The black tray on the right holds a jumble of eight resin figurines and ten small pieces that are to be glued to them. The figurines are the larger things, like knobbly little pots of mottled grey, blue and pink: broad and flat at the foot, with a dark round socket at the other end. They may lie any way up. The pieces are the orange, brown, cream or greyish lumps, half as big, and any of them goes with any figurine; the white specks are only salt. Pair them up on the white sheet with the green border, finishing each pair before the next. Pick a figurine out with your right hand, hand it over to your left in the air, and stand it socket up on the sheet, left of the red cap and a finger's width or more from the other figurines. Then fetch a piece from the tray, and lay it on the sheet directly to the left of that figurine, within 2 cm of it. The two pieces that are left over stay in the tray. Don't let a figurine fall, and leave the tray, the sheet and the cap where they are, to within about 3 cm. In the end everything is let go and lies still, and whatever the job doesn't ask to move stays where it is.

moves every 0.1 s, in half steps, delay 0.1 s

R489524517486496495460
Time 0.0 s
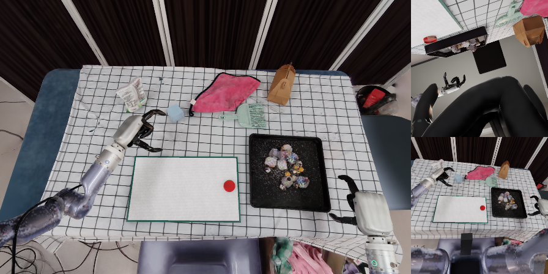C567 R596670273445570546519458588104e608597197 L463667324596528500509469595103e396610242

R479546531473490489460
R481532525480490495480
R485532523482492495495
R483538525478494491500
R479534525480492493500
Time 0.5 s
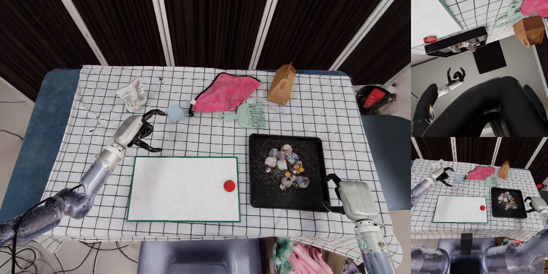C567 R592680279449582526510475596058e608594205 L463667324596528500509469595103e396610242

R489518517490496498500
R493516514490496496500
R493518514488496495500
R491514514490496496500
R492512510492498498500
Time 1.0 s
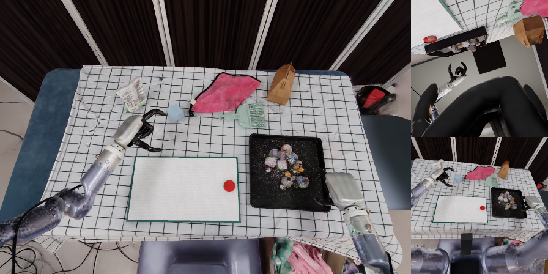C567 R589685283451586516506485599058e607592211 L463667324596528500509469595103e396610242

R494510510494498498500
R494510510494498498500
R494510510494496496500
R494510510494496496500
R496506508
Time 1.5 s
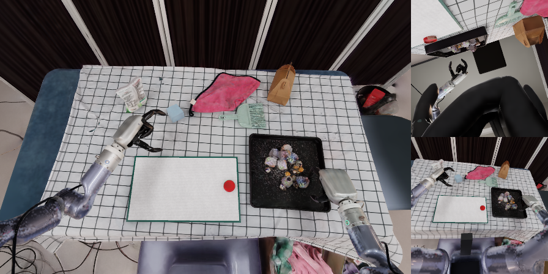C567 R587688285452587509503491600058e606591215 L463667324596528500509469595103e396610242

R500502504
hold
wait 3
R501524518500500500507
R503542530500500500507
R501544528
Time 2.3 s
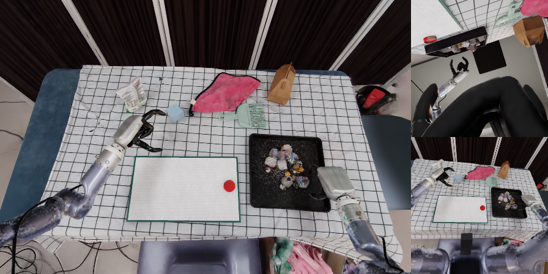C567 R588693289453588509503492600058e605594217 L463667324596528500509469595103e396610242

R499526518
R494522506
R494524502
R494526500
R496522500
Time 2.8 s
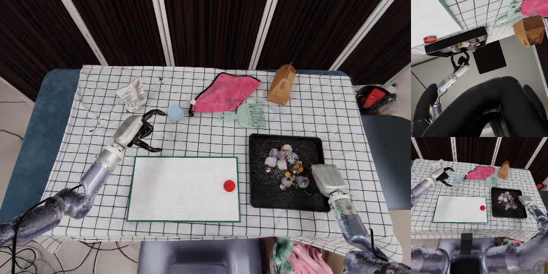C567 R588700291453588509503492600058e603601219 L463667324596528500509469595103e396610242

R496518498
R498508498
R500508498
R500512498
R498516498
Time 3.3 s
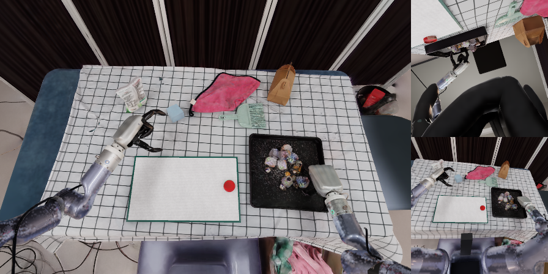C567 R587703291453588509503492600058e602605220 L463667324596528500509469595103e396610242

R498514498
R498508498500500500495
R500502498500500500495
R502500498500500500489
R502500498500500500489
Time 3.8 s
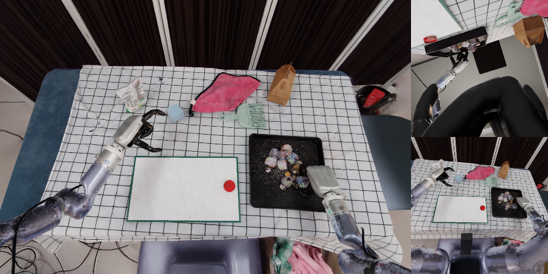C567 R587705291452587509503492600053e601607220 L463667324596528500509469595103e396610242

R502500498500500500489
R502500498500500500489
R502500498500500500489
R502500498500500500489
R502500500500500500495
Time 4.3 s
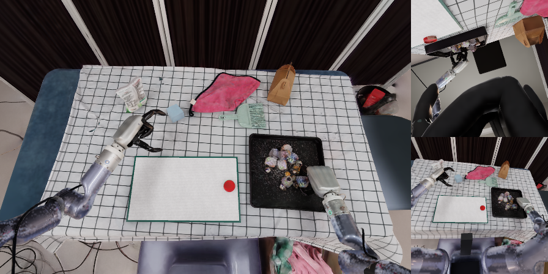C567 R587705291452587509503492600039e601607220 L463667324596528500509469595103e396610242

R502500500500500500495
R500500500500500500495
R500500500500500500505
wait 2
R500478500 L513498481510502510460
R500458500 L526496461519504519460
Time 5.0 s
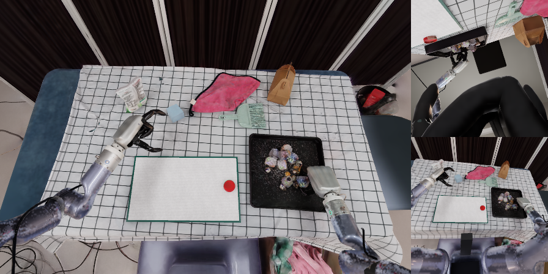C567 R587703291452587508502492600038e602603220 L464667323595532501511466594080e396610242

R498438504494498510500 L532490452519504515479
R494428504489496519500 L528490457517504515495
R498444504493494512500 L519492471512502509500
R472464499493494514500 L519492471512504509500
R444470493487494523500 L522496465517504515500
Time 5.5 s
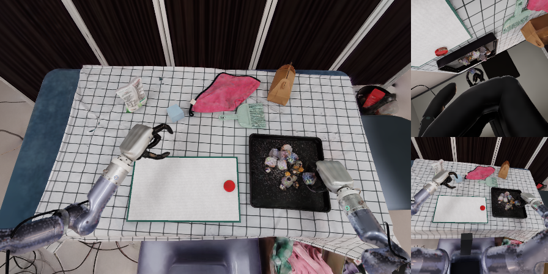C567 R585690290441581502502499600038e604590220 L470665314589545503520454587058e394611240

R450474496489494519500 L522498467513504511500
R452480498493494514500 L521498469510502508500
R438482495491494518500 L520498467513502511500
R428480493489492521500 L524496465513504511500
R430480495489492519500 L524496465513504513500
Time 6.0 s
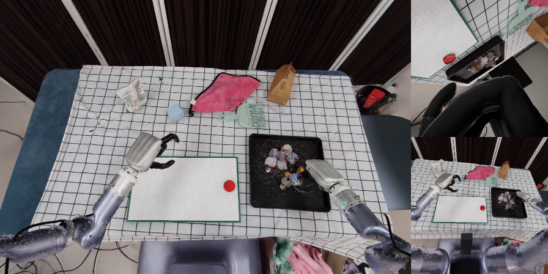C567 R571685289428569492497508600038e603584222 L475664307583555507528447580058e393613239

R430482493489494519500 L522496465513504513500
R430482493491494520500 L524496465513504511500
R430482493491494520500 L522498465513504511500
R428482493489492521500 L524498463513504511500
R428484493489492521500 L522498465513504513500
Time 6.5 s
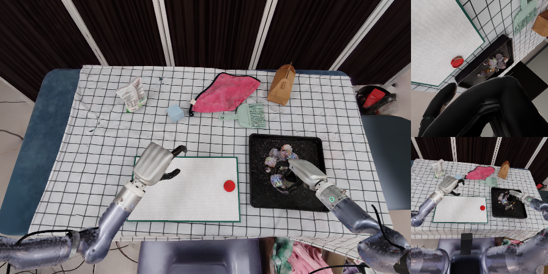C567 R552679286416551482490518598038e600582226 L481663298575565513539441571058e394615238

R430484493491492518500 L524496465513504511500
R426484492489494521500 L524496465515504511500
R426484492489494521500 L524498465513504511500
R425484490489492521500 L524498465513504513500
R425482490489492521500 L524496465513504513500
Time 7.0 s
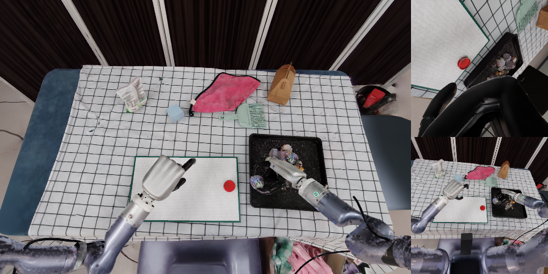C567 R535675284409532474482525595038e598583230 L487663290565573521550438561058e396619238

R428484491491492520500 L524496465513504511500
R430484491491494520500 L524496465513504511500
R428482491491494520500 L524496465513504511500
R432482493491494520500 L522496467510504510500
R456490496495496512500 L515500477506502506500
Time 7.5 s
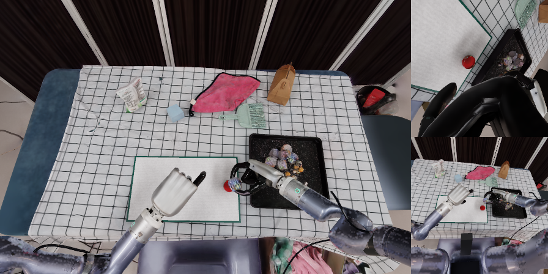C567 R518671282406512468472530591038e595586235 L492662281557577528559437551057e398623237

R466492498496496508500 L511500481506502506500
R464490498494496510500 L511498481506502506500
R462490496496496510500 L511498481504502506500
R470492495498498508500 L509500486504502504500
R474492497496498508500 L508500490504502504500
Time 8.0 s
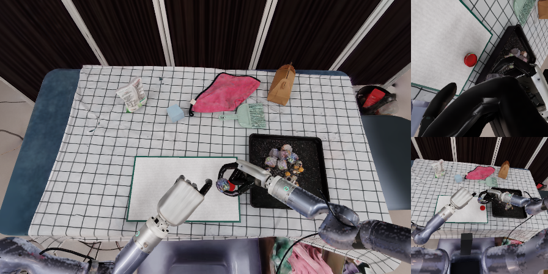C567 R510670281406504465468531589038e592588238 L495661278554578532563438546057e400625237

R478492499496498506500 L506500492
R482496499500498504500 L506500492502500502500
R482496497498498504500 L506500492
R482494499498498506500 L506498490502500502500
R482494499498498506500 L506498492502502504500
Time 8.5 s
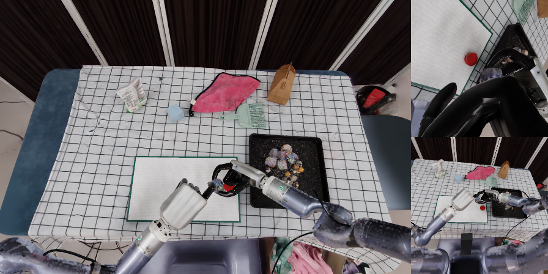C567 R506668281407499464466532588038e591590239 L496661276551579534565439544057e401626236

R488496499 L504500494
R494498498
R496500500
R496500500
hold
R496498498
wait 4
R500500500494510490500 L502498502506502502500
R500500500485520481500 L502498502510504504500
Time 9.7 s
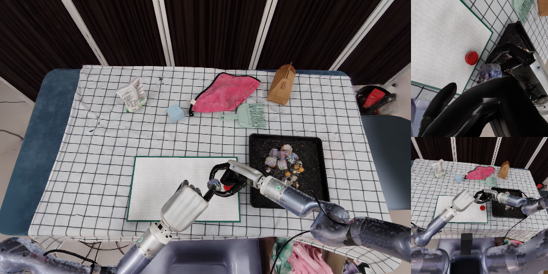C567 R504669280406501465467533589038e591590240 L496661275551579535567439542057e402626237

R504496504485518489500 L515510511506502502500
R502496504492510498500 L523520519
L527520517
L523516513
R504500502 L519512511
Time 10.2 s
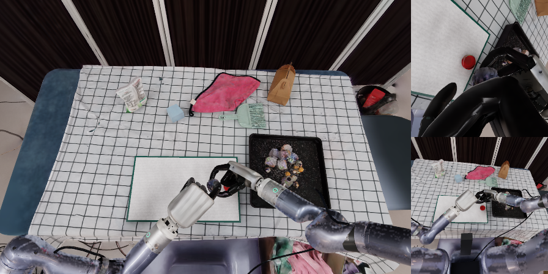C567 R504668280404503473476540588038e591586239 L501665278550579536568438540057e405628238

R504500502 L515510511
L512508509
L510506508
L510506506
L512508505
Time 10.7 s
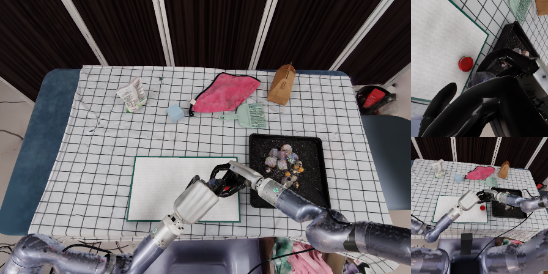C567 R505668280404504473476540589038e591586239 L503667280550579536568438540057e408630238

L512508507
L508504506500500500495
L502500502500500500495
L500498500500500498489
L500498502500500498489
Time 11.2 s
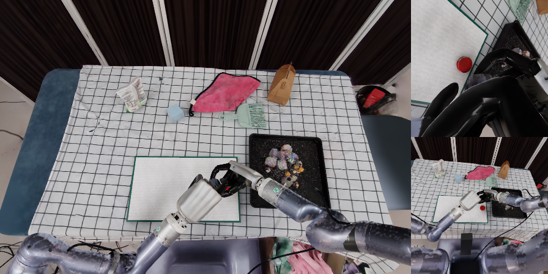C567 R505668281404504473476540588038e591586239 L505668281550579536568438540046e410631238

L500500502500498500489
L498500502500498500489
L500498500500500498489
L500500500500500500489
L500500500500500500495
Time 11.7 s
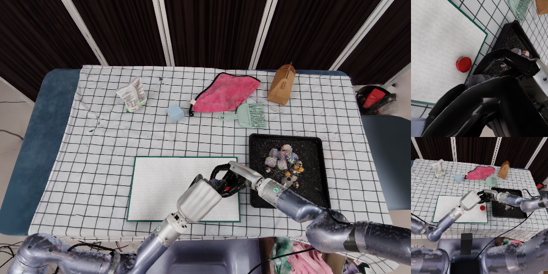C567 R505668280404504472476540588038e591586239 L505668281550578536568438540033e410631238

L500500500500500500495
L500500500500500500495
L500500500500500500505
L500500500
L500500500
R500500500500500502526
R500500500500500502526
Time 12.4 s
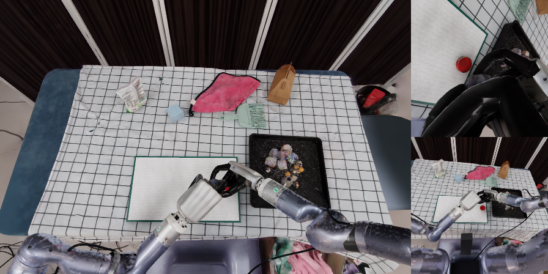C567 R505668281404503473476540588042e591586239 L505668281550578536568438540032e410631238

R500500500500498500512
R494500496
R496502496
R498500496
hold
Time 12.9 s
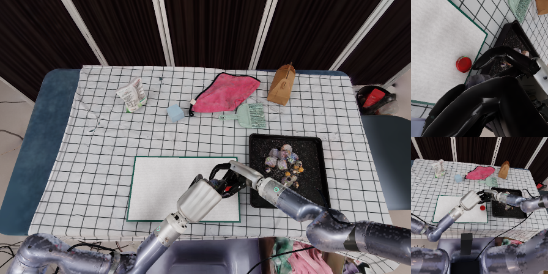C567 R505668281404503472476540588052e592586239 L505668281550578536568438540032e409631238

R510506502 L496498500
R524510505 L492496498
R544522508 L482492497
R555528509 L476490495
R565524511508494490500 L486502507490498496500
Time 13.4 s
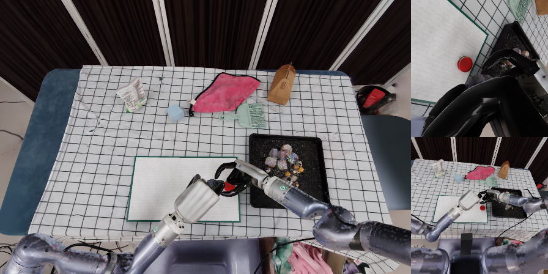C567 R512671283404502473476541588052e594587236 L502666281550578536568438540032e408630239

R568514509515490483500 L499516518480496493500
R573508515517490483500 L505520526478496491500
R555508515519488481495 L509522530473496489500
R539510516523486475495 L510526536469496487500
R523504519523486477489 L510528538467496488500
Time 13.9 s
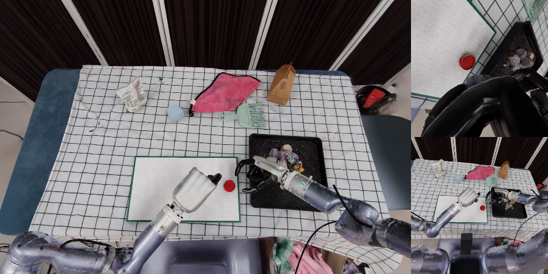C567 R527674286409523465473530591053e595585235 L503672286558579518560443557032e408628240

R521504521521486477489 L508528540467494490500
R519506523523486477490 L510528538467494488500
R519504525525486477495 L510528538467496486500
R519506525521488477500 L508528538467496488500
R519508523521488477500 L508528540467496490500
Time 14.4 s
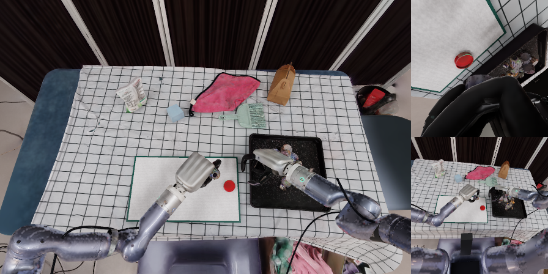C567 R532676292423550461465517592036e595584234 L505680296568574497550458576032e410625243

R517506525523488477500 L510528538467496488500
R517508525523488477500 L510528538467496488500
R515510521521488479500 L508528534467496490500
R515510521521488479500 L507528530465496490500
R517508521519488479500 L505546524469496489500
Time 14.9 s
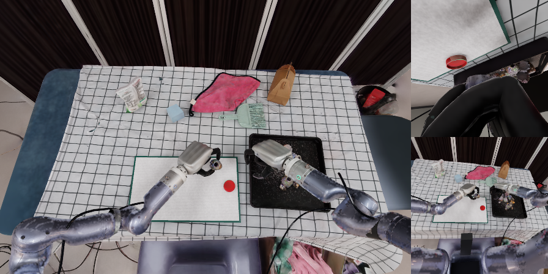C567 R536678297440572465456507590036e596585234 L507687303576561479543477587032e413623246

R517508521519488479500 L503564520476496491500
R511506516513492485500 L502552506486500497500
R509506514511494487500 L504542500
R515508517519490481500 L504544500498500500500
R515508519519490481500 L504542496
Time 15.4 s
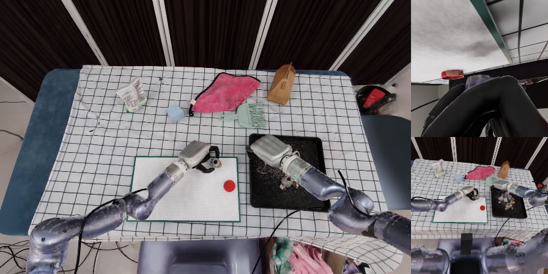C567 R540680303461589475446500584036e596588233 L508700307581552473539488591032e419627246

R513510519517490483500 L504530496
R515510521513492487500 L504512500
R517510523510494492500 L502506498
R517510523510494490500 L504500498500500500527
R515508523510494490500 L504500498500500500527
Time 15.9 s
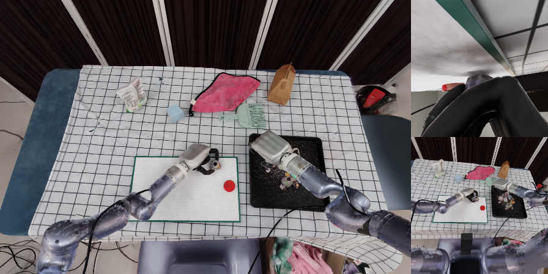C567 R545682309474595484440497580036e595591234 L508703307580553473539488591036e422630245

R515510521510494490500 L504500498500500500514
R517510523510492490500 L502500498500500500505e506492508
R509508512504496496500 L496482498e491480512
R502502504 L488466501
L470450503502498498500
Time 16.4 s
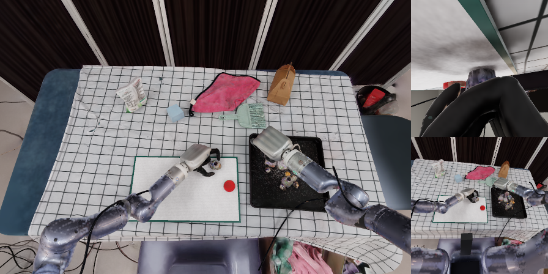C567 R548684313480597488437496578036e594592236 L508700306580554472540488591047e420627246

L456444504502494496500
L462458506502494496500
L450470504504490494500
L436476501506488494500
L422476502508486494500
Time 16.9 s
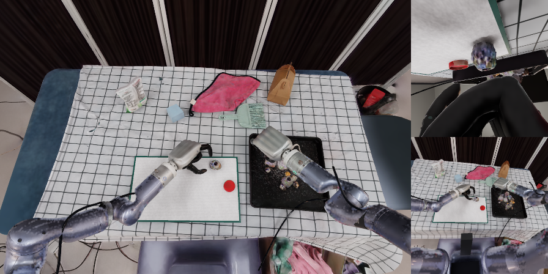C567 R548684313480597488437496578036e594592236 L499690306583551477535484592047e409622245

L444486501506490496500
L444486499506488494500
L438480497506486492500
L426480500506486494500
L444488499506490496500
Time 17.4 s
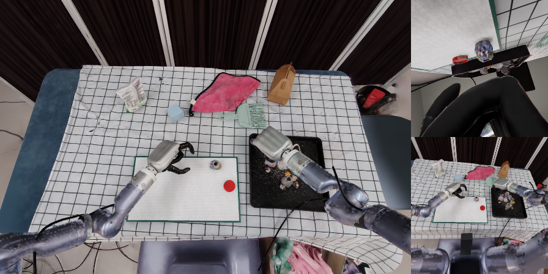C567 R548684313480597488437496578036e594592236 L482683306588546490523475594047e398622237

L452490498506490496500
L458490496504492496500
L460492500502492496500
L468494500502494498500
L474496497502494498500
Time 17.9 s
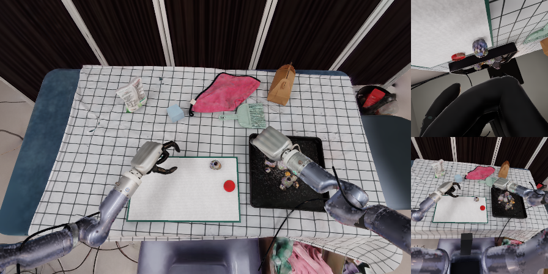C567 R548684313480597488437496578036e594592236 L474681306590543497517470594047e393621233

L478498499
L480500499500496498500
L480498499
L480500499502496500500
L482498499
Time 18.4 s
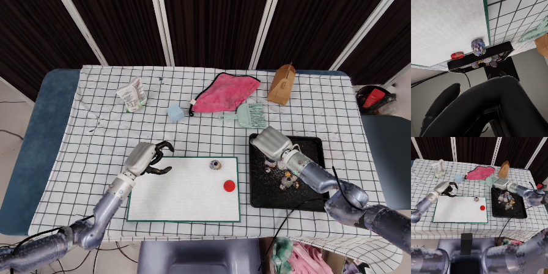C567 R548684313480597488437496578036e594592236 L469679306591541501514468594047e391621230

L486500499500496500500
L492502498
L494504500
L496504500
L496502500
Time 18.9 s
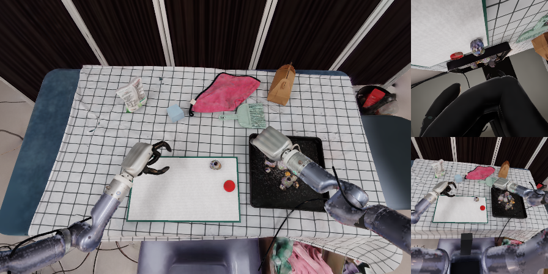C567 R548684313480597488437496578036e594592236 L468678305591541502513468594047e390621229

L496502500
hold
hold
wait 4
R515514485509496488500
R533530468517494475500
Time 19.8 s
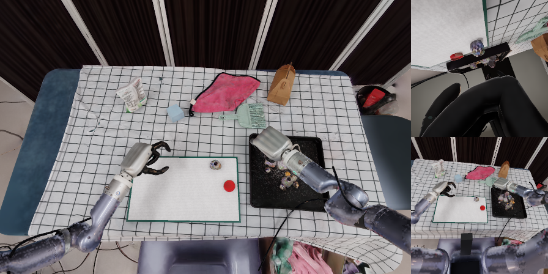C567 R548684313485599492435496576036e595594234 L467679305591541502512468594048e390621229

R540542456515498475500
R540538460515498477500
R529542469511500483500
R521546479508500490500
R512530489
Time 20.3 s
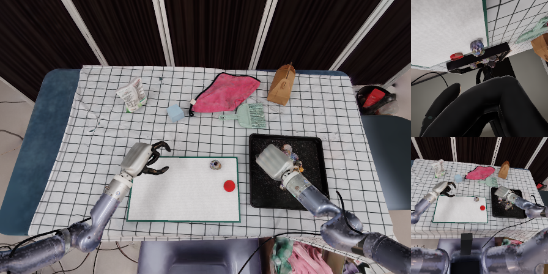C567 R556695304505600505432500573036e599604225 L467679305591541502512468594048e390621230

R508526496
R504528500
R502532498
R500518500
R500514502
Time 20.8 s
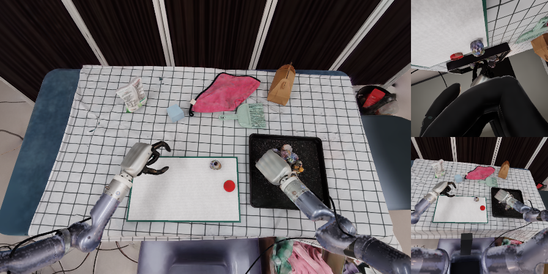C567 R557702303505600505432500573036e598609225 L467679305591541502512468594048e390621230

R502514502
R500512500
R500512500
R502514502
R502514500
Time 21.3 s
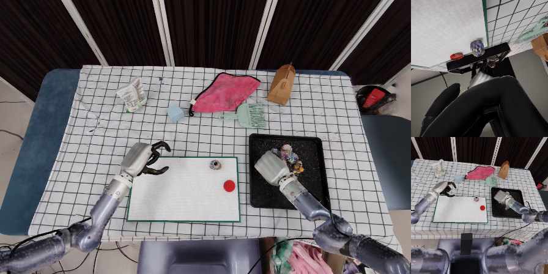C567 R557705303505600505432500573036e596612226 L467679305591541502512468594048e390621230

R500508500
R500504500500500498495
R502502502500500498495
R502502500500502500492
R502502502500500500492
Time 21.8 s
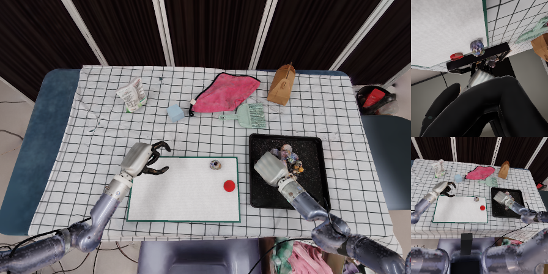C567 R557707303506600505432501573029e596613226 L467679305591541502512468594048e390621230

R502502500500500500492
R502500502502500498492
R500500500500500500493
R500502500498500502495
R502502500500500500495
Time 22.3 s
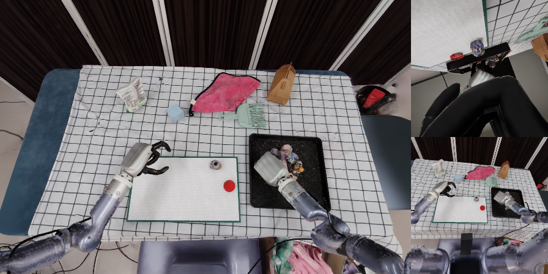C567 R557707303505600505432500573017e596613226 L467679305591541502512468594048e390621230

R502500500502500498495
R500500498500502500506
hold
hold
hold
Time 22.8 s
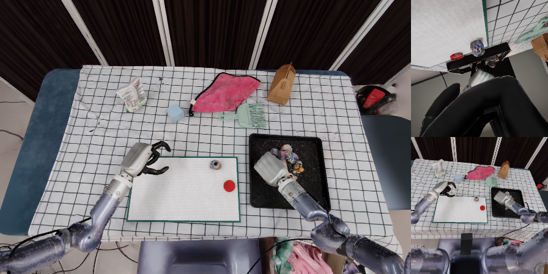C567 R557707303506600505432500573017e596613225 L467679305591541502512468594048e390621230

hold
R502480500
R500460500
R500424504500506500500
R498400502500512498500
R470426503498512502500
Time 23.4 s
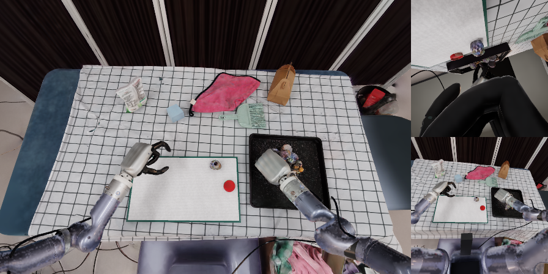C567 R557696304509599506433501574017e599608224 L467679305591541502512468594048e390621230

R442468499496510506500
R430484499498506502500
R430492503498506502500
R428500503
R426504502498502500500
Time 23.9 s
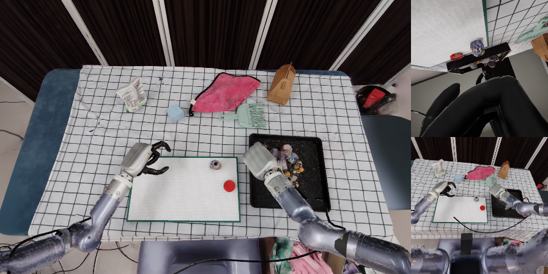C567 R541688305508600505438501578017e594603233 L467679305591541502512468594048e390621230

R452502500
R450502502500502500500
R442504505
R422502502500502500500
R454502502
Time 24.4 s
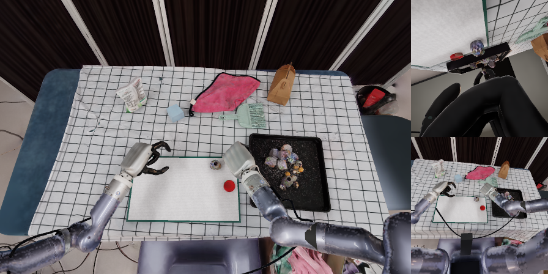C567 R525688306509599505440502580017e583606243 L467679305591541502512468594048e390621230

R454502502
R444502507500504500500
R422500504
R450500502
R452502502502502498500
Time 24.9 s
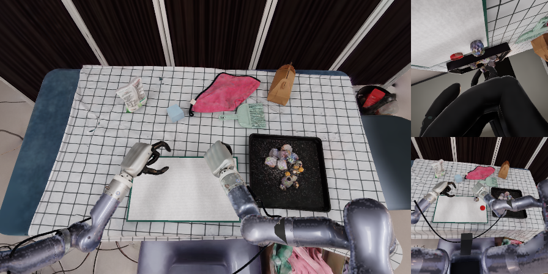C567 R513689306508600504441502580017e571610250 L467679305591541502512468594048e390621230

R442506507502506498500
R422506502
R454504502
R478530501
R488558503
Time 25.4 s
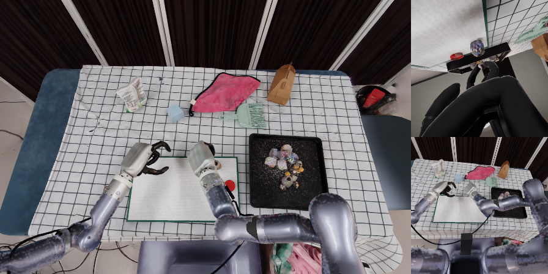C567 R500691307509600505443501582017e558614252 L467679305591541502512468594048e390621230

R486554495
R492546496
R498548500
R500540496
R498526496
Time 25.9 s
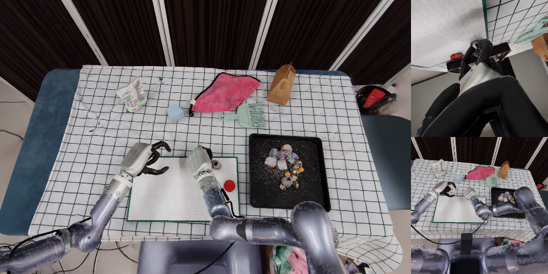C567 R498705307509600504443502582017e553622249 L467679305591541502512468594048e390621230

R500510500500500498516
R502504500500500498516e494496504
R500500500500500500506
hold
R502498504
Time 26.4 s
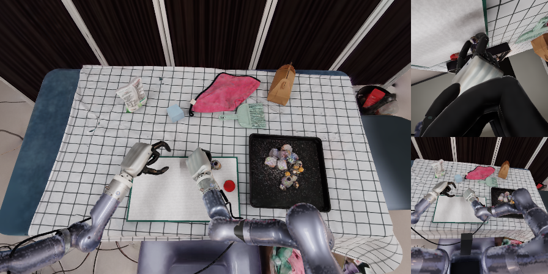C567 R498707307509600504443502582022e552623249 L467679305591541502512468594048e390621230

hold
R502486502
R502476500
R500454502
R498436502
R498418504500500502531
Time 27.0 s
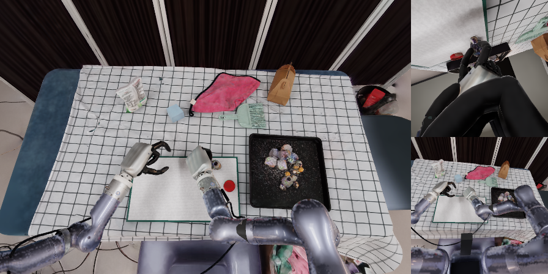C567 R498698307510599504443502582022e554618251 L467679305591541502512468594048e390621230

R500410502500500500531
R500444504502502500515
R498484504
R500502498
hold
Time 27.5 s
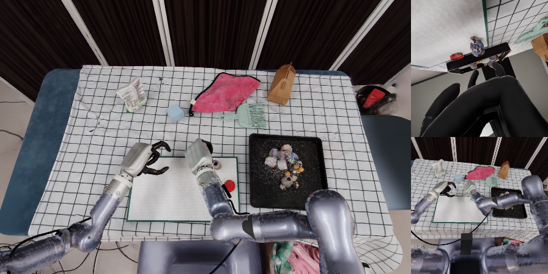C567 R498687307510599505443502582049e557611254 L467679305591541502512468594048e390621230

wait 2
R528498497508500494500
R558494495517500485500
R564494497519500483500
R564490499519500483500
R570490497521500481500
R564492497519502483500
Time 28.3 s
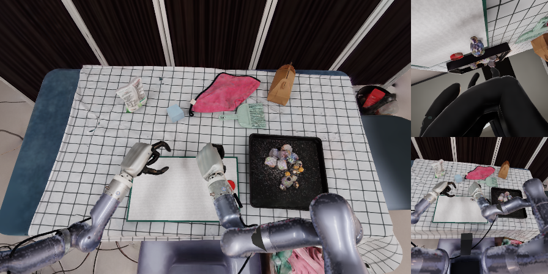C567 R514685306524595521443497582050e561613252 L467679305591541502512468594048e390621230

R562492497519500483500
R560492495519498483500
R558494495517500485500
R532496496510500492500
R528498497510500492500
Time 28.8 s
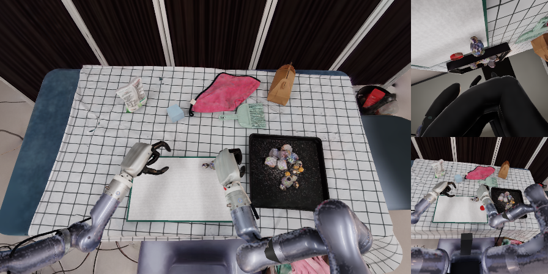C567 R527683305535587534442492581050e565616249 L467679305591541502512468594048e390621230

R530496499510500492500
R532498496508500492500
R524496499508500494500
R522496501508500494500
R516498499506500496500
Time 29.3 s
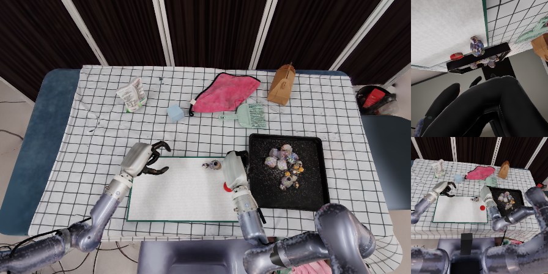C567 R533682305541582540441490580050e567618248 L467679305591541502512468594048e390621230

R514500499504500496500
R516498499504500496500
R516498499506500496500
R514498499
R506500500
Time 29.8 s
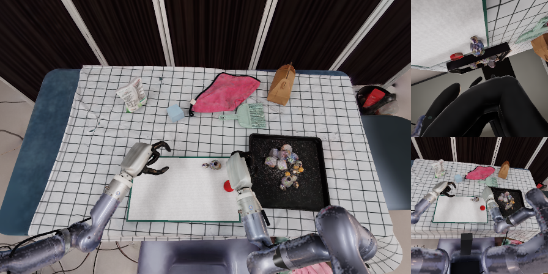C567 R536682304543579543441489580050e569618247 L467679305591541502512468594048e390621230

hold
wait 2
R529498511488510505505
R557496519474518509505
R571492527468522510500
R569492525468522510500
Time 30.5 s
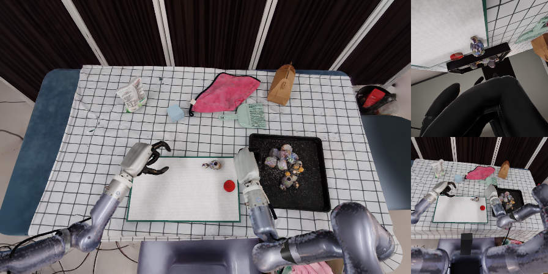C567 R546682307542587526450499587051e574609248 L467679305591541502512468594048e390621230

R567492525469522512500
R565494523469520512500
R563502525470520509500
R563512527470520509500
R537510516480512509500
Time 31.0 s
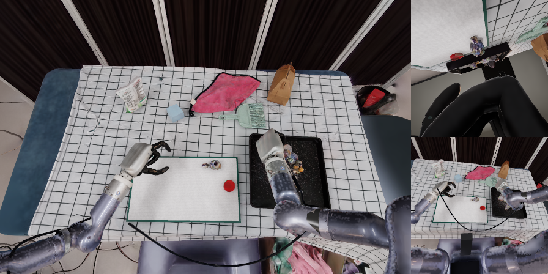C567 R564683314536593493467520592051e580591248 L467679305591541502512468594048e390621230

R527524513486508507500
R527542513486508507500
R531544511486510505500
R512528503490504502500
R502526498
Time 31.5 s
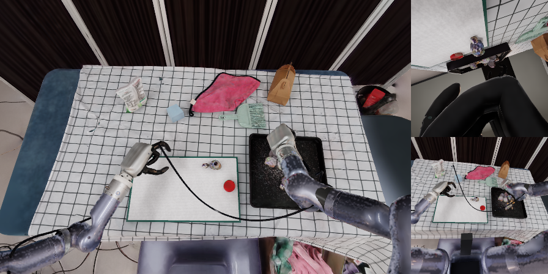C567 R571690317531593481473528592052e580590249 L467679305591541502512468594048e390621230

R498528498
R502530496
R500524498
R500520498
R498512498
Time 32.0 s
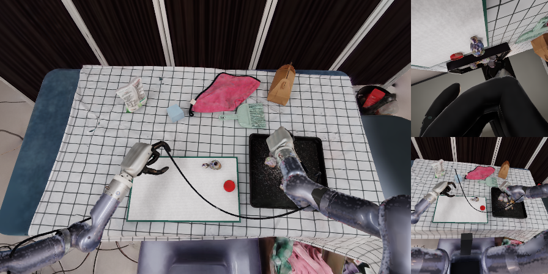C567 R572696316531593480472529592052e579594249 L467679305591541502512468594048e390621230

R498510500
R498512500
R498516498
R500516498
R498510498
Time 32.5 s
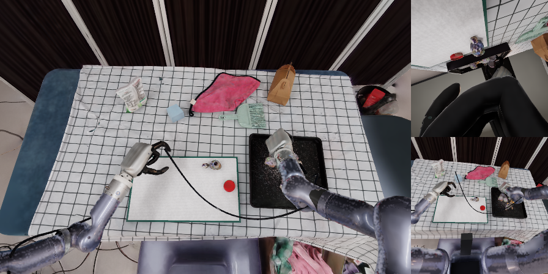C567 R572699316531593480472529592052e579597249 L467679305591541502512468594048e390621230

R498504500
hold
hold
hold
hold
hold
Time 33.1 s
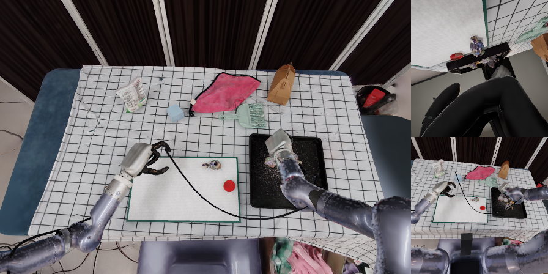C567 R572699316531593480472529592052e579598248 L467679305591541502512468594049e390621230

R498500498500500500495
R498500498500500500495
R500500500500500500489
R500500500500500500489
R500500500500500500489
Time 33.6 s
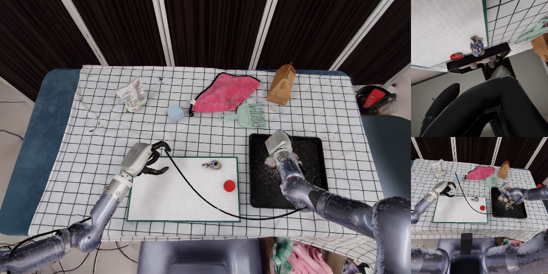C567 R572699316531593480472529592044e579598248 L467679305591541502512468594049e390621230

R500500500500500500489
R500500500500500500489
R500500500500500500489
R500500500500500500489
R500500500500500500495
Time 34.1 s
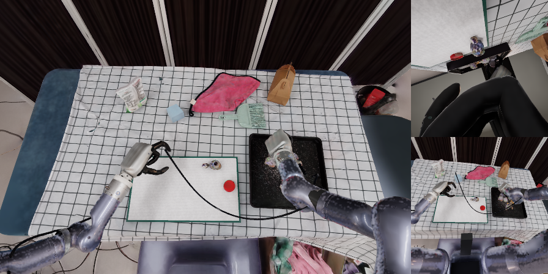C567 R572699316531593480472529592029e579597248 L467679305591541502512468594049e390621230

R500478500500500500495 L504494494504508502500
R500454500500500500495 L507486488508514504500
R500432504508492504505 L505486488510516506500
R498426500514482505500 L505486488508514504500
R502442498512482503500 L504490492506510504500
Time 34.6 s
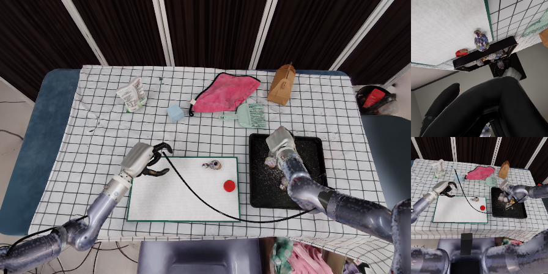C567 R570688315529595486465524591029e584591245 L469676303590543495522463590049e389618231

R486458491514480505500 L506488492508512504500
R469468481516472509500 L507486488510516506500
R459474474518468509500 L507484486510518508500
R457476472520470507500 L507482486510518506500
R446480469520470509500 L507482488510516506500
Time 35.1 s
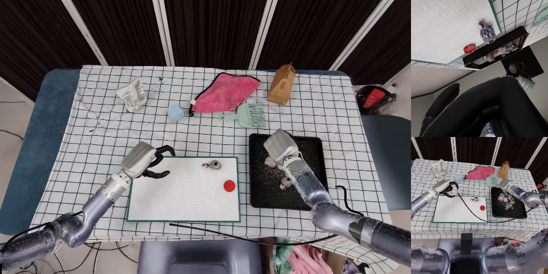C567 R561679311523597507443507582029e597592231 L471672299588546487535458583049e389614233

R446482469521468511500 L507484488510516506500
R446482469520468509500 L507482486510518506500
R448484468520468507500e516528457 L507482486512518505500
R446482469520468507500e507512478 L507482488512516505500
R449480470524468503500 L507484488510516506500
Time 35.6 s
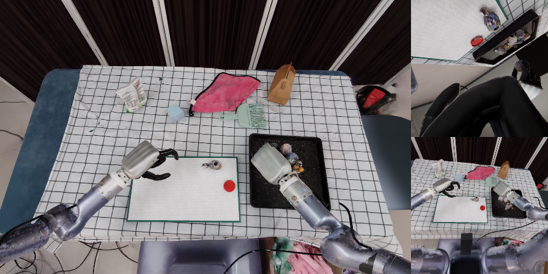C567 R548675304508596526425489565029e603601218 L473668296583551479548452574049e390610236

R446482469522468507500 L507482486510518506500
R444482469520468509500 L507482486510518506500
R443480471522466507500 L507484486510518506500
R440480469522466509500 L509484488510518506500
R440482467520468509500 L509482488512516505500
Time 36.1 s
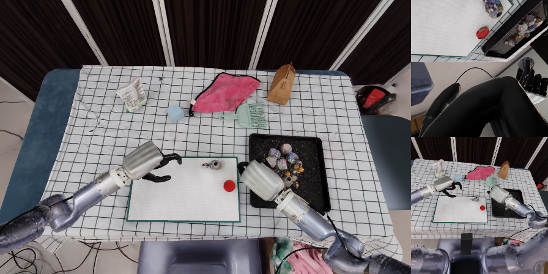C567 R533670295489588546411471535029e602604220 L475663292577557470561449560049e391605240

R438480467520468509500 L509482486512516505500
R440480469521468511500 L507484486510518506500
R440480469521468511500 L507482486510518506500
R440480467520466509500 L507482488510518506500
R438480465521466511500 L509482486510518504500
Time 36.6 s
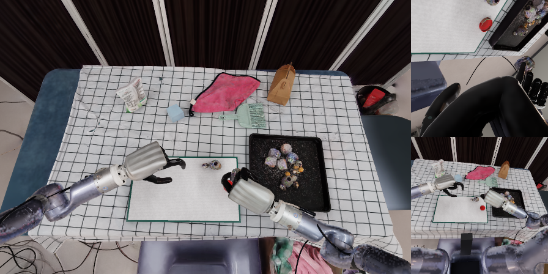C567 R520666288470578554409460506029e598610225 L478659288570563465571446546049e393601242

R440482467521468511500 L507482488512516505500
R438482465519468511500 L509482486510516506500
R440480467519468511500 L509482486510518506500
R440480465521466511500 L509482486510518506500
R463488478512480505500 L504490492506510502500
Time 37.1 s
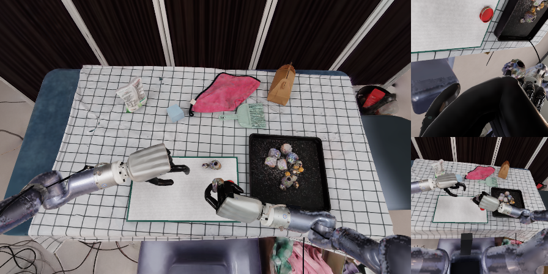C567 R504660280445563555417453470029e588618232 L480654284561569461579446528049e395597245

R467488480510482506500 L504490494506510502500
R465488482512480505500 L506492490506510504500
R461486480512480507500 L508490490506510504500
R477490487506488504500 L502494494504506502500
R481494489504490504500 L502494496502506502500
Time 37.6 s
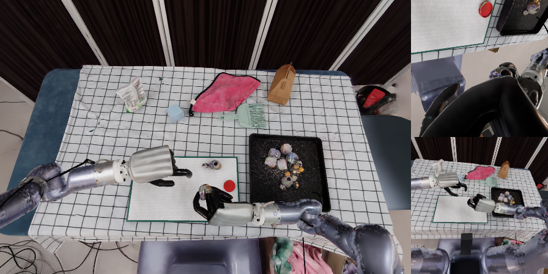C567 R496658275435556552424453455029e580622237 L481652282557572460582446520049e397594247

R482494491506490504500 L502496496502506502500
R479492489506490504500 L504494496504506502500
R486492491506490502500 L502496496
R488494493506492502500 L502496496502504502500
R486494493504492504500 L502498496502506502500
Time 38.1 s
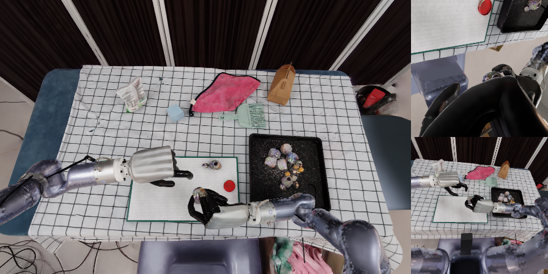C567 R492657273430552549429454447029e576624239 L482651281554574459583447516049e398593248

R486494491504492504500 L502496496
R488494493504494502500 L502498496502504500500
R492496496
R496498498
hold
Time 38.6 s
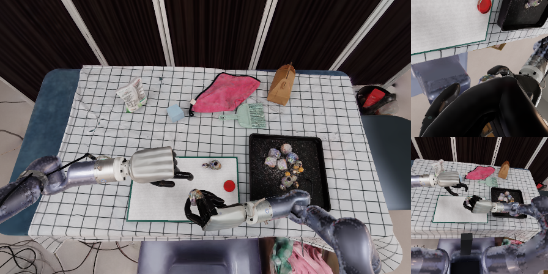C567 R490656272427550548431454444029e574625240 L482650281553574459584447512049e398593248

hold
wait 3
R520508507490510500500
R541516514478522499500
R553522519472528497500
R553522519472530497500
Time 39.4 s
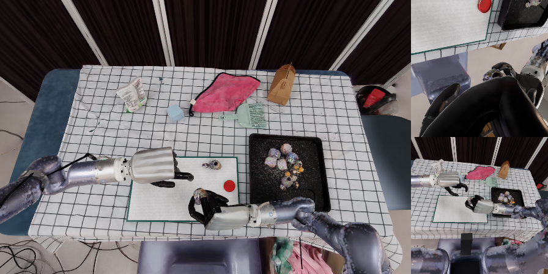C567 R494658273432554549427449455029e578624237 L482650281553574459584447512049e399593248

R553522519472530497500
R553524519472528497500
R553522519472528499500
R553522517472530499500
R553522517472530497500
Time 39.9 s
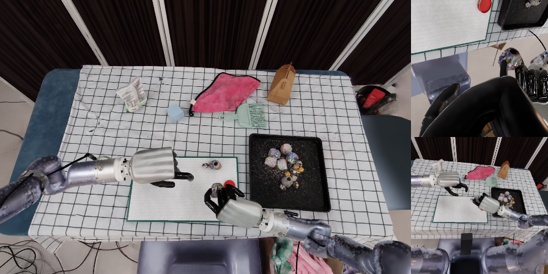C567 R508663278446568549419442492029e591620227 L482650281553574459584447512049e399593248

R553524519472528497500
R553524519472528497500
R553524517472528497500
R553522517472530497500
R555520519472530497500
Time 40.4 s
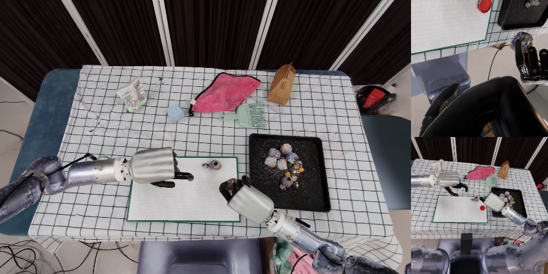C567 R520668283459581542420446526029e598615219 L482650281553574459584447512049e399593248

R553520519472528499500
R555522519472528499500
R553522517472530499500
R553520517472530497500
R553520517472528499500
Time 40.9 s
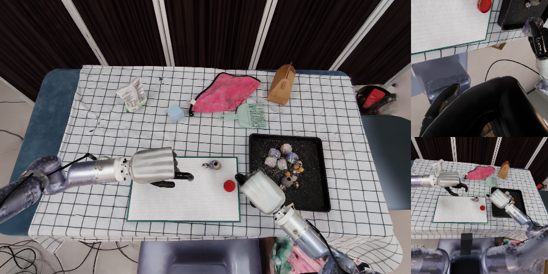C567 R532673287469590530430457557029e603609213 L482650281553574459584447512049e399593248

R553520517472528499500
R553522515472528499500
R551522516470528499500
R553522515470530499500
R551520516472530501500
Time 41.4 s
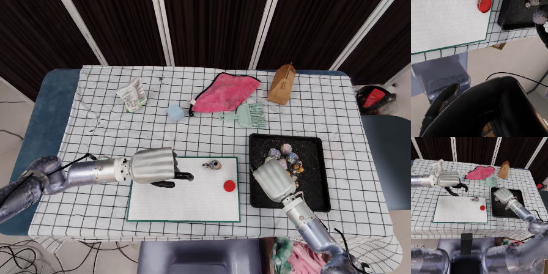C567 R546678292476596513447475581029e605604212 L482650281553574459584447512049e399593248

R545518514474526501500
R535514514478522501500
R529510511482518501500
R516504505490510500500
R514504505492508500500
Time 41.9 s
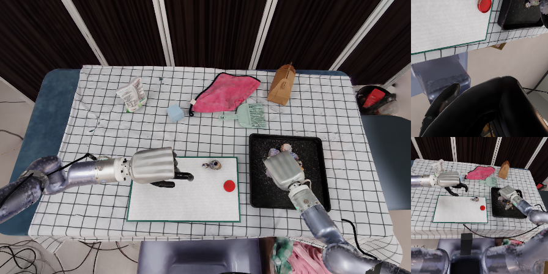C567 R554681294477597501462490592029e604599216 L482650281553574459584447512049e399593248

R516506505492510500500
R518506505492510500500
R516506505492508498500
R516506505492508498500
R516506505492508500500
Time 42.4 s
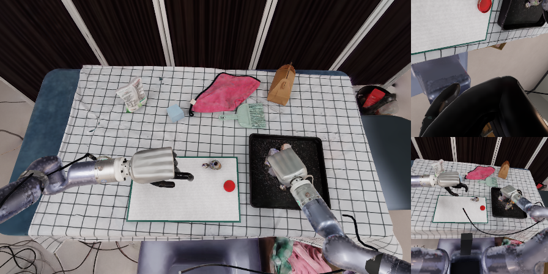C567 R556683296476597495468497595029e603596220 L482650281553574459584447512049e399593248

R520506505494508498500
R512504501496504498500
R506502500
R506500502
R504502500
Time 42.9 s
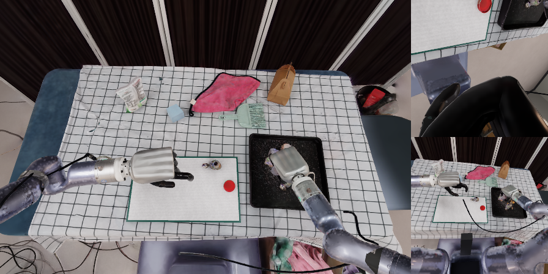C567 R558683296477597493471500596029e603595222 L482650281553574459584447512049e399593248

R504502500
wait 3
R502522500
R502542502
R498554496
R496554496500502502500
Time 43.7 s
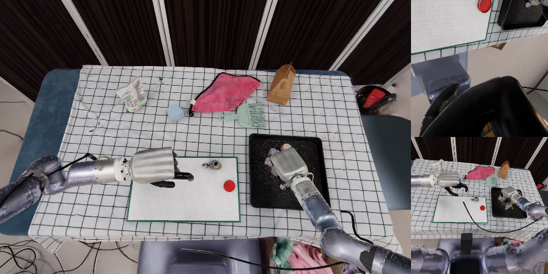C567 R560690297477597494472500596029e602599222 L482650281553574459584447512049e399593248

R496534496
R498528496
R500530502
R498528498
R496520496
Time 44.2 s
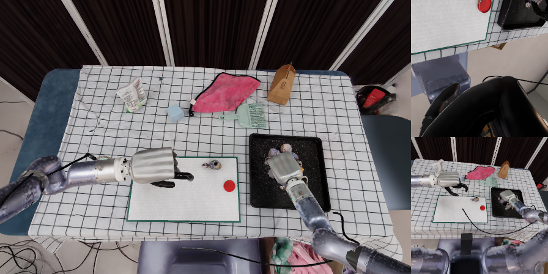C567 R559698297476597494473499596029e601607221 L482650281553574459584447512049e399593248

R498518496
R498512496498498500519
R498506496498498500519
R498502500500500500508
hold
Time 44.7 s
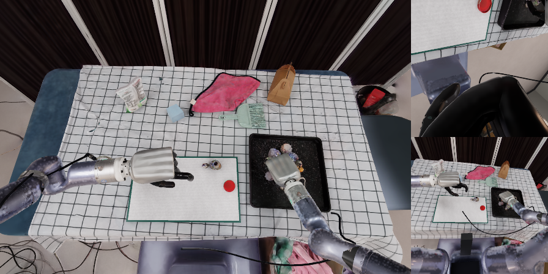C567 R559700297476597494473500596036e600610220 L482650281553574459584447512049e399593248

hold
hold
R498506500
R498512502
R496514502
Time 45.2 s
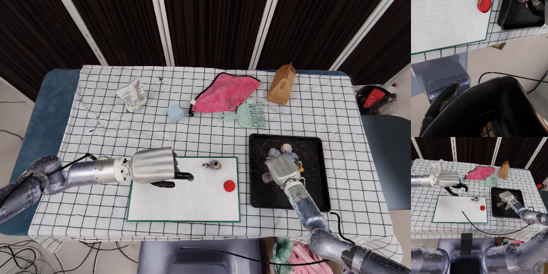C567 R559701297476597494473500596037e599611221 L482650281553574459584447512049e399593248

R496514502
R496514502
R496512502
R496506502500498500495
R498500502500498500495
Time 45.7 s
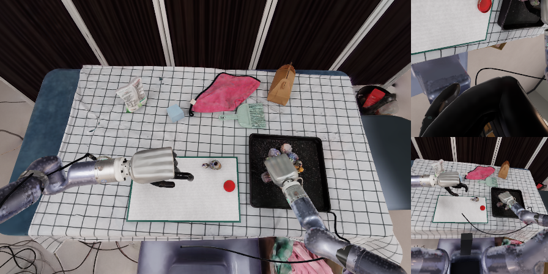C567 R559704297477597494473500596037e598613221 L482650281553574459584447512049e399593248

R498498500500500500489
R500498502500500500489
R500498502500500500489
R500498502500500500489
R500498502500500500489
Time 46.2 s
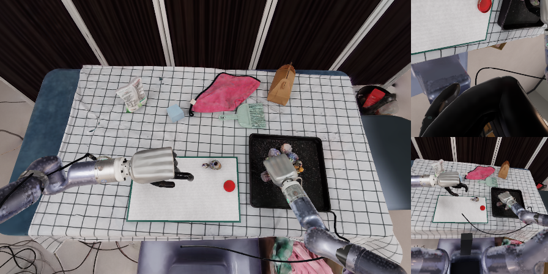C567 R559704298477597493472500596027e598613221 L482650281553574459584447512049e399593248

R500498500500500500495
R500500500500500500495
R500500500500500500495
R500500500500500500505
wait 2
R500500500500500500535
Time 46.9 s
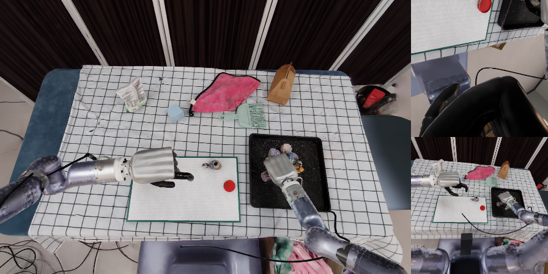C567 R559704298477597493472500596027e598613221 L482650281553574459584447512049e399593248

R500500500500500500535
R500500500500500500516
hold
hold
hold
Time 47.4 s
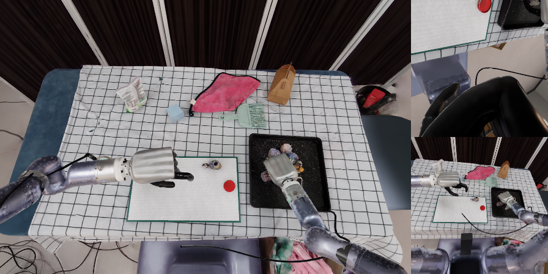C567 R559704298477597493472500596049e597613222 L482650281553574459584447512049e399593248

hold
R496500500501504488500
R492500498501508474500
R482502495499510474500
R484502495501512474500
R488502497501512474500
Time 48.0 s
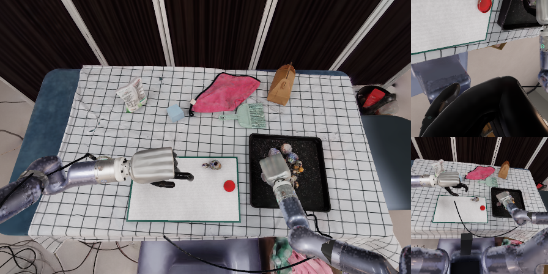C567 R558704298498600496479504598049e591616229 L482650281553574459584447512049e399593248

R484502495501510474500
R486500497501510472500
R486502497501510472500
R492502498501506484495
R494500498500502496495
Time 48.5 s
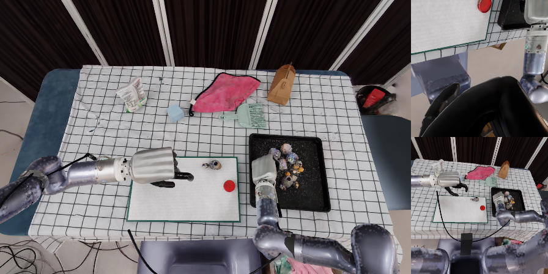C567 R555704297519598495487507599050e580623237 L482650281553574459584447512050e399593248

R504500500500500498489
R500500500500500500489
R500500500500500500489
R500500500500500500489
R500500500500500500489
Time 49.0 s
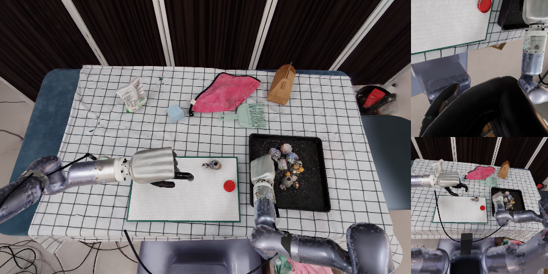C567 R555704297520598495487507599034e578623237 L482650281553574459584447512050e399593248

R500500500500500500489
R500500500500500500495
R500500500500500500495
R500500500500500500495
R500500500500500500505
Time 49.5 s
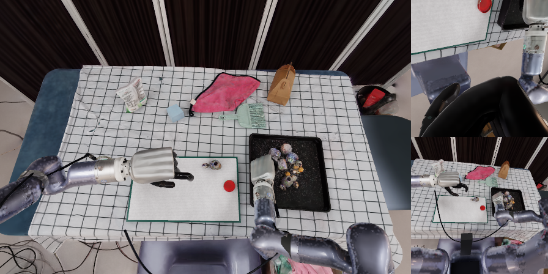C567 R555704297520598495487507599034e579623238 L482650281553574459584447512050e398592248

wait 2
R500476500 L504498508492488504500
R500452500 L511496514486476507500
R498434504508494492500 L509496516484474507500
R494430502513490485500 L505496514484478507500
R490438502513488485500 L505496512488482505500
R482452503517486481500 L507496514488478505500
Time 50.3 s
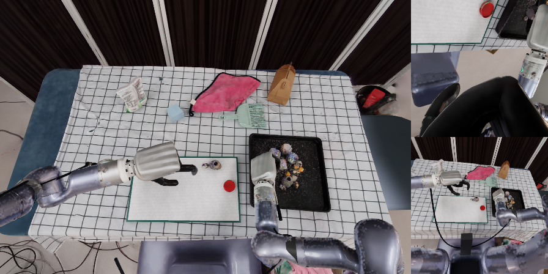C567 R553690297528596502481503598034e579620240 L485649284557572460582454534050e395585245

R474464501519482475500 L509498516484474507500
R458472498519478475500 L509496514480472507500
R456472500521480473500 L509494514480472507500
R452472500521480473500 L509496512480474507500
R448472500521478475500 L511496512480474507500
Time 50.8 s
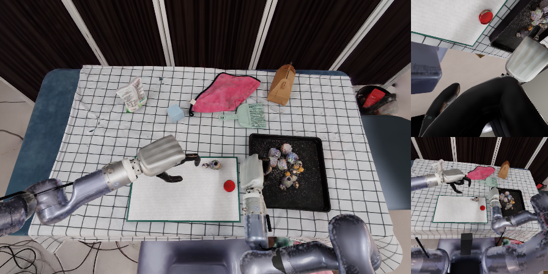C567 R545682297548584525464493593034e570624242 L487649289562570464573466560050e394580243

R450472500521480475500 L511496512480472507500
R450474498521480475500 L513494511480472505500
R450474498521478475500 L516492509478474505500
R450472498521478475500 L518492509480476505500
R450472498521480475500 L517492511482476507500
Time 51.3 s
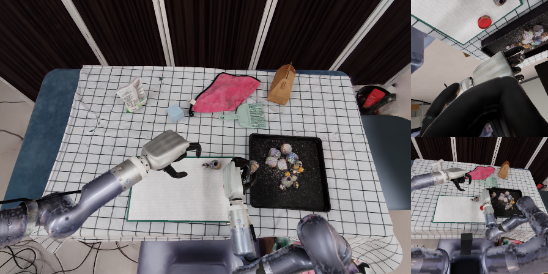C567 R533674297559564549445488582034e559629243 L489649293566568469556483581050e399572244

R450472498521480475500 L517492513482474507500
R450472500519480475500 L517490513484474507500
R450472500519478473500 L517492513484474507500
R452474498521478473500 L517492515484474507500
R452474498521478475500 L517490515484476509500
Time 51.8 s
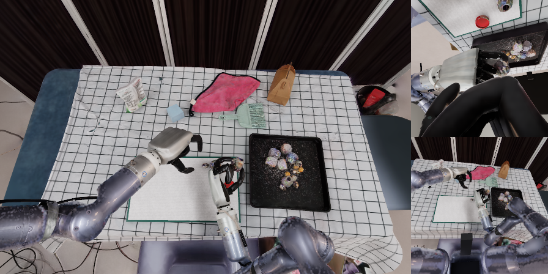C567 R521667298561538570428490568034e552630244 L492648296570567474533501594050e416559247

R450474498519480475500 L517490517484476509500
R450474498519480473500 L517488517484474507500
R452476498519480477500e496498502 L517490515486476505500
R460480498515482481500e502498502 L517490513488482505500
R470486497511486483500 L514494509490486504500
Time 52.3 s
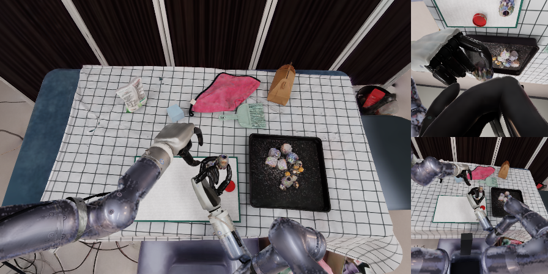C567 R509661297553512584416497554034e549629245 L495647301570568480511517598050e433550245

R486490501508492490500 L512496505496492502500
R486492501506494494500 L508498502496494502500
R484490501506494492500 L504500504494492502500
R484492499506494492500 L506496506494492500500
R486492501506494492500 L506498504496494502500
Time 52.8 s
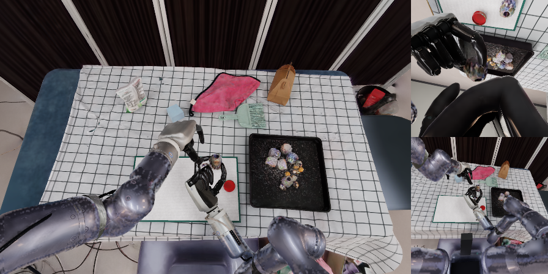C567 R505659297549503587413501549034e548628246 L496646302571569483503522598050e441547242

R486492501506494492500e512498499 L506498504496494502500
R486492501506494494500e514498499 L506498504496494502500
R490494500506494496500 L506498506496492500500
R494496500504496496500 L504500504
hold
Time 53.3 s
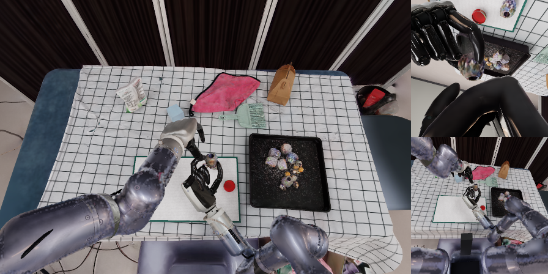C567 R502657297545497589411503545034e549628246 L497646303571569484497525597050e446546240

hold
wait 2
L512516491500502508500
L521528485503502514500
L523530483503502514500
L515524485502502508500
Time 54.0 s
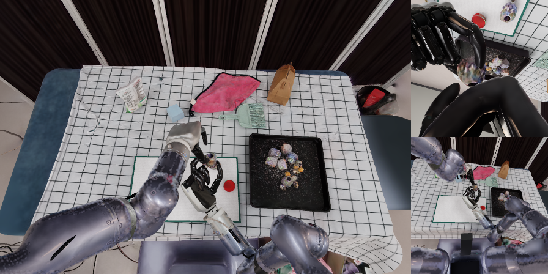C567 R502657297544496590411504545034e549628246 L500650301565574485495524597050e451548241

L513520487
L507518488
L508516490
L506512492
L506512492
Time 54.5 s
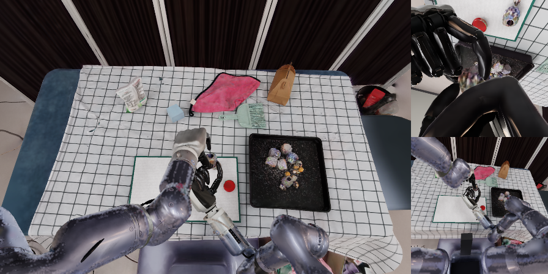C567 R502657297544496590411504544034e549628246 L502654299565575485496523597050e455550241

L506512492
L506514490
L504508494498500500495
L502504496498500500495
L502500498500500498489
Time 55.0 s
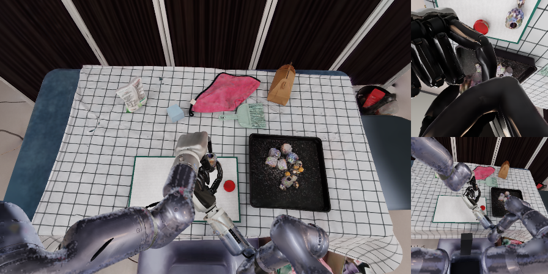C567 R502657297544496590411504544034e549628246 L503656298564575485496523597050e457551242

L502500498500500500489
L500500498500500500489
L502500500500500500489
L500500500500500500489
L500500500500500500489
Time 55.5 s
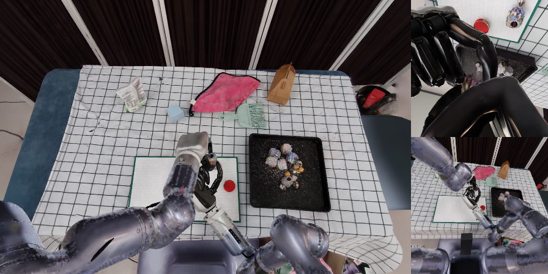C567 R502657297544496590411504544034e549628246 L503656298565575485496523597032e457551242

L500500500500500500495
L500500500500500500495
L500500500500500500495
L500500500500500500505
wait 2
R500498500500500500526
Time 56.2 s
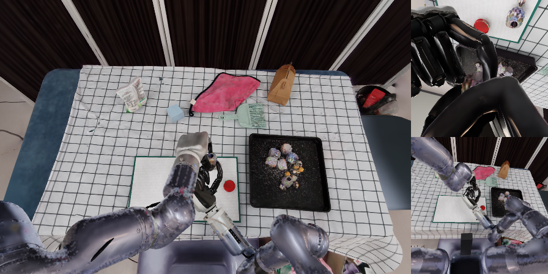C567 R502657297544496590411504544034e549627246 L503656298565575485496523597032e457551242

R500498500500500500526
R502500500500500500512
hold
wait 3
R500508490 L500498504
R497516480 L500494508
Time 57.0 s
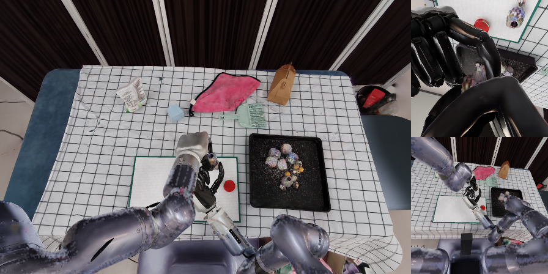C567 R502657297544496590411504545048e549628246 L503656298565575485496523597032e457551242

R492530462 L503488516
R492536450 L501484522
R520532455494504508500 L501488516
R550520468493508516500e536530466 L498494508
R567514475493512518500e548526466
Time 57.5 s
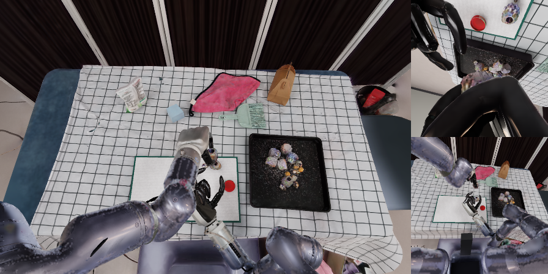C567 R505664288546500589411502546048e549635240 L503654300565575485496523597032e456551242

R541510484495508512500
R532506496491508516500
R536508502485510527500
R542506508483516529500
R540506508483516529500e535502486
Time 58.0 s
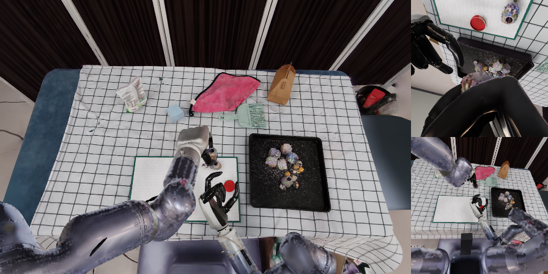C567 R517666286553520583418489555048e557638235 L503654301565575485496523597032e456552243

R535506510485512525500e537500486 L504528490506508500500
R529506511487510521500 L507556480512518499500
R524504509489510519500 L500580464510524504500
R516504507492506510500 L499558472504516502500
R518504507491506512500 L499556474506514502500
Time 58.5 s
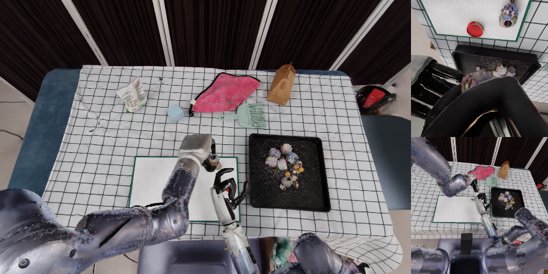C567 R524667288555538575425481564048e563637234 L504665297564575483507516598032e456560247

R522506509489508517500 L507562476512518499500
R527504511489510519500 L504580466510522502500
R518504507493506512500 L501558474504514502500
R518504507490506510500e522496493 L499556476506514500500
R522506509487508517500e526494493 L505562478512518497500
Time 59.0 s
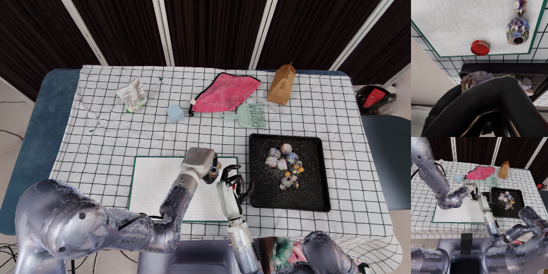C567 R529669290553552567432478570048e567635234 L506677293562576481522506597032e457575254

R527504511489510521500 L503578470512522501500
R516504507492506510500 L501552478506514502500
R520504507491508512500 L501550486506512500500
R529506511485510523500 L504562492512516497500
R529504511489510519500 L497562486508514500500
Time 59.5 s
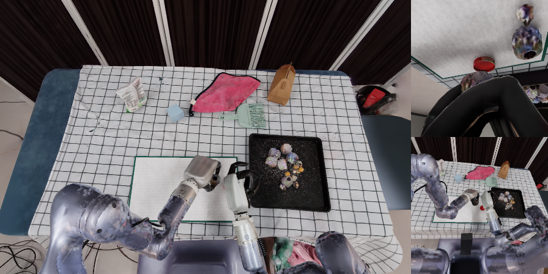C567 R536670293547567557442474578048e573632233 L507692290559578480537496593032e457591256

R531506513487510519500 L497554488502508500500
R535510512481512527500 L502550498502506498500
R543506516481516529500 L500544496
R541508516481514529500 L500532492
R543510514481514527500 L502514494
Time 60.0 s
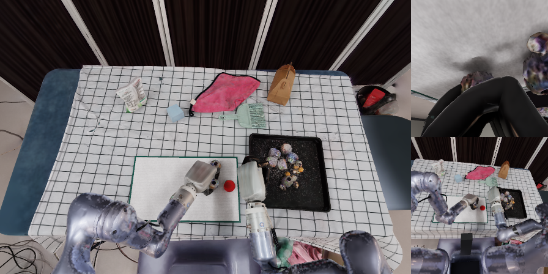C567 R544672296535584542458474587048e581626233 L506703289559578479541494591032e456604255

R543512512481514527500 L502506494
R551518510487518527495 L502502496500500500527
R563524509493522522495 L502502498500500500527
R548520506495516512489 L504502498500500500514
R546520504495518512489 L504500498500500500505
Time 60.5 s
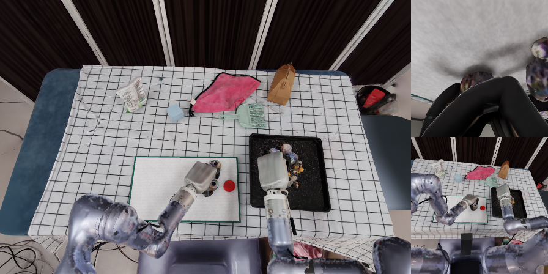C567 R558676298522593528477477594044e589620229 L506704289558578479541494591047e456605255

R554528505495522520495
R550524504497518514500
R548524502497516514500 L500484500
R552528503497520520500 L498470500
R550522502497518514500 L498468506
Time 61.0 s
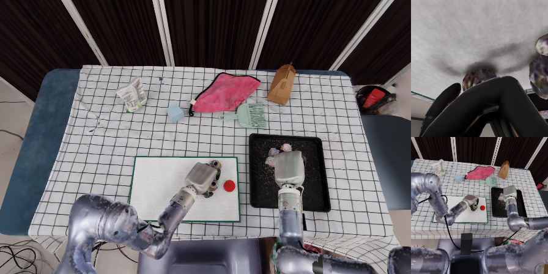C567 R571683299510597523498477597037e593619225 L506701288558578478541495591047e455603255

R544520504495516514500 L484456507502498496500
R548524506495518518500 L472442503502496492500
R540516504497516512500 L474454507504496494500
R520510501496508506500 L456470506504494490500
R512508503496502508500 L440474501503492484500
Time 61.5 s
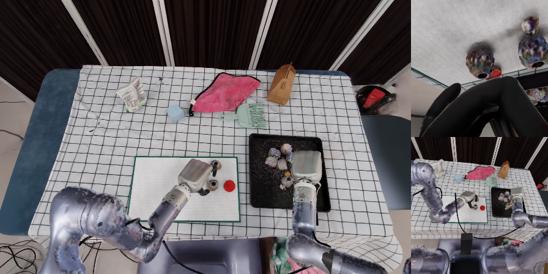C567 R580687300502598519512481597037e595617222 L503692288563575480540491591047e451597257

R518508503496502508500 L420476506505490482500
R514504503 L444484505505492488500
R512504503498504504500 L442486505503492488500
R514506505498504508500 L438476499505492482500
R518506505496504508500 L422478504505490484500
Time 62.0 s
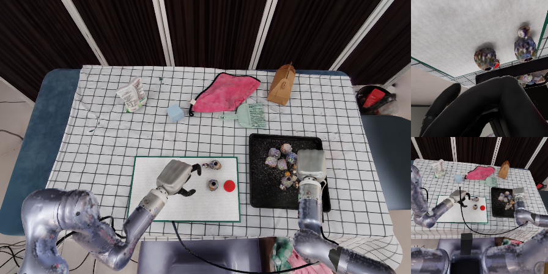C567 R584688301496598517516484597037e597615222 L487685288576564488531481593047e437601259

R514504501496504504500 L444484503503492488500
R508504502498502504500 L452486502504494490500
R506504504498502506500 L458484502504494490500
R510502504 L456488504504494492500
R508502504498502504500 L466490504504496492500
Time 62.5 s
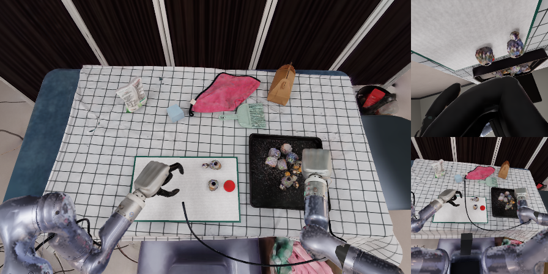C567 R587689302493599515519486597037e598613221 L476681287583556493524476594047e426605257

R506502502 L470492503502496494500
R504502502 L476494503
R502502502500500502500 L480494503502498498500
R502502502498502504500 L482494503504498496500
L482494503502496496500
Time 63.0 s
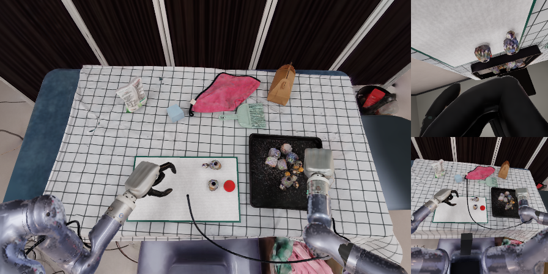C567 R588690302491599514520488597037e599612221 L471680288585552495522474594047e421606256

R502500502 L482496501502496496500
L488496499
L490500500
hold
hold
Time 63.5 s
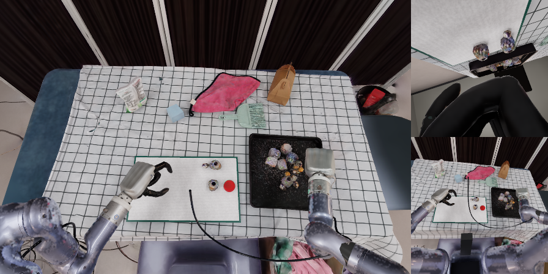C567 R589690302491599514521488597037e598612221 L469679288586550497519472594047e419607255

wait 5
R504504500498516504500
R508510498498532506500
R506514496496538506500
R504516496494538506500
R504518498496534506500
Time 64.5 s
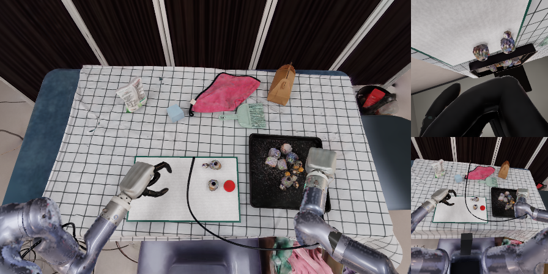C567 R591692302490599514545492589037e593617226 L468679288586550497519473594047e419607255

R502526496496532506500
R500542494498518504500
R496550496
R498542496
R498530496
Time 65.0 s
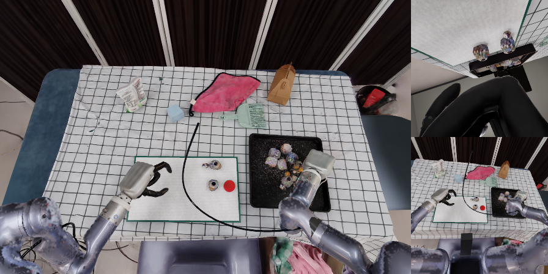C567 R592701301489598515557494582037e586624229 L468679288586550497519472594047e419607255

R498524496
R496526496
R498526496
R496518496
R492508500
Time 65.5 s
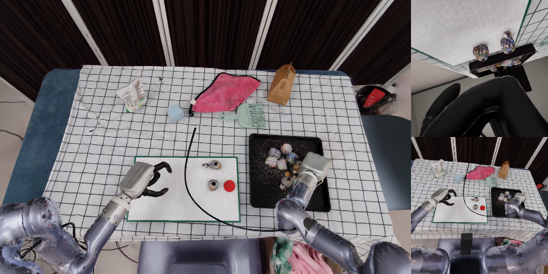C567 R592706301490598515557494582037e584627229 L468679288586550497519472594047e419607255

R490504504
R486502507
R486502505
R488502505
R490502504
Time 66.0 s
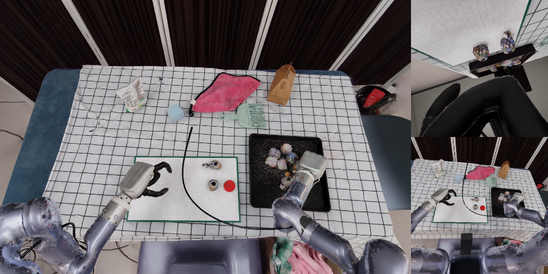C567 R589706303490598515557494582037e583627230 L468679288586550497519472594047e419607255

R492504502500500500495
R494506498498500500495
R498504498498500498492
R496504498500500500492
R496504498500500500492
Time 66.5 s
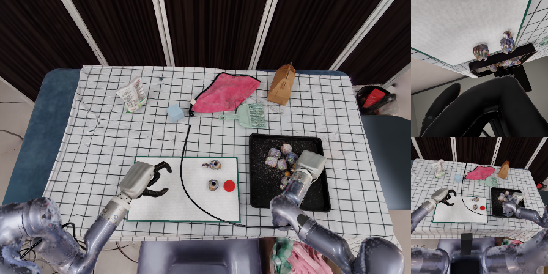C567 R589706303490598514557494582025e581628231 L468679288586550497519472594047e419607255

R500504496500500500492
R500502496500500500493
R500502496500500500495
R498502498498500500495
R500502498498500500506
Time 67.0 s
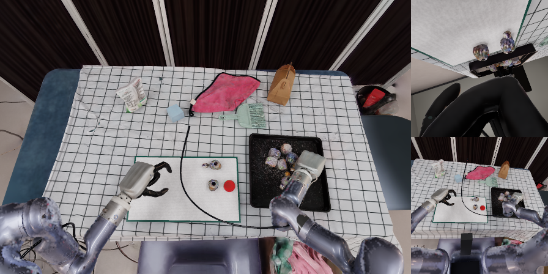C567 R589706303490598514556494582021e582628231 L468679288586550497519472594047e419607255

hold
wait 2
R500482498
R500462498
R498422502502490498500
R494396502502482498500
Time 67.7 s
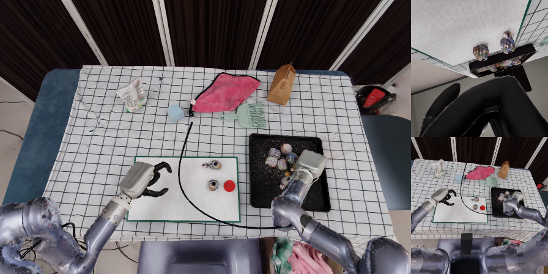C567 R587699302489599512553496584021e585624231 L468679288586550497519472594047e419607255

R472424503504478498500
R450464500502474500500
R444486497500476500500
R446490499502478498500
R438496499502476498500
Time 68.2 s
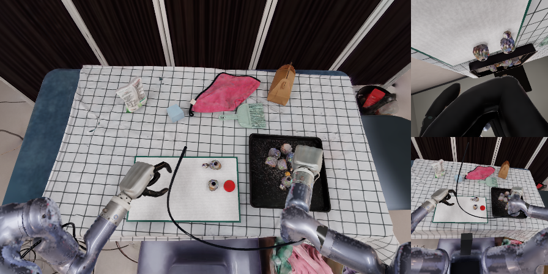C567 R576689302487598511535495593021e590617230 L468679288586550497519472594047e419607255

R426498500502474500500
R452498502502482500500e493494514
R452498502500482500500e491492516
R442496501500478496500
R424496500502474500500
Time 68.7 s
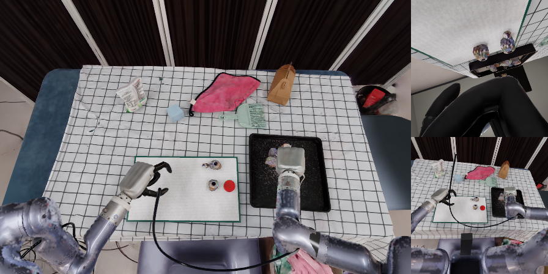C567 R563689301485599508520495598021e589617232 L468679288586550497519472594047e419607255

R450498500502482500500
R454498500502482500500
R438498499502478500500
R420498500500472500500
R450496500500482500500
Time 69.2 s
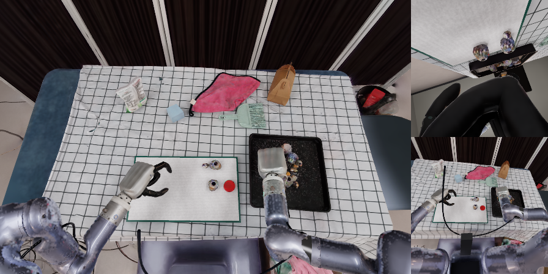C567 R546689301483598505499495600021e586618235 L468679288586550497519472594048e419607255

R452496500502484500500
R438498499502478498500
R420498500502472500500
R450496500502482500500
R454498500502484500500
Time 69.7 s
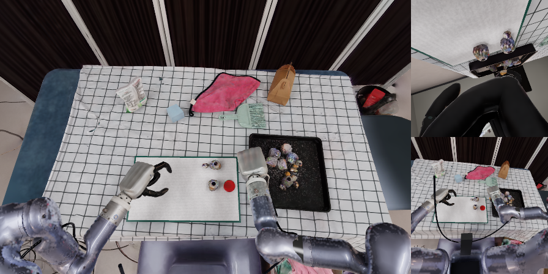C567 R532689300483598502483494598021e582618238 L468679288586550497519472594048e419607255

R438498499502478500500
R422498498502472500500e473490527
R452498500502482500500e481490521
R454496500502482498500
R442496503502478498500
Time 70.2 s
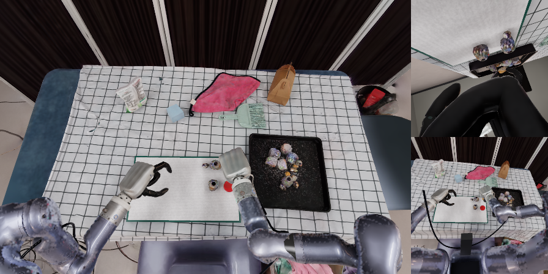C567 R519689299483598500467494594021e578617242 L468679288586550497519472594048e419607255

R424498500502474500500
R452500498500484500500
R455510488500486500500
R447520481502486500500
R445520477502486500500
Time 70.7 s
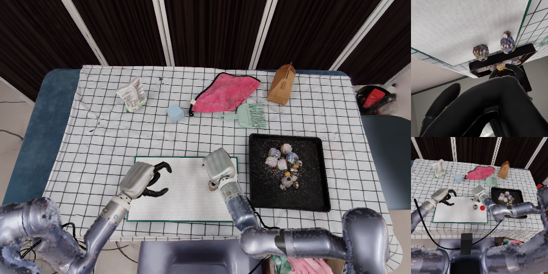C567 R505692297482598497452494588021e572618245 L468679288586550497519472594048e419607255

R459530472502492500500
R468542465
R472538465
R483536479
R489540488
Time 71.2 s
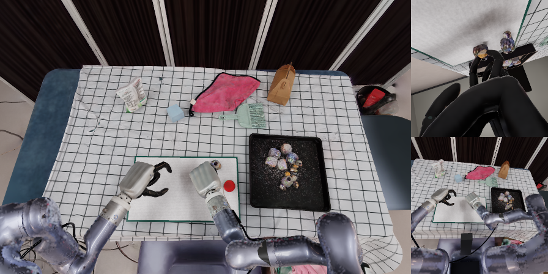C567 R497700290482598496449494586021e566626243 L468679288586550497519472594048e419607255

R494534492
R494522496e484504503
R498508502502500500516e488498507
R498500502502498498516
R498498500500498498506
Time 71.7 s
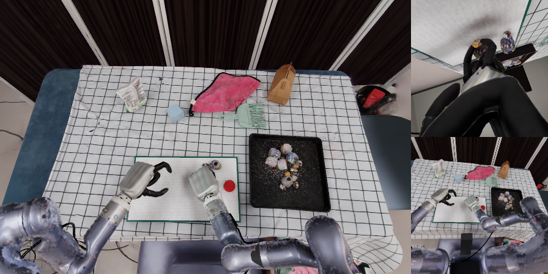C567 R496706289482598497450494586025e563629242 L468679288586550497519472594048e419607255

R498498502
R498496502
R498496504
R500484504
R500474502
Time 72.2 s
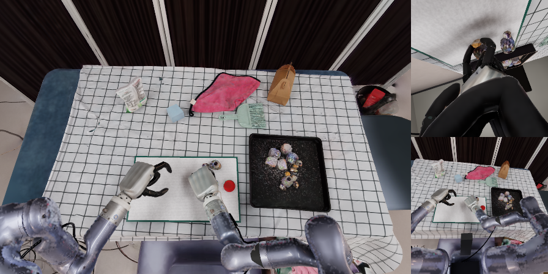C567 R496705289483599496449494586025e563628243 L468679288586550497519472594048e419607255

R506454510
R513438517
R522438533502502500527
R528450539502502500527
R530456541500500500514
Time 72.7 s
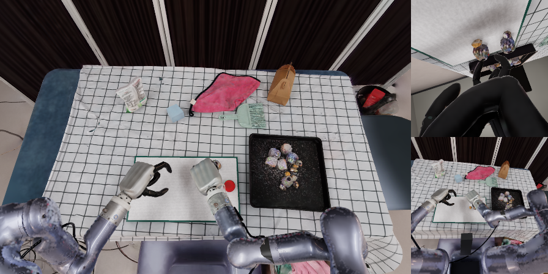C567 R499693293483599497449494586043e567621246 L468679288586550497519472594048e419607255

R528454539500500500505
R515472523
R502492506
R498502496
hold
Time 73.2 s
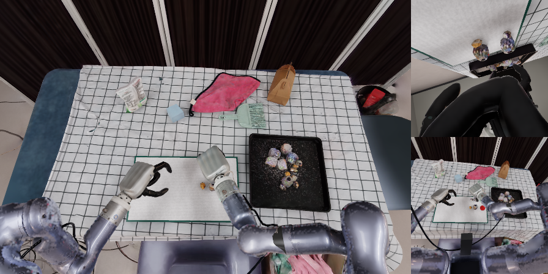C567 R503687299483599498450493586050e572613248 L468679288586550497519472594048e419607255

hold
R520500505496514506500
R541500512493530514500
R555500517493538516500
R553500513493536516500
R553500511493536516500
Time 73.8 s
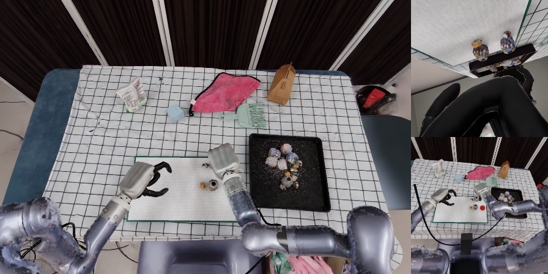C567 R512686302472596498471494596050e575615245 L468679288586550497519472594048e419607255

R553500513495538516500
R553500513495538516500
R553502513493536516500
R555502513493538516500
R555500513493538516500
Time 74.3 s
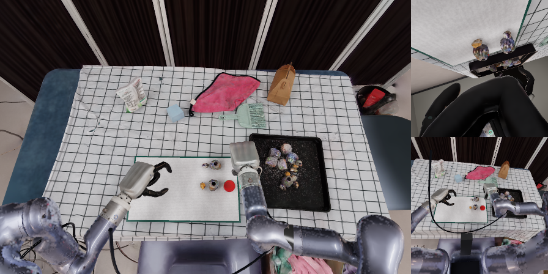C567 R524686305459591504501497600050e578618241 L468679288586550497519472594048e419607255

R555500513493536516500
R555500515493536516500
R557500515493538514500
R557500515493538514500
R555500513493538516500
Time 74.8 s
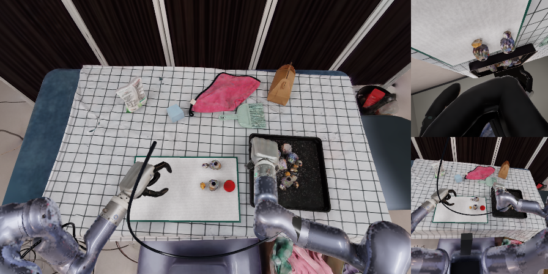C567 R539686309448584514536506593050e580619239 L468679288586550497519472594048e419607255

R553500513493538516500
R555500513493536516500
R555500513495536516500
R557500513495538516500
R555500513493538516500e502486508
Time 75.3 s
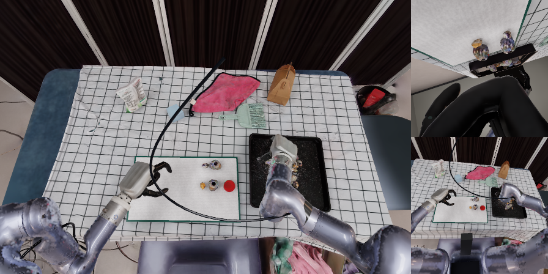C567 R550686313443578527560517578050e581619238 L468679288586550497519472594048e419607255

R532500506494522510500e502486508
R526496507496518506500
R528498509496522510500
R532498508496522510500
R518500505498512506500
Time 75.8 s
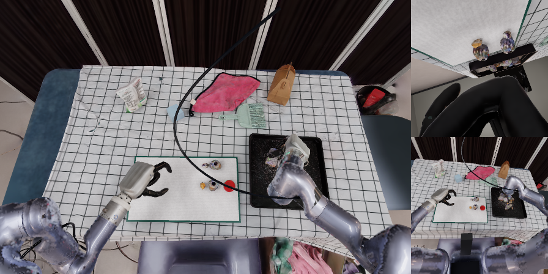C567 R560686315442573536573527562050e581617239 L468679288586550497519472594048e419607255

R514500505498510504500
R516498505498512506500
R516498505498512506500
R514498505498510504500
R514500503498510504500
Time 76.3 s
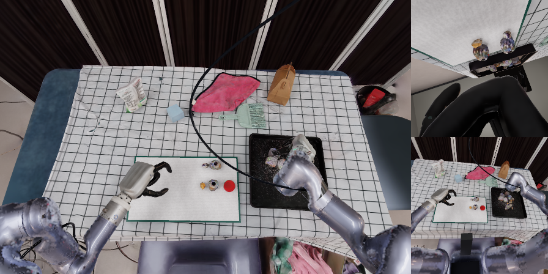C567 R564686316443571541578532554050e581617240 L468679288586550497519472594048e419607255

R514498503498510504500
R514498503498510504500
R508498504498506502500
hold
hold
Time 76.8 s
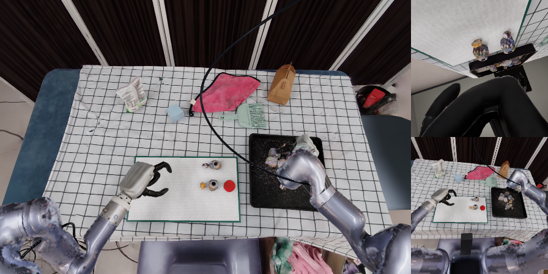C567 R566685317443570543580535549050e581616241 L468679288586550497519472594048e419607255

hold
hold
R528512507500500500509
R553524515500500500509
R559526515500502500505
R535532514
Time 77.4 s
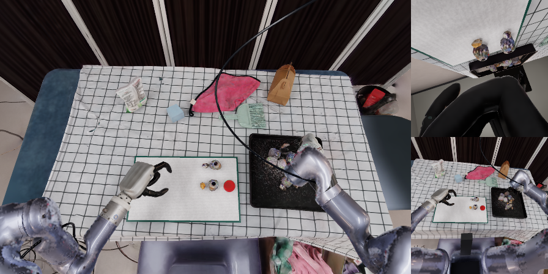C567 R574689319444570543581535548056e582617240 L468679288586550497519472594048e419607255

R519536513
R510536508
R500528506
R492526504
R490522504
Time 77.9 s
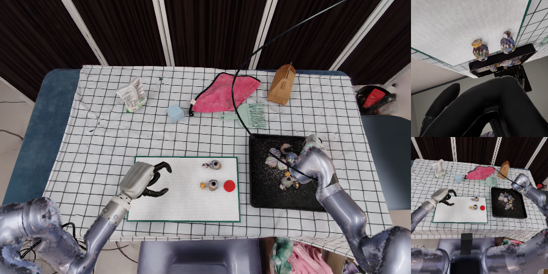C567 R577696322444570544581535548056e580619239 L468679288586550497519472594048e419607255

R492518502
R494514502
R494514502
R494514502
R494516502
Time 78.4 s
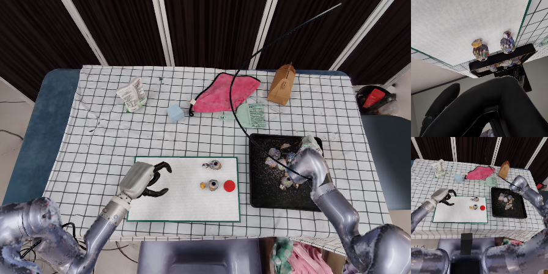C567 R577699322444570544581535548056e578620240 L468679288586550497519472594048e419607255

R494512502
R496506500502500500495
R496504500502500500495
R498504498500498500489
R500504498498498500489
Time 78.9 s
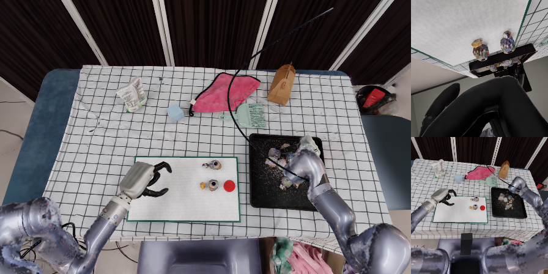C567 R576701323444570544581535548051e577621240 L468679288586550497519472594048e419607255

R500504498498500500489
R500500500500500500489
R498500500500500500489
R500500498500500500489
R502500498500500500489
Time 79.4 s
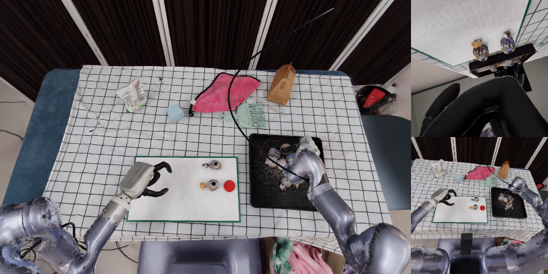C567 R576701323443570544580535548035e577621240 L468679288586550497519472594048e419607255

R500502500500500500495
R500500500500500500495
R500500500500500500495
R500500500500500500505
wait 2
R500480500 L514492501492512492500
R500460500 L526484501483526485500
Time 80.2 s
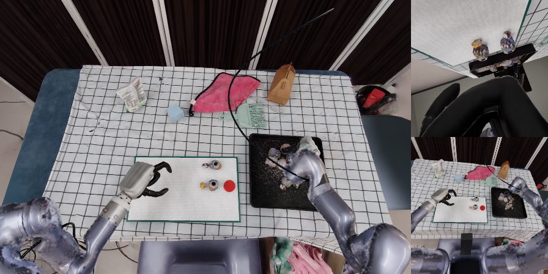C567 R576701322443570544580535548035e578621240 L469679287587549495520474594048e419606256

R504438502 L522484505485528489500
R504428500 L518488507488526491500
R504440502 L516492505490520492500
R502442502 L514492505492518494500
R498440502 L516492501492518490500
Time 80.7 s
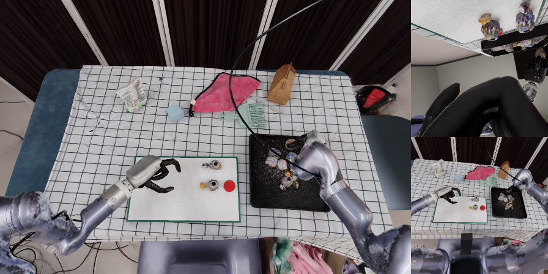C567 R576686322444570543580535548035e582614241 L476675288589534469538484591048e419599257

R498442506 L512492503494516492500
R498456502 L510496502494512496500
R498474502 L506502500498506500500
R498490502 L512496499494512494500
R498496502 L518492499487520489500
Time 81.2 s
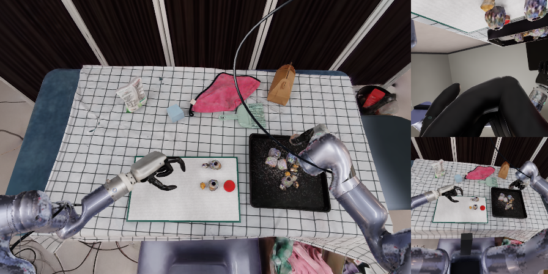C567 R576677322444570544581535548035e584610241 L479672288587525457547487587048e420599257

R498496502 L516494501492520492500
R498496502 L508500500496510496500
R498496502 L508502498496508496500
L510500498492510494500
L512498499494512494500
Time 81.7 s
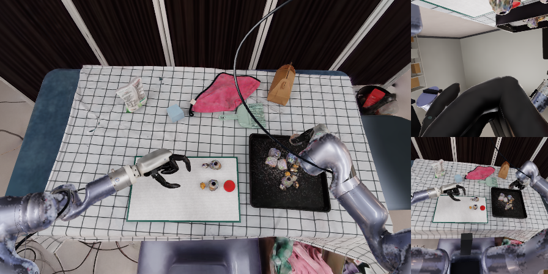C567 R576677322443570544580535548035e584609241 L482670288582515446556489582048e421602257

L512498499494512494500
L512498497494512494500
L506502498498508498500
L502504498
L500504498
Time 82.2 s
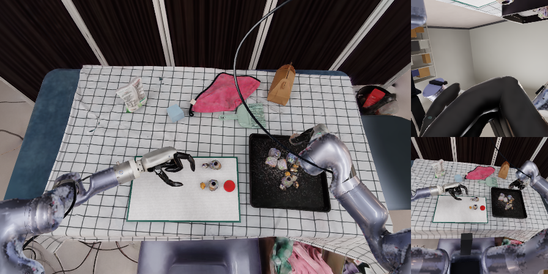C567 R576676322443570544580535548035e584609241 L484670289579511439562490578048e422605257

hold
L500502496
hold
hold
hold
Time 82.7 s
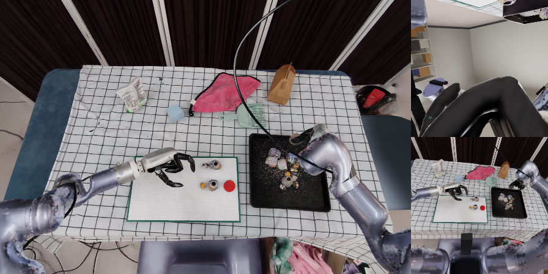C567 R576676322443570544580535548035e584609241 L484670288579510439562490578049e422605257

hold
R504500500e500500500
R512502501502502494500e500502500
R526504503504504490500e500504498
R536506502505504486500e502506496
R546504504509506482500e502508494
R554502503511506477500e502510494
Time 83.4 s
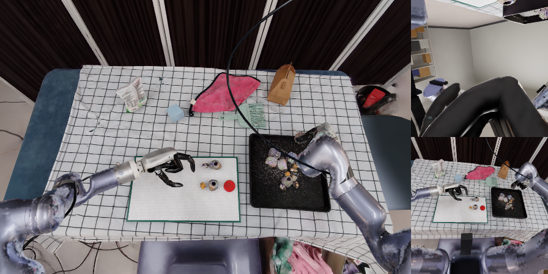C567 R583676324452572550585525546035e584610241 L484670288579511439562490578049e422605257

R558498505513504473500e502510494
R560494507515504471500e502512492
R557488511519502469500e502512492
R551480514521498469500e502514492
R541474516522494467500e504514490
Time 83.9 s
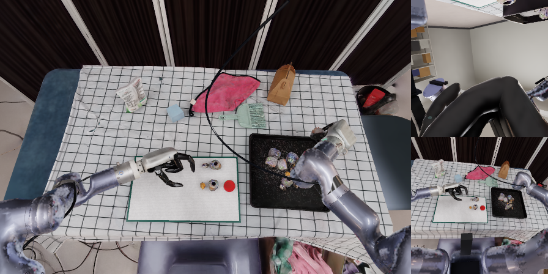C567 R597672327471572563589495546035e585613239 L484670288579511439562490578049e422605257

R527468519527490469500e504514490
R507466520527484469500e503516488
R491464520529478471500e503516488
R467466522529472473500e503516488
R447470515527466475500e503516486
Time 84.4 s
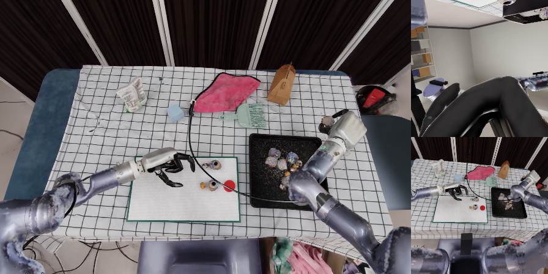C567 R597662334477558578576461552035e586616236 L484670288579511439562490578049e422605257

R424474510525460481500e503516486
R406482501523456483500e503516486
R389492491521452487500e499518488
R375502476520450491500e499518486
R368508462516448495500e501516486
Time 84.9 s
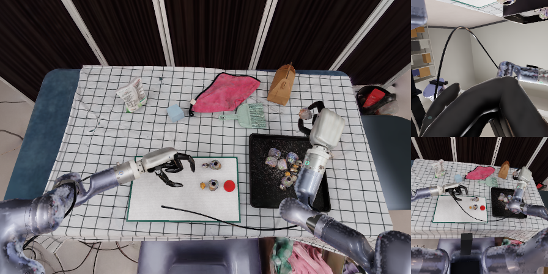C567 R574656334454545577549441564035e586619234 L484670288579511439562490578049e422605257

R361516447510444500500e501514486
R361522433506444502500e503512486
R364526418504444504500e499514486
R369528408500446506500e499514488
R381530400498448508500e499512488
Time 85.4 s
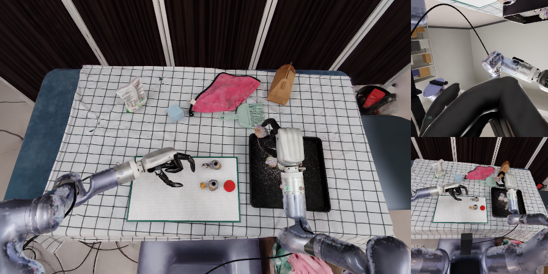C567 R539660318421537548516436575035e586623231 L484670288579511439562490578049e422605257

R391528393496450510500e499512488
R407526394494454508500e500510490
R421522398492460508500e502508490
R433520405492466506500e502508490
R446516415492470506500e500506492
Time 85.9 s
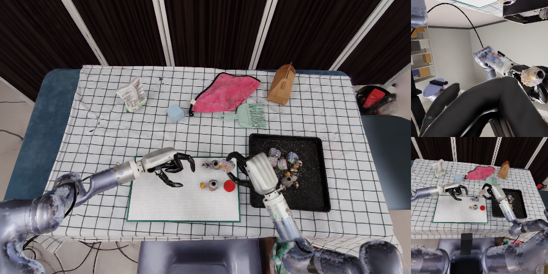C567 R512666290405529507488440579035e586625228 L484670288579511439562490578049e422605257

R459510430492476506500e500504494
R472508449494482504500e500504496
R482506469498488502500e500504496
R493506486e500504498
R498506494
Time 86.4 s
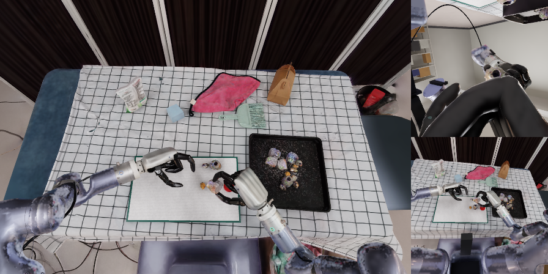C567 R506666280404526493479442579035e586626227 L484670288579511439562490578049e422605257

R500506496
R500504496
R500504496
R500504496
hold
hold
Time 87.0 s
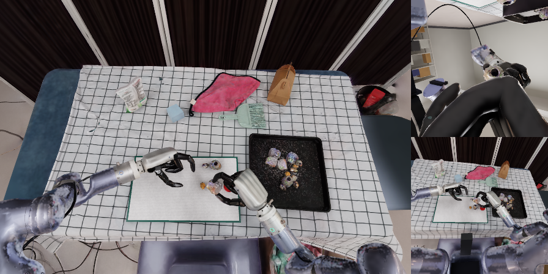C567 R506667279404526493479442579035e586626227 L484670288579511439562490578049e423604257

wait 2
L528498491500498502500
L553496479502496504500
L565490475500496502500
L557490479500494502500
L543492484
L535494486
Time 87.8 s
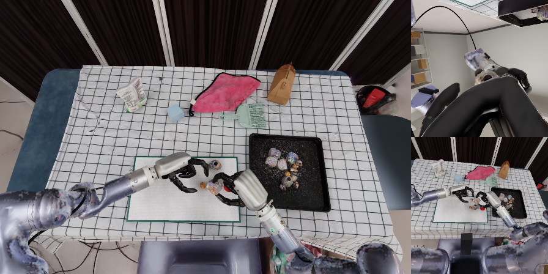C567 R506667279404526493479442579035e586626227 L497669283580515442559490580049e428599259

L530496493
L526496493
L522498491
L518500491
L512502493
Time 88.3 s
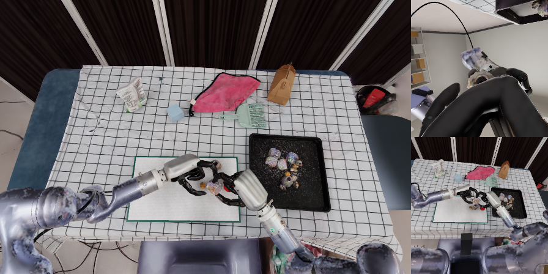C567 R506667279404526493479442579035e586626227 L502668281580515442559490580049e431597259

L512502495
L516500493
L518498493
L512500493
L506502496500500502495
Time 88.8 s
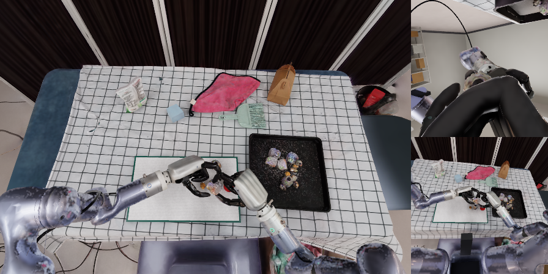C567 R506667279404526493479442579035e586626227 L505668281580515442559490580049e433597259

L504502498498500502495
L502500500498500500489
L500498502500500500489
L500500502500500500489
L502500500500500500489
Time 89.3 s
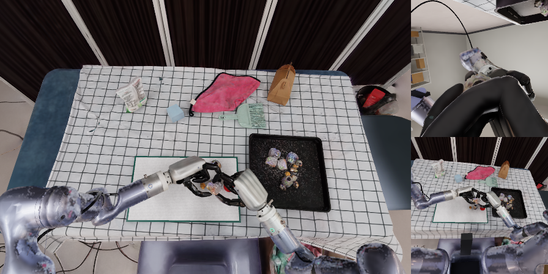C567 R506667279404526493479442579035e586626227 L505668280580515442559491580036e433596260

L502500502500498500489
L500500502500498500489
L500500502500500500495
L500500502500500500495
L500500502500500500495
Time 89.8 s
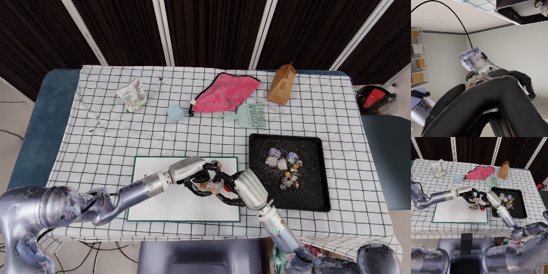C567 R506667280404526493479442579035e586626227 L505668280580515442559491580032e433596260

L500500502500500500505
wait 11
R498498498498500500526
R498498498498500500526
R498500500500500500512
R506502508 L502500492
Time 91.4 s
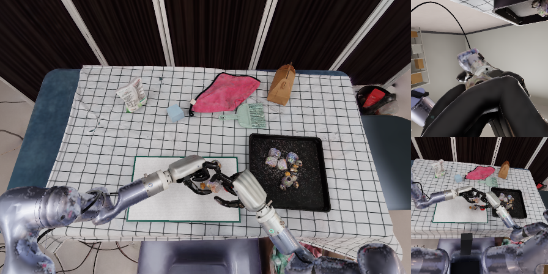C567 R505667279404526492478443579048e587626227 L505668281581515443559491580032e433596260

R504500506 L500500494
R502500504
hold
R514494497 L496500500
R526490495 L492502500
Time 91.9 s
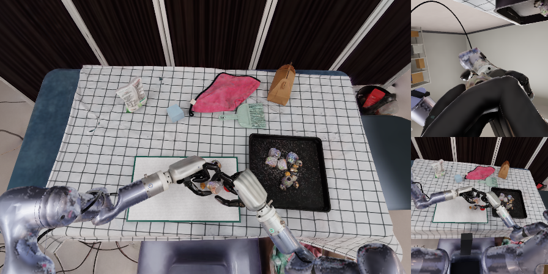C567 R506667279404526493479443579048e587625227 L505668280580515442559491580032e433596259

R544484490 L482508505
R555480485 L474512507
R568482489496508496500 L482514503510502504500
R572488493490514490500 L496512494518506505500
R576492496488518491500 L502510492520508505500
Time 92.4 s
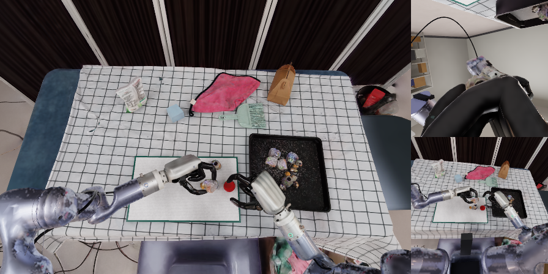C567 R520662277404528497481446582048e595617223 L502670281579521442561486578032e431598259

R552498498492512492500 L502508494512504503500
R546510498488516491495 L502510494518506505500
R552516500481524485495 L502514492528510509500
R564524501477530483489 L504514490532512508500
R564526499477530485489 L505514488533514510500
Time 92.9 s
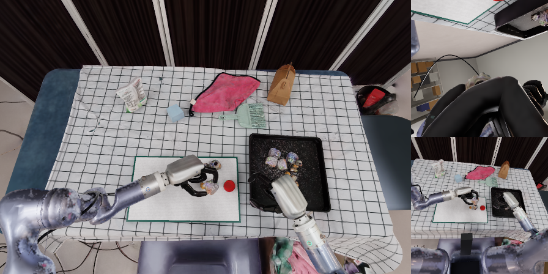C567 R534664277408538510492458590044e602608218 L502672280572539443568473568032e432599259

R564530499477530485494 L505512488533514510500
R564532501477530485500 L506512490532512508500
R564530503477530485500 L505514488532512508500
R562528503479530485500 L505514488533514510500
R562528501479530485500 L505512488533514510500
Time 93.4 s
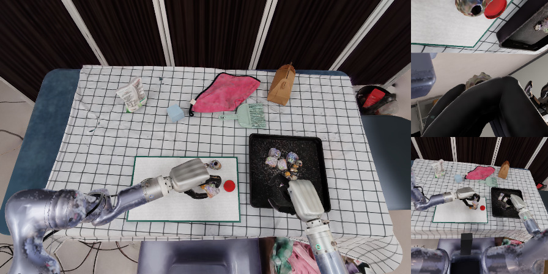C567 R550671277420555525513476596037e605602214 L503675278561563452578461549032e434600259

R562528501477532485500 L505514488532512508500
R564526503479532485500 L505514486530512509500
R562524505481530485500 L503514486531514511500
R560526505479530485500 L505514488533514510500
R558526505479532487500 L505514488533512510500
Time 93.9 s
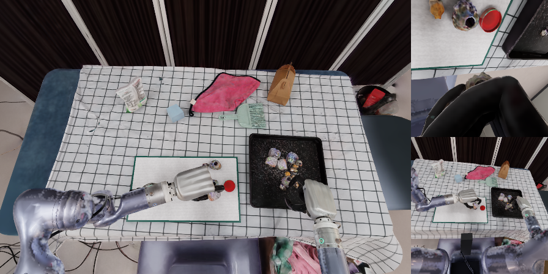C567 R567679278438572532536490593037e604601216 L504678277550581470586457527032e437601259

R558526503479530487500 L505514484530512509500
R558526503479530485500 L505514484530514509500
R554524503481530485500 L505516486533514510500
R550524504483528487500 L505516488533514510500
R540520504488522491500 L505514486531514511500
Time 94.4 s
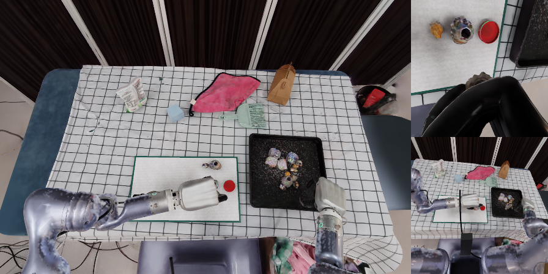C567 R582685278458585532559499581037e601602223 L505682274540591492592460503032e440603258

R530514505492514494500 L503514486533512510500
R528514503492512494500 L503514486532512508500
R528514501492512494500 L505516484530512509500
R526514503492512494500 L505516486531514511500
R528514503492512494500 L503516486531514511500
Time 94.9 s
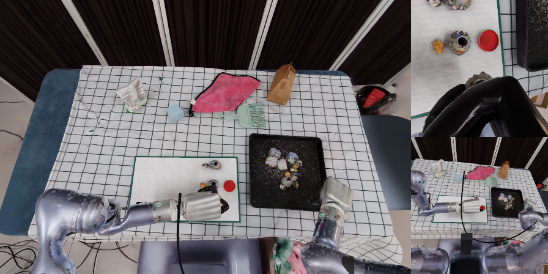C567 R590689279467590530568501573037e599603227 L506685272532593518594471482032e444604258

R514508501496506498500 L502516490533512510500
L503516488531512511500
L503516488531512513500
L502516490533512512500
L501536488524510509500
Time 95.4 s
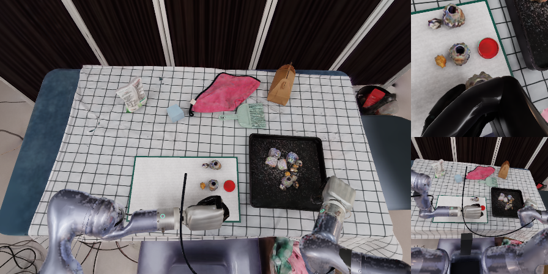C567 R592690279469590529570502571037e598603228 L507687271527586544593489465032e447607256

L501550488516508507500
L499552488512506505500
L500536492508504504500
L500530494
L500526498
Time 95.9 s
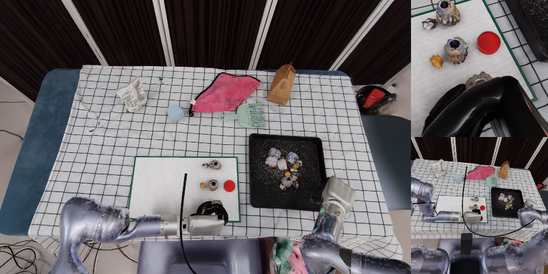C567 R592690279468590529570502571036e598603228 L508696270527581552591496460032e447614254

L498526498
L498522498e482518497
L498520496e480514497
L498512500
L500510500
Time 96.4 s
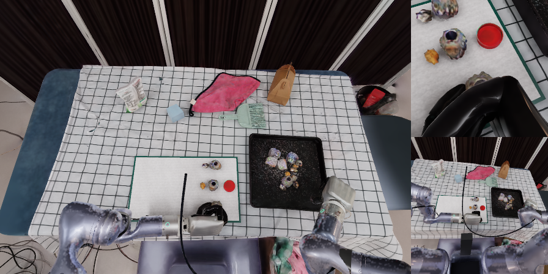C567 R592690279468590529570502571036e598603228 L507701270526582552591496460032e445618253

L502514496
L500516496
L498510496
L498506496e488504501
L500504498500500500527e488502501
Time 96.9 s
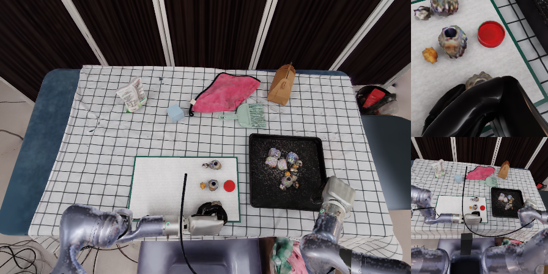C567 R592690279468590529570502571036e598603228 L508703269526582551591496459032e444620252

L498502504502500500527
L498500502502500500514
L498502500500500502505
hold
hold
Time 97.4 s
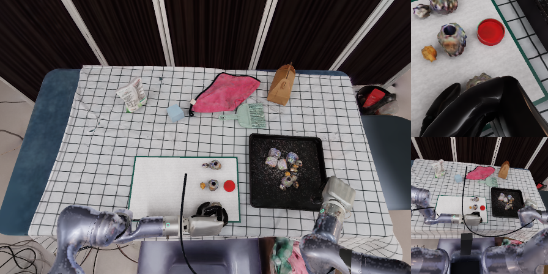C567 R592690279468590529570502571036e598603228 L507703269526582552591497459047e443619253

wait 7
L498484498
L496470496
L484448497500498498500
L472436495498498496500
L452448498492494492500
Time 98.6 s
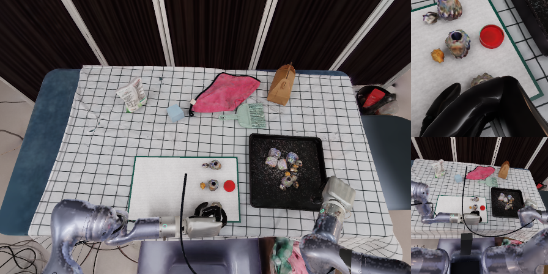C567 R592690279468590529570502571036e598603228 L505694268527582551591495460047e441614255

L436468501490490492500
L426478502488488493500
L454488500492494494500e456498500
L452488502492494494500e454498498
L440482503488490491500
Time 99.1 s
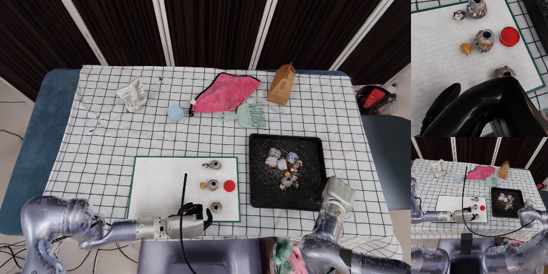C567 R592690279468590529570502571036e598603228 L492688267530585545593485466047e431610257

L426478504488488491500
L452488502494494496500
L452488502494494494500
L440482501490492490500
L430482501490490492500
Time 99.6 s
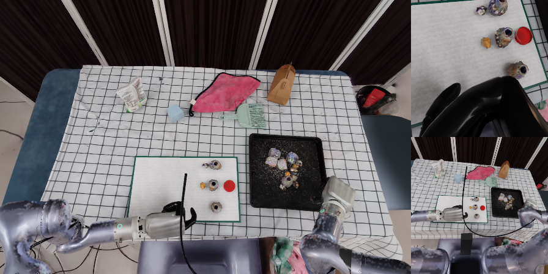C567 R592690279468590529570502571036e598603228 L477684267533586538593475474047e422610255

L452486502494492496500
L462490502494494496500
L464490500494494494500
L464490500496494496500
L470492499496496498500
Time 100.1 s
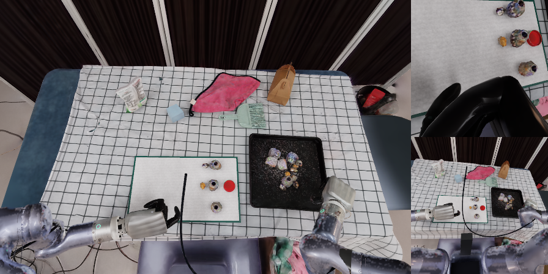C567 R592690279468590529570502571036e598603228 L468681267535587535594470481047e414609253

L474494501496498498500e472494491
L478496501496498498500e471494489
L482496503
L484496501498496498500
L484496501
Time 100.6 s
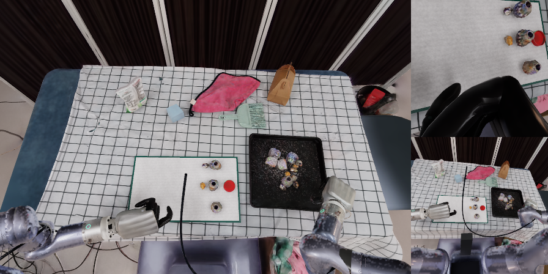C567 R592690279468590529570502571036e598603228 L463679267536587533593468483047e409608252

L484496501498498498500
L488498499
L494500498
Le490498494
Le490498494
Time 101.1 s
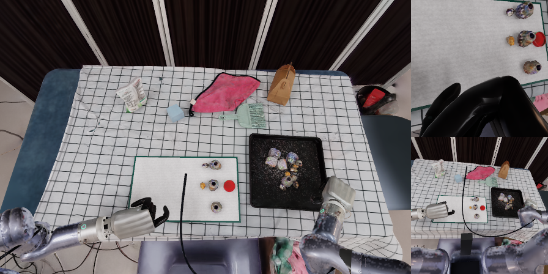C567 R592690279468590529570502571036e598603228 L461678267537587532593467485047e408608251

L496500502
hold
hold
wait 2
R479508521
R458514542
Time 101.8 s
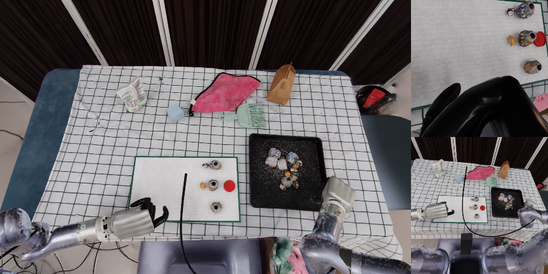C567 R591691280469591529571502571036e596604229 L461678267536588532593467485047e407608250

R450514546500500500500
R462528534
R471538525
R477532515
R488530507
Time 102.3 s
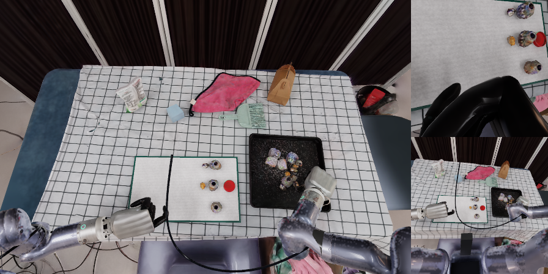C567 R582697289469591529571501571036e589611236 L461678267536587532593467485047e406608250

R496532500
R498530498
R498524498
R498520498
R498516498
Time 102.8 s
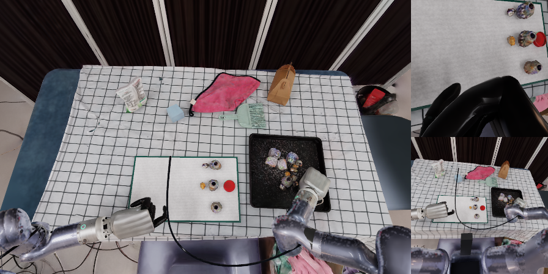C567 R582703289469591529571502571036e587616236 L461678267536587532593467485047e406608250

R500514498
R500514498
R500516498
R498512498498500500495
R498508498498500500495
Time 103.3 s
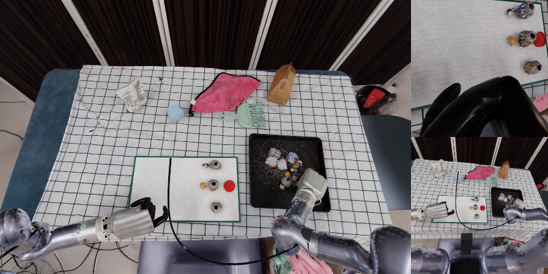C567 R582706289469591529571502571033e586617235 L461678267536587532593467485047e406608250

R498506498500500500492
R498506498500500500492
R500504498500500500492
R500502498500500500492
R500502498500500500493
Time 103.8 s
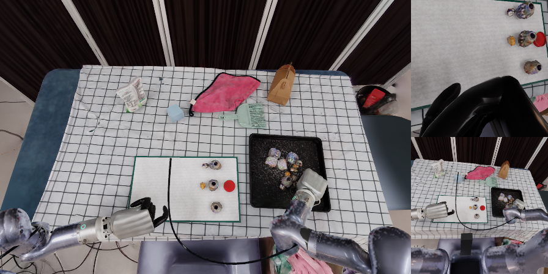C567 R582707289469591529571502570017e585618235 L461678267536587532593467485047e406608250

R500502498500500500495
R500502498500500500495
R500502500500500500495
R500502500498500500506
hold
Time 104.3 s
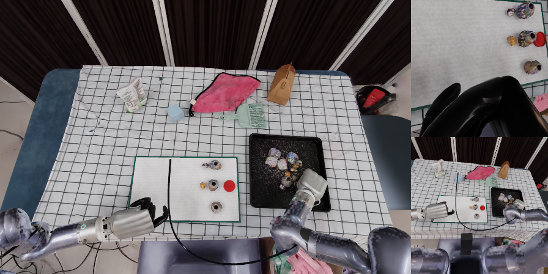C567 R582707289469591529571502571017e585618235 L461678267536587532593467485047e406608250

hold
hold
hold
R498480498
R498460498
R496420504502490498500
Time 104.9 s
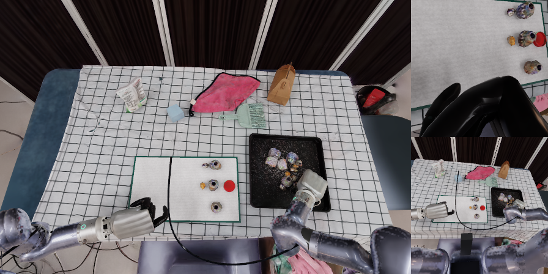C567 R581705288468591527571503571017e586616236 L461678267536587532593467485047e406608250

R494394506502482498500
R470420503502472498500
R448456499502466498500
R432484493500464498500
R432492497500466496500
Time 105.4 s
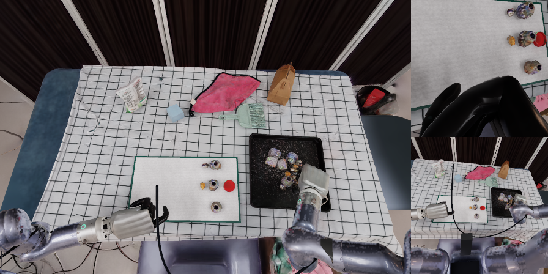C567 R571689287464591518551503586017e591604237 L461678267536587532593467485047e406608250

R446498499500476498500
R444498497500476500500
R434498493500470498500
R440498495500474500500
R442496497500474500500
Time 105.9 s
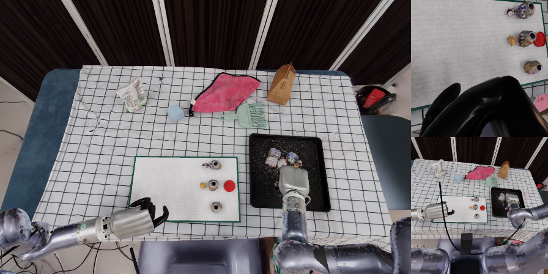C567 R556689285461592508529504595017e588604240 L461678267536587532593467485048e406608250

R436496495500470498500
R442498495500474500500
R442498495500474500500
R434498493500470498500
R440498495500474500500
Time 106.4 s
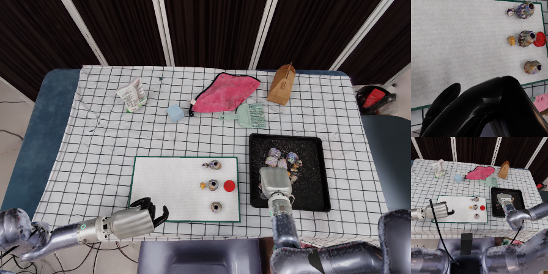C567 R543689284462593499508505600017e584604243 L461678267536587532593467485048e406608250

R442498495500474500500
R434498493500470498500
R440496495500474500500
R442496495500476500500
R434498493500470498500
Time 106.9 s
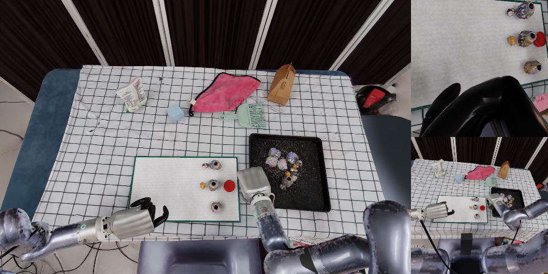C567 R527689282465593488484506598017e578602248 L461678267536587532593467485048e406608250

R442498495500474500500
R444498495500474500500
R436498495500470498500
R442496497500476500500
R447510487500482500500
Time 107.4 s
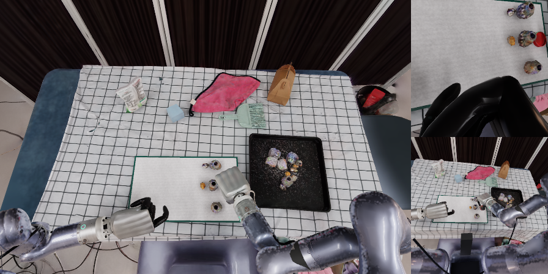C567 R513689280469593480462508592017e573601251 L461678267536587532593467485048e406608250

R445522477500482500500
R455518476500486500500
R469526473
R470540467
R472538465
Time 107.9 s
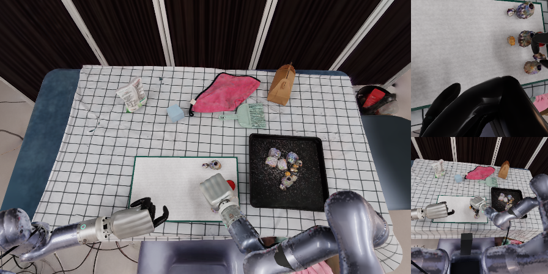C567 R502697273472593476453508588017e565608253 L461678267536587532593467485048e406608250

R483536479
R490540490
R496534492
R496522496
R498510500500500500516
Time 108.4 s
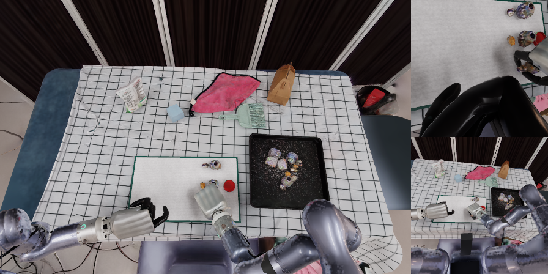C567 R499706269472593476453508588017e561617250 L461678267536587532593467485048e406608250

R498502500500500500516
R498498502500500502506
R498496502
R500496504
R500498504
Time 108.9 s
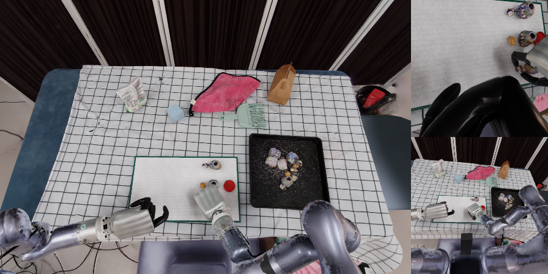C567 R499706269471592475453509588021e561618250 L461678267536587532593467485048e406608250

R500486504
R500474502
R505452512
R511436519
R520438533502500500532
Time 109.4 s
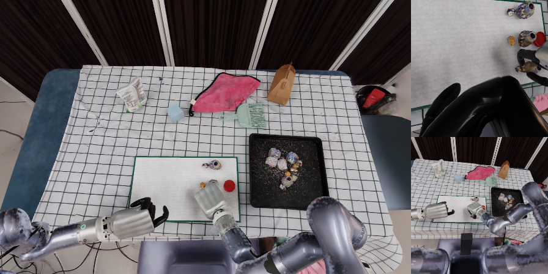C567 R500698270471593475453509588021e563611252 L461678267536587532593467485048e406608250

R524448539502500500532
R528454541500500500515
R526452541
R515472523
R502490506
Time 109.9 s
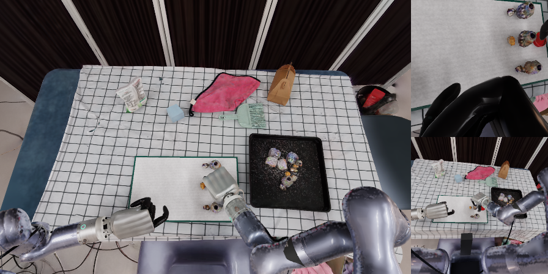C567 R507687280471593477453508588050e569597254 L461678267536587532593467485048e406608250

R496500496
hold
hold
L500502502498496498500e498502498
L497504512490488496500e490500494
L495508522478476493500e482496491
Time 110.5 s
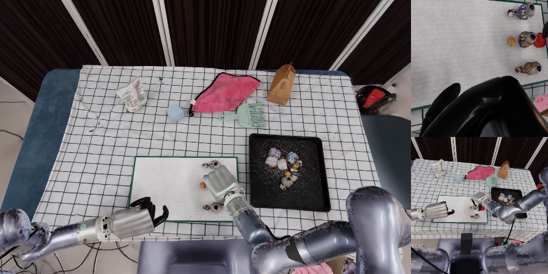C567 R506687279471593476453508588050e570596254 L461679268536588530593465489048e405607249

L490506535469464487500e473494487
L488506543461456482500e469494481
L486502547453450476500e463492478
L484496547448448468500e461488474
L486488545446448461500e459490470
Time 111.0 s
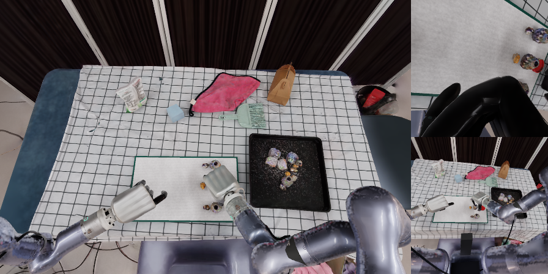C567 R506687279471593476453508588050e570596254 L458680278546588510579454540048e398606245

L488480545448450454500e458488468
L490470543450452452500e460488468
L492464538452456450500e464486468
L498458532457464448500e468488469
L497458528464470452500e473490471
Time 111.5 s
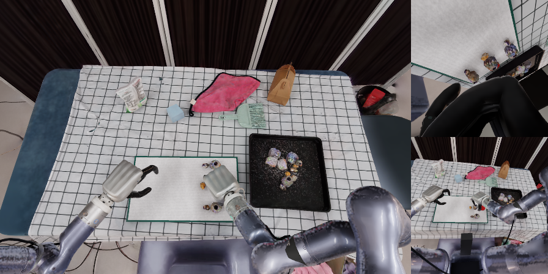C567 R506687279471593476453508588050e570596254 L457673287576564499537457582048e389603239

L497462524472476461500e477490475
L497470518481482471500e483492481
L498480510487490481500e489496488
L498492504494496492500e496496494
hold
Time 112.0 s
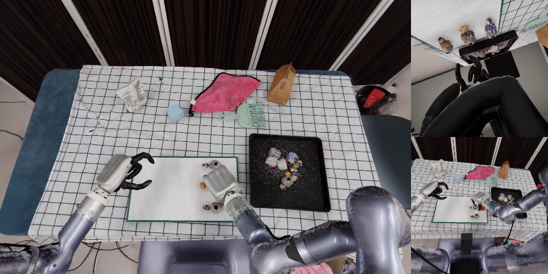C567 R506687279471593476453508588050e570596254 L457666292591541502512468594048e385601234

hold
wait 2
R517506513500506498500e504500498
R566520549502522496500e516496493
R634532588502544494500e531490486
R700536613504560490500e543484480
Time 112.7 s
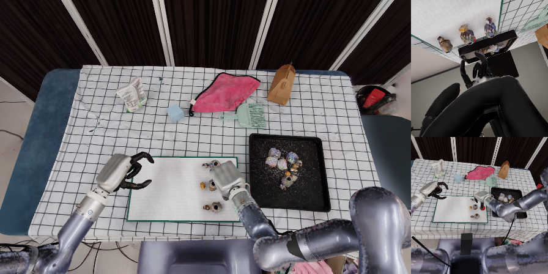C567 R519690289469593481468508594050e573594252 L457666292591541502512469594048e385601234

R742524615508568490500e547482476
R761506598510570490500e549482472
R750488574512562491500e543482472
R704478546514550495500e533484476
R631484520508530496500e521492485
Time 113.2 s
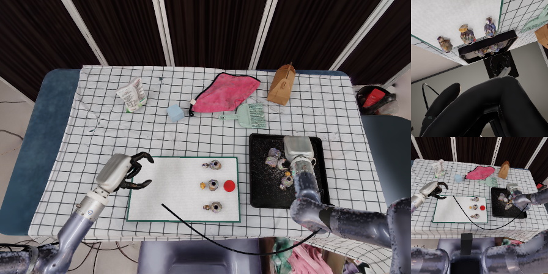C567 R579689314471595510525498597050e582590247 L457666292591541502512469594048e385601234

R552496501502510498500e510498494
R510502498
R502504496
R502502496
R502502496
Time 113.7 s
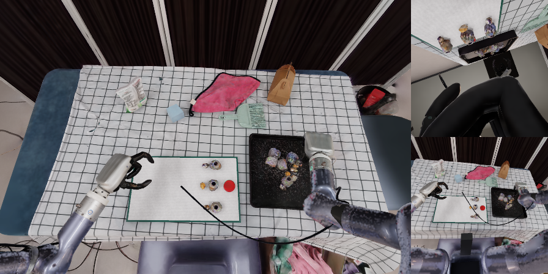C567 R585689314472595512529497596050e584590245 L457666292591541502512469594048e385601234

R502502496
hold
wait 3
R486526501500500500517
R476544499500500500517
R470550495498500500509
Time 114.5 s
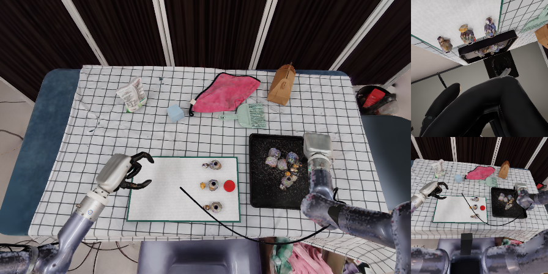C567 R583693314472595512529497596063e583593246 L457666292591541502512469594048e385601234

R484528499
R492522500
R496524504
R496526500
R496524498
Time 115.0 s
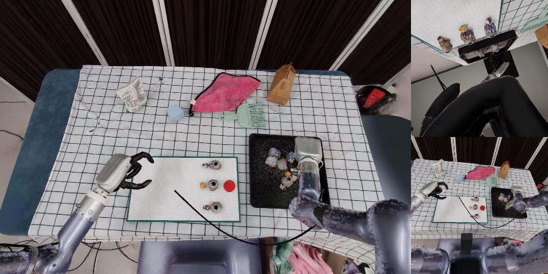C567 R581700314473596512529496596064e580600247 L457666292591541502512469594048e385601234

R496518500
R496516500
R496516500
R496518498
R496516498
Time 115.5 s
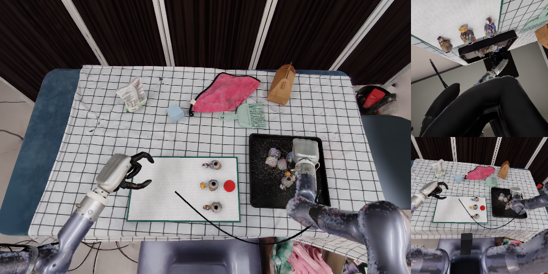C567 R581704314473596512529496596064e579604247 L457666292591541502512469594048e385601234

R498510500500500502495
R498504500500500502495
R498502500498500500489
R498502500498500500489
R496500500500500500489
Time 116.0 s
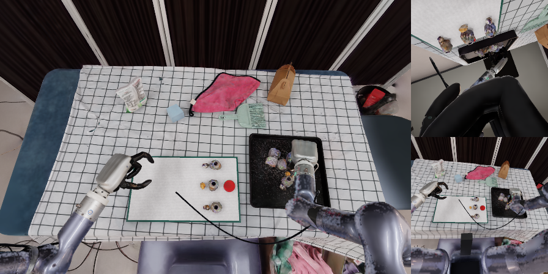C567 R581705314473596511529497596054e579605247 L457666292591541502512469594048e385601234

R498498502500500500489
R498500502500500500489
R498502500500500500489
R498500500500500500489
R498500500500500500495
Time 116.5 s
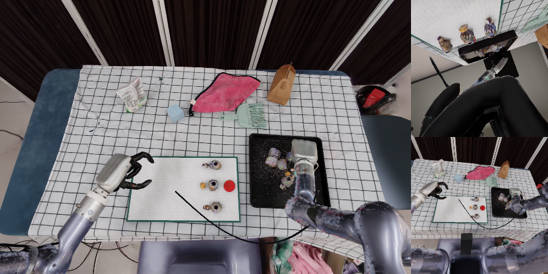C567 R581705314473596511529497596044e579605247 L457666292591541502512469594048e385601234

R500500500500500500495
R500500500500500500495
R500500500500500500505
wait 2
R500478500 L514494499512502505500
R500458500 L528488501522504509500
R500434506502496510500 L538486498524504505500
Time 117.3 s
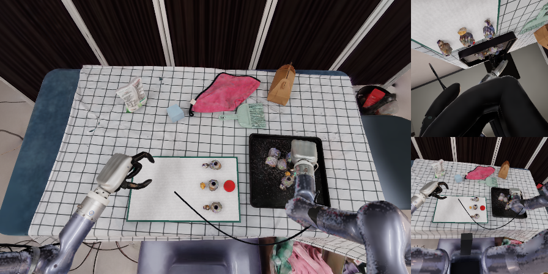C567 R580702313472596510529498596044e581601246 L459665292590544504515462591048e385603234

R500424504503490520500 L534488500522504505500
R504442502501490514500 L524490499516502503500
R484458495501492514500 L522490501516502503500
R451462490499490520500 L526490501518504505500
R451460490501488518500 L526490501516504505500
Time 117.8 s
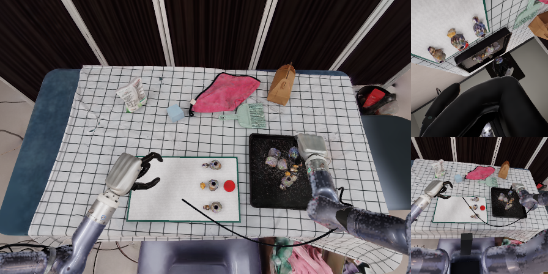C567 R574688313456589508521502598044e587588243 L465662292587548510520448583048e388610235

R449464490501490516500 L526490501516504505500
R443470487501490516500 L526490501518502505500
R437470489501490518500 L526488499518502505500
R439472489501490518500 L528488499518504505500
R439472489501490518500 L526488501518504505500
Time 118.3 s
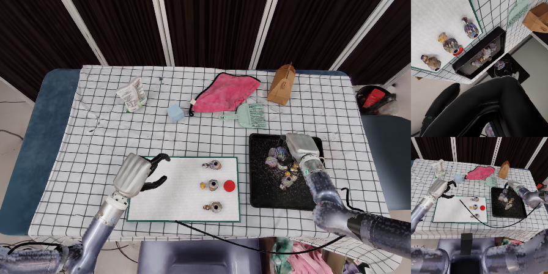C567 R559680310442581504512504599044e590582240 L471660292584552516525437573048e392615236

R439472487501490516500 L526490501518504505500
R441470489501492516500 L526490499518504505500
R439470489501492518500 L528490499518504505500
R439472489501490516500 L528488499518504505500
R439472487501490516500 L528488501518504505500
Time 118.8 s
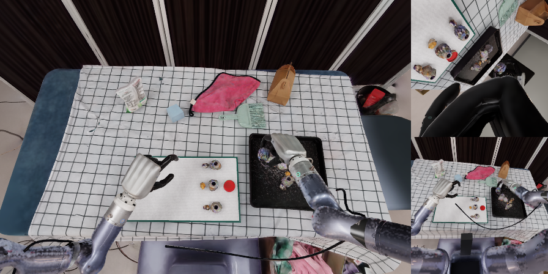C567 R542673306429571498502505600044e591580238 L477658293582554522531427561048e396619237

R437470487501490518500 L526488501518504505500
R439472487501490518500 L526490499518502505500
R439472487501490516500 L526490499518502505500
R437472487501490516500 L528488499518504505500
R435474487501490518500 L526488501518504505500
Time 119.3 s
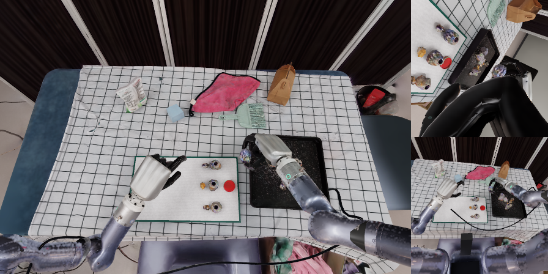C567 R526666303420559492493504600044e592581238 L482655293579554529537420548048e400623238

R435472487501490518500 L526488499518504505500
R435474485499490518500 L526490499518504507500
R439476487499492516500 L526490499516504505500
R462484492500494510500 L518492499510502504500
R468486494500496508500 L514494499508502502500
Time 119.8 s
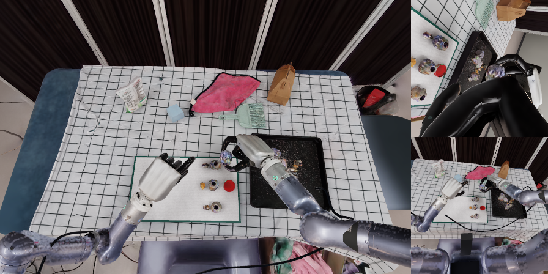C567 R512660300413548486486503599043e591583239 L487653293577554535542417537049e404624240

R470486495500496508500 L514494499508502502500
R470486493500496508500 L514494497508502502500
R476488495500496506500 L512494497508502502500
R478490497500496506500 L510496500506502502500
R482490497502496506500 L510496500506502502500
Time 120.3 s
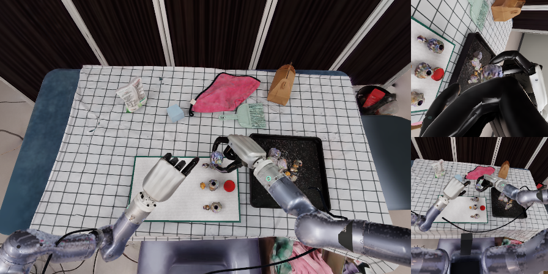C567 R505657298411542483482502598043e590585240 L490652293576553537544416530049e406625241

R486494499 L508496498
R490496498500498504500 L508496498504502500500
R488492499 L508496500504502500500
R488494499500498502500 L508496500504500502500
R492496498 L506496498
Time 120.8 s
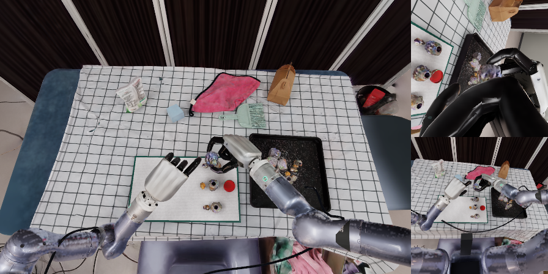C567 R502656298410539481480501598043e590586240 L491652293575553539546415527049e407626241

R496498500 L506498496
L504500498
hold
L504500498
hold
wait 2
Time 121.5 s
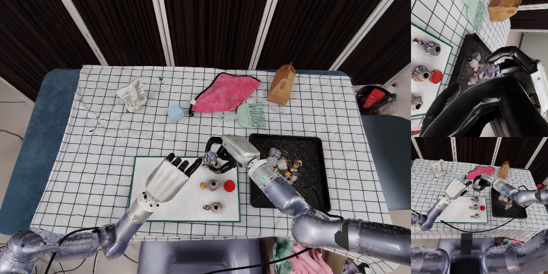C567 R501656298410539481480501598043e591587240 L491652293575553539546415527049e408626241

hold
R500500500491498512500 L498504502500498498500
R500500498481494525500 L498508504500496496500
R506506498489494515500 L515510511
R506506496 L529510515
L535508512
L528508509
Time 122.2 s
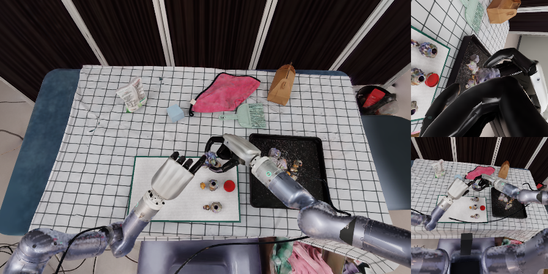C567 R501656298407527476477507597043e594591236 L496654295575552540544415527049e412629241

L522506509
L518506507
L514504507
L512504505
L512504505
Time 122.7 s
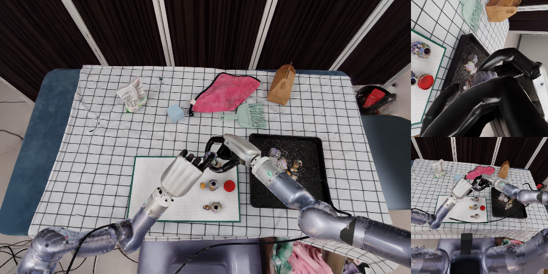C567 R501656297407527476476507597043e594591236 L500655297575552540544415527049e416631242

L512504505
L512504505
L506502504498500498495
L502500500498500498495
L500500500500500500489
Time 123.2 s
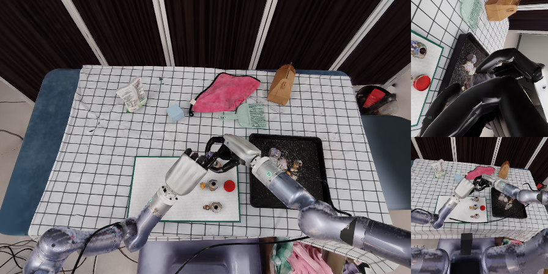C567 R501656297407527476476507597043e594591236 L502656298576552540544414528049e418632242

L500500500500500500489
L498500500500500500489
L498500500500500500489
L498500502500498500489
L500500502500498500489
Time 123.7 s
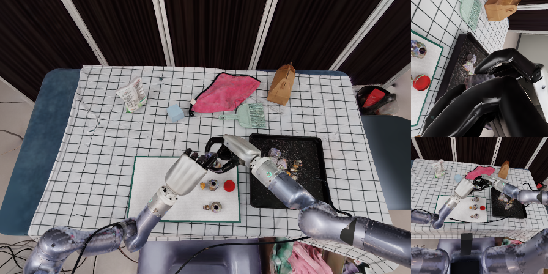C567 R501656297407526475476507597043e594591236 L502656298576552540544414528032e418632242

L500500500500500500495
L498500500500500500495
L498500500500500500495
L500500500500500500505
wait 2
R500500502500500500526
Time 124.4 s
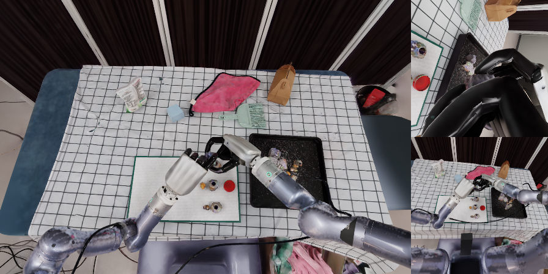C567 R501656297407527475476507597043e594591236 L502656298576552540543414528032e418632242

R500500502500500500526
R500500500500500500512
R498500498
hold
hold
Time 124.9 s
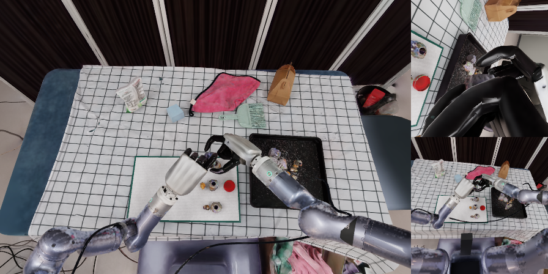C567 R501656298407527476477507597057e595592235 L502656298576552540543414528032e418632241

hold
R512498501 L496502500
R524496505 L492502498
R547496512 L480502497
R561494513 L474504495
R573496513501502488500 L478514501488498501500
R574500508505502480500 L484524507478498499500
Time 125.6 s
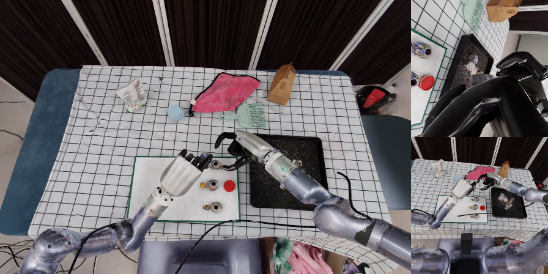C567 R513654300407529476477507597057e599592228 L498657297576553539543415531032e415631241

R570494507505502478500 L486526509476498499500
R568514507505502476495 L484528511474498501500
R565528509505504474495 L486528511472498499500
R556534505503504478489 L486524511476496499500
R549532512503504480489 L488522509478496501500
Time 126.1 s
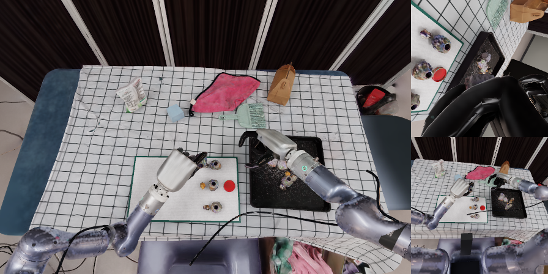C567 R528657302414547479480507598055e601584225 L495664299575559528542424549032e411628242

R553542511505502478489 L488524509476498499500
R555544511505502478490 L488524511474498499500
R555544511505504478495 L487524513474498501500
R553546511503504478500 L488522511476498499500
R553544511503504478500 L488522511476498499500
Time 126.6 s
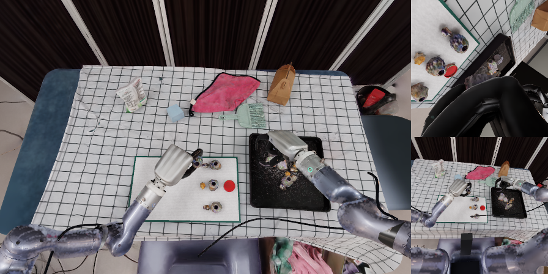C567 R543669305427567484484506598037e599582228 L492671302575564514541438567032e407623243

R553544511505502478500 L490524508476498499500
R551546510505502478500 L490522510476498501500
R551546510503504478500 L490522510476498499500
R551546510503504478500 L489526513472498499500
R553546511505504476500 L487534515466498500500
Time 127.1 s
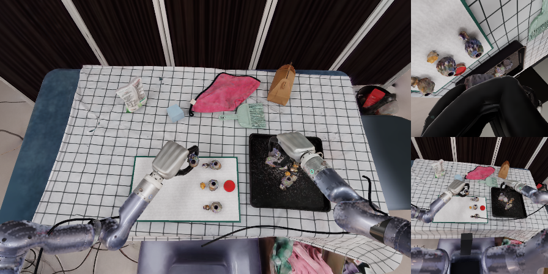C567 R557680308443581488487505599037e597584232 L489678304576566500538456581032e405617245

R532530506503502484500 L492518510478500501500
R516518503502502490500 L490518510480500501500
R518516505504502490500 L489528513468498500500
R522520505501502488500 L485536515464496502500
R524522505501502486500 L489530515466498502500
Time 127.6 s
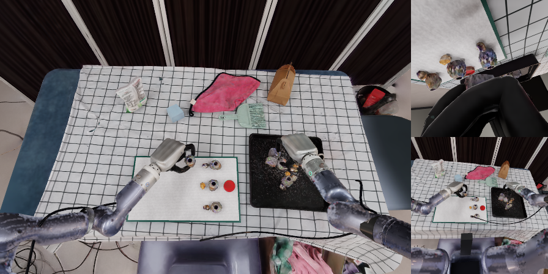C567 R565687309454589491489504599037e595587235 L485686306576562483536480591032e405612248

R520520505503502488500 L492546510470500501500
R520520503503502488500 L493562512476498501500
R514512501502502492500 L498550504484500501500
R506504500 L504542498494502500500
R502502500 L504542502498500500500
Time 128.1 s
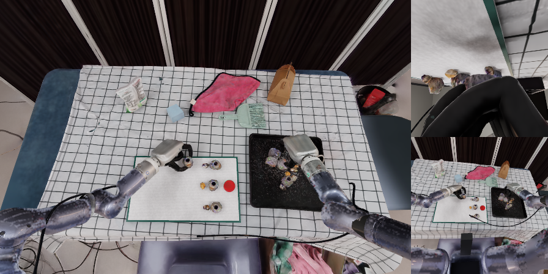C567 R568690310462592493490503599037e593589237 L484698308577558473535497593032e408612249

L502540498
L502530496
L502514496
L502506496
L502502498500500500527
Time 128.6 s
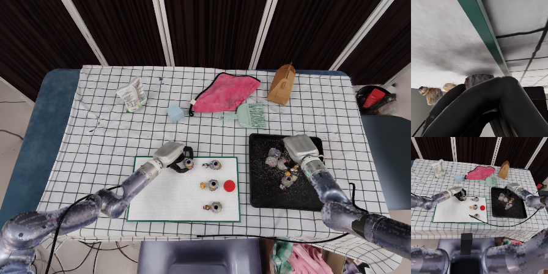C567 R569690310462592493490503599037e593589237 L484703308577558472535498594032e411617249

L502502498500500500527
L502502498500500500514
L502502498500500500505
hold
hold
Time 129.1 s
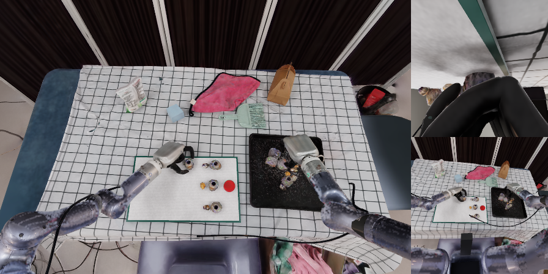C567 R569690310462592493490503599036e593589237 L484703308577558473535498594047e410617248

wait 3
L494482500
L488466501
L470448505502498498500
L456440506506496496500
L462454506506496498500
L452468504508494494500
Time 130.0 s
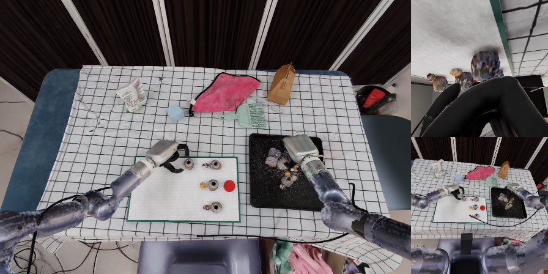C567 R569690310462592493490503599036e593589237 L478693308578557475534496594047e402610247

L440472503512492489500
L424474504514488489500
L446482501510492492500
L446484501510492492500
L436476501512490491500
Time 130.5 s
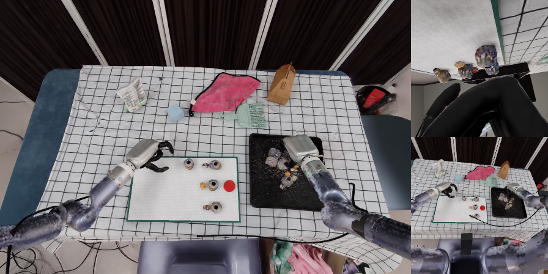C567 R569690310462592493490503599036e593589237 L465687307585550485526484595047e394610240

L424476502514488491500
L446482501510492494500
L454488500508494496500
L460486500508494494500
L458488502508494496500
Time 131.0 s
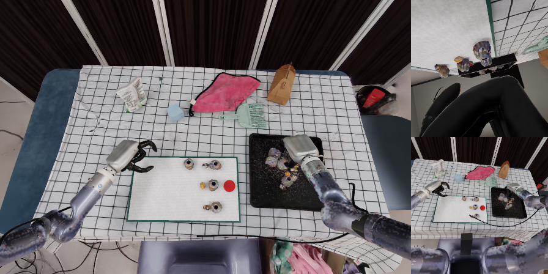C567 R569690310462592493490503599036e593589237 L452682307589545496517474595047e389611234

L468490500506496496500
L474494499504498498500
L480496501504498498500
L482496501
L486496499502498498500
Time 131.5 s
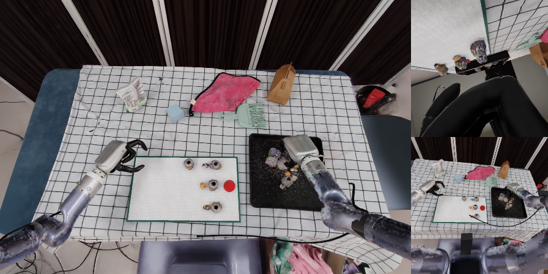C567 R569690310462592493490503599036e593589237 L446680307591542500514470594047e387612232

L486496499502498498500
L484494501504498498500
L488496501
L494500500
hold
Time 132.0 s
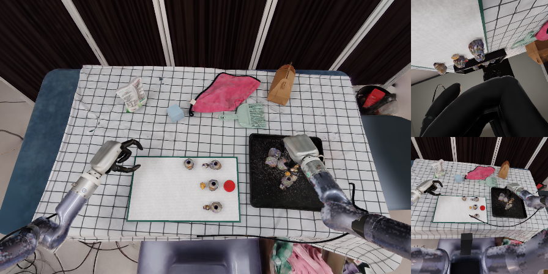C567 R569690310462592493490503599036e593589237 L443679307591541502513468594047e386613231

hold
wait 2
R530504503500492492500
R558508505501482484500
R572510503501480482500
R568516501501478482500
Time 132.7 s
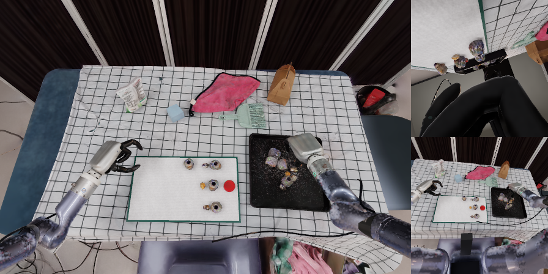C567 R578691311469595491482503598036e595591235 L443679307591541501513468594047e386613231

R568522501501476482500
R552522498499480484500
R528532495499490488500
R506540498
R500540496
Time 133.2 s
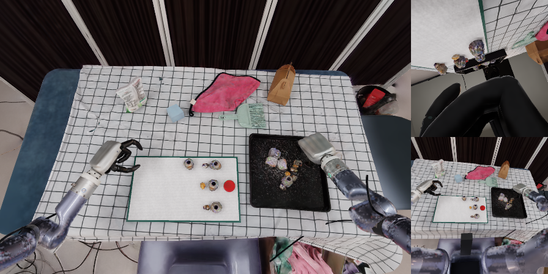C567 R588698312479597489471505596036e596597233 L443679307591541501513468594047e386613231

R504528496
R502522498
R502520498
R500516496
R500514496
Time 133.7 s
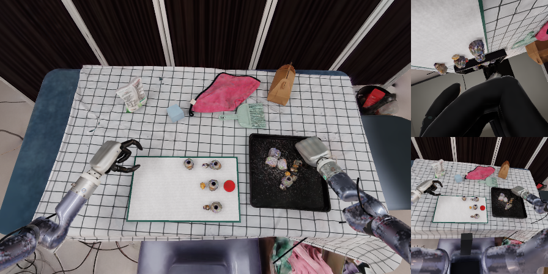C567 R588703312480597489471505596036e594603234 L443679307591541501513468594047e386613231

R502514498
R502516498
R500512498
R500508498500498500495
R500504498500498500495
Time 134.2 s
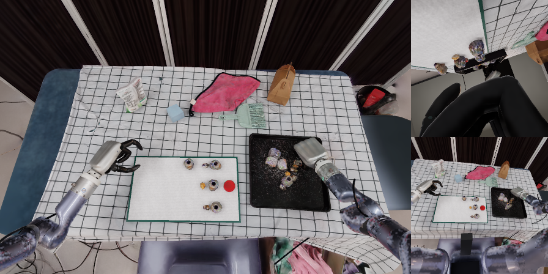C567 R588706312479597489471505596034e593605234 L443679307591541501513468594047e386613231

R500504498500500498492
R500506498500500500492
R498504498498500502492
R502502498500500498492
R500500500500500498493
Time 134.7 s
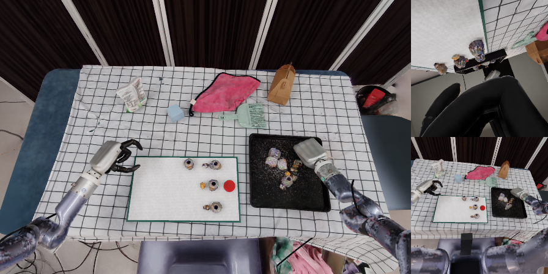C567 R588707312481597489470505595015e593606234 L443679307591541501513468594047e386613231

R502500498498502502495
R504500498500500500495
hold
hold
hold
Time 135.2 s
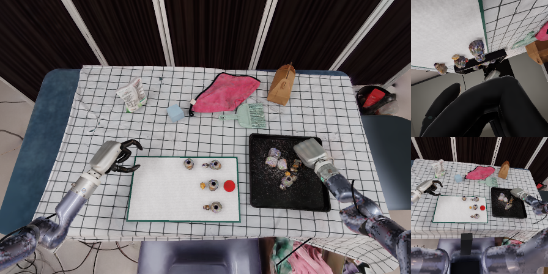C567 R588707312481597489470505595007e593606234 L443679307591541501513468594047e386613231

hold
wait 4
R500488500
R500478500
R502472502
R502474502
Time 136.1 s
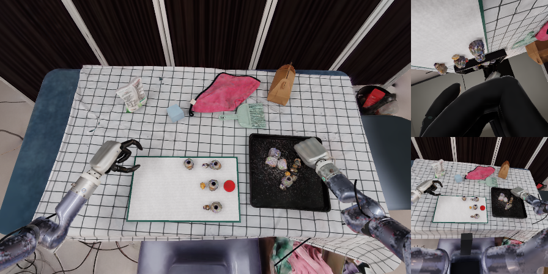C567 R588703311480597489470505595007e594603234 L443679307591541501513468594048e386613231

R500484502
R500494502
hold
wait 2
R500480500
R500460500
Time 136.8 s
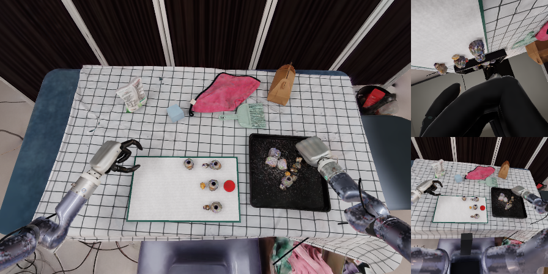C567 R588700311480597488470505595007e595598233 L443679307591541501513468594048e386613231

R478438503500496500500
R456428502500492500500
R436452503
R434484501
R424504494496502506500
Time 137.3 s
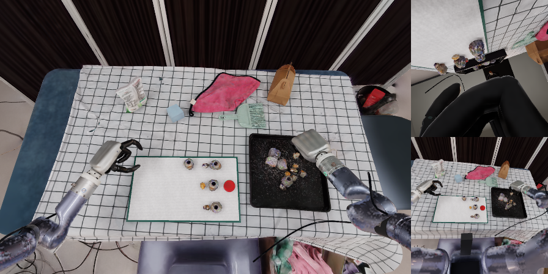C567 R577688311483598488466505594007e596588234 L443679307591541501513468594048e386613231

R450502498
R450500498
R442502497
R422502498
R452502498
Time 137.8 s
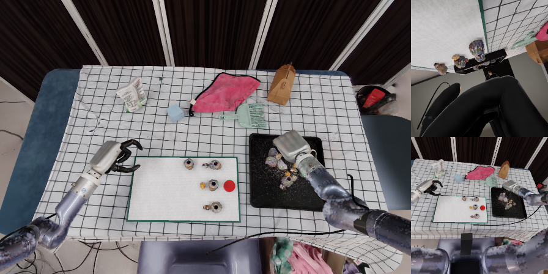C567 R563688311481597488466505594007e591587239 L443679307591541501513468594048e386613231

R452502498500500500500
R440504497
R420504496
R454502498
R454502498500498502500
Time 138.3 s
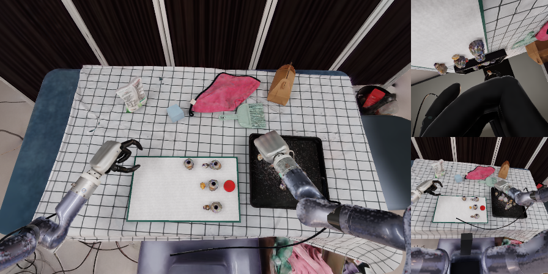C567 R548688311481597488466505594007e583587246 L443679307591541501513468594048e386613231

R442502499
R422504496
R452502498
R452502496
R442502497
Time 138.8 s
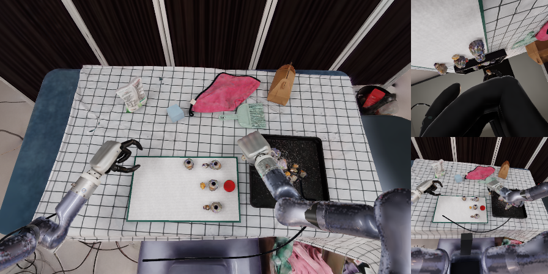C567 R534688311481597488466505594007e574588252 L443679307591541501513468594048e386613231

R422504494
R450502498
R452500500500498500500
R442500501
R422500498
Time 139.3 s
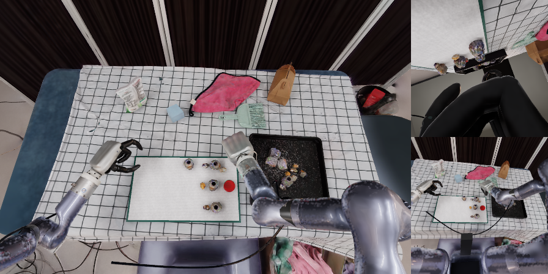C567 R519689310481597487464505593000e564589256 L443679307591541501513468594048e386613231

R500500500
R500500500
hold
R480500495
R500502500
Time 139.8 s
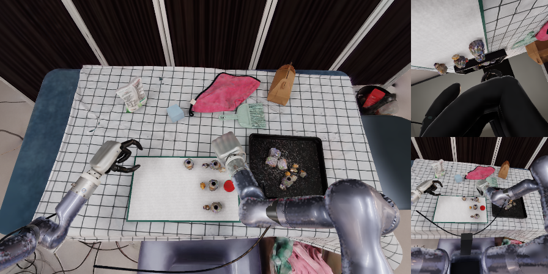C567 R515689310481597487464505593000e559590257 L443679307591541501513468594048e386613231

hold
R500496492498514504534
R499492482494528508534
R497492478494534510517
R497492480494536510505
R497504480494536510500
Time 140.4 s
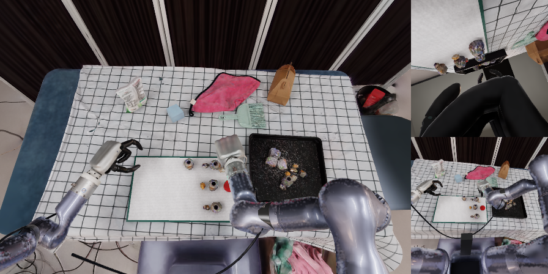C567 R515687307473596489483507598028e556591258 L443679307591541501513468594048e386613231

R497512480494534510500
R499538482494528508500
R497554488496522506500
R500542490496514504500
R502534496
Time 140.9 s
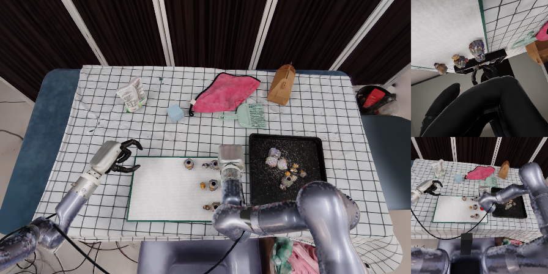C567 R514694303463593493507511599028e550598258 L443679307591541501513468594048e386613231

R502534502
R500536496
R500524498
R500518500
R502518500
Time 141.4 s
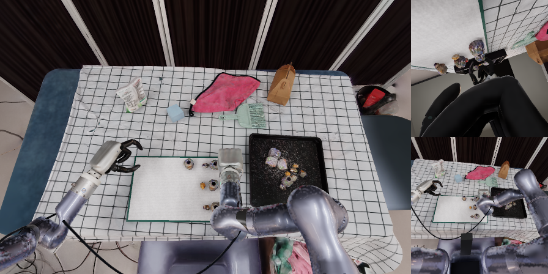C567 R514701303462592493509511599028e549604257 L443679307591541501513468594048e386613231

R500516498
R502514498
R500514498
R502516498
R500512500
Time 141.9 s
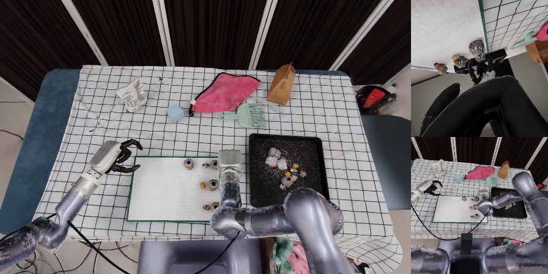C567 R514705303462592493509511599028e548607256 L443679307591541501513468594048e386613231

R500508500500500500495
R500506500500500500495
R502508498500500500492
R502506500500498498494
R502504500500498498492
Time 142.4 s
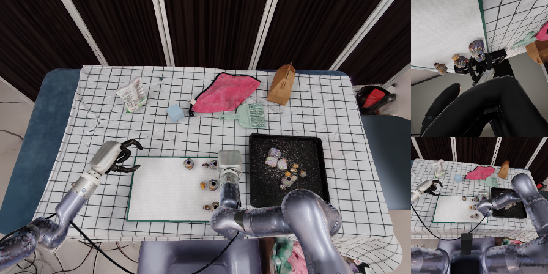C567 R514706303463592493509511599023e548608256 L443679307591541501513468594048e386613231

R500502500500500500492
R500502500500500500493
R500502500500500500495
R500502498500500500495
R500502498500500500495
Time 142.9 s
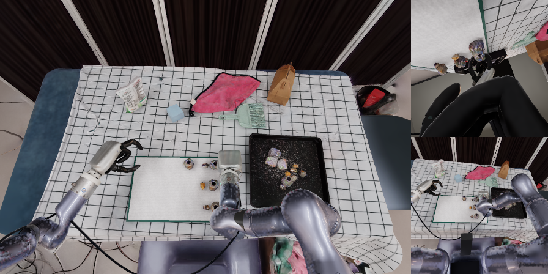C567 R514706303463593493509511599014e548608256 L443679307591541501513468594048e386613231

R500502500500500500495
R500502500500500500506
hold
hold
hold
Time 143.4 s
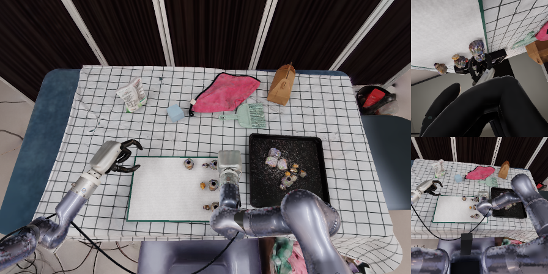C567 R514706303463593493509510599014e548607256 L443679307591541501513468594048e386613231

R500478498
R500456498
R490418508502490500500
R483394513502480500500
R457424518504478502500
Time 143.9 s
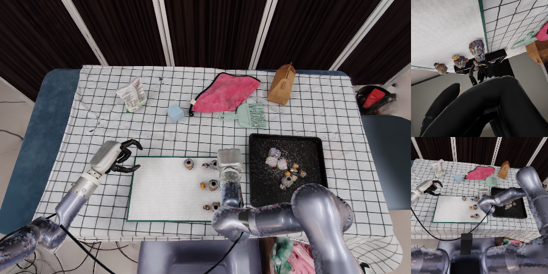C567 R513693302464593489501512599014e549600258 L443679307591541501513468594048e386613231

R437468517502480502500
R422490510500480502500
R448490508502488502500
R448494508500488500500
R437498513500484500500
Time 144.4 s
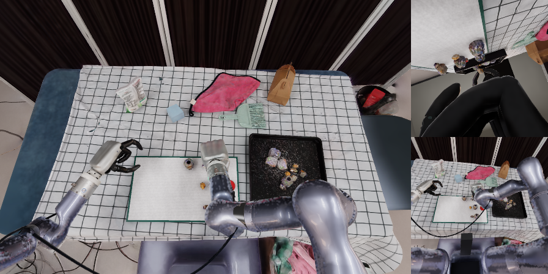C567 R499689305466593485487511599014e546594259 L443679307591541501513468594048e386613231

R420496510500482502500
R448498506500488502500
R446498507500488502500
R436500511502484500500
R420500510502480502500
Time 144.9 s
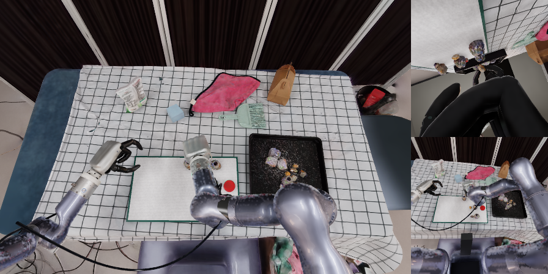C567 R484690307468593480474511596014e538596258 L443679307591541501513468594048e386613231

R446500507500486502500
R466524504500494500500
R474552505500496500500
R478552497
R490548498
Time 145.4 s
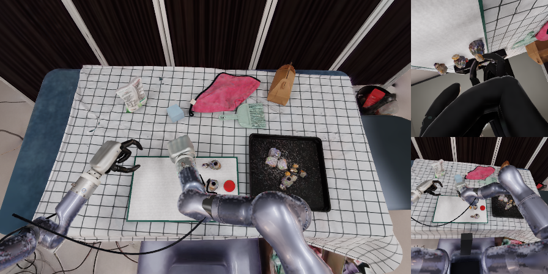C567 R474698308469592477466512593014e531602256 L443679307591541501513468594048e386613231

R498548504
R502540500
R500526500
R500510502502500500516
R500502502502500500516
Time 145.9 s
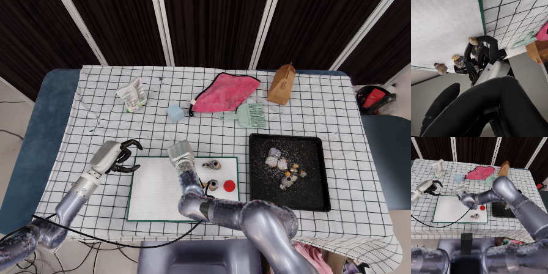C567 R474706308469592478466511593014e529609254 L443679307591541501513468594048e386613231

R500498504502500500507
R502498504
R502498504
R502498504
R500486502
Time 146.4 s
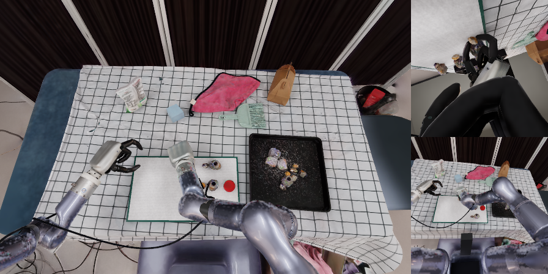C567 R474707308469592478466511593019e529609254 L443679307591541501513468594048e386613231

R500474502
R498450504
R498434504
R498416506500500500533
R498408506500500500533
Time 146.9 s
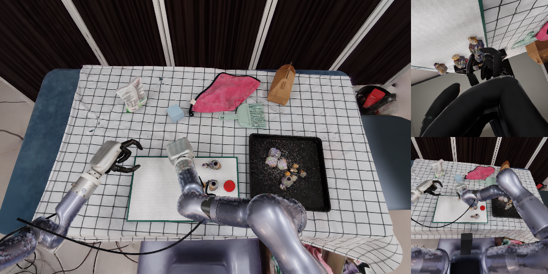C567 R474694308470593477466512593035e531601256 L443679307591541501513468594048e386613231

R496440506502502502516
R496480502500502502505
R498500496
R496498498
R498496502
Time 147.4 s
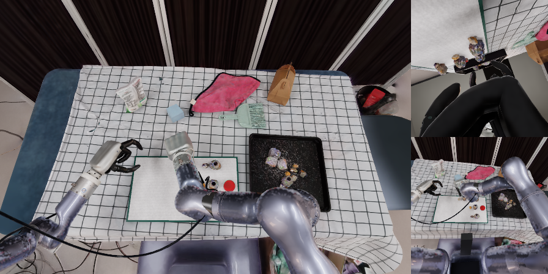C567 R474687308469592478466511594050e532593258 L443679307591541501513468594048e386613231

R498496502
hold
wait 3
R520502509500506498500e506498502
R582508530498522492500e522492505
R667514554495544484500e542484508
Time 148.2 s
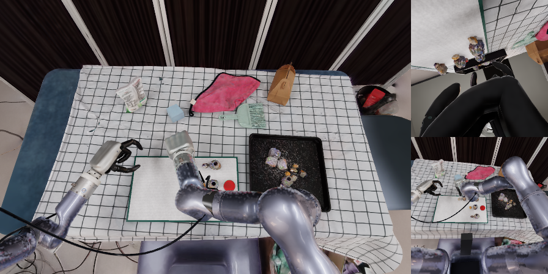C567 R479687310469593478471513595050e535592258 L443679307591541501513468594048e386613231

R743516562493564480500e560478507
R786512542491574476500e572474505
R805504509487580477500e576474500
R791496476487580479500e574474494
R756490452489572481500e566478493
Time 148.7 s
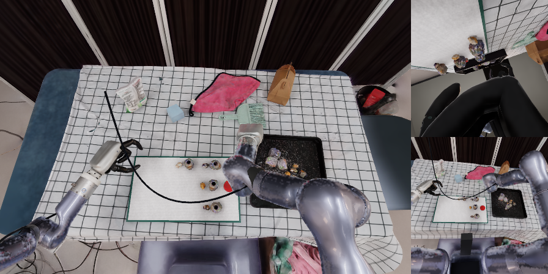C567 R548689317477596487537521591050e549587259 L443679307591541501513468594048e386613231

R693488443491556486500e552482492
R618490456494536492500e532488492
R547496480496514496500e514496497
R510502496
hold
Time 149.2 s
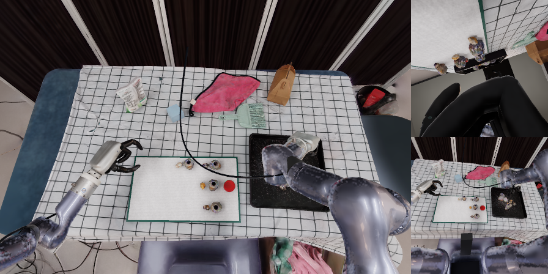C567 R575687309480597488561522576050e558583257 L443679307591541501513468594049e386613231

R504502498
R504502496
R502502496
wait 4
R486516499499502486509
R472532499499504470509
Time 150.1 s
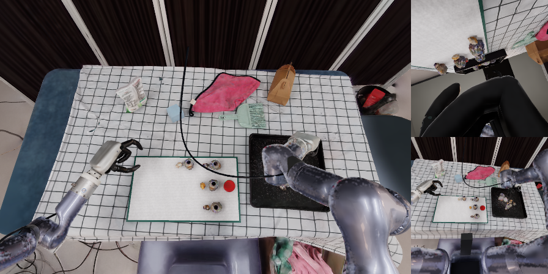C567 R575688309484598489563519575053e555587257 L443679307591541501513468594049e386613231

R464546496497502474506
R478546495497502482500
R492528496498502490500
R494524496
R500522500
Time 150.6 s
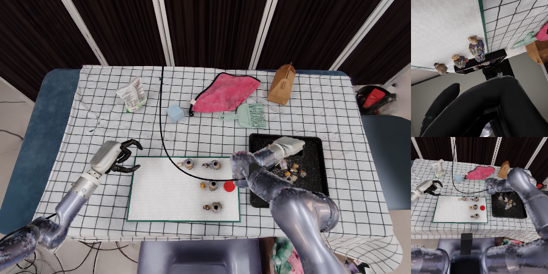C567 R570697309498599487566511574056e542602258 L443679307591541501513468594049e386613231

R500524498
R500520500
R500516500
R502514500
R502514502
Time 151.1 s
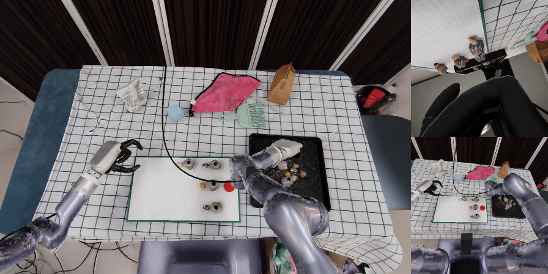C567 R570702308498599486566511574056e541607257 L443679307591541501513468594049e386613231

R500514502
R500512500
R500506500500500500495
R502502502500500500495
R500500502500500500489
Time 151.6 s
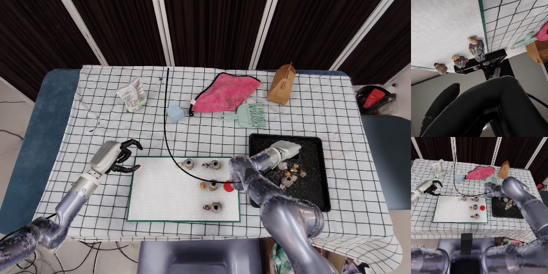C567 R570704308498599487566511574056e540610256 L443679307591541501513468594049e386613231

R500500500500500500489
R500500500500500500489
R500500500500500500489
R500500502500500500489
R500500502500500500489
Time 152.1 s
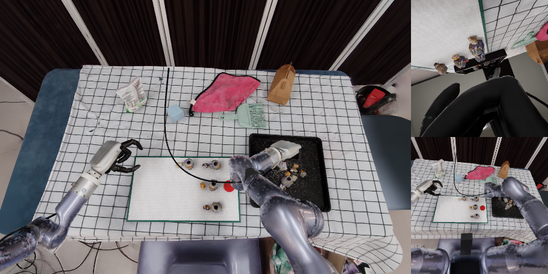C567 R570704308498599486566511574036e540610256 L443679307591541501513468594049e386613231

R498500500500500500489
R500500500500500500495
R500500500500500500495
R500500500500500500495
R500500500500500500505
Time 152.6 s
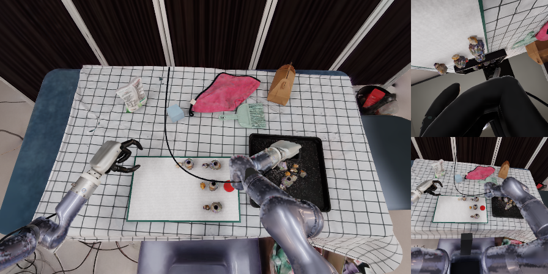C567 R570704308498599486566511574036e540608256 L443679307591541501513468594049e386613231

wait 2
R500476500 L510494498
R500452500 L520488497
R498430506500508508500 L524484497502500496500
R490426502499514518500 L520484499
R490434504499514518500 L518488499
R484454501499518522500 L520488497
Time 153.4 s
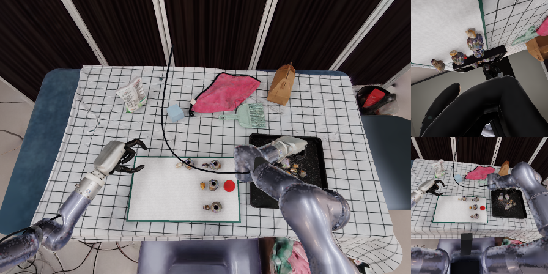C567 R569690308488598485570519569036e546594259 L448677306592540502512467594049e386612231

R474470497497522530500 L522484497502502498500
R470476495496524534500 L526482497
R466478498496526534500 L526482499
R462480496496524532500 L528482499
R460480494496524532500 L526482497502502496500
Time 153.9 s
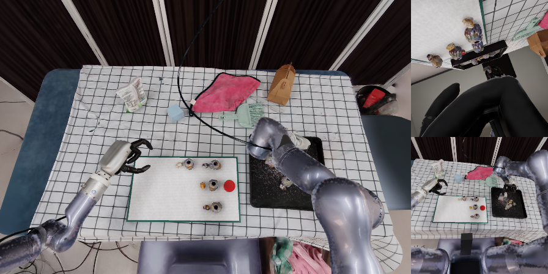C567 R560684307459590486573542554036e553587258 L454673306592539501513466593049e386611231

R460480494496526532500 L526482497
R462480496496526532500 L528484497
R462480494496524532500 L530482497
R462480494496526532500 L528482497500502496500
R460480494496526532500 L526482497
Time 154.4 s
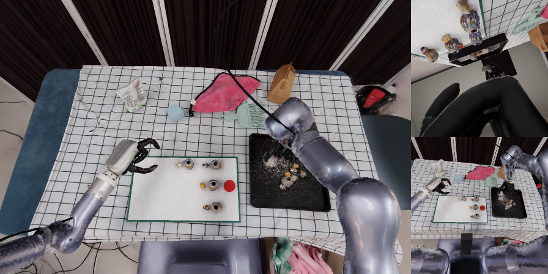C567 R550679305433574494568564536036e559585257 L461669304593537501513465593049e386610232

R460480494496524532500 L526484499502502498500
R462478494496524534500 L528482497
R462478494496524532500 L528484497
R464478494494524532500 L530484495502502496500
R460478494494524532500 L530482497
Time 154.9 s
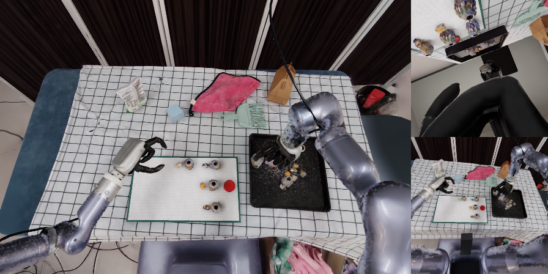C567 R539674303414551507552583520036e566585255 L467666304593536500514464592049e387610233

R462480496496524532500 L530482497
R460480494496522532500 L530482497
R462478496496524532500 L530484495502502496500
R462478496496524532500 L530484495
R462478496496522532500 L528482495
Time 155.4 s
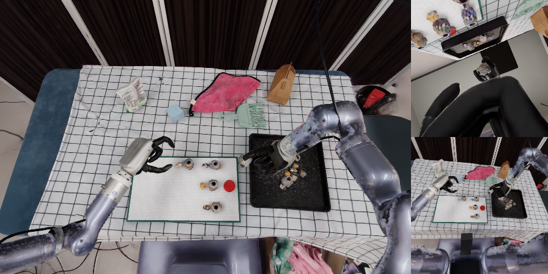C567 R528669302407526525529596507036e574588252 L474662303594535500514463592049e389611235

R462478496496522532500 L528480497502502496500
R462478496496524534500 L530482497
R462478496498524534500 L528484497
R464478498498524532500 L530482495500502496500
R464478498496524532500 L530480495
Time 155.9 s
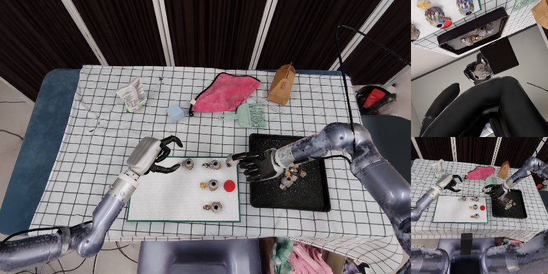C567 R517664300410500543500600499036e584592245 L480658302594533499514462591049e391612236

R462478498496524532500 L530482497502502498500
R460480494496524532500 L530482497
R478486497499514518500 L518488497
R482490499499512516500 L516488497502500496500
R478486503499514520500 L516490499
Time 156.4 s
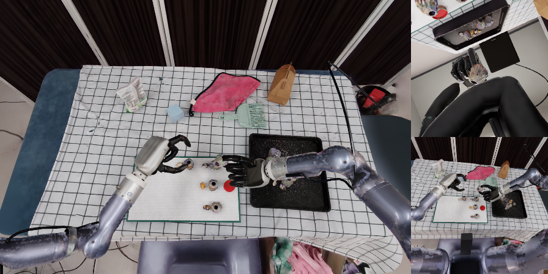C567 R510660299419484557480598498036e590598240 L485655301595532499515461591049e393612238

R476488497497514520500 L518490497
R488490501499510512500 L512492497
R490492500498508510500 L510492498
R488492503498508510500 L510492500
R486492499499508512500 L510492500500502498500
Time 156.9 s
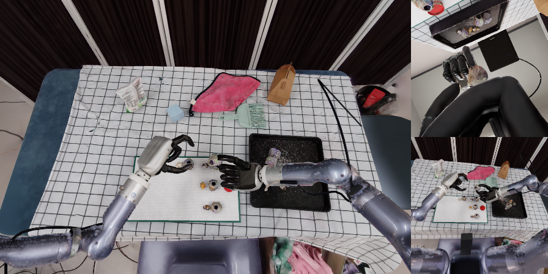C567 R505658298427476564467594498036e592602236 L488654301595531499514460591049e394613239

R488492501499508512500 L510492500
R490492500498508510500 L510494500
R488490501498508510500 L510494498
R492494500500506508500 L508494498
R498496502 L504496500
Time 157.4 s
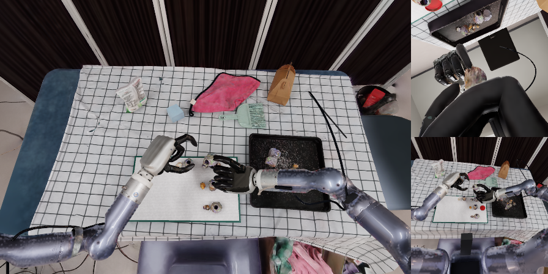C567 R502657298434471569459591499036e593605234 L490653300595531498515460591049e395613240

R502498504
hold
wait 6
L518506501508506500500
L534512500514512501500
L534518498514510503500
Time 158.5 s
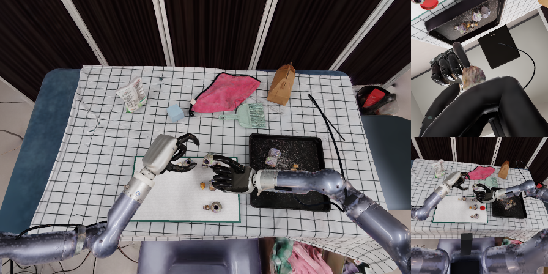C567 R502656298435470569458591500036e593606233 L494653301595530496518455588049e397615240

L528516495506506502500
L524512491
L520508491
L516506493
L514506495
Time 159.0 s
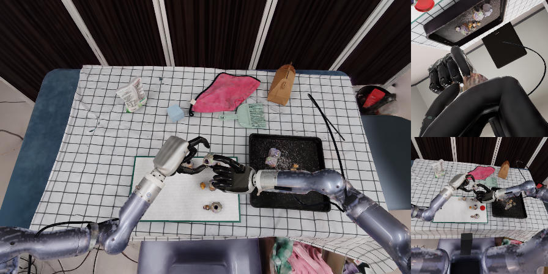C567 R502656298435470569458591500036e593606233 L499655300595531495520453586049e401619242

L514504495
L514504495
L512504495
L508502496500500500495
L502502498500500500495
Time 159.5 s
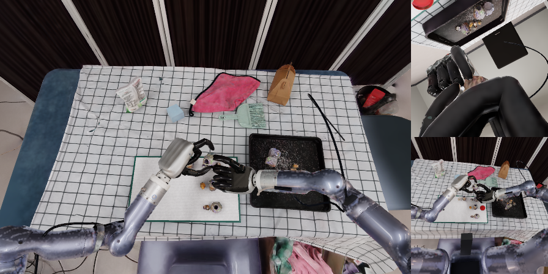C567 R502656298435470569458591500036e593606233 L502656298595531495520453586049e403620242

L500500500500500500489
L500500500500500500489
L500500500500500500489
L500500500500500500489
R498502496 L498500500500500500489
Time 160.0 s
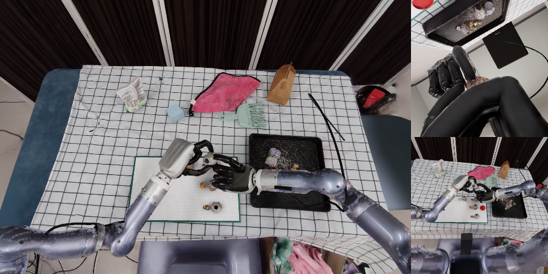C567 R502656298435469570458591500036e593606233 L502656298595531495520453586034e403621242

R498502496 L498500500500498500495
R500502496 L498500500500498500495
R500502496 L500500500500500500495
L500500502500500500505
hold
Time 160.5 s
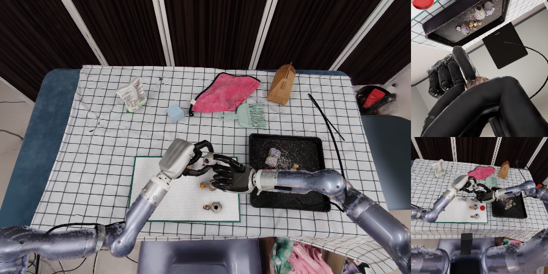C567 R502656298435469570458591500036e594606233 L502656298595531495520453586034e403621242

hold
R498500498500498498526
R498500498500498498526
R500500500500500500513
R502496508
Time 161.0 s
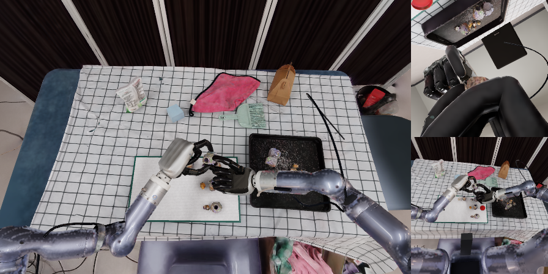C567 R502657297434470569458591499050e594606233 L502656299595531495520453586034e403621242

R502496508
R500496504
R500498504
R512502497 L496498500
R524508491 L492498502
R541516482 L484494507
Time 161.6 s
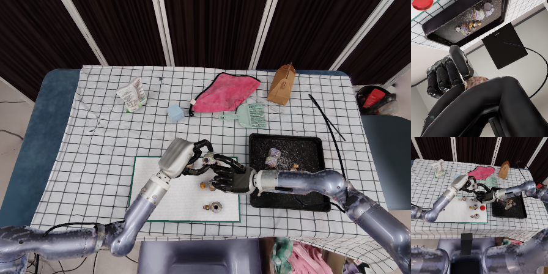C567 R503657297434470569458591500051e594606232 L502656299595531495520453586034e403620242

R553520477 L476492509
R565516483498500490500 L472518501494502508500
R572510491497498482500 L474542491487506517500
R576506494501498478500 L473556485483506519500
R550506494499498484500 L482534491491504512500
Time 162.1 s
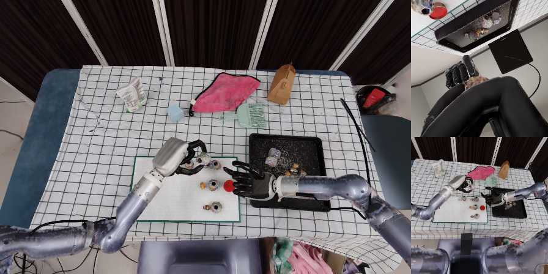C567 R520660293431477569467594499051e599602227 L495661299592539490526461588034e399615243

R534508498499498482495 L481540487489506515500
R532512502501496474495 L475554483485508521500
R530512505501496474489 L473554485485508519500
R528512505501496474489 L475552487485508519500
R530516505501496470492 L471560485483508523500
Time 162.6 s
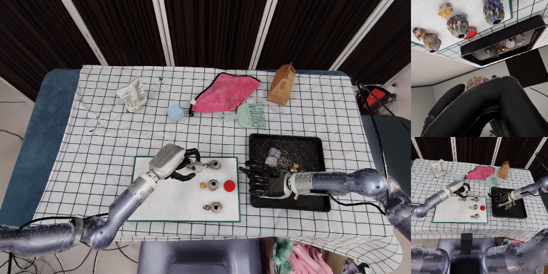C567 R528662294427491568486599498041e599592228 L490673295584550479536476590034e397608244

R528512507503496474500 L473552487485506521500
R528514509503494474500 L473552487485508521500
R535518510500496468500 L473560487481508523500
R528514509501496474500 L477550489485506519500
R528514507501494474500 L488550493489506517500
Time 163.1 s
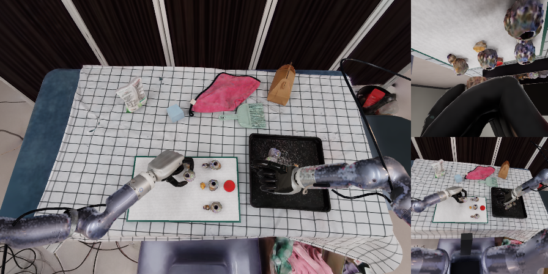C567 R535666297425507566508600499037e596583232 L484686292573560467544496590034e399603247

R536520508498496468500 L492564496487506519500
R528514509501496474500 L496552494489506515500
R530514509501496472500 L502544494494504506500
R541520510500496464500 L502548498
R545520512500492460500 L500544492
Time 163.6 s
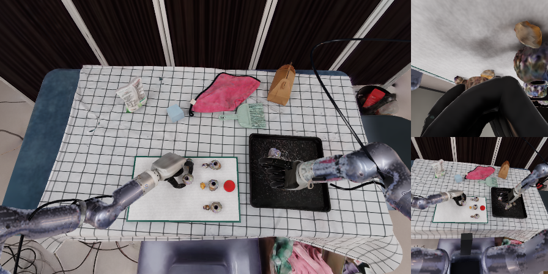C567 R544670300429528565536593499037e590576238 L483699292565565460548507588034e404605250

R545522512500492460500 L500532492
R545522514500494460500 L500516496
R543524512500494460500 L500508496
R545522512500494460500 L500502498498500500527
R545522512498492458500 L500502498498500500527
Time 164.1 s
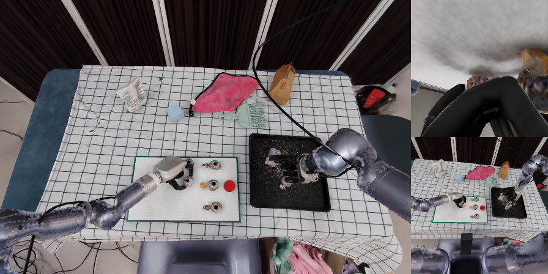C567 R556675303440551562566575502037e579573246 L482703292564565459548508588038e405609249

R545522514498494458500 L500502498498500500514
R543524514500494460500 L500500500500500500505
R545524512500494460500 L498484502
R545522512498494460500 L496466506
R543520512498494460500 L481448513502498498500
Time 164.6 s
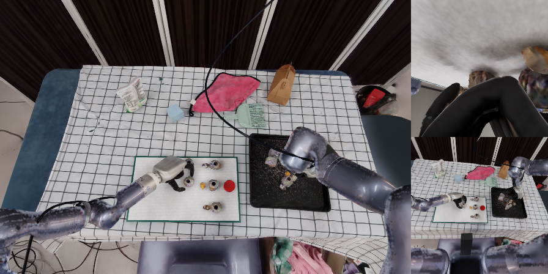C567 R567681307459569560588547505037e567578254 L482701292565565459548508588049e404607249

R541520512500494462500 L467438514504496496500
R526514507499496474500 L468456510504496498500
R520510505499498480500 L456472504506492494500
R522508507501498480500 L440476499509488488500
R524512507499496478500 L424476500511484485500
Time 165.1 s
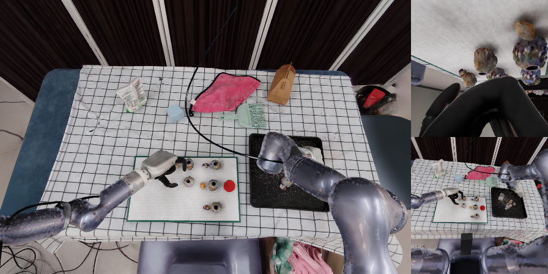C567 R574684309474577559596527507037e557585258 L475690293569563464545502589049e397600246

R518508505499498484500 L446482501508490490500
R514506503499498488500 L446482501508490492500
R516506505500498490500 L436478501512488489500
R518508505500498490500 L424476500511484487500
R514506503500500492500 L444488497508490492500
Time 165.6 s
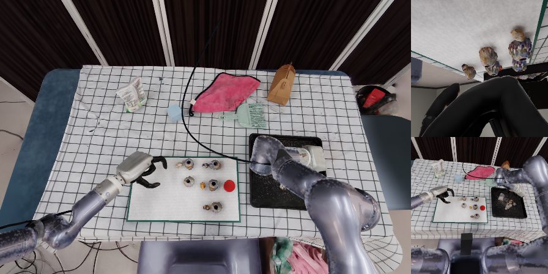C567 R578687311483579558598515508037e552591259 L458684293580556479533488593049e385602234

R516506501500500492500 L450488498508492492500
R516506501500498492500 L450484498508490492500
R516506501500498492500 L448488499508490494500
R512504501 L458490498506492494500
R510504502500500496500 L466494500504494496500
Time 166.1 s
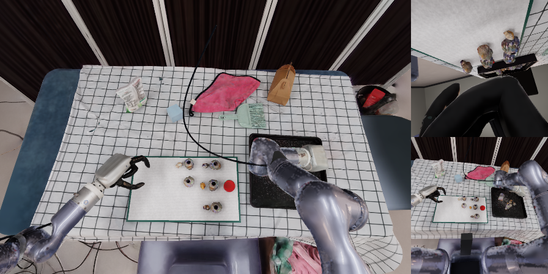C567 R581688312486580559599510509037e550595259 L447680293585551488525479594049e381603228

R510502502 L474494499502496496500
R508502500500500496500 L478496499502496498500
R512504501500500494500 L486500499
R514506501500498492500 L494502498
R516506501500498490500
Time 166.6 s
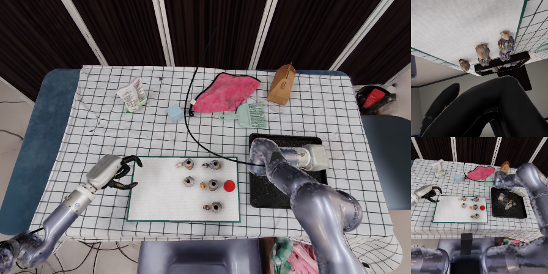C567 R583689313489580559599507510037e549598258 L444679293587549491523477595049e380603225

R516506501500500490500
R514506501500500492500
R510504500
R506500500
hold
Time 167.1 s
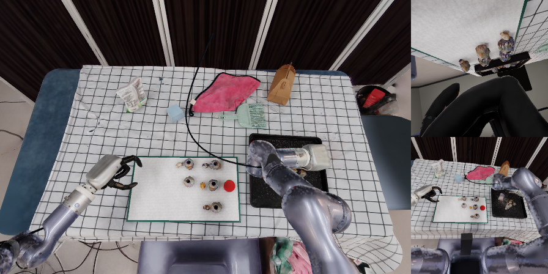C567 R585690313492581559600502510037e548601258 L444679293587549491522477595049e380603225

hold
hold
R501524480
R500544464
R500546460
R501536484
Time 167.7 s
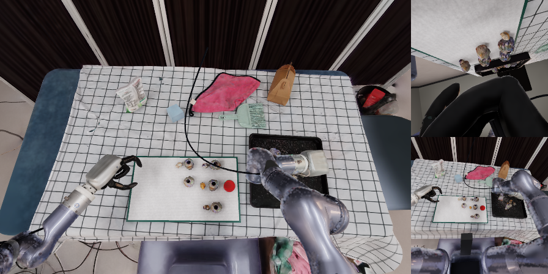C567 R585695309493580559600502509037e548604257 L443679293587549491522478595049e380603225

R500534498
R498534498
R500522498
R500516500
R502516500
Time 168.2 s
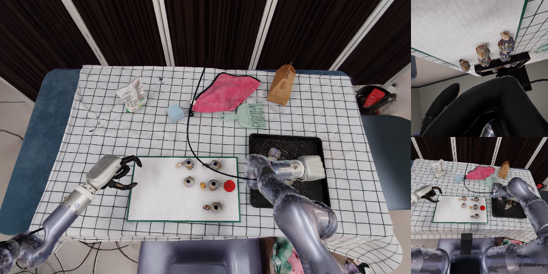C567 R585702308493581559600502510037e546611255 L443679293587549491522478595049e380603225

R500516498
R500514498
R500514502
R500516500
R498510498
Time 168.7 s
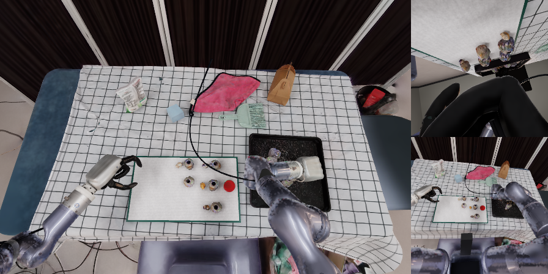C567 R585706308493581559600502510037e545615254 L443679293587549491522478595049e380603225

R500506498498500502495
R500504500500500500495
R500504502500500500492
R498506498500500500492
R500502500500500502492
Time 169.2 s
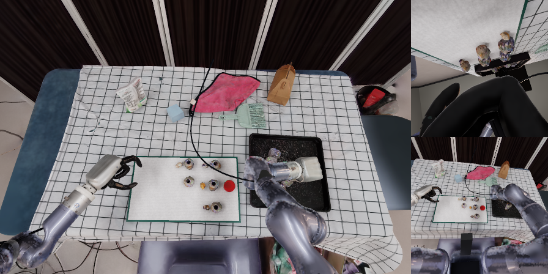C567 R585707308493581558600502510023e544617253 L443679293587549491522478595049e380603225

R500502498500500502492
R502500502500500500493
R500500500500500500495
R498502500500500500495
R500500500500500500495
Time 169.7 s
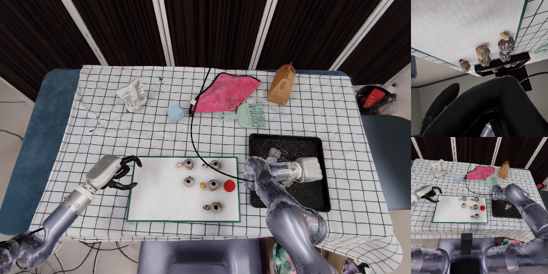C567 R585707308493581558599502510013e544617253 L443679293587549491522478595049e380603225

R500500500502500500495
R500500500500500500506
hold
hold
R498502498
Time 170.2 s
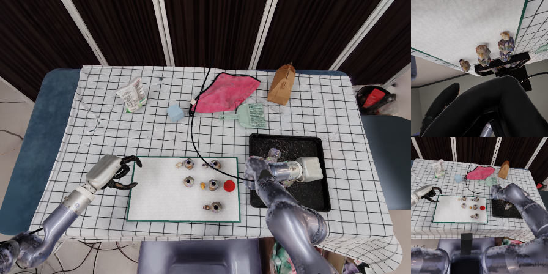C567 R585707308493581559599502510013e545615254 L443679293587549491522478595049e380603225

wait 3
R500480500
R500458500
R498416504500490498500
R490392504498480498500
R472414505498470496500
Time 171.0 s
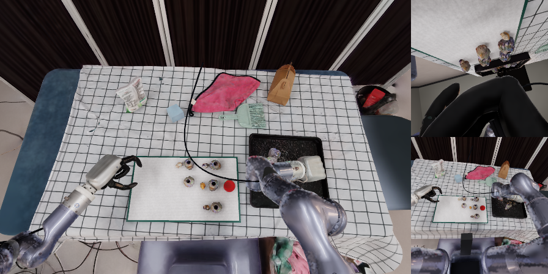C567 R583694306488582556599503516013e548602257 L443679293587549491522478595049e380603225

R452452502498464498500
R435484491494464500500
R434490495496464498500
R452496498498474498500
R454496498498476498500
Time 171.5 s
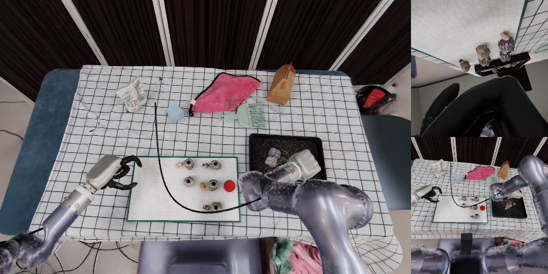C567 R568689305473583548590504543013e548589259 L443679293587549491522478595049e380603225

R442496495498470498500
R450496496498474498500
R452496496498474498500
R440496493498470498500
R450498496498476498500
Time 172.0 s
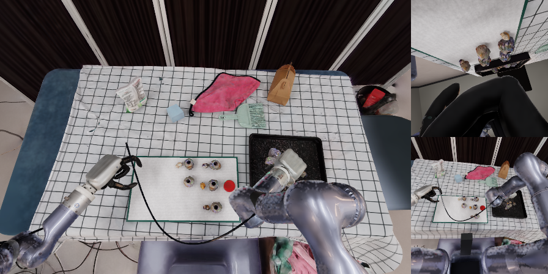C567 R554689303463585538577505564013e544587259 L443679293587549491522478595049e380603225

R452498496498474498500
R440498493498468498500
R450498494498474500500
R450496496498476498500
R440496493498470498500
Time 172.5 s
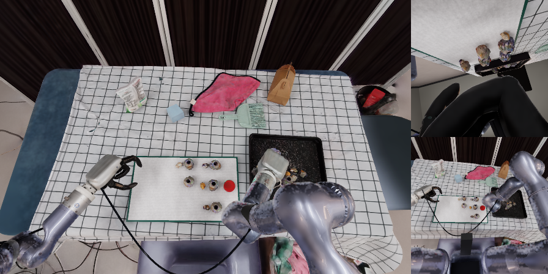C567 R542689301456586527561507579013e539585259 L443679293587549491522478595049e380603225

R446498495498474500500
R450500494496474500500
R438500493496470498500
R448498497498476500500
R448498493498474500500
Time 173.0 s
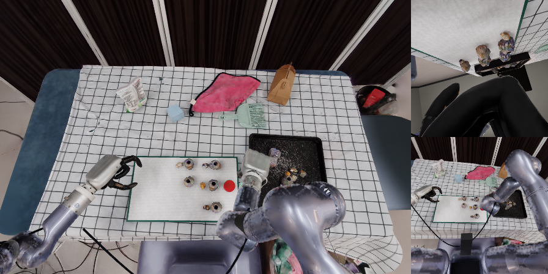C567 R527689299451586513541509591013e535584258 L443679293587549491522478595049e380603225

R437500491496468500500
R448498495498474500500
R450498494498476500500
R438498493498470498500
R448498495498476500500
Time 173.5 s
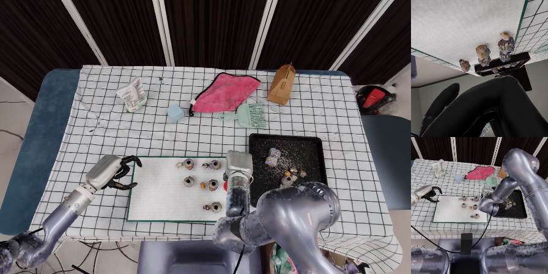C567 R513689297450587498518512598013e532582257 L443679293587549491522478595049e380603225

R446500493498474500500
R435500491498468500500
R446498495498476500500
R450498494498476500500
R436498493496470500500
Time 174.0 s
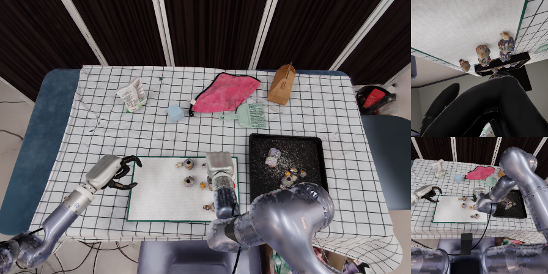C567 R500689295452586486498514599013e530581257 L443679293587549491522478595049e380603225

R446498495498474500500
R446496497498476500500
R438498493498470500500
R446496493498474502500
R448502493496472500500
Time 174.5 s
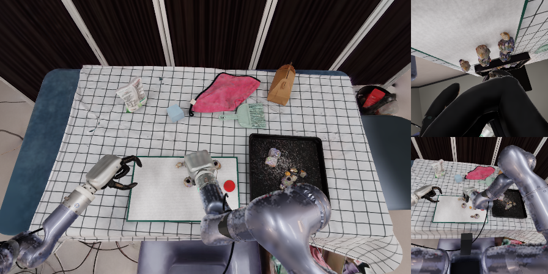C567 R485689292457586472472517594013e528581256 L443679293587549491522478595049e380603225

R438506493496466498500
R450532494498476500500
R472562491498490500500
R492556492
R496546496
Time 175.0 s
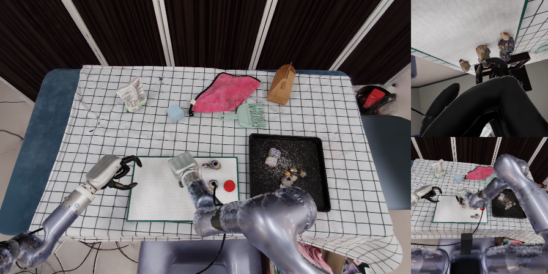C567 R475696291462585463458519589013e526587256 L443679293587549491522478595049e380603225

R500548502
R504542498
R504528500
R502512502502498500516
R502504500502498500516
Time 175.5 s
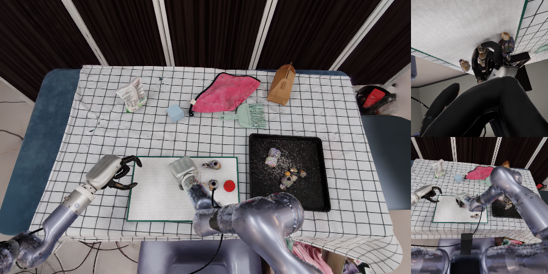C567 R475706291462585463457519588014e526596256 L443679293587549491522478595050e380603225

R502500502502500500507
hold
hold
hold
R502490500
R500478500
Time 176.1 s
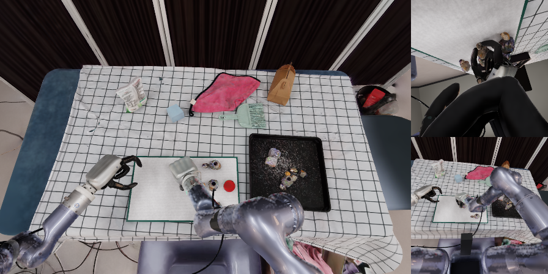C567 R475705290462585463457519588018e526594256 L443679293587549491522478595050e380603225

R498450506
R496432506
R494414508502500500535
R496406506500500500535
R494440506500500502517
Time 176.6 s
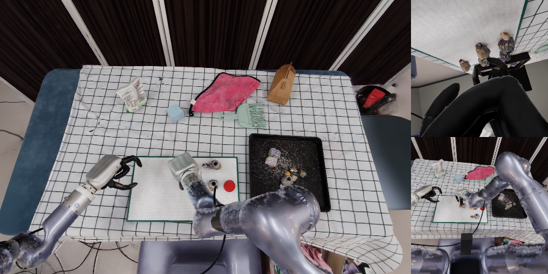C567 R475689291463585463457520588049e527583256 L443679293587549491522478595050e380603225

R496480504
R498500496
hold
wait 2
R498498502e502500500
R503494512502502504500e510502504
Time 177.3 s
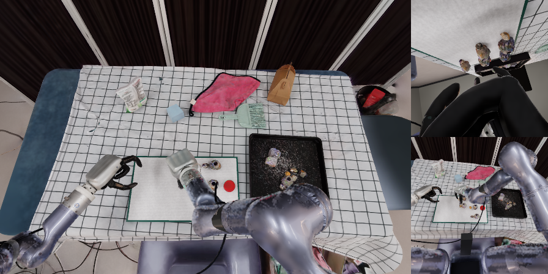C567 R475686291463585463457520588050e529578256 L443679293587549491522478595050e380603225

R507490526502504508500e522504507
R514486537505504512500e534506508
R520484545507506514500e545508510
R533482554507508514500e555512509
R541480562507510518500e565512509
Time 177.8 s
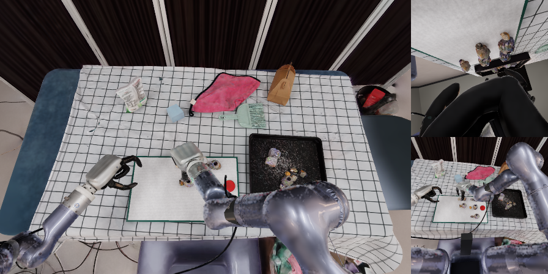C567 R479683300451581468460512591050e538580257 L443679293587549491522478595050e380603225

R551480562509508518500e570514507
R567482557509508516500e576516502
R581484556509510514500e582516496
R591488552509510512500e584518490
R598492539509508512500e585518484
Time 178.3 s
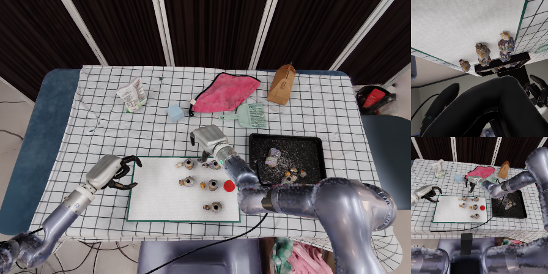C567 R493679313438575477467501594050e554583258 L443679293587549491522478595050e380603225

R608498529506508510500e585518478
R617504518506506506500e583516472
R620508504504506502500e580514466
R622516490502506498500e576512460
R617518480e570512457
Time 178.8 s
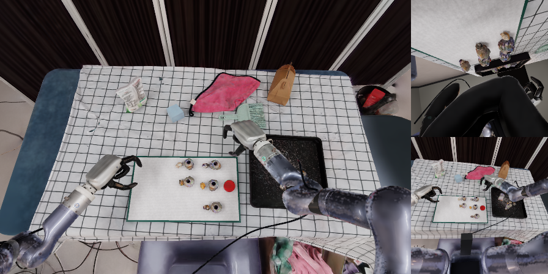C567 R524679317430570485474495597050e577588250 L443679293587549491522478595050e380603225

R613522471498504498500e564510455
R606524463496504496500e556508455
R598526457494502494500e548504458
R588524456494502494500e540504460
R574522458494502494500e534502464
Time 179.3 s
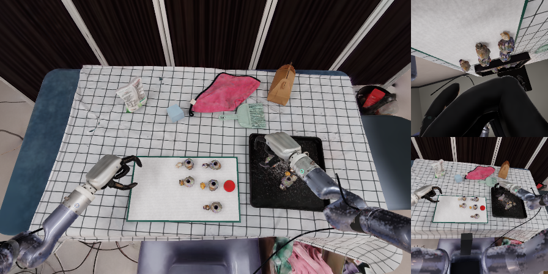C567 R549685308431571484477500597050e590590240 L443679293587549491522478595050e380603225

R558518463496502496500e527502471
R543514472498500496500e517502479
R527508483e511500487
R514502493e504498494
R504500500
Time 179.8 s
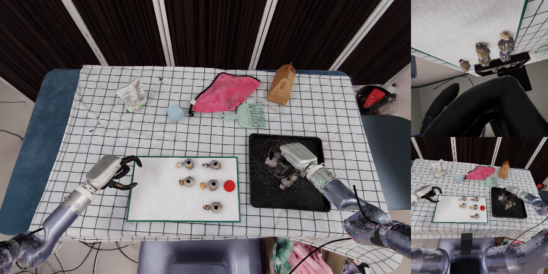C567 R558688301432571482478503598050e595590234 L443679293587549491522478595050e380603225

hold
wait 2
R527508487504492492500
R553514473509484484500
R547514474507486486500
R543514476507486486500
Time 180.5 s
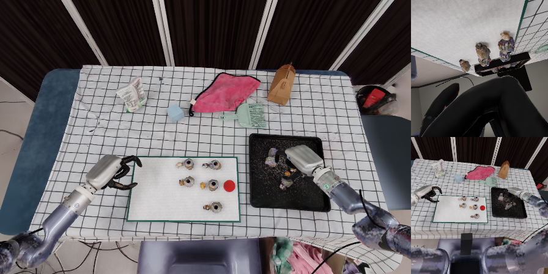C567 R565690299439577481472501596050e596591233 L443679293587549491522478595050e380603225

R549516474509482484500
R541518474505486488500
R521526481504490494500
R513532485504492496500
R509530484502496496500
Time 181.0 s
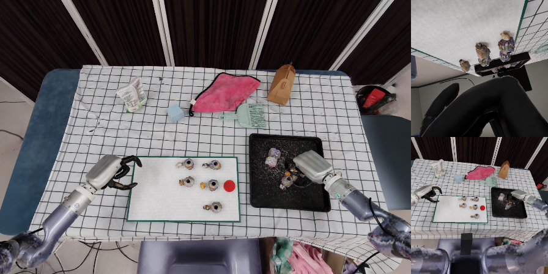C567 R575695294450584480461499592050e597596231 L443679293587549491522478595050e380603225

R502524490
R496524496
R494522498
R494518498
R498514498
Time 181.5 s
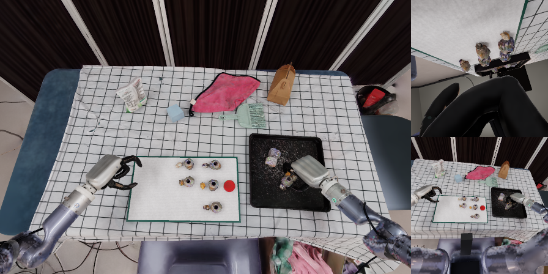C567 R574701293451585480460499592050e597601230 L443679293587549491522478595050e380603225

R498512498
R496514498
R496516496
R496512496
R498506498500500500495
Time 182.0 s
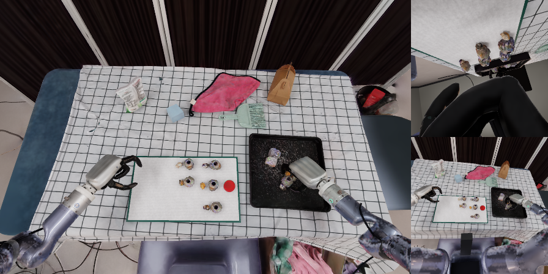C567 R574704292451585480460499592050e596604230 L443679293587549491522478595050e380603225

R498502498500500500495
R500502498500500500489
R500502498500500500489
R500500500500500500489
R498500500500500500489
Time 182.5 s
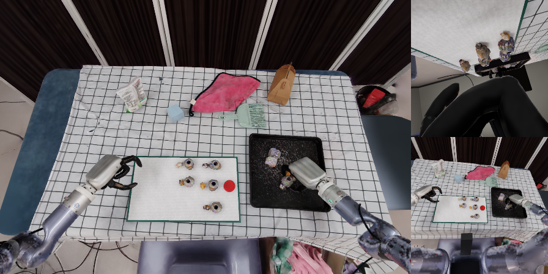C567 R574704292451585480460499592036e596605230 L443679293587549491522478595050e380603225

R498500500500500500489
R500500500500500500489
R500500500500500500495
R500500500500500500495
R500500500500500500495
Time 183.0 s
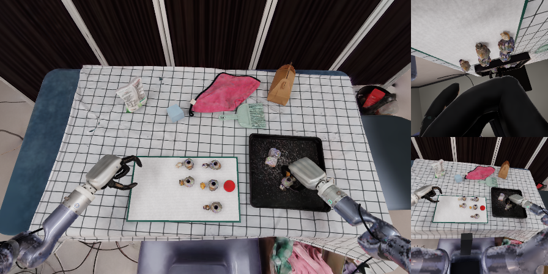C567 R574704292451585480460499592033e597604230 L443679293587549491522478595050e380603225

R500500500500500500505
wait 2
R500478500502500498500
R500456500504500494500
R498448506509500482500
R494454510515498471500
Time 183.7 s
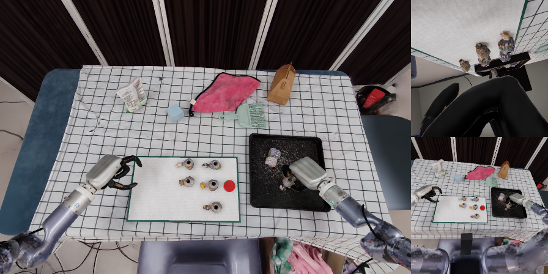C567 R574699292456588482459498591033e598599229 L443679293587549491522478595050e380603225

R488472509515500471500
R492488506517500471500
R492498500515502471500
R490498502515502471500
R484500501515502473500
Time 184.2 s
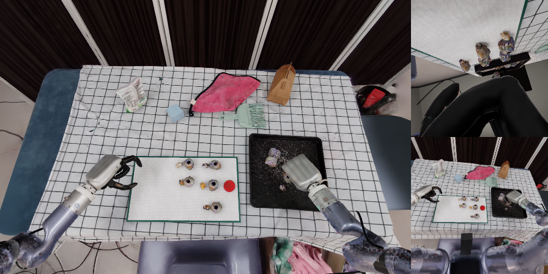C567 R571694294489599497455498589033e600595227 L443679293587549491522478595050e380603225

R484500503515500473500
R484502503515500473500
R484500507517500471500
R482502503517500471500
R484502503517500469500
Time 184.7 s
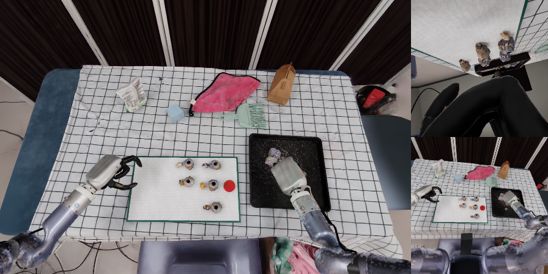C567 R569693295519597513452497588033e597604229 L443679293587549491522478595050e380603225

R484504503517498469500
R484504503517498471500
R488504503517498469500
R488506503517498469500
R486512505517498469500
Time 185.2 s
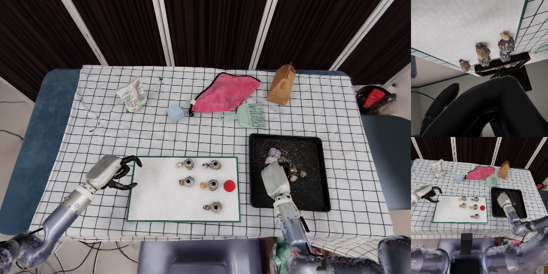C567 R566694297546584528450499586033e589618231 L443679293587549491522478595050e380603225

R484518505517498469500
R486526501511498479500
R492528498506498490500
R498524500506498492500
R498520498504500494500
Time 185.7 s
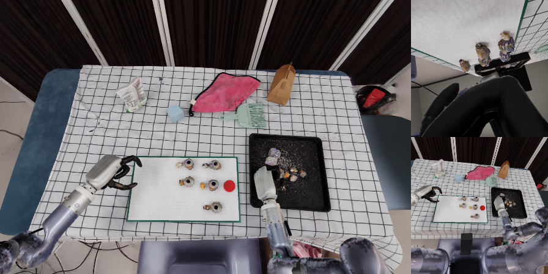C567 R564700297560572536448500586033e580630230 L443679293587549491522478595050e380603225

R496516496502500494500
R500510498
R500510498
R500512500
R498514498
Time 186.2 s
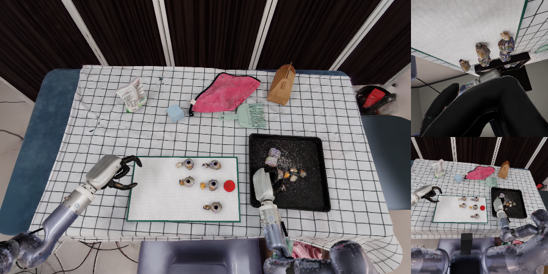C567 R564703297562570537449500586033e577633228 L443679293587549491522478595050e380603225

R498510498500498500519
R498508496498498500519
R498508494498500500509
hold
hold
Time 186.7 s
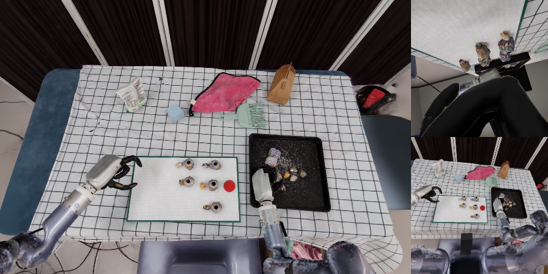C567 R563704297561570537448500586040e577634228 L443679293587549491522478595050e380603225

hold
hold
R502500500493500512500
R500500500485500525500
R502496504483500529500
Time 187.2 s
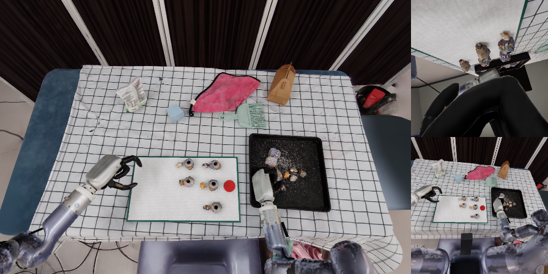C567 R563705296557575534448500586040e579632228 L443679293587549491522478595050e380603225

R500498504481498529500
R500498504481498529500
R500496504481500529500
R500496504481500529500
R500496504483498529500
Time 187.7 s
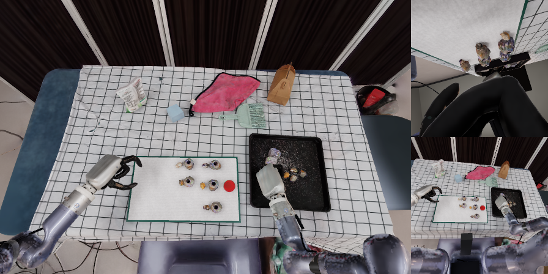C567 R564705296530594517449500586040e589618232 L443679293587549491522478595050e380603225

R500496504483498527500
R498496504483498527500
R498496504483498527500
R500496504483496527500
R500496506483496527500
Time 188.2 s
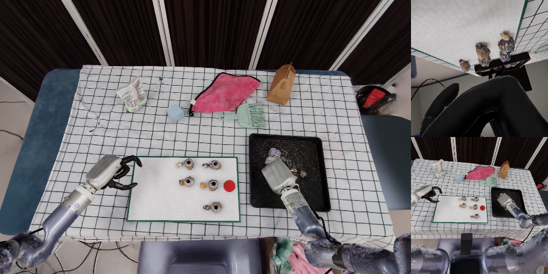C567 R563705296501600501450499586040e594607233 L443679293587549491522478595050e380603225

R502496506483496525500
R500498504483496525500
R502498502485496525500
R502500500492496510495
R504500502500494498495
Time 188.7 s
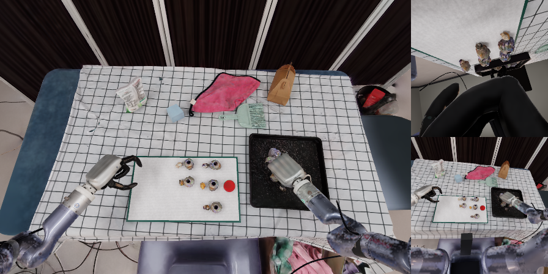C567 R564705297479597488449500586040e595602233 L443679293587549491522478595050e380603225

R496500500498498500489
R500500500500498500489
R498500500500500500489
R500500502500500498489
R498500500500500502495
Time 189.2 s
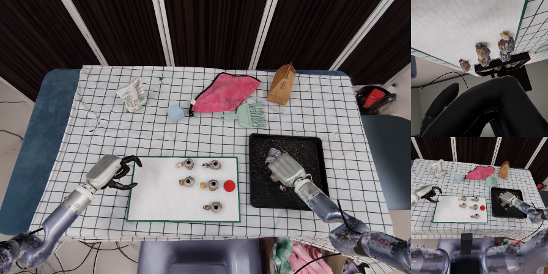C567 R564705297479597487448500586032e595602233 L443679293587549491522478595050e380603225

R498500500500500500495
R500500500500500500495
R498500498498500500505
hold
hold
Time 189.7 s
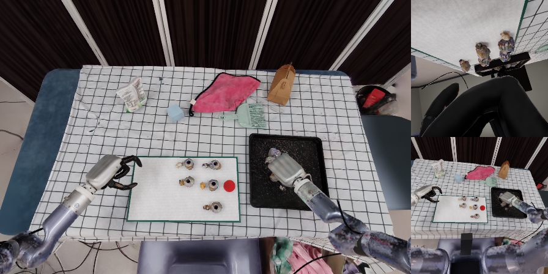C567 R563705297480597487448500585032e595600233 L443679293587549491522478595051e380603226

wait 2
R500478500 L516488491506510502500
R500456500 L529476485512518501500
R498436504494500508500 L533470484514520501500
R496430502485498515500 L531474484512518501500
R502446502488496509500 L521480489508512502500
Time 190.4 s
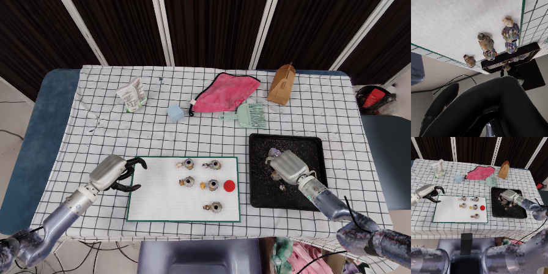C567 R562693297472594481449502586032e595591234 L449674289585551485534470589051e380602227

R482460493486494509500 L523480489510514502500
R455464480479494515500 L527478487512516501500
R459468488486494511500 L523482489510514502500
R459474486486496511500 L519484489508512502500
R449478478483496515500 L521482489508514504500
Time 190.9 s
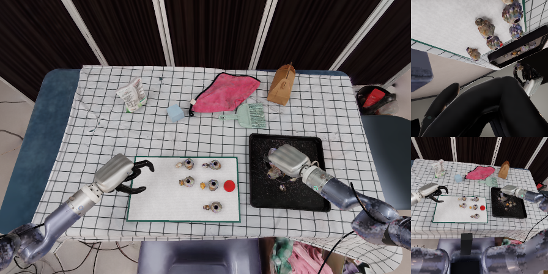C567 R554684294461586467446508584032e592579237 L455669287582553479545464582051e381600229

R443474483485494513500 L523480489510514504500
R441474481483496513500 L525478489510514502500
R441474479483496515500 L525478487510514502500
R443476479485494513500 L525478487510514502500
R443476479483496513500 L525480487508514502500
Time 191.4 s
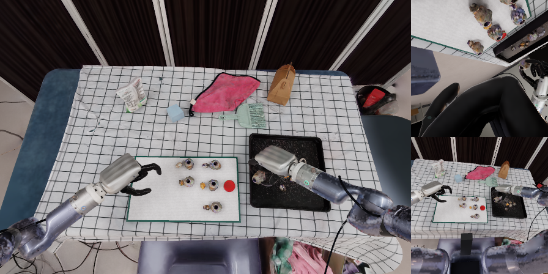C567 R538677289451573453443513581032e587574241 L461664283578557474555458572051e382597231

R439474481483496515500 L525480489510516502500
R445476481485494515500 L523480489510516502500
R443476479485494515500 L523480489510514502500
R439476477483496515500 L523478487510514502500
R439476479483496515500 L525478487510514502500
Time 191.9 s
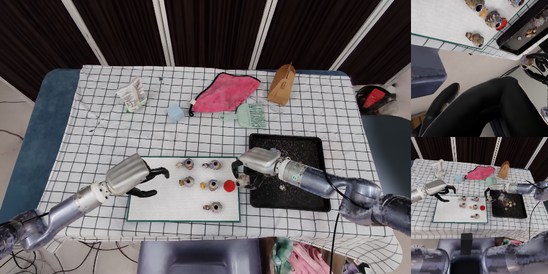C567 R523670284442557441439517577032e581571245 L468659280573561469564453561051e384595234

R439476477483494515500 L525478489510514502500
R439476477483494517500 L527478489510516502500
R441476479485496515500 L525476489510514502500
R443476479483496515500 L526476491510514502500
R439476477481496517500 L525478489510514502500
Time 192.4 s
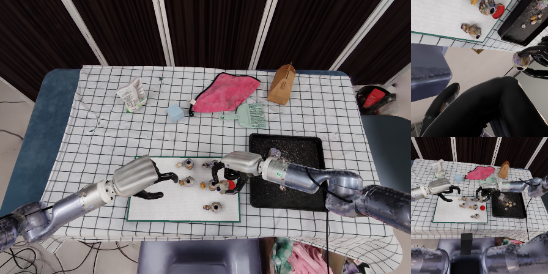C567 R507663279436537432435521573032e576571248 L474655277568565465572450548051e386592237

R445480479485494515500 L523478489510514502500
R465488486492496508500 L516486493506510500500
R471488489494498506500 L514488495504508500500
R469486489490498508500 L512490495504506502500
R469488489490498508500 L512488493506506502500
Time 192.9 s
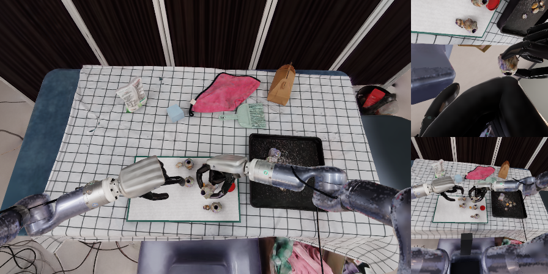C567 R498659276435525428431522569032e572572250 L478651275565567463576448540051e388590239

R476492491494498506500 L510490496506506500500
R480492491496498504500 L510494498504506500500
R482492493496498504500 L508494498
R484494495496500504500 L508494498
R486494495496500504500 L506494498502504500500
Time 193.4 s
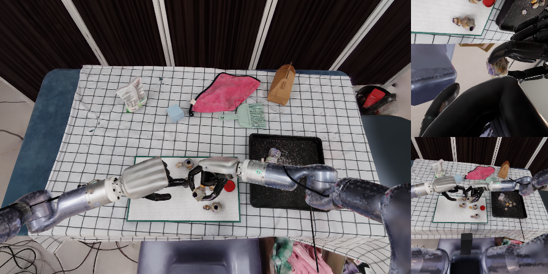C567 R493657274435519426430522568032e570573252 L480650274563568463577447535051e389588240

R486494495496498504500 L506494498
R486494495496498504500 L506494498502504500500
R492496496 L504496500
R496498496
R496500498
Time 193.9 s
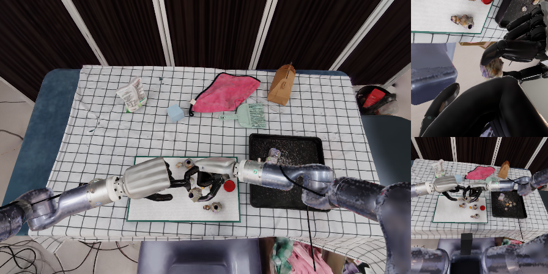C567 R491656273435515426429522567032e569574252 L481649274562569462578447533051e389589240

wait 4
L518514499504492498500
L530524501508484498500
L532526492502486496500
L526518493498492496500
L524516495
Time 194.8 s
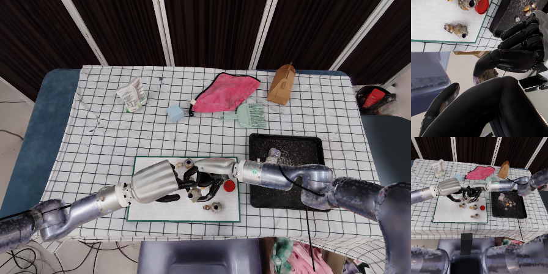C567 R490656273435515426429522567032e569574252 L486653274566569471575444536051e389594240

L520514495
L516510495
L514508497
L514508497
L514508497
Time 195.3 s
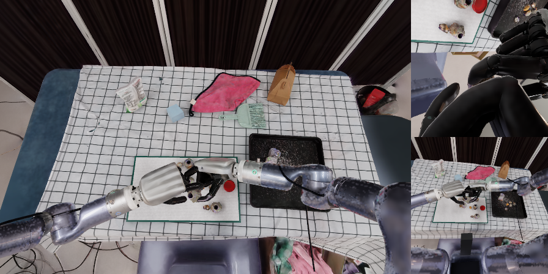C567 R490656273435515426429522567032e569574252 L490655273566569471574444537051e390598240

L514508497
L508506500500500500495
L504504500500500500495
L502502500500500500489
L502500498500500500489
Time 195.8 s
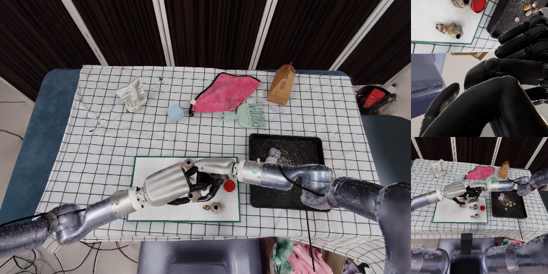C567 R490656273435515425429522567032e569574252 L492656273566569471574444537045e391600241

L500500500500500500489
L500500500500500500489
L500500500500500500489
L502500498500500500489
L502498498500500500495
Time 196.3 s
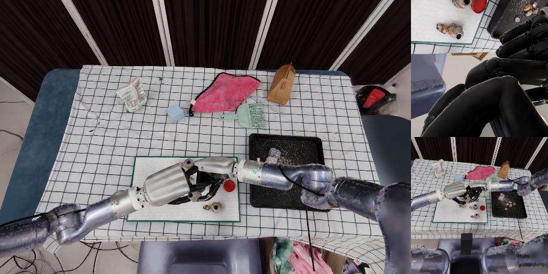C567 R490656273435515426429522567032e569574252 L491657273566569471575445537033e391600241

L500498498498500500495
L500498500500502500495
L500498500500502500505
hold
hold
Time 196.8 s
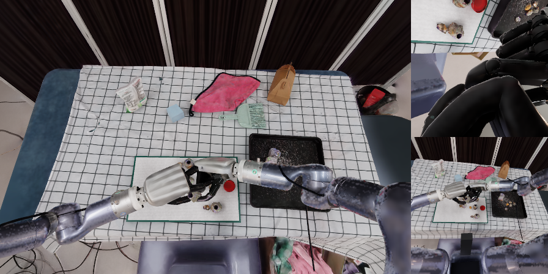C567 R490656273435515426429522567032e569574252 L491657273566569470575445537033e391599241

hold
R500500498500500500526
R500500498500500500526
R502500500500500500512
R504500504 L498504500
R502500504 L498504500
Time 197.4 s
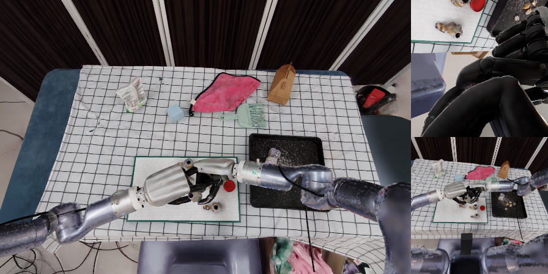C567 R490656273435515425428522566046e569574252 L492656273566569470575444536033e391599241

L498504500
hold
R512502507 L496502498
R523504515 L492500496
R539510524 L484498491
R549512528 L477496485
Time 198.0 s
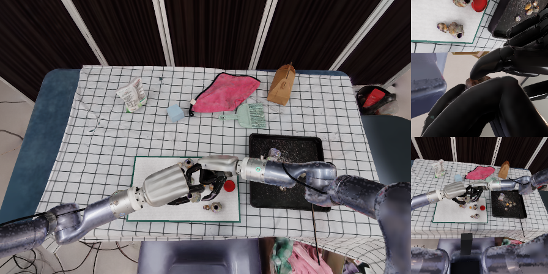C567 R494656276435515426429521567046e570574252 L490656272566569470575445536033e390599241

R563512523506502494500 L482526493492496506500
R567508515511506487500 L486554503485492513500
R571502517513508485500 L490568504481492517500
R547500512508506490500 L496544500489496513500
R541512514509506488495 L496546500489494513500
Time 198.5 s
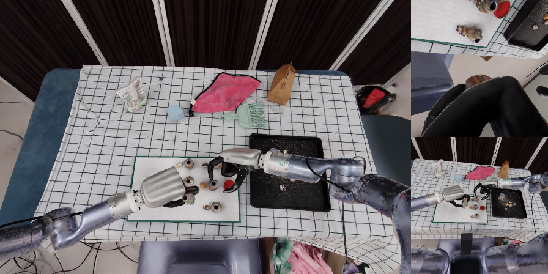C567 R510658281433526430434522572046e575573249 L486666272560572467578456545033e390599240

R547522516515508485495 L494560502483492515500
R555522523515512483489 L494570502481492517500
R555524525513512485490 L494568504481494519500
R555528527515510483500 L494568502481494519500
R555532525515512483500 L494564502483492519500
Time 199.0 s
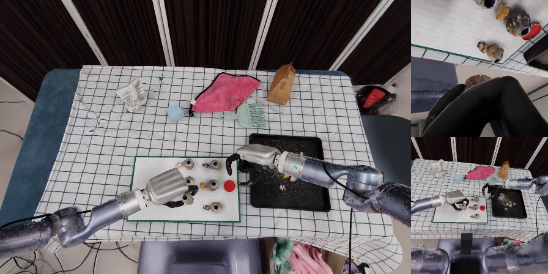C567 R522664286434544439441520578037e579571246 L484680274553575460579474555033e393601242

R551528526515512485500 L496562500485494517500
R555530525515512485500 L502560500485494513500
R555530525515512483500 L502558500487494513500
R553530525515512483500 L504550496490498508500
R553530527515512485500 L506540498
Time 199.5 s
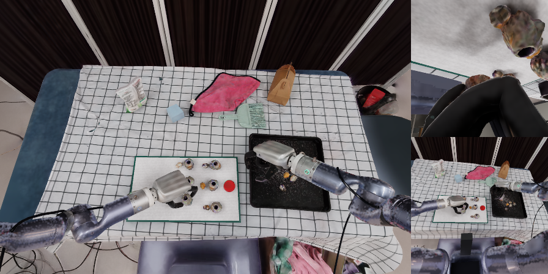C567 R537672293439563453451516586037e585572242 L483696274545576453578492563033e397605245

R553530525513512487500 L504538498498500502500
R553532523513512485500 L502528496
R553532525515512483500 L504520496
R549532522513512487500 L502516498
R549534522515512487500 L502510498
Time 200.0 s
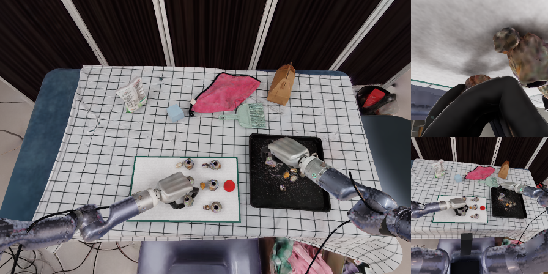C567 R553681300447580470461509592037e590578239 L483703274545576452578494563033e400610245

R553534525517512485500 L502504498
R539524518512510491500
R525516513508508494500 L502500498498500500527
R521512513510506492500 L502500498498500500527
R521514513510506494500 L502502498500500500514
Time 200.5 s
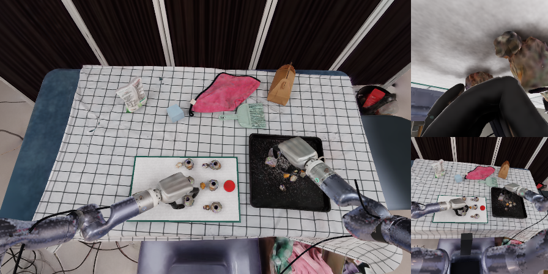C567 R563687305457589484468502595037e593585237 L484703274545575452578494563046e400610245

R521516511510506494500 L500502498500500500505
R523516513510508492500 L498484502
R521514513510508494500 L494466506
R510508508506504498500 L479446513502496498500
L467438516502494496500
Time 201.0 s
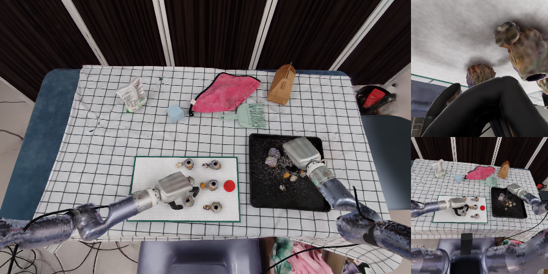C567 R569691307462592493473496596037e594590236 L482698274545575452577494563047e398607245

L471456513502494496500
L456472508502490494500
L440476499502484490500
L424476500501482488500
L448482499500486492500
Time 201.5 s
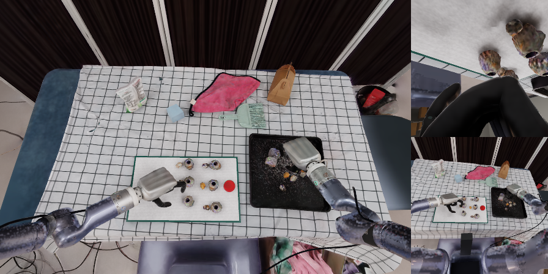C567 R569691307462592493473496596037e594591236 L471689275557570457569487571047e390600240

L446484503502486494500
L440476499501484488500
L428478501501482488500
L444484501502486492500
L454486500502490494500
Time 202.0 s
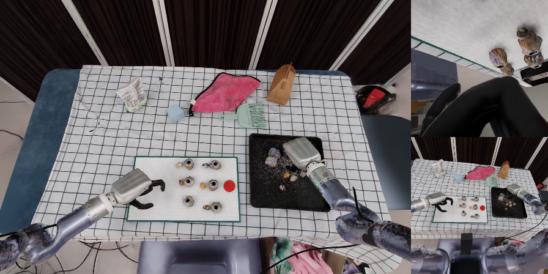C567 R569691307462592493472496596037e594591236 L457684276567565466558481579047e383598232

L458486500502490494500
L458490502502490496500
L468492500502492496500
L474492501502494498500
L478494501500494498500
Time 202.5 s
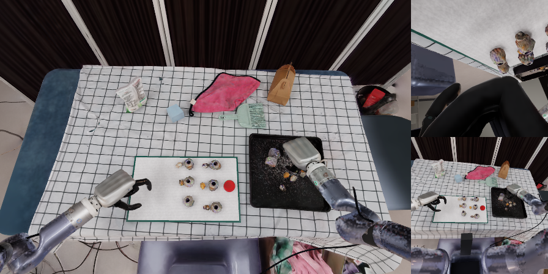C567 R569691307462592493472496596037e594591236 L449681275573562471551478583048e380597227

L482496501
L484496499500496498500
L484494501
L482496501502496498500
L484498501
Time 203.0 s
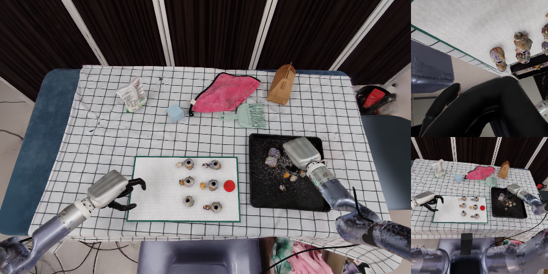C567 R569691308462592493472496596037e594591236 L445679276575560474548476584048e379597226

L492500498
hold
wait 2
R513512475
R528524451
R533532438
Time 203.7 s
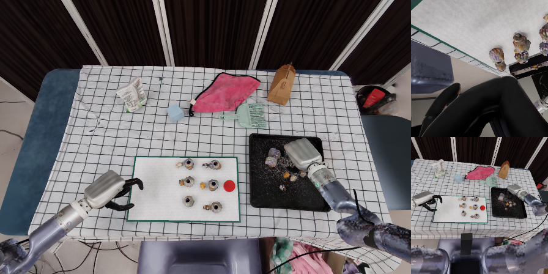C567 R571692303462592494472495596037e595592235 L444679275576560474548476585048e379597225

R518518463
R505524486
R500534494
R502540490
R502528494
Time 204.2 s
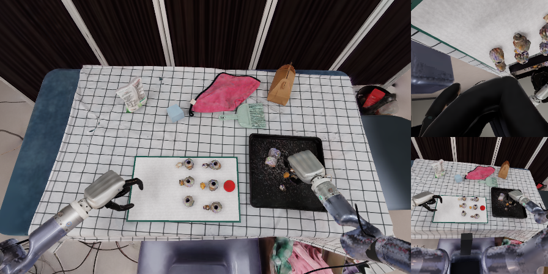C567 R574700298462592493473496596037e597598232 L444679275575560474548476585048e379597225

R500522496
R500520498
R500518496
R500514498
R500514498
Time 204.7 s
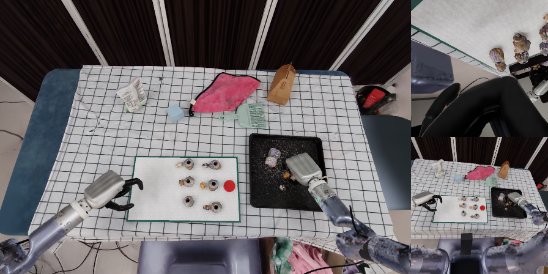C567 R574704298462592493473496596037e596603231 L444679275575560474548476585048e379597225

R500516498
R502514496
R500508496498500500495
R502504498500500500495
R500504498500500500492
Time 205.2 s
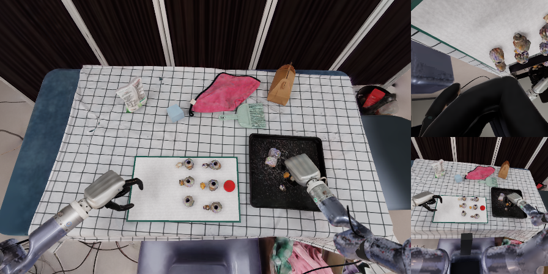C567 R574706298462592493473495596032e595605231 L444679275575560474548476585048e379597225

R500506498500500500492
R500504498498500500492
R502502498498500500492
R502502498500500498493
R502500498500500498495
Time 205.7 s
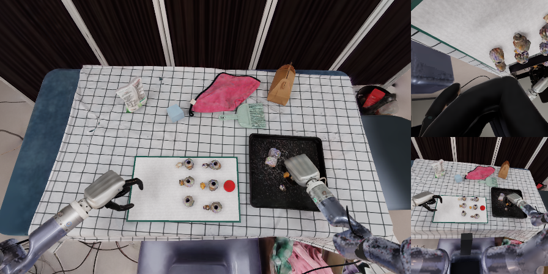C567 R574707298462592493472496596016e595606231 L444679275575560474548476585048e379597225

R500500498498502500495
R502500500500500500495
R502500500500500500506
hold
hold
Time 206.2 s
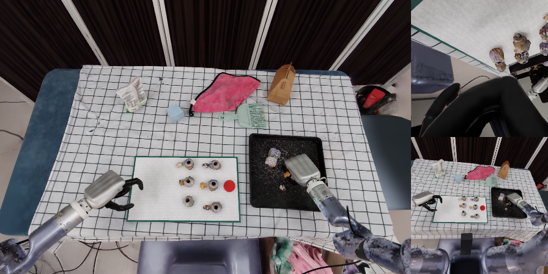C567 R574707298462592493473496596016e595605231 L444679275575560474548476585048e379597225

hold
hold
R500478500
R500456500
R494418506502490500500
R484394505502480500500
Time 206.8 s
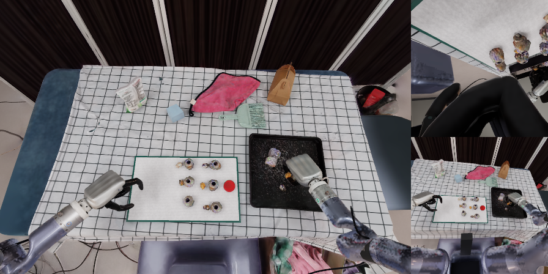C567 R573699297461592491471497596016e596599232 L444679275575560474548476585048e379597225

R462426502502482498500
R440472495502488498500
R423492488498492502500
R452490496
R452494498500498502500
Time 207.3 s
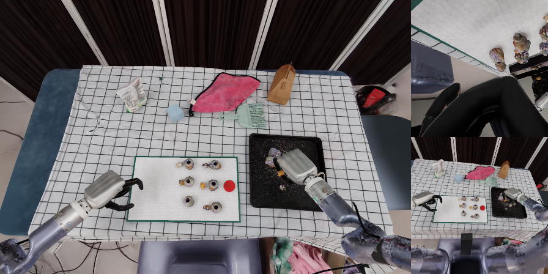C567 R562689296463592488461496592016e596588233 L444679275575560474548476585048e379597225

R442498497502496500500
R420498492500494502500
R446496497
R444496497500496504500
R436498495
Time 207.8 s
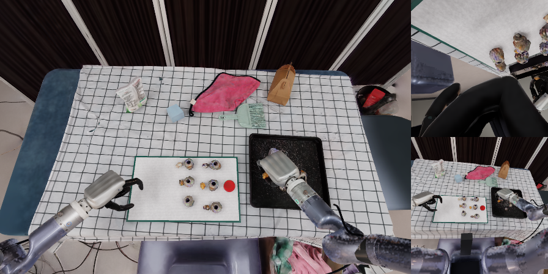C567 R548689294465593487458497590016e593589237 L444679275575560474548476585048e379597225

R420498492500494504500
R446496497
R446496497500496502500
R436498495502494500500
R418498492500494502500
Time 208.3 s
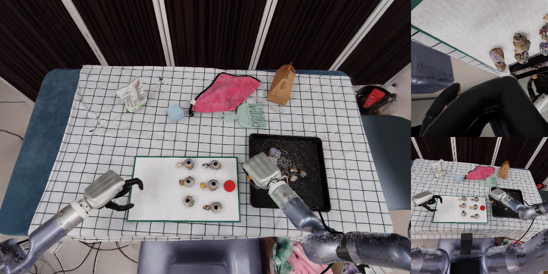C567 R532689291466593485453497588016e588592242 L444679275575560474548476585048e379597225

R446498497
R446496495500496504500
R438498493502494502500
R419496490500494502500
R446496495
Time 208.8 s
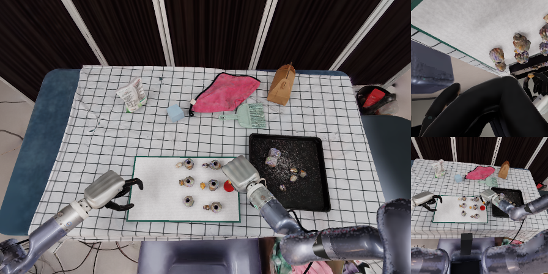C567 R516690289466593484449497586016e579596248 L444679275575560474548476585048e379597225

R446496495500496502500
R436500495502494502500
R420498492502492502500
R448498495
R448496495500498502500
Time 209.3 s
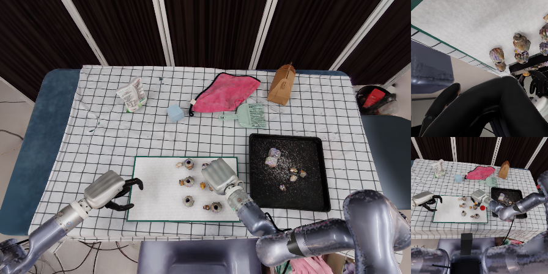C567 R503690287466593482446496584016e570600253 L444679275575560474548476585048e379597225

R438498495500496502500
R422498492500494502500
R448498495
R449506486500496502500
R443516483
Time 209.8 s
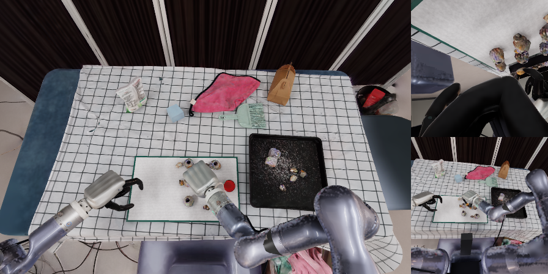C567 R488690285467592481443496582016e558604256 L444679275575560474548476585048e379597225

R433518475500496500500
R448528468
R460540462
R470540461
R479540475
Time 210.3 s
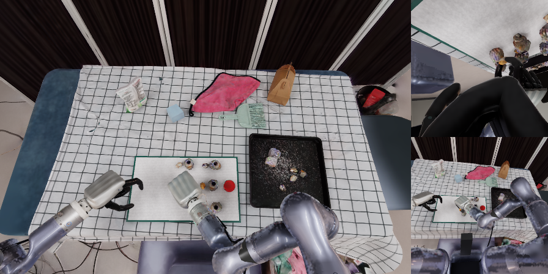C567 R476698277467592481442496581016e548613254 L444679275575560474548476585048e379597225

R487548481
R493538488
R496526492
R496510500500498502516
R498504498500498502516
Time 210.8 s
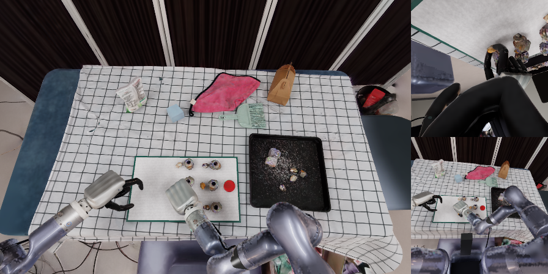C567 R474706274467592480442496581016e544620251 L444679275575560474548476585048e379597225

R500500502502500500507
hold
hold
hold
R498486500
R498474500
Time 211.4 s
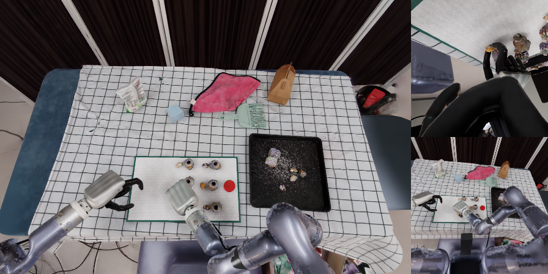C567 R474706274467592480441496581021e545619252 L444679275575560474548476585048e379597225

R505452512
R513436521
R520438535500502500532
R526448541500500500532
R528454541500500500516
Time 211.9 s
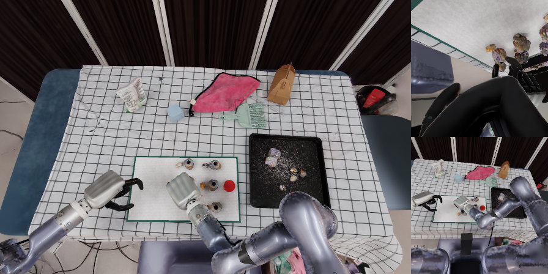C567 R477694278467592480442496581043e548610255 L444679275575560474548476585048e379597225

R528454539
R515472523
R504490510
R498500496
hold
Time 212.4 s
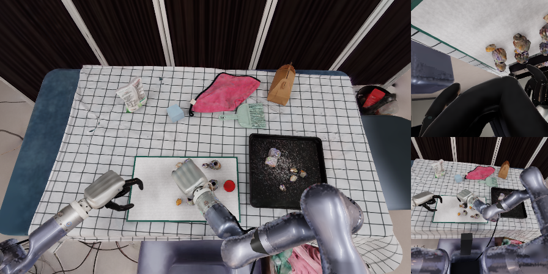C567 R482687285467592480442496581050e554601257 L444679275575560474548476585048e379597225

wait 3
R502496506502500500500e502500500
R509492526508500502500e510502498
R520488549514502503500e522502495
R537486570520502501500e532502492
R552480584526502497500e540502490
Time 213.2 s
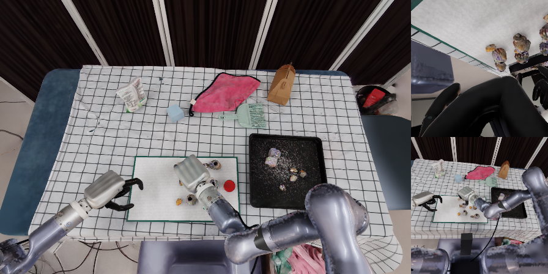C567 R485684293465593489442488581050e558601256 L444679275575560474548476585048e379597225

R568478591530500495500e547502488
R584480590532500490500e553502483
R602486585531498484500e557502479
R614492577531494478500e559502475
R629500564529494473500e559500471
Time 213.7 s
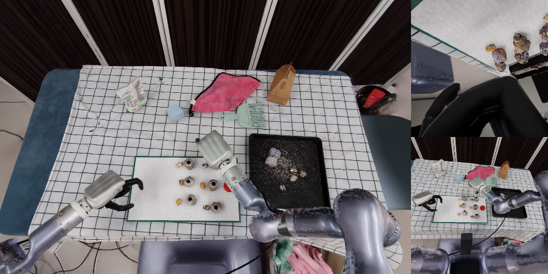C567 R507679316474595515439472574050e571602252 L444679275575560474548476585048e379597225

R636508546524492467500e557500469
R642516531520492463500e554498467
R645524517514492461500e552498465
R642530503508492460500e548498466
R636532491504492460500e541496468
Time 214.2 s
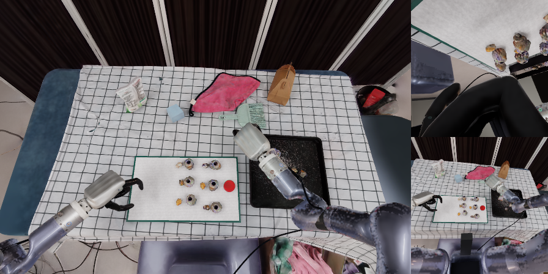C567 R542682324503595530426481565050e583601244 L444679275575560474548476585048e379597225

R623532484502492464500e535498470
R605528481501494470500e527498475
R579522482499496476500e519498481
R547514488497498486500e512498489
R520508493498500494500e506500496
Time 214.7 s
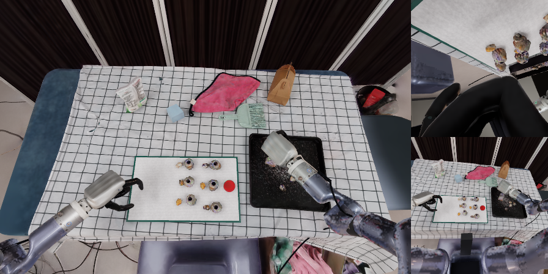C567 R565688321523592531421499562050e590601239 L444679275575560474548476585049e379597225

R506504498
R502504498
hold
hold
hold
R489512475500500500517
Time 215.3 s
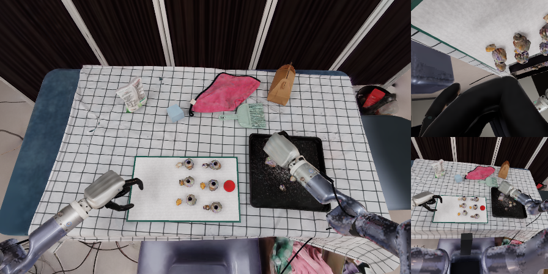C567 R566688321524592531421500562050e591601238 L444679275575560474548476585049e379597225

R476524449500500500517
R471528445498500502509
R480532465
R487534479
R491532482
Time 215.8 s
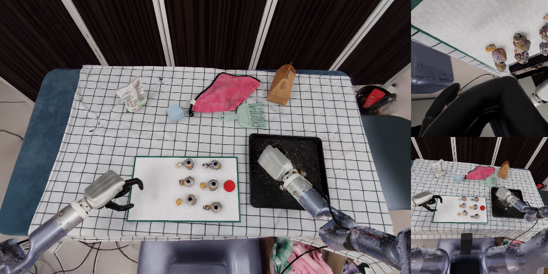C567 R561695311524592531421500561064e592606235 L444679275575560474548476585049e379597225

R498528492
R500526498
R500522500
R500518498
R500514498
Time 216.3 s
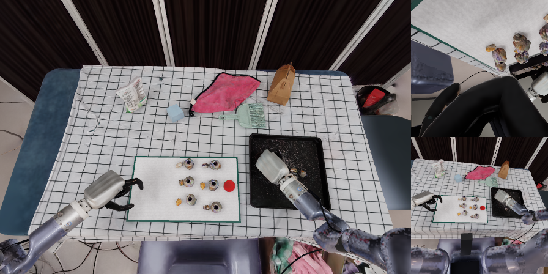C567 R561701311524592531421500562064e590611234 L444679275575560474548476585049e379597225

R500514498
R500514500
R500514500
R498510498
R498506498500500500495
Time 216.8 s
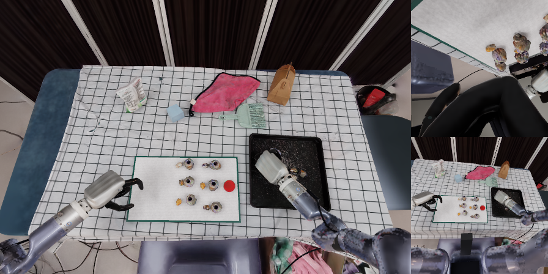C567 R561704311524592531421500562064e589614234 L444679275575560474548476585049e379597225

R498502498500500500495
R500502498500500500489
R500502498500500500489
R500500500500500500489
R500500500500500500489
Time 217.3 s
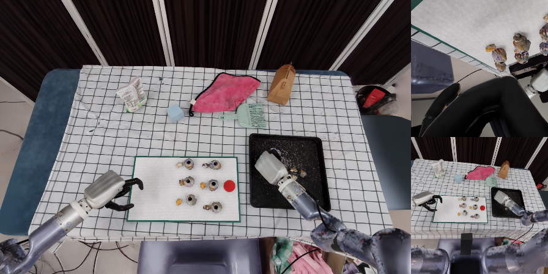C567 R561704311525592531421500562050e589615234 L444679275575560474548476585049e379597225

R500500500500500500489
R500500500500500500489
R500500500500500500489
R500500500500500500495
R500500500500500500495
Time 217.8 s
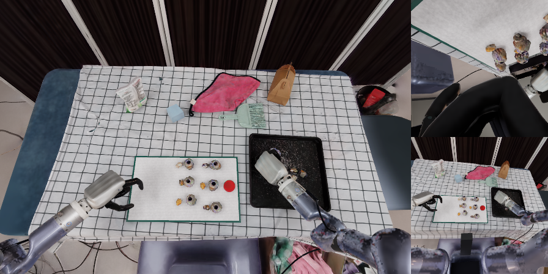C567 R561705311525592531421500562042e589614234 L444679275575560474548476585049e379597225

R500500500500500500495
R500500500500500500505
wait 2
R500478500 L521490513498500494500
R500456500 L541482524495500488500
R500436504503496512500 L551476528497502484500
R498428504503494522500 L549480524497502486500
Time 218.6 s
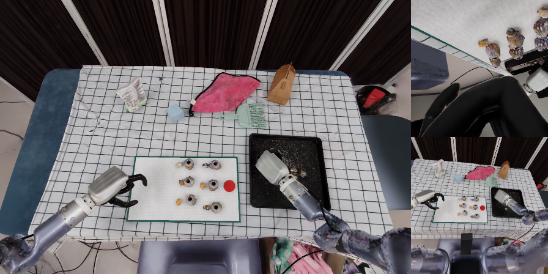C567 R560697310520593531421497561041e591609234 L450676279579554473546475585049e380597228

R498444502505492514500 L535486518498500490500
R478456495505492516500 L537484518498502490500
R455456488503490524500 L543482522497502488500
R464462492503492520500 L535484520500502490500
R462468492505492518500 L531488517498500492500
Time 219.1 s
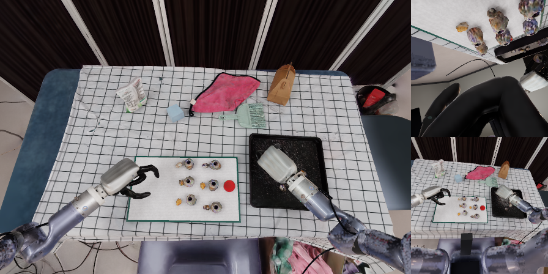C567 R554685309501594535419481555041e594604234 L459672284584546471544472585049e383599232

R447468489505492522500 L535486520498500490500
R443468487503492524500 L539484518497502488500
R443468487503492524500 L537484518498502490500
R439466487505490524500 L537484520498500490500
R441468487503490522500 L535484520498502490500
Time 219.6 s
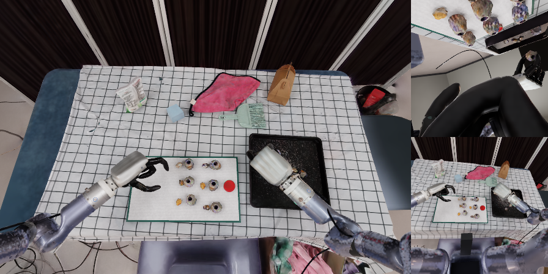C567 R541677306480591537421462549041e593605234 L468668289587538470542471586049e386602236

R443468487503492522500 L537486518498502490500
R437464487505492526500 L539484522498502490500
R439468487503492524500 L537484518498500490500
R443468489503492522500 L535486520500500490500
R439464487505490524500 L539486518497502488500
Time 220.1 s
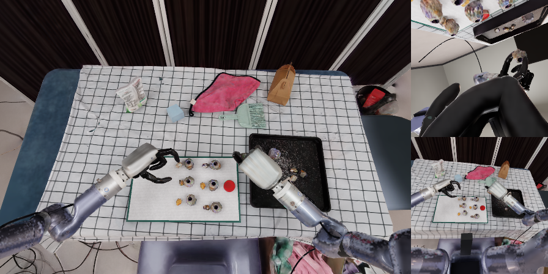C567 R528670303461585537427448543041e591609234 L475664293590531469540469586049e390604239

R441466487505490524500 L537484518498502490500
R441466489503492522500 L537484518498502490500
R441466489503492522500 L537484520498500490500
R445468487505492522500 L535486518498500490500
R468480494503496514500 L522492509498502494500
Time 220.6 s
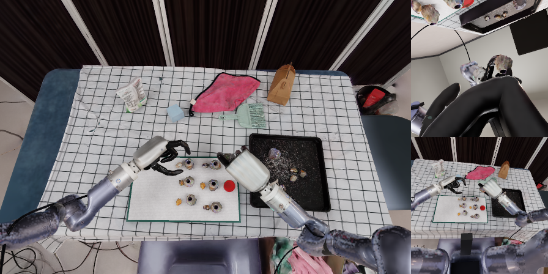C567 R512661300441573536437431536041e587615236 L485660299592521468538468587049e395607243

R472484495503496512500 L516494507500500496500
R472482495503496512500 L518494509500500496500
R470482493502494510500 L518494509498500496500
R476484495502496508500 L516494507498500496500
R482488497502498508500 L512494505
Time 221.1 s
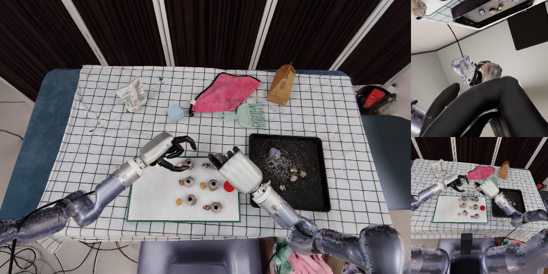C567 R506658298434567534442425533041e584619236 L488659301593517468537467587049e398608245

R484490497500498506500 L510496506500502496500
R486490497500498506500 L510496506
R486490497502498506500 L510498504
R486490499502498506500 L510498504500500498500
R486492499 L508498504
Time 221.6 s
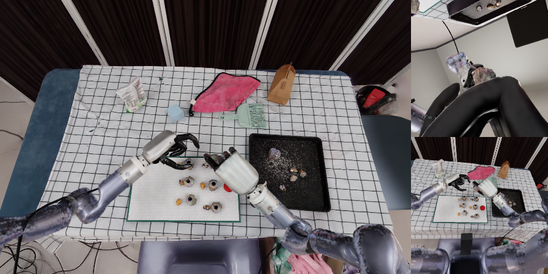C567 R503656297430563534445422532041e582620237 L490658302593516467537467587049e399609245

R492494498 L506498502
R496496500 L504498502
hold
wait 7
L520496493502504496500
L533492486504506494500
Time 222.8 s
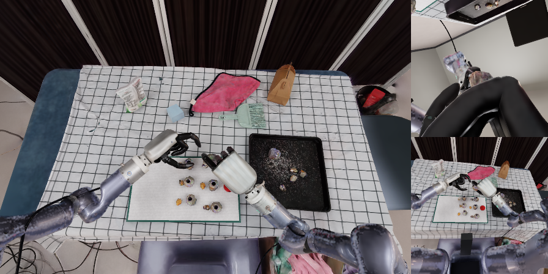C567 R502656298430562534446422531041e582621237 L492657302593515467536466587049e400610246

L537490482504506494500
L529494489
L526496491
L522498491
L518498491
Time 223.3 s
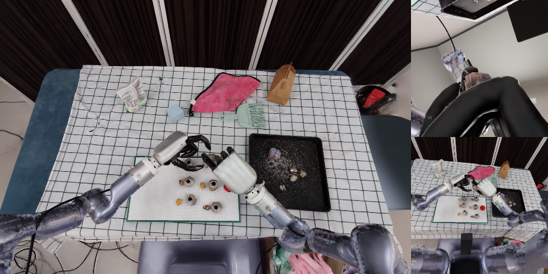C567 R502656297430562534446422531041e582621237 L499656299593513465538463585049e403612247

L514498493
L514498493
L516498493
L516498493
L510498494498500500495
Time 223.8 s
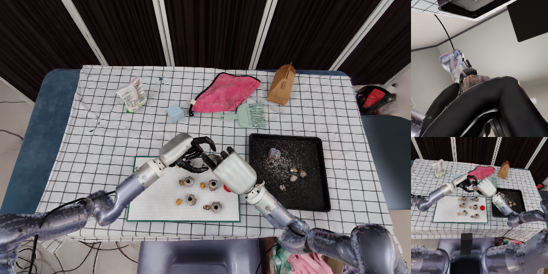C567 R502656297429562534446422531041e582621237 L503656298593513464538464585049e404613247

L504500496500500500495
L500500500500500500489
L498500500500500500489
L498500500500500500489
L498498502500500500489
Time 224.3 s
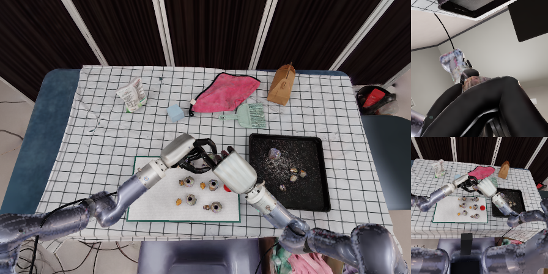C567 R502655298430562534446422531041e582621237 L503656297592513464538464585034e404613247

R500502496 L496498504500500500489
R500502496 L496498504500500500489
R500502496 L498498504500498500495
R500502496 L498498504500498500495
R498502496 L496498504500500500495
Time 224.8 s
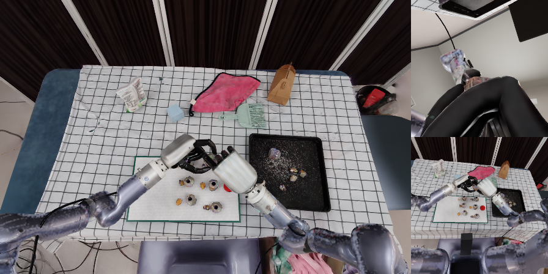C567 R502655298430562534446422531041e582621237 L503656297592513464538464585034e404613247

L496498504500500500505
L498500504
L498500504
L498500504
L498500504
L498500504
L498500504
L498500504
L498500504
L498500504
L498500504
L498500504
R500502498500498500526 L498500504
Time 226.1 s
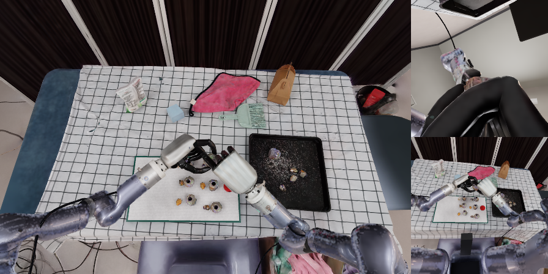C567 R502655298430562534446422531041e582621237 L503656297592513463539464585034e404612247

R500502498500498500526 L498500504
R500502500500500500512
R504498508 L506502492
R504498506 L504502492
R502498504 L504502494
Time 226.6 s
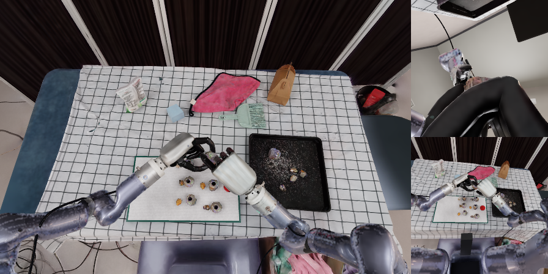C567 R501656297429562533445422530056e582621237 L503655298593513465538464585034e404612247

R502498504 L502502496
R512490501 L498504498
R522482499 L494506498
R538470496 L484514501
R546464494 L478518503
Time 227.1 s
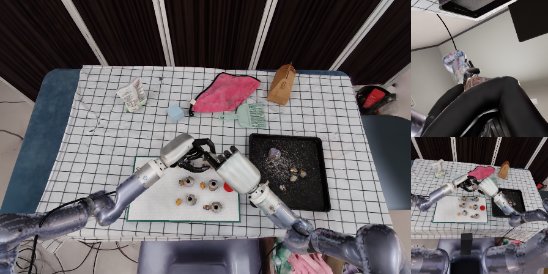C567 R506652297429562534446422531056e585616236 L502656298592513464539464585034e403612247

R560470495494504494500 L464532504498496510500
R568480497485508489500 L454540502499494520500
R574488500481510487500 L446542505497494522500
R572508501481510487495 L442542505497496524500
R570528503481512485495 L440544505497494526500
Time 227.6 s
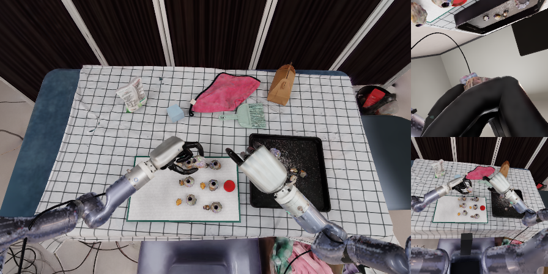C567 R522647297436570530443429542056e595602232 L491666298590527466541471586034e400609245

R562536501481512485489 L446540505497494524500
R558538501481510487489 L448538502497496522500
R558544503481510489489 L446540503497496522500
R562548505483510487492 L444542503497494524500
R538530502490506490500 L466526502499496514500
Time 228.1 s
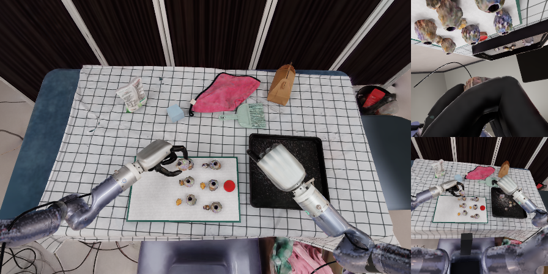C567 R537657297446581523441444558037e599595229 L478676299584545470542481589034e395604244

R538528500490506490500 L468524500499496512500
R548538502486508491500 L456534502499496520500
R562548503483510487500 L446542503495494524500
R538528500490506490500 L466524502497496514500
R538528502490506492500 L472524499497496512500
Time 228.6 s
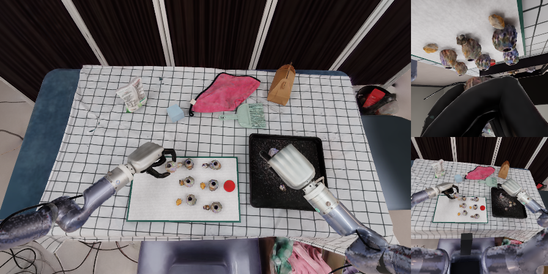C567 R547665298454587518441455567037e599592228 L469684300577556471542489590034e394601243

R550538502486508491500 L466534500499496518500
R562548503481512485500 L460540500497496522500
R536528502490506490500 L476524499497496512500
R536526502490506492500 L490526500498496510500
R548536502486508491500 L496540500499498514500
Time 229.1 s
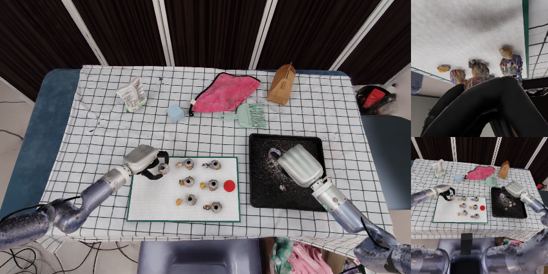C567 R558673299461592510443467575037e599590228 L462691300569568474540495592034e394601244

R560546503483510487500 L500550494497498514500
R536526502490504490500 L500532496498498508500
R536528502488506491500 L504526498
R548536504483508489500 L502530502
R548534502485508489500 L500528498
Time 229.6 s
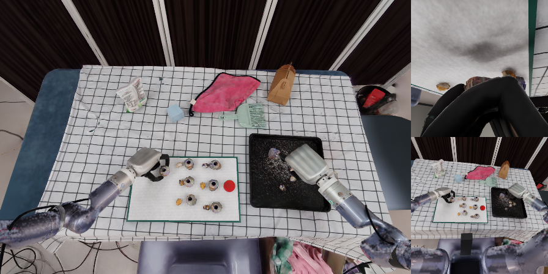C567 R569681299469595502446481582037e599590229 L462699300565571474539498592034e397604245

R532522502492506490500 L498522496
R524520501490506492500 L498518498
R526520501488506493500 L500512498
R528518503490506490500 L500506500
R528518503490506490500 L500502500498500500527
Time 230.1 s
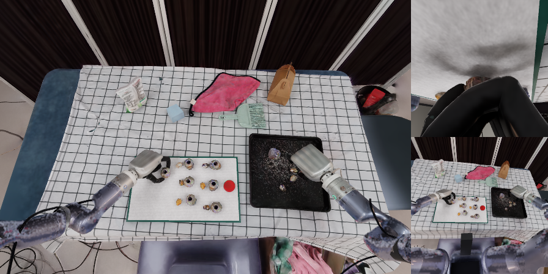C567 R577688300476597493451494587037e597589232 L462704300565571474539498592034e398608244

R526520501488506491500 L500500500498500500527
R518510501492504494500 L498500500500500500514
R508502500 L498500500500500500505
R504500500 L496484504
L492466508
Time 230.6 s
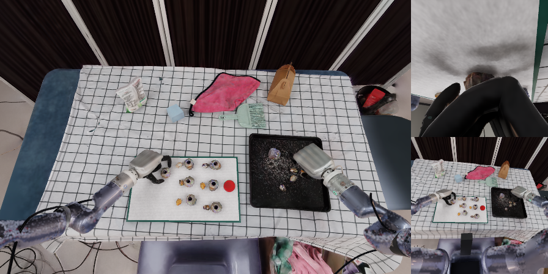C567 R580690300479597488453500588037e596588233 L462703300565571473539500592049e397607244

L479446513504498496500
L467438514506496494500
L471458511
L458470506506494492500
L444472499507492484500
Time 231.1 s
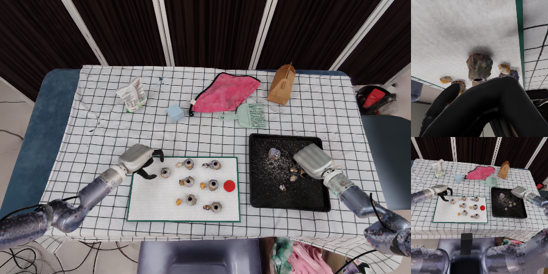C567 R580690300479597488453501588037e596588233 L456691302570568476537495593049e392600242

L422476502509490484500
L442484501508494490500
L444486499508494492500
L438478499509492486500
L426478500509490486500
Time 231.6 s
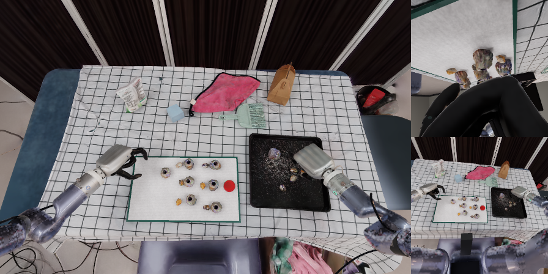C567 R581690300480597488453501588037e596588233 L443686301579559485530485594049e386601235

L446486499508492490500
L460488498506494492500
L464488496506496490500
L464490498506496492500
L470494497504496494500
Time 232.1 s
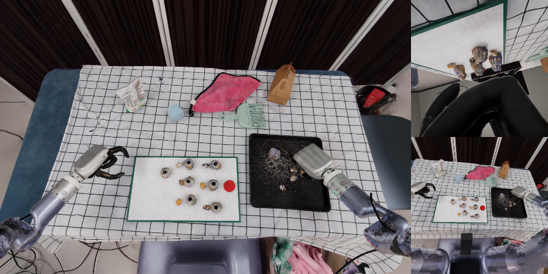C567 R581690300480597488453501588037e596588233 L429681302586551494521476595049e383604230

L478494497502496494500
L482496497
L486498497502498498500
L488496499502498496500
L488496499
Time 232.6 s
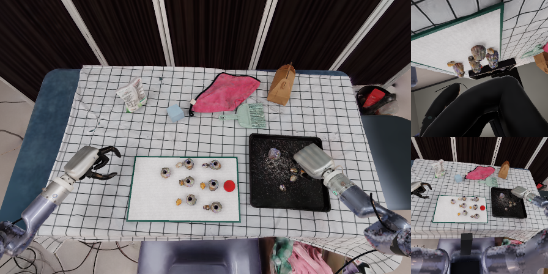C567 R581690300480597488453501588037e596588233 L425680301588547497518474595049e382606228

L488498499502498498500
L490498498
L494500498
hold
hold
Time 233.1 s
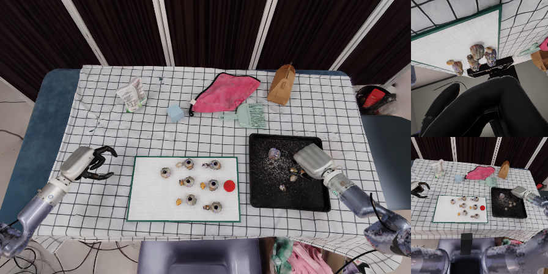C567 R581690300480597488453501588037e596588233 L423679301588547498517472595049e382607227

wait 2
R499524484
R499544470
R494544466
R497536486
R498532498
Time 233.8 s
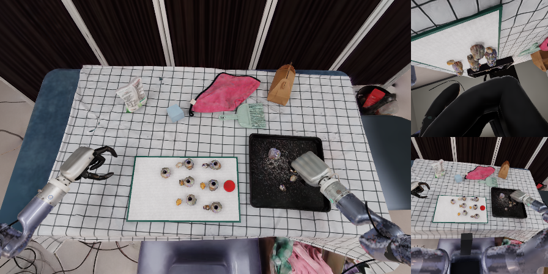C567 R581698296480597488453501588037e597594232 L423679301588547498517473595049e382607227

R496532496
R496520496
R498516496
R498516498
R496514496
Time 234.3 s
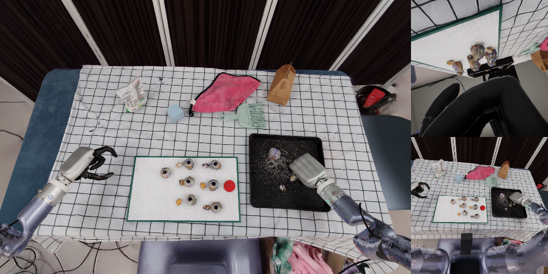C567 R581703296480597488453501588037e596599232 L423679301588547498517473595049e382607227

R496512498
R498514498
R498516496
R496512496
R496506498500500502495
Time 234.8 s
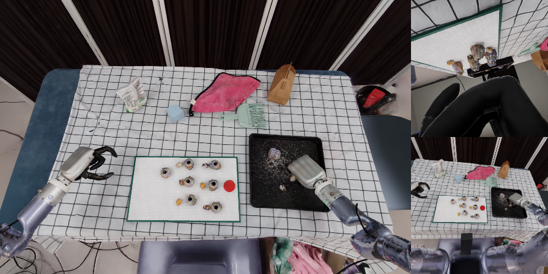C567 R581706296480597488453501588037e596602232 L423679301588547498517473595049e382607227

R496504498500500502495
R498506498500500500492
R498506498500500500492
R498504498500500502492
R498502496500500502492
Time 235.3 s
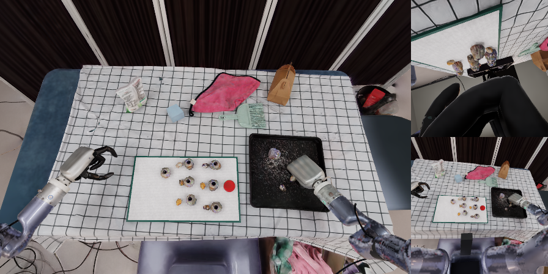C567 R581707296480597488453501588019e595603232 L423679301588547498517473595049e382607227

R498502496500500500493
R498502496500500502495
R498502498500502502495
R498502498500500500495
R498502498498500502495
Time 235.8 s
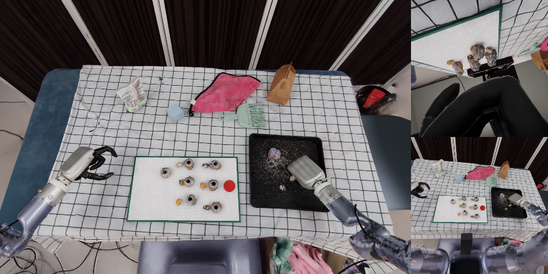C567 R581707296480597489453500588015e595604231 L423679301588547498517473595049e382607227

R498502500500500500506
R500502500
hold
hold
hold
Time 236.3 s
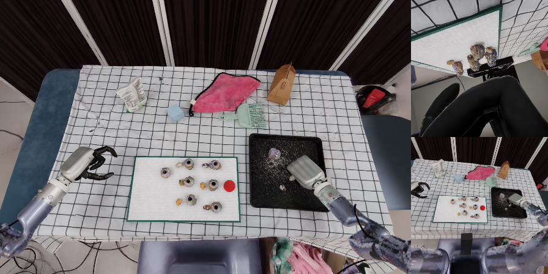C567 R580707296480597489453500588014e596602232 L423679301588547498517473595049e382607227

R500478498
R500456498498500500500
R494414510496496504500
R487388513494492510500
R465420514498492504500
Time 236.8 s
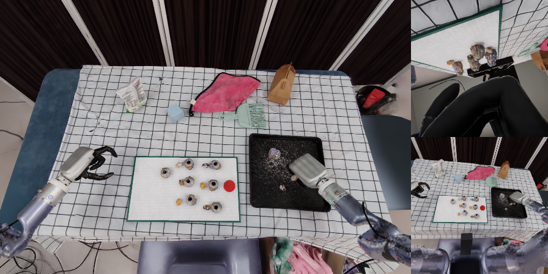C567 R578693295475595483451502587014e596593232 L423679301588547498517473595049e382607227

R442466511
R424486506
R452486510
R452490510500500504500
R442494509
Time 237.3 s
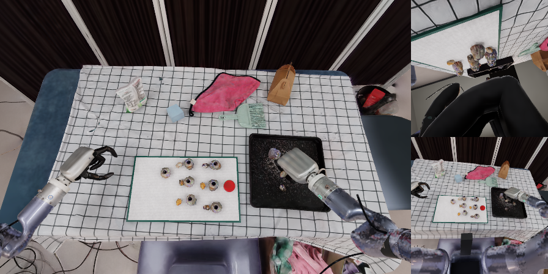C567 R565689295476595482449503586014e595584235 L423679301588547498517473595049e382607227

R424494510
R446496507
R446494507
R436496509500500502500
R420494508
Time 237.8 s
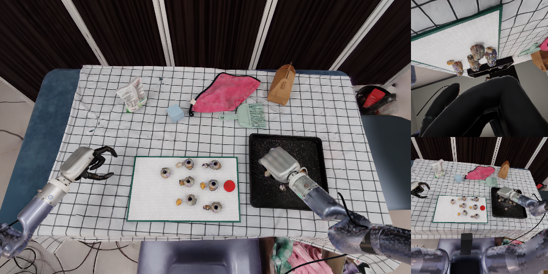C567 R551689296476595482448503585014e592585238 L423679301588547498517473595049e382607227

R446494507
R446494507500500504500
R438494511
R422494510
R444494509
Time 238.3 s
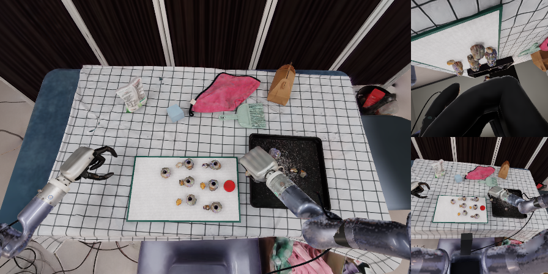C567 R533689297475595481447503585015e584587246 L423679301588547498517473595049e382607227

R446494507498502504500
R438494509
R422494510
R446496507
R446494507502498502500
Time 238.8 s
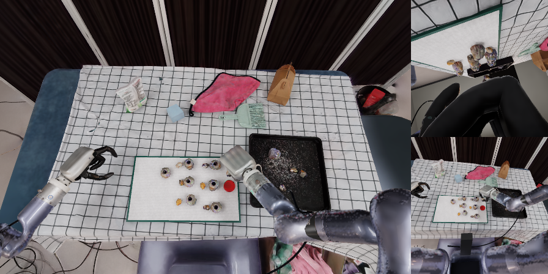C567 R518689297474594479447504585015e573589252 L423679301588547498517473595049e382607227

R438494509
R424494510
R448496510500502502500
R448494508
R438496509
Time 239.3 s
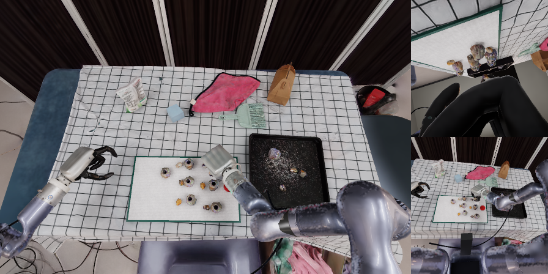C567 R504690298473594479447504585015e562591256 L423679301588547498517473595049e382607227

R422494508500498502500
R448494508
R448494506
R438498507
R422494508500498502500
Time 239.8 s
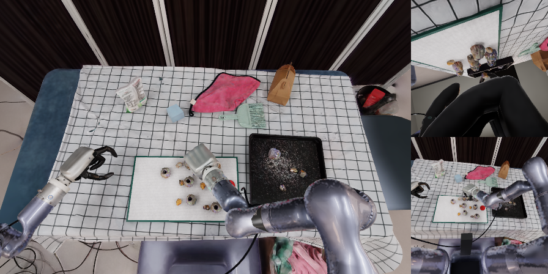C567 R487690299473594478446504584015e550592259 L423679301588547498517473595049e382607227

R448496506
R448496504
R436498507
R422494504500500504500
R446496503
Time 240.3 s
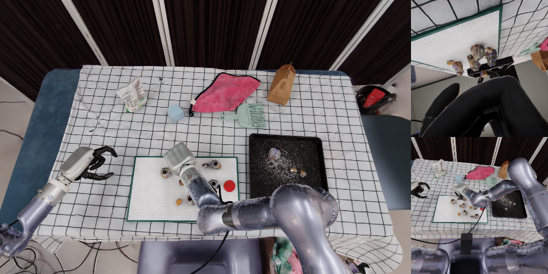C567 R471690300472593477445504584015e537594258 L423679301588547498517473595049e382607227

R448498504
R436498507
R422496502500498502500
R446498501
R466524502
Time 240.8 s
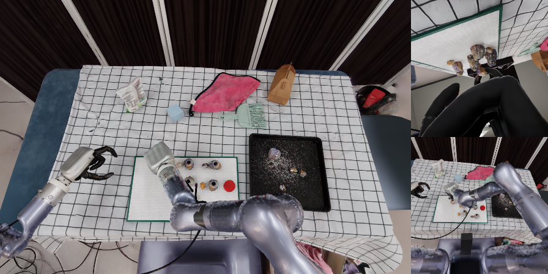C567 R458690300471593477445504583015e526597255 L423679301588547498517473595049e382607227

R470552503
R474550497
R486546497
R496548506
R502542502
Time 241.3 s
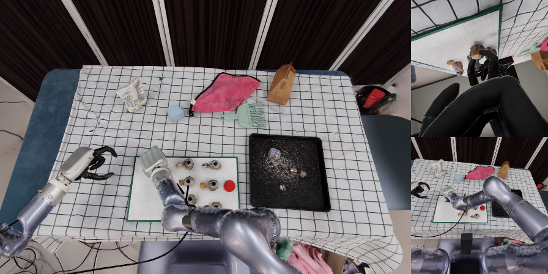C567 R452703300471593477445504583015e519608251 L423679301588547498517473595049e382607227

R502528500
R502510506500500500516
R502502506500500500516
R502496506502500500506
R502496508
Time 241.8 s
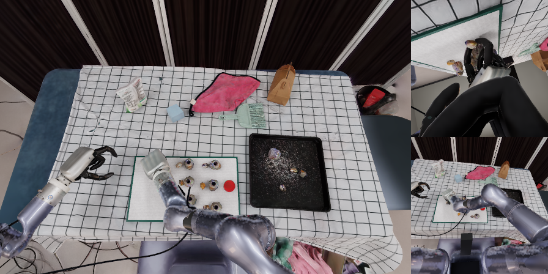C567 R452707300471592475444505583019e519612249 L423679301588547498517473595049e382607227

R502496508
R502496508
R502486504
R502474504
R498450506
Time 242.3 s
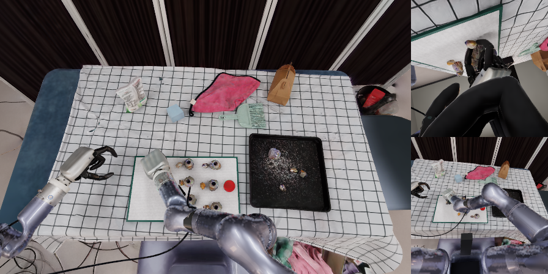C567 R452705300471593476444504583019e520609250 L423679301588547498517473595049e382607227

R496434504
R496416506502502502534
R498406504502502502534e503412516
R498440506500500502516e498442508
R500478508
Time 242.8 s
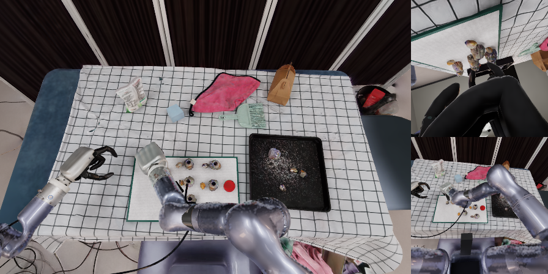C567 R452687301470593477444503583050e521596254 L423679301588547498517473595050e382607227

hold
hold
hold
R514500509502502498500e504498502
R560500539508508492500e529498511
R628500576513516485500e563498521
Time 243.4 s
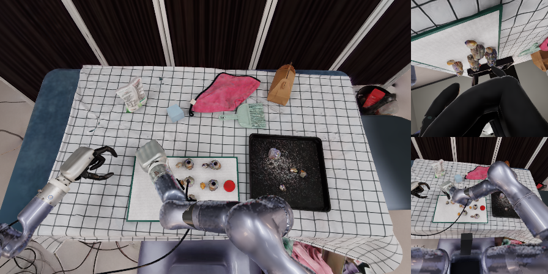C567 R457687303473594478445504584050e526593255 L423679301588547498517473595050e382607227

R693500601517524481500e597496525
R747502598517528473500e621496520
R786506578516532467500e635496510
R805506545514532463500e640498493
R803506505508530462500e637496477
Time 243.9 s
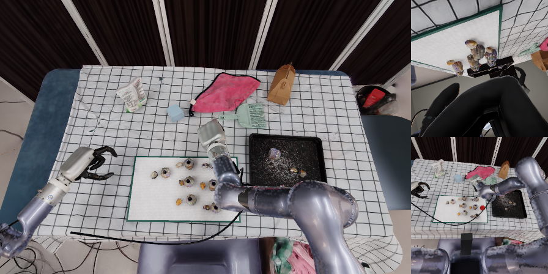C567 R520688323496600496467502594050e552592257 L423679301588547498517473595050e382607227

R781504474504528464500e625494466
R740500454502524468500e604494461
R680498451499518476500e578494464
R607496467499510486500e547496476
R539496488500504494500e517498489
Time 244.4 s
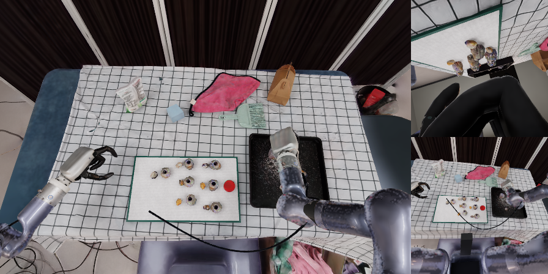C567 R574688314519598495487507599050e575591251 L423679301588547498517473595050e382607227

R506498498
hold
hold
hold
R475512511510496494505
R449524520519492487505
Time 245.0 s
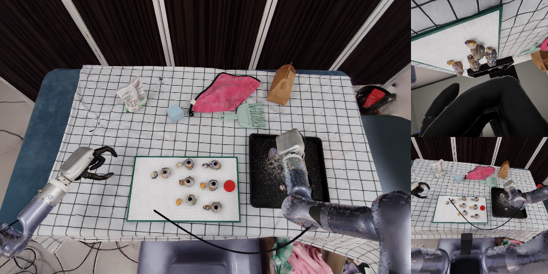C567 R574688314521598497487506599050e576592250 L423679301588547498517473595050e382607227

R441526515516490489500
R459528514512494491500
R475532515512496493500
R476530507508496496500
R490528502
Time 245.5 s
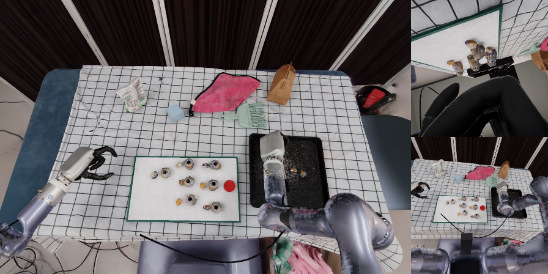C567 R563696318529595510481495598052e567608252 L423679301588547498517473595050e382607227

R500524502
R502526498
R500522498
R500518498
R500514500
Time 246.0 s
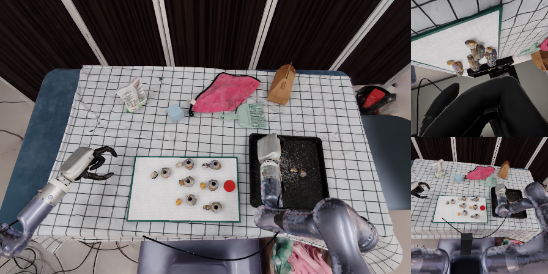C567 R564701319529595511481495598052e565614251 L423679301588547498517473595050e382607227

R500514500
R500516498
R500516498
R498510498500498500495
R498504500500498500495
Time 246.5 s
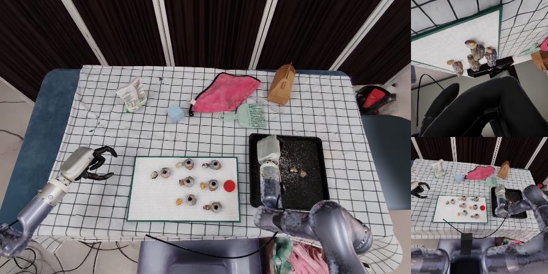C567 R564704319529595511481495598052e564616250 L423679301588547498517473595050e382607227

R498502500500500498489
R498500500500500498489
R498500500500500500489
R498498500500500500489
R498498500500500500489
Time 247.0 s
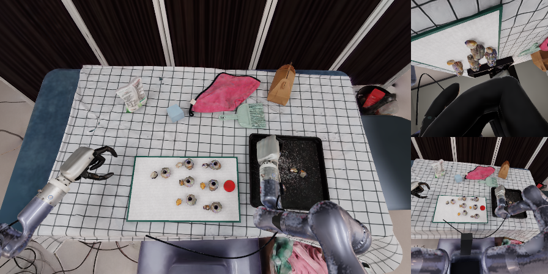C567 R564705319530595510481495598035e564617250 L423679301588547498517473595050e382607227

R500498502500500500489
R500500502500500500495
R500500500500500500495
R500500500500500500495
R500500500500500500505
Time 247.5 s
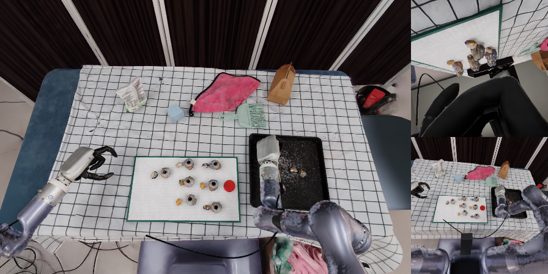C567 R564704319530595511481495598035e565615250 L423679301588547498517473595050e382606227

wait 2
R500476500 L518496497498502500500
R500454500 L536492494494504500500
R498432502508492494500 L540488496494504500500
R494428496513484487500 L534488498494502500500
R492440494511484485500 L528492497
R488460493513480483500 L532490496496504502500
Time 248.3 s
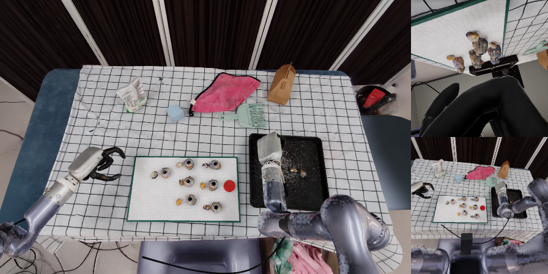C567 R562690318535592518473491596035e567609252 L431678299588547494519477596050e382601229

R479474489519474479500 L538488496492504502500
R471488477519472477500 L542486496492504500500
R467490474517472479500 L544488494494504500500
R465488474517472479500 L544488494494504502500
R463490474519472479500 L544486496492504502500
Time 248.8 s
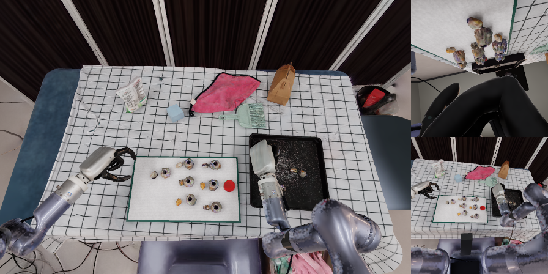C567 R555685313544579542448484584035e565615250 L441676298587548488523484596050e383596232

R461492472519472479500 L544486496492506502500
R463492472519474479500 L544488494492506500500
R463490472519474479500 L544488494492504500500
R461490472517472479500 L544488494494504502500
R461490472517472477500 L546486494494504502500
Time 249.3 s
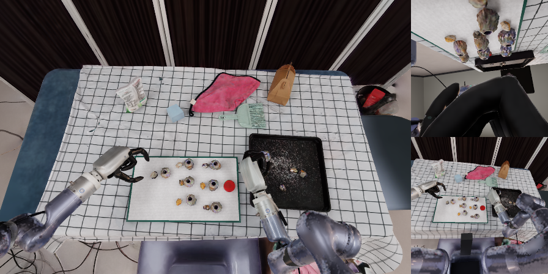C567 R545682307545560566426484566035e561623247 L452674296585548481526491596050e385591235

R461490472517472477500 L544486494492504502500
R461492472517472479500 L544486494492504500500
R463492472519472479500 L546488494494506500500
R463492472517472479500 L546488494492506502500
R461492472517472479500e513510487 L546488494492504502500
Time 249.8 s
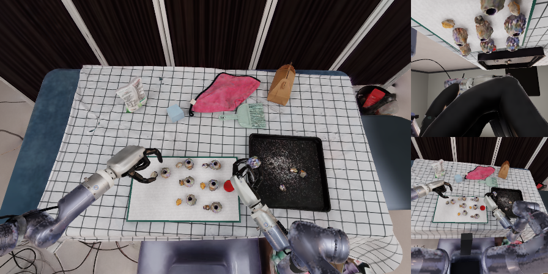C567 R535679300537539584410492543035e560628244 L463671294584548475530498595050e389587239

R461490472517472479500e517506489 L546486494494504502500
R463492472517472479500 L546488492492506500500
R465490474517472479500 L546486492492506500500
R463492472517472479500 L544488494494504502500
R459490472517472479500 L546488492494504502500
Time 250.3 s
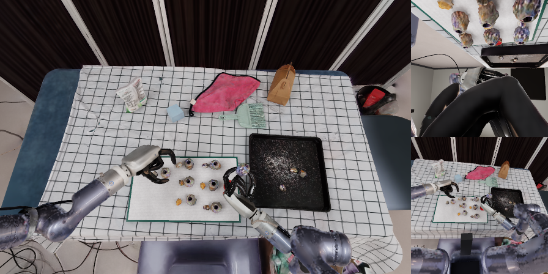C567 R526676294520518596402505519035e561629243 L474669293582548469533505594050e395582244

R459488472517472477500e506488508 L546488492492506502500
R461488474517472477500e508484510 L546490492492506502500
R463490476517472479500 L544490492494504502500
R461490474517470479500 L544490490492506502500
R463490474517472477500 L546490490492506502500
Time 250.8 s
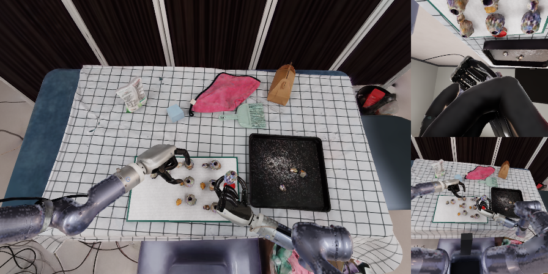C567 R516673288499501600402522499035e560626245 L483667291580547464536511593050e402578249

R479496485509484486500 L526492497
R481498487507484488500 L522494495498502500500
R477496483511482485500 L524496493494502502500
R477494483511482487500 L530494493496504502500
R488498491506490492500 L518496497
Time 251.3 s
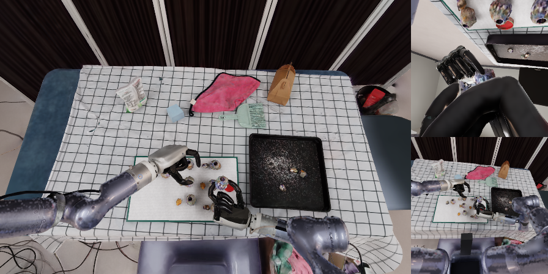C567 R510671284482491598407535486035e557622249 L491665290579546460538516591050e408574252

R490498492504492492500e502484508 L512498499498502500500
R488498491506492492500e502484508 L512500497
R488496493506492494500 L514498497498502500500
R490498492504492494500 L514498497498502502500
R490498492506490492500 L514498497
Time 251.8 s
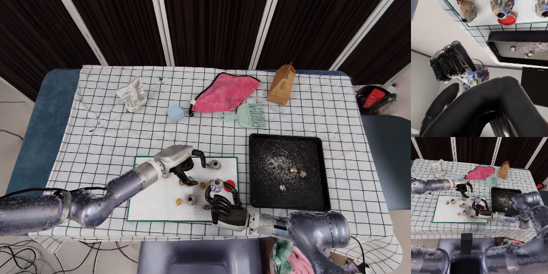C567 R507670282474487596411542482035e556619251 L494664289578546458539517591050e412573253

R490500490506490492500 L514496497498502500500
R492500492504494494500 L510498498
R498502496 L506498498
L504498498
hold
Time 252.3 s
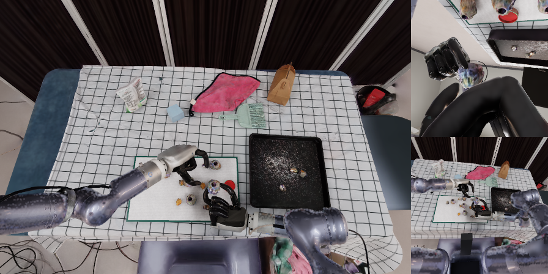C567 R505669280469485594414546479035e554617252 L496664289578546457539518590050e412574253

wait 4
L511508487500514492500
L523516477501524482500
L509520486499514488500
L505518488
L513508485
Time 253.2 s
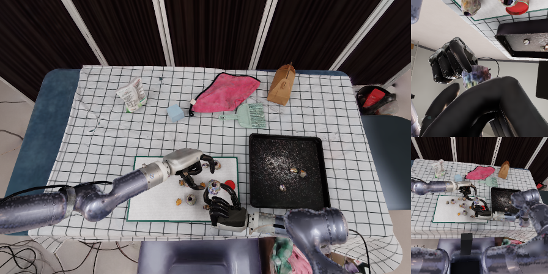C567 R505669280469486594414547479035e554617252 L500666286576540449550514585050e407583253

L515510481
L513508485
L511508487
L506506490
L506506490
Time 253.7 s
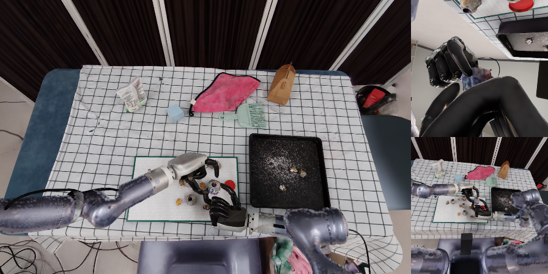C567 R505669280469486594414547479035e554617252 L503667282576540448550514585050e410583254

L508506492
L509508488
L506506492
L502504494498502500495
L498502498500500500495
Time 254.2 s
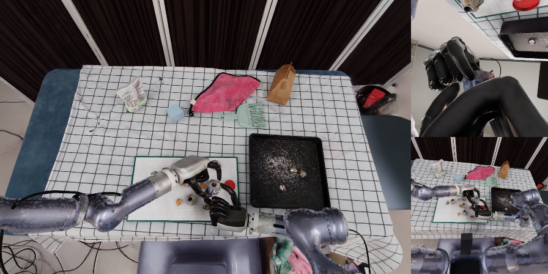C567 R505669280469486594414547479035e554617252 L505668280576539448551515585050e412583255

L498502500500500500489
L498504500500500500489
L498504500500500500489
L498500500500500500489
L500500502500500500489
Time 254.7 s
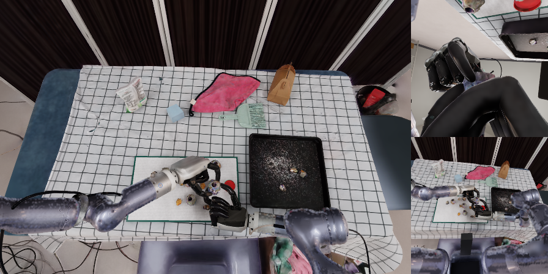C567 R505669280469486594414547478035e555617252 L505668280576539448551514585031e411584255

L500500502500500500489
L500500502500500500495
L500500502500500500495
L500500502500500500495
L500500500500500500505
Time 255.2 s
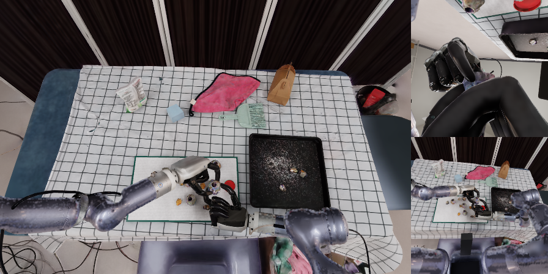C567 R505669280469486594414547479035e555617252 L505668280576539448551515585031e411584255

hold
hold
R500500500500500500526
R500500500500500500526
R500500500500500500512
hold
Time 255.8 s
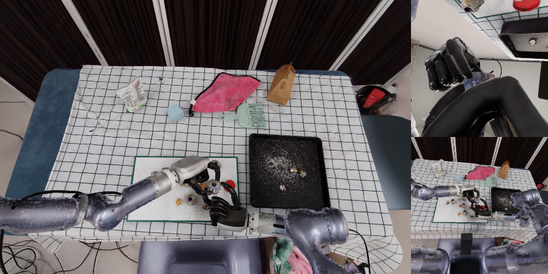C567 R505669280469486594414547479049e555617252 L505668280576539448551514585031e411584255

hold
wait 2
R508502490 L496500502
R515506479 L494498506
R526512463 L489494517
R534514452 L485490525
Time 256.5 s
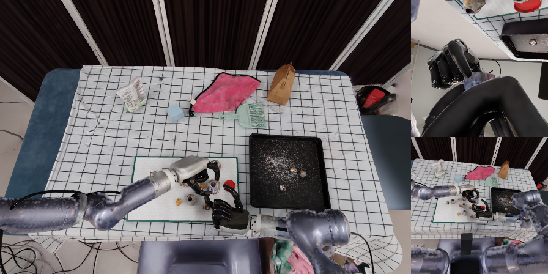C567 R508670277469485594414547479049e558618250 L504668281575539447551515584031e410584254

R550512464490504506500 L467506518502490502500
R565504481483508511500 L452520508504480506500
R572500489483510513500 L446528497502476506500
R548500494488506509500 L466514498502484502500
R522500499486510511500 L460518498502482504500
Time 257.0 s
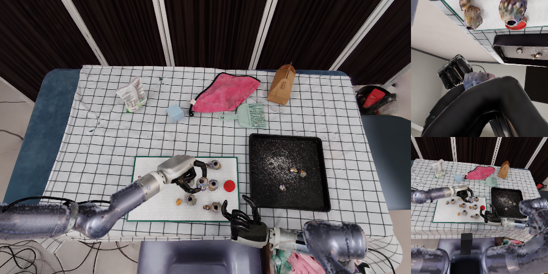C567 R522673271474494596410539479049e566623245 L494672283581542459539514591031e408584253

R512498505483514515500 L446528499504476506500
R508498506485514515500e520500491 L448530495502478504500
R506498506483514515500e520498491 L450530494502478504500
R508500508479516515500 L442532497502474506500
R508500506485514513500 L448530495500476504500
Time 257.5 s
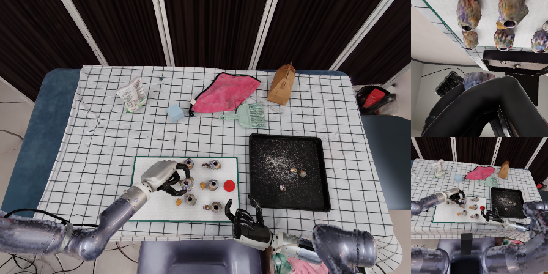C567 R525673272486509599404524484049e570624243 L480679284585548478518512598031e405590252

R508498508485514515500 L450528494502476504500
R508500510479516517500 L444532497504474506500
R506498508483514515500 L450530494502478504500
R508498510483516515500e518496493 L452532494502476504500
R511500514477520519500e522494493 L446538497504470506500
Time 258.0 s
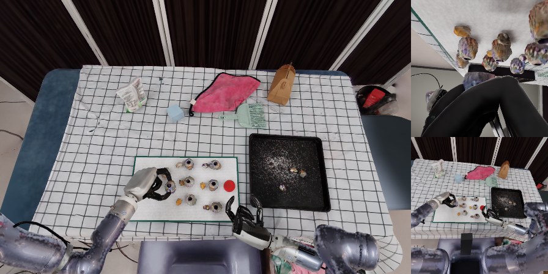C567 R527673274497524597401510494049e572624242 L467685283585552498497508600031e402602249

R508500510485514513500 L462532494502478504500
R508500510485514513500 L482544495502482504500
R511502514477518517500 L490560498504478506500
R509498512485514513500 L496548494500484502500
R509498512487514513500 L506536496
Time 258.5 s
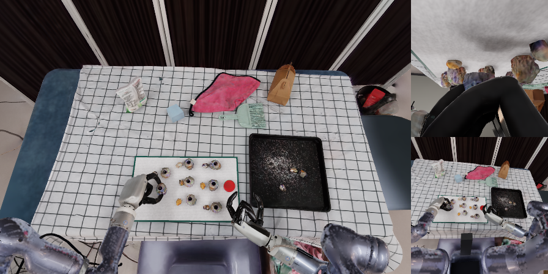C567 R529674276505540591400497507049e575622241 L461697282582556515478506597031e404616245

R511500516477518519500e518488497 L502536502
R513498519473522521500e520482499 L502534498
R513500517475522519500 L502524498
R513502517475522519500 L502510500
R513502517473522521500 L502504498
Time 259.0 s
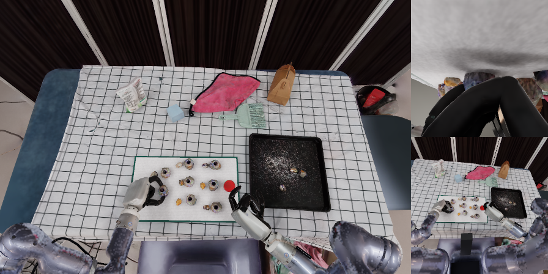C567 R532675279511560579404485525049e577620241 L461703283582556516478506597031e406621243

R513500519473522521500 L502504498500500500527
R513500519475520519500 L502504498500500500527
R513502517475520519500 L500502498500500500514
R513502517475522519500 L500500498500500500505
R513502517473522519500 L494482500
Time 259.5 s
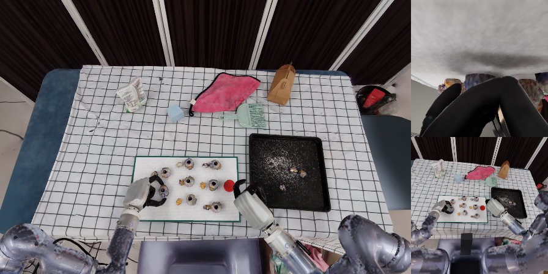C567 R535676283511581557417476550049e579613243 L461704283582556516478506597045e405621243

R513504515473520519500 L488466501
R513504513477520519495 L470450503504502500500
R511504514477520517495 L460440504506504500500
R506502510484512511489 L462456504
R506502510486506511489 L452470504510506498500
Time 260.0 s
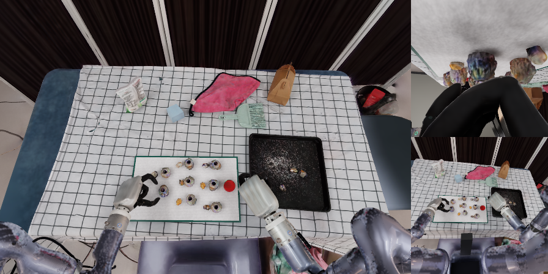C567 R538677286505593537430476567044e581606245 L455693282582555515480504598046e398613243

R508506508483506515494 L440474501514514495500
R513504511485506515500 L418480500516514499500
R506504508490504510500 L438484501512510501500
R508504508488504509500 L440486499510510502500
R508508506485504513500 L438476499514512497500
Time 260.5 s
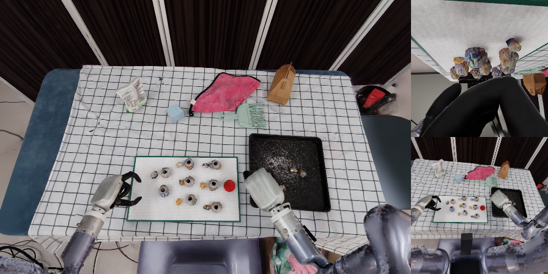C567 R540679287495597525436477573037e583600245 L443687282586549512490494599046e390606238

R510506510485506515500 L420478500516512501500
R506504508488504511500 L442484501512510501500
R508504508488504509500 L442484503514510501500
R508508506485504513500 L436476501516514497500
R512510507485504515500 L420476500518514499500
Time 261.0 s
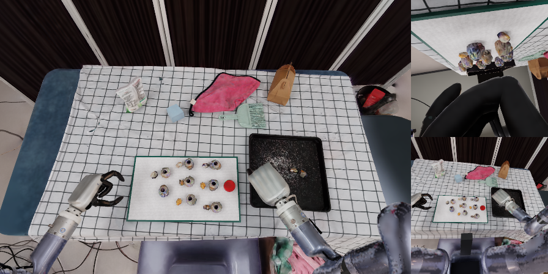C567 R543681288482598510443481580037e584593245 L427681282590543507501482598046e384603232

R506506508490502510500 L444484501512510501500
R510508508485504513500 L476496499506504502500
R512512507475508521500
R519512511475508521500
R514514509473508523500
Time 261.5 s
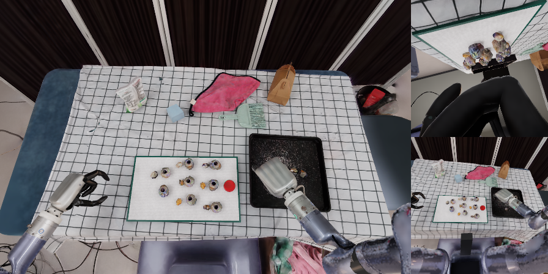C567 R546684289465593494451487586037e585588245 L420679282590543506505476597046e382603228

R519516513481506515500
R523516517488504507500
R521516515488504507500
R517514513490504504500
R513510511492502502500
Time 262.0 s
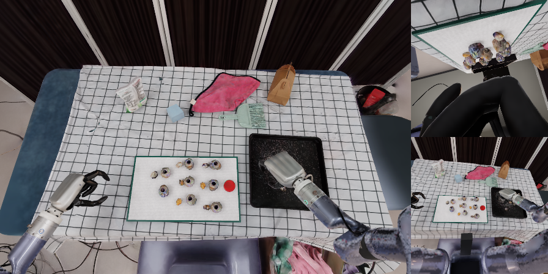C567 R551688293455588484457495590037e586587244 L420679282590543506505476597046e382603228

R502506506
R504506506498500502500
R504506506496502504500
R508508506494504502500
R506508506494502502500
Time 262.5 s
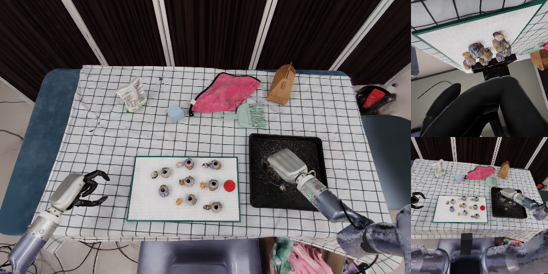C567 R553689295452586481459497591037e585587245 L420679282590543506505476597046e382603228

R506506508496502504500
R502504504
hold
hold
hold
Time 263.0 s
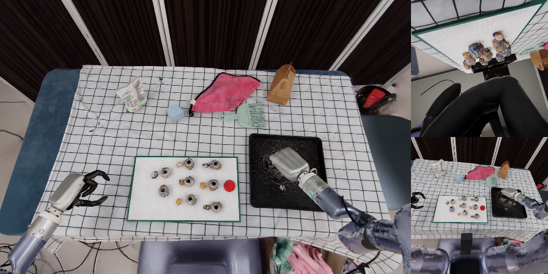C567 R554690296450584480460498592037e586588244 L420679282590543506505476597046e382603228

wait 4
R523504485500486494500
R549510468502472490500
R562512461503466488500
R556512459503466488500
R540524466504474490500
R529536475502482494500
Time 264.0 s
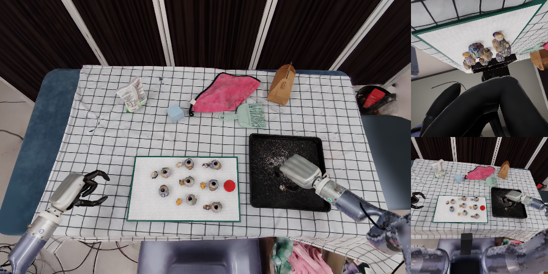C567 R567694288465589471438501579037e588592242 L420679282590543506505476597046e382603228

R513524483500490498500
R504524494
R498528500
R496530498
R498514502
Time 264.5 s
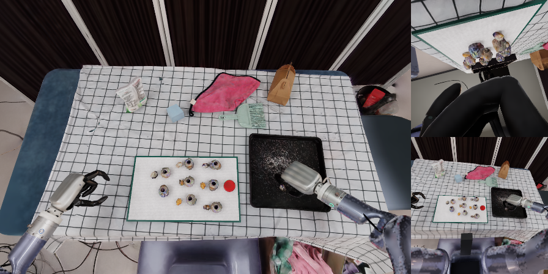C567 R569702286468590469435502576037e589600240 L420679282590543506505476597046e382603228

R498510504
R498512504
R498512500
R500510502
R500512502
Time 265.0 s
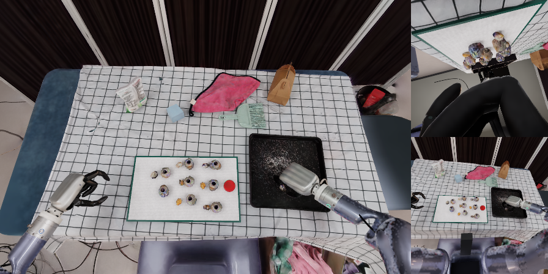C567 R569705286468590469435502576037e588604239 L420679282590543506505476597046e382603228

R498512502
R498508502500500502495
R498504502500500502495
R498502500500500500492
R498502500500500500492
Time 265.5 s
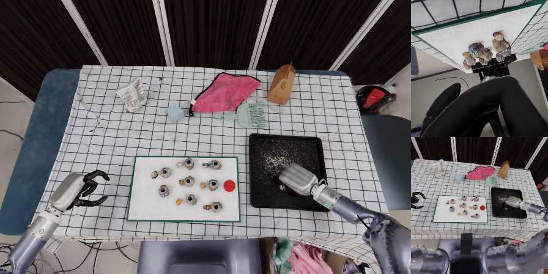C567 R569707286467589469435502576029e588607239 L420679282590543506505476597046e382603228

R498500502500500500492
R498500502500500500492
R498500502500500502493
R498498502500500502494
R500498500502500500495
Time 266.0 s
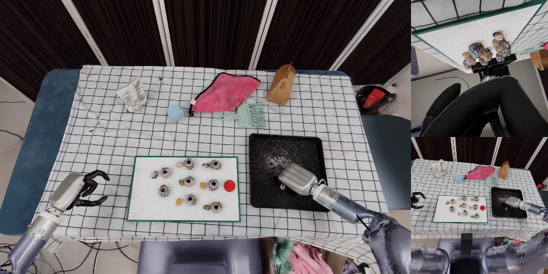C567 R569707286467589469435502576018e588607239 L420679282590543506505476597046e382603228

R500500500500500500495
R500498502500502500506
hold
hold
R500498504
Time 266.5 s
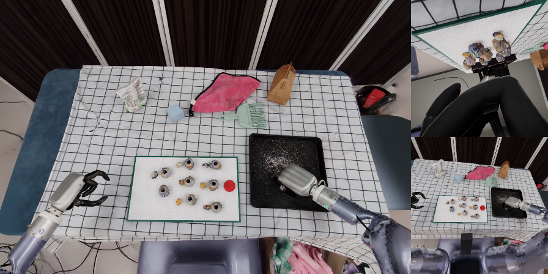C567 R569707285467589469435502576018e588607239 L420679282590543506505476597046e382603228

hold
hold
hold
hold
hold
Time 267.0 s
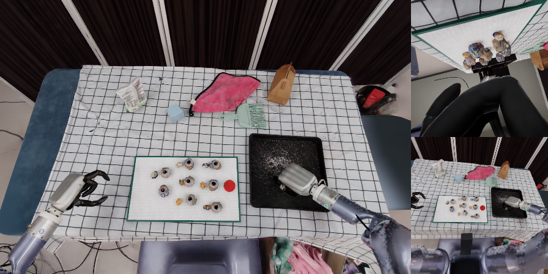C567 R569707286467589470435502576018e588604239 L420679282590543506505476597046e382603228

R500480500
R500462500
R496426502498502496500
R492400500494506492500
R466426510496504494500
R444466511
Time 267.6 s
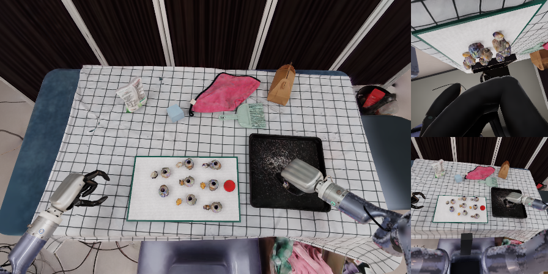C567 R566690287469590468437506578018e587588243 L420679282590543506505476597046e382603228

R432486501498502498500
R432490507
R428496505
R426500506
R454500502
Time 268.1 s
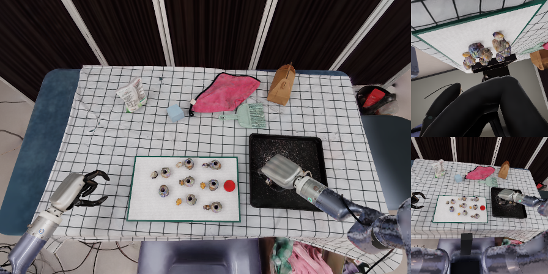C567 R548688288471590468438507578018e580580247 L420679282590543506505476597046e382603228

R454500502498502500500
R442504503
R420500502
R454502500
R454502500496502500500
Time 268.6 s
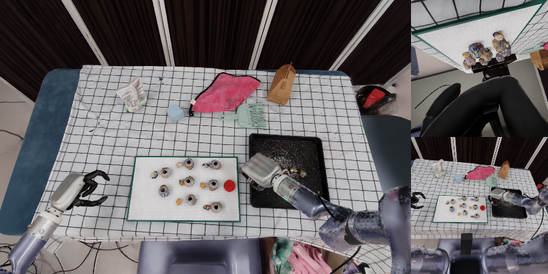C567 R534688289470590468438507578018e574579251 L420679282590543506505476597046e382603228

R442504503
R420500502
R452502500
R452502500
R440504503498502498500
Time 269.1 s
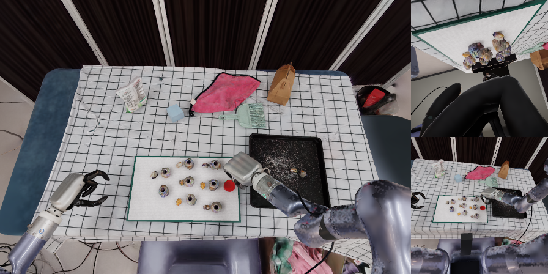C567 R522688290471590468439509579018e566579254 L420679282590543506505476597046e382603228

R422500500
R452502498
R454502498
R440504503
R422500504498500500500
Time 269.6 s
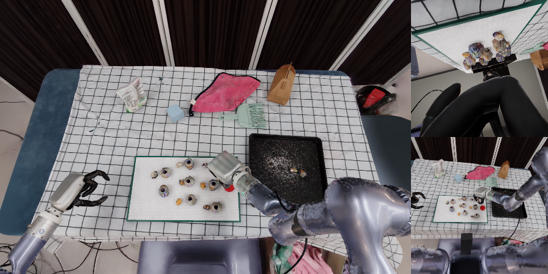C567 R506688291471590467440510579018e555580257 L420679282590543506505476597046e382603228

R454502500
R454502500
R442504505
R422500504500500498500
R454502500
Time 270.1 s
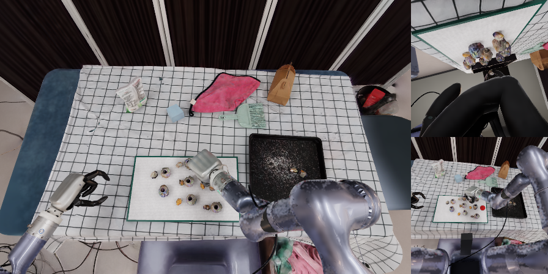C567 R491689292472590467441511580018e542580258 L420679282590543506505476597046e382603228

R452502498
R442504503
R422500502
R454502500
R456502498498502500500
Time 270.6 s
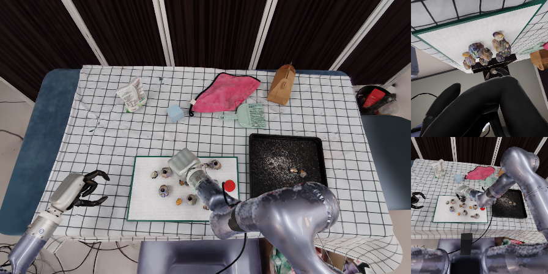C567 R478688293472590467441511580018e530581257 L420679282590543506505476597046e382603228

R442504503
R422500502498500498500
R454504498
R457514486
R451528480
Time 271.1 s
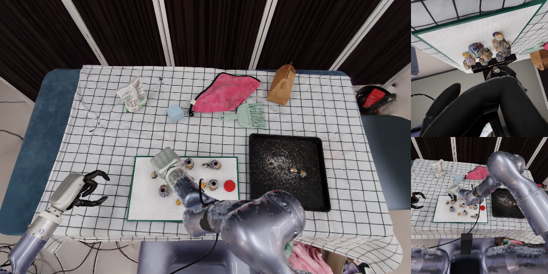C567 R464689293473590466442512580018e519582253 L420679282590543506505476597046e382603228

R447528477
R460538468
R468546459
R476542463
R485538479
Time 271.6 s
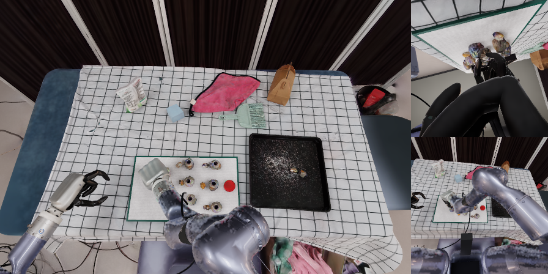C567 R453699285473590465441514580018e509591248 L420679282590543506505476597046e382603228

R490542490
R498538490
R502528494
R500512500500500500517
R500506500500500500517
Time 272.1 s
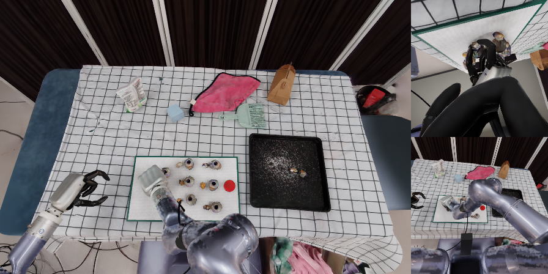C567 R452705283473590466442513580018e507598246 L420679282590543506505476597047e382603228

R502502500500500500507
hold
hold
hold
R500488502
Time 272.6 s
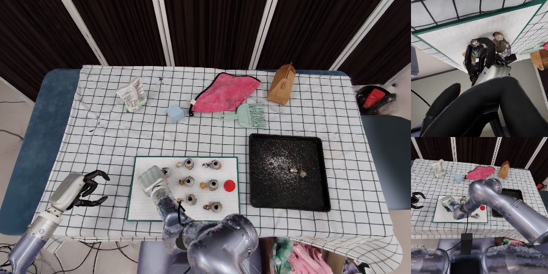C567 R452706283473590465442513580024e508597247 L420679282590543506505476597047e382603228

R500476502
R505452512
R511436517
R518438531502500500529
R522448537500500500529
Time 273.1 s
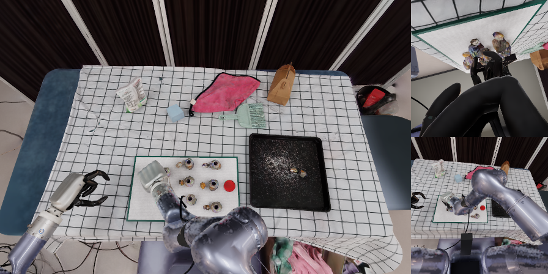C567 R454694286473590466442513580038e511589249 L420679282590543506505476597047e382603228

R528454541500500500515
R532456543500500500505
R521476523
R508494508
R502504494
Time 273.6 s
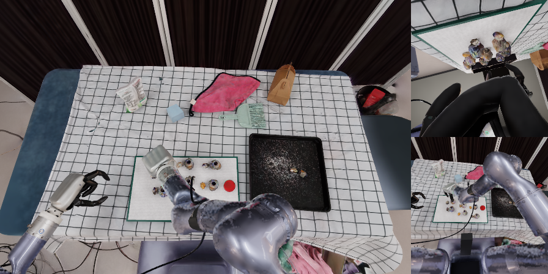C567 R459686294472590466442513580050e517581252 L420679282590543506505476597047e382603228

hold
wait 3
R504500504e502500500
R513498513502502502500e512502505
R527494529504506504500e527504513
R542492544506510506500e541506518
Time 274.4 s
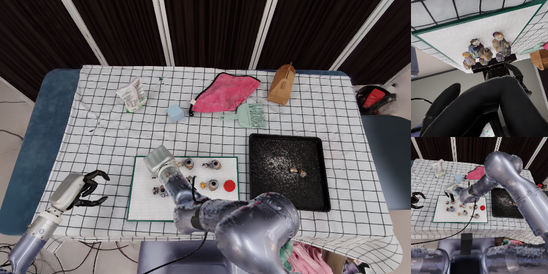C567 R461686295472590466442512581050e519581253 L420679282590543506505476597047e382603228

R555488553508510508500e555508521
R571488559510512508500e569510523
R585486564512514509500e581514522
R597486563513516511500e591516518
R613484563515516511500e601518511
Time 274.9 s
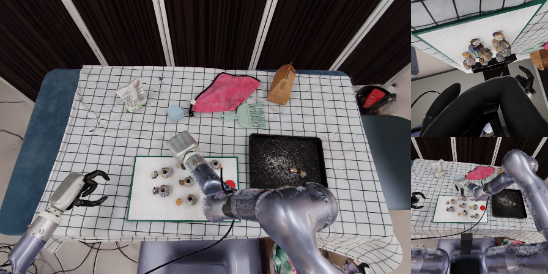C567 R481684310462590479451500587050e538585257 L420679282590543506505476597047e382603228

R625484554515516511500e610520503
R634482544517518511500e616522492
R640480531519518511500e617522480
R643478517519516511500e617522468
R644476501519514511500e616520454
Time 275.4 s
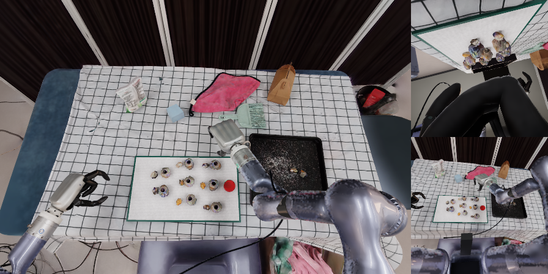C567 R515679320451587498465482592050e566590254 L420679282590543506505476597047e382603228

R641474483519514511500e611518443
R637472467518514509500e605514433
R628470454516512509500e596510423
R615468442516510509500e586504418
R603466433514508507500e574500414
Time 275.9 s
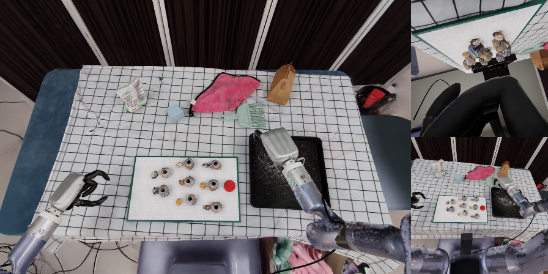C567 R548672310444581517478466591050e591593238 L420679282590543506505476597047e382603228

R586464424512506507500e564494413
R574462422512506505500e552492415
R560464423510504506500e542490418
R548464426510502506500e532490424
R537468432508502506500e523488435
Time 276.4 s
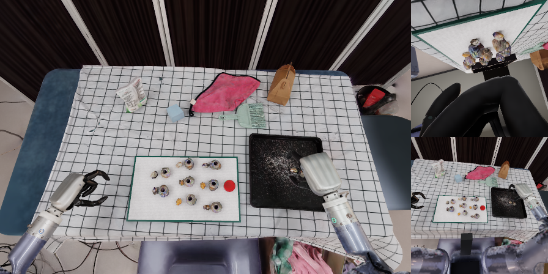C567 R565664290440575526483456588050e604591218 L420679282590543506505476597047e382603228

R527472441506502506500e517488445
R520476451504502504500e512490453
R512482463e508490466
R507488480e503494482
R504494494e502500494
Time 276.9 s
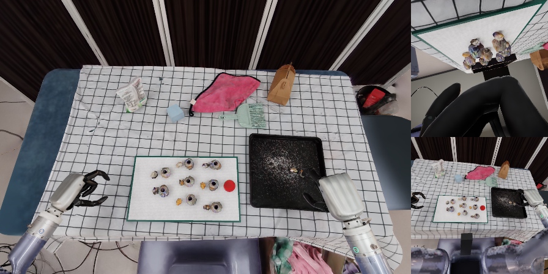C567 R569659279438573529486453587050e608589207 L420679282590543506505476597047e382603228

R502496500
hold
hold
hold
hold
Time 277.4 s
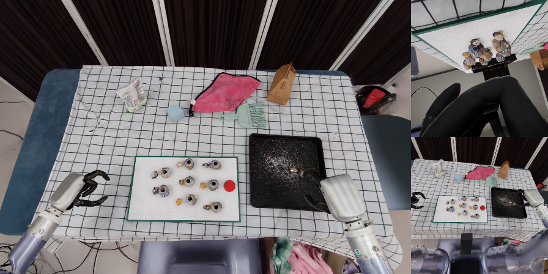C567 R570658279438573529486453587050e608589207 L420679282590543506505476597047e382603228

hold
hold
hold
hold
hold
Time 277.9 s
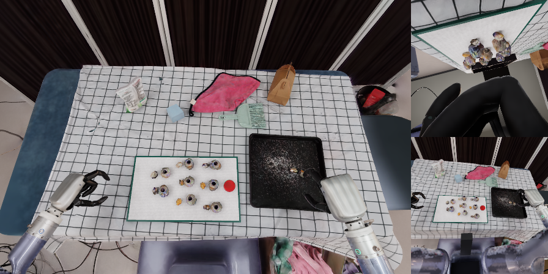C567 R570658279438573529486453587050e608588207 L420679282590543506505476597047e382603228

hold
hold
hold
hold
hold
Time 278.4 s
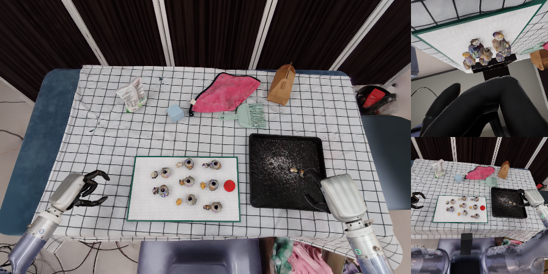C567 R570658279438573529486453587050e608588207 L420679282590543506505476597047e382603228

done
